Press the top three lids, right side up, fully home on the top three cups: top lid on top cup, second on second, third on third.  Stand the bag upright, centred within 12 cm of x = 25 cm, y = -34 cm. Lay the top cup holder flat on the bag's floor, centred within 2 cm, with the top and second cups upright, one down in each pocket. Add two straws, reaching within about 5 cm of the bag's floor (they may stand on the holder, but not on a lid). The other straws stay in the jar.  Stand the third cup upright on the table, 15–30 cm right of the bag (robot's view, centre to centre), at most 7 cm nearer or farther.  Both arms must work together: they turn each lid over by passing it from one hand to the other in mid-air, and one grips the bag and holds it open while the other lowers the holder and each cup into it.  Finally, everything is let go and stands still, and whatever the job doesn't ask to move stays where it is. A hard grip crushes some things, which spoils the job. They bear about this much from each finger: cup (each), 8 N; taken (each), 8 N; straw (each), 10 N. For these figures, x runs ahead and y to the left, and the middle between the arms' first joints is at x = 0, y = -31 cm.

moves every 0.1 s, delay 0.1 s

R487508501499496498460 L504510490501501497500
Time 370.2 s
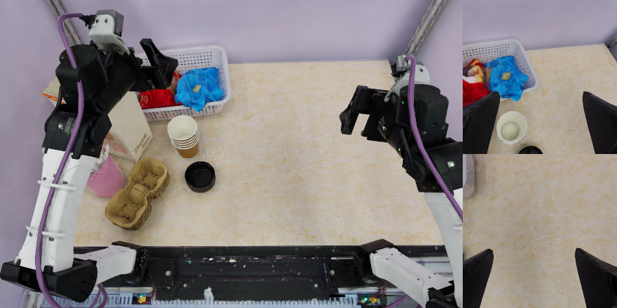C560 R567651360490547588598520500087 L456626382536515592592475469086

R475517501497492497460 L508520480503503495500
R464524502496490495460 L511527470504504492500
R475516505498494496472 L509507475507503492500
R477514508500496497477 L510495477511503490500
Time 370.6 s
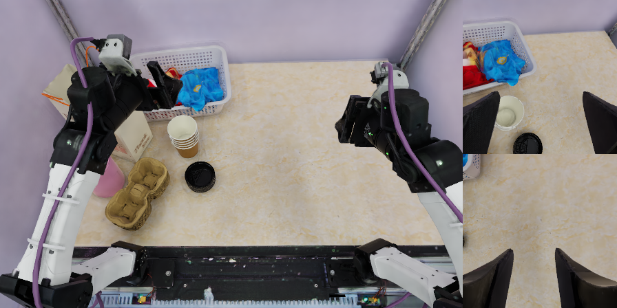C560 R560656358483552584598518509044 L457638377537520591591473468086

R476512510501496497489 L510497479512503489500
R469516510501494497500 L513513475510504488500
R474510510501495498500 L510507481508503490500
R475511511501496498500 L509501481509502489500
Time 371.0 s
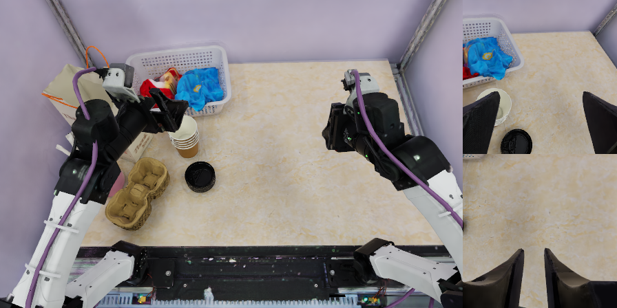C560 R550664358477557578597513519021 L461645367543512589587468462086

R473511510502495498500 L509500480510502488500
R465515510502493497500 L512513474509503488500
R472513509501495498500 L508506480507501490500
R473512510501495498500 L507502481508501489500
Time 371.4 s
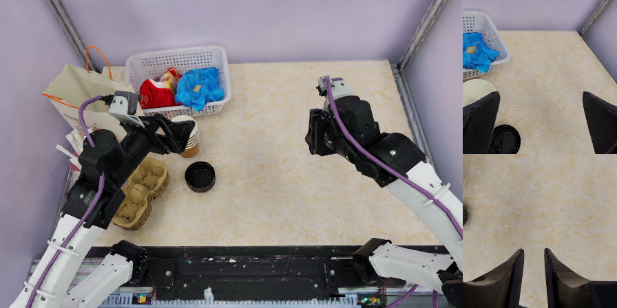C560 R541670359472561574595510528021 L464652359548505588582463457086

R472511511502495498500 L506502481509500488500
R465515510501492497500 L510517477507502488500
R471513508501494497500 L507512482505501490500
R471514509501493497500 L505505483507500489500
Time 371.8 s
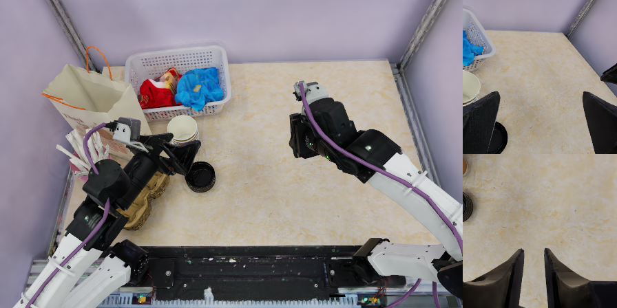C560 R532676360468565569593508535021 L468658351552497585577460451086

R470514508501492498500 L504505482507499488500
R462517509501490497500 L507516475507500487500
R469513507501492498500 L504509482505500489500
R467513506501491498500 L497497495504496491500
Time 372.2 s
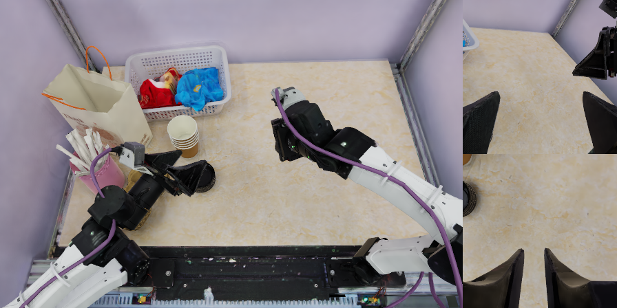C560 R524683361466569565591505542021 L472665342557489582571456445086

R465511507501490500500 L492488506503493494500
R458513508500488499500 L493488505503495495500
R465508507500490500500 L496491503502497496500
R463505508501490501500 L498492502502498497500
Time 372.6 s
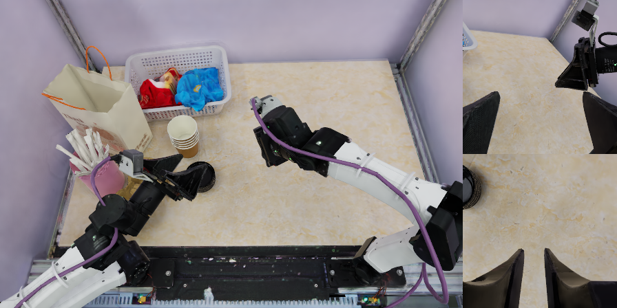C560 R516692360465574558586502550021 L471665342553485583571455446086

R459498509502490503500 L499494501502499497500
R451499511503488503500 L500496501
R459498510503490503500
R461502508502490502500 L501502500
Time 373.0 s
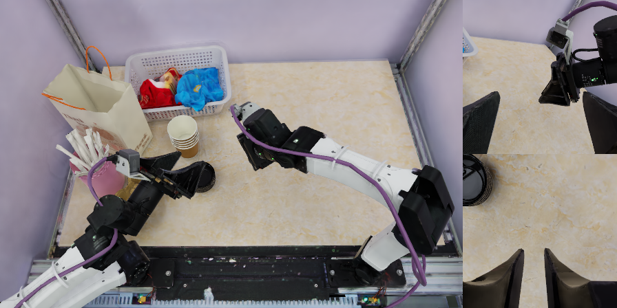C560 R507699361462577551581501558021 L470663342551482584571454447086

R460501509501489502500 L501503500
R451503511501488502500 L501504500
R459500509501490502500 L501503500
R461504509501490502500 L501503500
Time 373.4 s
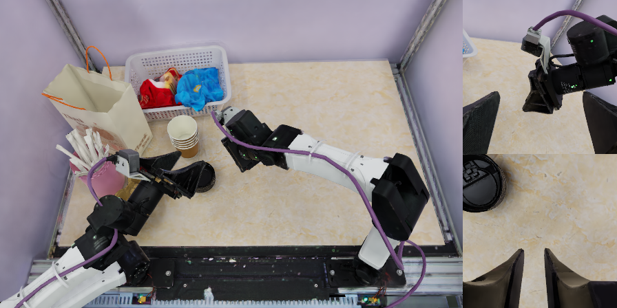C560 R497705362461580545576500566021 L470663343551481584570453446086

R462504511501491502500
R457506515501491502500
R463505512501492502500
R469504511502494503500
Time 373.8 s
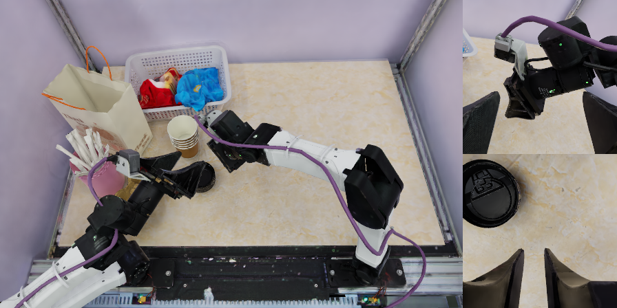C560 R489711364460582540570500571021 L470663343551482584570453447086

R474499513503496504500
R474495516504497505500
R474495517504498505500
R477496515504498505500
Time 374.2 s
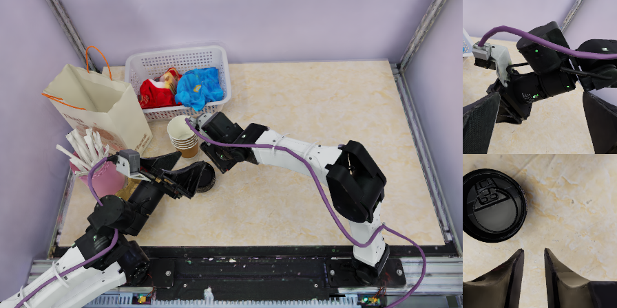C560 R484715366460583538568500573021 L470663343551482584571453447086

R480495514503498505500
R481493513503498505500
R481491514504499505500
R481491514504499505500
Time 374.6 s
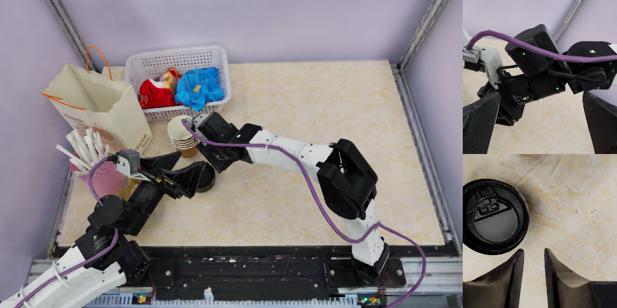C560 R481718368459584537567500574021 L471663343551482584571453447086

R482492514504499505500
R484491513503499505500
R486490511503499504500
R488488510503499505500
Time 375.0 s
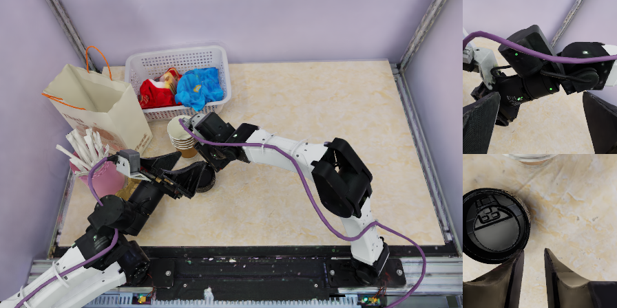C560 R479720369459583537567500574021 L471663343551482584571453447086

R489487509504499504500
R490487509503500504500
R490488508503500504500
R491489508503500504500
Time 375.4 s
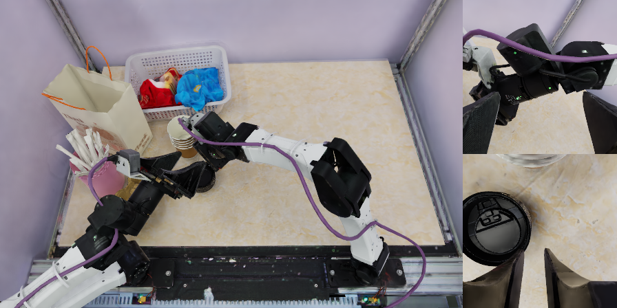C560 R478719370458583537567500574021 L471663343551482584571453447086

R494494505502500503500
R497498502
hold
hold
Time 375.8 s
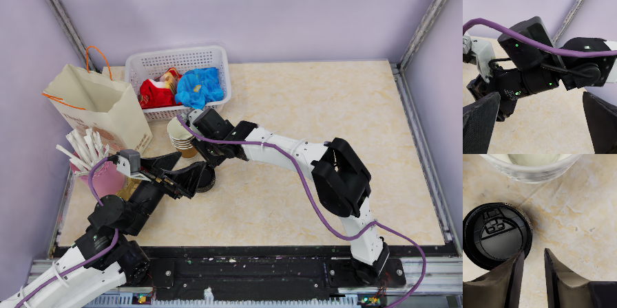C560 R477716371455581539567501575021 L471663343551482584571453447086

hold
hold
R497508501
R494513501
R493516501500499499500
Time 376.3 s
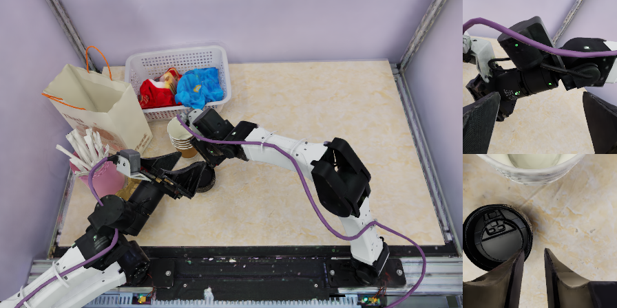C560 R476717371455580539567501575021 L471663343551482584571453447086

R495516501
R496512500
R496508500
R497505499
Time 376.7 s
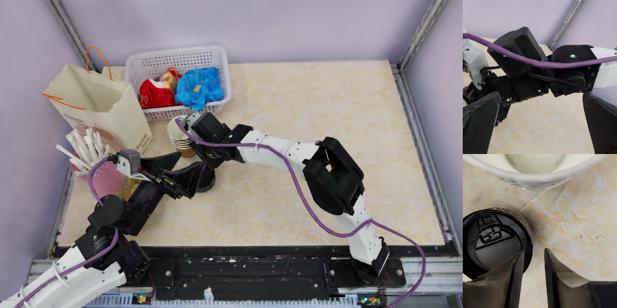C560 R475722372456581539566501575021 L471663343551482584571453447086

R499509498
R501512496
R502515495
R504516495
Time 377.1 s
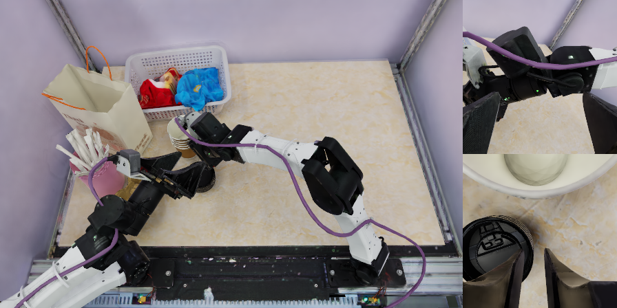C560 R473722373454579540566501575021 L471663343551482584571453447086

R505516494
R506516492498499497500
R507516492498499497500
R508515492497500497500
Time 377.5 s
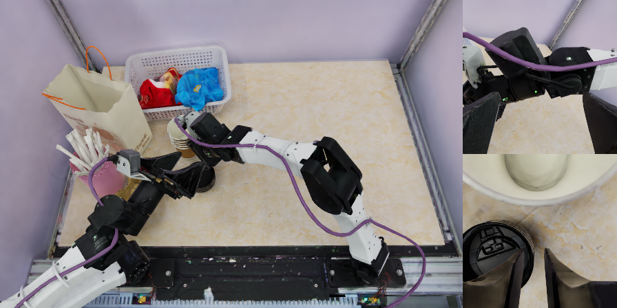C560 R472722374453578541566501575021 L471663343551482584571453447086

R508515491497500497500
R508514492497500497500
R507512492498500497500
R504506495
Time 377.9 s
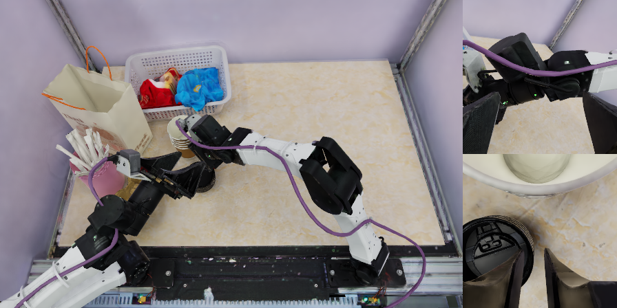C560 R474725373454580540566501575021 L471663343551482584571453447086

R501501498
hold
R498497500
R499497500
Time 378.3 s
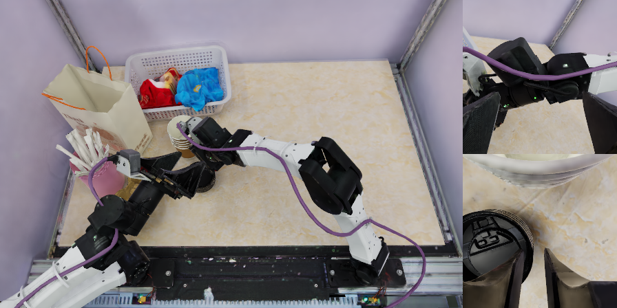C560 R475727372455581539566501575021 L471663343551482584571453447086

R499497500
R499497501
R499498501
R499498501
R499498501
R499498500
R499498501
R499498500
R500498500
R500498500
R500498500
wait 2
R500498500500500500492
R500498500500500500492
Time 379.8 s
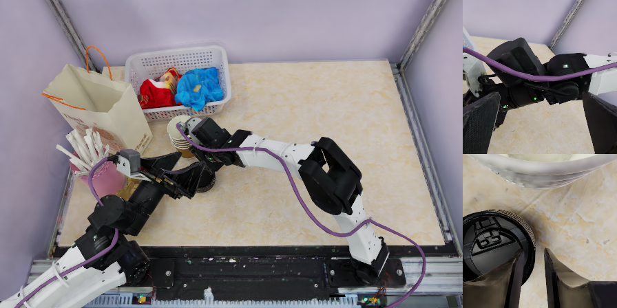C560 R474727371455581539566501575020 L471663343551482584571453447086

R500499500500500500488
R500498500500500500490
R500498500500500500492
hold
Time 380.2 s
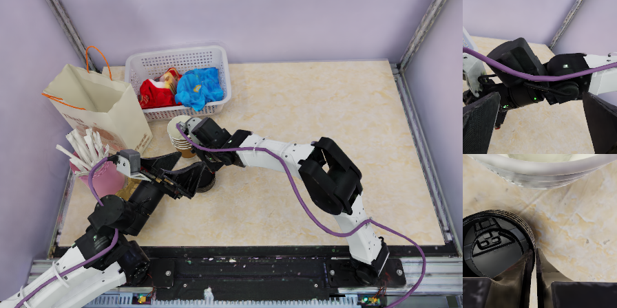C560 R474726372455580539566501575003 L471663343551482584571453447086

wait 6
R500494500
R500489501
R499481501
R498473502
R498461502
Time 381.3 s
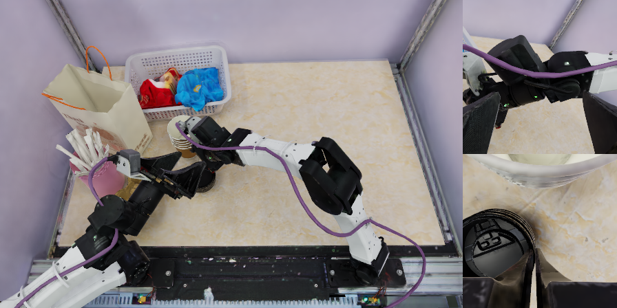C560 R474725371456581538566501575002 L471663343551482584571453447086

R499452501
R501457499
R505457497494500506500
R509460495488500510500
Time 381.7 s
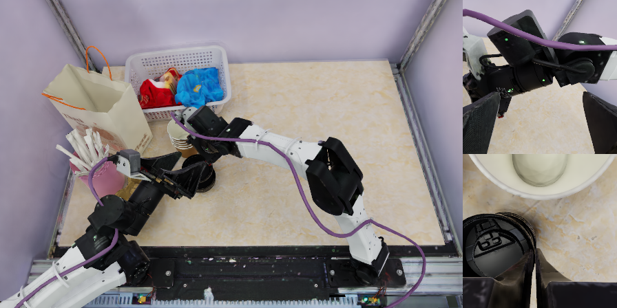C560 R473714372455581538566501575002 L471663343551482584571453447086

R512466495482501513500
R513469497479502516500
R513473498477502517500
R510475495477501518500
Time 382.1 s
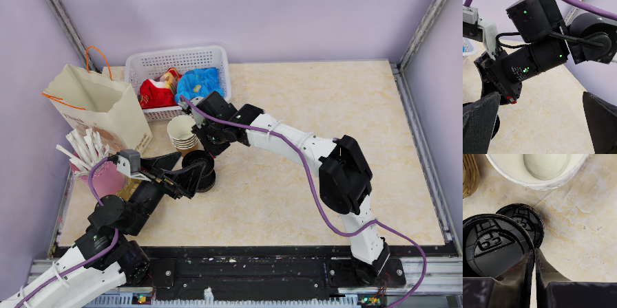C560 R475707371448581529565515574002 L471663343551482584571453447086

R506475492477500519500
R505473490477499520500
R505472490477499521500
R507473490476499521500
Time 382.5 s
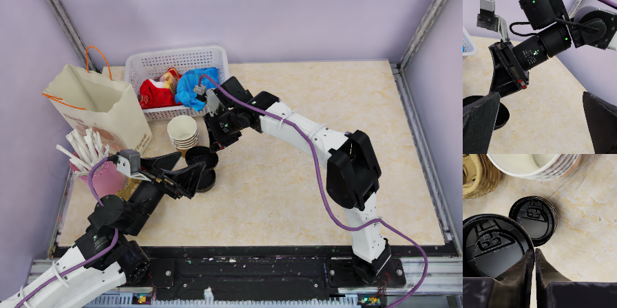C560 R479702371435575512562543565002 L471663343551482584571453447086

R508476489476499520500
R508479488475499520500
R508481487475499520500
R508480489475498521500
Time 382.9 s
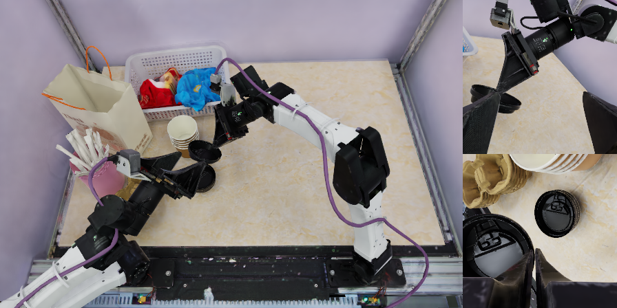C560 R482696370424565499555566552002 L471663343551482584571453447086

R508478491476498521500
R508475492477498522500
R508475492477499522500 L503500504
R508474491477499522500 L506501508501499499500
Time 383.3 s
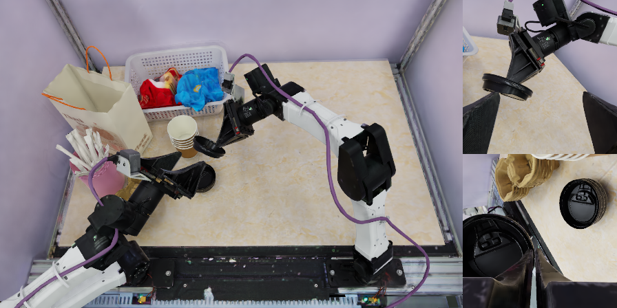C560 R484692369414550487544583534002 L471663343551482584571454447086

R509473492478498523500 L509501511
R510471494479498523500 L510498512503498497500
R511470495479498523500 L509494512505498495500
R511470495479498523500 L507490511506498494500
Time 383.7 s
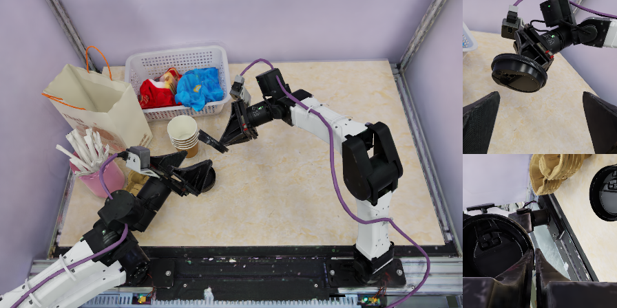C560 R486688367407531481529595512002 L474667346552485584572454448086

R510469493480498523500 L507488511507498494500
R510468492481498523500 L507486511507497494500
R506469491487497519500 L505487509507497494500
R504471490493497515500 L502488507506498495500
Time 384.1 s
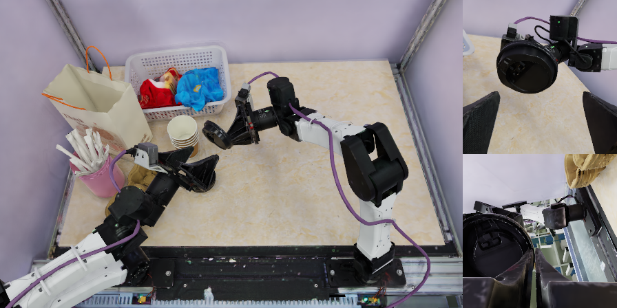C560 R487684366403510479512599489002 L478668349550483585572453448086

R502477490497497511500 L500487504506498495500
R501487489498498507500 L499486502506499495500
R500494489498498504500 L500488502505499496500
R498499488497498503500 L500492502504499498500
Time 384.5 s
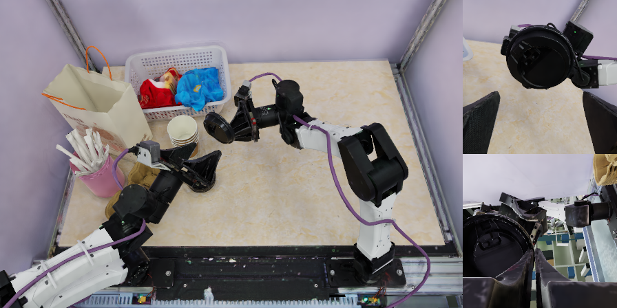C560 R488677365402498478501599485002 L479666351549479585571453448086

R497500488497499502500 L500493502504499498500
R498502491 L499493501504499498500
R500504495 L498493500504499498500
R502504498 L498494500503499499500
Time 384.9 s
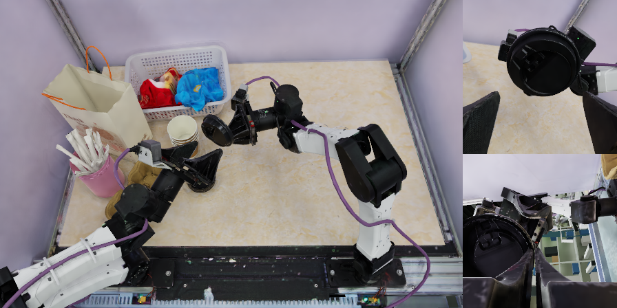C560 R486676362403496476500598482002 L479666352548478585571452448086

R502504499 L498494500503499499500
R502505499 L498494500503499499500
R502505499 L498495500
R502505499 L499497499
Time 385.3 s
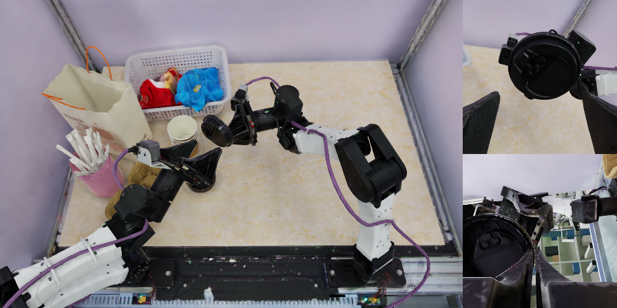C560 R487676361403495476500598482002 L479665352547476585571452448086

R501503500
hold
hold
R500499502
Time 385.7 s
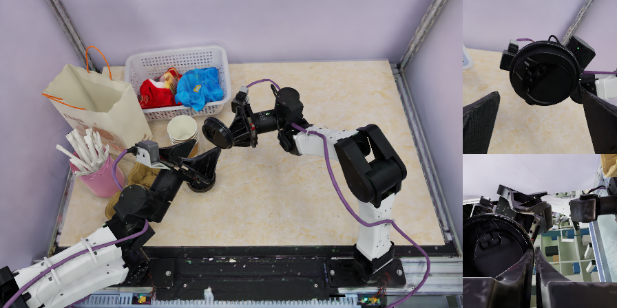C560 R487677361403495476500598482002 L478665352546475585571453448086

hold
hold
L505500503496503504500
L509500507492506508500
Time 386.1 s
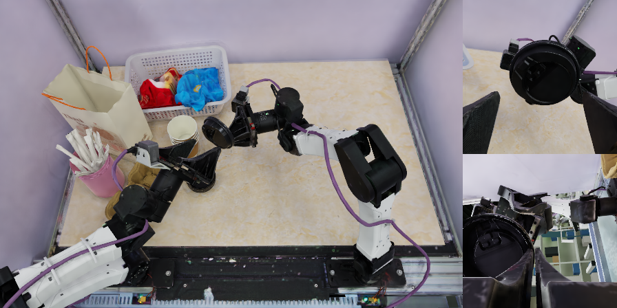C560 R487677361403495476500598482002 L478665352546475585571453448086

L510499507492506508500
L512496507492507507500
L514500505493508505500
L514502505493507505500
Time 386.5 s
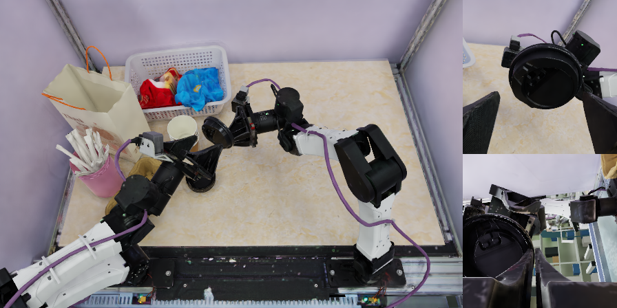C560 R487677361403495477500598482002 L480664354549482585573456448086

L511499504494506503500
L510496503496505501500
L509493504497504499500
L509492506498503498500
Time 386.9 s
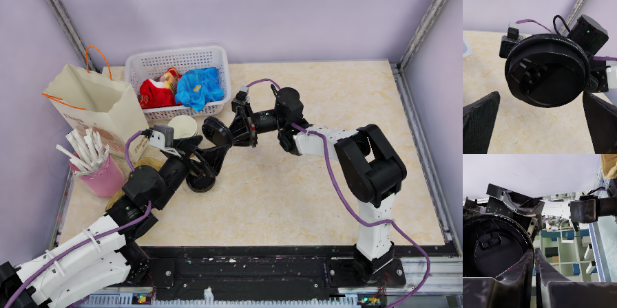C560 R487677361403495477500598482002 L483668356554490584574457448086

L508489505499502497500
L505487504500502496500
L503483502501502495500
L502481501501502495500
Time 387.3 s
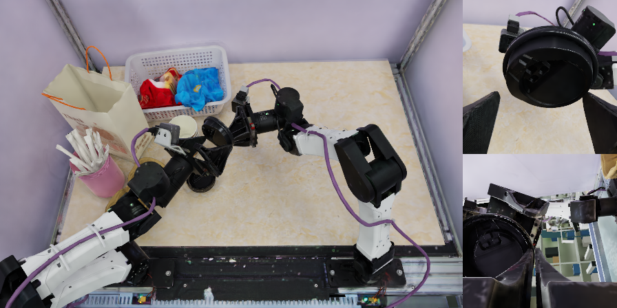C560 R487677361403495477500598482002 L485670358555495584575458448086

L502481501501501495500
L502482501501501495500
L501485501501501496500
L501493500
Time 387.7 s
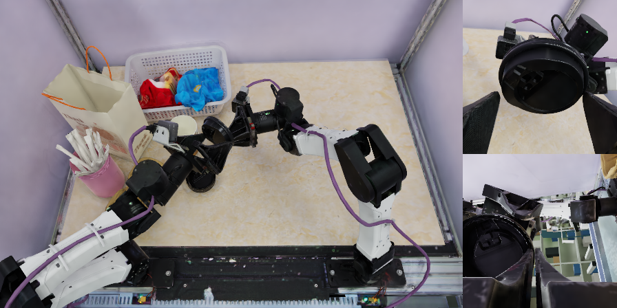C560 R487677361403495477500598481002 L485667358555492583573457448086

hold
hold
hold
hold
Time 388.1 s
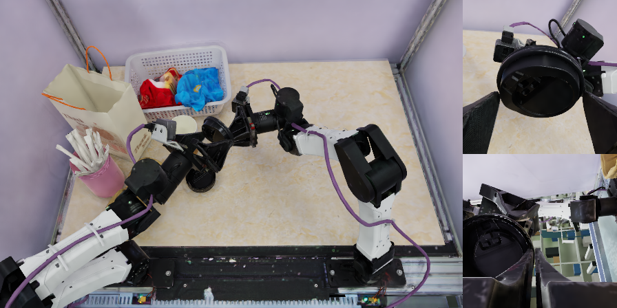C560 R487677361403495477500598481002 L485666358555491583572455447086

L500500500500500500494
L500500500500500500494
L500500500500500500488
L500500500500500500488
L500500500500500500494
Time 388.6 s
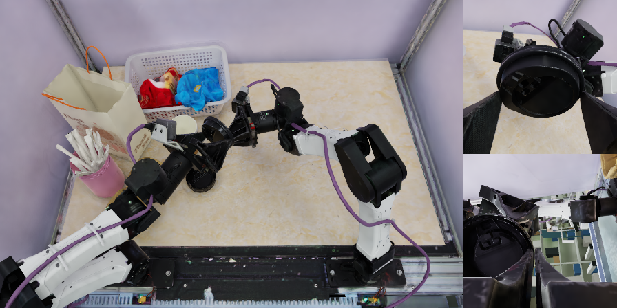C560 R487677361403495477500598481002 L485666358555491583572455447081

L500500500500500500489
L500500500500500500491
L500500500500500500494
L501500500500501500494
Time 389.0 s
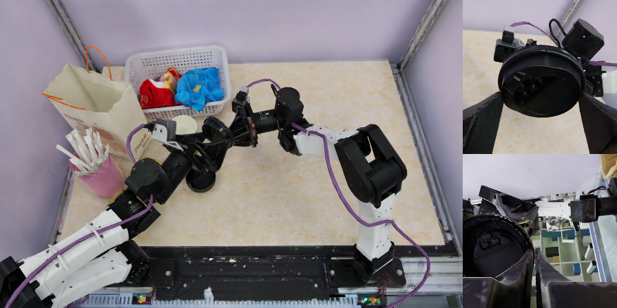C560 R487677361403495477500598481002 L485666358555491583572455447077

L500500500500500500504
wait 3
R500500500500500501519
R500500501501500501519
R500500501501500501516
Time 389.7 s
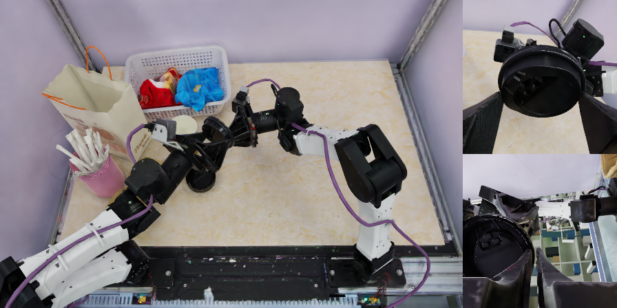C560 R487676361403495477500598482011 L485666358555491583572455447077

hold
hold
hold
hold
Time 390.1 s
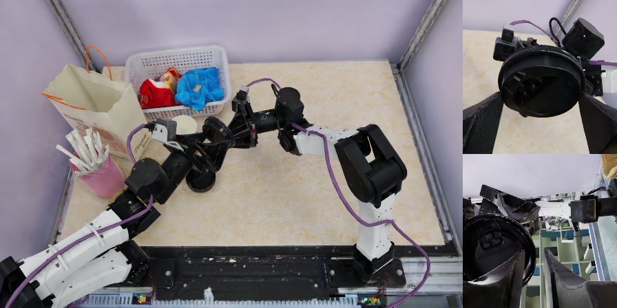C560 R487676361403495476499598483020 L485666358555491583572455447077

R511505510501500498500
R522508520502500497500
R520508518502500497500
R522510513508500493500 L489501495498500503500
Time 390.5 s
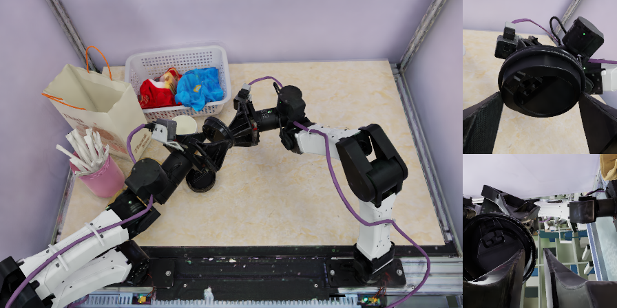C560 R489676364403496478499599484020 L485666358555491583572455447077

R520514501513499488500 L479501491495500506500
R520514491517498484500 L474505497489500512500
R523510484521497483500 L475511504485500517500
R526512482523498482500 L481524511480501522500
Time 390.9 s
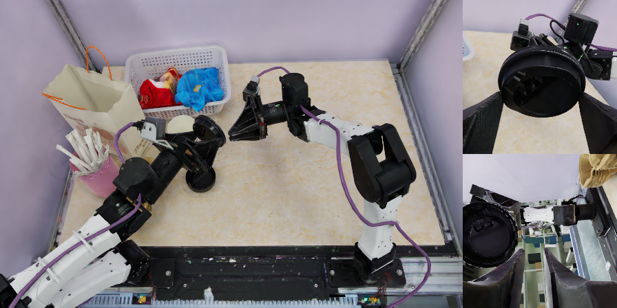C560 R493678367402506480507600496020 L478661357553493584574455450077

R528518482523499480500 L485540513475502526500
R530522481523500479500 L485548512473504528500
R529521480522499479500 L483544510474504527500
R528518481522499480500 L481538508476504526500
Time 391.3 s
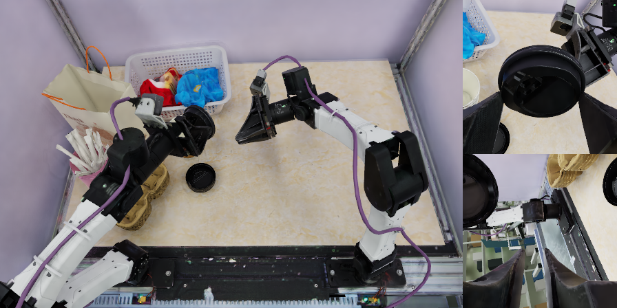C560 R499681365405526485523596519020 L472663365550518585583461460077

R526514484522499481500 L480534505477504525500
R525512485523500481500 L479530505478504525500
R525512485523500481500 L478530505477504525500
R525515484522500481500 L477531505477503525500
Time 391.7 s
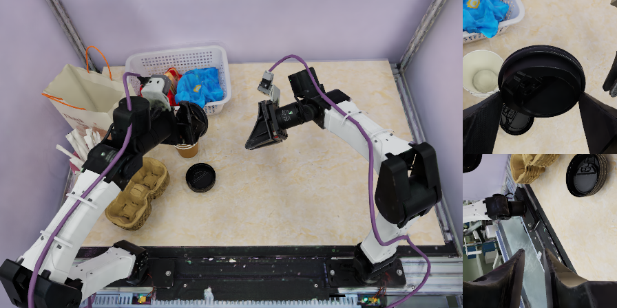C560 R505683362410544495539583539020 L467668371543544579590472466077

R524521482519499480500 L475531503476503524500
R523525481518499480500 L473529502476503524500
R524526482518499480500 L471527502477502524500
R525525483518500480500 L472528502476502524500
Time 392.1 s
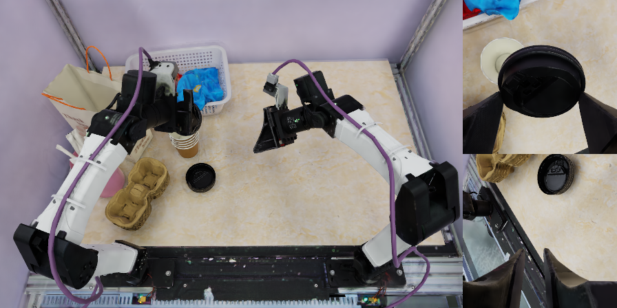C560 R511685359418557509551565556020 L462673377534566567594483470077

R525522485519500480500 L472529501476501525500
R525521486520500480500 L475531502474501523500
R524522488520500480500 L477532501473501522500
R519519492514500484500 L480526495478501517500
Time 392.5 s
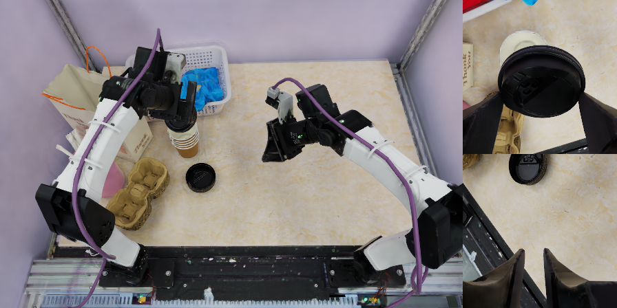C560 R517688355429566522561543567020 L458677383521582553596494471077

R516517496513500486500 L483525491479501514500
R514516498511501488500 L486521487481502511500
R514517495510500489500 L489517491482502509500
R512514495510500490500 L490518493483501508500
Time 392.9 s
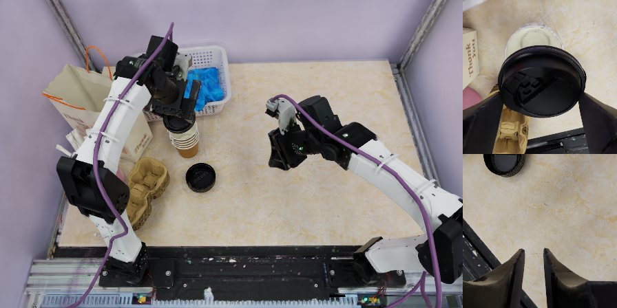C560 R521690353437571532566526571020 L457683386514591540596498471077

R509510498508499492500 L490517489485501508500
R509511498508499492500 L489512486488501507500
R509512497508499492500 L489506484491501506500
R511514494509499491500 L490503485494501505500
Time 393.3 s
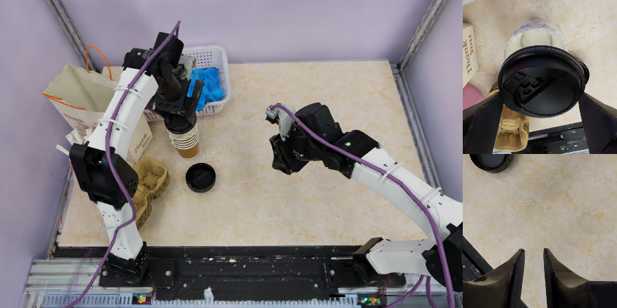C560 R523691353442571539567515572020 L457686387511594531596499471077

R511513494510499490500 L491503487494501504500
R509511496509499492500 L491505488494501504500
R507510499506500493500 L492504489495501504500
R505510500503500495500 L493503492497501503500
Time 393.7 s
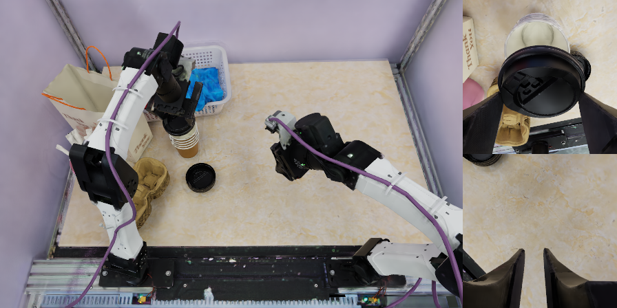C560 R525692351446571545568505573020 L456686385509595529596500471077

R503510500501499496500 L496503496498501502500
R502510499500499497500 L498502498
R502510498500498497500 L499502498
R501509498499498498500 L500502499
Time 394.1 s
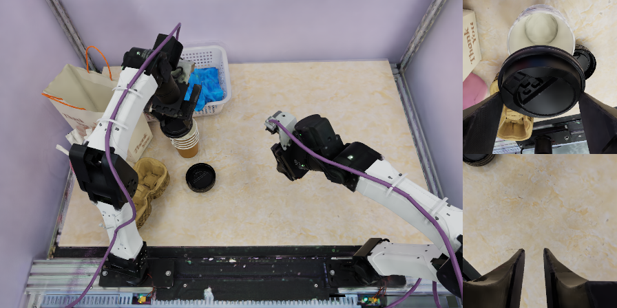C560 R526693351448571547568502573020 L454686384507596527595501470077

R501507498
R500503499
R499502499
hold
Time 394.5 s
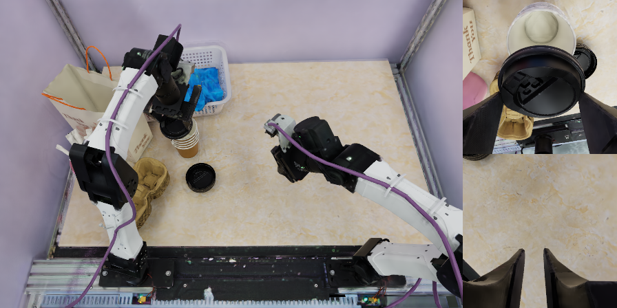C560 R526694351448572546567501574020 L454687383507596526595501470077

hold
hold
L501499501
L501499501
L501498501
L501498502
L501498502
L501498502
L501498502
L501498501
L500498501
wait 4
L503504509499500502500
L506508515498500503500
L508512519497500504500
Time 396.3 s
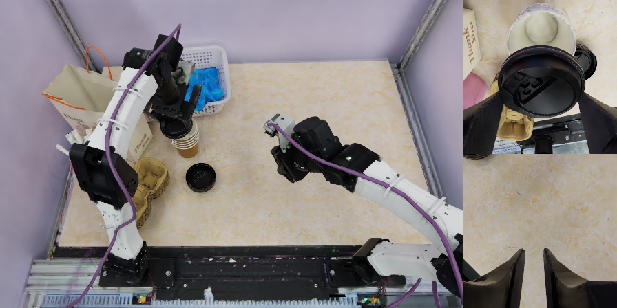C560 R526694351448572546567501574020 L455687385507596527595501470077

L507520515493500505500
L503520505492499505500
L502517499493500504500
L502515495495500504500
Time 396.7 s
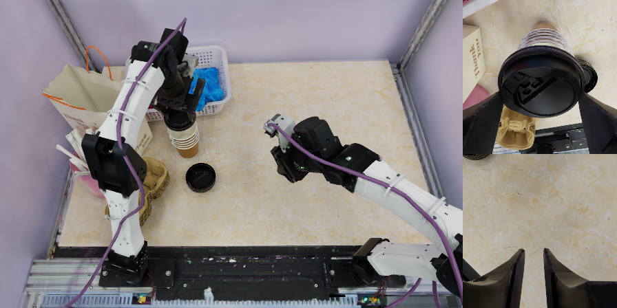C560 R526694351448572546567501574020 L456689392506596527595503470077

L502515495495500503500
L503518496495500503500
L504520497495500503500
L504521498496500503500
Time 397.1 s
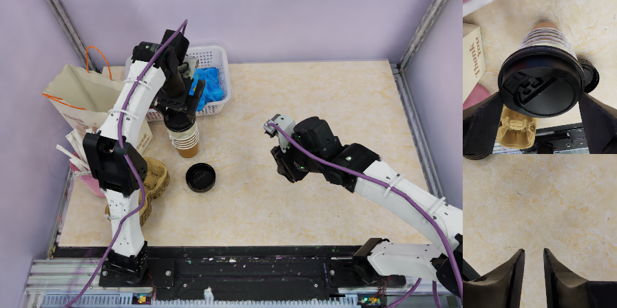C560 R526694351448572546567501574020 L456691391504597526595504470077

L504520498496500502500
L504518498496500502500
L504513498497500502500
L504511498497500502500
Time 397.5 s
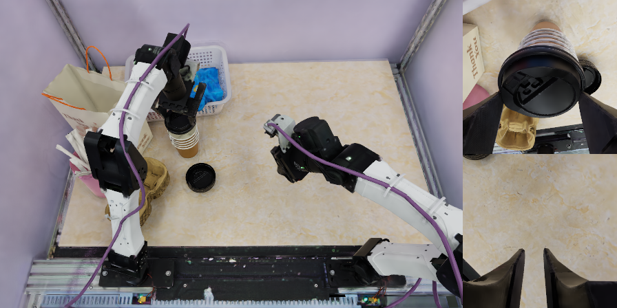C560 R526694351448572546567501574020 L456693391504597524595504470077

L504511498497500502500
L504511497497500502500
L503511497497500502500
L502510498497499501500
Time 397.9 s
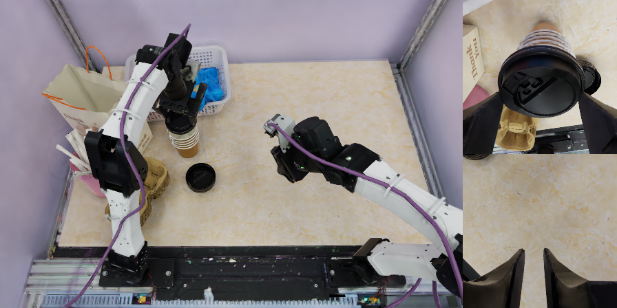C560 R526694351448572546567501574020 L456694391503597524595504470077

L500507499
L499503500
hold
hold
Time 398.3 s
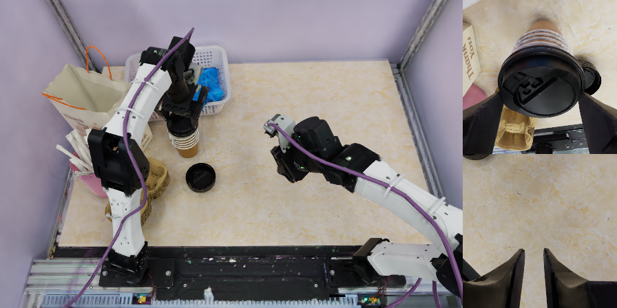C560 R526694351448572546567501574020 L457696391502598522595505470077

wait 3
L500502500
L500506500
L500509500
L500508501
L500503502
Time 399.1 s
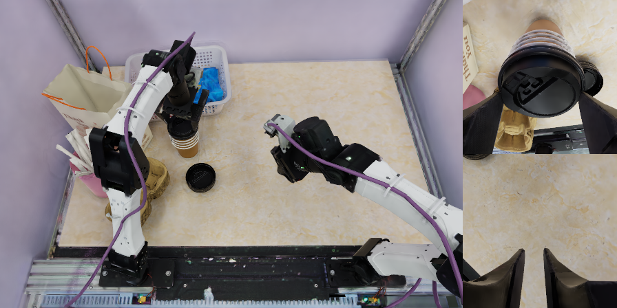C560 R526694351448572546567501574020 L457700390501598520595505470077

L501502502
L501503502
L501504502
L501504503
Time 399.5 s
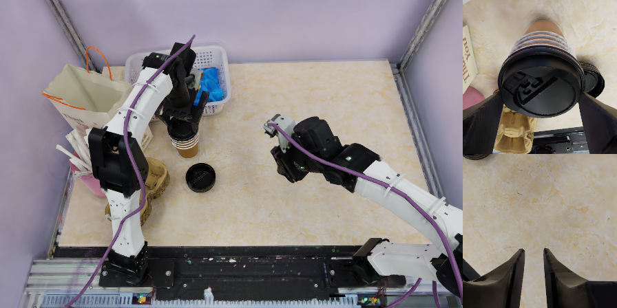C560 R526694351448572546567501574020 L456701390501598521595505471077

L501504503
L502504503
L502504503
L502504503
L501504503
L501504503
L501504502
L502499502
L502494502
L501490502
L501485502
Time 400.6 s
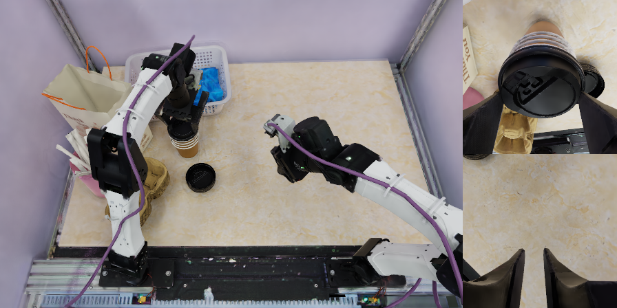C560 R526694351448572546567501574020 L456701390502598522595505471077

L500479501
L500474499
L499472496
L499471494
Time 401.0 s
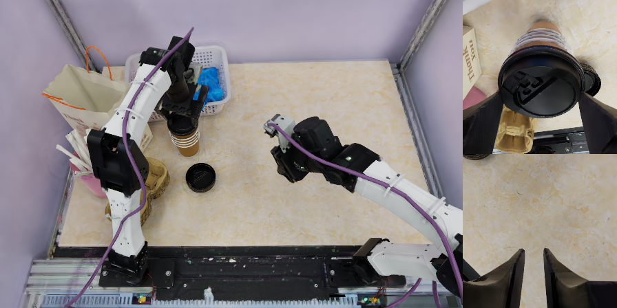C560 R526694351448572546567501574020 L457696392502597524595505471077

L498468489499501500500
L496464486501501500500
L494458481504500499500
L493451478508500498500
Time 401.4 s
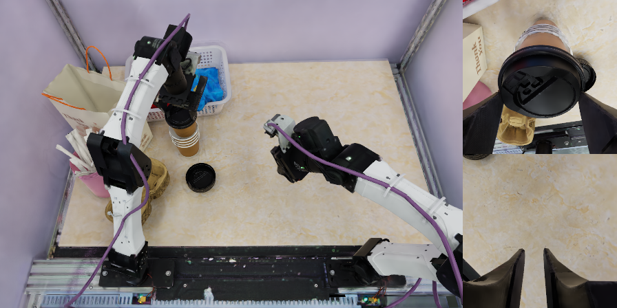C560 R526694351448572546567501574020 L457686392503596527596505471077

L494459481507500498500
L495465484507500498500
L497474489506500498500
L498483492504501499500
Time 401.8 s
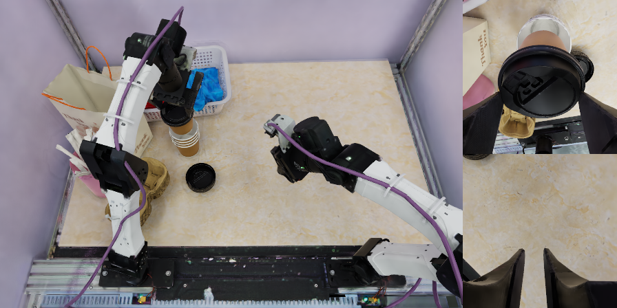C560 R526694351448572546567501574020 L456679389504595531596505471077

L499487493
L499488494
L499488494
L499490494
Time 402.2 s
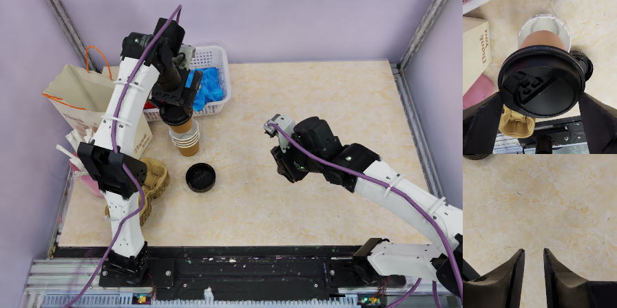C560 R526694351448572546567501574020 L456677388505595532596505471077

L500493496
L500497498
hold
L501502502
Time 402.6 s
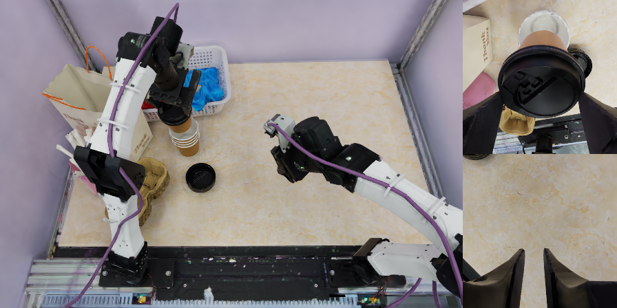C560 R526694351448572546567501574020 L455675386505594534596505471077

L501502502
L501502502
L500502502
L500502502
L500502502
L500502502
L500501502
L500501502
L500501502
L500502501
L500503501
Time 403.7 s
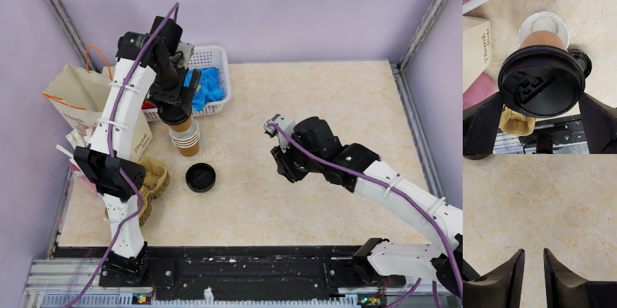C560 R526694351448572546567501574020 L455674386506594534596505471077

L500503501
L500503501
L500503486497502500500
L499502470496504501500
L499502456495506501500
L500493463499506499500
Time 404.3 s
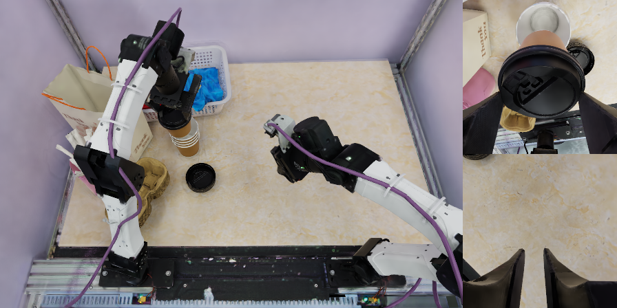C560 R526694351448572546567501574020 L455678382504596528595505469077

L501486464503506497500
L501489463503506497500
L501498455499507498500
L503499466500506498500
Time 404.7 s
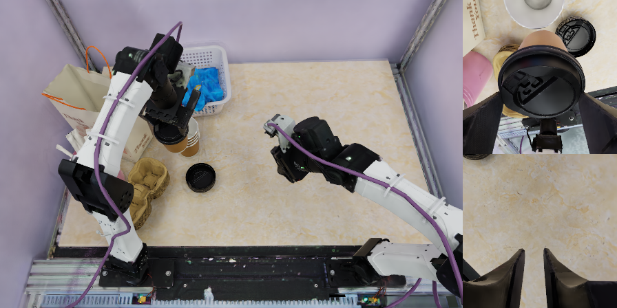C560 R526694351448572546567501574020 L454676370504597526593506464077

L503504469500506498500
L503512468500506498500
L502520460499507498500
L503512470500505497500
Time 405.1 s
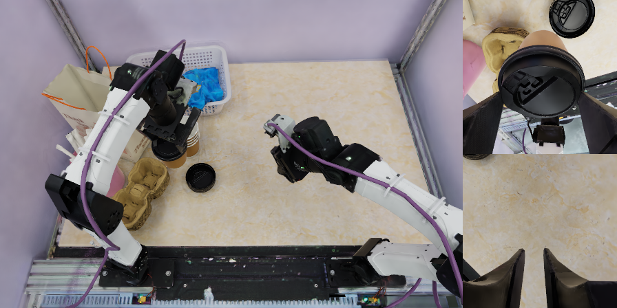C560 R526694351448572546567501574020 L453678361504597523591506459077

L504514476502504496500
L505520479502504496500
L505533472500505497500
L505523478500504497500
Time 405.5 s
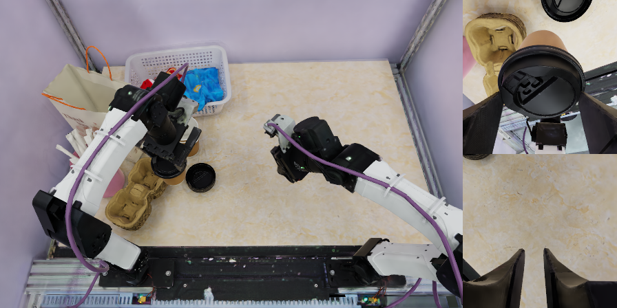C560 R526694351448572546567501574020 L453685350504598520588506453077

L506522482502503496500
L506526484503502496500
L505537477501503497500
L505527482501502497500
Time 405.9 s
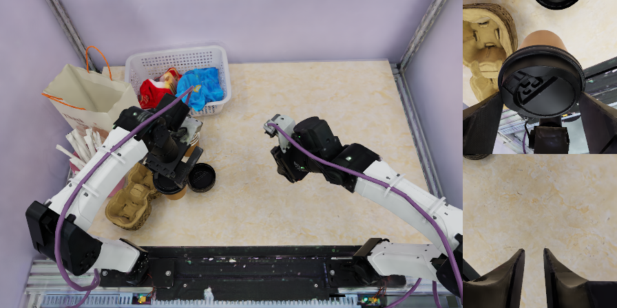C560 R526694351448572546567501574020 L453694343505598519586506449077

L505523487502501496500
L506522492503499496500
L505526488502499496500
L504523488501499497500
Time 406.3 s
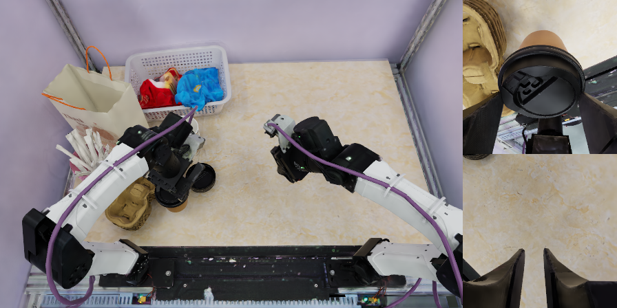C560 R526694351448572546567501574020 L453702338506598518584505445077

L505517492502499496500
L505514496502498496500
L504513498501498497500
L504513498501497497500
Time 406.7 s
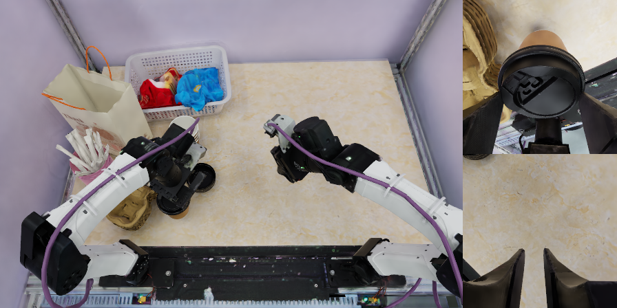C560 R526694351448572546567501574020 L453707336507598519583505444077

L503513498501498497500
L503514497500498497500
L503513497500498497500
L503511497500498497500
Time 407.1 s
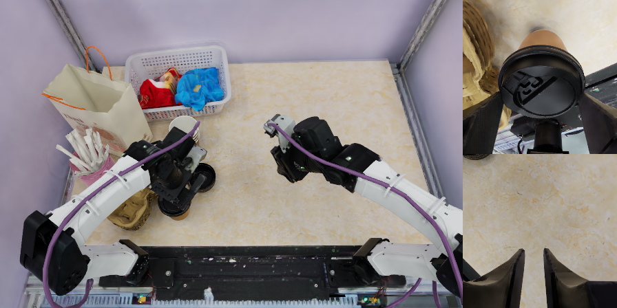C560 R526694351448572546567501574020 L453710336507598519583505444077

L503508497500498498500
L502506497500498498500
L502504497500498498500
L502504496500498498500
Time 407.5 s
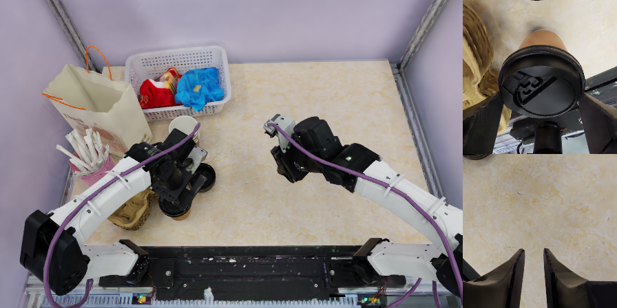C560 R526694351448572546567501574020 L453711336507598520583505444077

L502504496500498498500
L502504496500498498500
L501503496
L501501498
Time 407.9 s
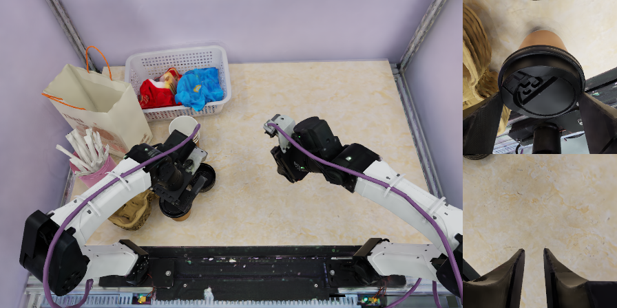C560 R526694351448572546567501574020 L453712336507598520583505445077

hold
hold
hold
hold
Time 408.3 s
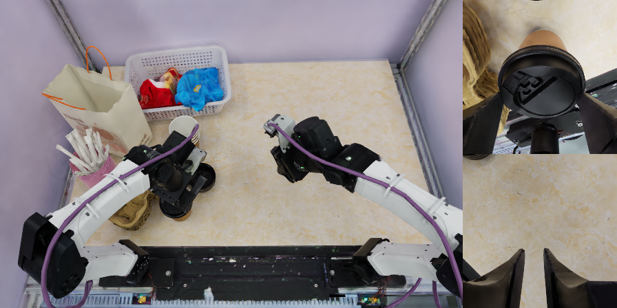C560 R526694351448572546567501574020 L453712335508597521584505446077

hold
L500501499499500500514
L500500499499500500510
L500500499499500500509
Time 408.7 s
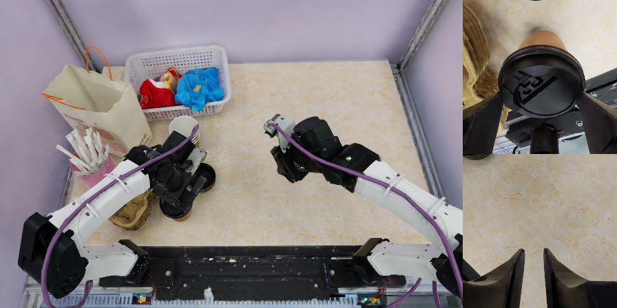C560 R526694351448572546567501574020 L453712335508597521584504446078

hold
hold
hold
R487505504500500499500 L499494499501500500500
R473510508499500498500 L499487499502500499500
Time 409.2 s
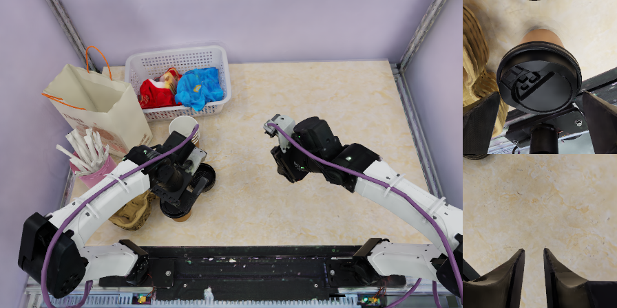C560 R526695351448572546567501574020 L454712335509598520584504446086

R464513511499500498500 L499482499503500498500
R458508517500501499500 L500468500504499497500
R455498523504502501500 L503456502504499495500
R454493525505503503500 L504451503504499495500
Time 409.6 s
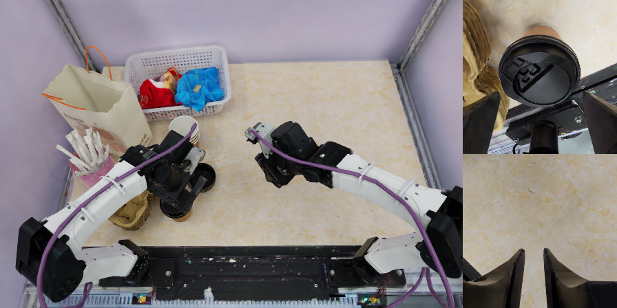C560 R517704350452579538565503576020 L454708335510597522584504446086

R453495524505502503500 L504459501505498492500
R455499523504502502500 L502469498507497490500
R456499522504502502500 L502476497507496489500
R455500522503502501500 L504477500510496487500
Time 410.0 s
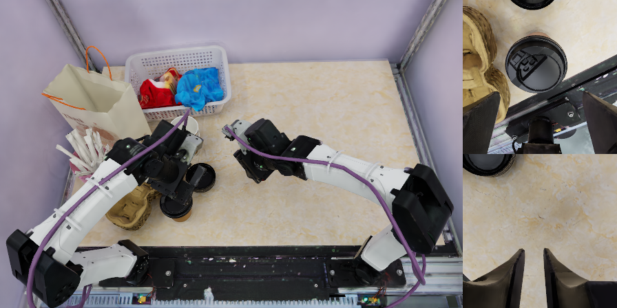C560 R506707354453580537565503576020 L456698336517595528585501447086

R454500521503502501500 L505480503510495486500
R455500521503502501500 L506482505511495486500
R458504521503502501500 L508484507511495485500
R460507522503502501500 L509485508512496485500
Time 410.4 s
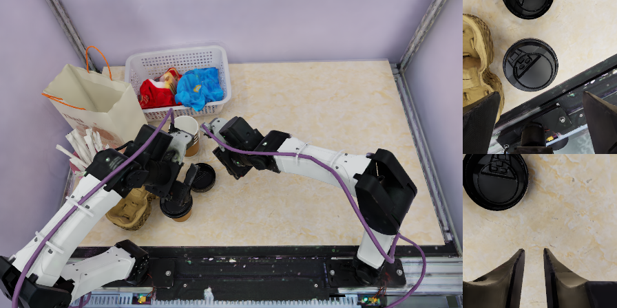C560 R491712360454581536564502576020 L457692335528588539586495450086

R462507523503502501500 L510485510512496485500
R463510526503502501500 L510484511513496484500
R465513527503501502500 L511482512514495484500
R468513527504501502500 L511482512513496484500
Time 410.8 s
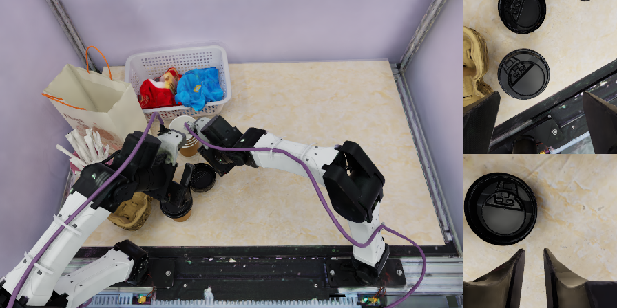C560 R481718365456582535565502576020 L458689335538579548587488452086

R478506521504501502500 L512479513515495482500
R486496515504501502500 L514477513517495480500
R491487511504501503500 L514474514519494478500
R492483511505501504500 L514470514520494477500
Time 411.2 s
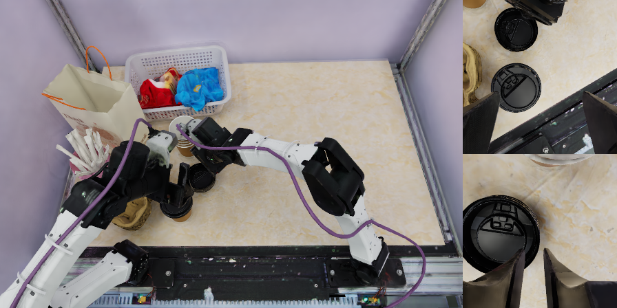C560 R476725368457583534565502576020 L460686336546567559587481454086

R493486510504501503500 L515467515521494476500
R494487509504501503500 L515466515521495476500
R494488509504501502500 L516467515521495476500
R496492507503501502500 L513464515521493476500
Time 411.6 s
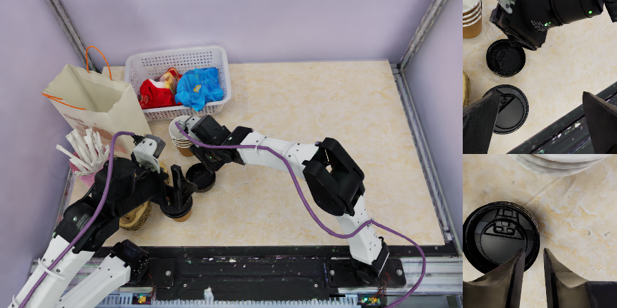C560 R475723370455582536565502576020 L463681337555545570584471453086

R499496504 L512461515522492475500
L510458515522491475500
L505464515518491480500
L503464515517491481500
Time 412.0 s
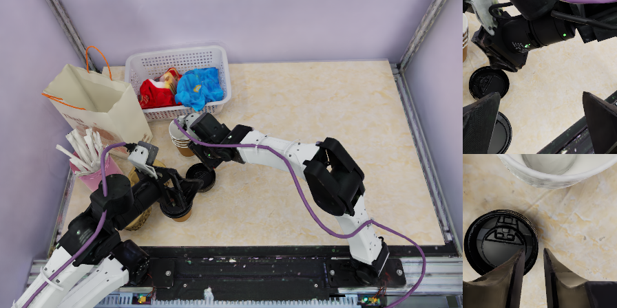C560 R474721371454580538566501576020 L468676338560522577578463450086

L501465514516491482500
R501501499 L501467512516492482500
R501501499 L500471509513493486500
R501501499 L498471509512493486500
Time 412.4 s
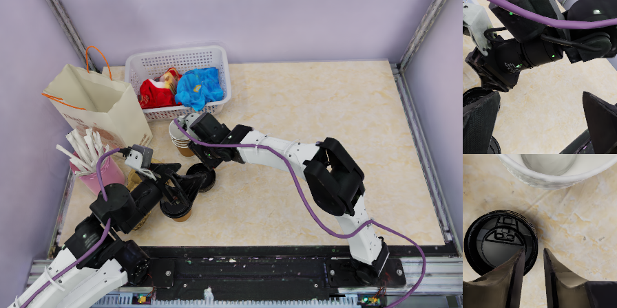C560 R474721371454580538566501575020 L470673340559506580575459448086

R501501499 L498471509512493486500
R501501499 L498473508512493486500
R501501499 L499473507512493485500
R501501499 L497474506511494487500
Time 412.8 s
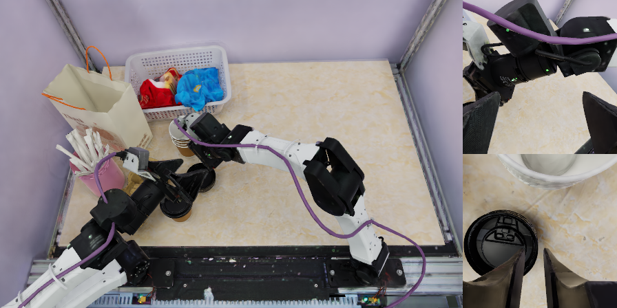C560 R474721371454580538566501575020 L471669341557495582573456447086

R501501499 L495476505509494489500
R501501499 L493479505507495492500
R501501499 L494482504505495494500
R501501499 L495486504504496496500
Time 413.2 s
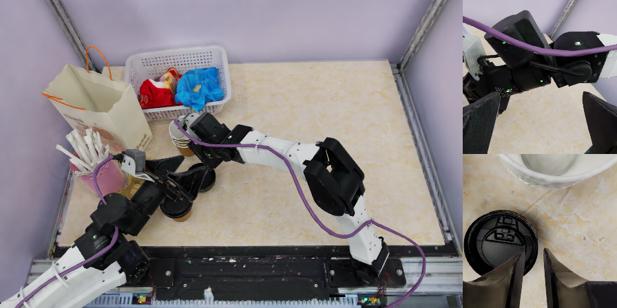C560 R474721371454580538566501575020 L472666342555487583571454446086

R501501498 L495488503503496496500
R501501499 L496490503503497497500
L497494502502498498500
L499497501
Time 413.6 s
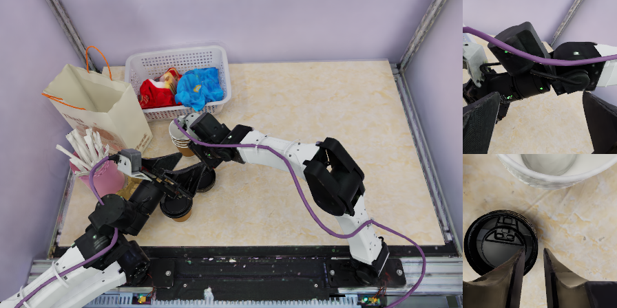C560 R474721371454580538566501575020 L471664343552483584571453447086

R501501499
R501501499
L501502500
L501503500
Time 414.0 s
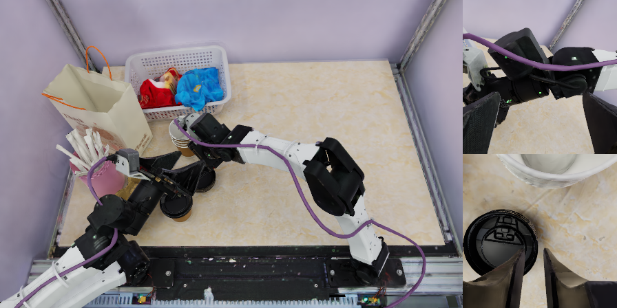C560 R474721371454580538566501576020 L470663343551482584570453447086

L501503500
L501503500
L501502500
L501502500
L501502500
L501502500
L500502500
L500502500
L500502500
L500502500
L500502500
L500502500
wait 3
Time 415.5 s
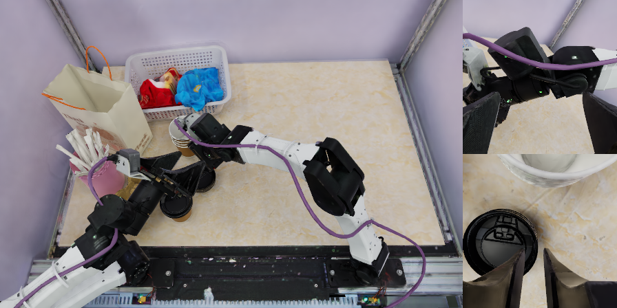C560 R474721371455581538566501576020 L470663343551482584571453447086

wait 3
R501505501
R502509502
R502510502
R499509503
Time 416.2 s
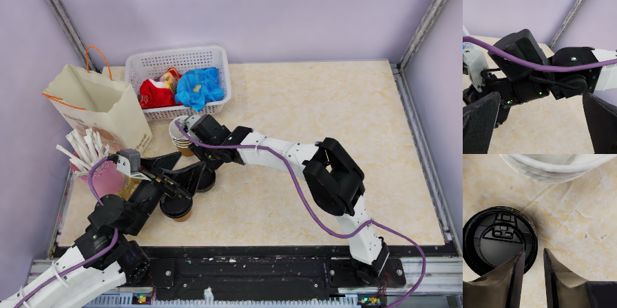C560 R475723370455581537566501576020 L471663343551483584571453447086

R497508504
R497508505
R498510504
R498512504
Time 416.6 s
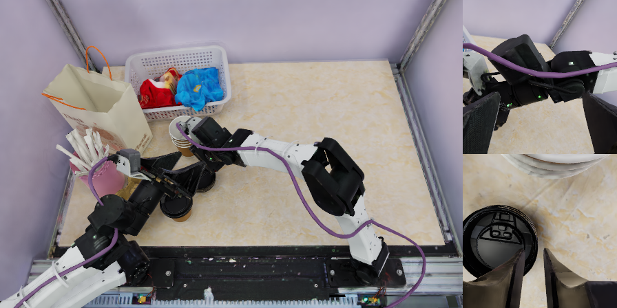C560 R475725370455581538566501576020 L471663343551483584571453447086

R498512504
R498511504
R498510504
R498509504
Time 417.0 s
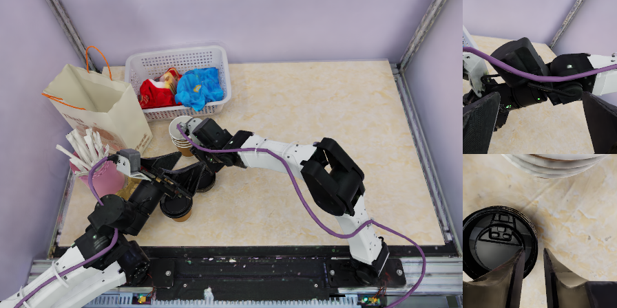C560 R475726370454580538566501576020 L471663343551483584571453447086

R499509503
R500510503
R500510503
R501510502
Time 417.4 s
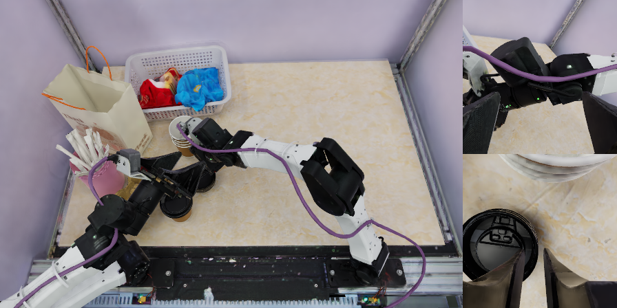C560 R474726371454580539566501575020 L471663343551483584571453447086

R501508501
R501504500
hold
hold
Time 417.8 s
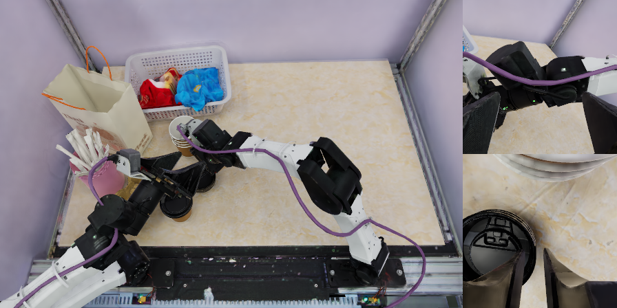C560 R474728371455581538566501575020 L471663343551483584571453447086

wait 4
R500499500500500500492
R500498500500500500492
R500498500500500500488
R500499500500500500491
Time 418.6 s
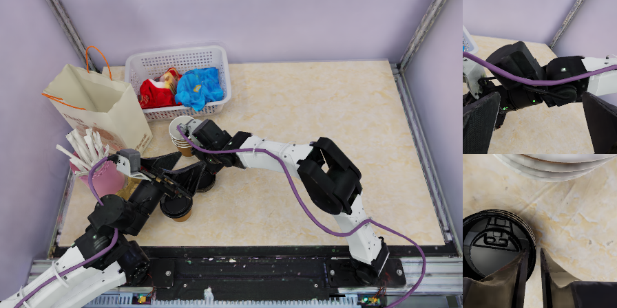C560 R474728371455581538566501576011 L471663343551483584571453447086

R500498500500500500493
hold
hold
hold
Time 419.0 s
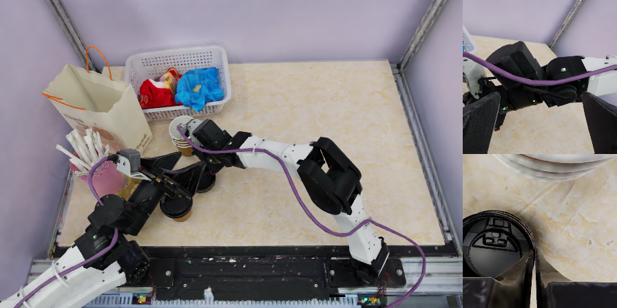C560 R474728371455580538566501576002 L471663343551483584571453447086

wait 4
R499494500
R499488500
R499480501
R498472501
R497458502
R497447502
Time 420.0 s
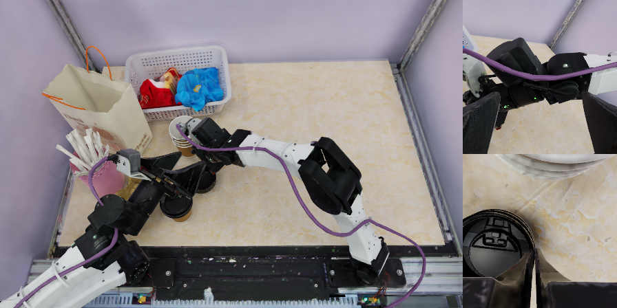C560 R475726371456582537566501576002 L471663343551483584571453447086

R498452501
R502450498496500507500
R507450495490500511500
R509452495484501515500
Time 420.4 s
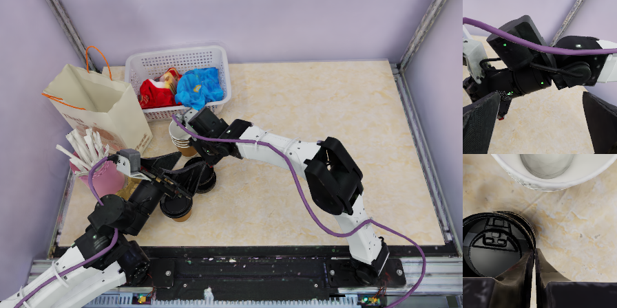C560 R474717371455582535565503576002 L471663343551483584571453447086

R508452496481502519500
R506456494479502520500
R503461489478501521500
R501462486478500521500
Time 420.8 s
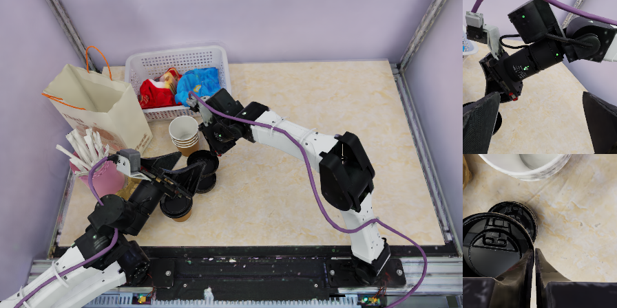C560 R479710373447581525566521572002 L471663343551483584571453447086

R500461486478500522500
R500460486477500523500
R502461486477500523500
R503463485477499522500
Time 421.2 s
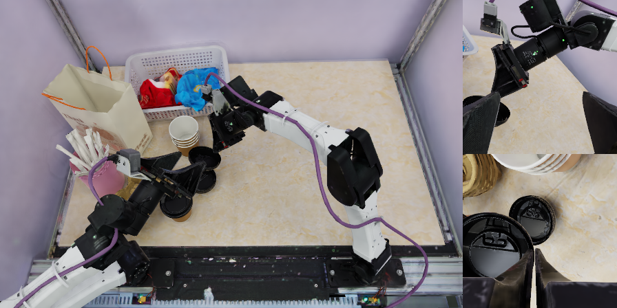C560 R481704372433574508561549562002 L471663343551483584571453447086

R503465483476499522500
R503466482476498522500
R503467483476498522500
R503465485477499522500
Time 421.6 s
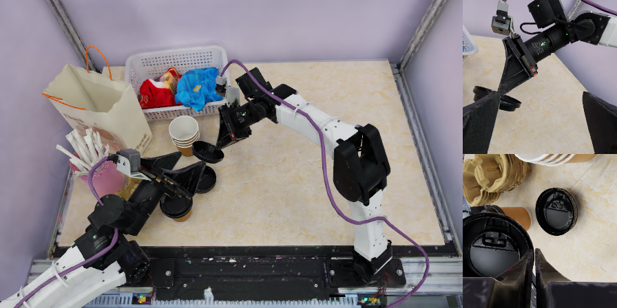C560 R483699371423564497554568550002 L471663343551483584571453447086

R504464486478499523500
R504462487478499523500 L503500504
R505460488478498524500 L507501508502499499500
R505459489479498524500 L510501511
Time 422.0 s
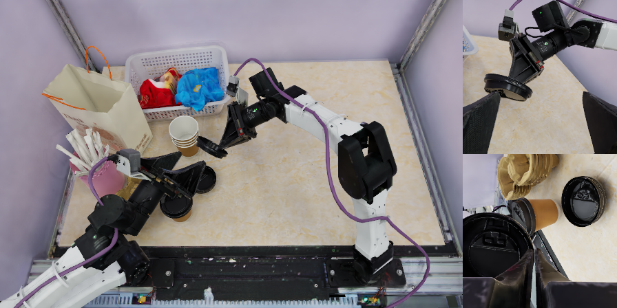C560 R486695369412546486541587528002 L471663343551483584571453447086

R506460489479498524500 L512502513503499498500
R506460488479497523500 L510499514503498497500
R506458489480497524500 L509494513505498496500
R506456489481497524500 L509491512505498495500
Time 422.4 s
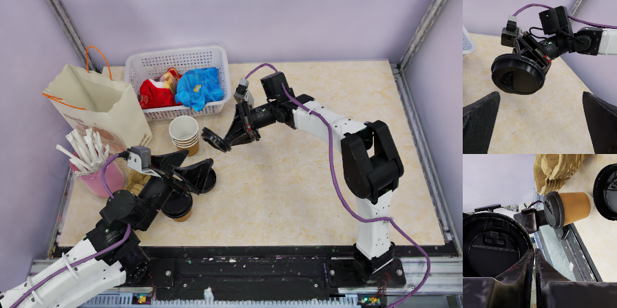C560 R488690368405526481526597505002 L475667346551483584571454447086

R507456488481497524500 L509491513506497495500
R503457486488497519500 L506491511505498495500
R499460485494496515500 L503492508505498496500
R498467484497496511500 L501490505504498496500
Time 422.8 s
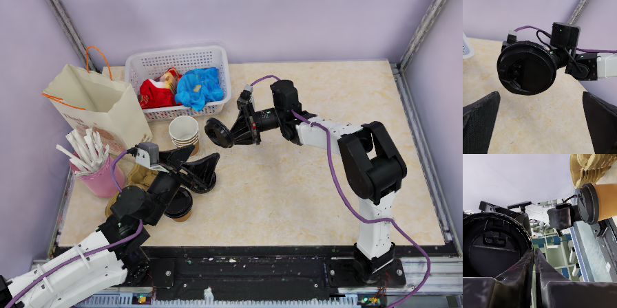C560 R489685367402506480509599485001 L478667350550481585572454448086

R497474484499497508500 L500490504504498496500
R496481483499497506500 L501493504503498497500
R494485482499497505500 L502496505502499498500
R493486483499498504500 L502498504
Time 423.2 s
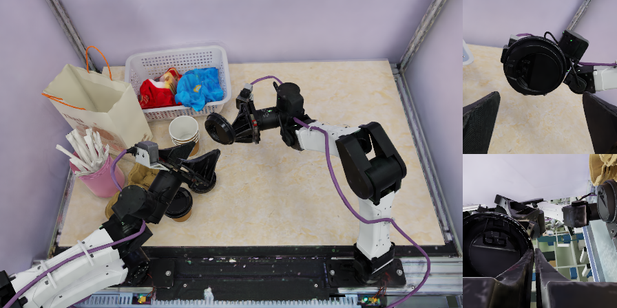C560 R488680365402498479502598483001 L478665351548477585571453448086

R495489486499498503500 L501498503
R497491490 L501498502
R499492492 L500498501
R499493493
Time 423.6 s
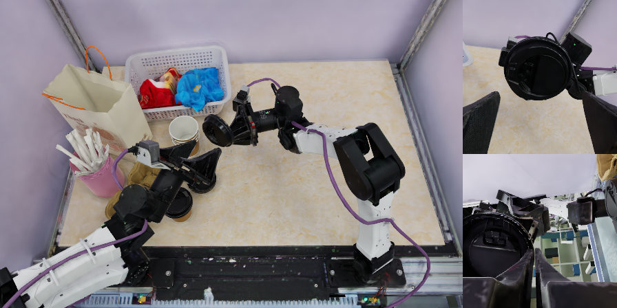C560 R487678363403496477501598481001 L479665352547477585571453448086

R499494493
R499495493
R499495494
R499494495
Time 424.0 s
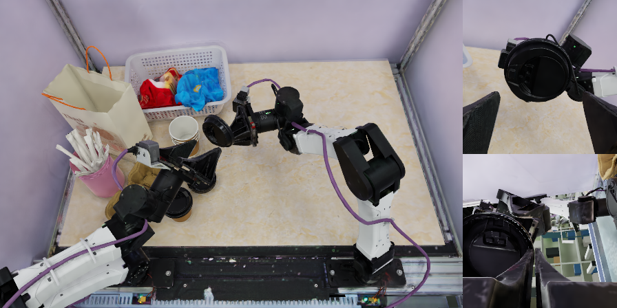C560 R487678362403496477500598481001 L479665352547476585571453447086

R500494497
R500496499
hold
R500502501
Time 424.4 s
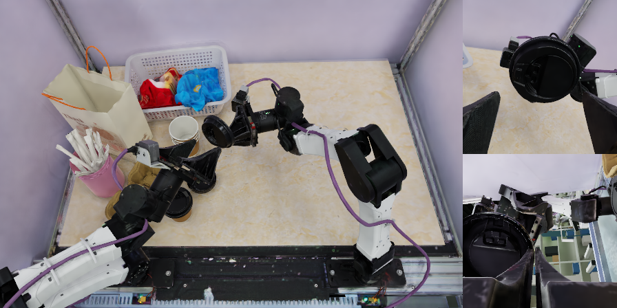C560 R487676361403495476499598482001 L479665352547476585571453447086

R499503502
R499503501
R499502502
R499502501
R499502501
R500502502
R500502501
R499502501
R500502501
R500502501
R500502501
R500502501
R500502501
R500502501 L504498504496502505500
R500502501 L508496508492504509500
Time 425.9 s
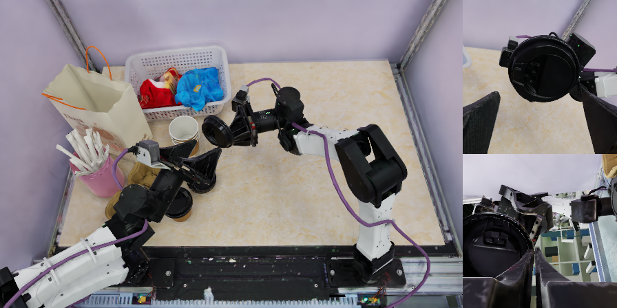C560 R487676361403495476499598482001 L479665352548476585571453447086

R500502501 L511494511489505512500
L513492510489506510500
L513498506490506509500
L510504503491505507500
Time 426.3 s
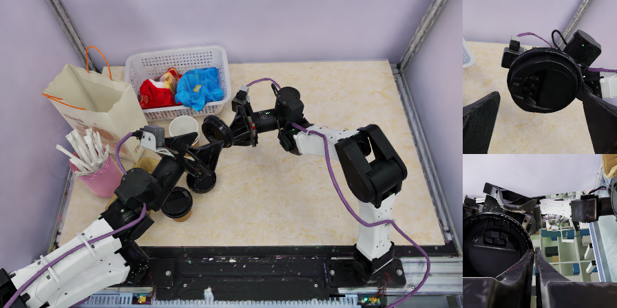C560 R487676361403495476499598482001 L480662356551486585574456449086

L509503502494504504500
L508498503496502501500
L508495505
L507491506
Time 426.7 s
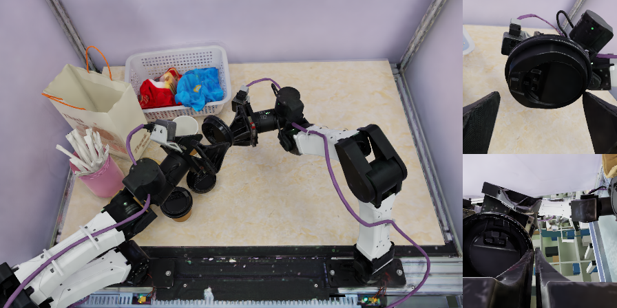C560 R487676361403495476499598482001 L483667357554497584576458449086

L505487504
L502484502501500496500
L501482502502499496500
L501482502502499496500
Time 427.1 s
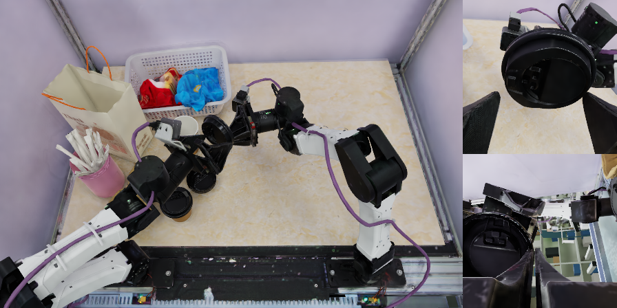C560 R487676361403495477500598482001 L485669358555499583576459450086

L500482502502499496500
L500482502502499496500
L500483501502499496500
L500490501501499497500
L499497501
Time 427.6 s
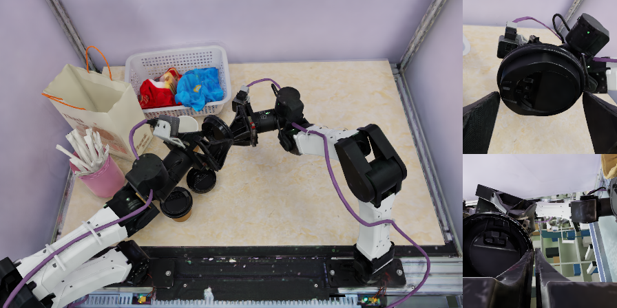C560 R487676362403495477500598481001 L485665358555496583575458449086

hold
hold
L500500500500500500494
L500500500500500500494
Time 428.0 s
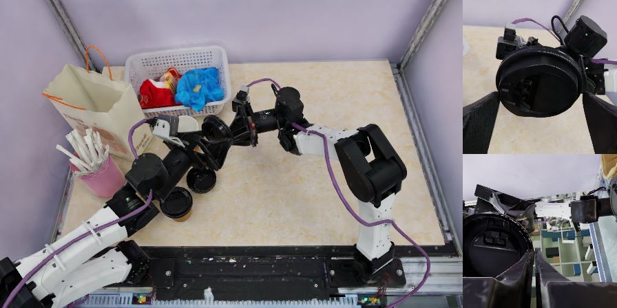C560 R487676362403495477500598481001 L485665358555496583574457449085

L500500500500500500488
L500500500500500500488
L500499500500500500494
L500499499501500500488
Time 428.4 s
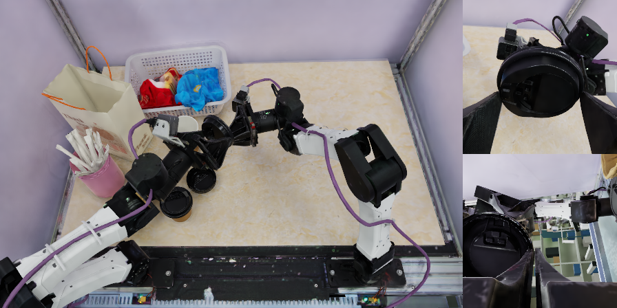C560 R487676362403495477500598481001 L485665359555496584575457449081

L501499499501501500491
L500499499501501500494
L500499500501501500494
L501499499501501500504
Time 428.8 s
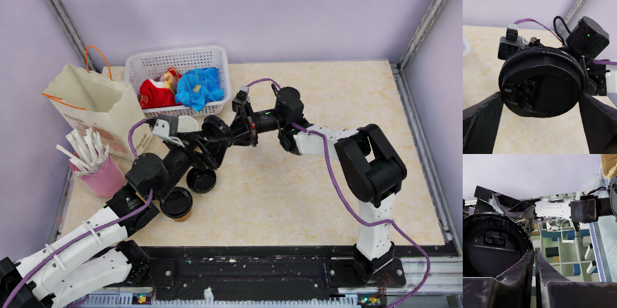C560 R487676361403495477500598482001 L485665359554496584575457450077

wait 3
R499499500501500500520
R500500500501500500520
R500500500501500500516
R500499500 L499504500
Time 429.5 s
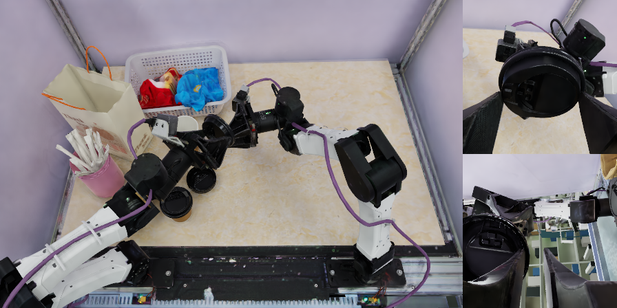C560 R487676361403495477499598483020 L485664359555494583574456448077

R499499500 L499505500
L499506501
L499506500
R511501509501500499500 L499506500
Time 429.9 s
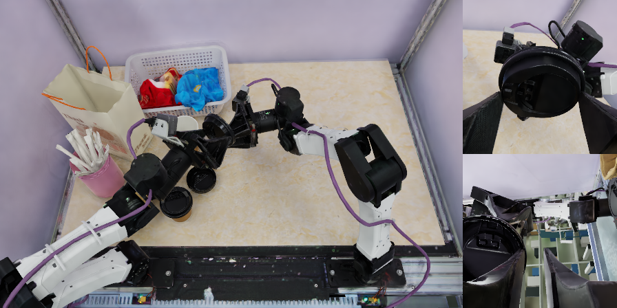C560 R487677361403495477499599483020 L485663359555494583573456448077

R522504519503500498500 L499506500
R521503519503501498500 L499505500
R524505515509501494500 L488506496495499505500
R523508506514501490500 L477508492492499508500
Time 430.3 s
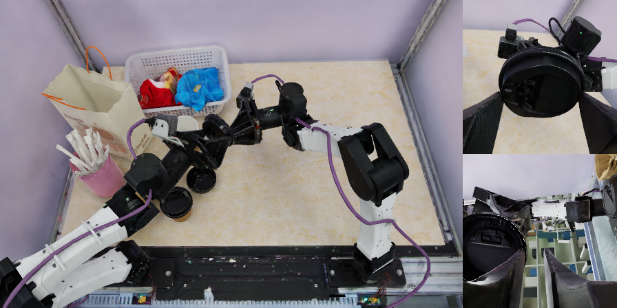C560 R491678365403498478501599485020 L485664358555495583574456448077

R522507495519499486500 L472511499487499514500
R525501488523499486500 L475511507484500517500
R527501485526500485500 L481515515480502521500
R528505484526501483500 L486527516477503523500
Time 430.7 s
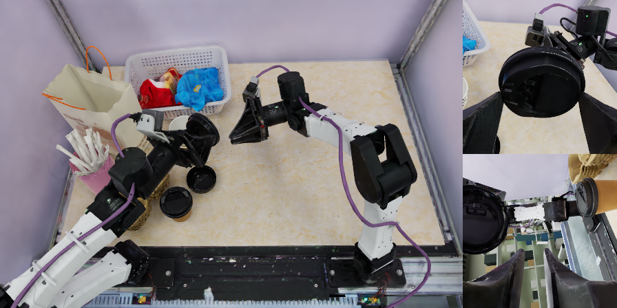C560 R494681366403512478512599500020 L475662360551505586580460456077

R528510484524501482500 L486535514474504525500
R528510486524502482500 L485533511475504524500
R528508489525502482500 L482527510476504523500
R527504491526502483500 L480520510479504522500
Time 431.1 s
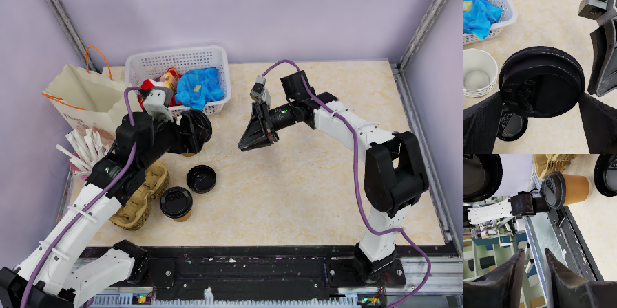C560 R500685362407532483528593521020 L469671367545537581589469465077

R526503491526502483500 L480520510479503522500
R525505491526502483500 L479522510478503522500
R525508490525502483500 L478523510477503522500
R525512488523501482500 L476522510477502522500
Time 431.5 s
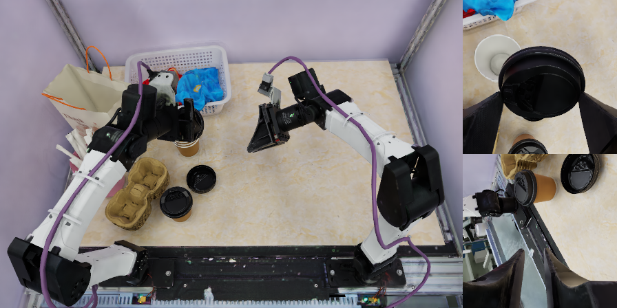C560 R507685360413549496542580543020 L463675374536560571593481469077

R524514488522501482500 L476522510477501522500
R524514489523502482500 L476522509477501522500
R525514490523503482500 L478524509476501521500
R525513492524503483500 L480526509474500520500
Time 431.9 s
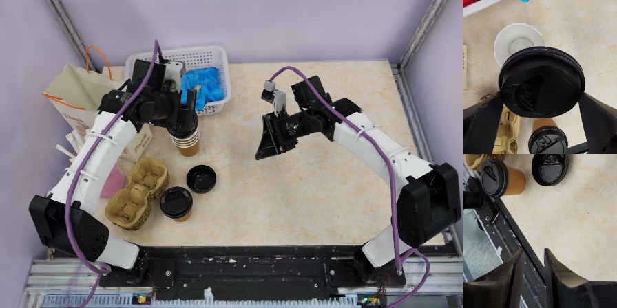C560 R512688356422562507554560559020 L459680380524579556595492470077

R524510495523503484500 L486527508473500517500
R522510498522503485500 L491527505474500514500
R518508501519503488500 L493523499477500511500
R517507502519503489500 L492514492484500508500
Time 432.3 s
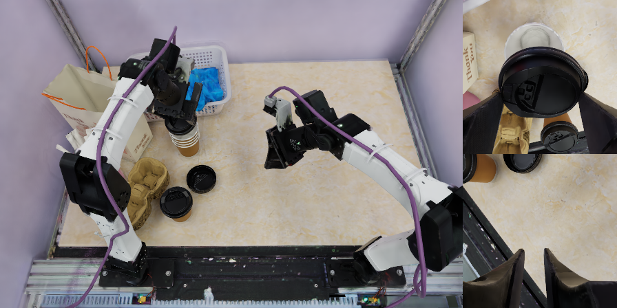C560 R518691352433571520561539569020 L457688387513592537595498470077

R516506503519503490500 L491505488490500506500
R514504503519503491500 L491499488494499504500
R510501505515503494500 L493497492497499504500
R509500507514504495500 L494496494498499503500
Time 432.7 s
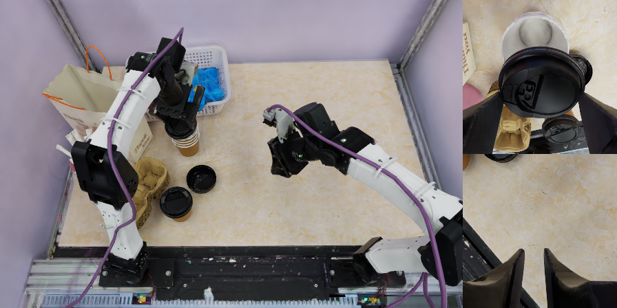C560 R522693350440574529564523573020 L457691386510596528595499469077

R509501507513504495500 L494497495498499503500
R510502504513503495500 L496497496
R510501503514503495500 L497499497
R508499504513503496500 L498501499
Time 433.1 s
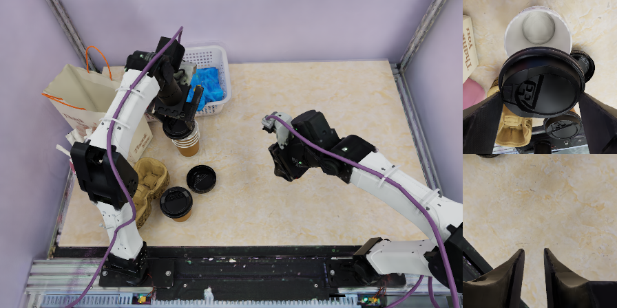C560 R524695350446575537566510575020 L455689385508596527595500470077

R505498506510503498500 L499502499
R503498507507503500500 L500502500
R502499508505503501500 L501502501
R502499506504503502500 L501502502
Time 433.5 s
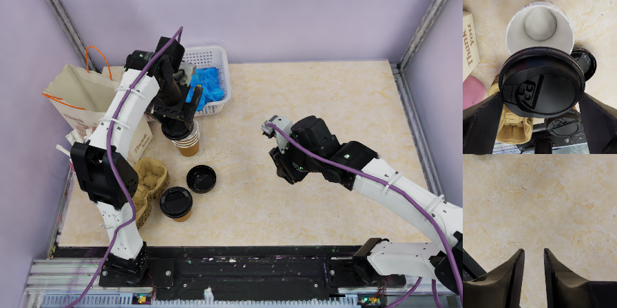C560 R526695349449575542566503575020 L455689384507596526595501470077

R501499505504502502500 L501502502
R501499504503502502500 L501501502
R500497504502501502500
R499497503
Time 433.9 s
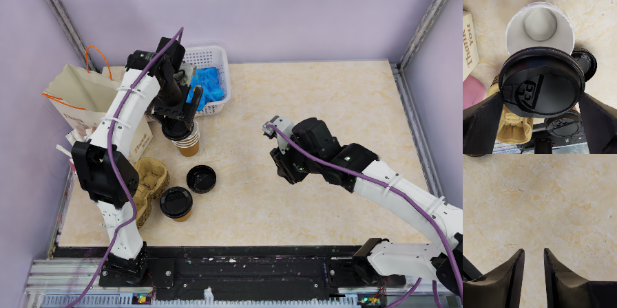C560 R526695350449573545567501574020 L455690384507596525595501470077

hold
hold
hold
hold
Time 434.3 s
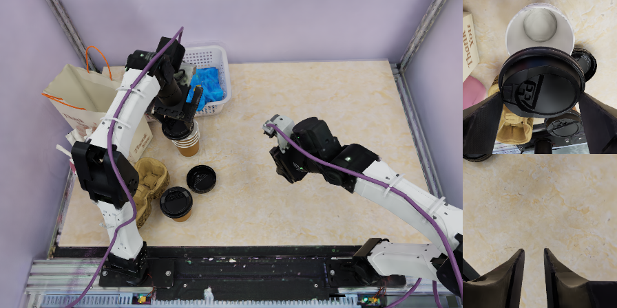C560 R526694351448572546567501574020 L455690385507596526595501470077

L502506509498500502500
L504512515496500503500
L504516518495500504500
L503519512493500505500
L500513503494500504500
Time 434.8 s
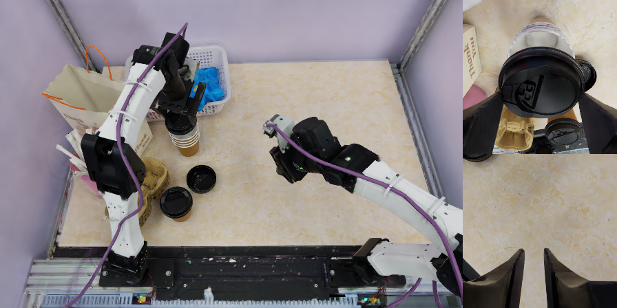C560 R526694351448572546567501574020 L456693391506597524595502470077

L500508499496500503500
L499507496497500503500
L499508496497500502500
L500510496497500502500
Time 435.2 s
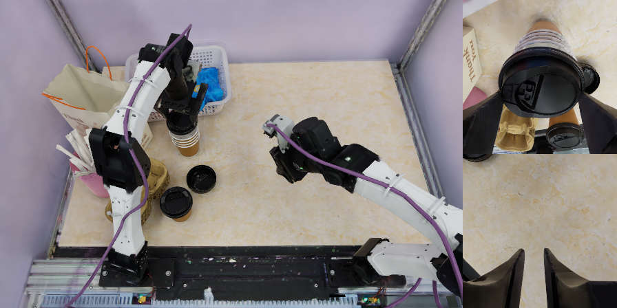C560 R526694351448572546567501574020 L456696393504598522595503470077

L500513497497500502500
L501515497497501502500
L501516497497500502500
L501514498497500502500
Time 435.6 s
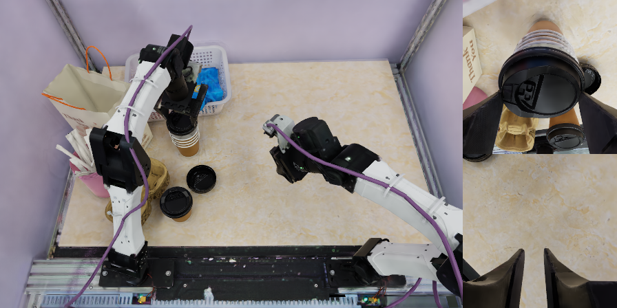C560 R526694351448572546567501574020 L456697392503598521595504470077

L501511498
L501509498
L501508498
L501507498
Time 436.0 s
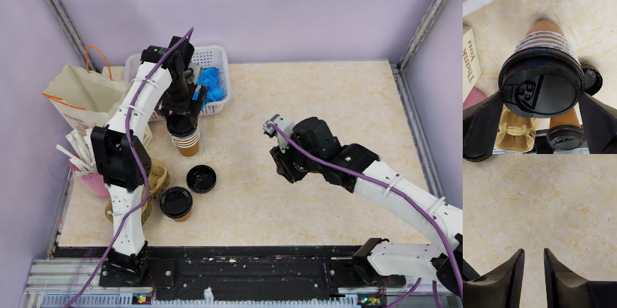C560 R526694351448572546567501574020 L456698392502598520595504470077

L500507498
L500505498
L501503499
hold
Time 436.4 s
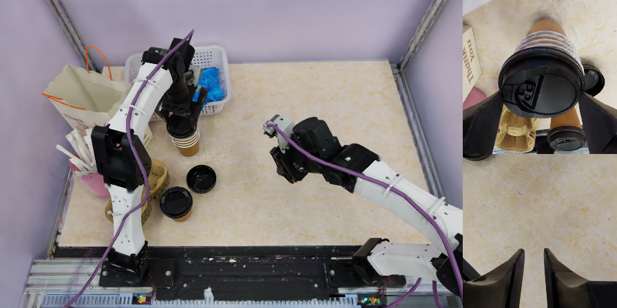C560 R526695351448572546567501574020 L456700392501598519595504470077

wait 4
L501504499
L500508500
L500507500
L500505501
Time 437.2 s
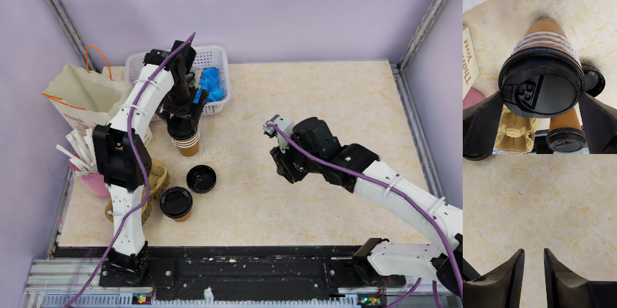C560 R526695351448572546567501574020 L456702392501598517595504470077

L500504502
L500505500
L500504501
L499506501
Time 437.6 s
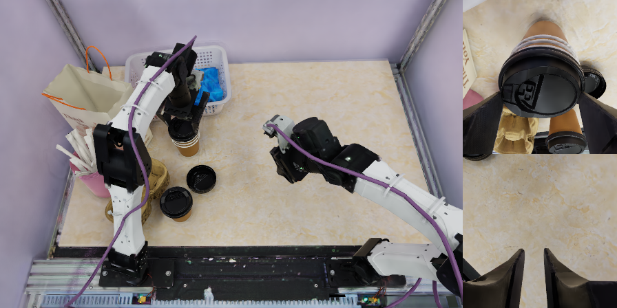C560 R526695351448572546567501574020 L456704392501598517595504470077

L500508501
L500508501
L500508502
L500508502
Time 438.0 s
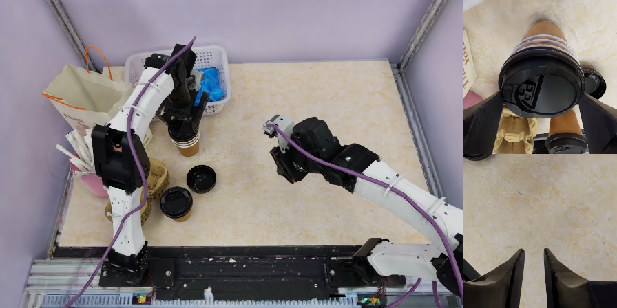C560 R526695351448572546567501574020 L456704391501598519595504470077

L500507502
L500507502
L499508502
L500508501
L500508501
L499503501
L499498501
L499493501
L499489501
L499482500
L499475498
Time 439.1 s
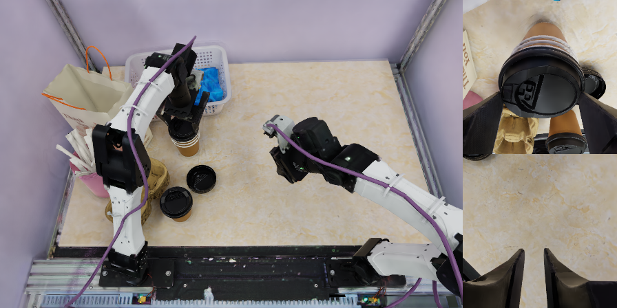C560 R526695351448573546567501574020 L456704392501598519595504470077

L498468496
L497465495
L496462491501501500500
L495460487503501499500
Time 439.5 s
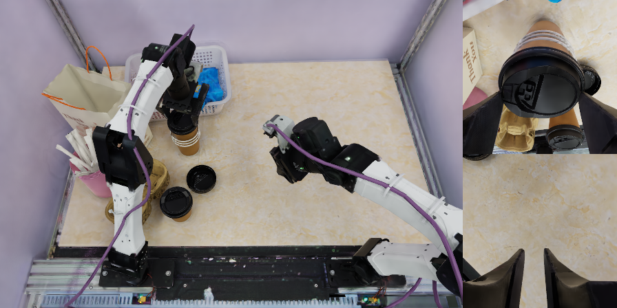C560 R526695351448573546567501574020 L457696394502598521595504471077

L493454482505501499500
L493446480508501498500
L494449483509501497500
L495456485508501497500
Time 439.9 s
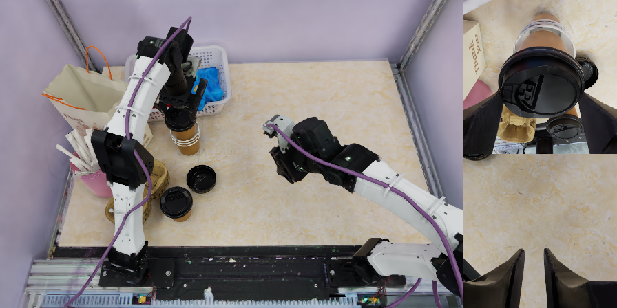C560 R526695351448573546567501574020 L456689392502597522595505471077

L495468487506500498500
L497477491504501499500
L497482493503501499500
L497481493503501499500
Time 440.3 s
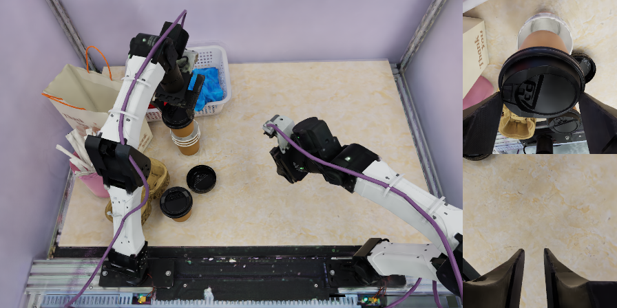C560 R526695351448573546567501574020 L456684390503597526596505471077

L498483494504500499500
L498485495504500499500
L499490497
L499497499
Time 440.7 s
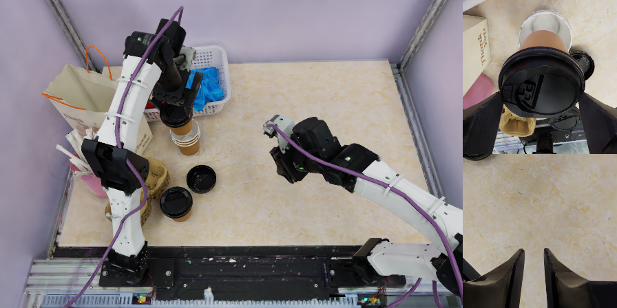C560 R526695351448573546567501574020 L455679389504596529596504471077

L500505501
L501509502
L501508502
L501508502
L501508502
L501508502
L501507502
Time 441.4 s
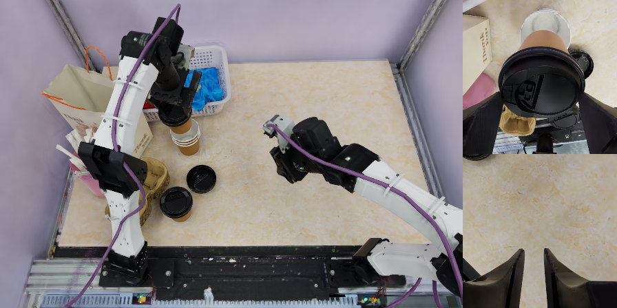C560 R526695351448573546567501574020 L455678388505595530596505471077

L501505503
L501503503
L500501502
L500499501
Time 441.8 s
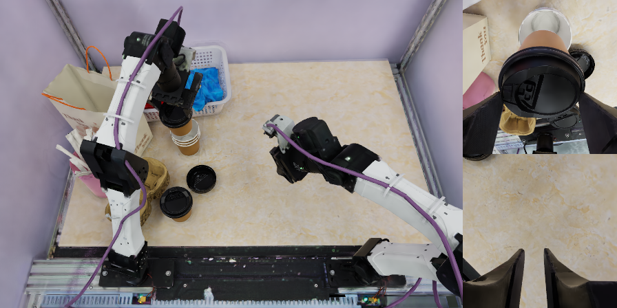C560 R526695351448573546567501574020 L455679388504596528596505471077

L500498501
L500498501
L500497501
L500497501
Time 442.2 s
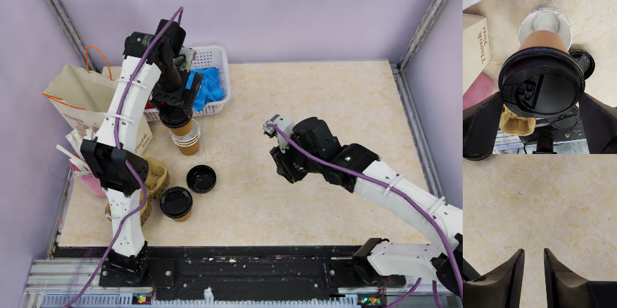C560 R526695351448572546567501574020 L455680388504596528596505471077

L500497500
L500497500
L515495501503504499500
L530493502505508498500
L543490503508511496500
L535491504507508496500
L535495506506508496500
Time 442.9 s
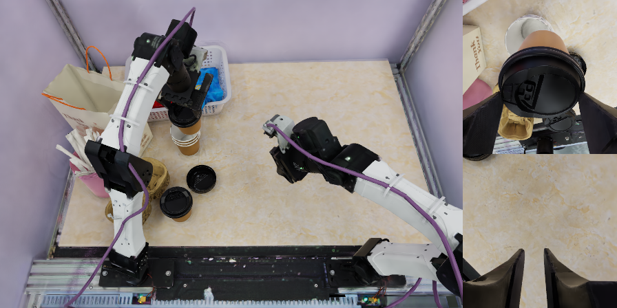C560 R526695351448572546567501574020 L463678388507595532593505463077

L536497508506508496500
L544498510507509496500
L536500508505508497500
L531513509502506499500
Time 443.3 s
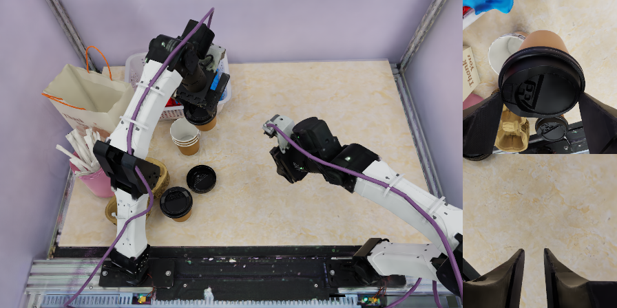C560 R526695351448572546567501574020 L474677388513592536589505456077

L523524512498504501500
L523533514497504502500
L519544514493503504500
L516547512492502504500
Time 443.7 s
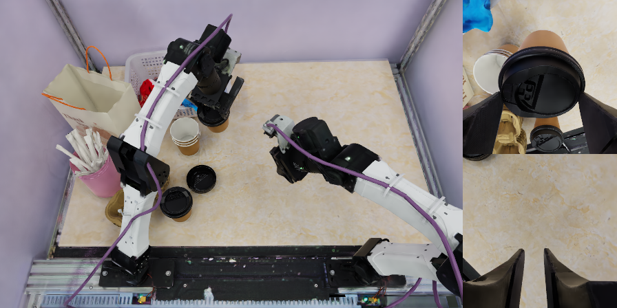C560 R526695351448572546567501574020 L481684391514593534587505451077

L510546512491501505500
L506530510495500503500
L504528509495500502500
L502525505495500503500
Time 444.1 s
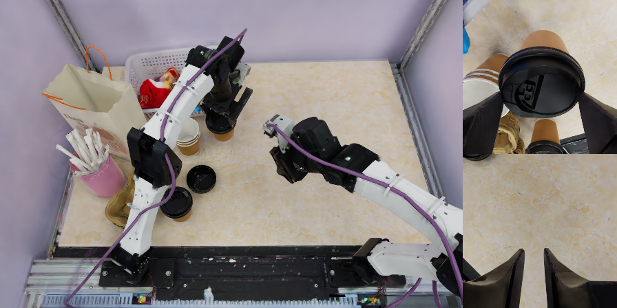C560 R526695351448572546567501574020 L485697394510596526586505450077

L502526505495500503500
L502528506494500503500
L500524503494500503500
L500517502497500501500
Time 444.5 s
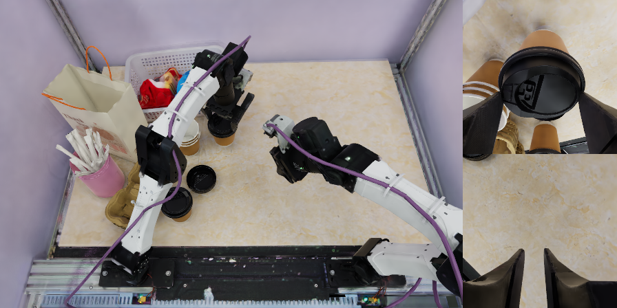C560 R526695351448572546567501574020 L486706396507598521586505449077

L497512498
L496511497
L498504500
L500494503503500497500
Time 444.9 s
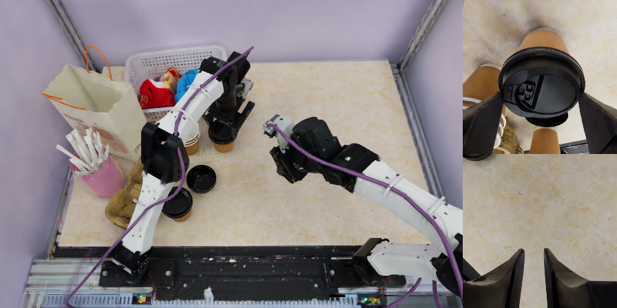C560 R526695351448572546567501574020 L486713394503599515586505449077

L501497504503500498500
L500499504
L500499504
L500499504
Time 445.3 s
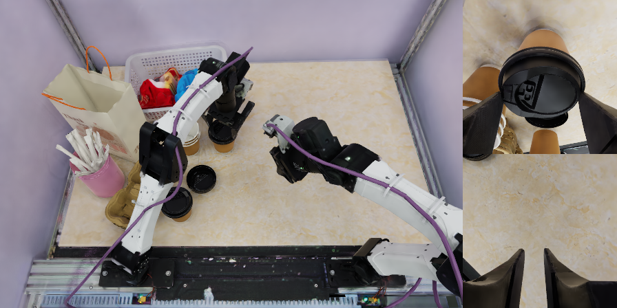C560 R526695351448572546567501574020 L486713394504599516586505449077

L501499504
L501499504
L501499504
L501499504
L501499504
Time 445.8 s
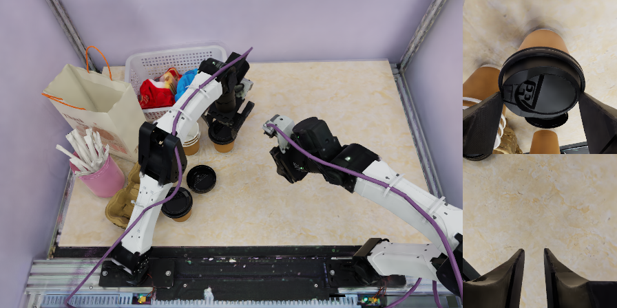C560 R526695351448572546567501574020 L486713394504599517586505449077

L501499504
L501499504
L501499503
hold
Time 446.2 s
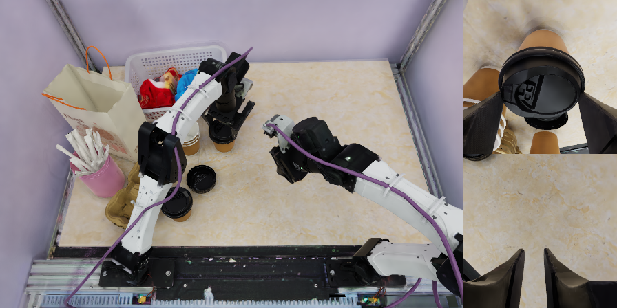C560 R526695351448572546567501574020 L486713395505598518586505449077

hold
hold
hold
hold
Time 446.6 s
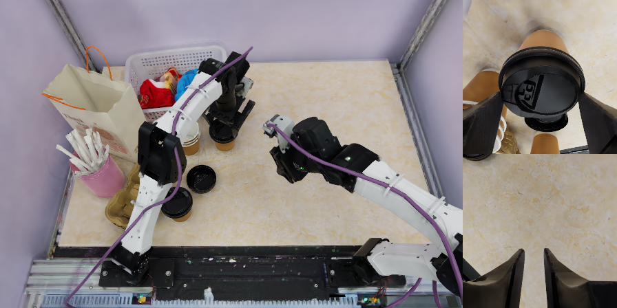C560 R526695351448572546567501574020 L486713396505598519586505449077

L499499498
L499499498
L499499498
L499499498
L499499498
L499499498
L499499498
L499499498
L499499498
L499499498
L499499498499500500514
L499499498499500500510
L499499498499500500508
L499500498
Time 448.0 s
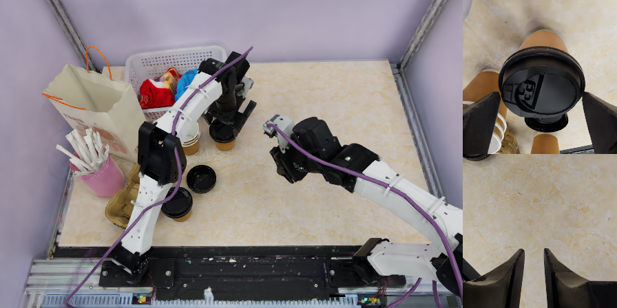C560 R526695351448572546567501574020 L486713396505598519586505449086

hold
hold
L499490499502500499500
L499482499504500498500
L499467497507500495500
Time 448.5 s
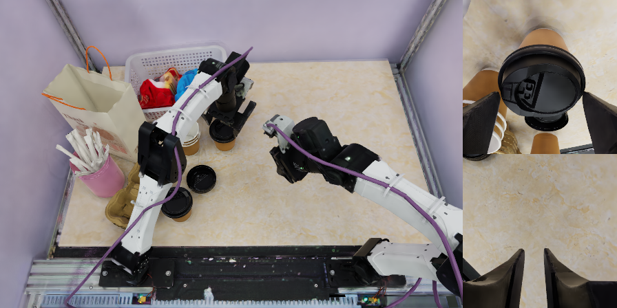C560 R526695351448572546567501574020 L486713395505598519586505449086

L499454496510499493500
L500450496511499491500
L499453492515498487500
L498464485516497483500
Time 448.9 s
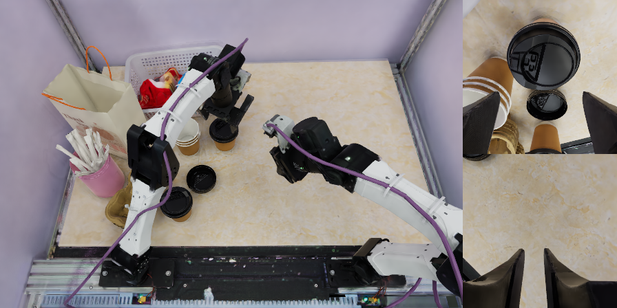C560 R526695351448572546567501574020 L485702393510596526586505449086

L497473480517496480500
L502470486521495475500
L507468493524494472500
L508471494523494472500
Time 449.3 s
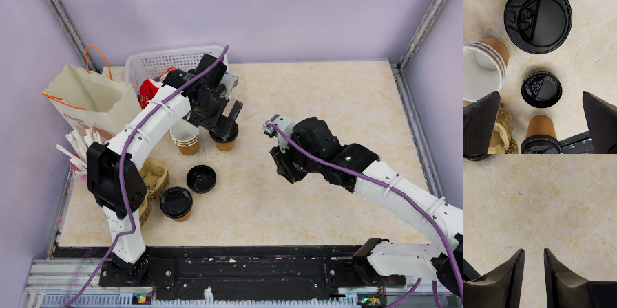C560 R526695351448572546567501574020 L479694381521591536587499451086

L508472494522494472500
L508472493522494472500
L507471492522494472500
L506469490522494473500
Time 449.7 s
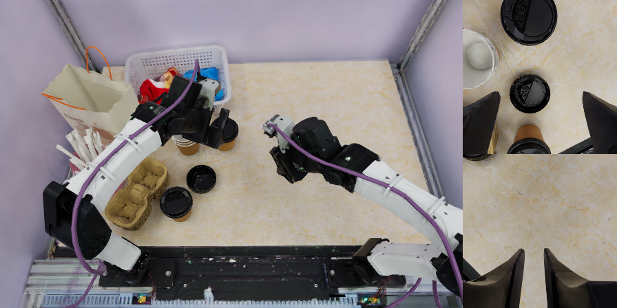C560 R526695351448572546567501574020 L477689372537576553588490454086

L505467490521495472500
L505466489521495472500
R487506503499502499500 L505469490519496474500
R473512506499503498500 L505471492517496476500
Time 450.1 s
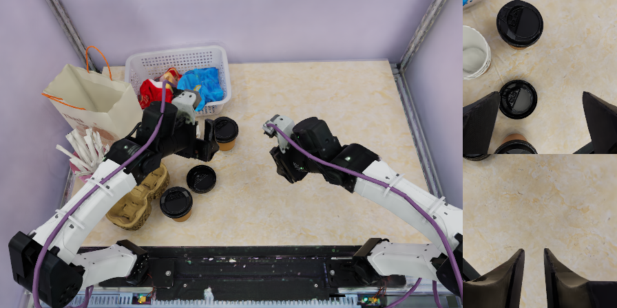C560 R526695351448573546567501574020 L474683364548556567587479455086

R465516509498504498500 L506473495515497479500
R459516511499505499500 L506475494514497480500
R459512514501508500500 L505477491514498481500
R459508516502508501500 L504478490513498481500
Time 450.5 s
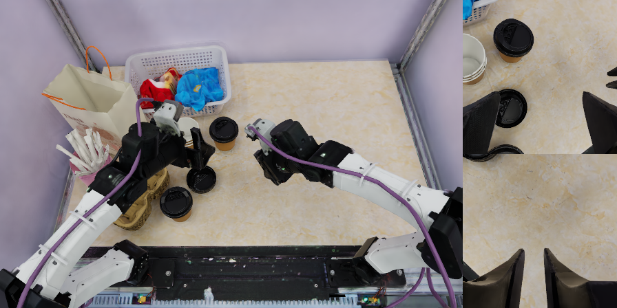C560 R516701352452577541567502574020 L473677359553538576585471455086

R458509515502508501500 L503475489514497481500
R458511515501509500500 L502474490514497481500
R460511515501509500500 L501476491513496482500
R459512514501508500500 L499477490513496482500
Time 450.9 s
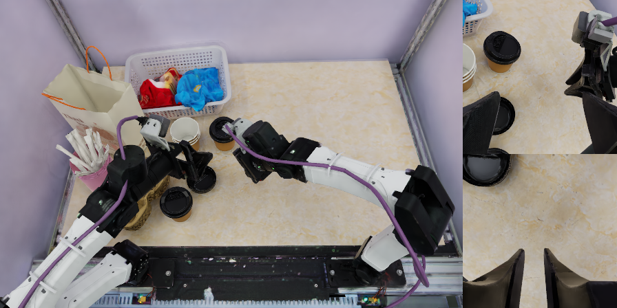C560 R504706355455579542571502571020 L472673353557520579580465451086

R460513513501508500500 L498476490513495481500
R462512513501508499500 L497476490512495482500
R462515515501507499500 L496476490512495481500
R465517516501507499500 L495477490512495482500
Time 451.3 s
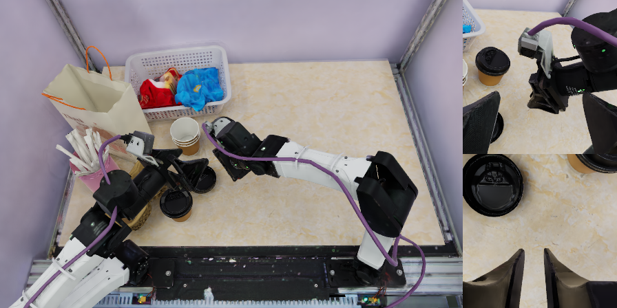C560 R491711359459580543574502568020 L471667346558502582575460448086

R470519515500506499500 L495478490511495482500
R480514510501505499500 L496481495508495486500
R485512510501504499500 L497485501505495489500
R488509510502503500500 L498490506502495492500
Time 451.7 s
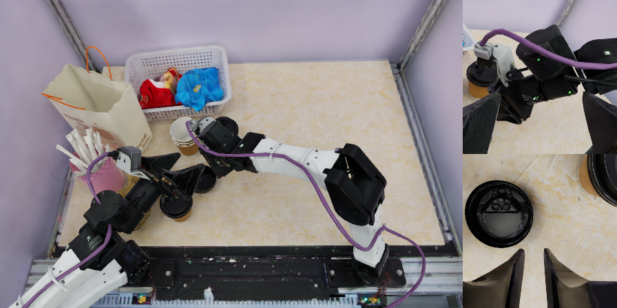C560 R482717364461581543576502565020 L470663342556487582571457445086

R487508512502503500500 L500494507501497494500
R489510511502502500500 L502495505501498495500
R492509510502502500500 L503495504501499495500
R493507509 L503496503501500496500
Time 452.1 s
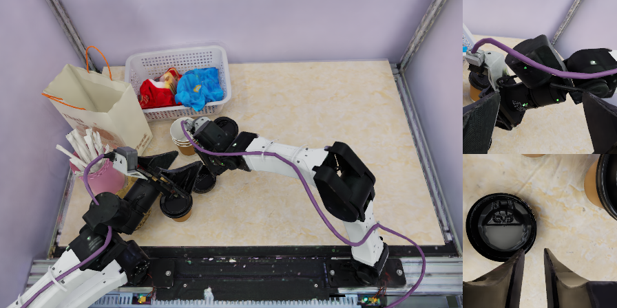C560 R479720366461581543576502564020 L469662342553484584572455446086

R493505508 L503497503
R492504509 L502497502
R493505509 L501498501
R494505509
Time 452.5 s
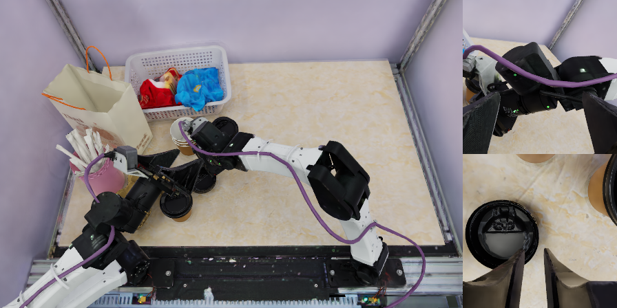C560 R477722367461581544576502564020 L470661343552482584570453446086

R497504507
R498502506
R499500505
R499500505 L501502499
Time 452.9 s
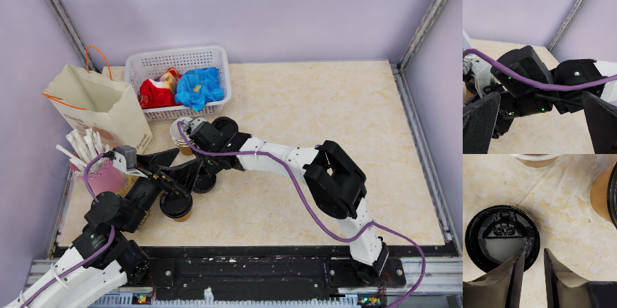C560 R476723368461581544577502564020 L469661344551481584570453447086

R500500505 L501502499
R500501505 L501502499
R500500504 L501501499
R501500504
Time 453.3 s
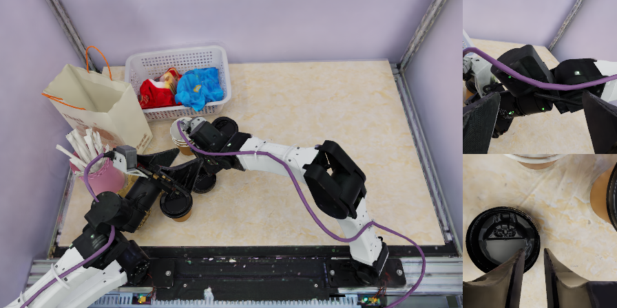C560 R475723368461581544577502564020 L470661344552482584570453446086

R501500503
hold
hold
hold
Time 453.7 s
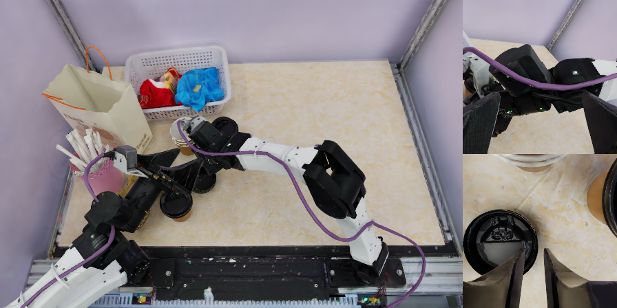C560 R476723369462580546577501564020 L470661343552482583570453446086

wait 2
R501506500
R502510500
R502512500
R503515499
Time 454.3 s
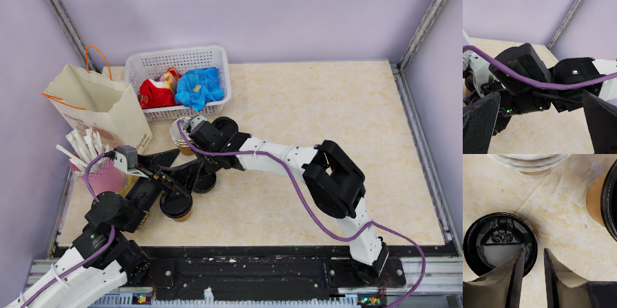C560 R475723370461579546577501563020 L470661343552482583570453446086

R505518496
R506520495498500497500
R507522493498500497500
R508523493497500496500
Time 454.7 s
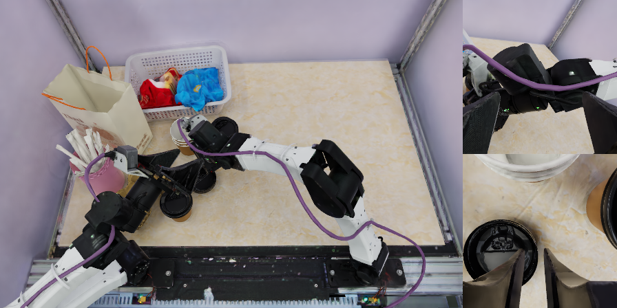C560 R474724371460578548578502563020 L470661343552482583570453446086

R509523492497499496500
R509520492497499496500
R509517493498499497500
R509515493498500497500
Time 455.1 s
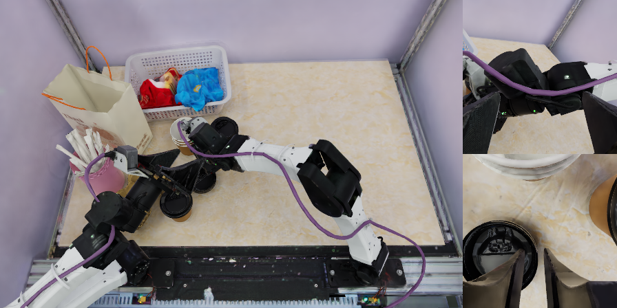C560 R474726371460579547578501563020 L470661343552482583570453446086

R509515492498499497500
R509514492497499497500
R509514492497499497500
R508511493498499497500
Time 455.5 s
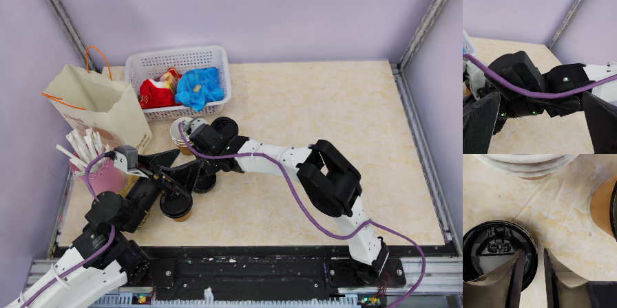C560 R475728371461579547578501563020 L470661343552482583570453446086

R505506495
R502502498
R499498499
R498497500
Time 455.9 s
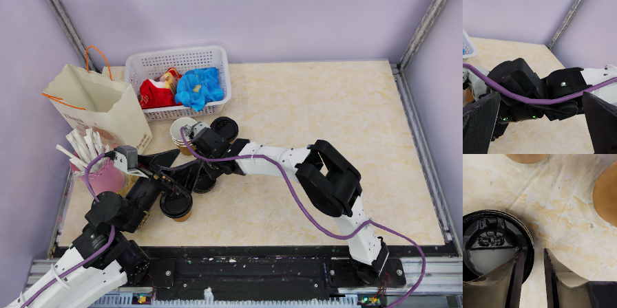C560 R477731369463581546578500563020 L470661343552482583570453446086

R498497500
R498497500
R498497500
R499497500
R499497500
R499497500
R499497500
R499497500
R499497500
R499497500
R499498500
R499498500
R499498500
R499498500
R499498500500501500492
R499498500500501500492
R499498500500500500488
R499498500500500500491
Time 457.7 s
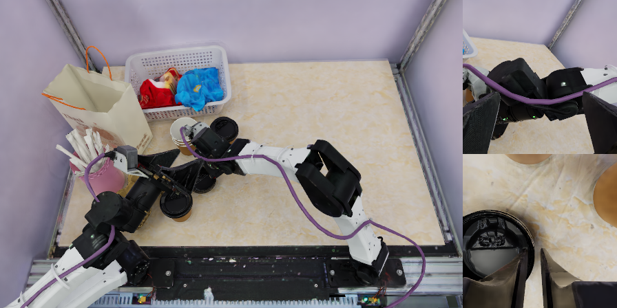C560 R476731369462581546577500563012 L470661343552482583570453446086

R499498500500500500492
R499498500
R500498500
R500498501
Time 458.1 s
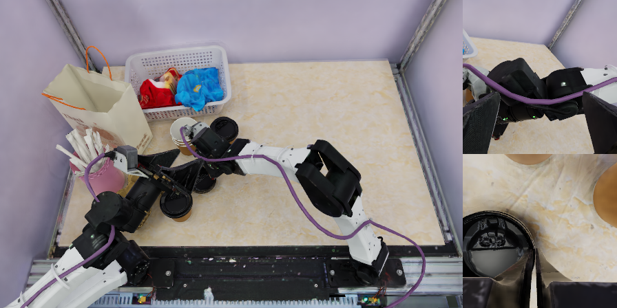C560 R476731370462581546577500563003 L470661343552482583570453446086

hold
hold
hold
hold
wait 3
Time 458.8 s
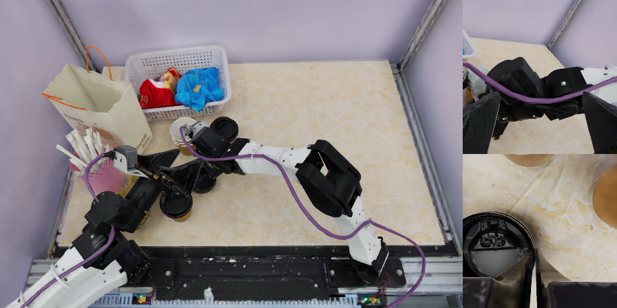C560 R476730370462580546577500563002 L470661343552482583570453446086

R500495500
R500490500
R499482500
R499476501
R499464501
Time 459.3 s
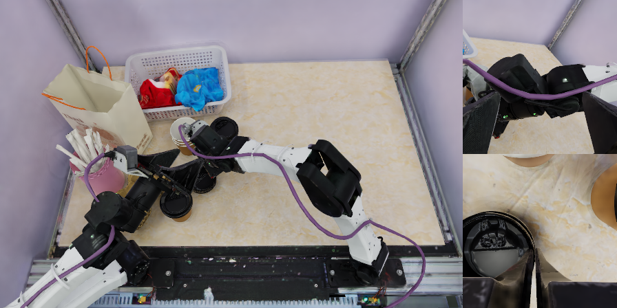C560 R476729370463581545577500563002 L470661343552482583570453446086

R500454500
R501458499
R505459497495500506499
R509464495488500510499
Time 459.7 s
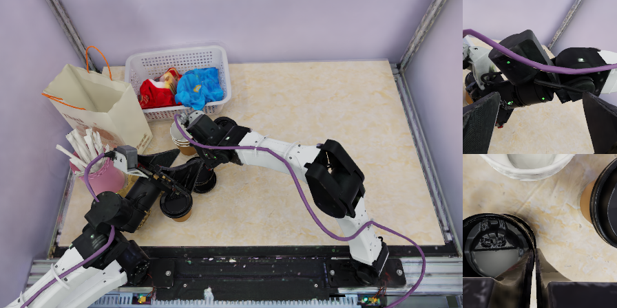C560 R475717371462580546577501564002 L470661343552482583570453446086

R511471493482499514499
R511473495480500517499
R508476493479499519499
R504479489478498520499
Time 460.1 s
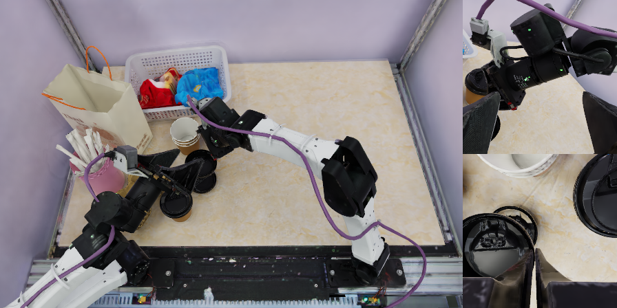C560 R479708372453581536577518561002 L470661343552482583570453446086

R502481486477496521499
R502482486477496521499
R503483485476496521499
R504484484476496521499
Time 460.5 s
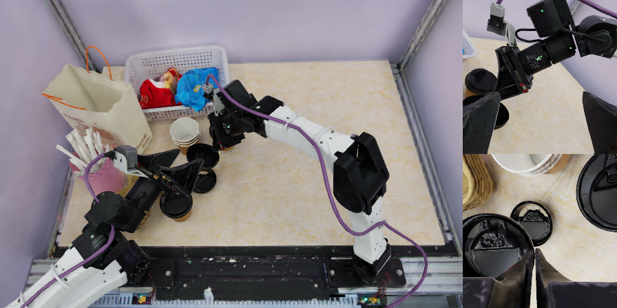C560 R481702372438576521571543556002 L470661343552482583570453446086

R504485483475496521499
R505485482475495521499
R504484484476495521499
R504482485477495522499
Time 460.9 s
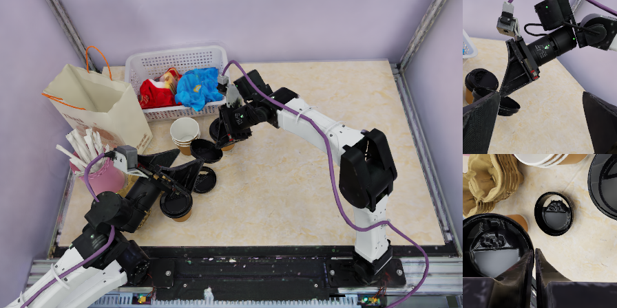C560 R484697371425566506562565545002 L470661343552482583570453446086

R503480485477495523499
R503479486477495523499
R503478486478495524499 L504501503500499500500
R504476487478495524499 L507502507501498499500
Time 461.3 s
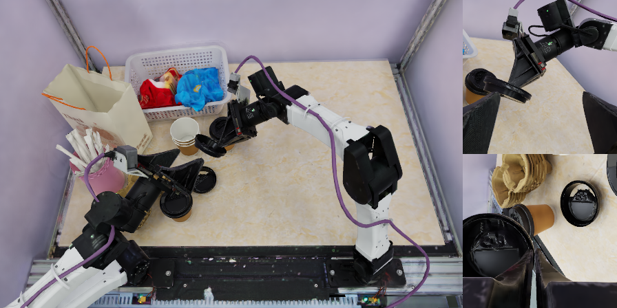C560 R486692370415552494548583529002 L470661343552482583570453446086

R505476487478495524499 L510503510
R506474489479495524499 L513506512502498499500
R507473489479495524499 L513509513502498499500
R508472489479495525499 L514511513503498499500
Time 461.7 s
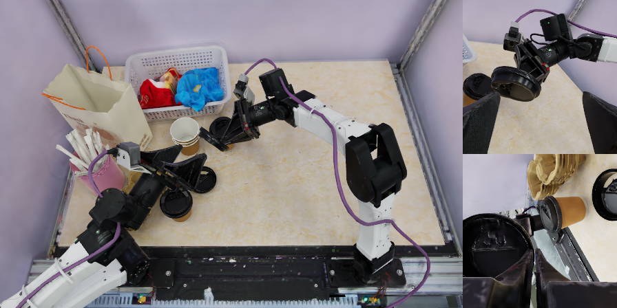C560 R487688369407533485532594510002 L472660346550480584570452447086

R508470488480494525499 L513512513503498499500
R507469487481494525499 L513511512503498499500
R503471485487494520499 L511509509503499499500
R501476484492494515499 L508507506503499500500
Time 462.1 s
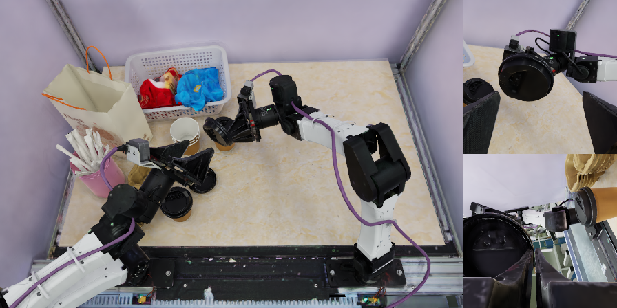C560 R488683367402510482512599489002 L475662350548478585570452447086

R499485484495495510499 L505507503
R498493484496496506499 L504508502
R497501484496496504499 L505511502
R495506483496497503499 L506515502500500502500
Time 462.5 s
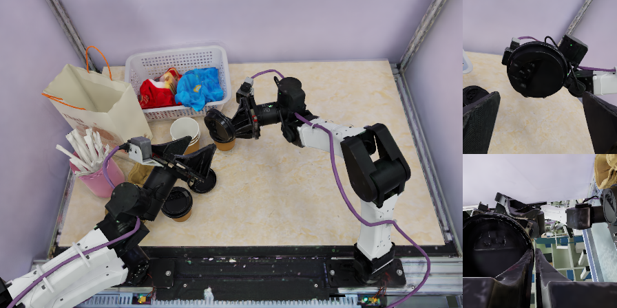C560 R488675366402498480501599486002 L476660352547474585570452447086

R495507483496497502499 L507516502
R496510487496498501499 L506516501
R498511491497498500499 L504515500
R499512493 L503515500
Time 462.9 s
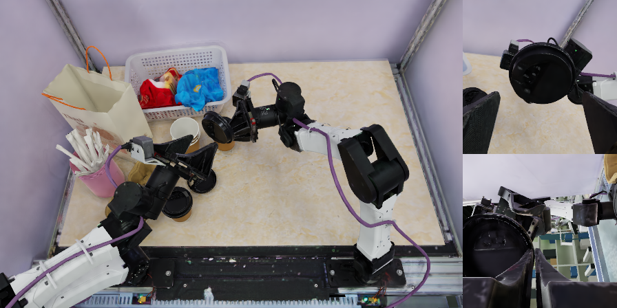C560 R487673363403495478498599484002 L477660352546473585570452447086

R500514494 L503515500499500503500
R500514494 L503516500499500503500
R500514494 L503515500499500503500
R499514495 L502509500
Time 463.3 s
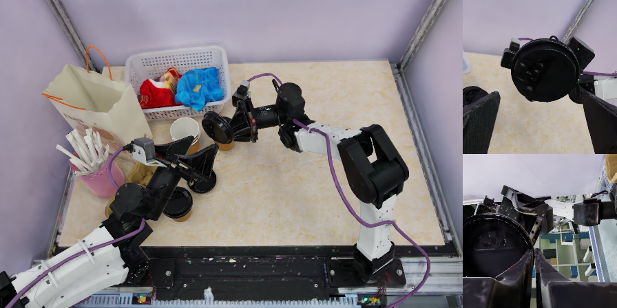C560 R487673362403495478498599484002 L478662352546474585570452447086

R499511497 L501502500
R499508499
R499506501
R500505501
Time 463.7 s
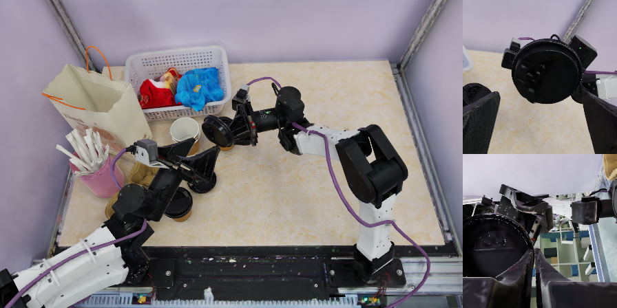C560 R487675361403495477499599483002 L478664352547475585571453447086

R500503501
hold
hold
hold
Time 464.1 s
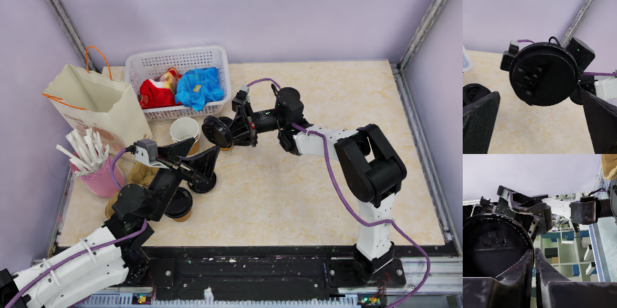C560 R487676361403495477499598482002 L478664352547475585571453447086

hold
L505500504497501503500
L510501508495503505500
L513500510494504506500
L513496509494505505500
L509495506496504503500
L508495504497503501500
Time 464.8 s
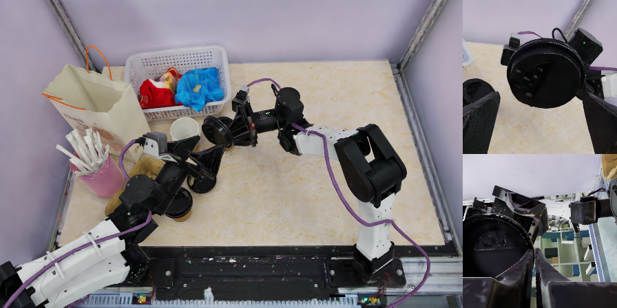C560 R487676361403495477499598482002 L481666355549482585573455448086

L508496504498503500500
L507493505499503499500
L507490506500502497500
L506486505501502496500
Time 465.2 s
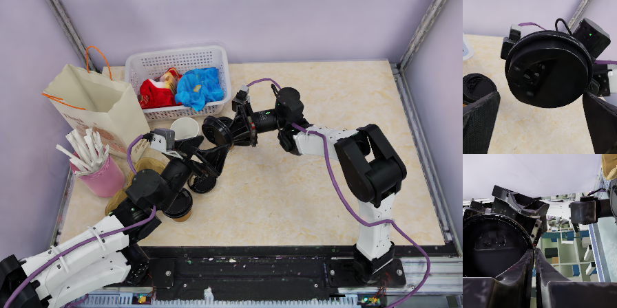C560 R487676361403495477499598482002 L483668357551487585574457449086

L503484503501502495500
L501481502502501495500
L500480501502501495500
L500481501502501495500
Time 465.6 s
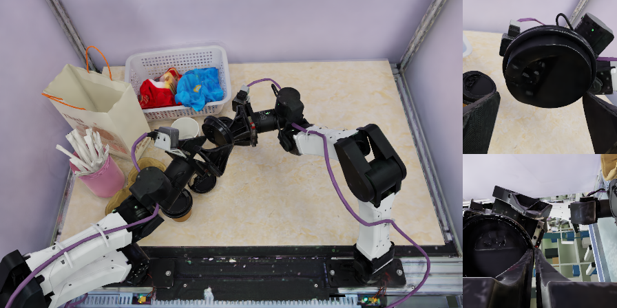C560 R487677362403495477499598482002 L485670358552489585574457449086

L500481501502501495500
L499483501502500495500
L499490500501500497500
L500497499
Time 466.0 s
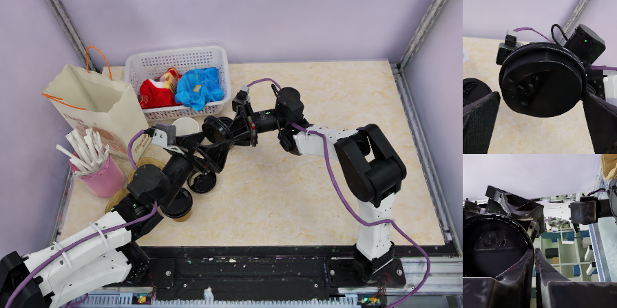C560 R487676362403495477499598482002 L485666358552486584573455448086

hold
hold
L500500500500500500494
L500500500500500500494
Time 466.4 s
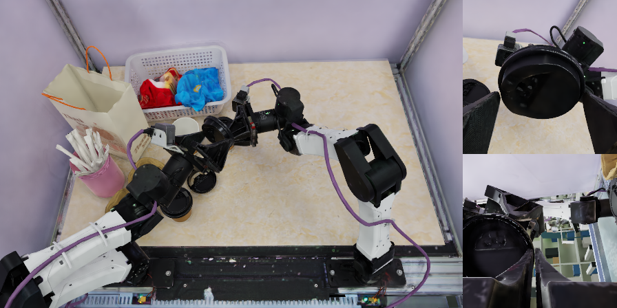C560 R487677362403495477499598482002 L485666358552486584572455448085

L500500500500500500488
L499500500500500500488
L499500500500500500494
L499500500500500500489
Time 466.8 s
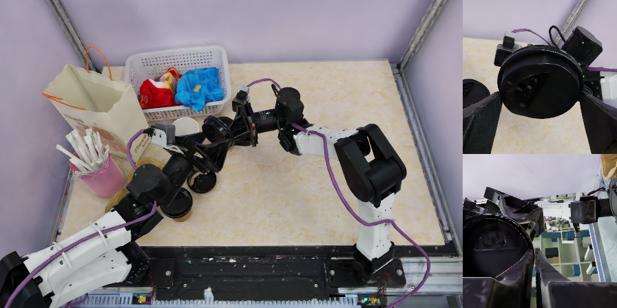C560 R487677362403495477499598482002 L485665358552486584572454448079

L500500500500500500491
L500500500500500500494
L500500500500500500494
L500500500500500500504
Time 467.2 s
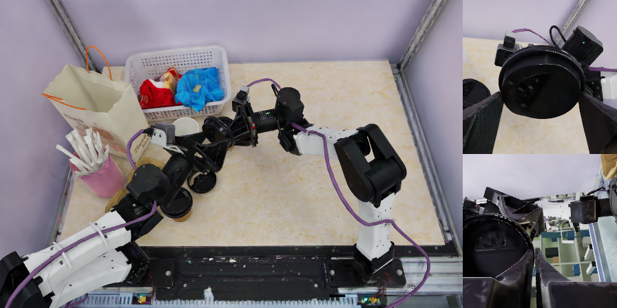C560 R487677362403495477499598482002 L485666358552486584572454448077

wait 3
R499499499500500500519
R499499499500500500519
R500499499500500500516
hold
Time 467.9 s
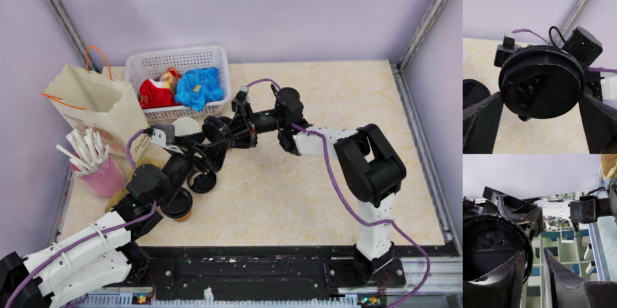C560 R487677361403495476499598482019 L485665358552485584572454448077

R501499501
R501499501
R501499501
R512500512500501499500
R523502522501502498500
R523501522
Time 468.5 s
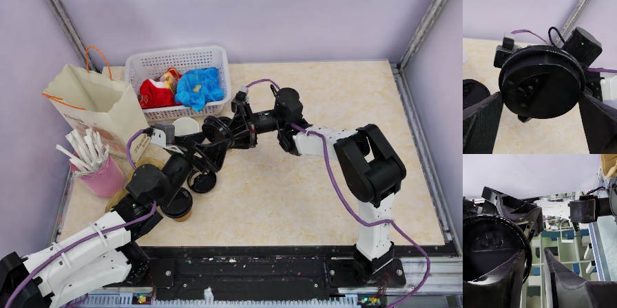C560 R487677361403495476500598482019 L485665358552485584572454448077

R532497522506505494500 L490502496497500503500
R536492517511506489500 L480503492495500507500
R529489508511504490500 L481503491495500507500
R534482504514505488500 L483510498490501511500
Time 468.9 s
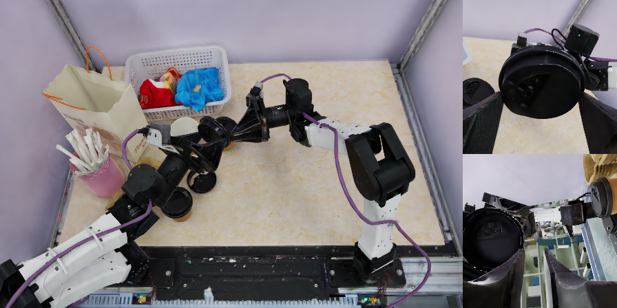C560 R496679369401503483506598483019 L481664358551486585573455449077

R537487502514507484500 L489524508484502517500
R542494504513510480500 L488536517478501523500
R546496504514512478500 L487542517476502525500
R548496503514512477500 L488543513475504526500
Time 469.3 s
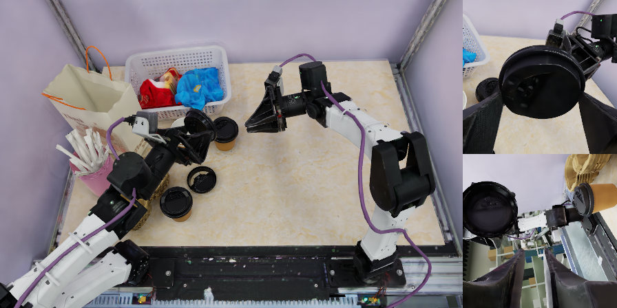C560 R506674372402518493519598496019 L474661361548497587579457455077

R547495502514511477500 L486542510476504526500
R547493503515511477500 L485540509477504526500
R548491504515511477500 L483539508477504525500
R548490504516512477500 L481536508477504525500
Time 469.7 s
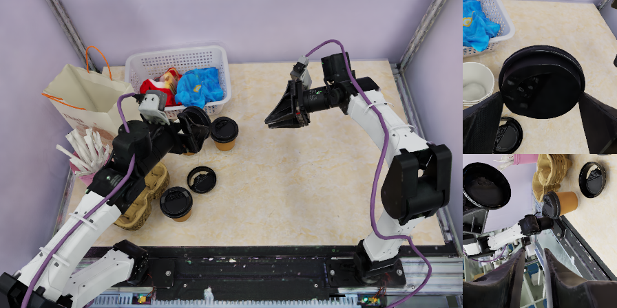C560 R519674374408539508539592505019 L470669368545526585587466464077

R548489506516512477500 L480533508478504524500
R548488507517512477500 L480533507478504524500
R549487508517512477500 L479534505478504524500
R549487509517512477500 L478533505477503524500
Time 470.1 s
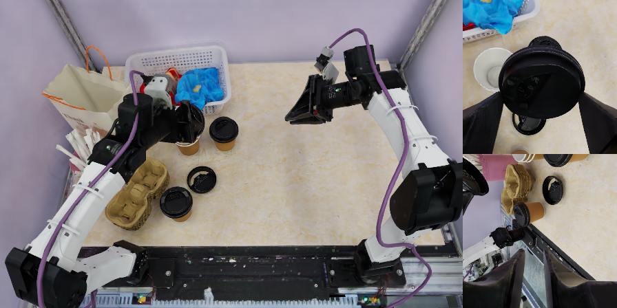C560 R532672375420555525559580511019 L464674375538549578592477469077

R549487510516513477500 L477531505477503524500
R550485511517513477500 L476531505477502524500
R550484511517513477500 L475531504476502524500
R551483512518513477500 L477533504475502523500
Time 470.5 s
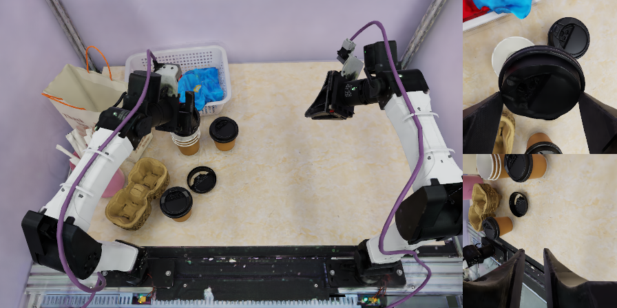C560 R545670377437566541576564513019 L460680381529569566595488471077

R551482512518513477500 L480534504473502522500
R551482513519513477500 L485537502472502519500
R552481514519514477500 L489538500470502517500
R553482515519514477500 L490529492476502513500
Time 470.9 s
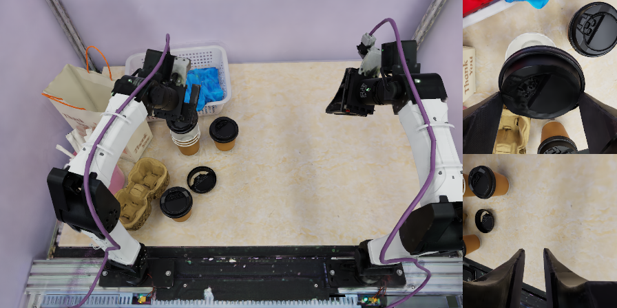C560 R559668378457571557589544512019 L458687388518585550596497471077

R553484517519514477500 L489519486483501509500
R550487517518514478500 L488509479489501507500
R545489517516513481500 L488502482494501506500
R539488516515511483500 L490501485495501505500
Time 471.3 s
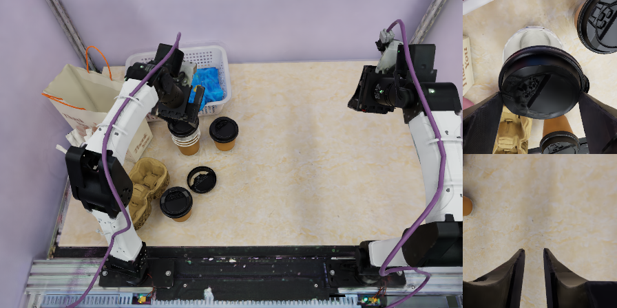C560 R572665380479568570597524506020 L458693389513592537596498471077

R529488515512508488500 L491500487496501505500
R525488514511507490500 L492500488497501504500
R522488513511506491500 L494499492498501503500
R522490511510506492500 L497498495
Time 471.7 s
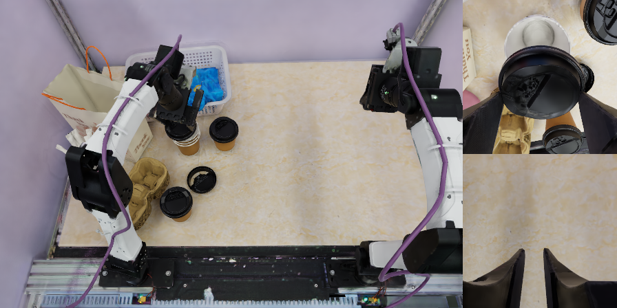C560 R579664382491565576599512502020 L456694386510593534596500470077

R520489510510506493500 L498497497
R519487510510506493500 L500497499
R517488511509506494500 L501498500
R517488510509506494500
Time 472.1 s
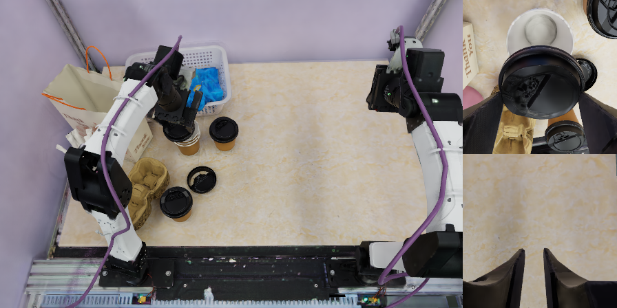C560 R582663383497562579600506499020 L455693385509594533595501470077

R516489510509505494500
R514490508508504496500
R511490508507504497500
R509490508506503498500
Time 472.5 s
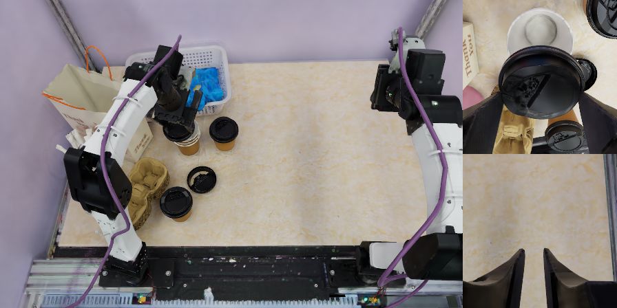C560 R585663384501560580600502497020 L455693385509594534595501470077

R507491507506503498500
R506491507506503499500
R506491507506503499500
R505492506505502499500
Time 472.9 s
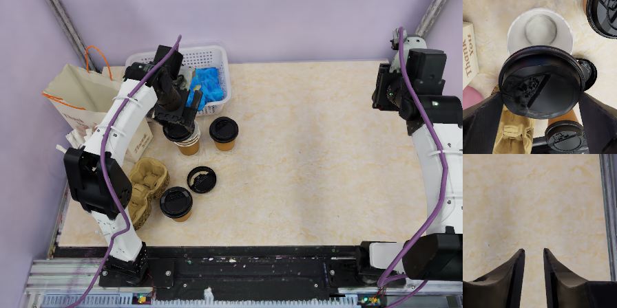C560 R586662384502558581600501496020 L455693385509594534595501470077

R504494504504502500500
R503497502
hold
hold
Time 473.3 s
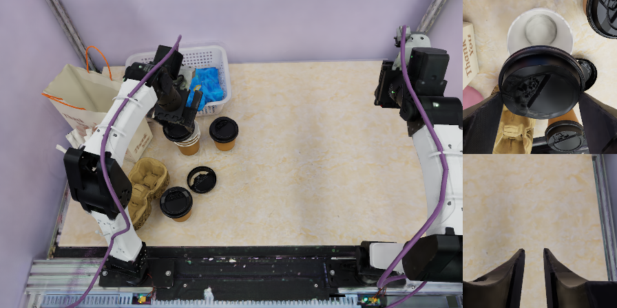C560 R587661386504555584600500495020 L455693385509594534595501470077

hold
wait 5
L502508508496500502500
L503513515493500504500
L504517519491500505500
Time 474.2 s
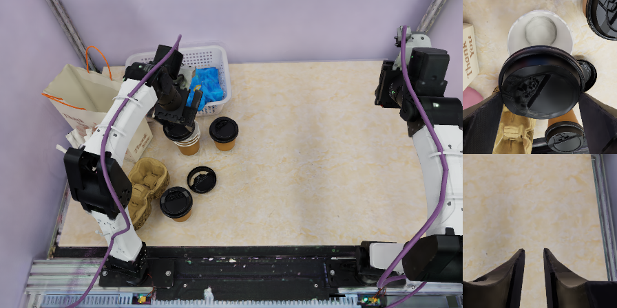C560 R587660386504554584600500495020 L455692386509593534595501470077

L503522515488499506500
L499519503489499505500
L497515497491499505500
L496512494493500504500
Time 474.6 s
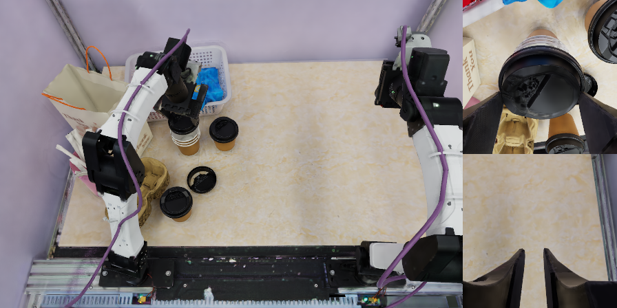C560 R587660386504554584600501495020 L457697393507595529595502470077

L497512495494500503500
L498515497495500503500
L498516498495500503500
L498518498495500503500
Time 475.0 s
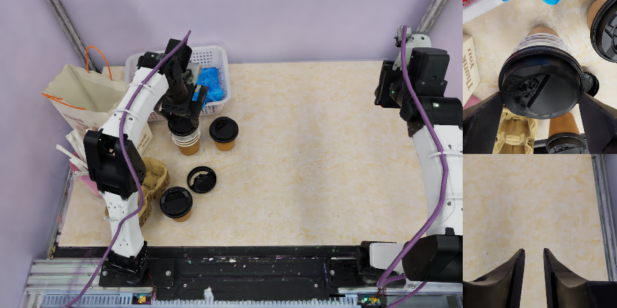C560 R587660386504554584600501494020 L457698393506596527595503470077

L498520499495500503500
L498519499495500503500
L498517498495500503500
L498515498495500503500
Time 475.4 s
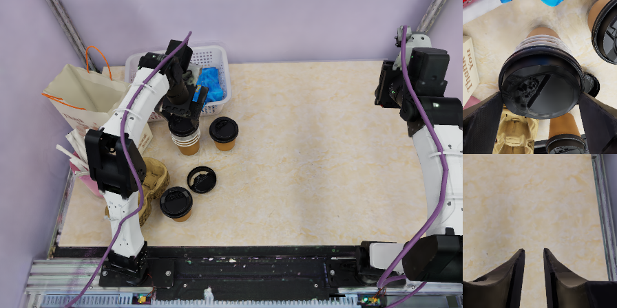C560 R587660386504554584600501494020 L457699393506596526595503470077

L498514497496500503500
L498513497496500502500
L498513497496500502500
L499512497496500502500
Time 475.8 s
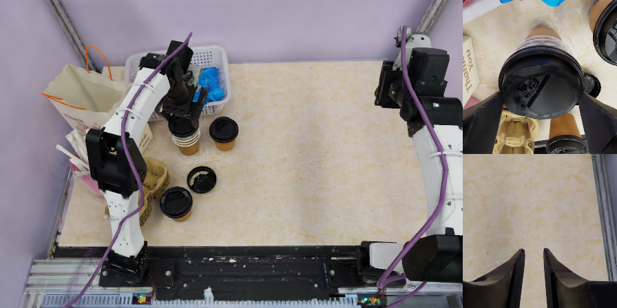C560 R587661385504555584600501494020 L457700393505597526595503470077

L499509498497500502500
L499505498
L500500498
L500498498
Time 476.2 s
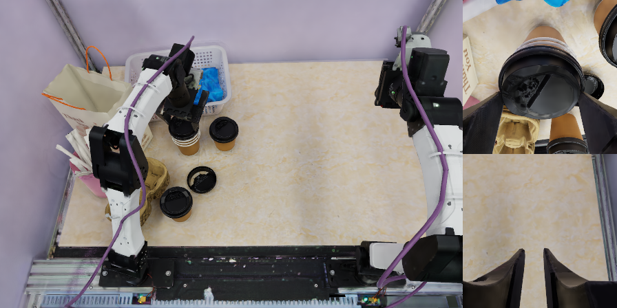C560 R587661385504555584600501494020 L456704393503597523595504470077

L500498498
L501498498
L501498498
L500498498
L500498499
L499498499
L499498499
L499498499
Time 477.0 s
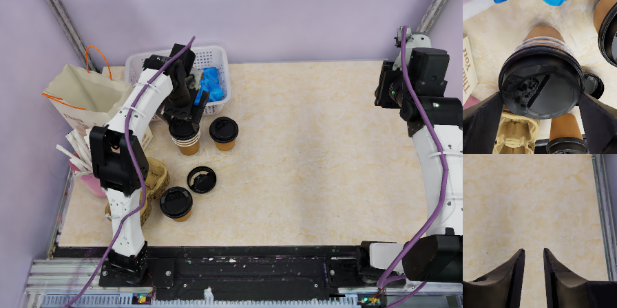C560 R587661385504555584600501494020 L457704393503597522595504470077

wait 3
L500498501
hold
hold
L500502501
L500506501
L500509501
L500511502
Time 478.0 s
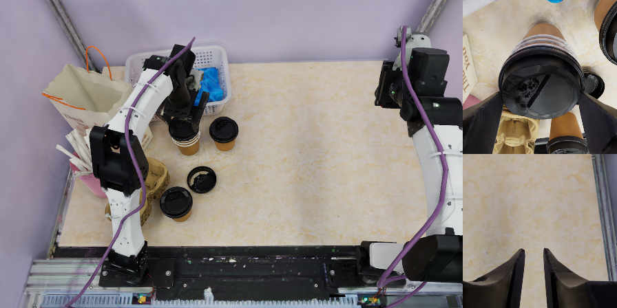C560 R587661385504555584600501494020 L456704392503598521595504470077

L501508504
L501508504
L500509502
L501508503
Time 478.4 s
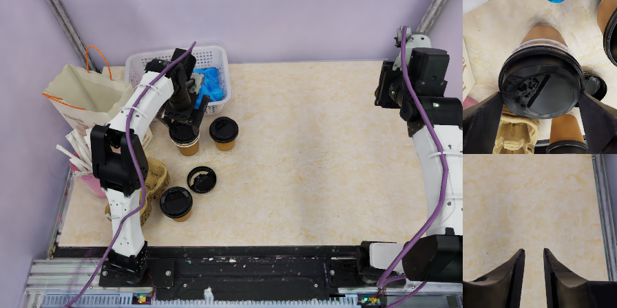C560 R587661385504555584600501494020 L456707392503598521595504470077

L501508504
L501507504
L501507504
L501507504
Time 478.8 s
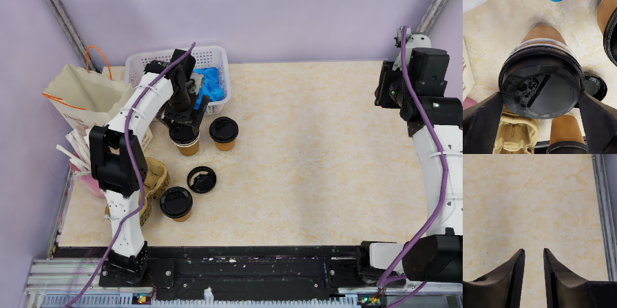C560 R587661385504555584600501494020 L456707391503598522595504470077

L501507504
L501507504
L501507504
L501507504
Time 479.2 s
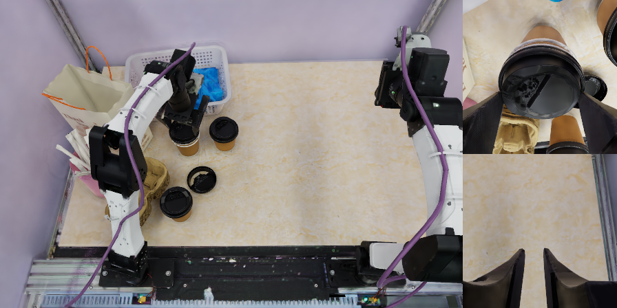C560 R587661385504555584600501494020 L456707392503598522595504470077

L501502504
L501498504
L501493503
L501489503
L501481503
L500477502
L500475500
L499477497
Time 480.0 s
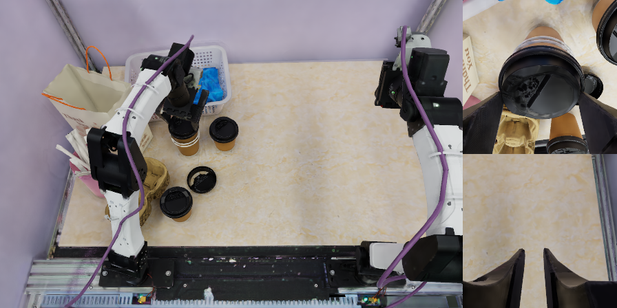C560 R587661385504555584600501494020 L457701393504597525595504470077

L498474495497500501500
L498471494496500501500
L497464491499500500500
L496460487501500499500
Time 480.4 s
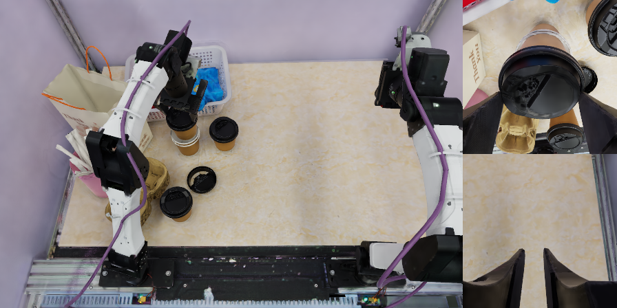C560 R587661385504555584600501494020 L457690394505596527595504470077

L495473485
L496484488
L498492492
L499494494
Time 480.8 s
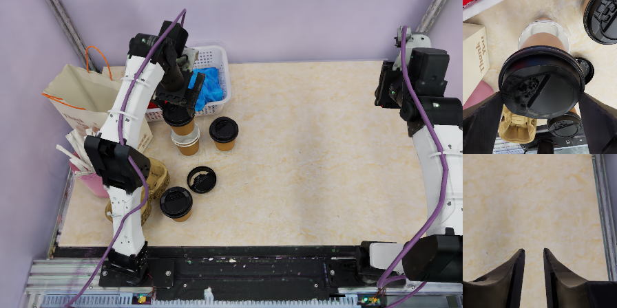C560 R587661385504555584600501494020 L456684391505596528595504470077

L500494497
L500494498
L501494499
L501495500
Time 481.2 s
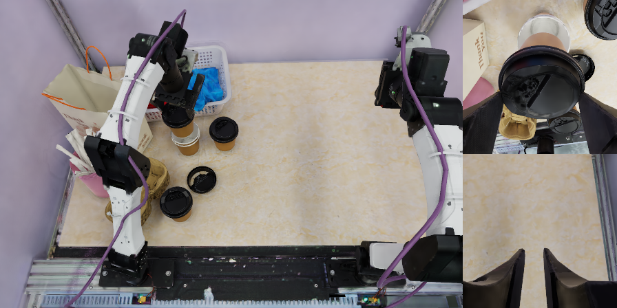C560 R587661385504555584600501494020 L456683390504596526595504470077

L501495500
L500497500
hold
hold
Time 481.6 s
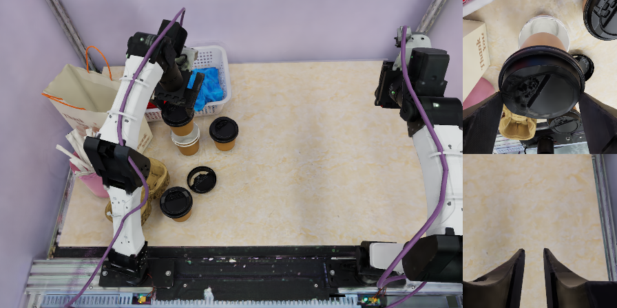C560 R587661385504555584600501494020 L456682390505596528595504470077

hold
L513500492500503500500
L526500484500507500500
L538500477500510500500
L532500482501508500500
L531500485502508499500
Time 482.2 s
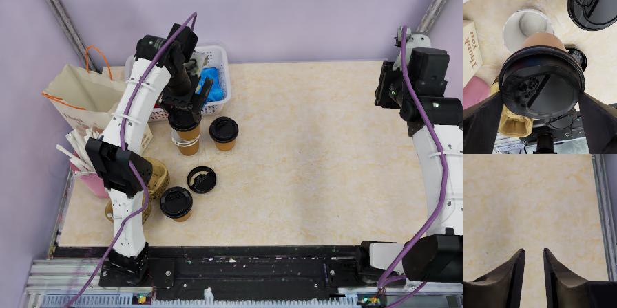C560 R587661385504555584600501494020 L463682385507596526593504462077

L531502487502507499500
L536504484502508499500
L530503488502507499500
L532503487502508499500
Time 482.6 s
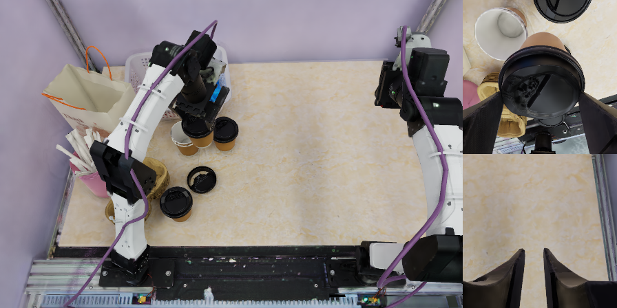C560 R587661385504555584600501494020 L473682379510596525589503454077

L531502487503507499500
L537502484503508499500
L530502487502507499500
L532502486502507499500
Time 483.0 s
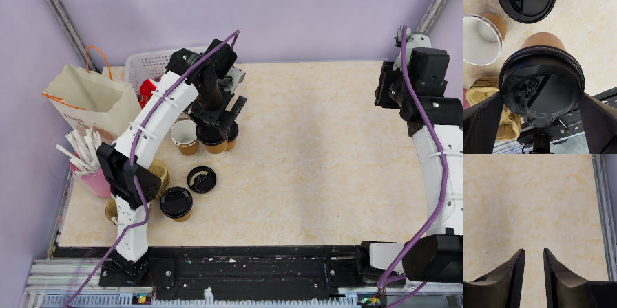C560 R587661385504555584600501494020 L482682374513596525583503445077

L532502488502507499500
L538502485503508499500
L532502489503507499500
L534506489502507500500
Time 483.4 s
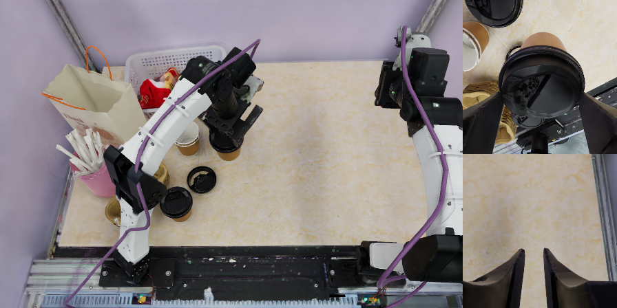C560 R587661385504555584600501494020 L490681369515596524579503439077

L534510491501507500500
L541512489501508500500
L533514491500507501500
L535519489500507502500
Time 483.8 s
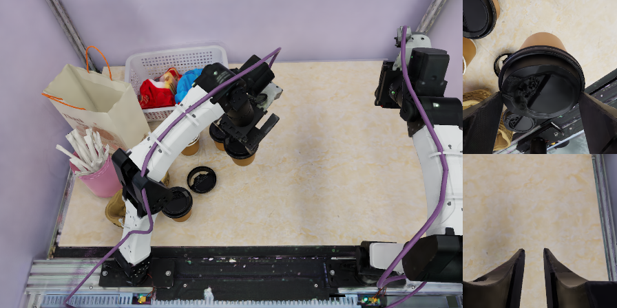C560 R587661385504555584600501494020 L501680362521595525571503430077

L535520489500507502500
L541521487501508501500
L535519491501507501500
L536521490501507501500
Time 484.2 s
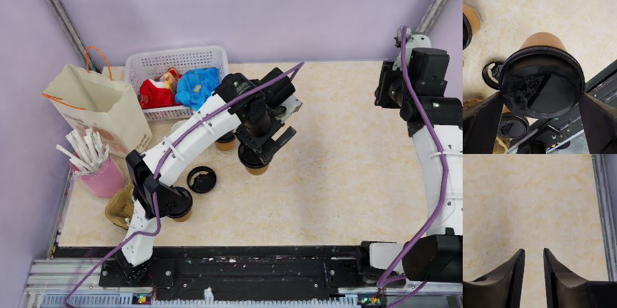C560 R587661385504555584600501494020 L510682356522595522565503424077

L537523492502507500500
L543525489502508499500
L535523492502507500500
L537526491501507500500
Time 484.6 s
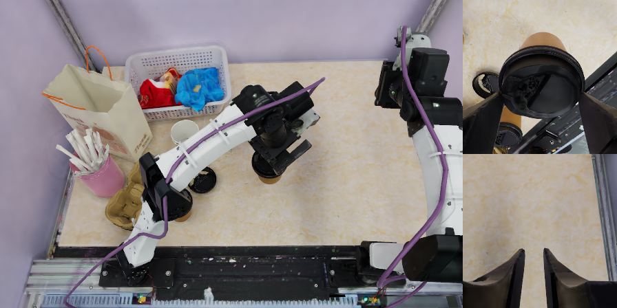C560 R587661385504555584600501494020 L517685352524595521559503419077

L538528492502507499500
L543530489502509499500
L535527492502508499500
L537530490502509500500
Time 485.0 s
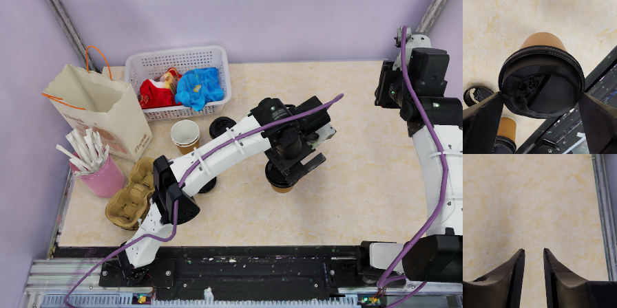C560 R587661385504555584600501494020 L527691346526595519552503414077

L537530490502509499500
L542533488502510499500
L535529490502509499500
L536529489501509499500
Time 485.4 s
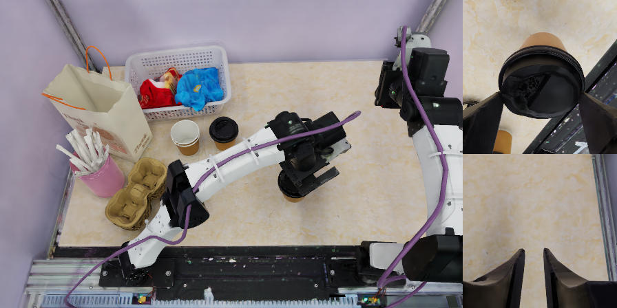C560 R587661385504555584600501494020 L536697342528595517545503411077

L532527491501509499500
L533527492501509499500
L530528491501509500500
L525527491501508501500
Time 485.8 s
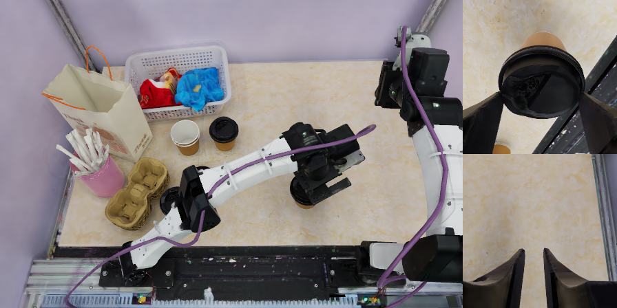C560 R587661385504555584600501494020 L544701339530594517539504408077

L518526493500506502500
L512524496500504503500
L508524498499503503500
L505525498499503504500
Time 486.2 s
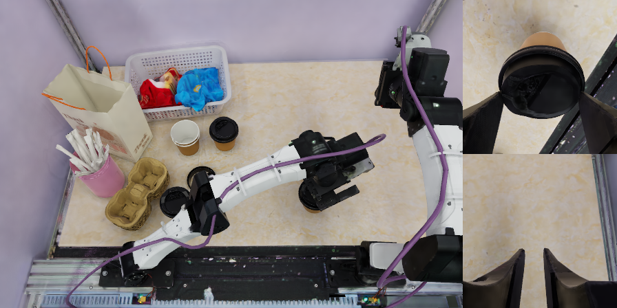C560 R587661385504555584600501494020 L549705337532593516536504407077

L504526497499503505500
L505528497499503505500
L506530497499503505500
L505526497499503505500
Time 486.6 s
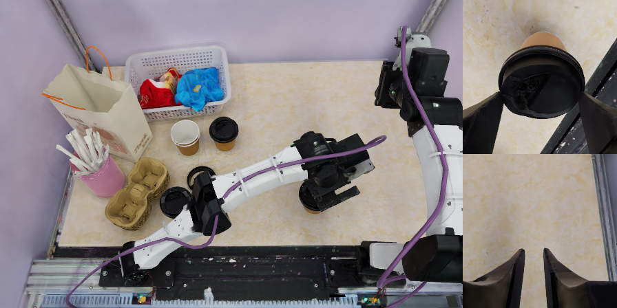C560 R587661385504555584600501494020 L549707338531594516536504407077

L505520497499503503500
L504516498499503503500
L502515497499503503500
L502515497499503503500
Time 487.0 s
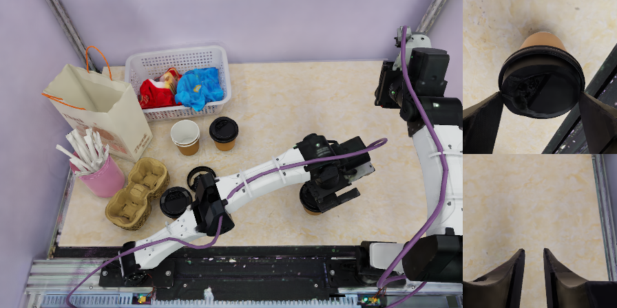C560 R587661385504555584600501494020 L550709338530594516536504407077

L501518497499503504500
L500517497499503504500
L500515497499502503500
L500508497
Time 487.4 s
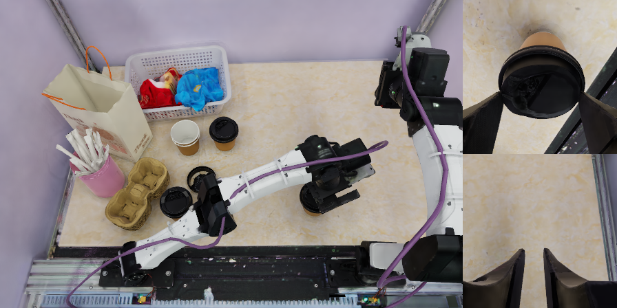C560 R587661385504555584600501494020 L550712337528595515534505406077

L501501498
L501498499
L501498499
L501497499
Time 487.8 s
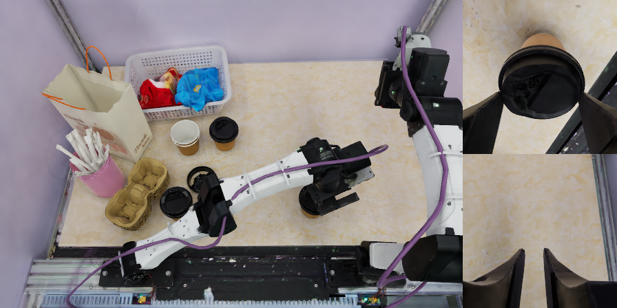C560 R587661385504555584600501494020 L550713337527595514533505406077

L501497499500500499514
L501497499500500499510
L501497499500500499508
L501497500
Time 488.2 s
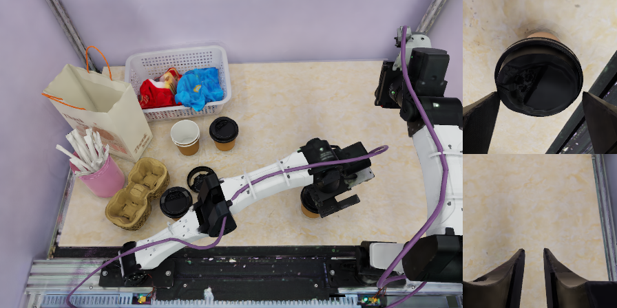C560 R587661385504555584600501494020 L550714337527595514533505406086

L501496501
L501495502
L502494502
L502494502
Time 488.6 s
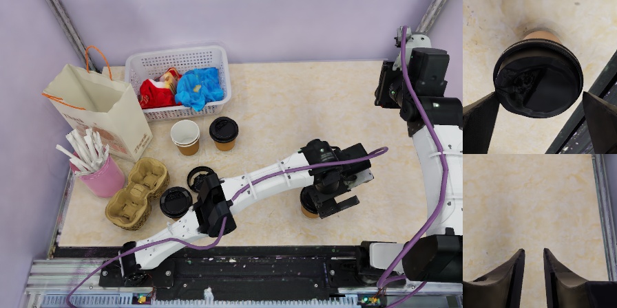C560 R587661385504555584600501494020 L550714336526596514532505405086

L502494501
L502494501
L501494501
L501495501
L500495501
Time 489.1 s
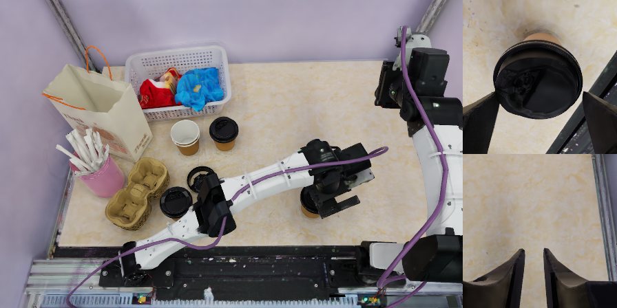C560 R587661385504555584600501494020 L550714337527595514532505405086

L500495501
L499495501
L499495501
L499496501
L499496501
hold
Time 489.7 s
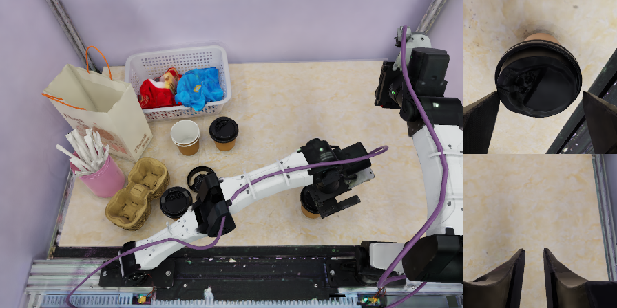C560 R587661385504555584600501494020 L551713337528595514532504405086

hold
L500502500
L500502500
L499502500
L498505500
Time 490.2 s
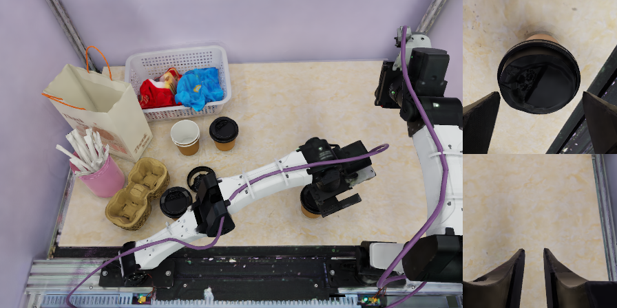C560 R587661385504555584600501494020 L551711337530594515532504406086

L497508499499500503500
L497508499499500503500
L498507499
L499507500
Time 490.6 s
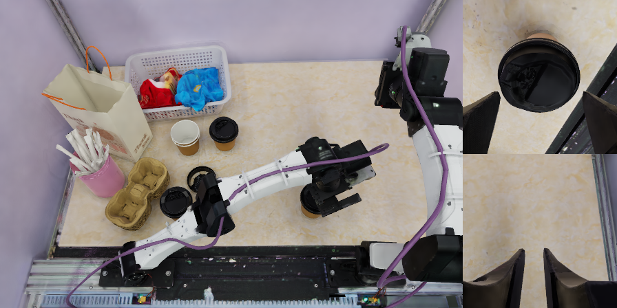C560 R587661385504555584600501494020 L551711337529595514532504405086

L501508500
L499511500
L499511500
L499508500
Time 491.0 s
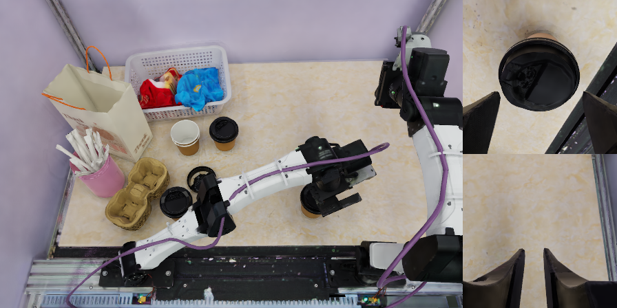C560 R587661385504555584600501494020 L551711337529595514532504405086

L499505500
L499502499
hold
hold
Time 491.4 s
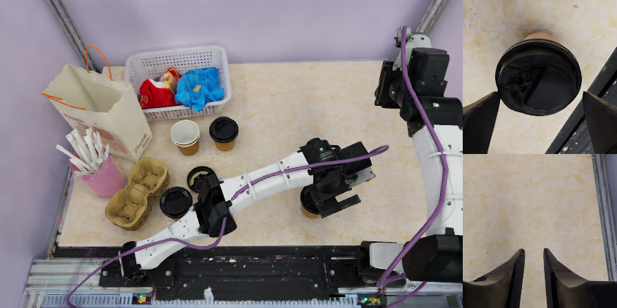C560 R587661385504555584600501494020 L550713336527595514532504405086

L502496501
L502495501
L502495501
L501486500501500496500
L500477500502500494500
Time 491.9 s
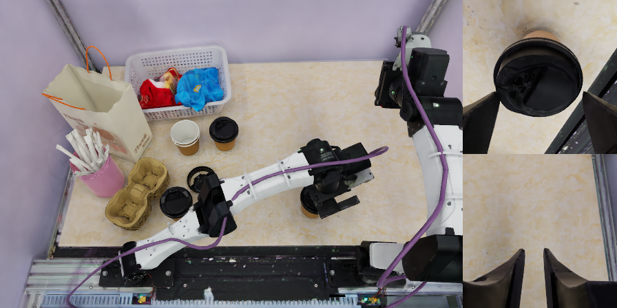C560 R587661385504555584600501494020 L550714336526596513532504405086

L488457498503498493500
L478437497504497490500
L470433503506492489460
L466438509508487487460
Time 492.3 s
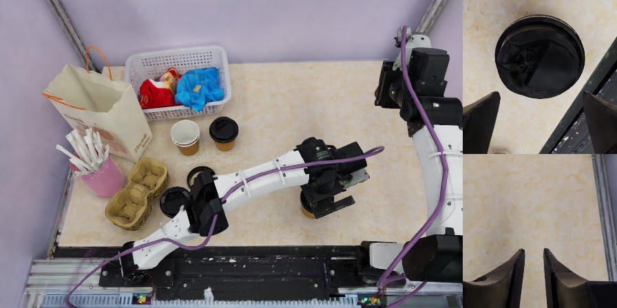C560 R587661385504555584600501494020 L544709335525596514533505406080

L467453514509484489462
L466469520509480491489
L467477524509479493493
L468482523509479494500
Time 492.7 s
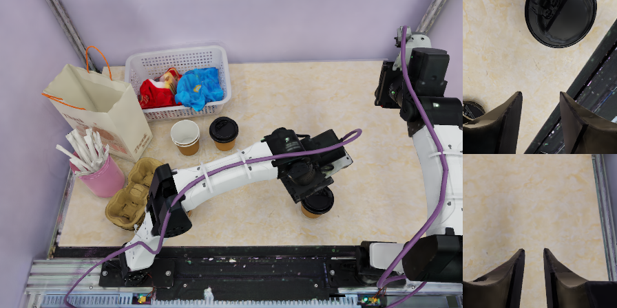C560 R587661385504555584600501494020 L534695335531593521542506409037

L466478523510479493500
L464474523511478492500
L465473521511479492500
L463473522511479493500
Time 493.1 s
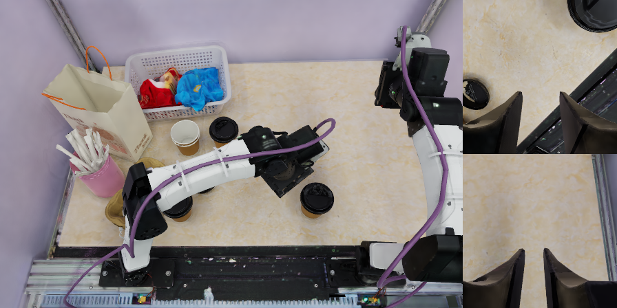C560 R587661385504555584600501494020 L522693339527591530557510418037

L462475523510478493500
L462479521509479495500
L460480522510479495500
L458479521510479495500
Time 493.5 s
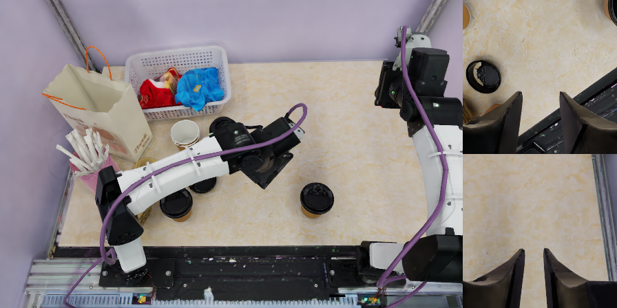C560 R587661385504555584600501494020 L510687344524587542572513432037

L459481519510480496500
L458479520510479496500
L457479520510478496500
L457482518509479497500
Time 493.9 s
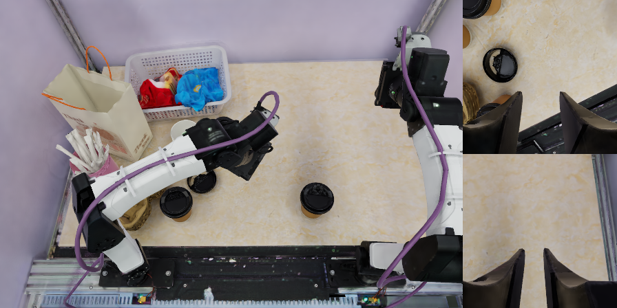C560 R587661385504555584600501494020 L498682348520584551583514446037

L454483518509478498500
L452483517509478499500
L453485516508479500500
L450485516508479500500
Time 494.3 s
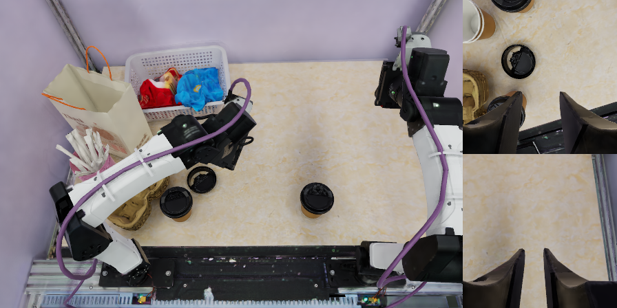C560 R587661385504555584600501494020 L487677353513579560592513463037

L449485515508479500500
L451486514507480500500
L451485513508479500500
L450485513508479500500
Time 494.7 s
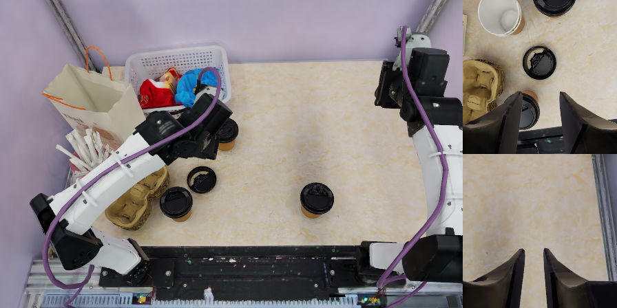C560 R587661385504555584600501494020 L476674357505576565597512478037

L452487512507480501500
L451486513507479501500
L450486513507479501500
L453486512507480501500
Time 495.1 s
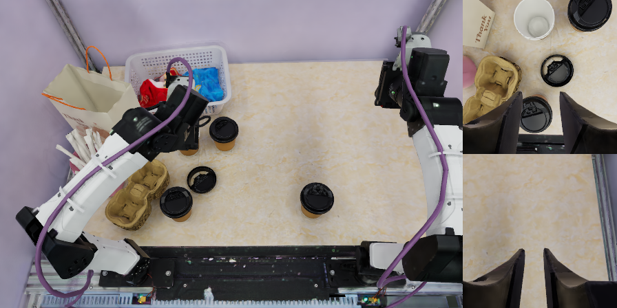C560 R587661385504555584600501494020 L464669360495572569599510497037

L452485512507480500500
L451483512507479500500
L456484511507480500500
L455483512508479500500
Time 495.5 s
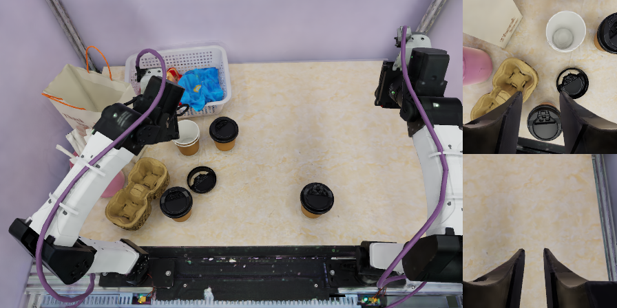C560 R587661385504555584600501494020 L449667365481570569598509518037

L455480512509479500500
L460480511508481500500
L458478513509479501500
L458480514509477501500
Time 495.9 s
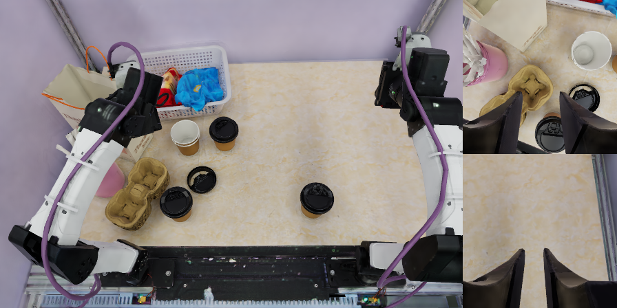C560 R587661385504555584600501494020 L437665368470568567593507535037

L464485512507480502500
L462489514506478502500
L462491514505476503500
L456491516506472503500
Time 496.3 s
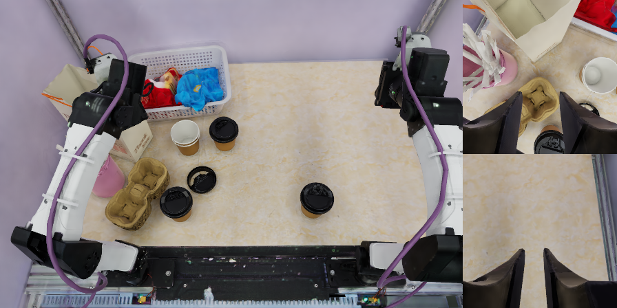C560 R587661385504555584600501494020 L428662371458565564586504551037

L454492515505470504500
L466493509504477504500
L469493507503479504500
L472494505503480504500
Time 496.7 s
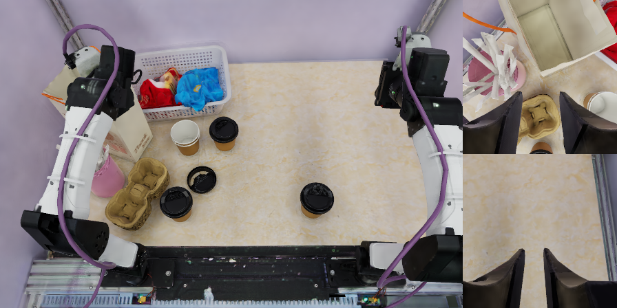C560 R587661385504555584600501494020 L418661377444563554572503570037

L470493505503479505500
L476495503502483505500
L479496501502485505500
L480494500502487505500
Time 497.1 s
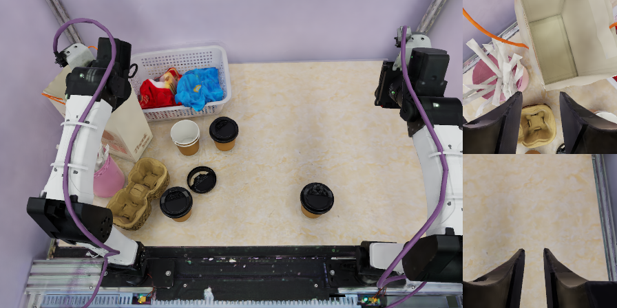C560 R587661385504555584600501494020 L412662379437562546561503579037

L479493500502487505500
L479493501502487505500
L481495501501488505500
L482495501501488505500
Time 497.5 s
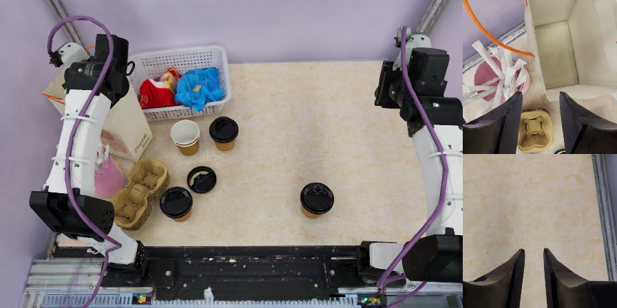C560 R587661385504555584600501494020 L409661380433561542554502584037

L481495500501488505500
L484494499501490505500
L486494497500492505500
L489494497500494505500
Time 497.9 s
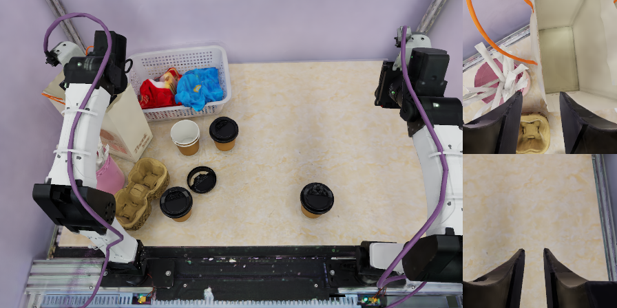C560 R587661385504555584600501494020 L407662381430561537549502587037

L490494497500495505500
L490494497500496505500
L490494497500496505500
L491495498500496505500
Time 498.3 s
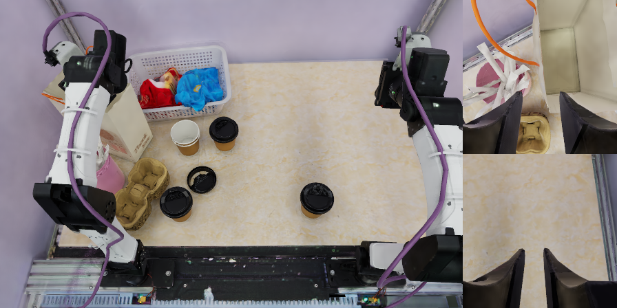C560 R587661385504555584600501494020 L406661381429561536547503588037

L494496498501497503500
L497498499
hold
hold
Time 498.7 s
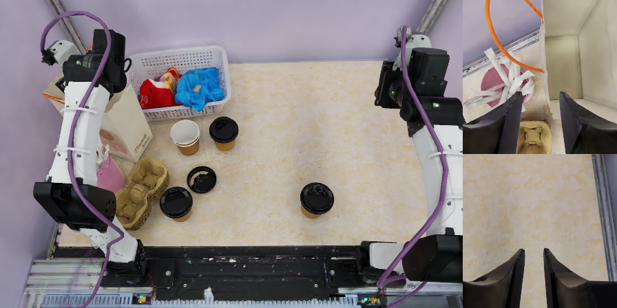C560 R587661385504555584600501494020 L404660381426558534544504590037

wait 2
L501510503
L500518506
L500519507
L500518507
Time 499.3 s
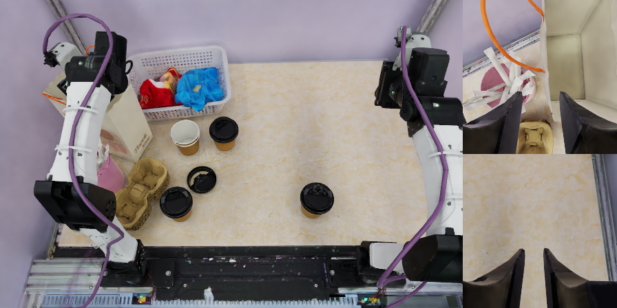C560 R587661385504555584600501494020 L404663381426558532544506590037

L501512507504501500500
L502513506504501500500
L502507505504501499500
L501502504505501499500
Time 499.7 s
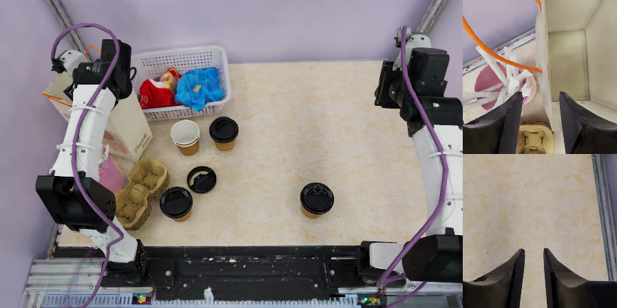C560 R587661385504555584600501494020 L404670382425559531544508590037

L501501503505501499500
L501504501504501500500
L501506500503502500500
L502506501504502500500
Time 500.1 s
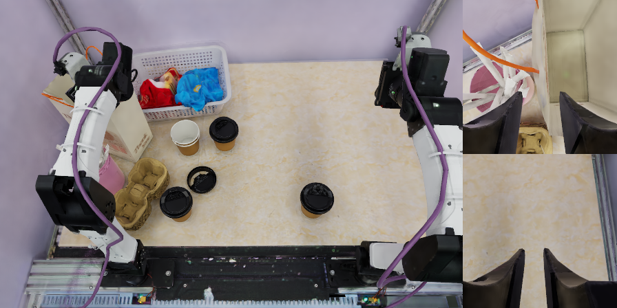C560 R587661385504555584600501494020 L404672383425559532544507590037

L502503501504502499500
L502499502504501499500
L502497501503501499500
L502497501503502500500
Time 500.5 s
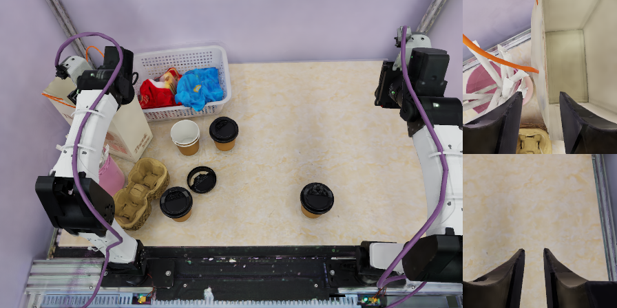C560 R587661385504555584600501494020 L404674383425558532543506590037

L502497501
L501497500
L502497500
L502498500
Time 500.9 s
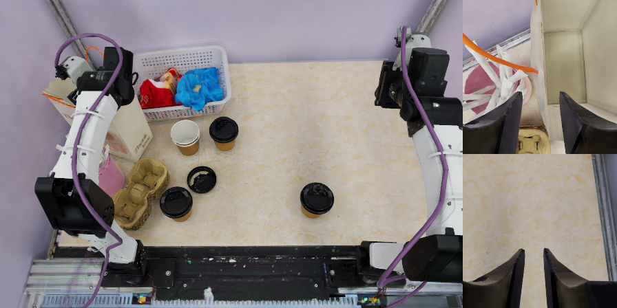C560 R587661385504555584600501494020 L404674383425558533544504590037

hold
L501502501
L501502500
hold
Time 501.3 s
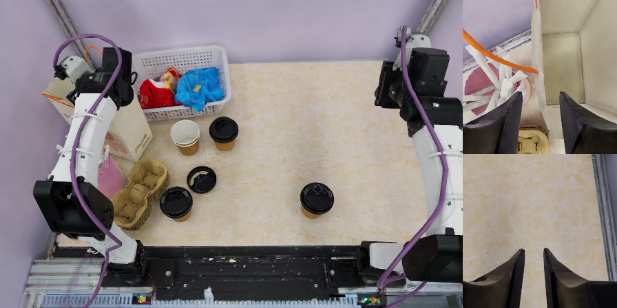C560 R587661385504555584600501494020 L403673383426557535544503590037

L501502500
hold
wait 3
L501501500499500499463
L501501500499500499463
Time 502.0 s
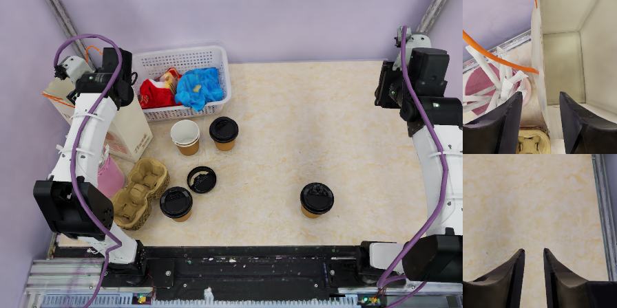C560 R587661385504555584600501494020 L403673383426557535545504589030

L501500500500500499477
hold
hold
hold
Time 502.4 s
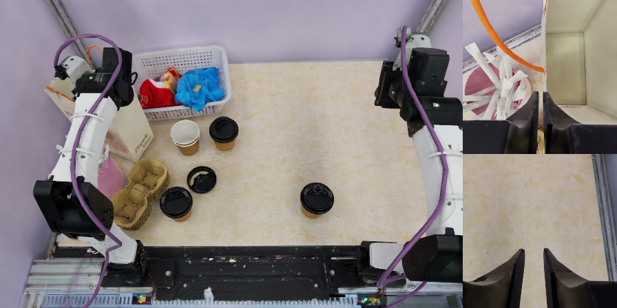C560 R587661385504555584600501494020 L404673383426557535545504589002

hold
hold
hold
hold
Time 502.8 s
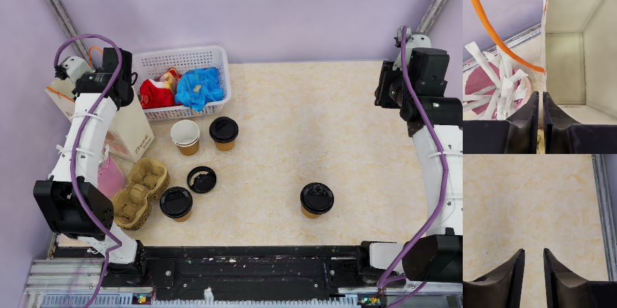C560 R587661385504555584600501494020 L404673382426558535545504589002

hold
L500493501
L500486501
L505472497502506503499
L509465493504513506499
L513460487505520509499
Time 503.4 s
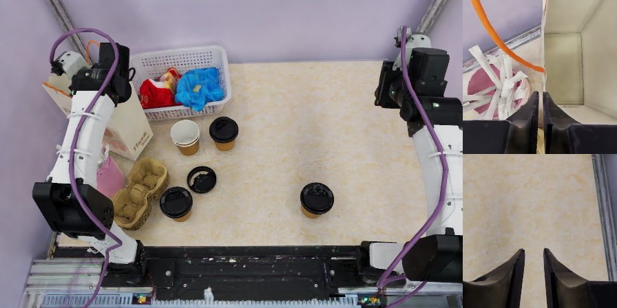C560 R587661385504555584600501494020 L404669383426557536545502589002

L515450484508524511499
L514447487509526511499
L512450494508526511499
L508460504505528509499
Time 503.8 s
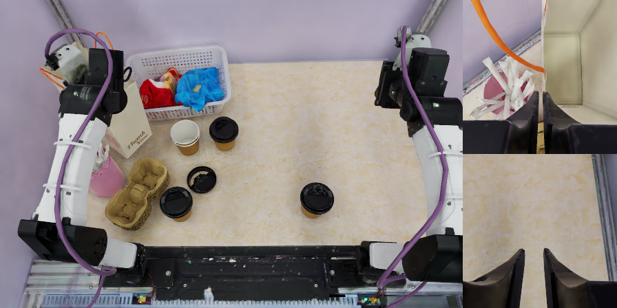C560 R587661385504555584600501494020 L408654376432548556564501577002

L505469511502529507499
L502473517501531504499
L499471519501532503499
L504465520503534501499
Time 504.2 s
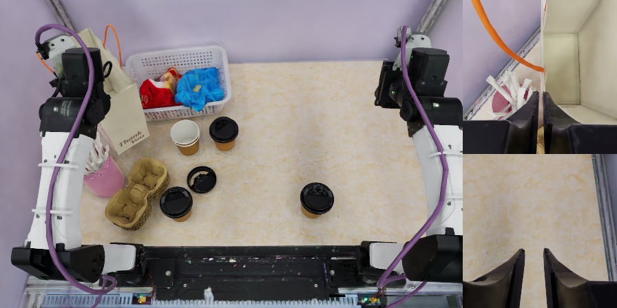C560 R587661385504555584600501494020 L407647375445546570580504560002

L512462520504535501499
L530471520502535501499
L545483517498535501499
L541494512496527501499
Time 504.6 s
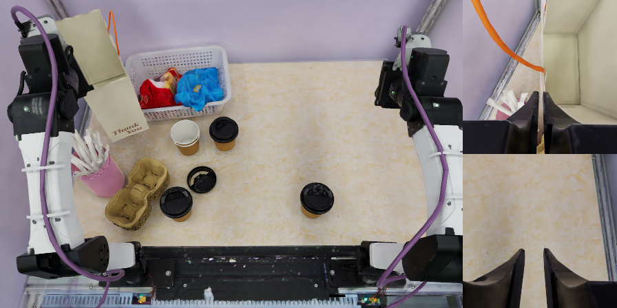C560 R587661385504555584600501494020 L408636379466544583593502538002

L545498508496523501499
L546500505497519501499
L551498504498518500499
L539497505499514500499
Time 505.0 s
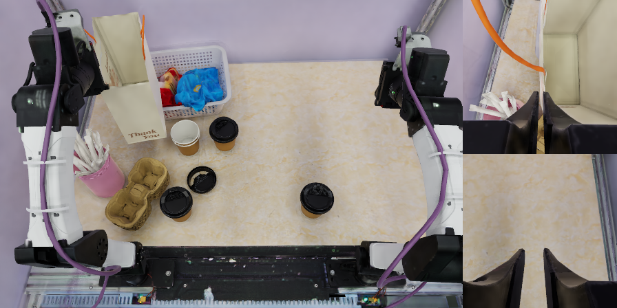C560 R587661385504555584600501494020 L421636380484550585599503517002

L537496505499512500499
L538497505499512500499
L546497505499513500499
L537497504499511500499
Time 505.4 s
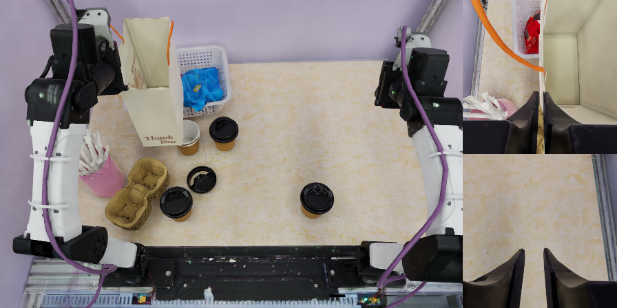C560 R587661385504555584600501494020 L434636380497553585600503502002

L534497501500510499499
L535497498500511499499
L542496496500514499499
L548496492500518498499
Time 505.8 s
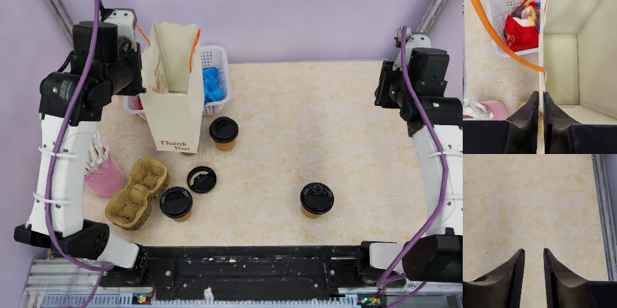C560 R587661385504555584600501494020 L445636378507556583599504489002

L547497490500519498499
L539499490500517498499
L539498485501520498499
L540497481502522498499
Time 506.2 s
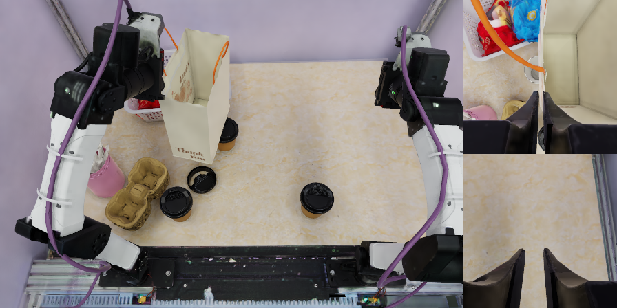C560 R587661385504555584600501494020 L457637374521557579596502473002

L534497483503520499499
L535497477503522499499
L534497474503524498499
L528496479504520498499
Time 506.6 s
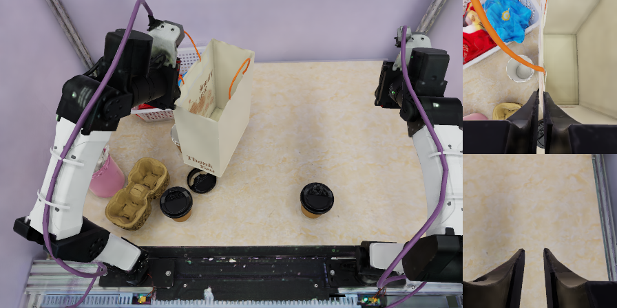C560 R587661385504555584600501494020 L466637369533558574591502459002

L531497476504523498499
L534497474504524498499
L531496479504521497499
L533495478504522497499
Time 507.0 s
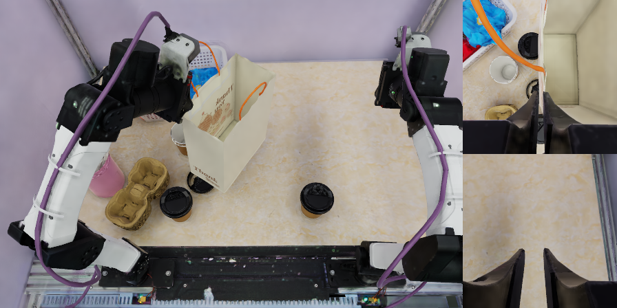C560 R587661385504555584600501494020 L474638361548559565580501440002

L530495480504520496499
L531495480504521496499
L525495485504517496499
L522493488505515496499
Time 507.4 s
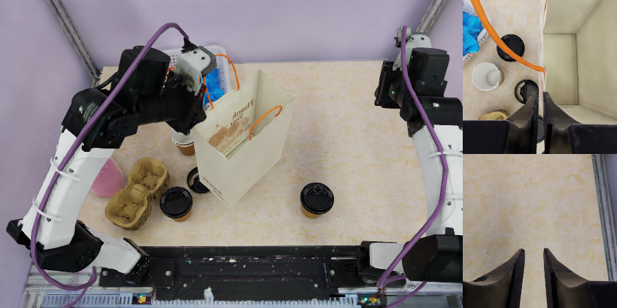C560 R587661385504555584600501494020 L481639354558559556569500428002

L520493490505513496499
L521493489505513496499
L520492491505512495499
L518492492505511495499
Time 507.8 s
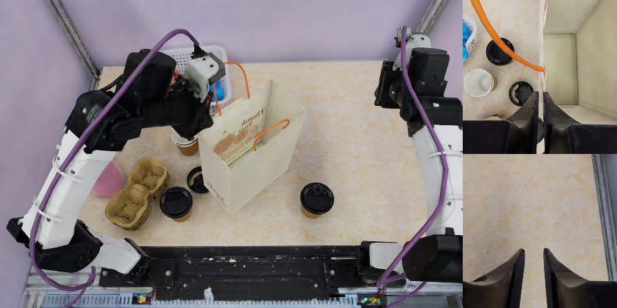C560 R587661385504555584600501494020 L485639351563560550562500422002

L517492493505510495499
L517491493505510495499
L517491494505510495499
L516491495505509495499
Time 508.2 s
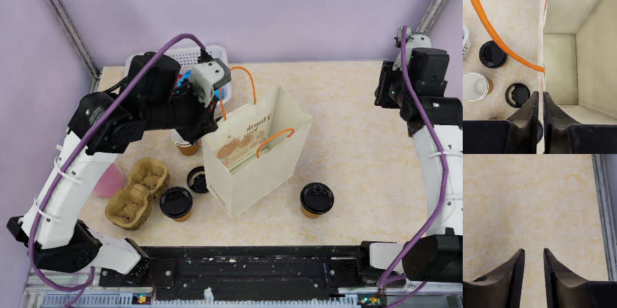C560 R587661385504555584600501494020 L487640348566560547558500418002

L514491497505508495499
L512491499505507495499
L511491501505506495499
L511491501505505495499
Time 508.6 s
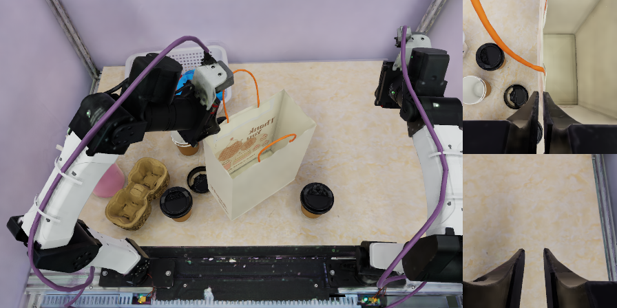C560 R587661385504555584600501494020 L488640347567559545555500417002

L510491501504505495499
L509492501504504495499
L507492501503503496499
L504495501502502497499
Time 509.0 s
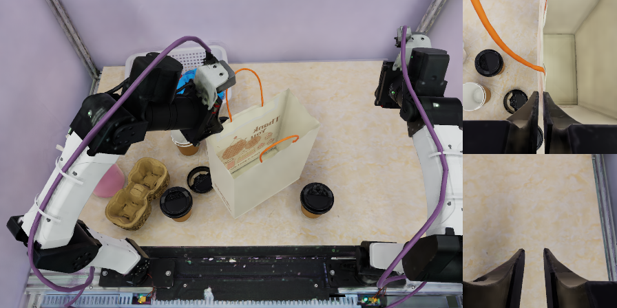C560 R587661385504555584600501494020 L490639347570557543552501415002

L502496501
hold
hold
hold
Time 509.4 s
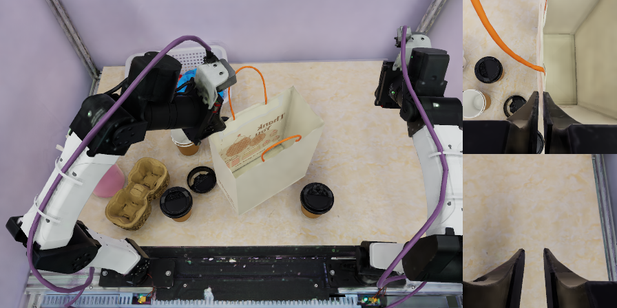C560 R587661385504555584600501494020 L491637347572554543551501414002

hold
L498516501500499500499
L498531501501499500499
L498536501
L500534503503499498499
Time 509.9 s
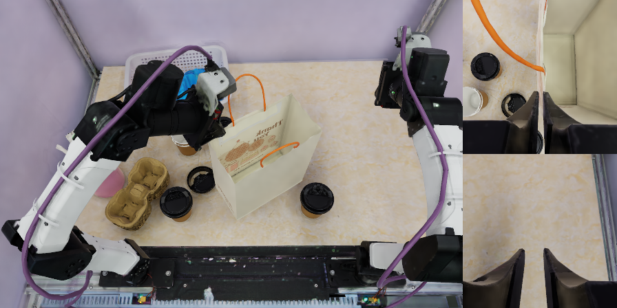C560 R587661385504555584600501494020 L490645346571556542551500414002

L503529508505499496499
L504528508504499497499
L503530508503499498499
L504528509502499499499
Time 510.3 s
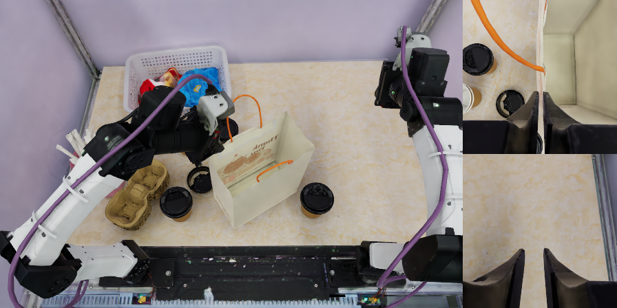C560 R587661385504555584600501494020 L489657345571556542550500414002

L503528508
L502525507501499501499
L501520507
L500517507501499501499
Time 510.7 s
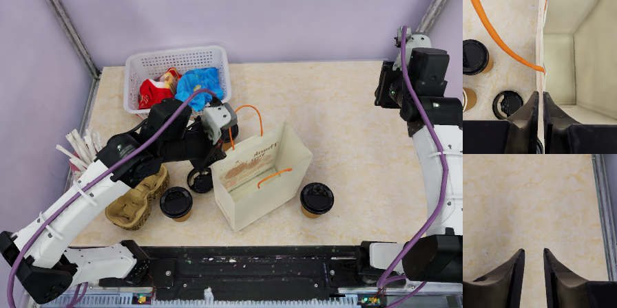C560 R587661385504555584600501494020 L490665346571557542550500414002

L499515506
L498512506500498501499
L497510507
L495508508
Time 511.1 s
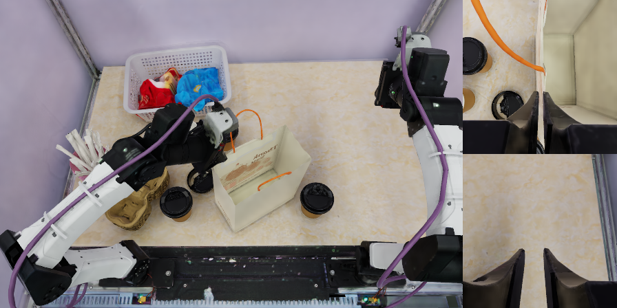C560 R587661385504555584600501494020 L490670347571557542550501414002

L494507510499499501499
L494508509
L495509508499500502499
L498509505
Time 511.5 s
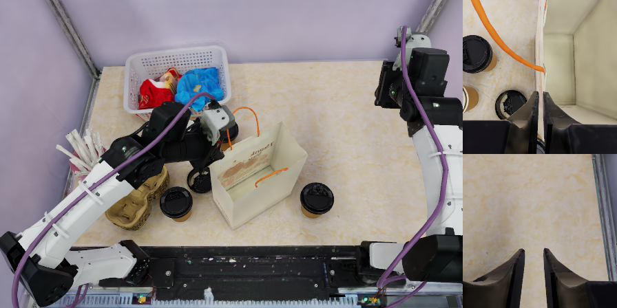C560 R587661385504555584600501494020 L489671349570557543552501414002

L500509503
L500509502
L500509502498500502499
L500509502498500502499
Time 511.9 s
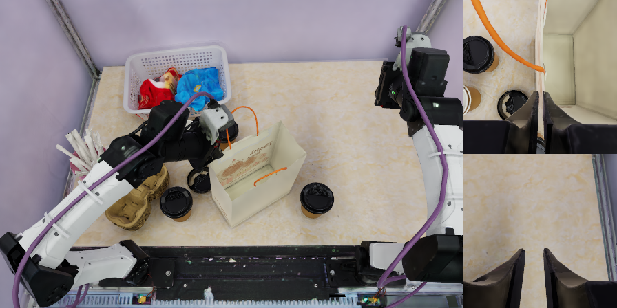C560 R587661385504555584600501494020 L488671350570557543551502414002

L500509502497500502499
L500509502498500502499
L499508501
L499507499
L499506499
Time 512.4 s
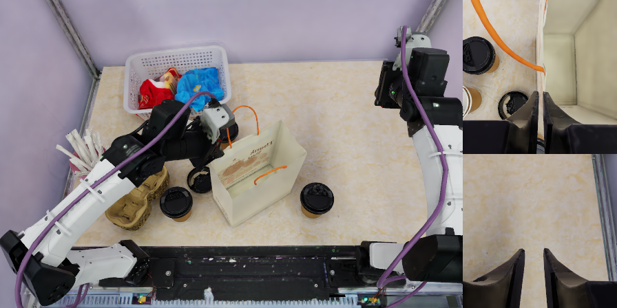C560 R587661385504555584600501494020 L488672351570557543551502414002

L499506498
L499506498
L499505498
L498504498
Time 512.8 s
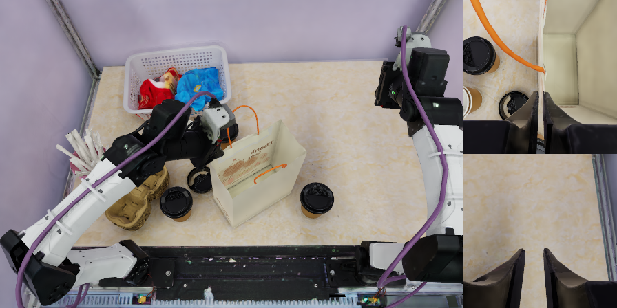C560 R587661385504555584600501494020 L488672351570557543551502414002

L498503498
L498502497
L498501497
L498501497
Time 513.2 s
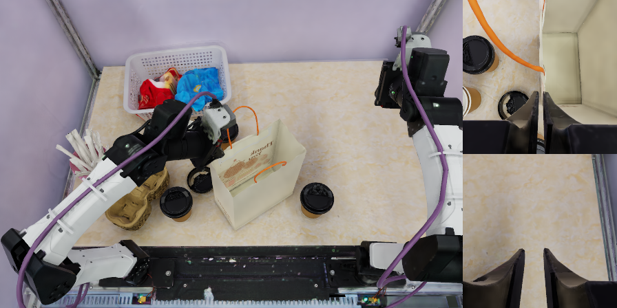C560 R587661385504555584600501494020 L488673351570558543551502414002

L498501497
L498501498
L498501498
hold
hold
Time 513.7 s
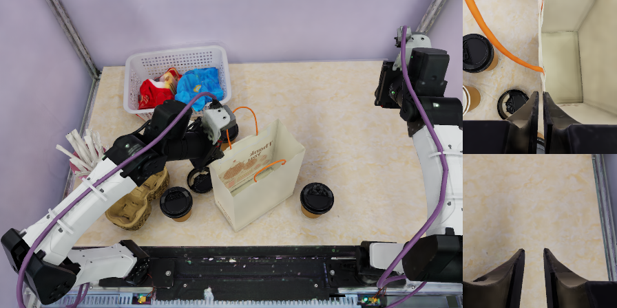C560 R587661385504555584600501494020 L488673351569559542551502414002

hold
L499499499499500500540
L499499499499500500540
L501498501500500499540
L503493504503499497517
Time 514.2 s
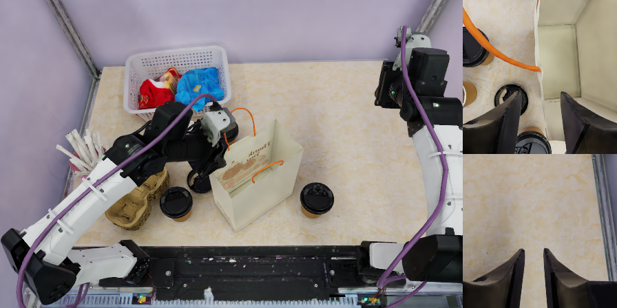C560 R587661385504555584600501494020 L487675349568562540551500414041

L504492505503499497513
L504492505503499497506
L503492505503499497500
L503493505503499497500
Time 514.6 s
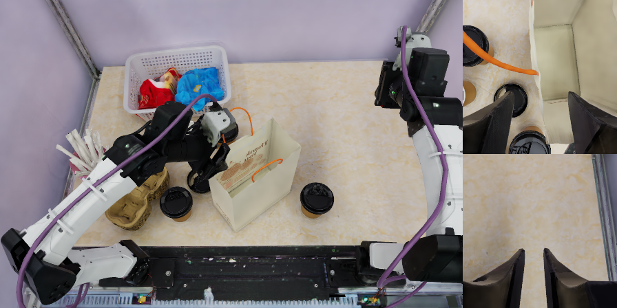C560 R587661385504555584600501494020 L487675349568562540551500414055

L503493504503499498500
L502495503
L501497502
L500498501
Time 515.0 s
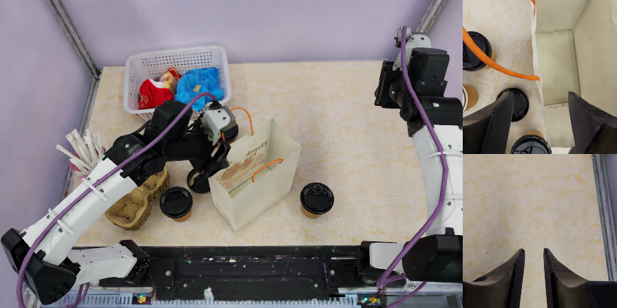C560 R587661385504555584600501494020 L488674350569559541551501414055

hold
hold
hold
hold
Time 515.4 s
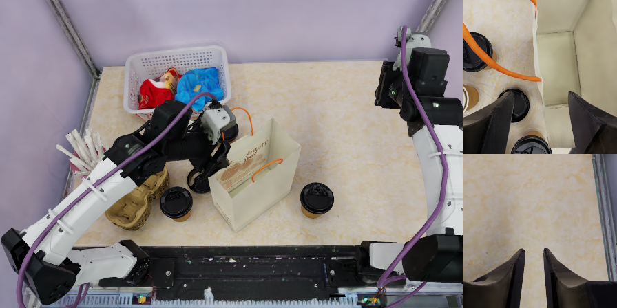C560 R587661385504555584600501494020 L488673350569559542551501414055

hold
hold
hold
L499481499
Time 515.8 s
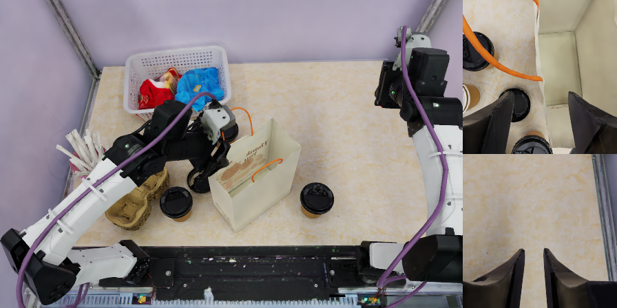C560 R587661385504555584600501494020 L488673351569559543552502414055

L498462497
L509462487498498502500
L520478477496496505500
L525504468491494509500
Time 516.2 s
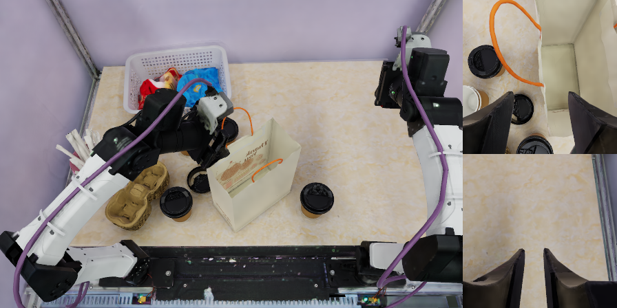C560 R587661385504555584600501494020 L488662351570555546552504415055

L524529480489492512500
L521538497490490512500
L518538507493490511500
L518539512494493510500
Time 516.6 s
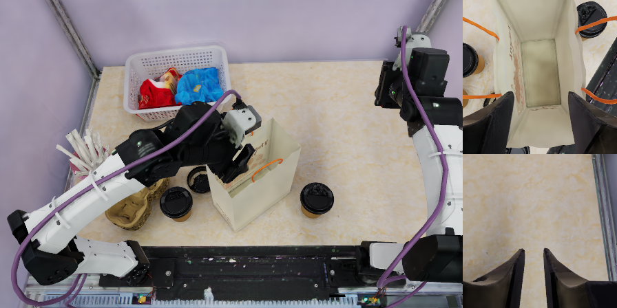C560 R587661385504555584600501494020 L500665342565563542553501415055

L518537512496496507500
L518534513497497505500
L515529511498498504500
L514526510498499503500
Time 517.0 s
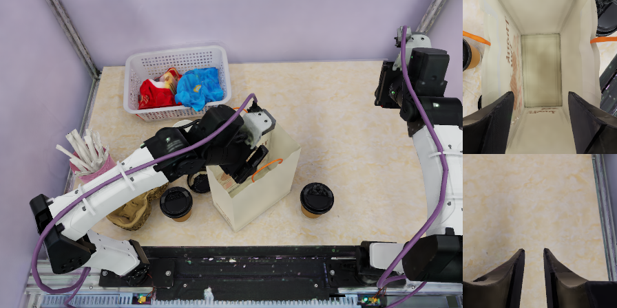C560 R587661385504555584600501494020 L504674345559569542557502418055

L512523508498500503500
L510523506
L508522505498500503500
L507521504498500503500
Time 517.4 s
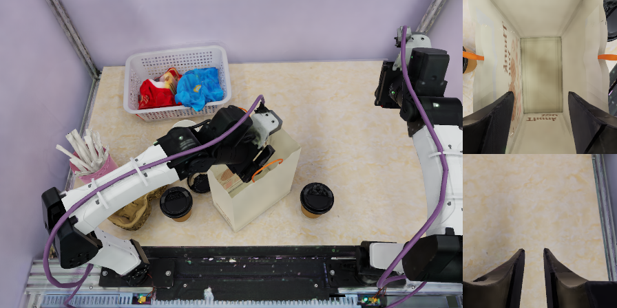C560 R587661385504555584600501494020 L507678347558570542557502418055

L507520504
L507520504
L506521504498500503500
L505519503498500503500
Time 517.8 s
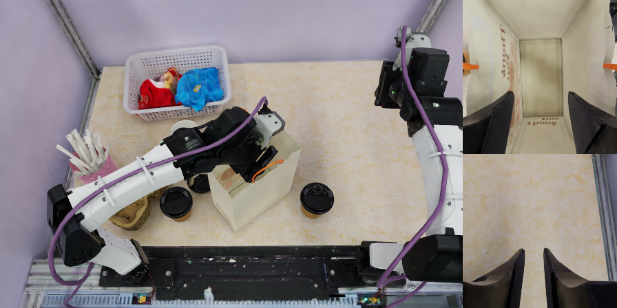C560 R587661385504555584600501494020 L509680348558570542557502418055

L504517502498500503527
L502515501499500502527
L501514500499500502519
L501513500
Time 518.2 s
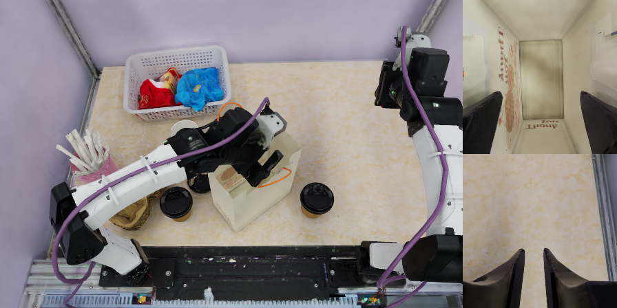C560 R587661385504555584600501494020 L510682349558570541557502418081

L500511500
L501509500
L500508500
L500506500
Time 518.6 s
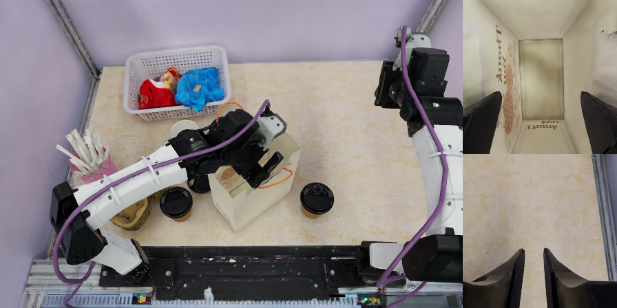C560 R587661385504555584600501494020 L510684349557571541557502418082

L500503500
hold
hold
hold
R492499490500495500517 L495486497
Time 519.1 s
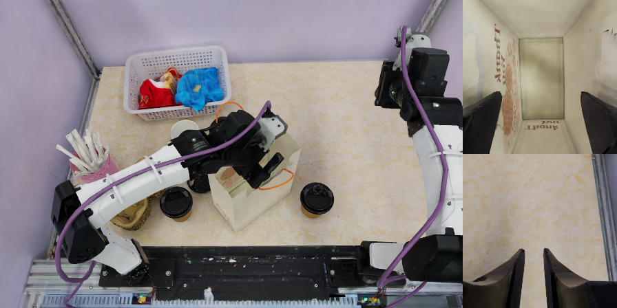C560 R587661385504555584600501494020 L510685349556572541557502418082

R484498480500490500517 L491472494501499499500
R476496471501486500512 L487458492501499498500
R477498471500487500500 L488458492502499497500
R475500470499485500500 L483453489502499496500
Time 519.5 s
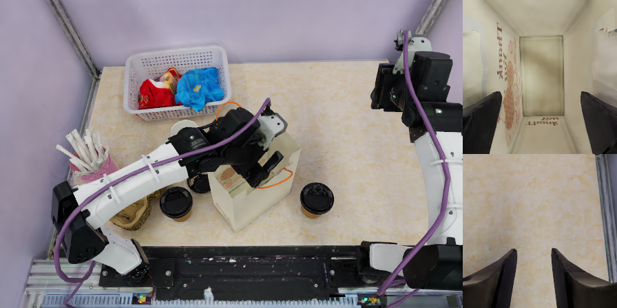C560 R585659381500553585600501499036 L509681349556572541558502418082

R472504470498484500500 L476453485502498497500
R469509466496482500500 L472448483502498497500
R474509471496485500500 L477456486502498497500
R474506470497484500500 L469465483501497498500
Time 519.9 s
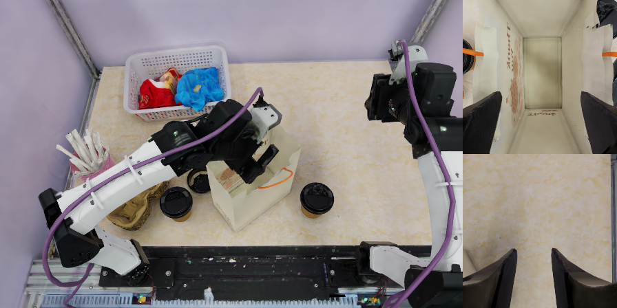C560 R579657374490551585599501512036 L505669346558569543559502419082

R473506469497484500500 L461476479500496500500
R469508465497481500500 L454479475499496501500
R474508471497484500500 L461481478500497500500
R475507470497484500500 L458488481499495501500
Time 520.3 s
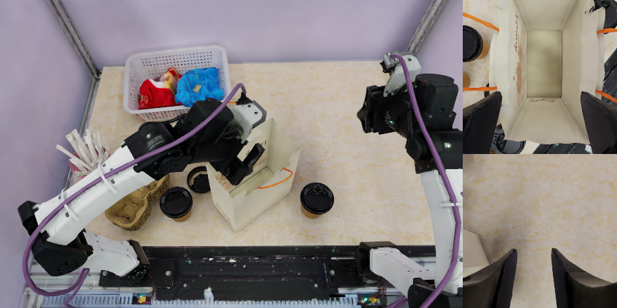C560 R572655366478550584597501525036 L497662342557568546561502421082

R474508469497484500500 L455497485497494503500
R469510465496482500500 L448503486496493505500
R475509470496485500500 L456504488496494505500
R474508472497485500500 L455508493495493505500
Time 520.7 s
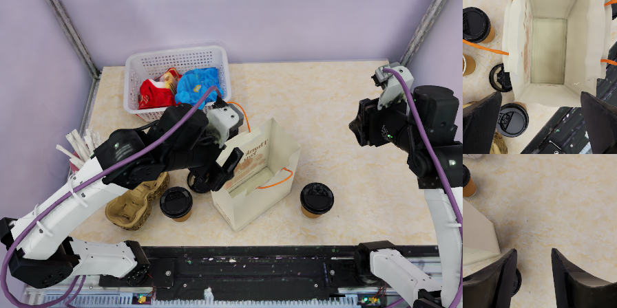C560 R565654358467549581593500538036 L486660338555568548564502424082

R471509475496485499500 L456514497494492506500
R464509472496483499500 L451521501492491507500
R472509477496486499500 L461517497493494506500
R475510490497492499500 L463516496493497505500
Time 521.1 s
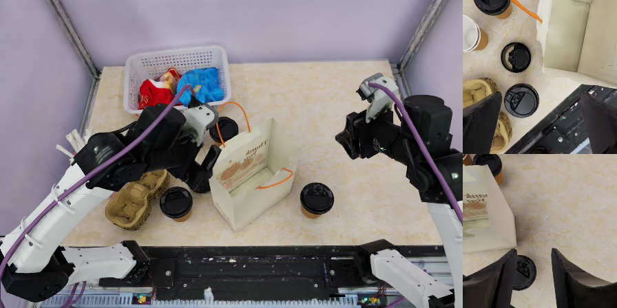C560 R555653350453548574584501554036 L473663340545573552574502432082

R474511502497496499500 L463516496493498505500
R466513508497496499500 L457521498492496506500
R472509511 L466516496493498505500
R475509522 L468516494493499505500
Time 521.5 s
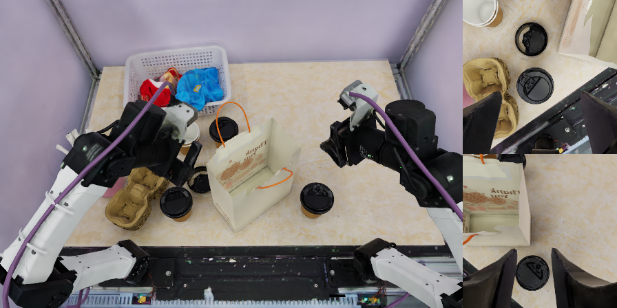C560 R546654347446549568578500562036 L461668342536578551580502440082

R475508527500504500500 L468516495493500505500
R470506530500504501500 L460520497492497505500
R474503524501503501500 L468516495493499504500
R485500517502503502500 L470516494493500504500
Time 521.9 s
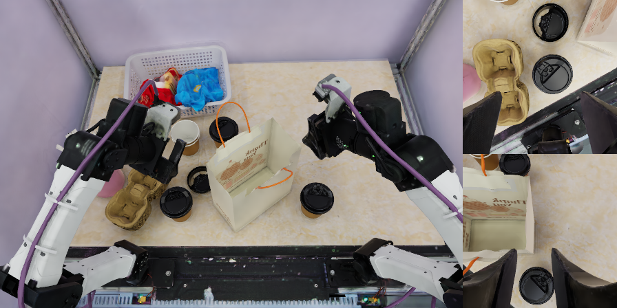C560 R538659354447553566578501562036 L450673344528582549585503448082

R494494510503503502500 L470516494493500504500
R498491505503503503500 L464519496492498504500
R498494504502502502500 L471516495493499503500
R498494503502502502500 L474518496493500503500
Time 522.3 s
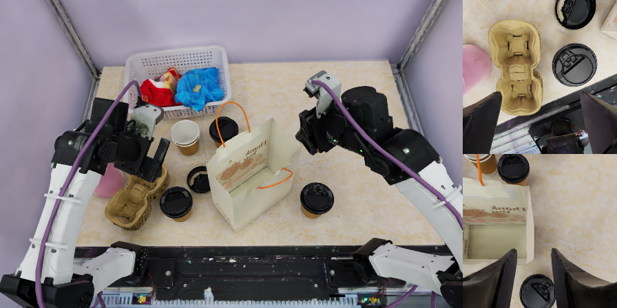C560 R536659357448553567579501561036 L439678346520586547589505455082

R498494503502501502500 L475522497492500503500
R498495502 L471525498492499503500
R498496501 L476520499493499502500
R499497500 L487519500497502500500
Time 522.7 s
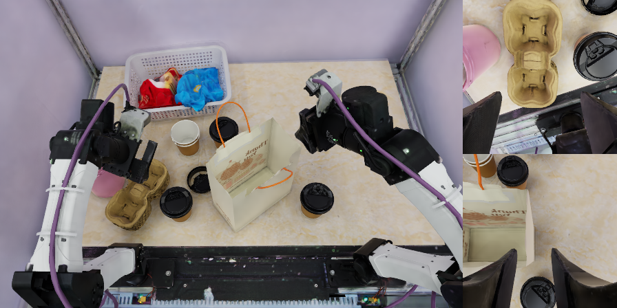C560 R536659357448552568580501560036 L429685346512590541592505460082

L497518501500504499500
L500520500500504498500
L501515500501504498500
L501509501503503498500
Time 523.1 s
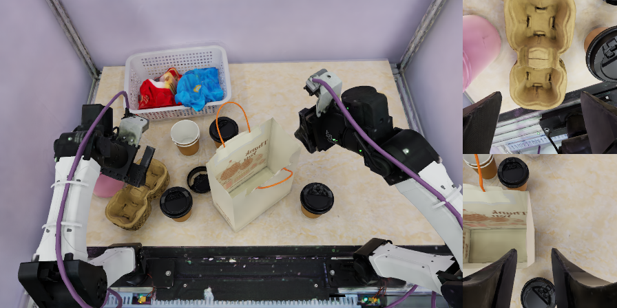C560 R535658357448551568580501560036 L426692346511592537592505460082

L501506501503503498500
L501505500503502498500
L501505499503502498500
L501506499502502498500
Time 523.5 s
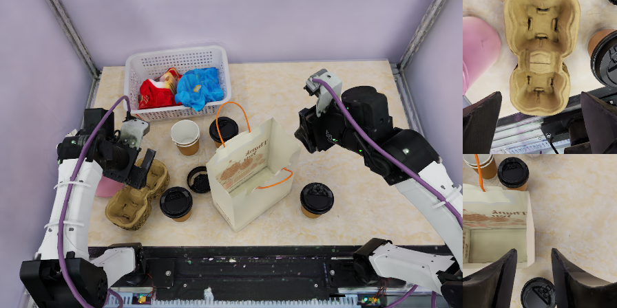C560 R535658357448551568580501560036 L426696346511592537592506460082

L501505498502502498500
L502502499502502498500
L502500499502502498500
L502498498502502498500
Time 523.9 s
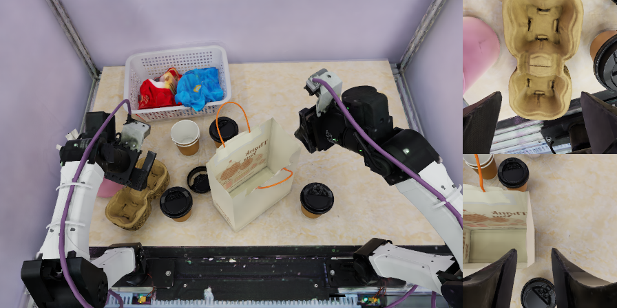C560 R535658357448551568580501560036 L425699346510592538592506460082

L502497498502503498500
L502497497501503498500
L502497497501503498500
L503497497500502498500
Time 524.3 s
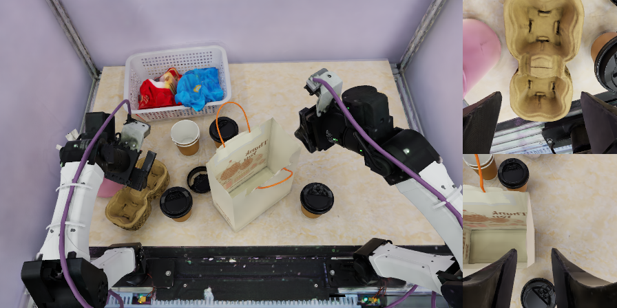C560 R535658357448551569580501560036 L425698347511592539591506460082

L503498497
L502499497
L501500497
L500500497
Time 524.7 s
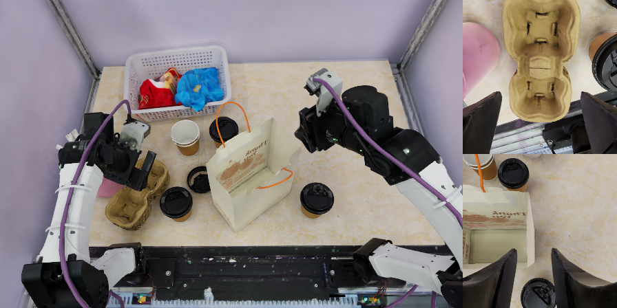C560 R535658357448551569580501560036 L426698347513591539591505459082

L500500498
hold
hold
hold
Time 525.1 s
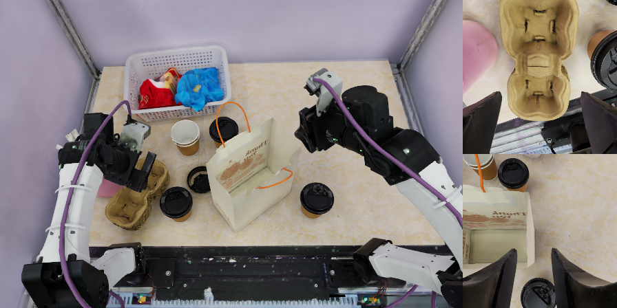C560 R535658357448551569580501560036 L426698346513591538591505458082

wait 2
R496510501 L498514503501500501500
R492519501 L497527505502501501500
R492519501 L497528505
R494525502 L496529507502501502500
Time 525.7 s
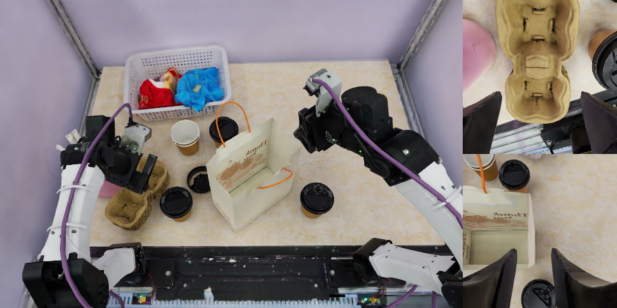C560 R534659357447550568579501561036 L426702345513592537591504458082

R497523504 L496524512505502502500
R498523504 L496525512505502502500
R499520503 L496522510504502502500
R499520503 L497517510504501500500
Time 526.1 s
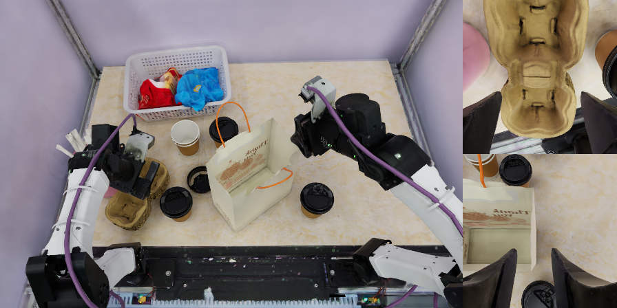C560 R534663357447551568579500561036 L425709345513592536590504457082

R499521502 L498515510503501499500
R499523502 L498515507
R499522502 L500515505501501498500
R499517503 L500514504500501498500
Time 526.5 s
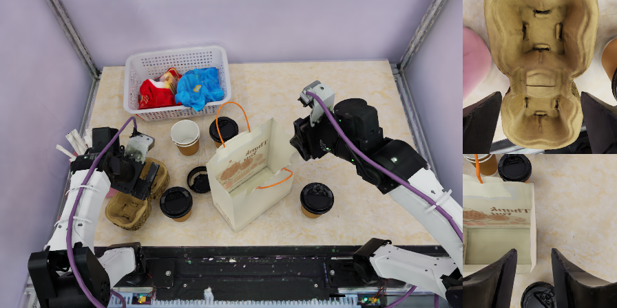C560 R533666357447550568579500561036 L425713347513592538590505457082

R499513503 L501514504500501497500
R500511502 L501515504500501496500
R500512502 L501514503500501496500
R500513501 L502511502
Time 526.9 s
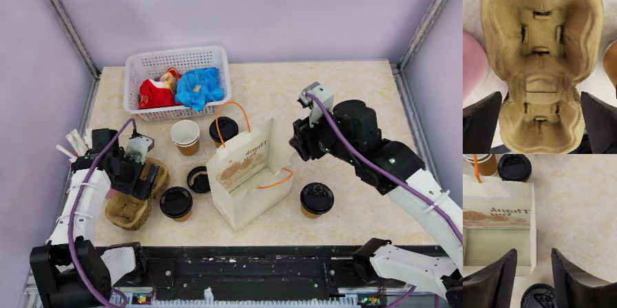C560 R533667357447550568579500561036 L424716347515592537591502458082

R500513501 L502507503
R500512501 L502506502
R500506501 L501506501
R500502501 L501506501
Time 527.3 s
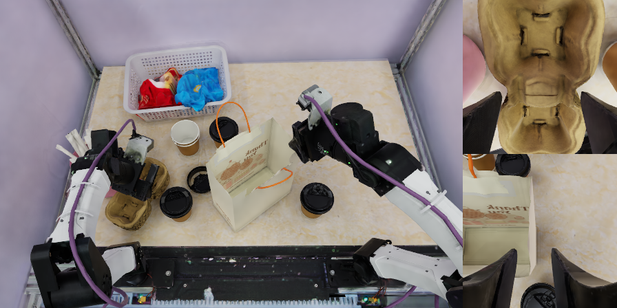C560 R533670357448551568580501561036 L424717347517591537590500457082

L501505501
L501503501
hold
hold
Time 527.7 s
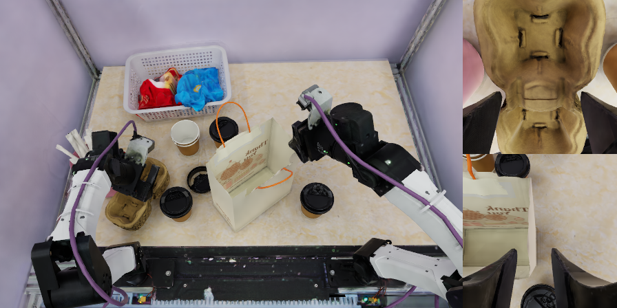C560 R533670358448551569580501560036 L425718347518591537590500457082

hold
hold
L500500499500500500495
L500500499500500500495
L500500499500500500495
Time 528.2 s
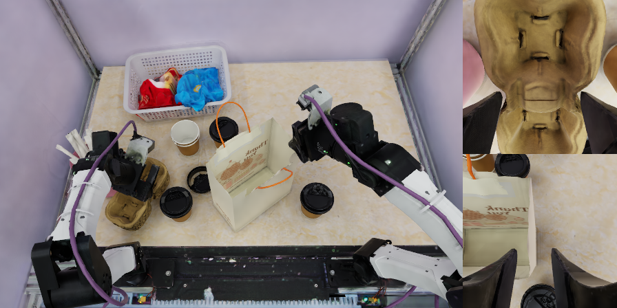C560 R533670358448551569580501560036 L425719348518591537590500457081

L500500500500500501495
L500499500500500501495
L500500500500500500495
L499500500500500500495
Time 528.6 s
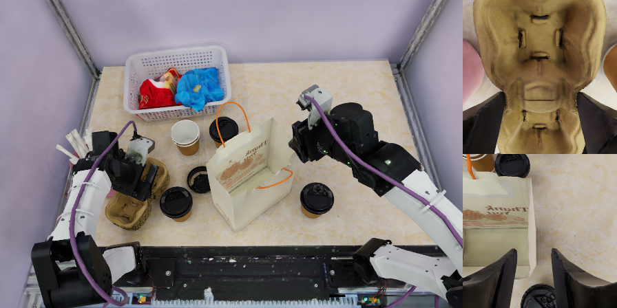C560 R533670358448551569580501560036 L425719347518591537590500457073

hold
hold
hold
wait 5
R500501499500500500464 L500496500
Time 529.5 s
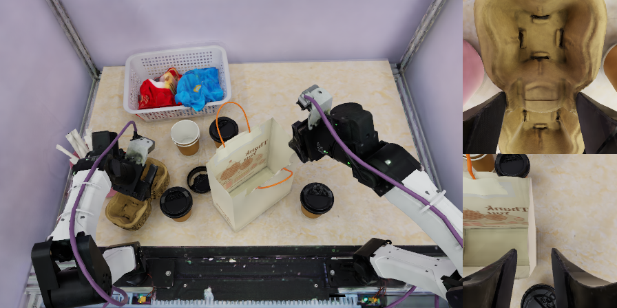C560 R533670358448551569580501560036 L425719347518591537590500456071

R500501499500500500464 L500492500
R500500500500500500478 L500486500
L500480500
L500471501
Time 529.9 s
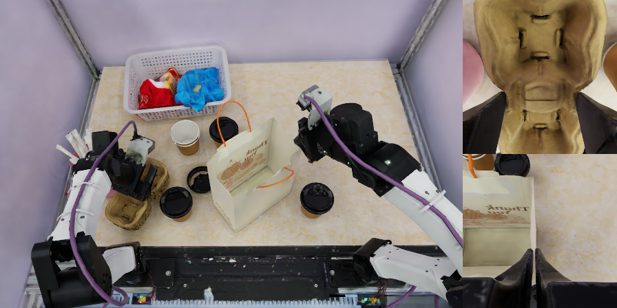C560 R533670358448551569580501560002 L425718347518591537590500456071

L500466501
L500467499
L501476497
L501481495
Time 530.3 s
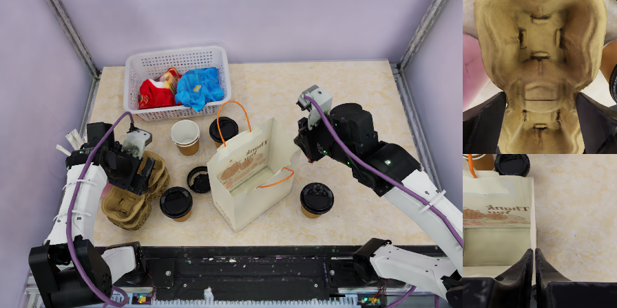C560 R533670358448551569580501560002 L425710349518591538590501456071

L501482495
L500480497
L500480499
L500481499
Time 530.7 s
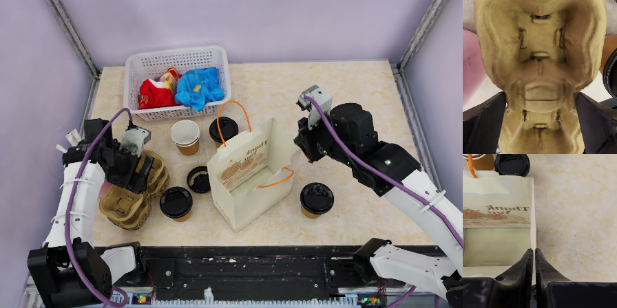C560 R533670358448551569580501560002 L425707348518591537590500456071

L500483498
L500483499
L500485499
L500488499
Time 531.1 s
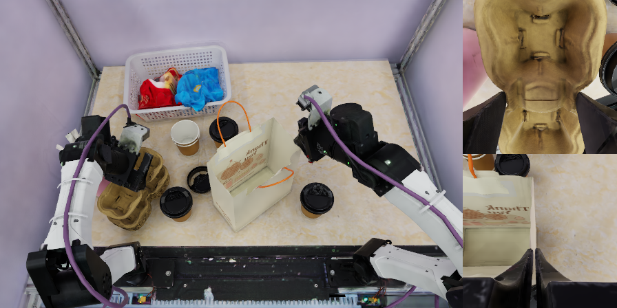C560 R533670358448551569580501560002 L425704348518591537590500456071

L500491499
L500492499
L500492500
L500493500
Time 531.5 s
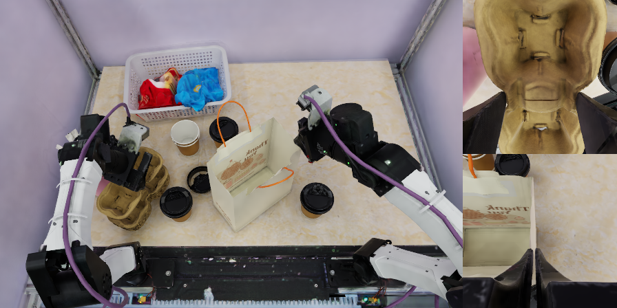C560 R533670358448551569580501560002 L425702348518591537590500456071

L500496500
hold
hold
hold
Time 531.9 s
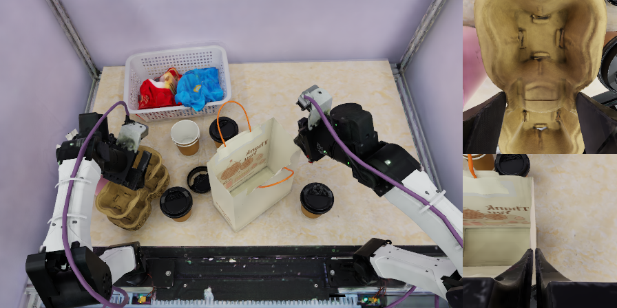C560 R533670358448551569580501560002 L425701348518591537590500456071

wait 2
L509479498505502498500
L516457495511504495500
L526440493515506492500
L533433489516508491500
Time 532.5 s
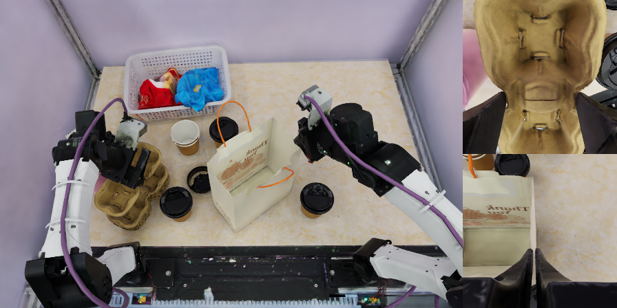C560 R533670358448551569580501560002 L426694348520589542589502455071

L542440485512511490500
L547449484507512490500
L551456484504512490500
L553458485503511491500
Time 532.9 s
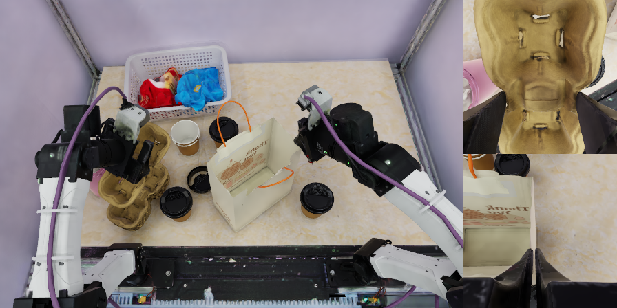C560 R533670358448551569580501560002 L438673346532578554583504444071

L553458486503510491500
L551459489503508493500
L548461492503506494500
L547461494504505495500
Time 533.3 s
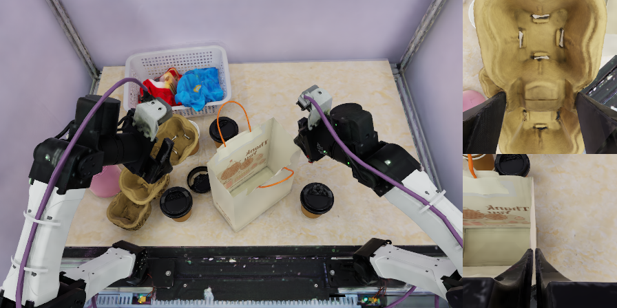C560 R533670358448551569580501560002 L456658340550570551571501429071

L547462498505504495500
L549462500506503494500
L546470506506500494500
L544478510506498494500
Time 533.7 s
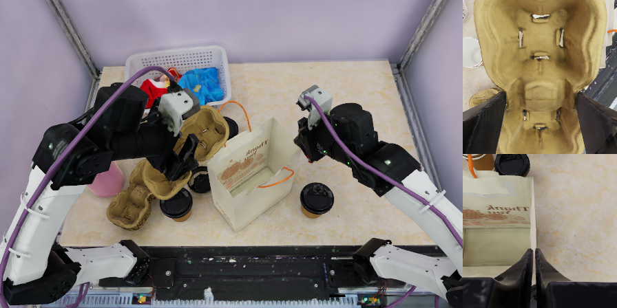C560 R533670358448551569580501560002 L473645337561564546560500420071

L542481515507496493500
L545482520509495492500
L548482523510494490500
L547483524511493489500
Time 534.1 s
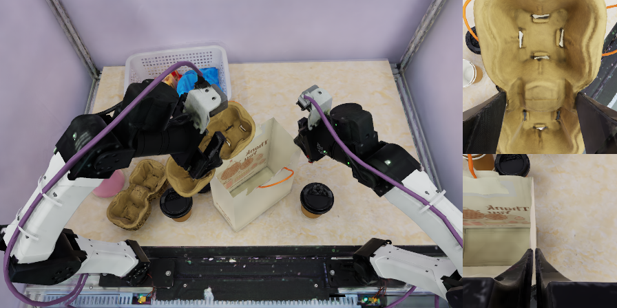C560 R533670358448551569580501560002 L486642337565562545557500418071

L537484522509493490500
L531488524508493491500
L527492524507494492500
L526495523507495493500
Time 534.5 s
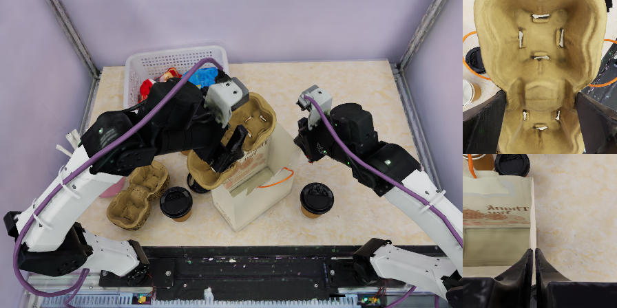C560 R533670358448551569580501560002 L495641340567556549558501419071

L525498521506495494500
L522500519505496495500
L520501517504496496500
L518501515504496496500
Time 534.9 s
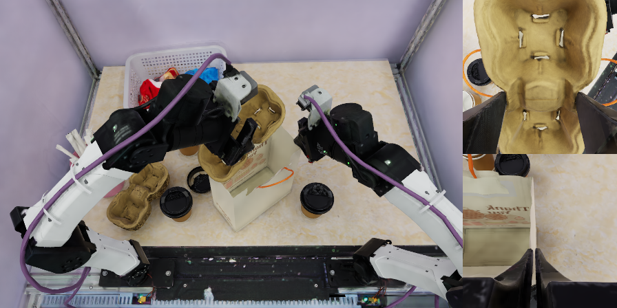C560 R533670358448551569580501560002 L500640344568552551559502419071

L517501514504496496500
L516501514504496496500
L516502513503497496500
L514501512503497497500
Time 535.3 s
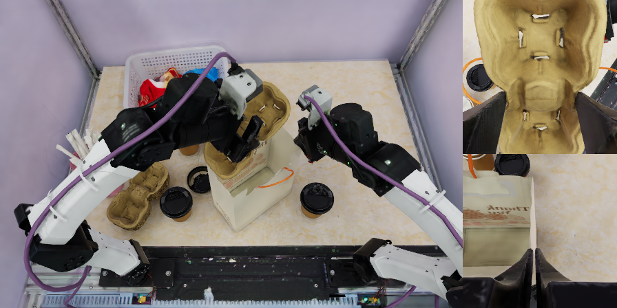C560 R533670358448551569580501560002 L503641346569550552560502420071

L512501510503497497500
L510501509503497498500
L509500508503497497500
L508500508503497498500
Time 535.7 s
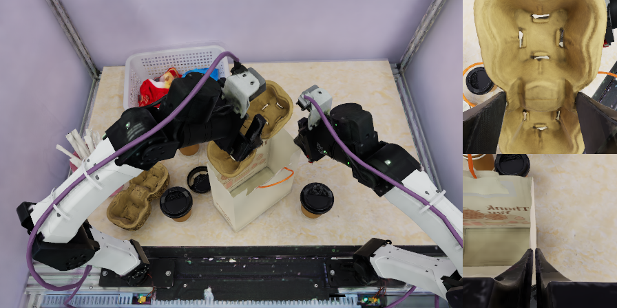C560 R533670358448551569580501560002 L504641347569550552560502420071

L508501508502497498500
L507500506502497498500
L505499505502497498500
L503499503
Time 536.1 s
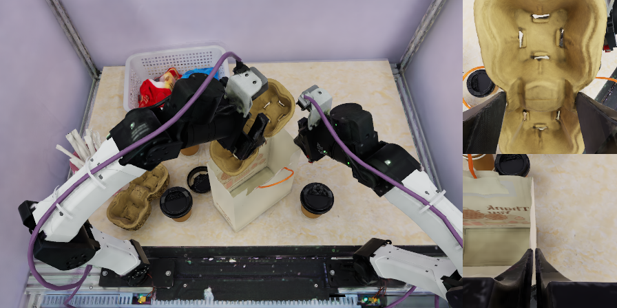C560 R533670358448551569580501560002 L506641348569548554561502421071

L501498502
L500498501
hold
hold
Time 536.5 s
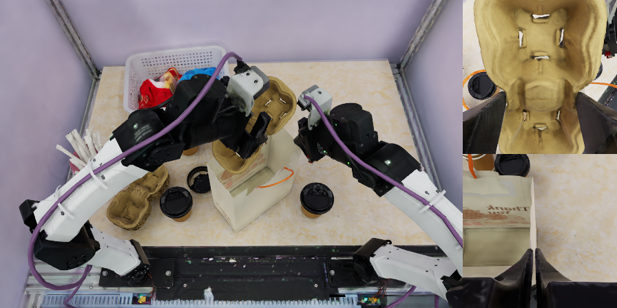C560 R533670358448551569580501560002 L506641349568547556562503422071

hold
L502515500498502502500
L504530501497503503500
L505538501496503504500
L504540500497504504500
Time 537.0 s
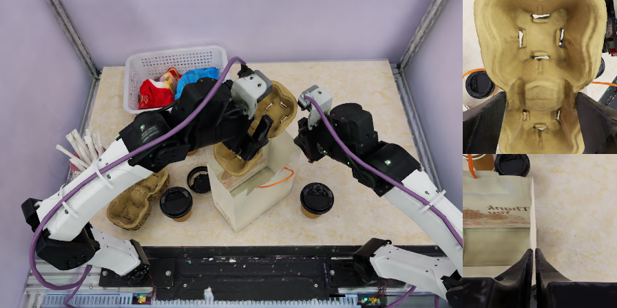C560 R533670358448551569580501560002 L507648349567551555562503422071

L504531500498504501500
L504526501499504499500
L503527501499504500500
L502528502499503500500
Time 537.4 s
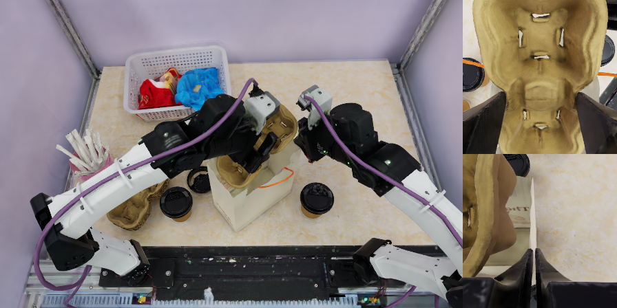C560 R533670358448551569580501560002 L509663349563558551561503421071

L501528501499503500500
L500531501498503502500
L499532501497502504500
L500530502496502505500
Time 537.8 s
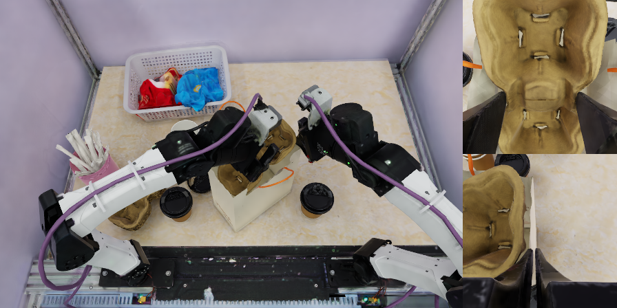C560 R533670358448551569580501560002 L509675349561563548560502420071

L501537502494502507500
L500545502492502510500
L499545501492502510500
L497545499491502512500
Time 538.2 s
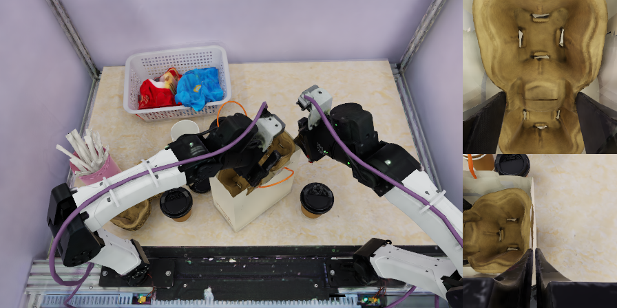C560 R533670358448551569580501560002 L510684350557568546560503420071

L496545498490502512500
L496536498491502511500
L494541496489502512500
L492543495489502513500
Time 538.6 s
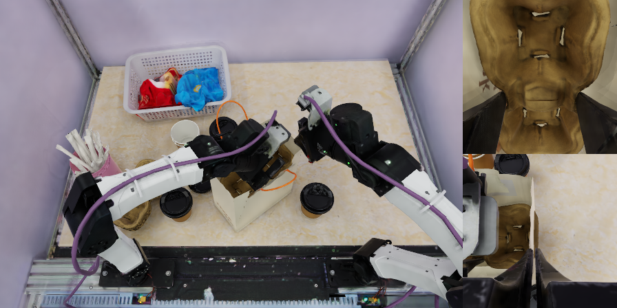C560 R533670358448551569580500560002 L510698350548578540560503420072

L492534495490502510500
L491537495491502510500
L490536494491502509500
L490530494492502507500
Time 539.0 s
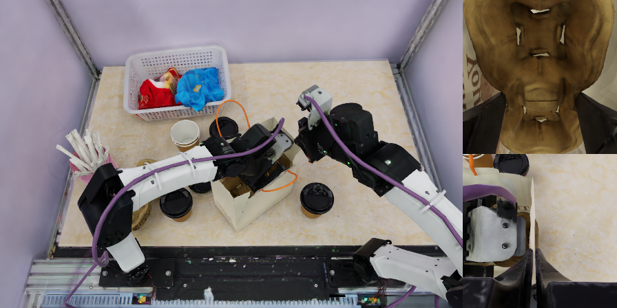C560 R534670358448551569580500560002 L510708350541585534560504420071

L491533494492502507500
L492529495493502506500
L493527496494502505500
L493524496495502504500
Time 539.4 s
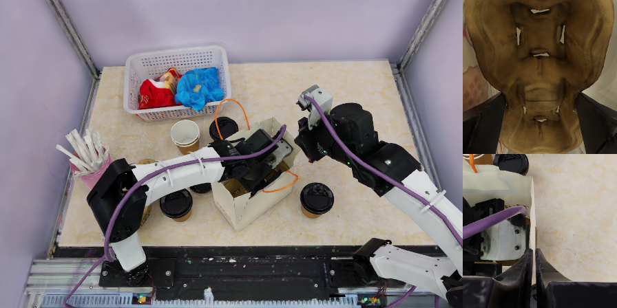C560 R534670358448551569580500560002 L509715350537588531559503420071

L493521495495502504500
L493518495495501504500
L493517495495501504500
L493518495495502504500
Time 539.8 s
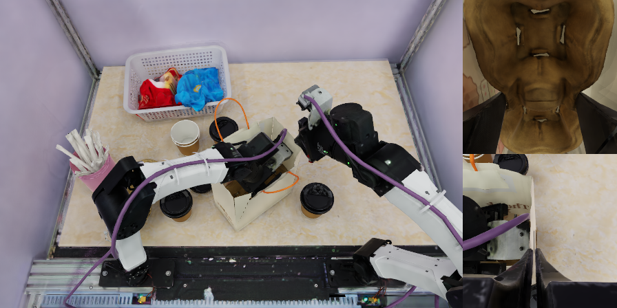C560 R534670358448551569580500560002 L509720350535589529559503419071

L493519495495502504500
L493520495495501504500
L493519495495501504500
L493516495495501503500
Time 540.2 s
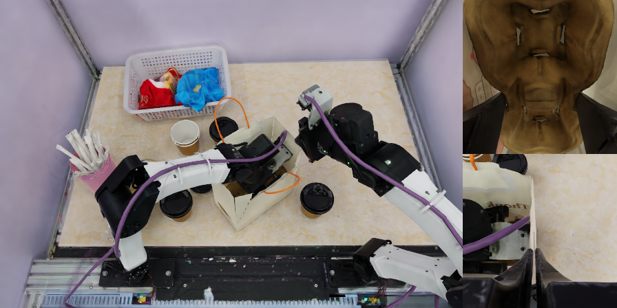C560 R534670358449551569581500559002 L509723350533590528559503419071

L493512495496501503500
L493511495496501503500
L493511495496501503500
L493511495496501503500
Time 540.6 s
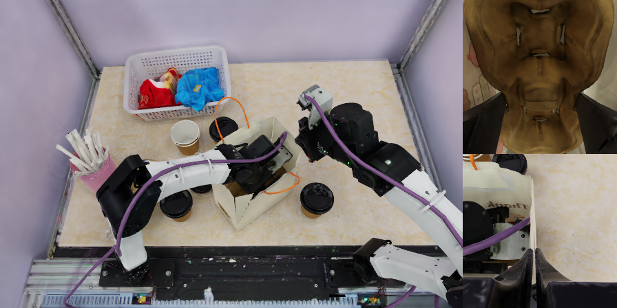C560 R534670358449551569581500559002 L509724350533590528559503419071

L493510495496501502500
L494509495496501502500
L495504496497501502500
L496502497
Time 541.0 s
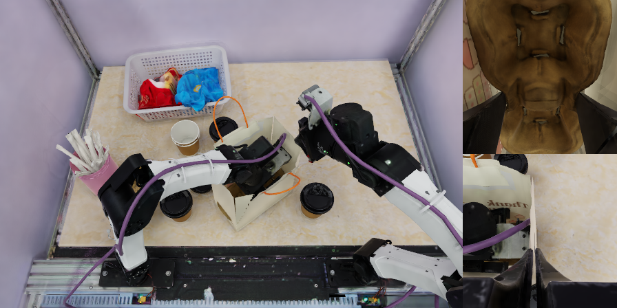C560 R534670358449551569580500559002 L508726349533591526559502419071

L496501497
L496501498
L496500498
L496500498
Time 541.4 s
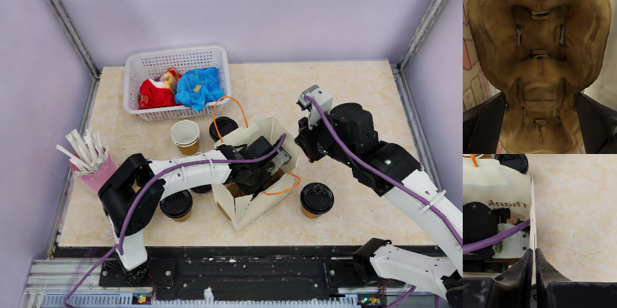C560 R534670358448551569580500560002 L508727349532591525559501419071

L497499499
L499499501
L499498501
L499498501
L499498501
L499499501
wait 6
L500499501501500500507
L500499501501500500507
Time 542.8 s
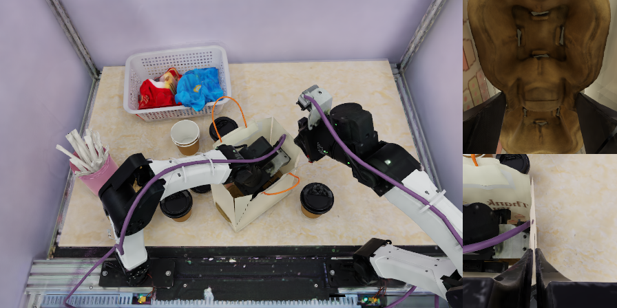C560 R533670358448551568580501560002 L507727348531592523558501419071

L500499501501500499506
L501498501
L502498501
L502498501
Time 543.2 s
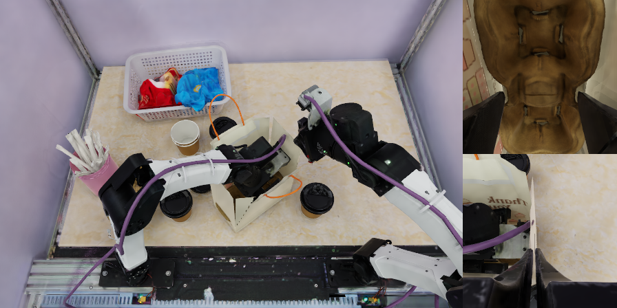C560 R533670358448551568580501560002 L507727348531592523558501418075

L502498501
L502499501
L502499501
L502498501
L502499501
L501499501
L501499501
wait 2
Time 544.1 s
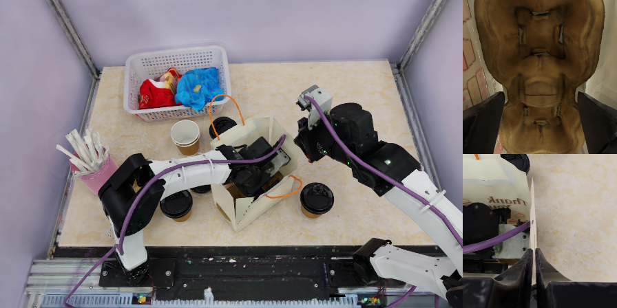C560 R533670358448551569580501560002 L507727348532592524558501418075

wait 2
L500486500501500499500
L500473500502500498500
L500458500504500495500
R501502499 L502444500505500491500
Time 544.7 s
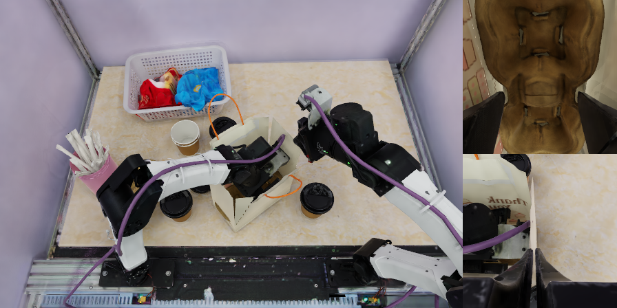C560 R533669358447550568579502561002 L506725348531592525558503419076

R503504500 L506433501507501487500
R503505499499501497499 L508429501508501485500
R502505499 L507427499509501484500
R502505499 L505427498509501484500
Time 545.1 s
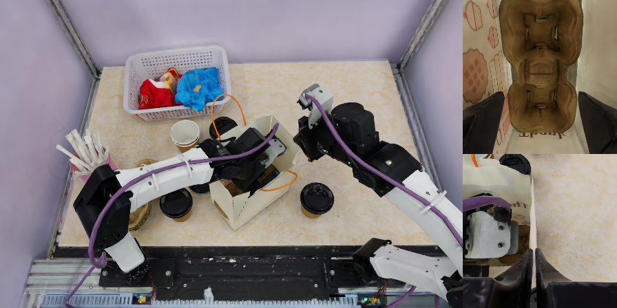C560 R533669358447549569580501560002 L505709348540586533559503419077

R501505498 L504424498509501485500
R500505497 L504420498508501486500
R500505497 L504418497507502488500
R499504498 L502419495505502490500
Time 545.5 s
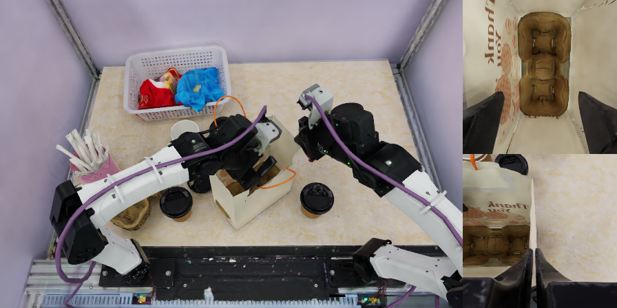C560 R533669358448550570580500560002 L505687349551576541560503420077

R499503499 L490428487504501492500
L479436480504500493500
L468453474502499495500
L463463473502498496500
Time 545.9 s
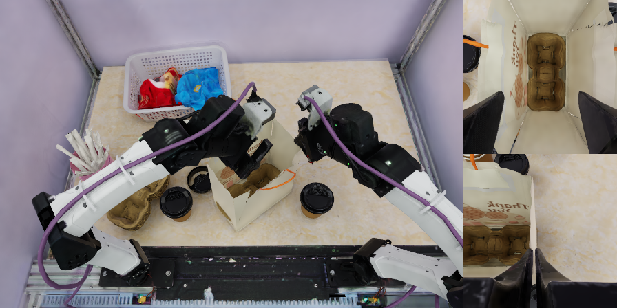C560 R533670358448551569580500560002 L502666347557568545560503420077

L464470475501497496500
L476481483500498497500
L475490495499495498500
L472497506499493499500
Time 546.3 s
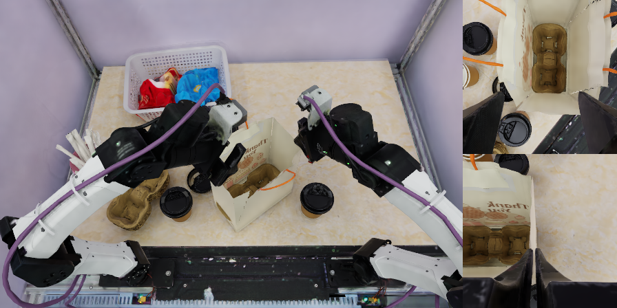C560 R533670358448551569580500560002 L490657340559564549562504421077

L467500513498491499500
L467504521498490499509
L473506526498492499509
L480511531498493499507
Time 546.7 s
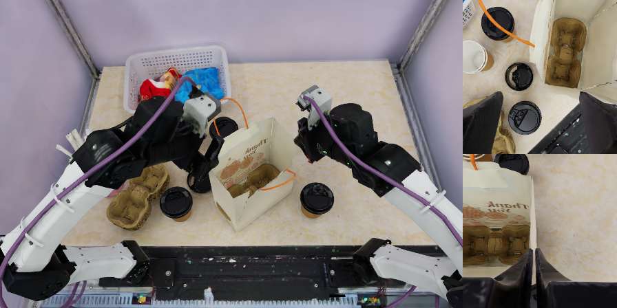C560 R533670358448551569580500560002 L479656344553564556571504429079

L492510524498498499500
L495508526499499498500
L496504531500498497500
L490506540500495497500
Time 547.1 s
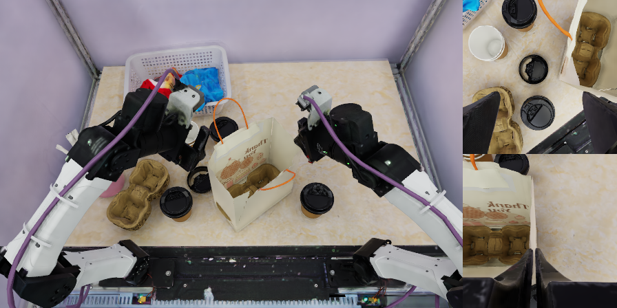C560 R533670358448551569580500560002 L469661351544566560578503438086

L496505533500497497500
L496506533501498497500
L495505535501498497500
L489506541501496497500
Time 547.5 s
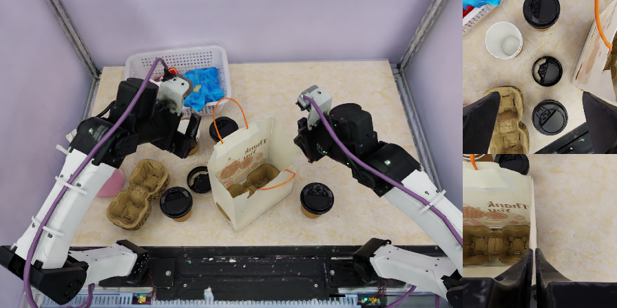C560 R533670358448551569580500560002 L463664360538568563584503446086

L494505536501497497500
L495505536502498497500
L494504537503497496500
L487506543503495497500
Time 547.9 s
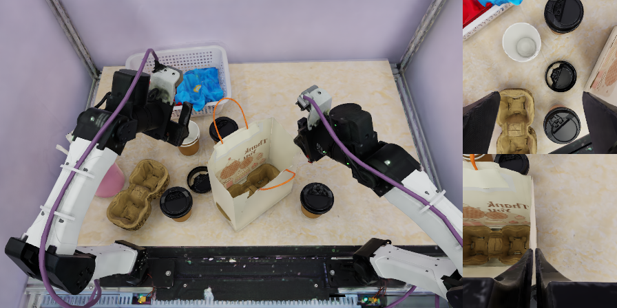C560 R533670358448551569580500560002 L457667368532569565588503453086

L491506537502496497500
L498510538501500497500
L503512541502502497500
L502515547502502497500
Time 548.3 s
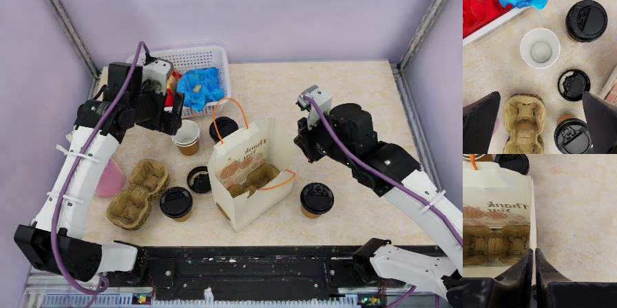C560 R533670358448551569580500560002 L451670376527570566592503460086

L514519545503508497500
L528519539503514497500
L538517532505518496500
L545517526504521496500
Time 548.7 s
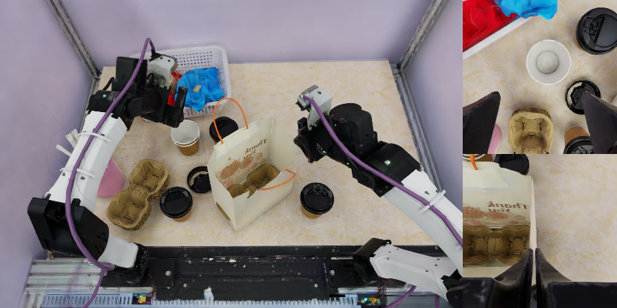C560 R533670358448551569580500560002 L451678386527572564591503459086

L551519520504524496500
L550516516503523496500
L550519513503522496500
L550521511503521496500
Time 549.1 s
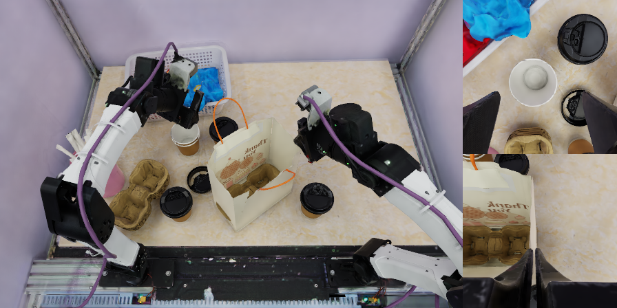C560 R533670358448551569580500560002 L462685391539572558582502442086

L549522510503520496500
L540518509502516496500
L533516508502511495500
L528515506503508495500
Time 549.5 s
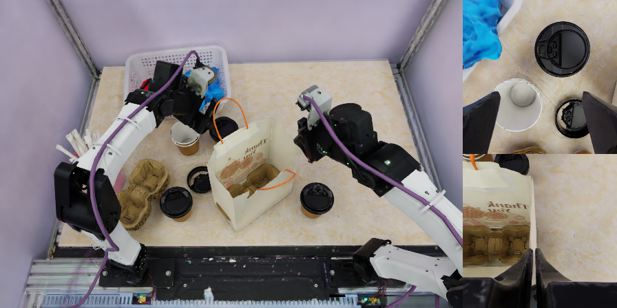C560 R533670358448551569580500560002 L472692392547572552573502431086

L527516504502507495500
L527515504502506496500
L524511506502505496500
L522509507502504496500
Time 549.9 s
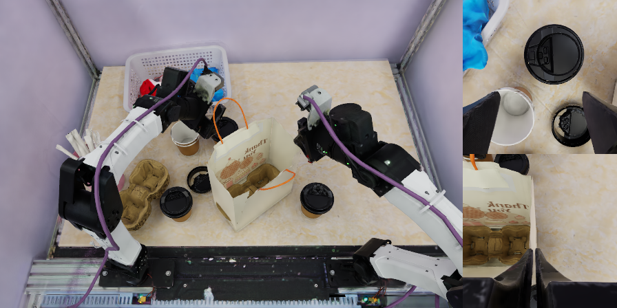C560 R533670358448551569580500560002 L476697391549571550570503428086

L519509506501503496500
L518510506501503496500
L517511505500502496500
L517511505500502496500
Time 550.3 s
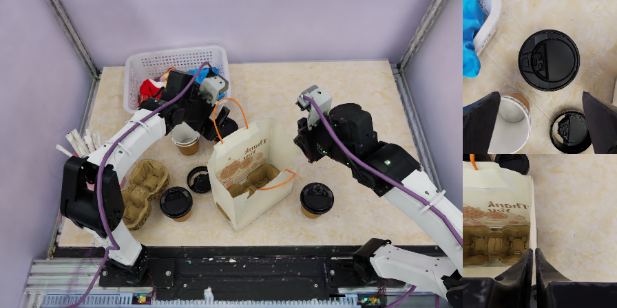C560 R533670358448551569580500560002 L478699391550570550568503427086

L516508505500502496500
L514506506500501496500
L513504506500501497500
L512503505500501497500
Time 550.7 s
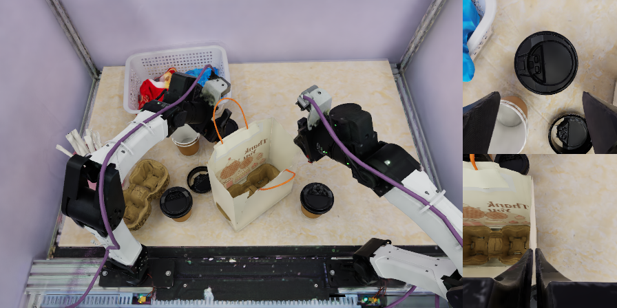C560 R533670358448551569580500560002 L480701391551570550568503427086

L511504505500501497500
L511503505500501497500
L509503504500501497500
L507501503
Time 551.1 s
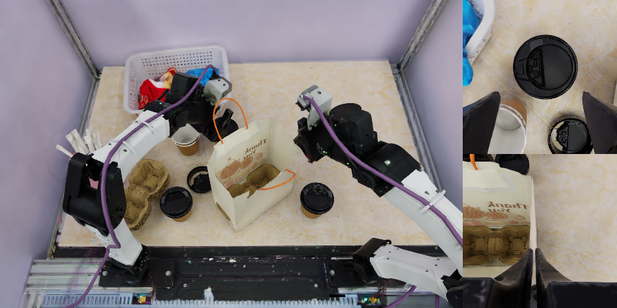C560 R533670358448551569580500560002 L481702392551570550568503427086

L505497501
L504496500
L503497499
L502498499
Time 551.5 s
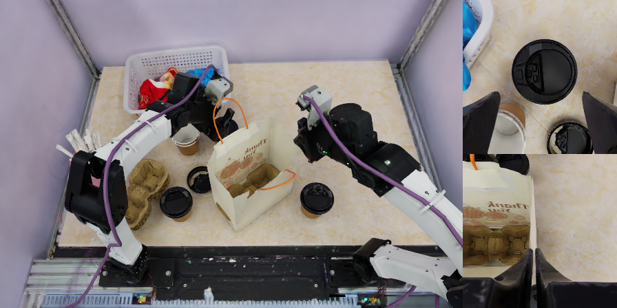C560 R533670358448551569580500560002 L482702393552569550568502427086

L501498499
hold
hold
hold
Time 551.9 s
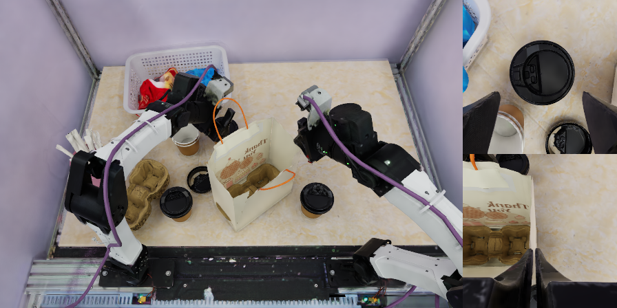C560 R533670358448551569580500560002 L483702393553568550567501426086

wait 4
L505505505
L510511509
L514515513
L511512512
L507509512
L504505511502498499500
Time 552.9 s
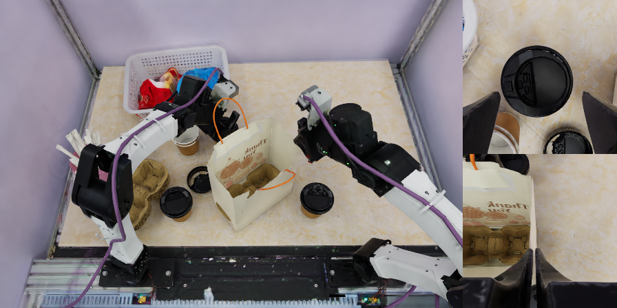C560 R533670358448551569580500560002 L486707394554570547566500425086

L504504512503498499500
L504508510
L502511507
L501512505
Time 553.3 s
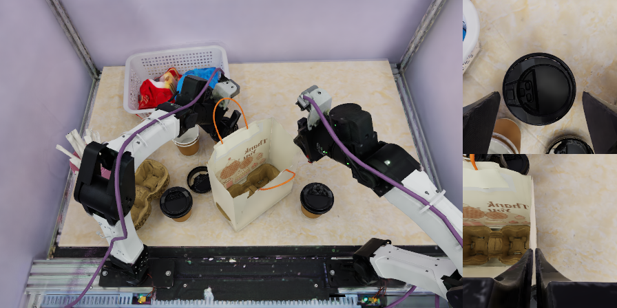C560 R533670358448551569580500560002 L487708396555568548566500425086

L500513504
L499516502
L498517500498498502500
L497516499498498502500
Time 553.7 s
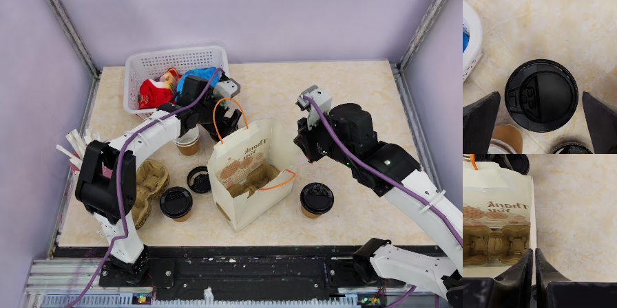C560 R533670358448551569580500560002 L488709397555567550566501425086

L497513499498498502500
L497511499498498502500
L497511499498498502500
L497511499498498502500
L497511499498498502500
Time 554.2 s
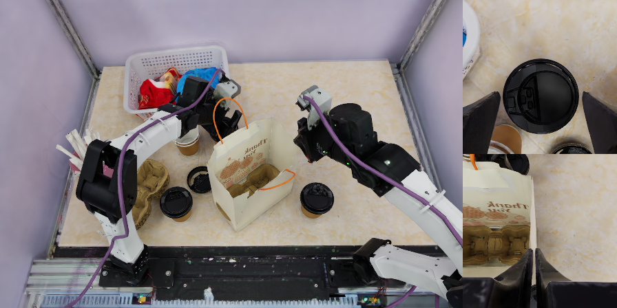C560 R533670358448551569580500560002 L488709397555567550566501425086

L497509500
L498505500
hold
hold
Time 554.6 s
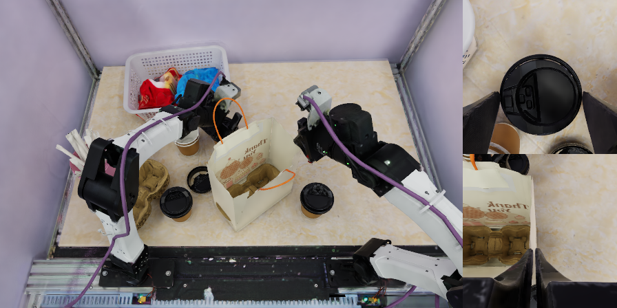C560 R533670358448551569580500560002 L487713397553569549567500426086

hold
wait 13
L500499500501500500494
L500498500501500500494
L500498500501500500488
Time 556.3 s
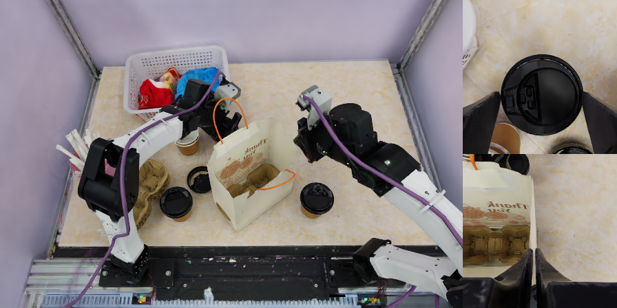C560 R533670358448551569580500560002 L487713397553569549568501426083

L500498500500500500488
L499499500500500500489
L499499500500500500490
L499499500500500500494
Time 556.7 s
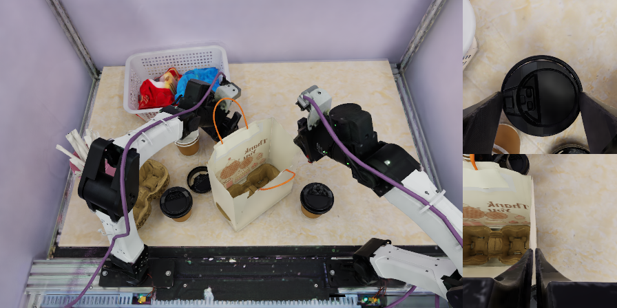C560 R533670358448551569580500560002 L487713397553569550567501426078

L499498500500500500494
L499499500500500500494
L499498500500500500504
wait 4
L499484500
L499469500
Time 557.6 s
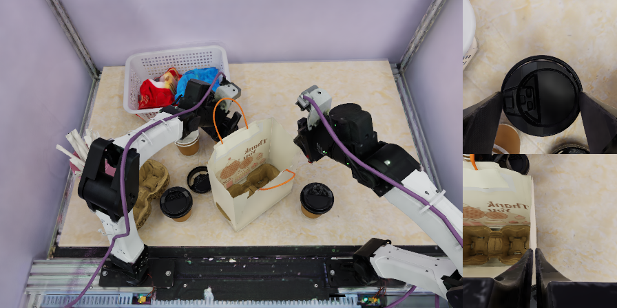C560 R533670358448551569580500560002 L487713397553569549567501426078

L496449500
L494432503
L489423501
L483424498
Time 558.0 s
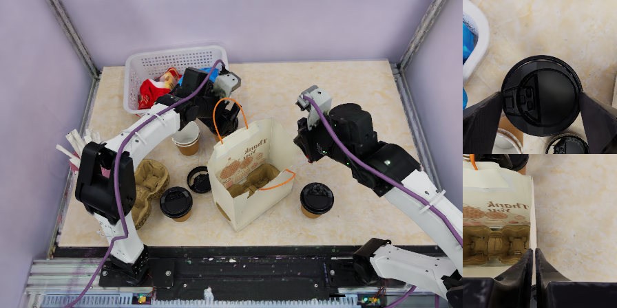C560 R533670358448551569580500560002 L487699397553568550568501426078

L485451495
L490479492496502502500
L495502490495503502500
L498508492495503502500
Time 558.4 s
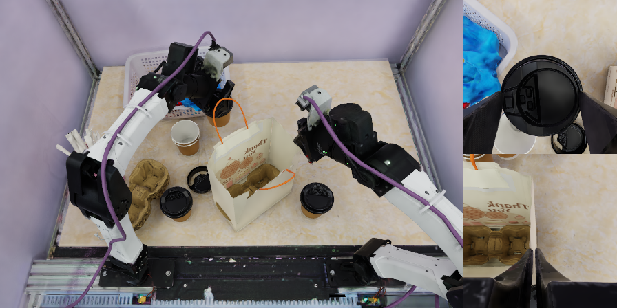C560 R533670358448551569580500560002 L483682398553567553569503428078

L501504497498503501500
L501502499499503500500
L502501501
L502500502
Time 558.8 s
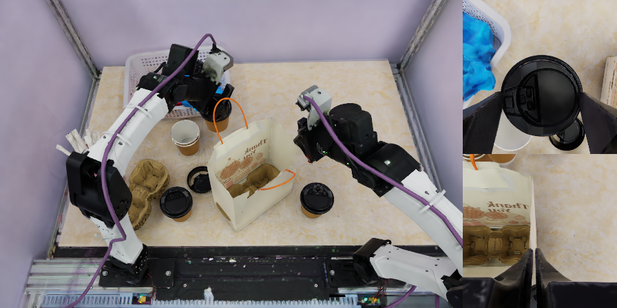C560 R533670358448551569580500560002 L483683396553569550568501427078

L501500503
L500500503
L500500503
L500501503
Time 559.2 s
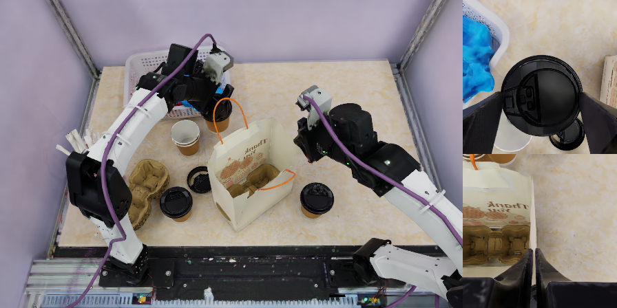C560 R533670358448551569580500560002 L483683396554569549567501426078

L501502502
L501502502
L501502502
hold
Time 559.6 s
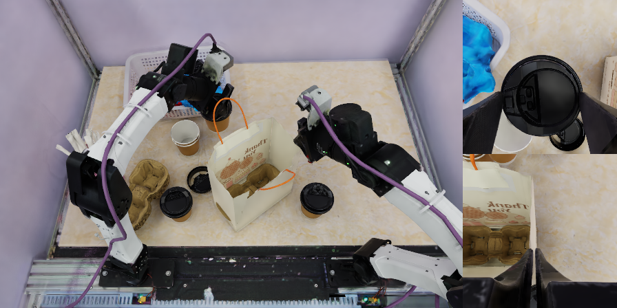C560 R533670358448551569580500560002 L483683397554569549567501426078

hold
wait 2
L481484496500494500500
L462470492500489500500
L444457488499484501500
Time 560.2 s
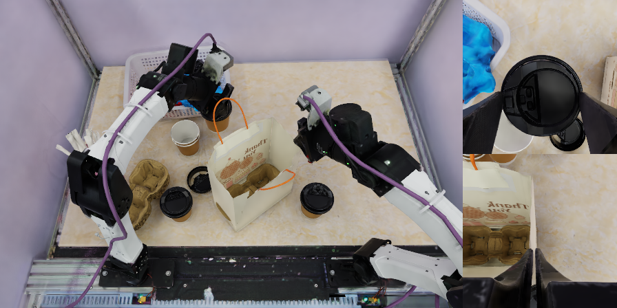C560 R533670358448551569580500560002 L483684397554569549567501426078

L435445482500481501500
L434439477500480501500
L435443473499480501500
L438450467496481501500
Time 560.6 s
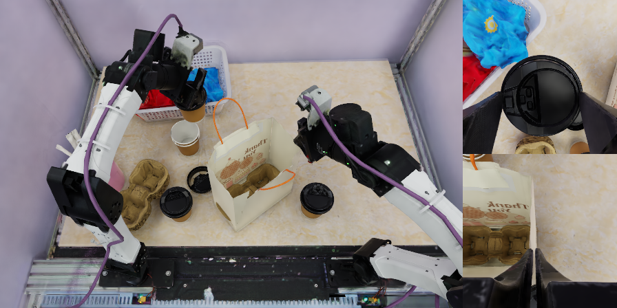C560 R533670358448551569580500560002 L464668396545567559579502438078

L442456462494482502500
L466461447494488502500
L488463434494495501500
L509475432494501501500
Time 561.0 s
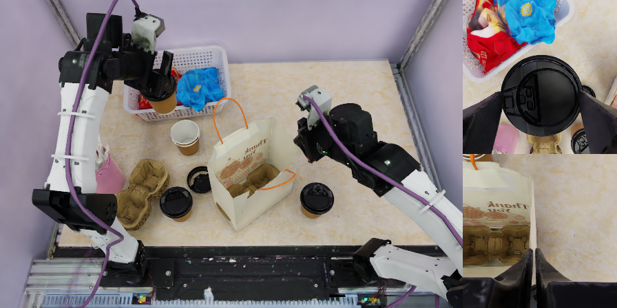C560 R533670358448551569580500560002 L449651389535567566587503451078

L520482436495505501500
L524489444496506501500
L517497460495503501500
L515496464496502501500
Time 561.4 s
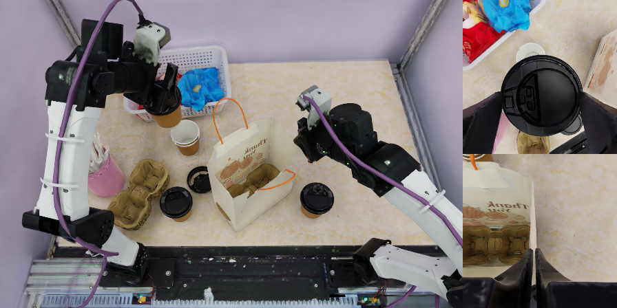C560 R533670358448551569580500560002 L456644373541567561582502443078

L516494464498503501500
L521491459499504501500
L515490464500503500500
L513488464500502500500
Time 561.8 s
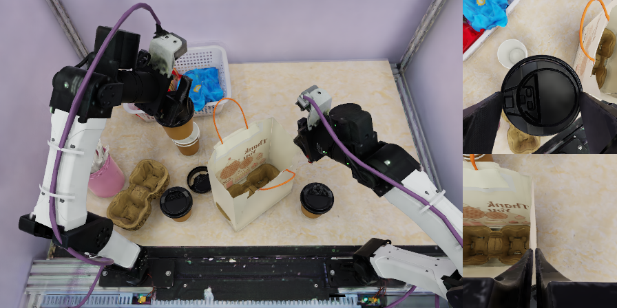C560 R533670358448551569580500560002 L463643365545569557578501437078

L514489464500502500500
L519490461499503501500
L514494467499502501500
L511493468499501501500
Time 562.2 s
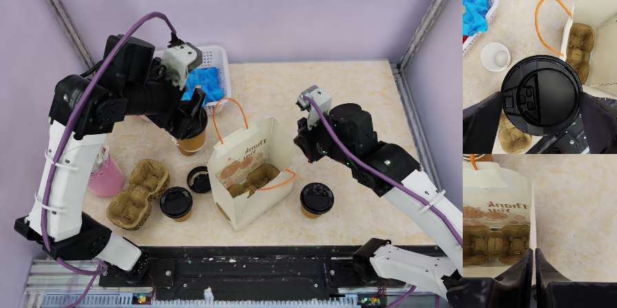C560 R533670358448551569580500560002 L473638353552568553571501429078

L512494469499501501500
L517491464500502501500
L514494472500501501500
L519499483499500502500
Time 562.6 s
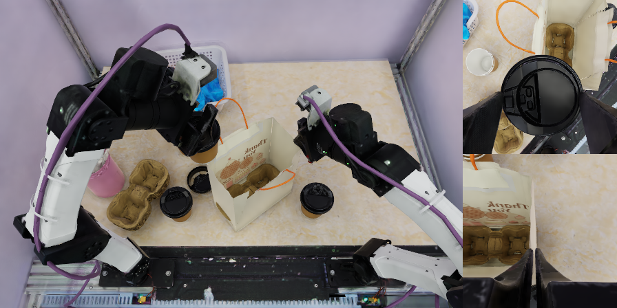C560 R533670358448551569580500560002 L480634343558566549564501423078

L525503493499499502500
L536502496500500502500
L527503497
L525502508501498500500
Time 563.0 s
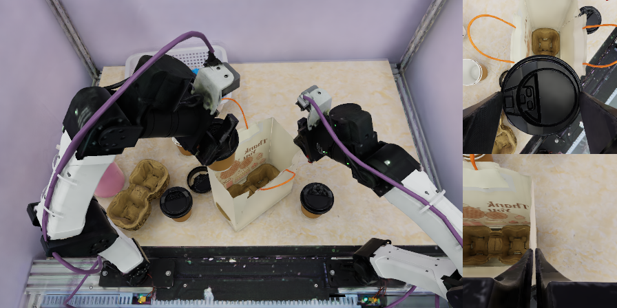C560 R533670358448551569580500560002 L490633338561565545559501419078

L523503518502497499500
L531502524503498497500
L529501523504498496500
L527512522504498497500
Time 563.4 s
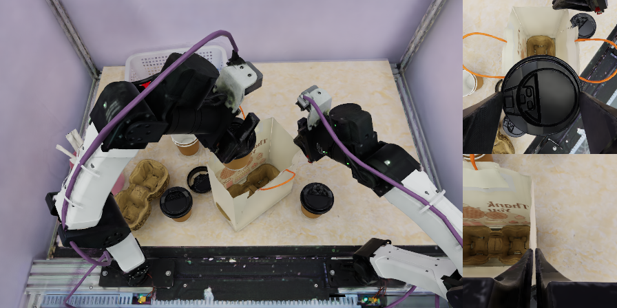C560 R533670358448551569580500560002 L496634340561566544558501418078

L522521519503498497500
L520527518503498498500
L515527515504498496500
L512524513505498494500
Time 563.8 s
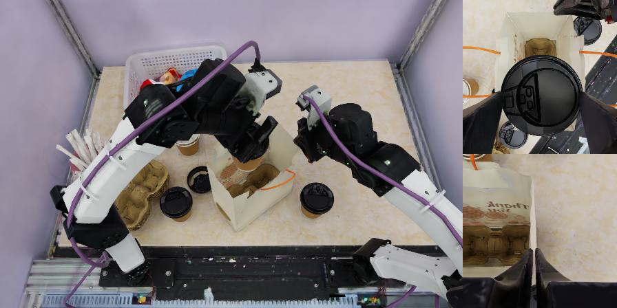C560 R533670358448551569580500560002 L505646345558569542558501418078

L507526510505498495500
L507526510505499495500
L508529510505499495500
L508531510504499496500
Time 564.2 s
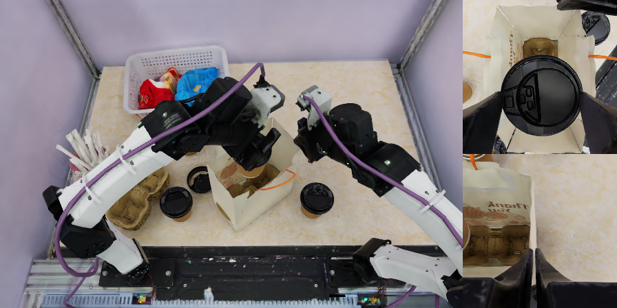C560 R533670358448551569580500560002 L506659347558570542558501419078

L507533509503499497500
L507532508503499497500
L505529507503499497500
L505530507503499497500
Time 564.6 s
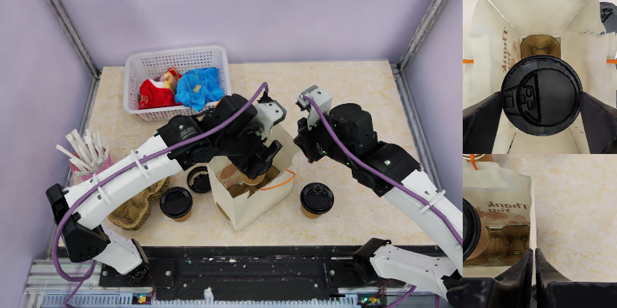C560 R533670358448551569580500560002 L508673348556572541558501419078

L506531508503499497500
L506527507504499497500
L511527511504499496500
L516526515504500496500
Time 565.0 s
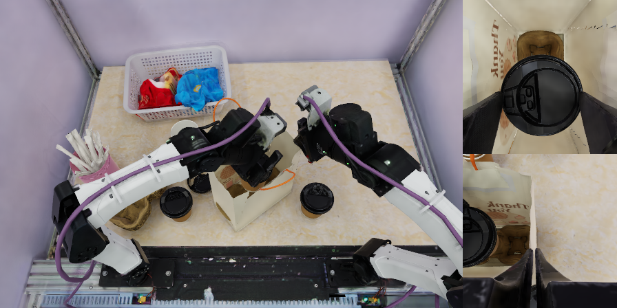C560 R533670358448551569580500560002 L509684349555573541558501419078

L521529518504500496500
L523535520504500497500
L519539517503499498500
L515537513503499498500
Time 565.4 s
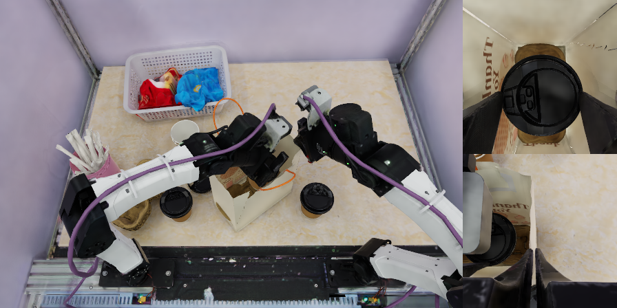C560 R533670358448551569580500560002 L514691353557570542558501419078

L509525509503499497500
L506520507503499497500
L504518505503499498500
L502520504
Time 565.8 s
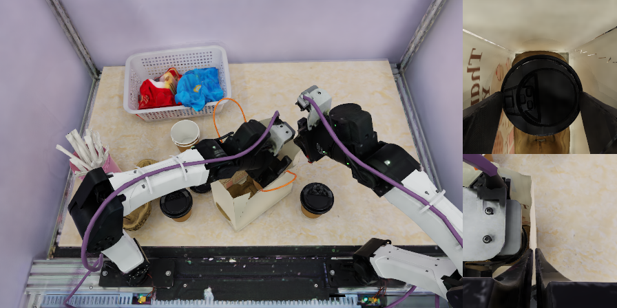C560 R533670358448551569580500560002 L518700355558569543558501419078

L501519502
L499519501
L499517501
L498518501
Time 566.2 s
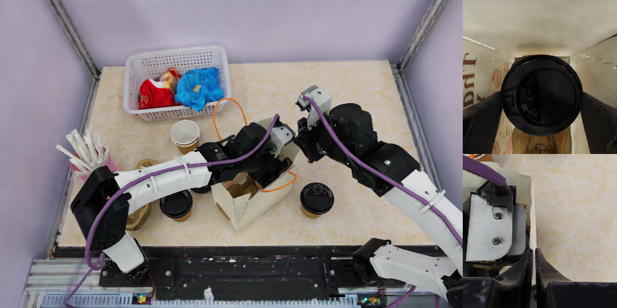C560 R533670358448551569580500560002 L519703356559568544558501419078

L497520500
L497520500
L497519500
L497516500
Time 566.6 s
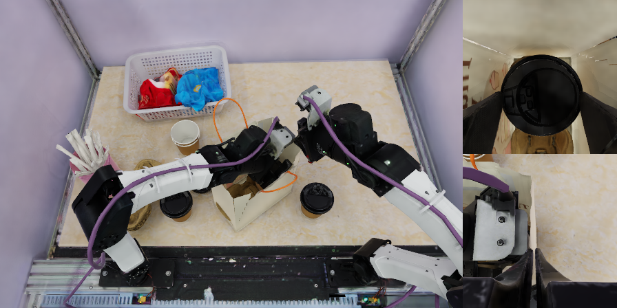C560 R533670358448551569580500560002 L519706357559567544558502419078

L496513499
L496512499
L496512498
L496512498
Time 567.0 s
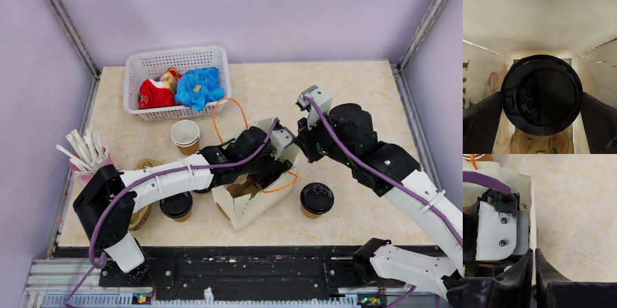C560 R533670358448551569580500560002 L519707357560567544558502419078

L495512498
L496511499
L496508499
L496506499
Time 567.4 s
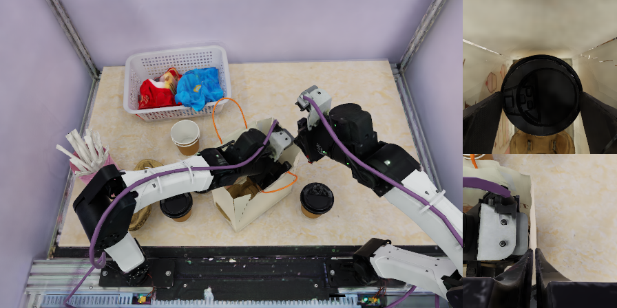C560 R533670358448551569580500560002 L519708357560567544558502419078

L497504499
L496504499
L496503499
L497503499
L497503499
L497503499
L497503499
L497503499
L497502500
L497502500
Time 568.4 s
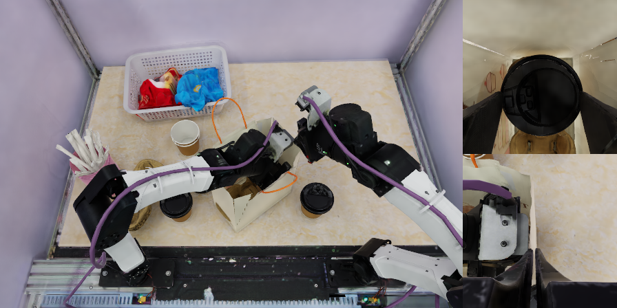C560 R533670357448551569580500560002 L519709357560567544558502419078

L497502500
L498502499
L499501499
hold
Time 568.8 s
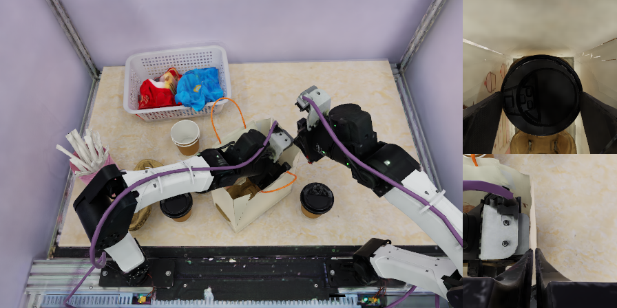C560 R533670357448551568580500561002 L518709357559567544559502419078

hold
hold
L499500500500500500514
L499500500500500500509
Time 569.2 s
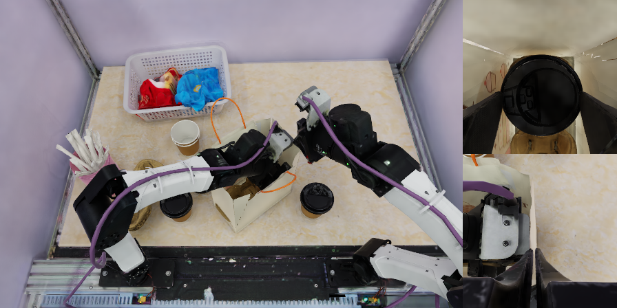C560 R533670357448551568580500561002 L518709357559568544559502419078

L499500500500500500508
hold
hold
hold
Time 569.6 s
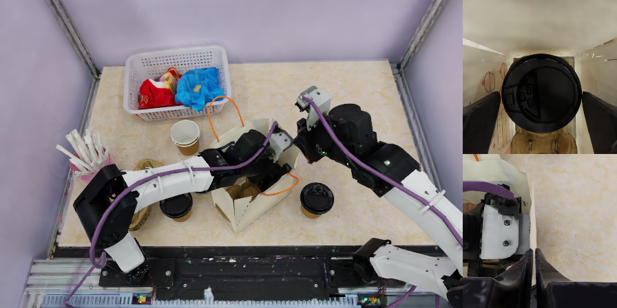C560 R533670357448551568579501561002 L518710356559568544559502419085

L499487499500500499500
L497475497501500498500
L490460492500501499500
L483444487
R503499502 L479427485501500498500
R502499501 L482413484502501495500
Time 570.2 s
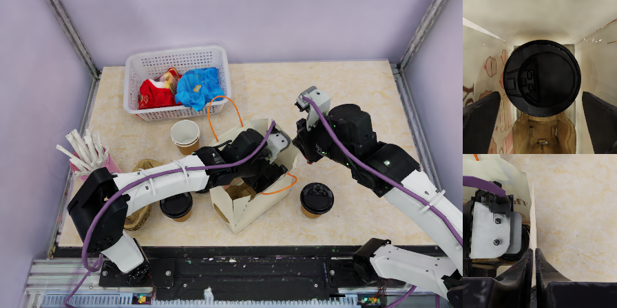C560 R533670357447551568580501561002 L513706353554573542559503419085

L490429490503501494500
L490431489503501494500
L488434487502501495500
L488422486502501495500
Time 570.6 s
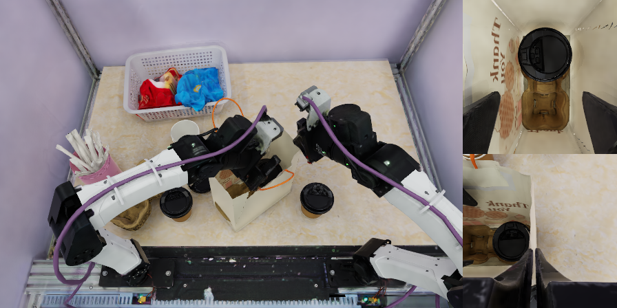C560 R533670357448551569580500560002 L507688350554572543559503420086

L495430490503501492500
L494425489503501492500
L483445482499500497500
L475453478496499502500
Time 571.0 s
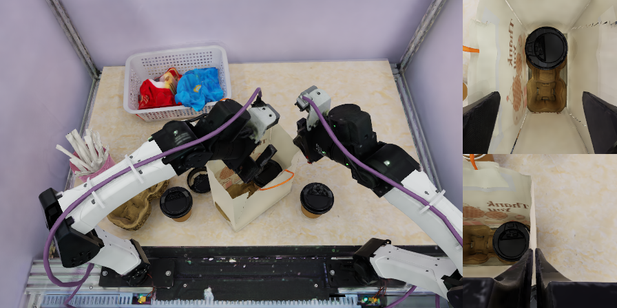C560 R533670357448551569580500560002 L503671348555571544560504420086

L469464474493499505500
L476477479494499504500
L474483479493498505500
L471488478492496506500
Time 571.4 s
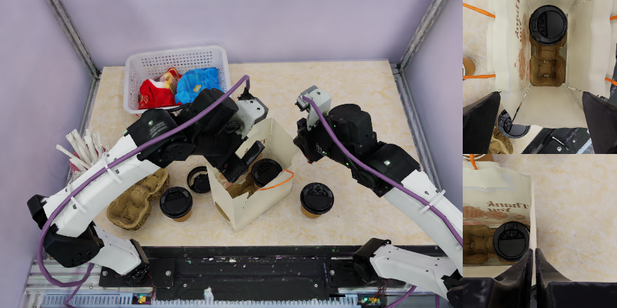C560 R533670357448551569580500560002 L495662342550576542560504420086

L466486476491495506500
L466495478491492505500
L465506481491489504500
L466515483492488504500
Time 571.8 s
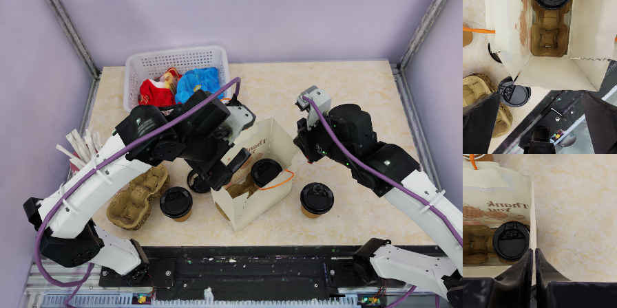C560 R533670357448551569580500560002 L484662335537586535564504423086

L467520486493486502500
L472522490495485500500
L476524493496484499500
L487515498498488497500
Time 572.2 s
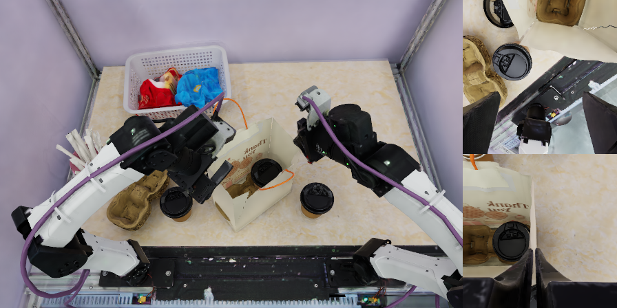C560 R533670357448551569580500560002 L472672329523593530572504431086

L489514502499488496500
L489516504500487495500
L483524504499485496500
L491515505501489495500
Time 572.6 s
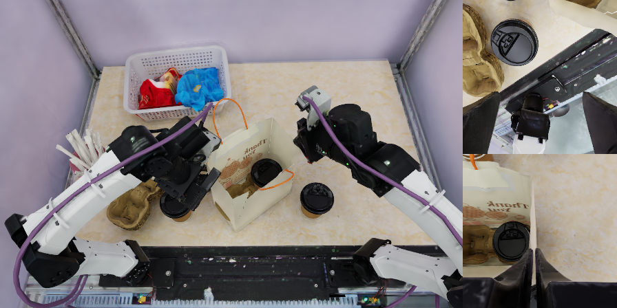C560 R533670357448551569580500560002 L463680327514596526580505440086

L492512514502490494500
L492512522503491493500
L487517525502490494500
L493511520503495493500
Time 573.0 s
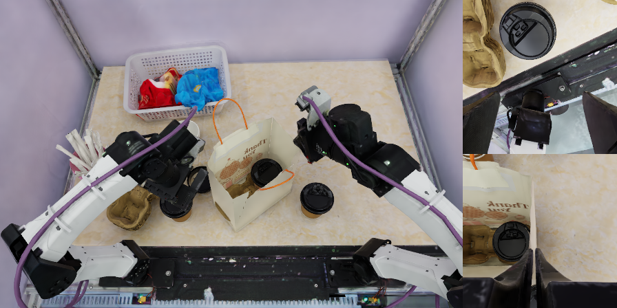C560 R533670357448551569580500560002 L455688328506597524588506452086

L504510516504500492500
L511510514506503491500
L512512513505503491500
L513511513506502491500
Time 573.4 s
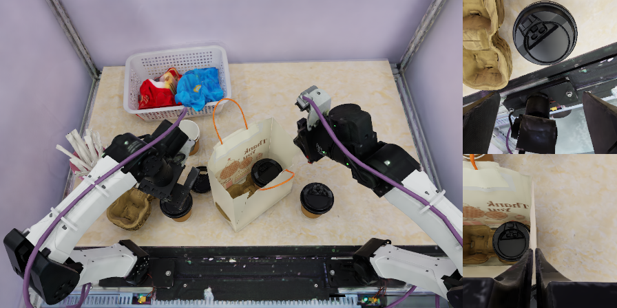C560 R533670357448551569580500560002 L451693331504597523590507456086

L514507514506502491500
L514504513506502491500
L513501513506502491500
L513501512506502491500
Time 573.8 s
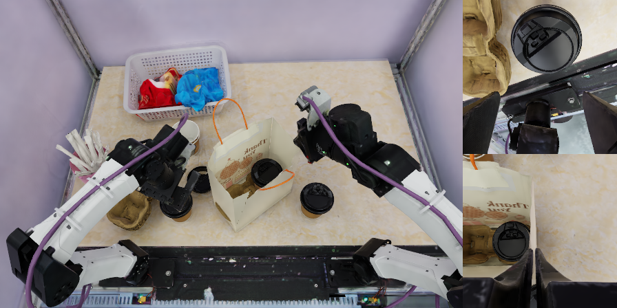C560 R533670357448551569580500560002 L450699331504597522590507456086

L513501512506502491500
L513502511505502491500
L513498511505502491500
L513496511505502492500
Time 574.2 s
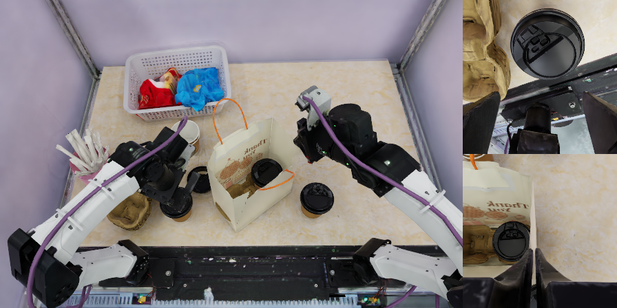C560 R533670357448551569580500560002 L450702332504597523590506457086

L514493510505502492500
L513493510505502492500
L513493509505502492500
L513493509505502492500
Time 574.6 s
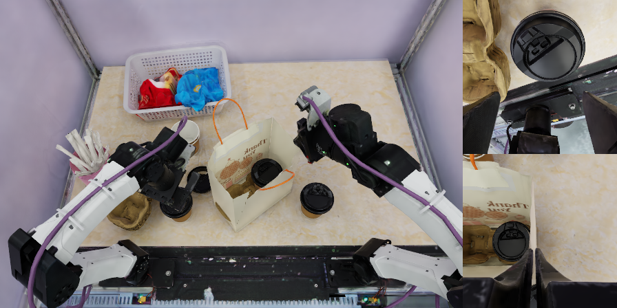C560 R533670357448551569580500560002 L450702332505597523590506457086

L511493508505502493500
L508495506503502495500
L505496504502501497500
L503498503
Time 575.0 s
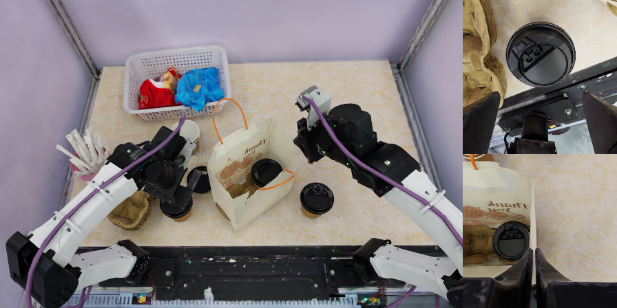C560 R533670357448551569580500560002 L453701334511596526589502455086

L501498502
L500498501
L500498501
hold
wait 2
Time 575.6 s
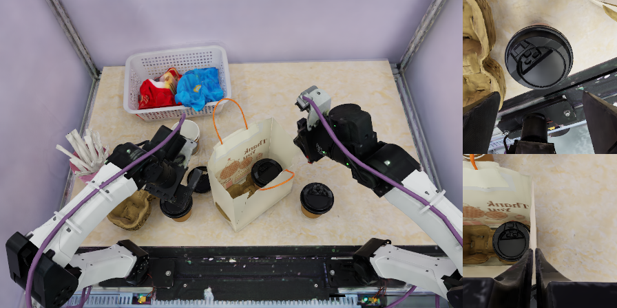C560 R533670357448551569580500560002 L453701334512596527589502455086

hold
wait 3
L500510503
L500517506
L501523508
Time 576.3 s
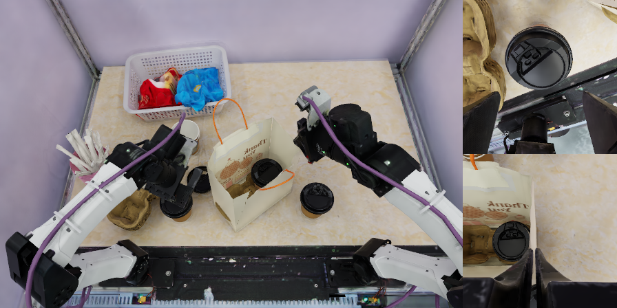C560 R533670357448551569580500560002 L454701335512595527589502455086

L500522506
L501521503
L501518503
L500519502
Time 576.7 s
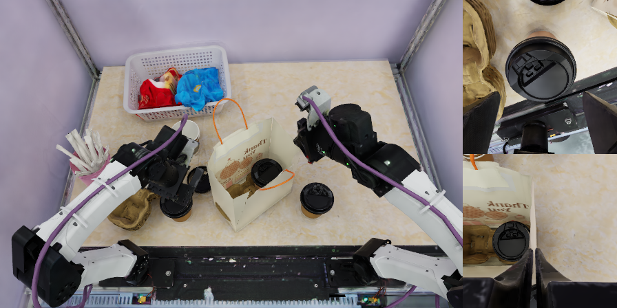C560 R533670357448551569580500560002 L454705337512595527590502456086

L500518501
L500517500
L500517499
L499517498
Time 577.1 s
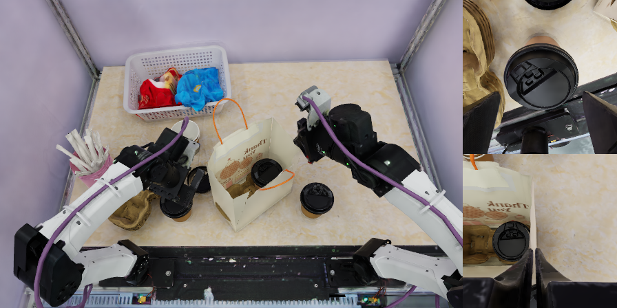C560 R533670357448551569580500560002 L454708337512595528590502456086

L499517498
L499513498
L499511498
L499509498
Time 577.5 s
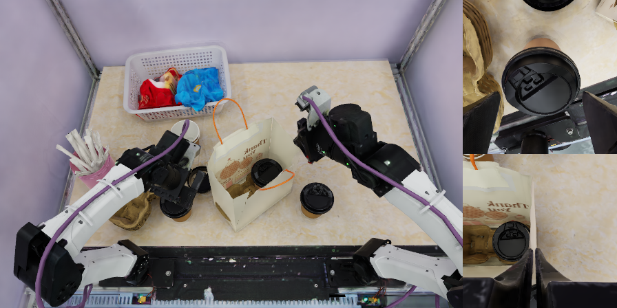C560 R533670357448551569580500560002 L454710337512595528590502456086

L499509498
L498509497
L498509497
L498508497
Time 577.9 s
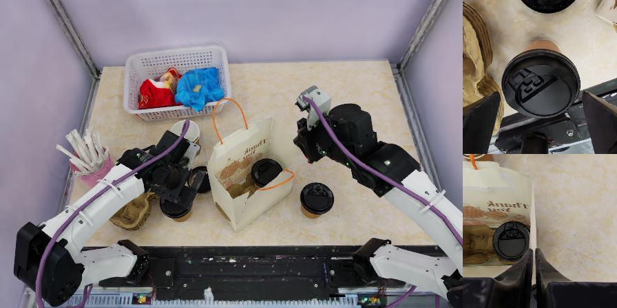C560 R533670357448551569580500560002 L454711338512595528590502456086

L500505498
hold
hold
hold
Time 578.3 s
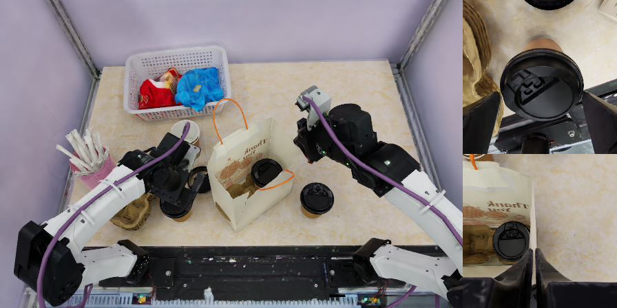C560 R533670357448551569580500560002 L454713337511596527589502455086

L500500499500500500494
L500500499500500500494
L500500499500500500488
L500499499500500500488
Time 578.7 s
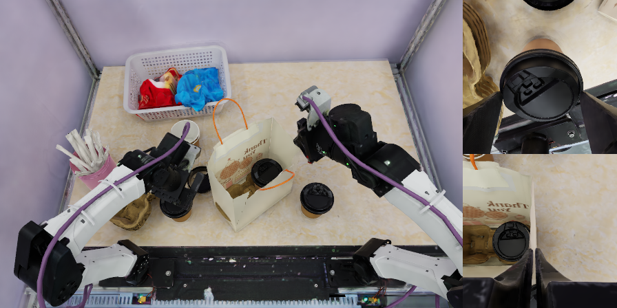C560 R533670357448551569580500560002 L454713337511596527589502455080

L500499499500500500490
L500499499500500500492
L500499500500500500494
L500499500500500500494
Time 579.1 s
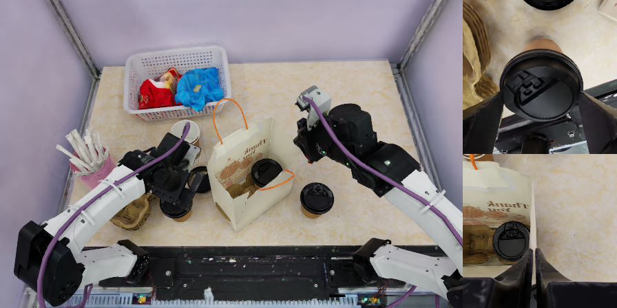C560 R533670357448551569580500560002 L454713337511596527589502455077

L500499500500500500504
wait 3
L500485500
L500470500
L500451500
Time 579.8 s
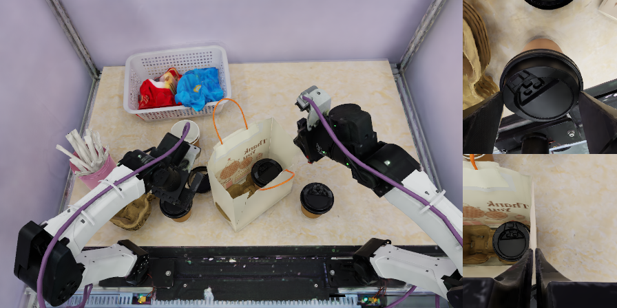C560 R533670357448551569580500560002 L454712337511596527589502455077

L500437501
L498432497
L495432492496500502500
L493456489495499503500
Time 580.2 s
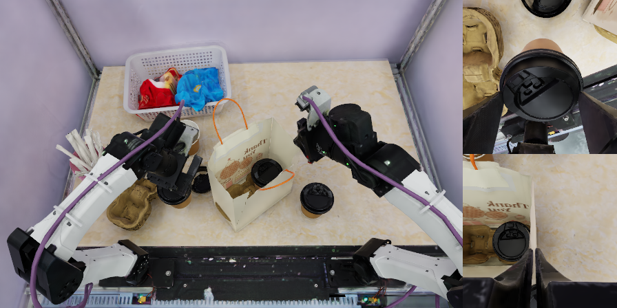C560 R533670357448551569580500560002 L456695340514594532589501455077

L492480487494500504500
L492499486493500504500
L494502490494500503500
L497501495497500502500
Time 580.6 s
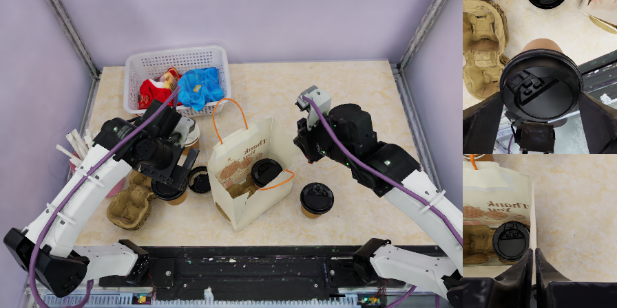C560 R533670357448551569580500560002 L454684338513595529589502455077

L499500497
hold
hold
L501498501
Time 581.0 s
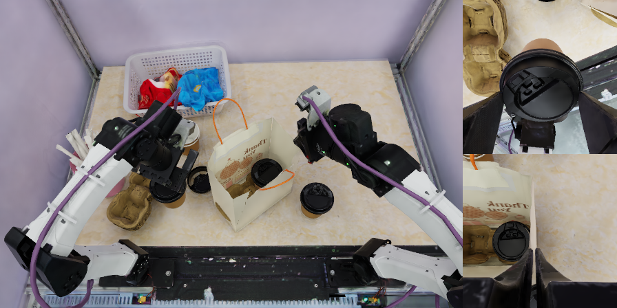C560 R533670357448551569580500560002 L454684337512596527589502455077

L501498502
L501498502
L501498501
hold
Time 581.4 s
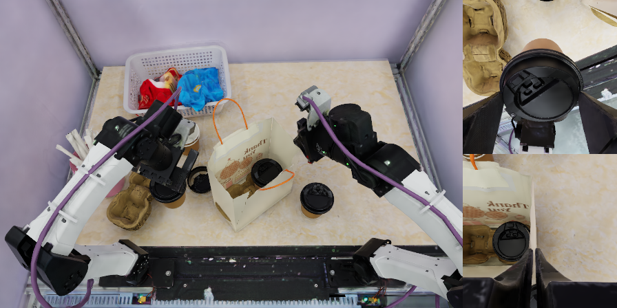C560 R533670357448551569580500560002 L454684337511596527589502455077

hold
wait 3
L489484495507502496500
L478468489514505492500
L470452483520508488500
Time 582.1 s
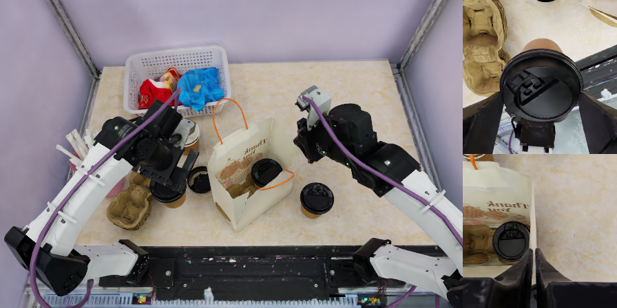C560 R533670357448551569580500560002 L453683337513595528589502455077

L466444479523511486500
L480444479522515487500
L494450481519518489500
L521452486516522490500
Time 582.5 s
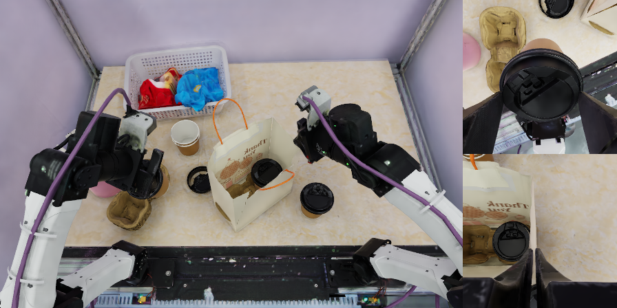C560 R533670357448551569580500560002 L443664331527581553588501453077

L539453491514523489500
L555454495513522489500
L562456500511517488500
L564457509510510489500
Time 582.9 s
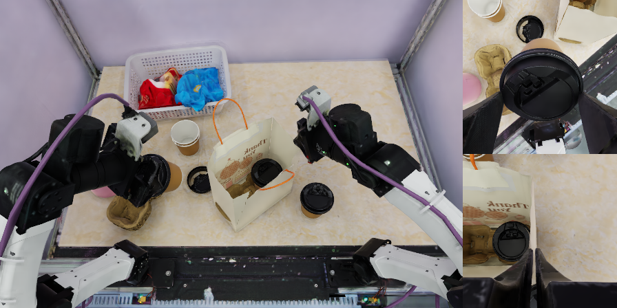C560 R533670357448551569580500560002 L454649326550568553572501431077

L565455518511504489500
L559462525508500491500
L552471528506498494500
L546478527504498496500
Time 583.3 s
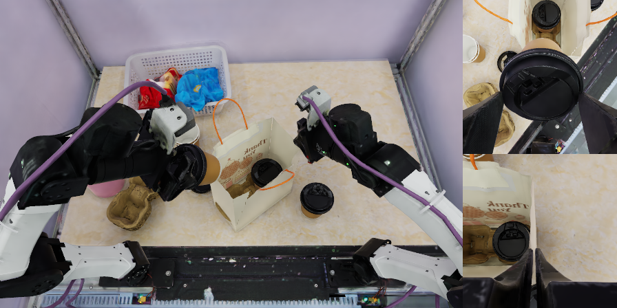C560 R533670357448551569580500560002 L473639327561562548561501421077

L534484521503499497500
L533487520501501499500
L533491522499501502500
L539495525496502505500
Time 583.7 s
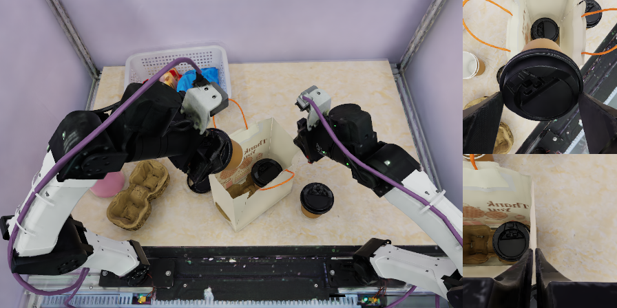C560 R533670357448551569580500560002 L485636333561563548561502421077

L531505521495502507500
L523522516493502510500
L514532511492502512500
L513531510492502511500
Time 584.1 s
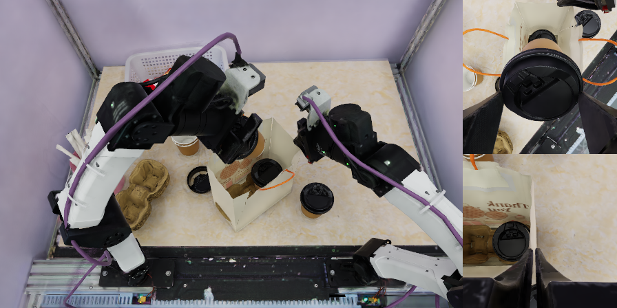C560 R533670357448551569580500560002 L497638340557570544560502420077

L513536511493502510500
L512543511493502509500
L508546509494502509500
L508541509495502506500
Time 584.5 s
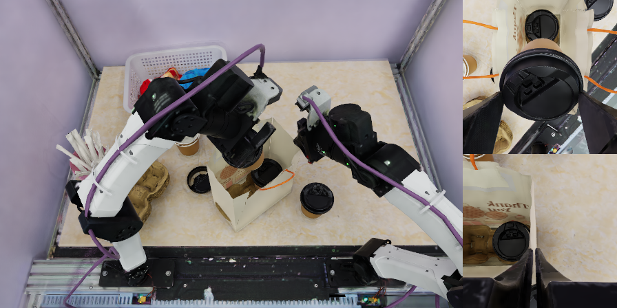C560 R533670357448551569580500560002 L500652342545582536560502420077

L509533509497502503500
L507529509498502502500
L505531507497502504500
L503535505496502505500
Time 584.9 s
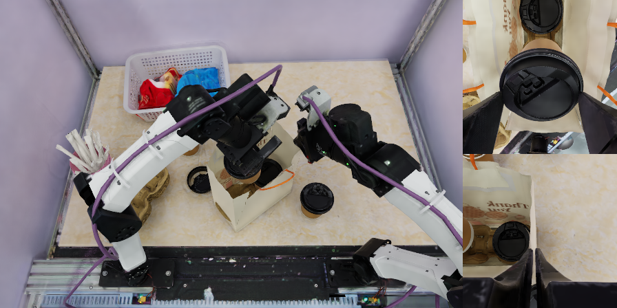C560 R533670357448551569580500560002 L501664343536588529559502420077

L502530505496502504500
L501537504496501505500
L500540504496501505500
L500535504497501504500
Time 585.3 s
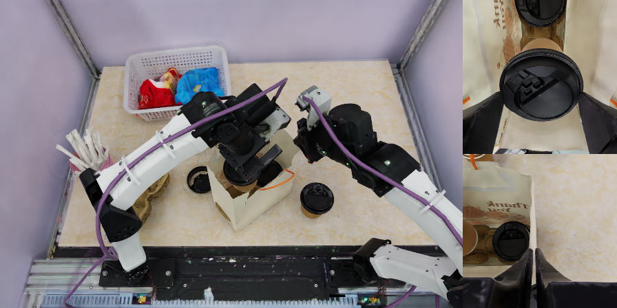C560 R533670357448551569580500560002 L500675343529593524559502419077

L500534504498501502500
L502532505499501500500
L500539504
L499538503500501499500
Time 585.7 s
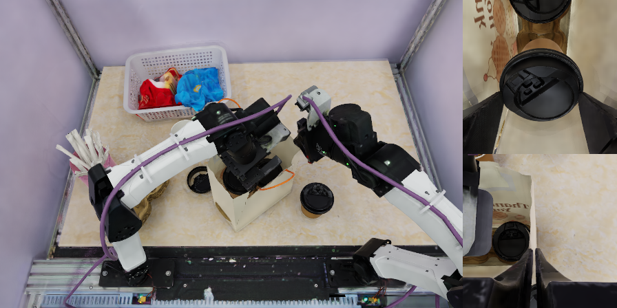C560 R533670357448551569580500560002 L500688342522596519559503419077

L499533503501501497500
L500526503501502496500
L501515504502501495500
L501513503502502496500
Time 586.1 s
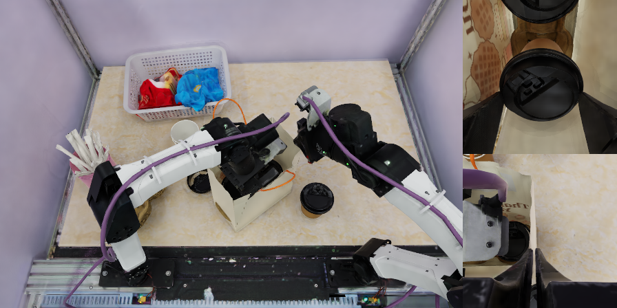C560 R533670357448551569580500560002 L498700341518597517559503419077

L501512503501502496500
L499513502501502497500
L499510501501502497500
L499508501501501497500
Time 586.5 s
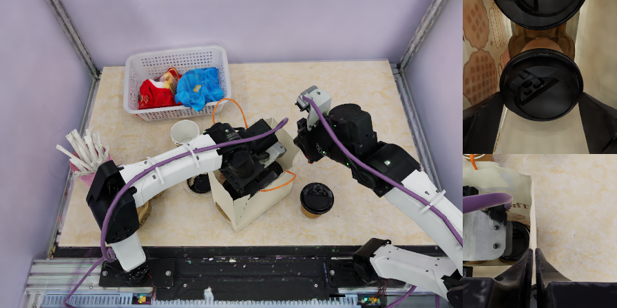C560 R533670357448551569580500560002 L498704341519597517559503419077

L499507502501501497500
L499508501501501497500
L498508501501501497500
L498509501500501497500
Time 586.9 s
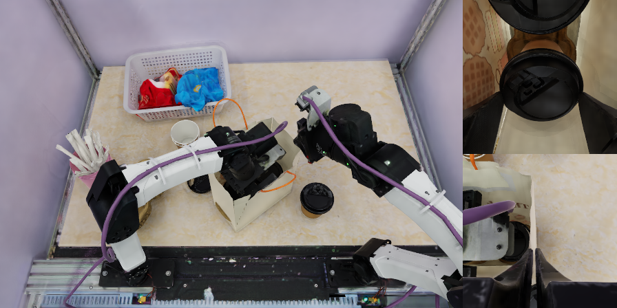C560 R533670357448551569580500560002 L498707341519597517559503419077

L498507501500501497500
L498504501501501497500
L498502501501501497500
L498501500500501497500
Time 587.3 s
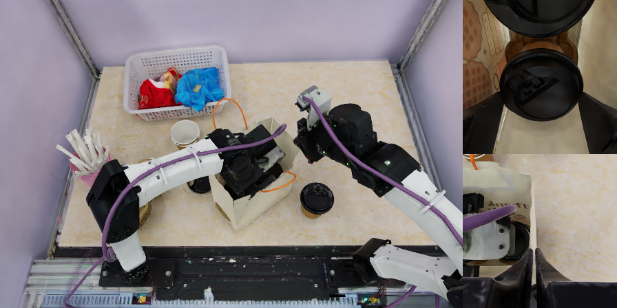C560 R533670357448551569580500560002 L498709341519597517559503419077

L498499500
L498499500
L498499500
L498499500
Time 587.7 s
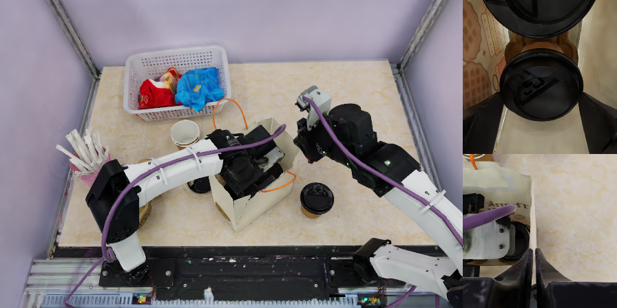C560 R533670357448551569580500560002 L498710341520597517559502419077

L499498501
hold
hold
hold
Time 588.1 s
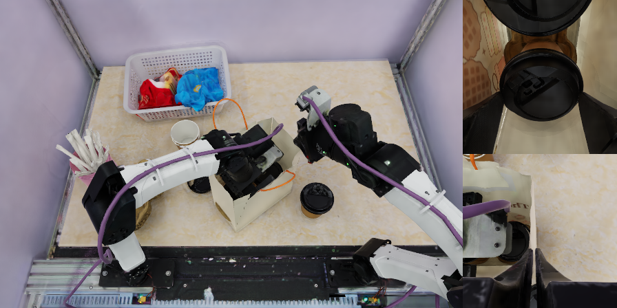C560 R533670357448551569580500560002 L498709341522596517559500419077

hold
L499501501501500501514
L499501501501500501510
L499501501501500501509
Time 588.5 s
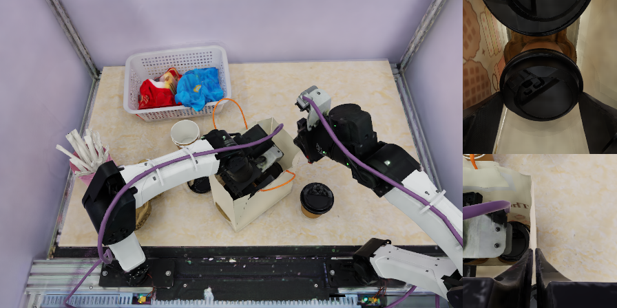C560 R533670357448551569580500560002 L498709341522596516558500419077

hold
hold
hold
L500489500501500499500
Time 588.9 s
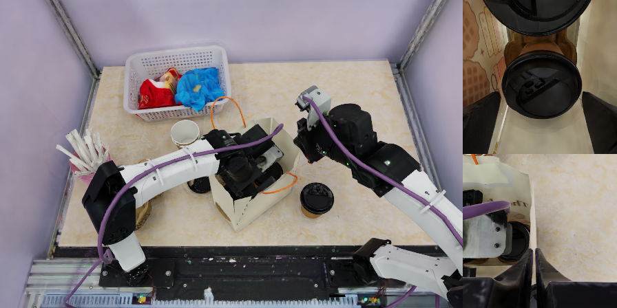C560 R533670357448551569580500560002 L498709341522596516558500419085

L501478501502500498500
L502464501503500497500
L503450502504500495500
L502454501504500496500
L500455499504500495500
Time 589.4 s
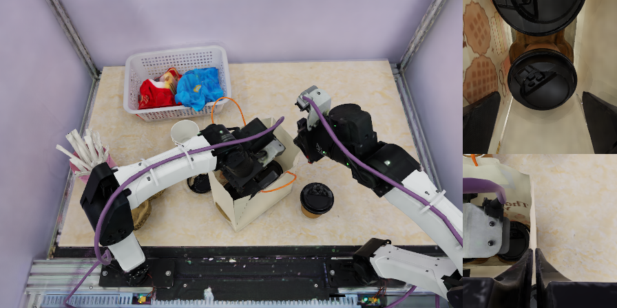C560 R533670357448551569580500560002 L500701343526594520558501419086

L498457498504500495500
L499458499504500495500
L501452500506500493500
L502449500507500492500
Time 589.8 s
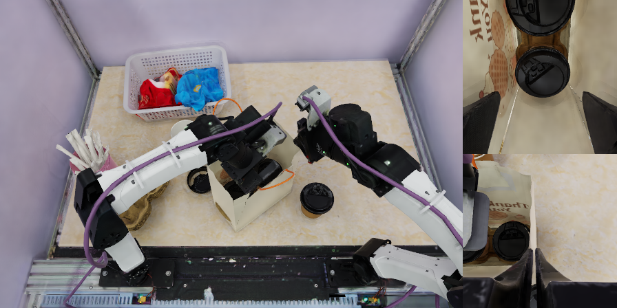C560 R533670357448551569580500560002 L500691344532592524558501419086

L502449500507500491500
R500500500500500500533 L500448499508500490500
R500500500500500501533 L498449497508500489500
R500500500500500500527 L496448496509500488500
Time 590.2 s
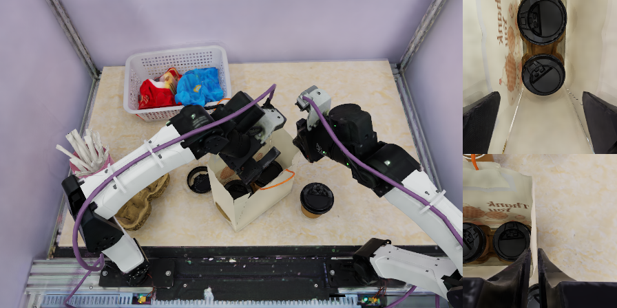C560 R533670357448551569580500560020 L502675345542585532559501419086

L497461496506500492500
L487470490506499492500
L476479485506497493500
L466483479506496493500
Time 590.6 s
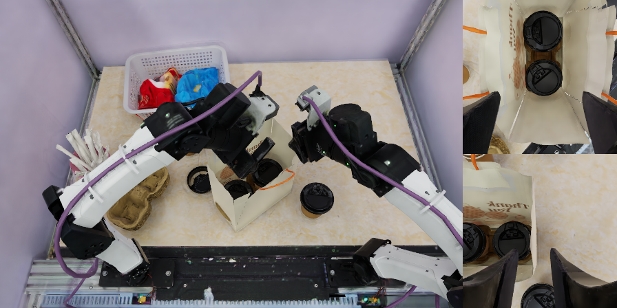C560 R533670357448551569580500560034 L499664344550578538559501419086

L475483484506497493500
L476484491506495492500
L475492496504492494500
L467499498503490495500
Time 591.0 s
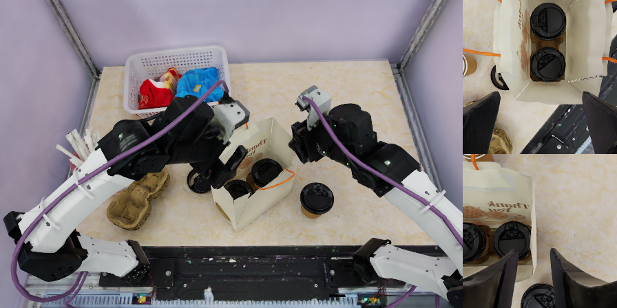C560 R533670357448551569580500560034 L489658338555571544561503421086

L475497500503490495500
R500493500 L473496509503487495500
R500485500 L473498517503485496500
R500477500 L467505525502482497500
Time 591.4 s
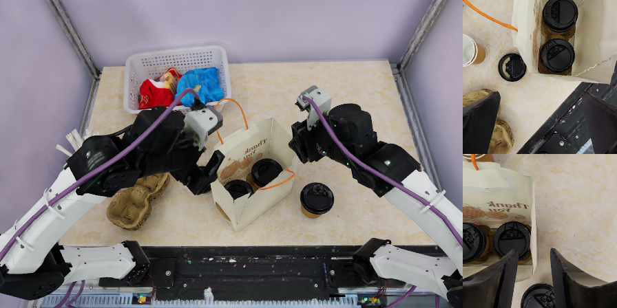C560 R533670357448551569580500560034 L479657336554567551566504425086

R500484500 L477504520501486497500
R507492495497500498500 L478501520502488497500
R515499490495500497500 L479500523502488497500
R521496486495500497500 L472503528502485497500
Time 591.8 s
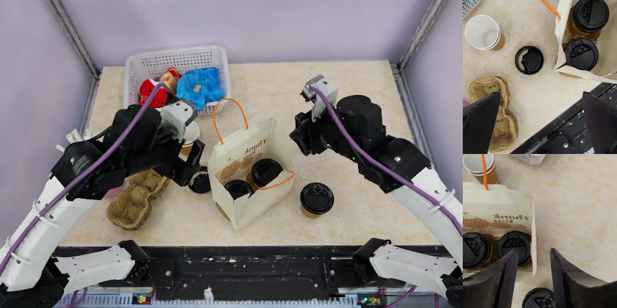C560 R533661358447547571580500560034 L466658342544565562579504439086

R529493481497499498500 L469504530502485497500
R533494476498498498500 L471503528503486497500
R537499472497497498500 L472501529504487497500
R536503471496496497500 L472501529504488497500
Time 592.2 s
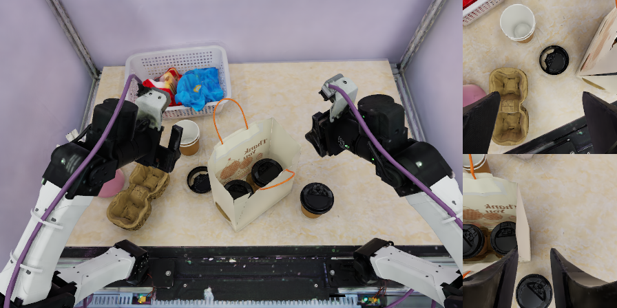C560 R543658355450547573582500557034 L453660350530564571590505458086

R533507471495495497500 L471501530504488496500
R531508471495493497500 L471501530504488496500
R517508476495492498500 L471502529504487496500
R504507482496491499500 L470502527505487497500
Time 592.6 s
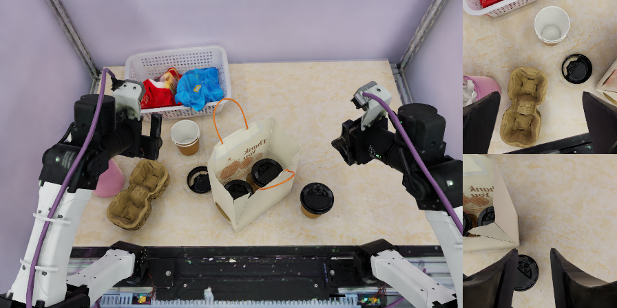C560 R557657349454548575585500553034 L440662357517562577597504476086

R492507487496490499500 L472502526504488497500
R491507491496492500500 L469503522504486497500
R493506493496495500500 L466503519504485497500
R494506494496496500500 L470505516504487498500
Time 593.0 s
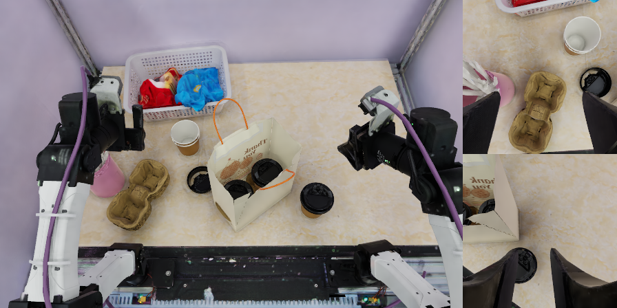C560 R558657346450548572582499557034 L428664362503560580600504493086

R496505495497497499500 L468506510504485498500
R497503497498498500500 L466505506505484498500
R499501498 L468502503505485498500
L466502499505483498500
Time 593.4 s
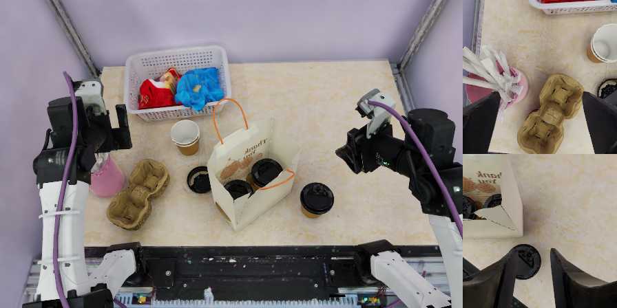C560 R557658345448550570581501559034 L417667362490559580599504509086

L467502496505483498500
L467505494504483498500
L477502498503487498500
L481501500503490498500
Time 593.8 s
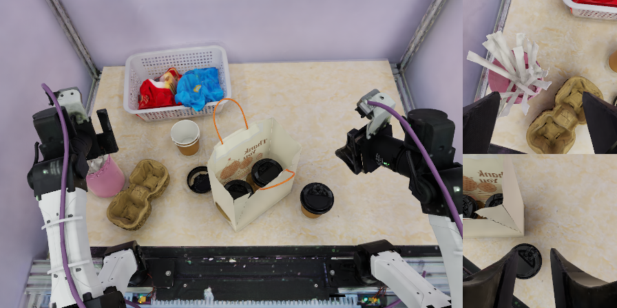C560 R556658345448550569580501560034 L407669358477557579597504525086

L483501502503491498500
L482503500503490498500
L485502500503492498500
L488500502504493498500
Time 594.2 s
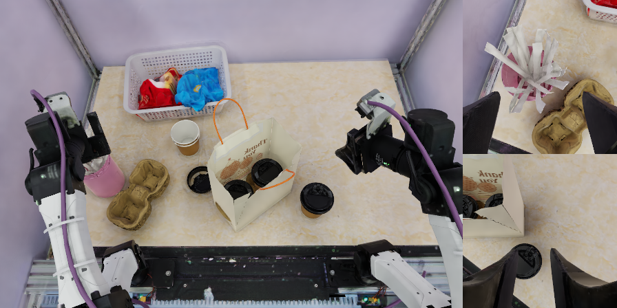C560 R556658345448550569580501560034 L402670356471557577594504533086

L488499503503493498500
L489500504503494498500
L489500504503494498500
L489501503503494498500
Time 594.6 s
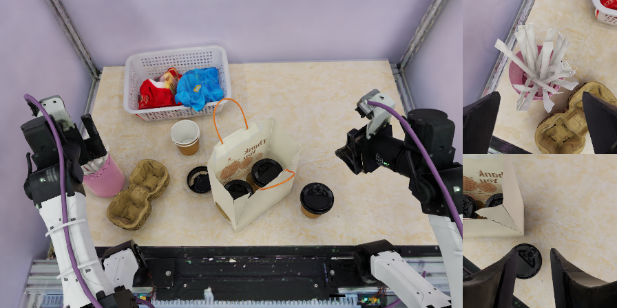C560 R556658345448550569580501560034 L399671354466556576592504539086

L491500504503495498500
L494499505503497498500
L497498506503498498500
L498498507502498498500
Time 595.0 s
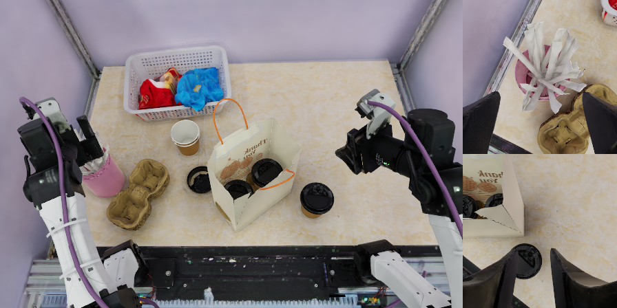C560 R556658345448550569580501560034 L397671354463556575591504542086

L499499507502499498500
L499498507502499498500
L499499507
L499499506
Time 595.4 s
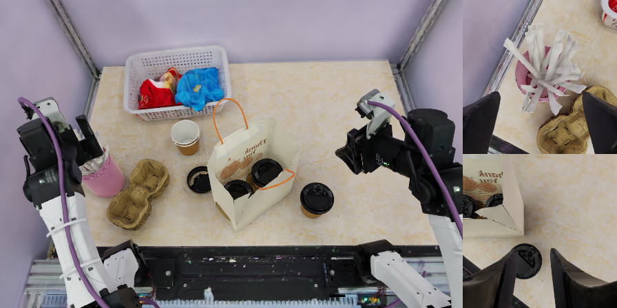C560 R556658345448550569580501560034 L397671354463555575590503543086

L500499504
L500498501
L500498500
L500498500
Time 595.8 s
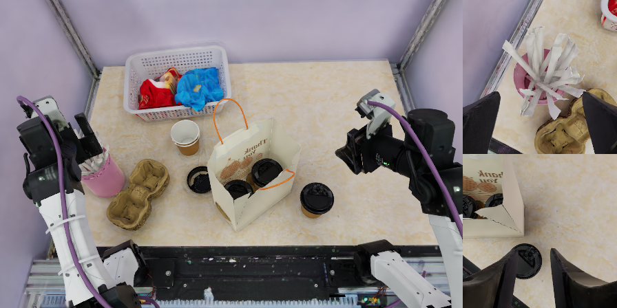C560 R556658345448550569580501560034 L396671355463555575590501544086

hold
hold
hold
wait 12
L508509491504500506460
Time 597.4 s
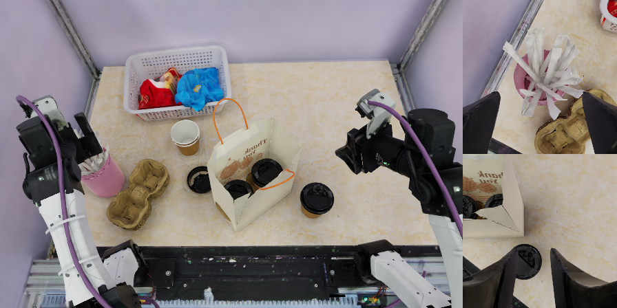C560 R556658345448550569580501560034 L396671355463555575590501544086

L517517482507501511460
L519521479508501512460
L517524477508499513477
L509525482508496514481
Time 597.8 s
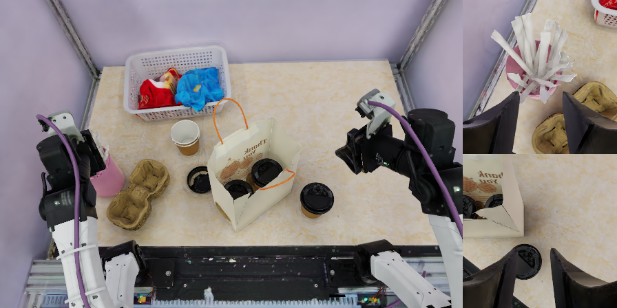C560 R556658345448550569580501560034 L403674350463545581592506539038

L507532485506496513492
L501534489503495510500
L492527494503492507500
L488524499501491504500
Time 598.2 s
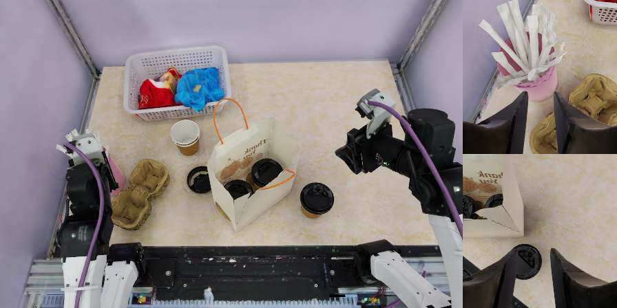C560 R556658345448550569580501560034 L409681346461534586592513537025

L491524501500494503500
L494520501500496502500
L496518501501497501500
L497517501
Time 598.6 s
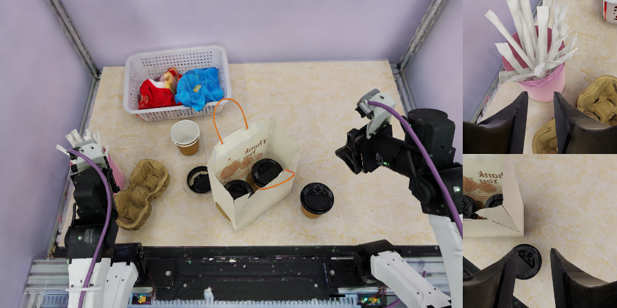C560 R556658345448550569580501560034 L407686345456532584590515541025

L498518501
L498518501499499501500
L499518501
L498515500
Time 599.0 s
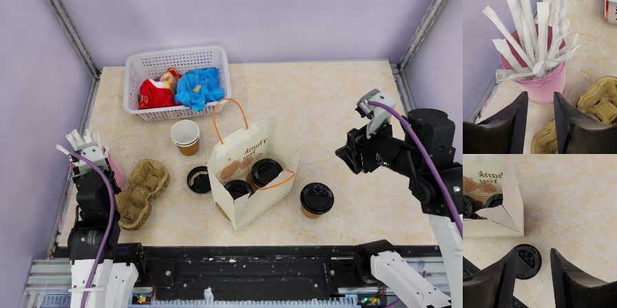C560 R556658345448550569580501560034 L406689346455531584589515542025

L498513500
L498511500
L499511500
L499512500
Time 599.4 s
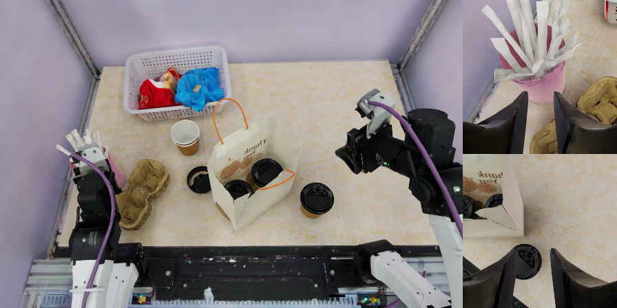C560 R556658345448550569580501560034 L406689346455530584589514542025

L499512500497499501500
L499511499
L499506499
L499502500
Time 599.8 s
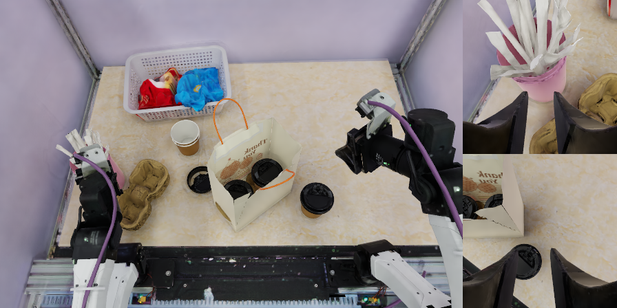C560 R556658345448550569580501560034 L406692346455532583589516542025

hold
hold
hold
hold
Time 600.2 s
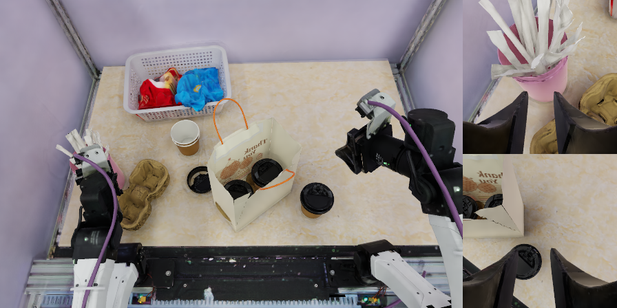C560 R556658345448550569580501560034 L406692346454531583589516543025

hold
L497498506497500497500
L495497511496499495500
L494494514495500493500
L496488516499501494489
L500482516503503495489
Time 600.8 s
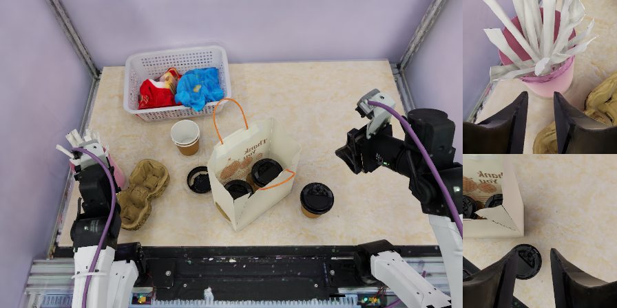C560 R556658345448550569580501560034 L403695348452540578588518545023

L501482515506503497492
L502483512506503498500
L500484512505502498500
L499484512505502498500
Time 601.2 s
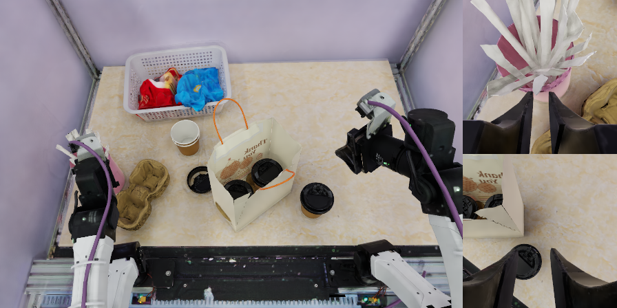C560 R556658345448550569580501560034 L403694351454541579589516544014

L498484513504502498500
L499484510505502499500
L500483508505502499500
L501483506505502500500
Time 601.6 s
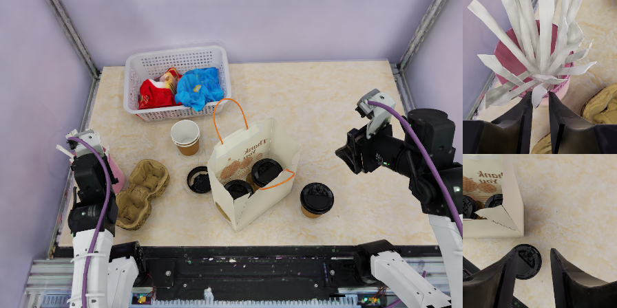C560 R556658345448550569580501560034 L402695353454542578589515544014

L501483505505502500500
L501484504505502500500
L501484504504501500500
L501486503504501499500
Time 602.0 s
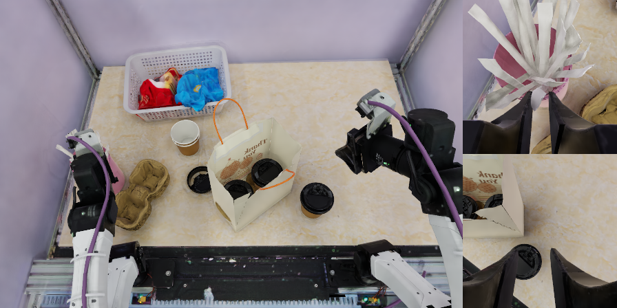C560 R556658345448550569580501560034 L402693353455541579589514543014

L501491502
L501498500
L501502500
hold
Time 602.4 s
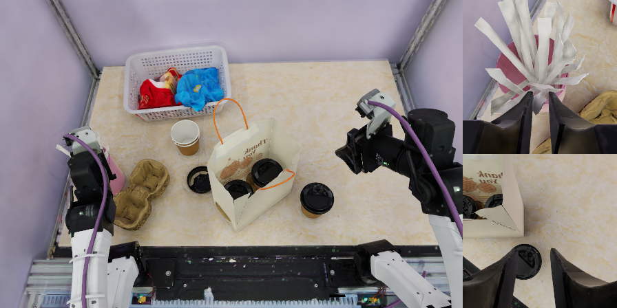C560 R556658345448550569580501560034 L402690354456538581589513543014

L500502499
L500502499
L500502499
L500502499
L500502499
L500502499
L500502499
L500502499
L500502499
L500502499
L500502499
L500502499
L500502499
L500502499
L500502499499500500495
L500502499499500500495
L500502500499500500495
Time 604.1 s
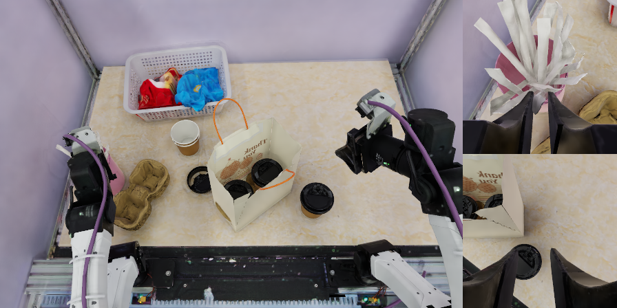C560 R556658345448550569580501560034 L402690354456538581589512543012

hold
hold
hold
hold
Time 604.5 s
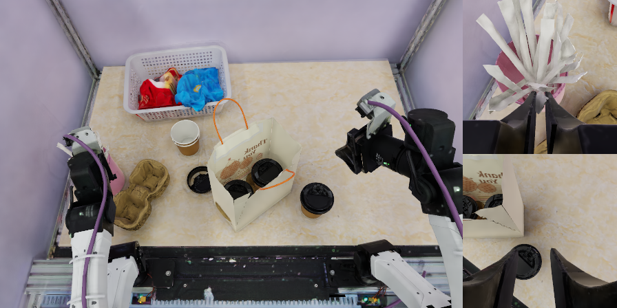C560 R556658345448550569580501560034 L402690354456538581589512543006

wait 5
L502494498
L504487496
L507471491
L510457488
L511443484
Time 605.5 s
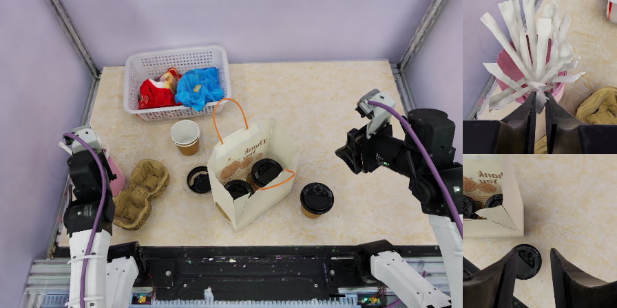C560 R556658345448550569580501560034 L404687353457540581590512542006

L510440481500499500500
L505439478497499498500
L501440478495499497500
L497439481494501495500
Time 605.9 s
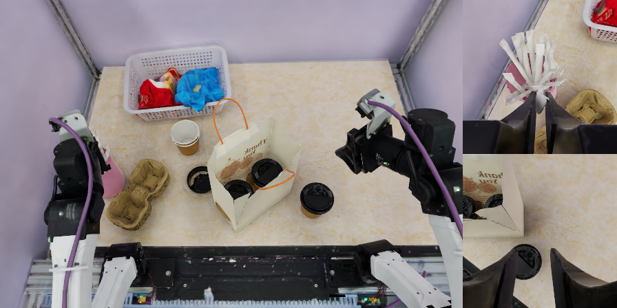C560 R556658345448550569580501560034 L408665350459536584591510540006

L496440485494503494500
L497442488493506493500
L502442491493510493500
L519453497495518494500
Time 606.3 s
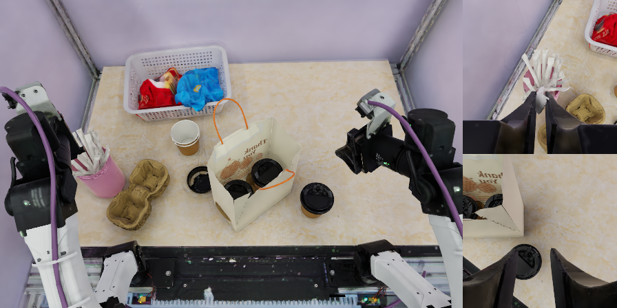C560 R556658345448550569580501560034 L403641347458539582590506544006

L534462501498523496500
L550481504500528498500
L556490505503527499500
L545492502505521501500
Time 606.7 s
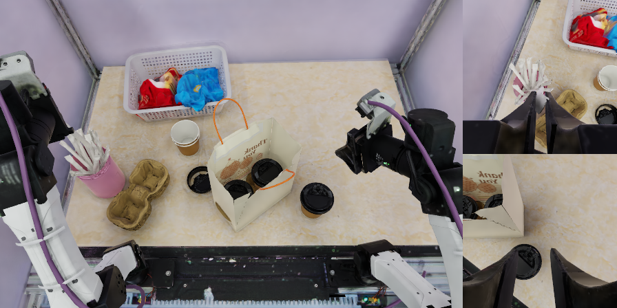C560 R556658345448550569580501560034 L410630350475543587596502527006

L541489501508518501500
L536487503509516501500
L528487506508512501500
L531483505509513500500
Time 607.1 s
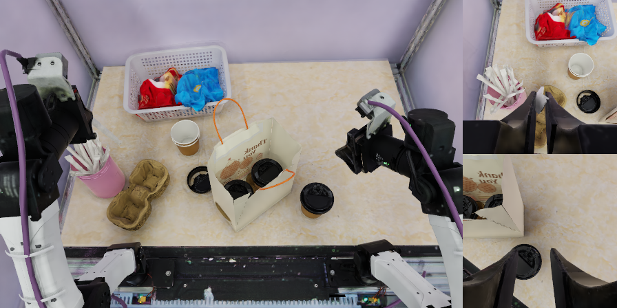C560 R556658345448550569580501560034 L425629350497540592600501502006

L532480503509514500500
L527480501509512500500
L529477497508513500500
L531472494508514499500
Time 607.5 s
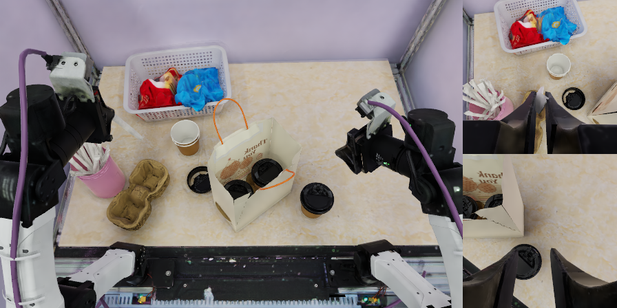C560 R556658345448550569580501560034 L435627350513537592599502485006

L528473494507513499500
L529476490504514499500
L528481487501514500500
L526484486501513500500
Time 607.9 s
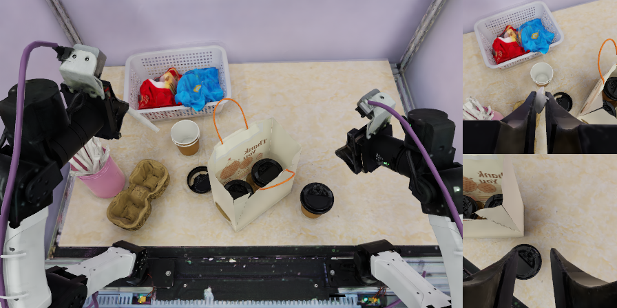C560 R556658345448550569580501560034 L446620349529532590595502468006

L528486484500514500500
L529488483499514501500
L525488485499513501500
L528490486499513500500
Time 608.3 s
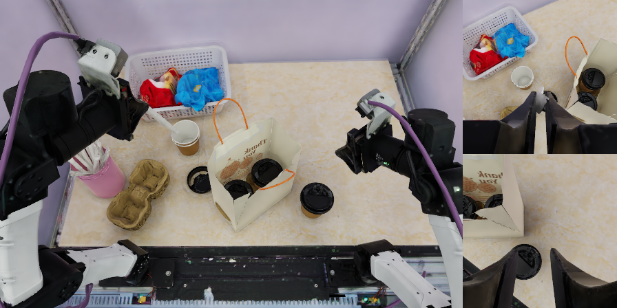C560 R556658345448550569580501560034 L456617346543533584588502453006

L530497489498513501500
L532499489498514501500
L534500491499514501500
L534500493500513500500
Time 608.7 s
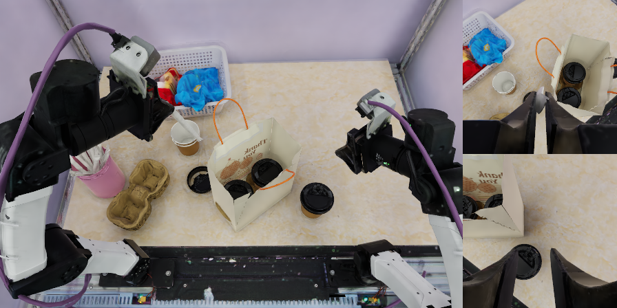C560 R556658345448550569580501560034 L469616344557538573578502438006

L537501492500514500500
L529498495501510499500
L527497498502509498500
L524495499503508497500
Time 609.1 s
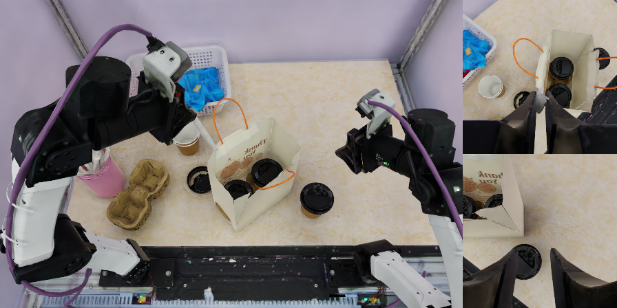C560 R556658345448550569580501560034 L479620342563543565570503429006

L524493498503509496500
L523495499503508497500
L522496500502508497500
L519496499503507498500
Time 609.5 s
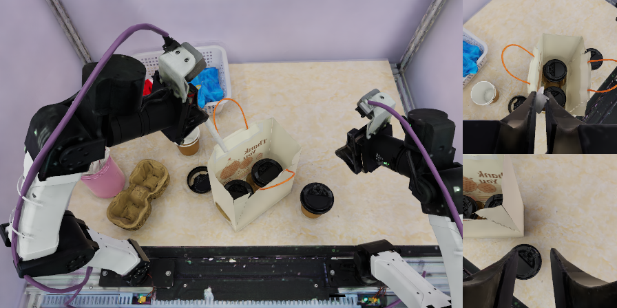C560 R556658345448550569580501560034 L483620342567543561567502426006

L516495499503507498500
L515494498503506498500
L514494499503506498500
L515494499504506497500
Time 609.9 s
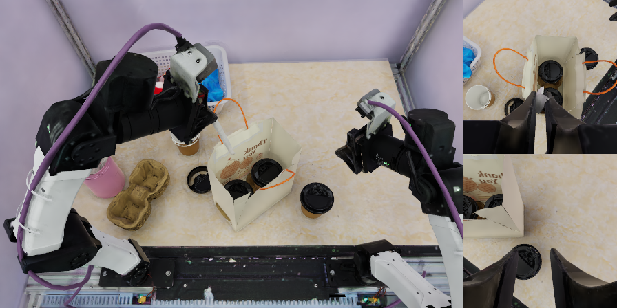C560 R556658345448550569580501560034 L488622342569544558564501423006

L511492498504506497500
L508490498505505496500
L505489497505504497500
L505489498504503497500
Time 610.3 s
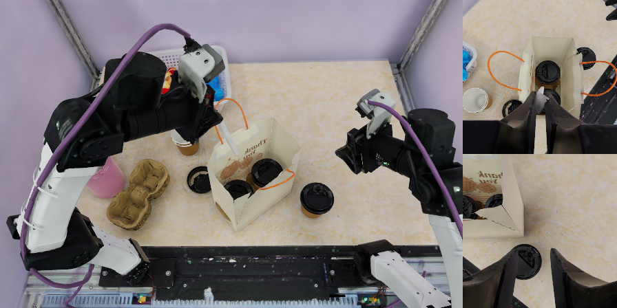C560 R556658345448550569580501560034 L490623342570545556562501422006

L504490498504503497500
L503490498504503497500
L503490498504503497500
L501492498503502497500
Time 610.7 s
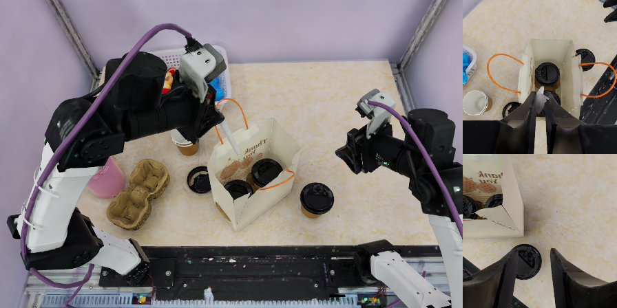C560 R556658345448550569580501560034 L491622343571543555561501421006

L500494498502501498500
L498496498
L498498498
L498500499
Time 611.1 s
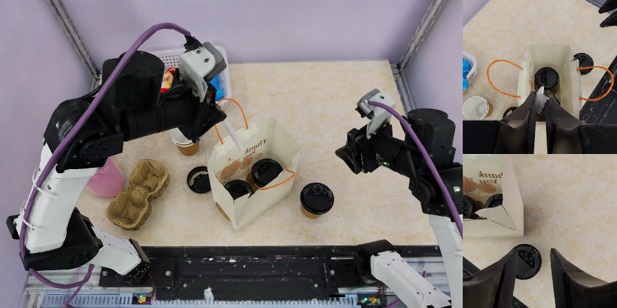C560 R556658345448550569580501560034 L492620342573541555560502420006

hold
hold
hold
hold
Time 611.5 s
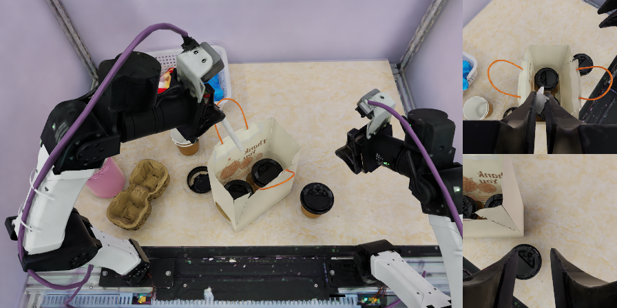C560 R556658345448550569580501560034 L491620342573540555560502420006

L500502501
L500502501
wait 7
L506514506500500503500
L512527512500500505500
L516535517501500506500
L518532520504500505500
L518524522506500503500
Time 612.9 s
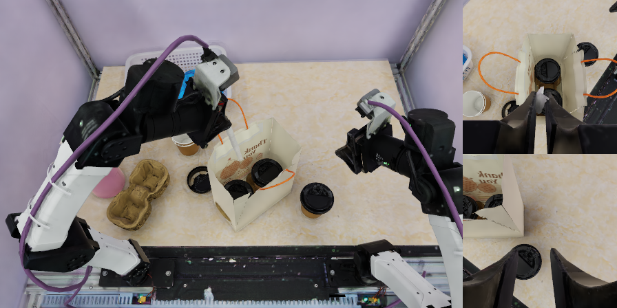C560 R556658345448550569580501560034 L495632344570549552559503419006

L517519521508500501500
L516519521508499501500
L516523519507499502500
L515522518506498503500
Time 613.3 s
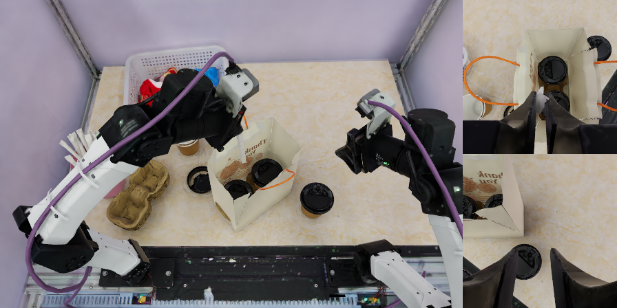C560 R556658345448550569580501560034 L500644350567553552558507419006

L515524514505498504500
L516528511504498506500
L515532509503498507500
L515537509501498509500
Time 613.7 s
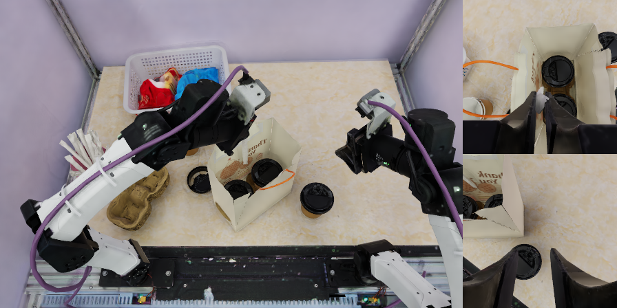C560 R556658345448550569580501560034 L503653352563556553558512419006

L514539508501498509500
L512530508501498507500
L511531505501498507500
L510530505501497507500
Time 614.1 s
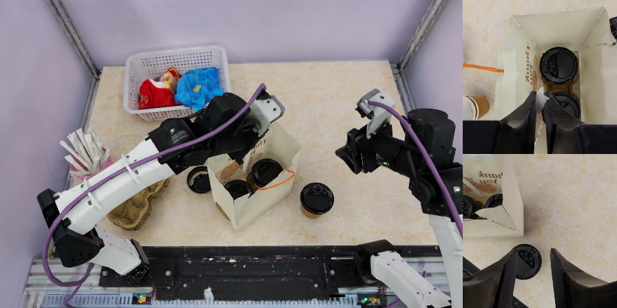C560 R556658345448550569580501559034 L507666353557563552557515419006

L511534504501497508500
L511536503501497508500
L508527504501497506500
L506523504501497505500
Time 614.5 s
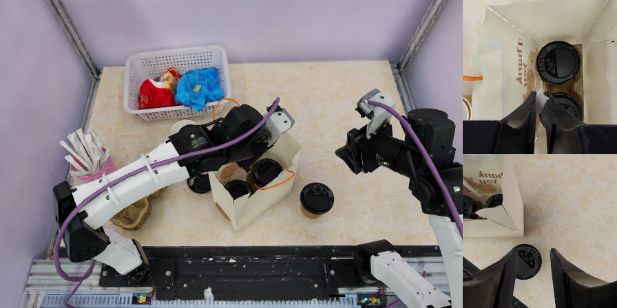C560 R556658345448550569580501559034 L510676353552568552555520419006

L505517505501497503500
L505517504501497503500
L504515503501497503500
L504513502501497502500
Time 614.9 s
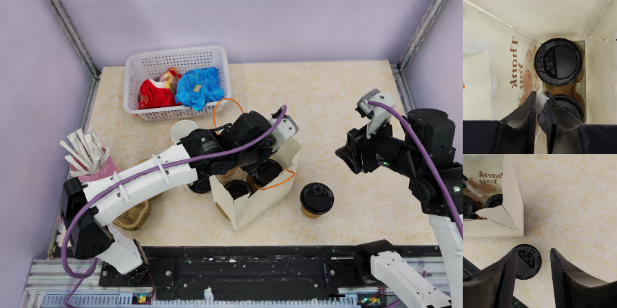C560 R556658345448550569580501559034 L511682353548570552555522419006

L503511502501497502500
L503511502501497502500
L503512502500497502500
L503514502500497502500
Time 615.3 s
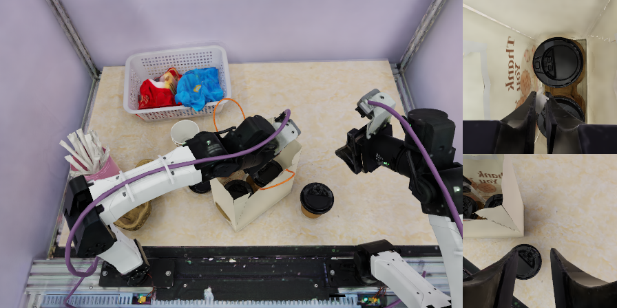C560 R556658345448550569580501559034 L512685353547571552555523419006

L502514501500497502500
L502511501500497502500
L502507501501497501500
L501504502
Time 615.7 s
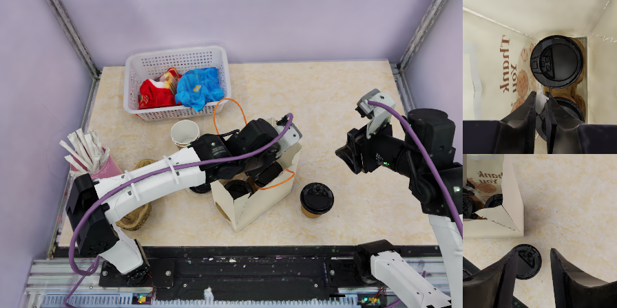C560 R556658345448550569580501559034 L512688353545572552554524419006

L501502502
L500502502
L500502501
L500502501
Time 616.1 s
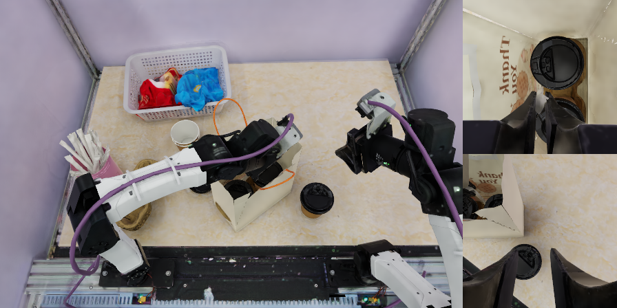C560 R556658345448550569580501559034 L512688353545572553555524420006

L500503501
L500503501
hold
hold
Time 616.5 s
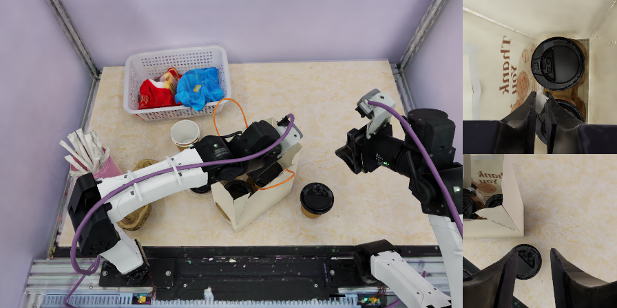C560 R556658345448550569580501559034 L512688353544572554556525421006

hold
hold
L500499499500501500518
L500499500500501500518
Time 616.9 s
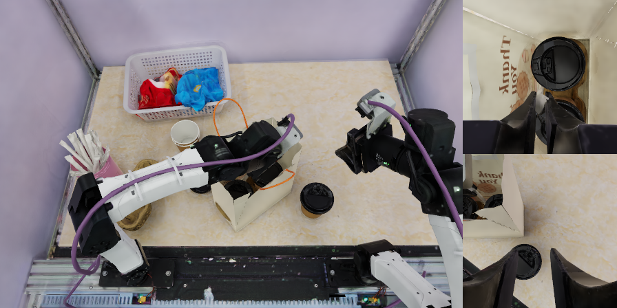C560 R556658345448550569580501559034 L512689353544572554557525421008

L500499500500500500514
L500499499
hold
hold
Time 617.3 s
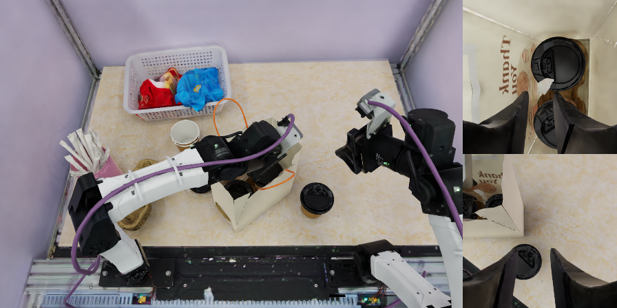C560 R556658345448550569580501559034 L512689353544572554557525421024

hold
L503484498
L506468496499500499500
L495449489496500494500
L481438484493500489500
L462440476488500487500
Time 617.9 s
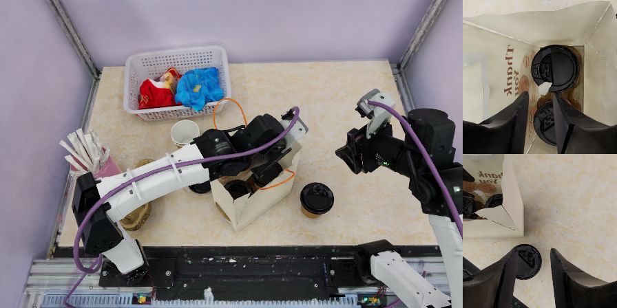C560 R556658345448550569580501559034 L515682353546571554557524421024

L451437469486501485500
L448446469489500486540
L451461467492500490540
L454478466493500495535
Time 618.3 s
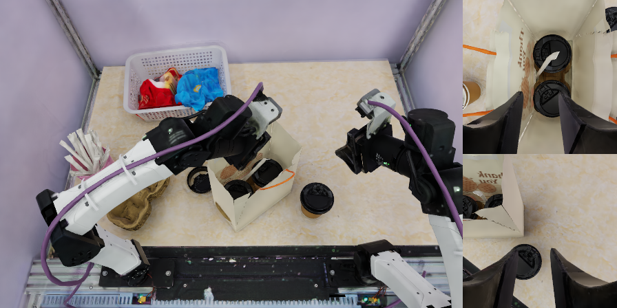C560 R556658345448550569580501559034 L503663347555567550561509421049

L467494474493500499508
L464503481494497501505
L459506486495494502500
L451504487496492501500
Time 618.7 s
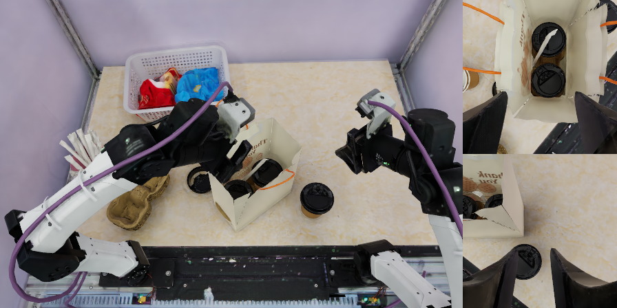C560 R556658345448550569580501559034 L493658341557565550562505422069

L460499489498493500500
L460499498499490499500
L460504507499488500500
L454510516499484501500
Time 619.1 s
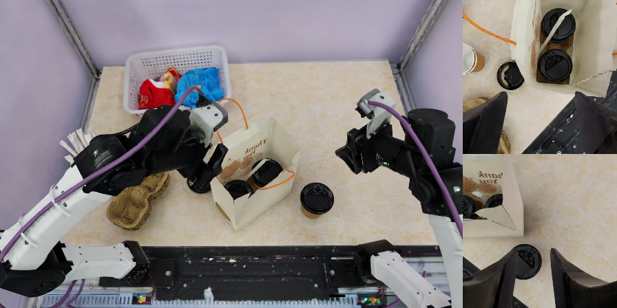C560 R556658345448550569580501559034 L481656339555564554568503427069

L465508511499488501500
L467505510500489500500
L467504513501489500500
L461506519501486500500
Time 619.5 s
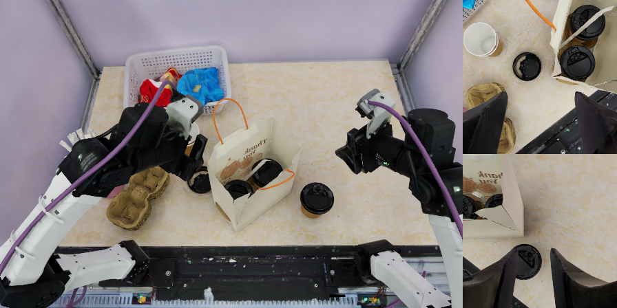C560 R556658345448550569580501559034 L469658344545564563580503440069

L459505522502486499500
L463502522503487498500
L465500523504488498500
L467500523504489498500
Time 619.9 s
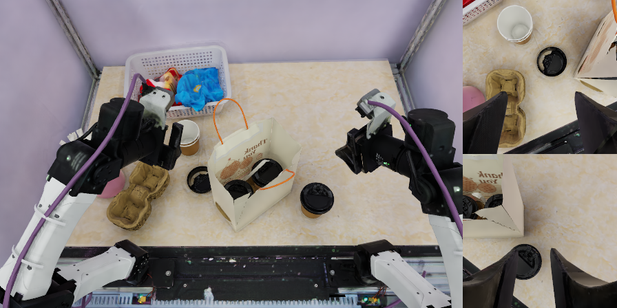C560 R556658345448550569580501559034 L455661351530564571591504458069

L466500524505489498500
L467500523505489498500
L466499521506488498500
L465498520506488498500
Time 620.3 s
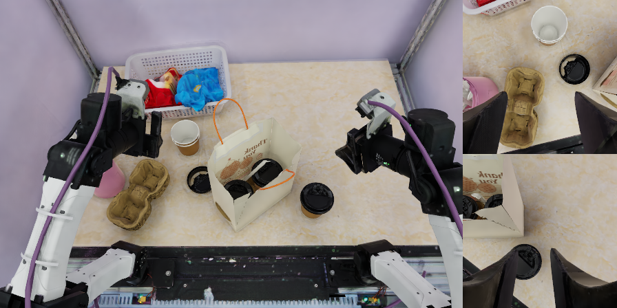C560 R556658345448550569580501559034 L442663358516563576597503476069

L467498518506489498500
L465499514506487499500
L463500511506486499500
L468501508505488499500
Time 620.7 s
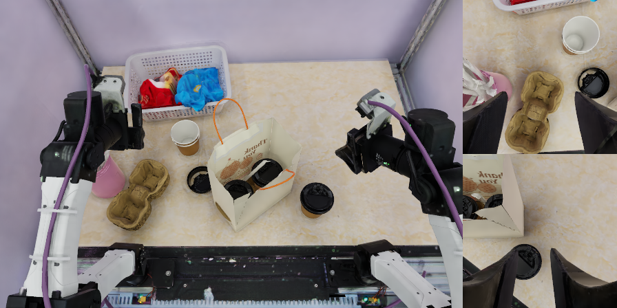C560 R556658345448550569580501559034 L430665362503561579600503494069

L464500503506486500500
L463500499506485500500
L467500496506486500500
L465500491506485500500
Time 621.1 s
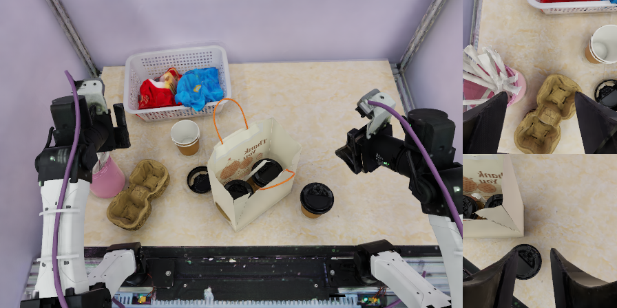C560 R556658345448550569580501559034 L418668363490560580599503510069

L466500490505485500500
L465501488505484500500
L476499492504489500500
L481500494504491500500
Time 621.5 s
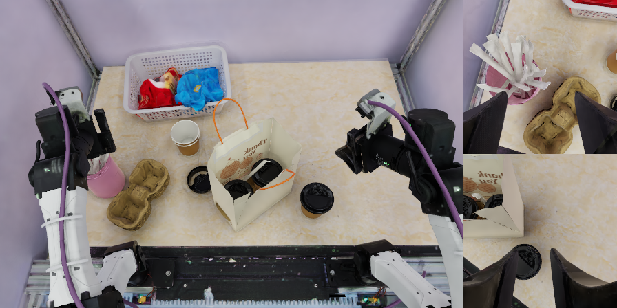C560 R556658345448550569580501559034 L408670359477558578596503526069

L483499494503492500500
L481500494503491500500
L483499494503492500500
L486498495503494501500
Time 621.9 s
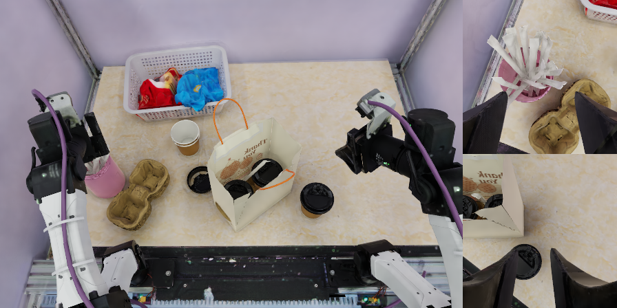C560 R556658345448550569580501559034 L403671356470557577594503534069

L488498496503495501500
L489497496503495501500
L489498497503495501500
L489498496503495501500
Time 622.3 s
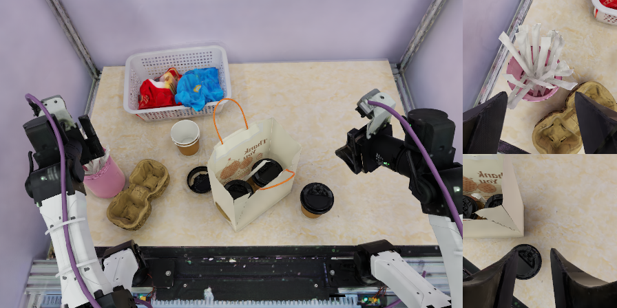C560 R556658345448550569580501559034 L400671355466557575592503539069

L490498497503496500500
L493496498503497500500
L496495500503498500500
L499496501
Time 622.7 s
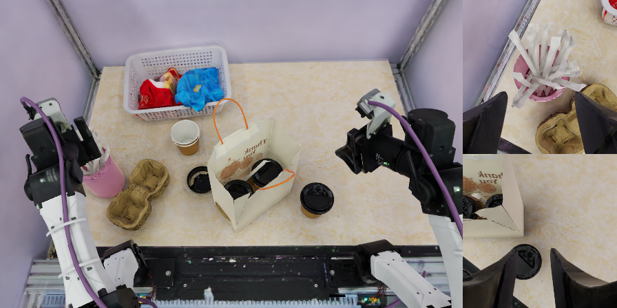C560 R556658345448550569580501559034 L397672354463556574590503543069

L499496501
L499496501
L499496501
L499497501
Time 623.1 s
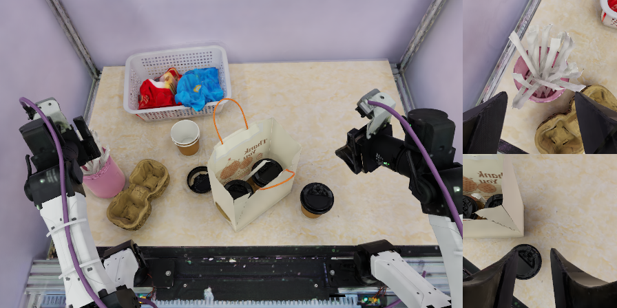C560 R556658345448550569580501559034 L397672354463556574590502543069

hold
hold
hold
hold
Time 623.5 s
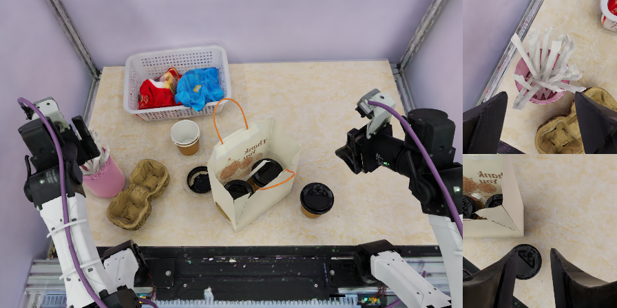C560 R556658345448550569580501559034 L397671354462554575590502544069

hold
L503506497496506505460
L507511495493512510460
L509515492490517514466
L511516491488520516493
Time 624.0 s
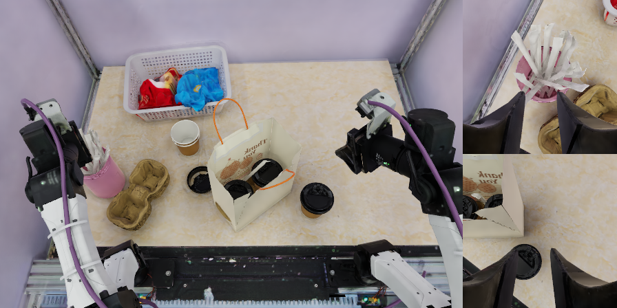C560 R556658345448550569580501559034 L397673353463555575591506541030

L513517492488522518495
L514521492486523518500
L512526495488519514500
L507524497491514511500
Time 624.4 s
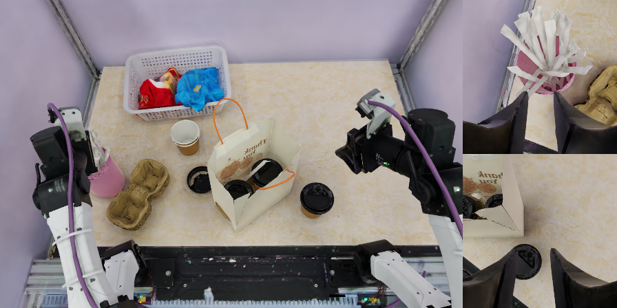C560 R556658345448550569580501559034 L400677351468557576595523523024

L504522499493510507500
L503516502496508506500
L503510504498507505500
L504508504499507505500
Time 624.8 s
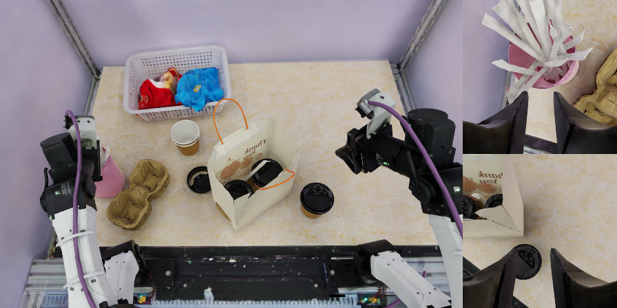C560 R556658345448550569580501559034 L400684350470561573595529514024

L503507504499506504500
L503508504499506504500
L503508504499505504500
L503506503499505503500
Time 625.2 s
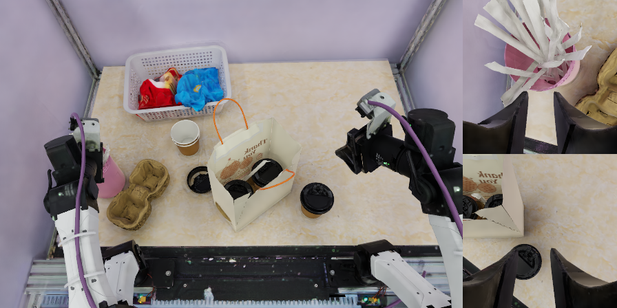C560 R556658345448550569580501559034 L401687350471561574594531512024

L503502502499504503500
L502499502500503503500
L502499501500503502500
L502499501499503502500
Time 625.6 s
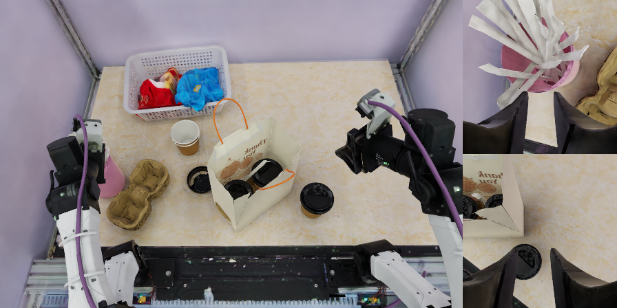C560 R556658345448550569580501559034 L401688351471561574594532510024

L502500500499503502500
L502501501499503502500
hold
hold
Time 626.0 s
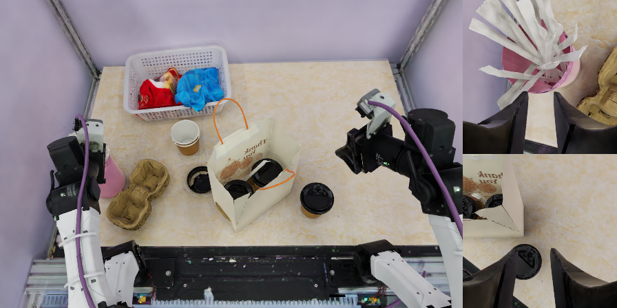C560 R556658345448550569580501559034 L401688351472560575594533508024

hold
hold
hold
hold
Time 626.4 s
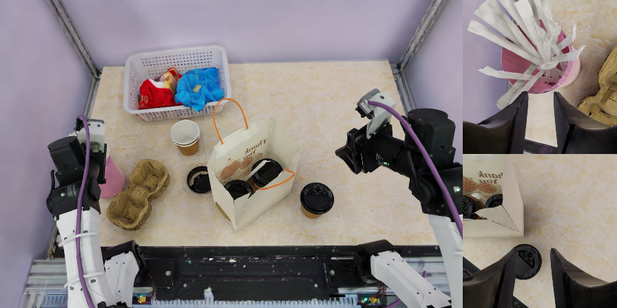C560 R556658345448550569580501559034 L401688351472561575594534507024

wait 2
L500507506500499503500
L500513511499499506500
L500516513499499507500
L495510513500497506500
L491503514501496505500
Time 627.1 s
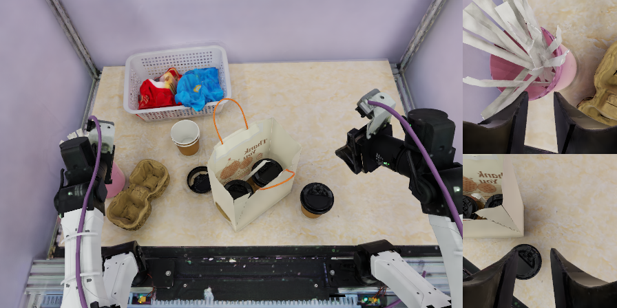C560 R556658345448550569580501559034 L404692353473560575593538503024

L490501513501496504500
L492500512501496503500
L494500510501497503489
L495498509502497502489
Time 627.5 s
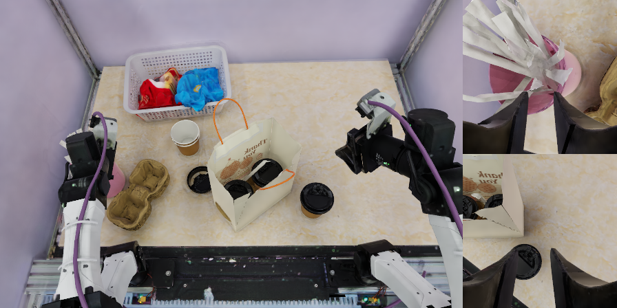C560 R556658345448550569580501559034 L402695357470561574591540504023

L494498509502497502492
L494499509501497501500
L495500506
L496499503
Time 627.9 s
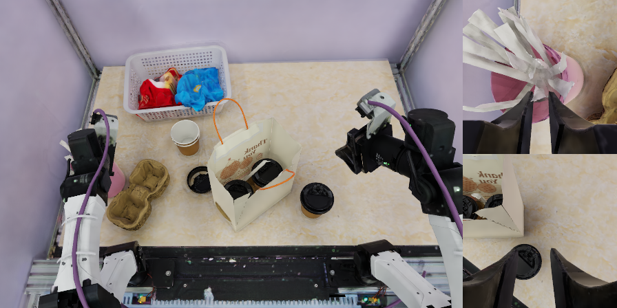C560 R556658345448550569580501559034 L402695360469560574591542504014

L497497501
L497496501
L497497500
L497497500
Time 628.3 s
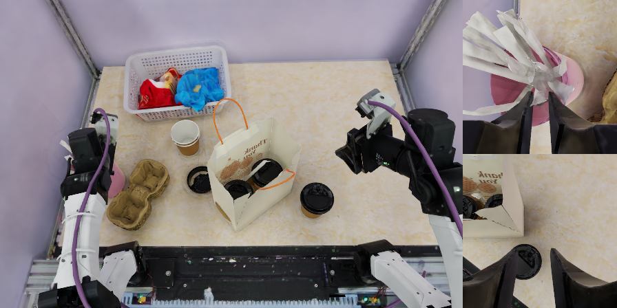C560 R556658345448550569580501559034 L402695361469560574591542504014

L497497500
L498497501
L499497501
L499498501
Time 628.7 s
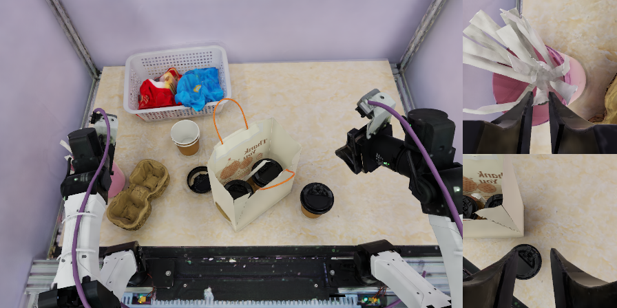C560 R556658345448550569580501559034 L401695360468560573590542505014

L500498501
L500498501
L500498501
L500498501
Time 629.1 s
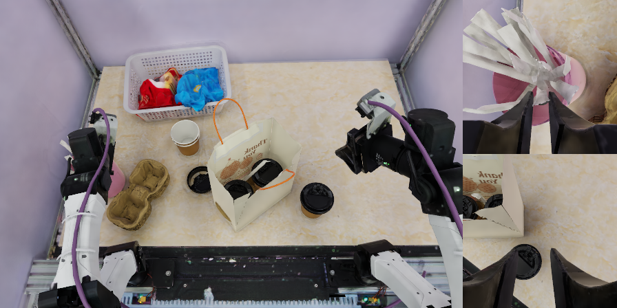C560 R556658345448550569580501559034 L401695360467560573590542506014

L500498501
L500497501
L500497501
L500497501
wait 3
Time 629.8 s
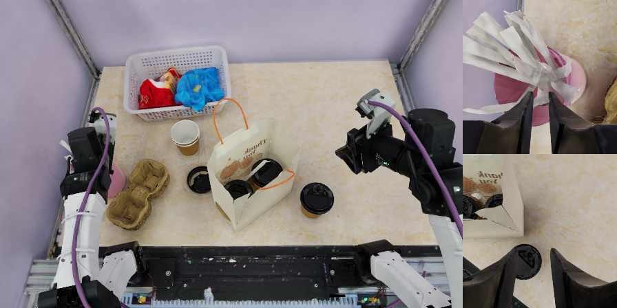C560 R556658345448550569580501559034 L401694361467559574590542507014

hold
L500501500500500500495
L500501500500500500495
L500501500500500500495
hold
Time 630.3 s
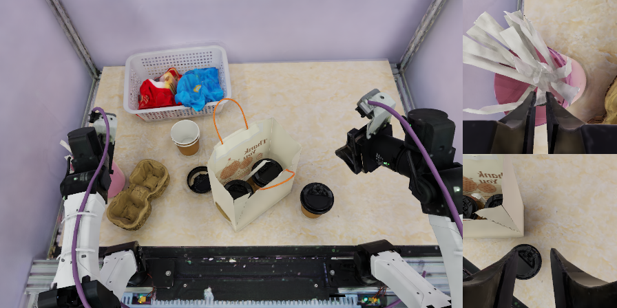C560 R556658345448550569580501559034 L401694361467559574590542507007

hold
hold
hold
hold
hold
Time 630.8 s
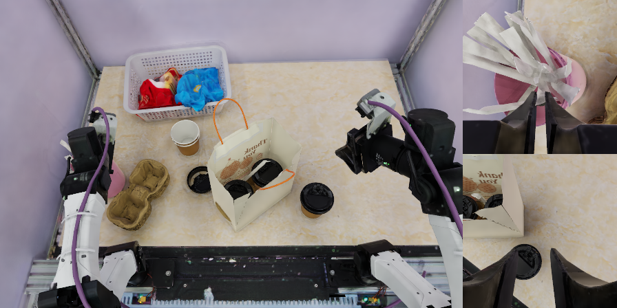C560 R556658345448550569580501559034 L401694361467559574590542507006

hold
hold
hold
hold
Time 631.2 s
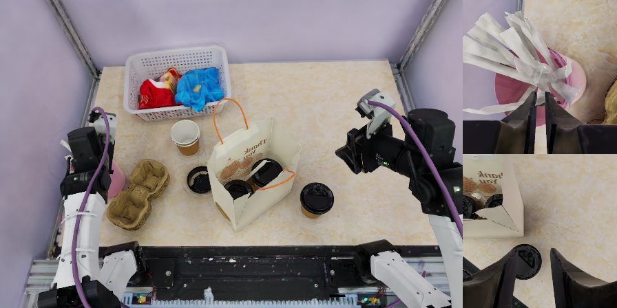C560 R556658345448550569580501559034 L401694361467559574590542507006

hold
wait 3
L503494499
L507487499
L513472498
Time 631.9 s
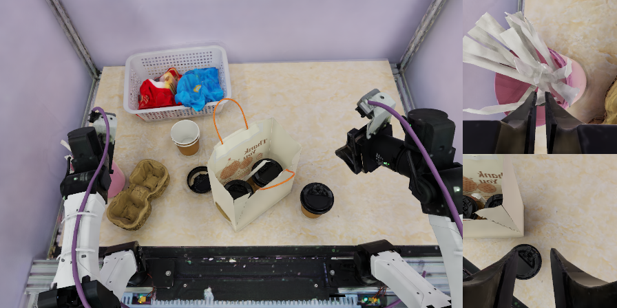C560 R556658345448550569580501559034 L401694361467559574590542507006

L518458497
L519448494500498499500
L518447489499497497500
L511445482499494493500
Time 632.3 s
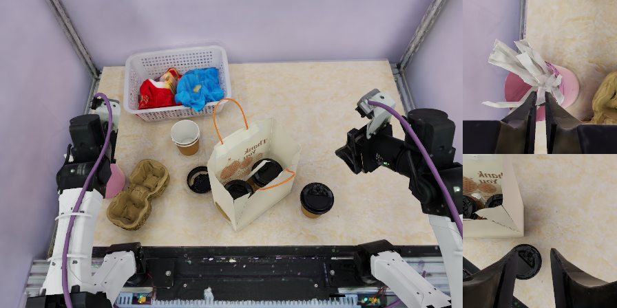C560 R556658345448550569580501559034 L407679363469555578591542506006

L505443478500492490500
L496442475502491487500
L490444473503491484500
L486447471503492482500
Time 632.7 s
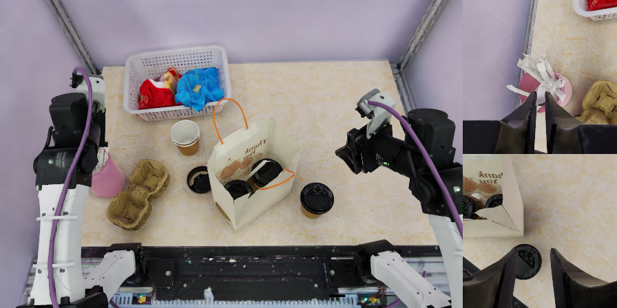C560 R556658345448550569580501559034 L409657361469550581593534515006

L489448472504494480500
L505453476504501480500
L520459480505507480500
L540479488503515483500
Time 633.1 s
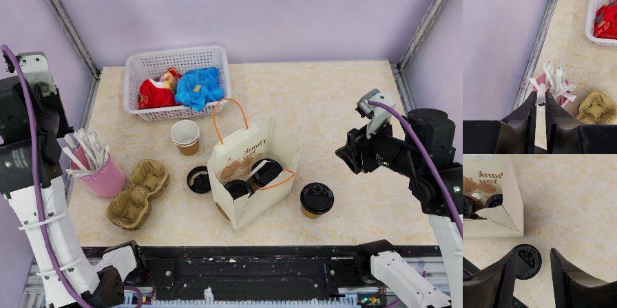C560 R556658345448550570580501559034 L401635355466545583594517530006

L552495494501519487500
L554507497500520491500
L555505498501520493500
L550502496502518495500
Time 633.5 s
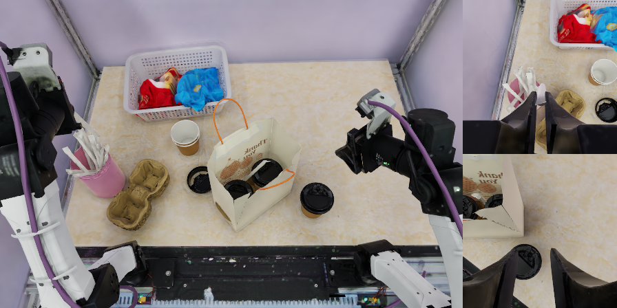C560 R556658345448550570580501559034 L413629354483543589598507516006

L543497498503515496500
L539493499503514498500
L537490499503513498500
L533489499503512499500
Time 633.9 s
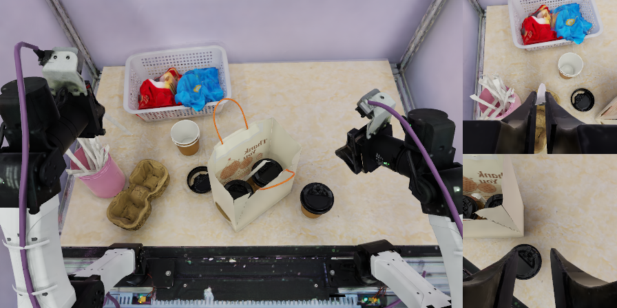C560 R556658345448550570580501559034 L431629353507541591600502491006

L533482496505513498500
L532478494506513498500
L531479495505512498500
L533479494504514499500
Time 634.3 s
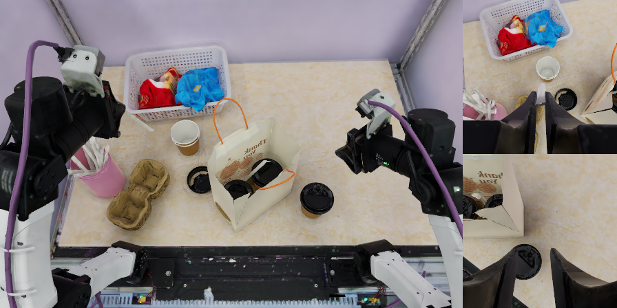C560 R556658345448550570580501559034 L443624351524536590597501474006

L533479493503514499500
L530481492503513499500
L532485490501514500500
L533488488500514501500
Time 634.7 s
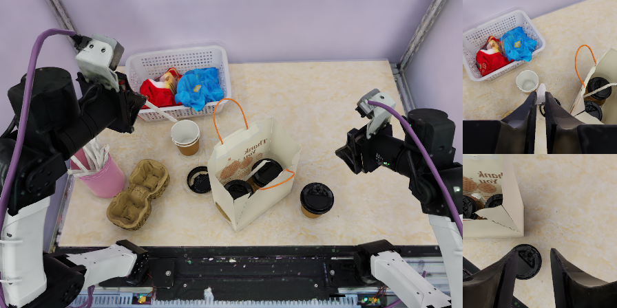C560 R556658345448550570580501559034 L455617350540531586591501458006

L531490489500514501500
L532495486499514502500
L532501484498513503500
L536502483498514503500
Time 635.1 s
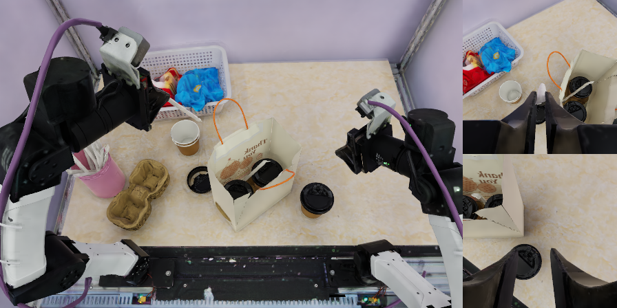C560 R556658345448550570580501559034 L467613348554530579582501443006

L537509484497513504500
L535515486496511505500
L533516486496511505500
L524514490497507504500
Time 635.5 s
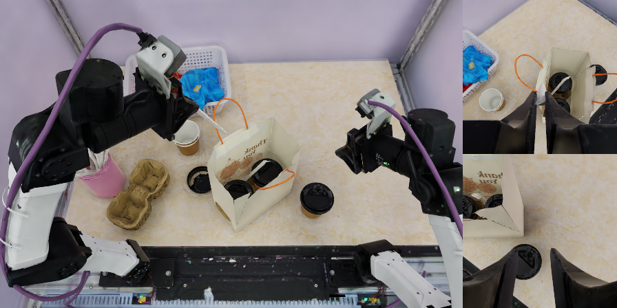C560 R556658345448550570580501559034 L480614343565532569572502431006

L521515493497506504500
L519513495497505504500
L519511495498505503500
L518509496498504502500
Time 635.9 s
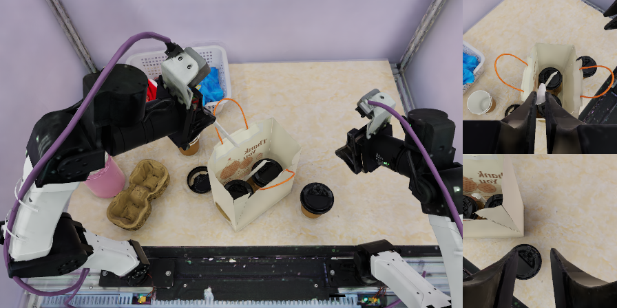C560 R556658345448550570580501559034 L488618339570538561565502424006

L515507496499504501500
L512505496
L511505497499502501500
L510505497499503501500
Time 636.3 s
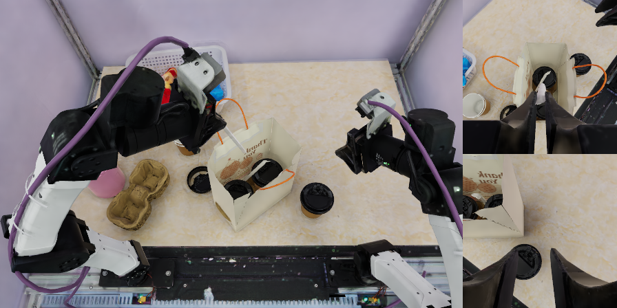C560 R556658345448550570580501559034 L492621337572539557561502421006

L510504499
L509503498500502501500
L508502498
L505502499
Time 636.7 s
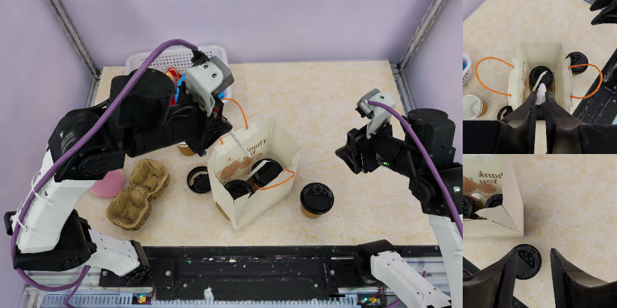C560 R556658345448550570580501559034 L495622337573541555560502420006

L503501501
hold
hold
hold
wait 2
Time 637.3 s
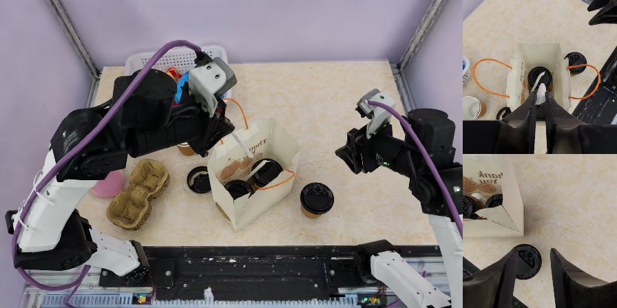C560 R556658345448550570580501559034 L495622336573540555559502419006

hold
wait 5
L508513502497501501500
L515526504495501502500
L521534505493501502500
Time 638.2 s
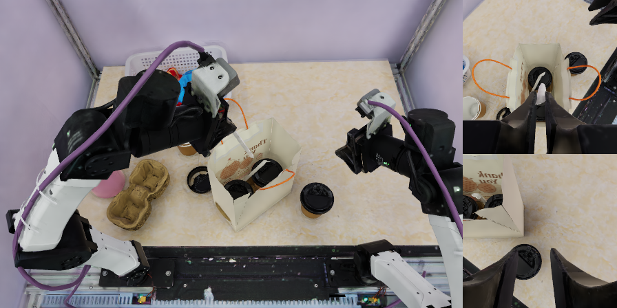C560 R556658345448550570580501559034 L497624337572542555559503419006

L522533505492501500500
L522525504492501497500
L523523504493501496500
L523526504492501497500
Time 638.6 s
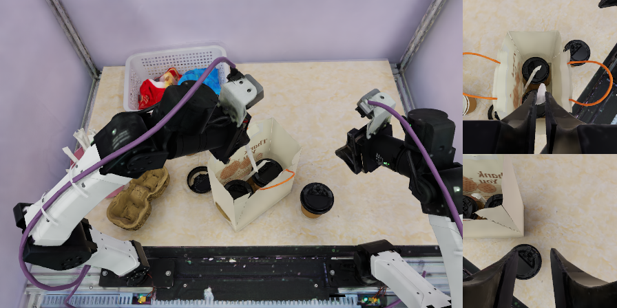C560 R556658345448550570580501559034 L503638339569551551559500419006

L523531506491501498500
L522531507491501499500
L518534509490501500500
L514535510490501500500
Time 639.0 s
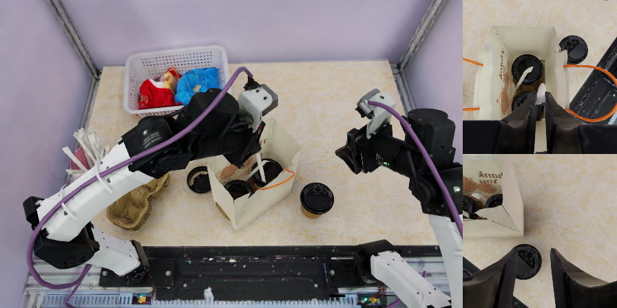C560 R556658345448550570580501559034 L509649341568556547559496420006

L510532509491502500500
L508534509491502500500
L508535508491503500500
L506529506492502500500
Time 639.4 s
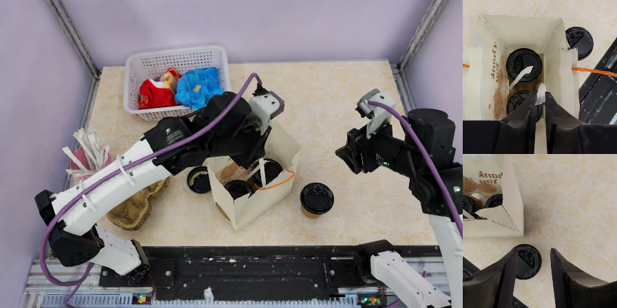C560 R556658345448550570580501559034 L512662344565563542560491420006

L504530505492502499500
L501529504493502498500
L498533504493502498500
L497530503494502497500
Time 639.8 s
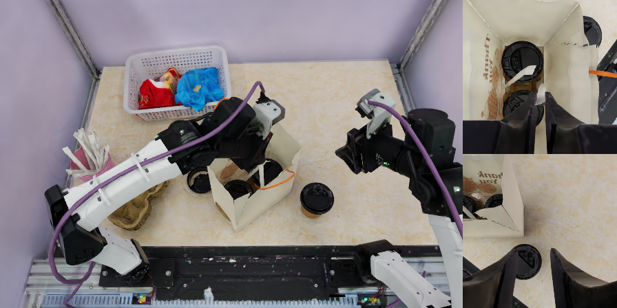C560 R556658345448550570580501559034 L512674346563568537560488421006

L499516501496503496500
L500509501498503494500
L500504501499503494500
L499506501499502494500
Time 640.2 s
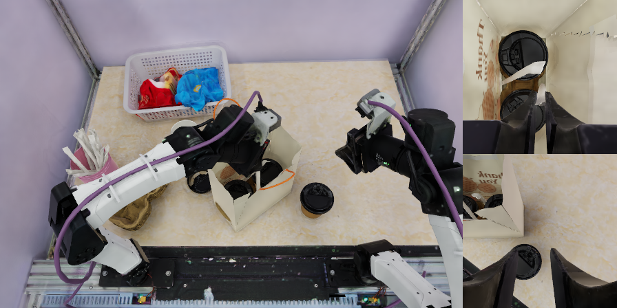C560 R556658345448550570580501559034 L511684347563570534560484422006

L498501500499502495500
L499497500499502495500
L499494500500502495500
L498497500500502495500
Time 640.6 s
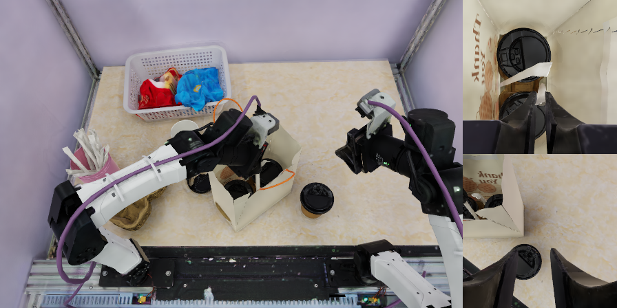C560 R556658345448550570580501559034 L511688348563570533560483422006

L496500499499502496500
L496499499499502496500
L497497499499502496500
L498494499500502495500
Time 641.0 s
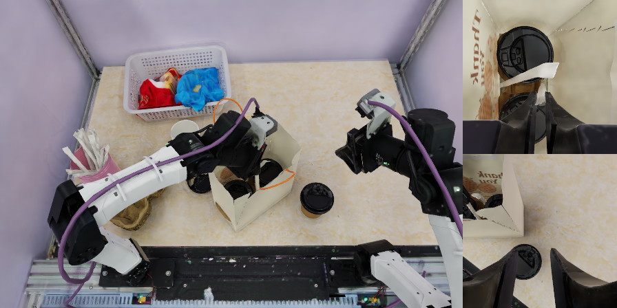C560 R556658345448550570580501559034 L510691348564570532560482422006

L497494497500502496500
L497494497500502497500
L497494497499502498500
L497494497499502498500
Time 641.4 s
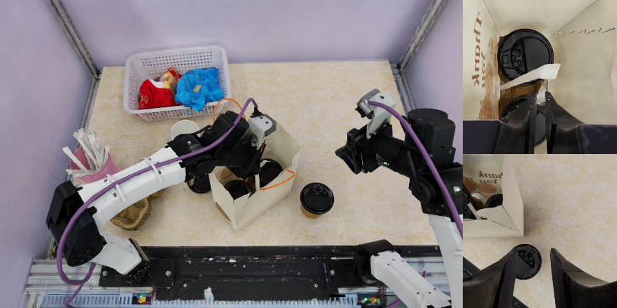C560 R556658345448550570580501559034 L511691349565569533560481422006

L497494497499502498500
L497494497499502498500
L497495497
L498497497
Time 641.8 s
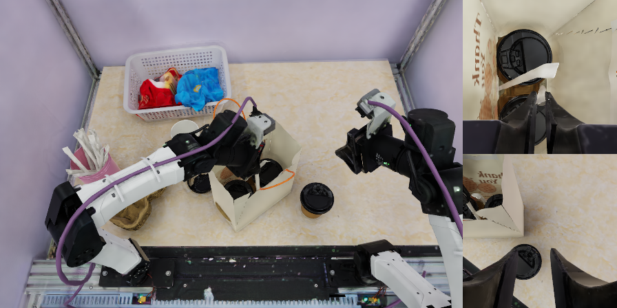C560 R556658345448550570580501559034 L510691349566568532559480422006

L498500498
L498503499
L498504499
L498504499
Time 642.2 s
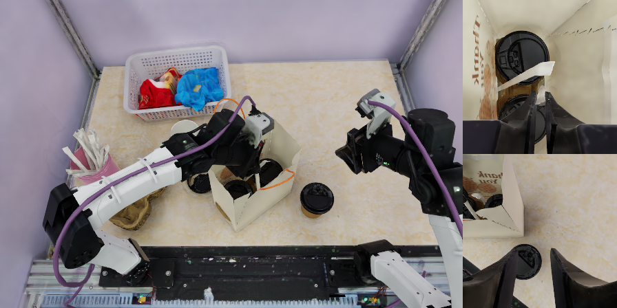C560 R556658345448550570580501559034 L510689348568567531557479421006

L499503499
hold
hold
hold
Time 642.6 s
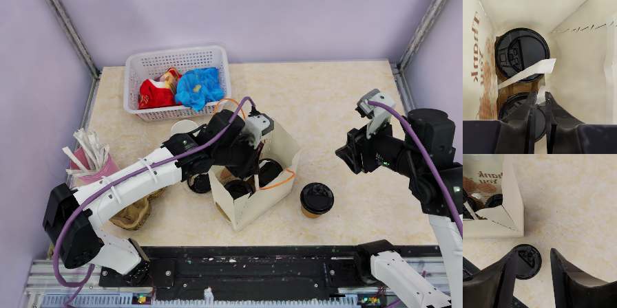C560 R556658345448550570580501559034 L510690348567567531558479421006

hold
hold
L501500501500500500519
L501500501500500500519
L501500501500500500514
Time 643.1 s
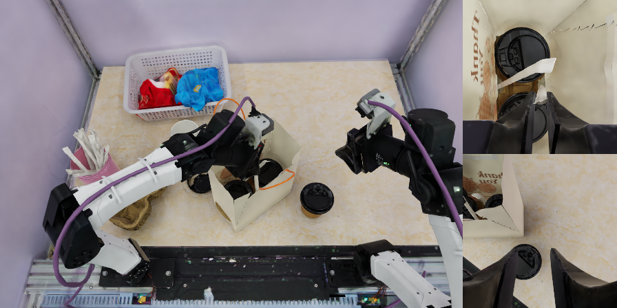C560 R556658345448550570580501559034 L510690348567568531558479421016

hold
hold
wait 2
L498485504
L496469506501500500500
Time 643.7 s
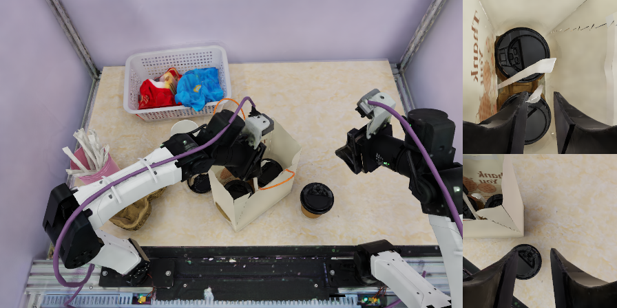C560 R556658345448550570580501559034 L510690348567568531558479421024

L491450502507499500500
L486437495514500501500
L476436484518499502500
L469432478522499502500
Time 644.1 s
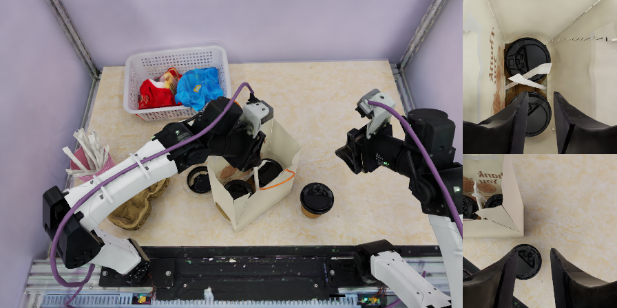C560 R556658345448550570580501559034 L509679350567566534558482421024

L461432474523498497536
L454436474522496493536
L449445473519496489526
L448452471516496487500
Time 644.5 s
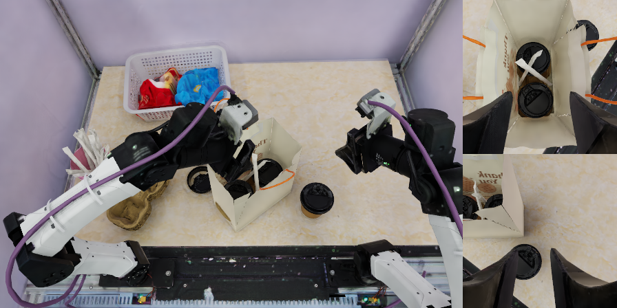C560 R556658345448550570580501559034 L499656340571552547556497418059

L464475481510497492500
L482493492505497497500
L497506502501497502500
L504514506499498504500
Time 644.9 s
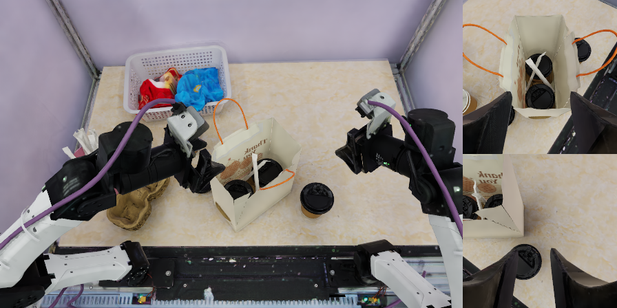C560 R556658345448550570580501559034 L486643333576535554558500418060

L504511505499499504500
L501507503
L499502502
L498499501
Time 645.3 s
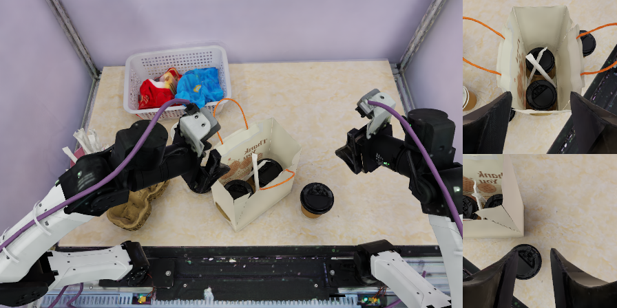C560 R556658345448550570580501559034 L488647334574540554558501419060

hold
L499498500
L500498500
hold
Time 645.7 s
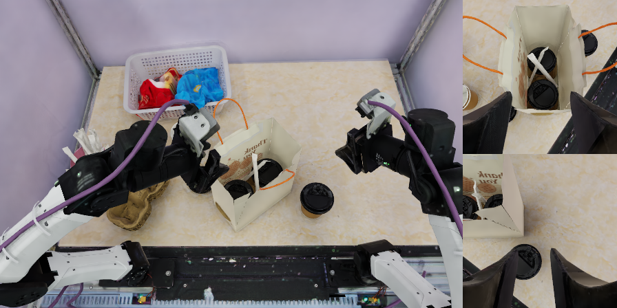C560 R556658345448550570580501559034 L488647334574540554559502419060

hold
hold
hold
hold
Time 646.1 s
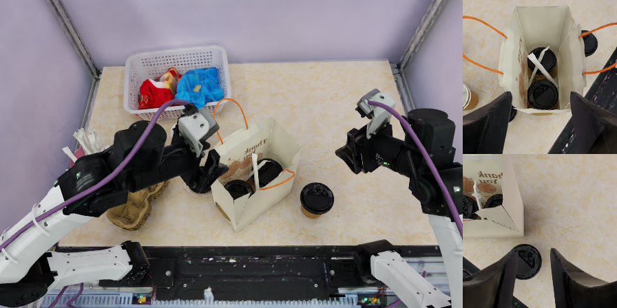C560 R556658345448550570580501559034 L488647334574540554559502419060

hold
hold
hold
hold
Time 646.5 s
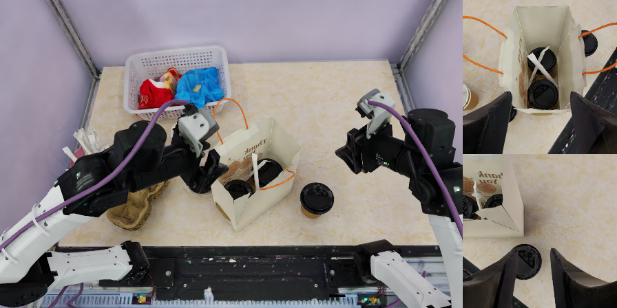C560 R556658345448550570580501559034 L488647334574540554559502419060

hold
hold
hold
hold
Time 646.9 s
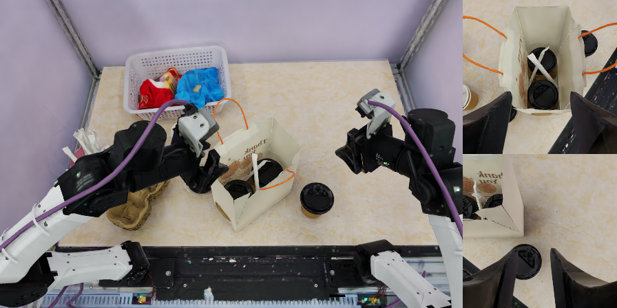C560 R556658345448550570580501559034 L488647334574540554559502419060

done
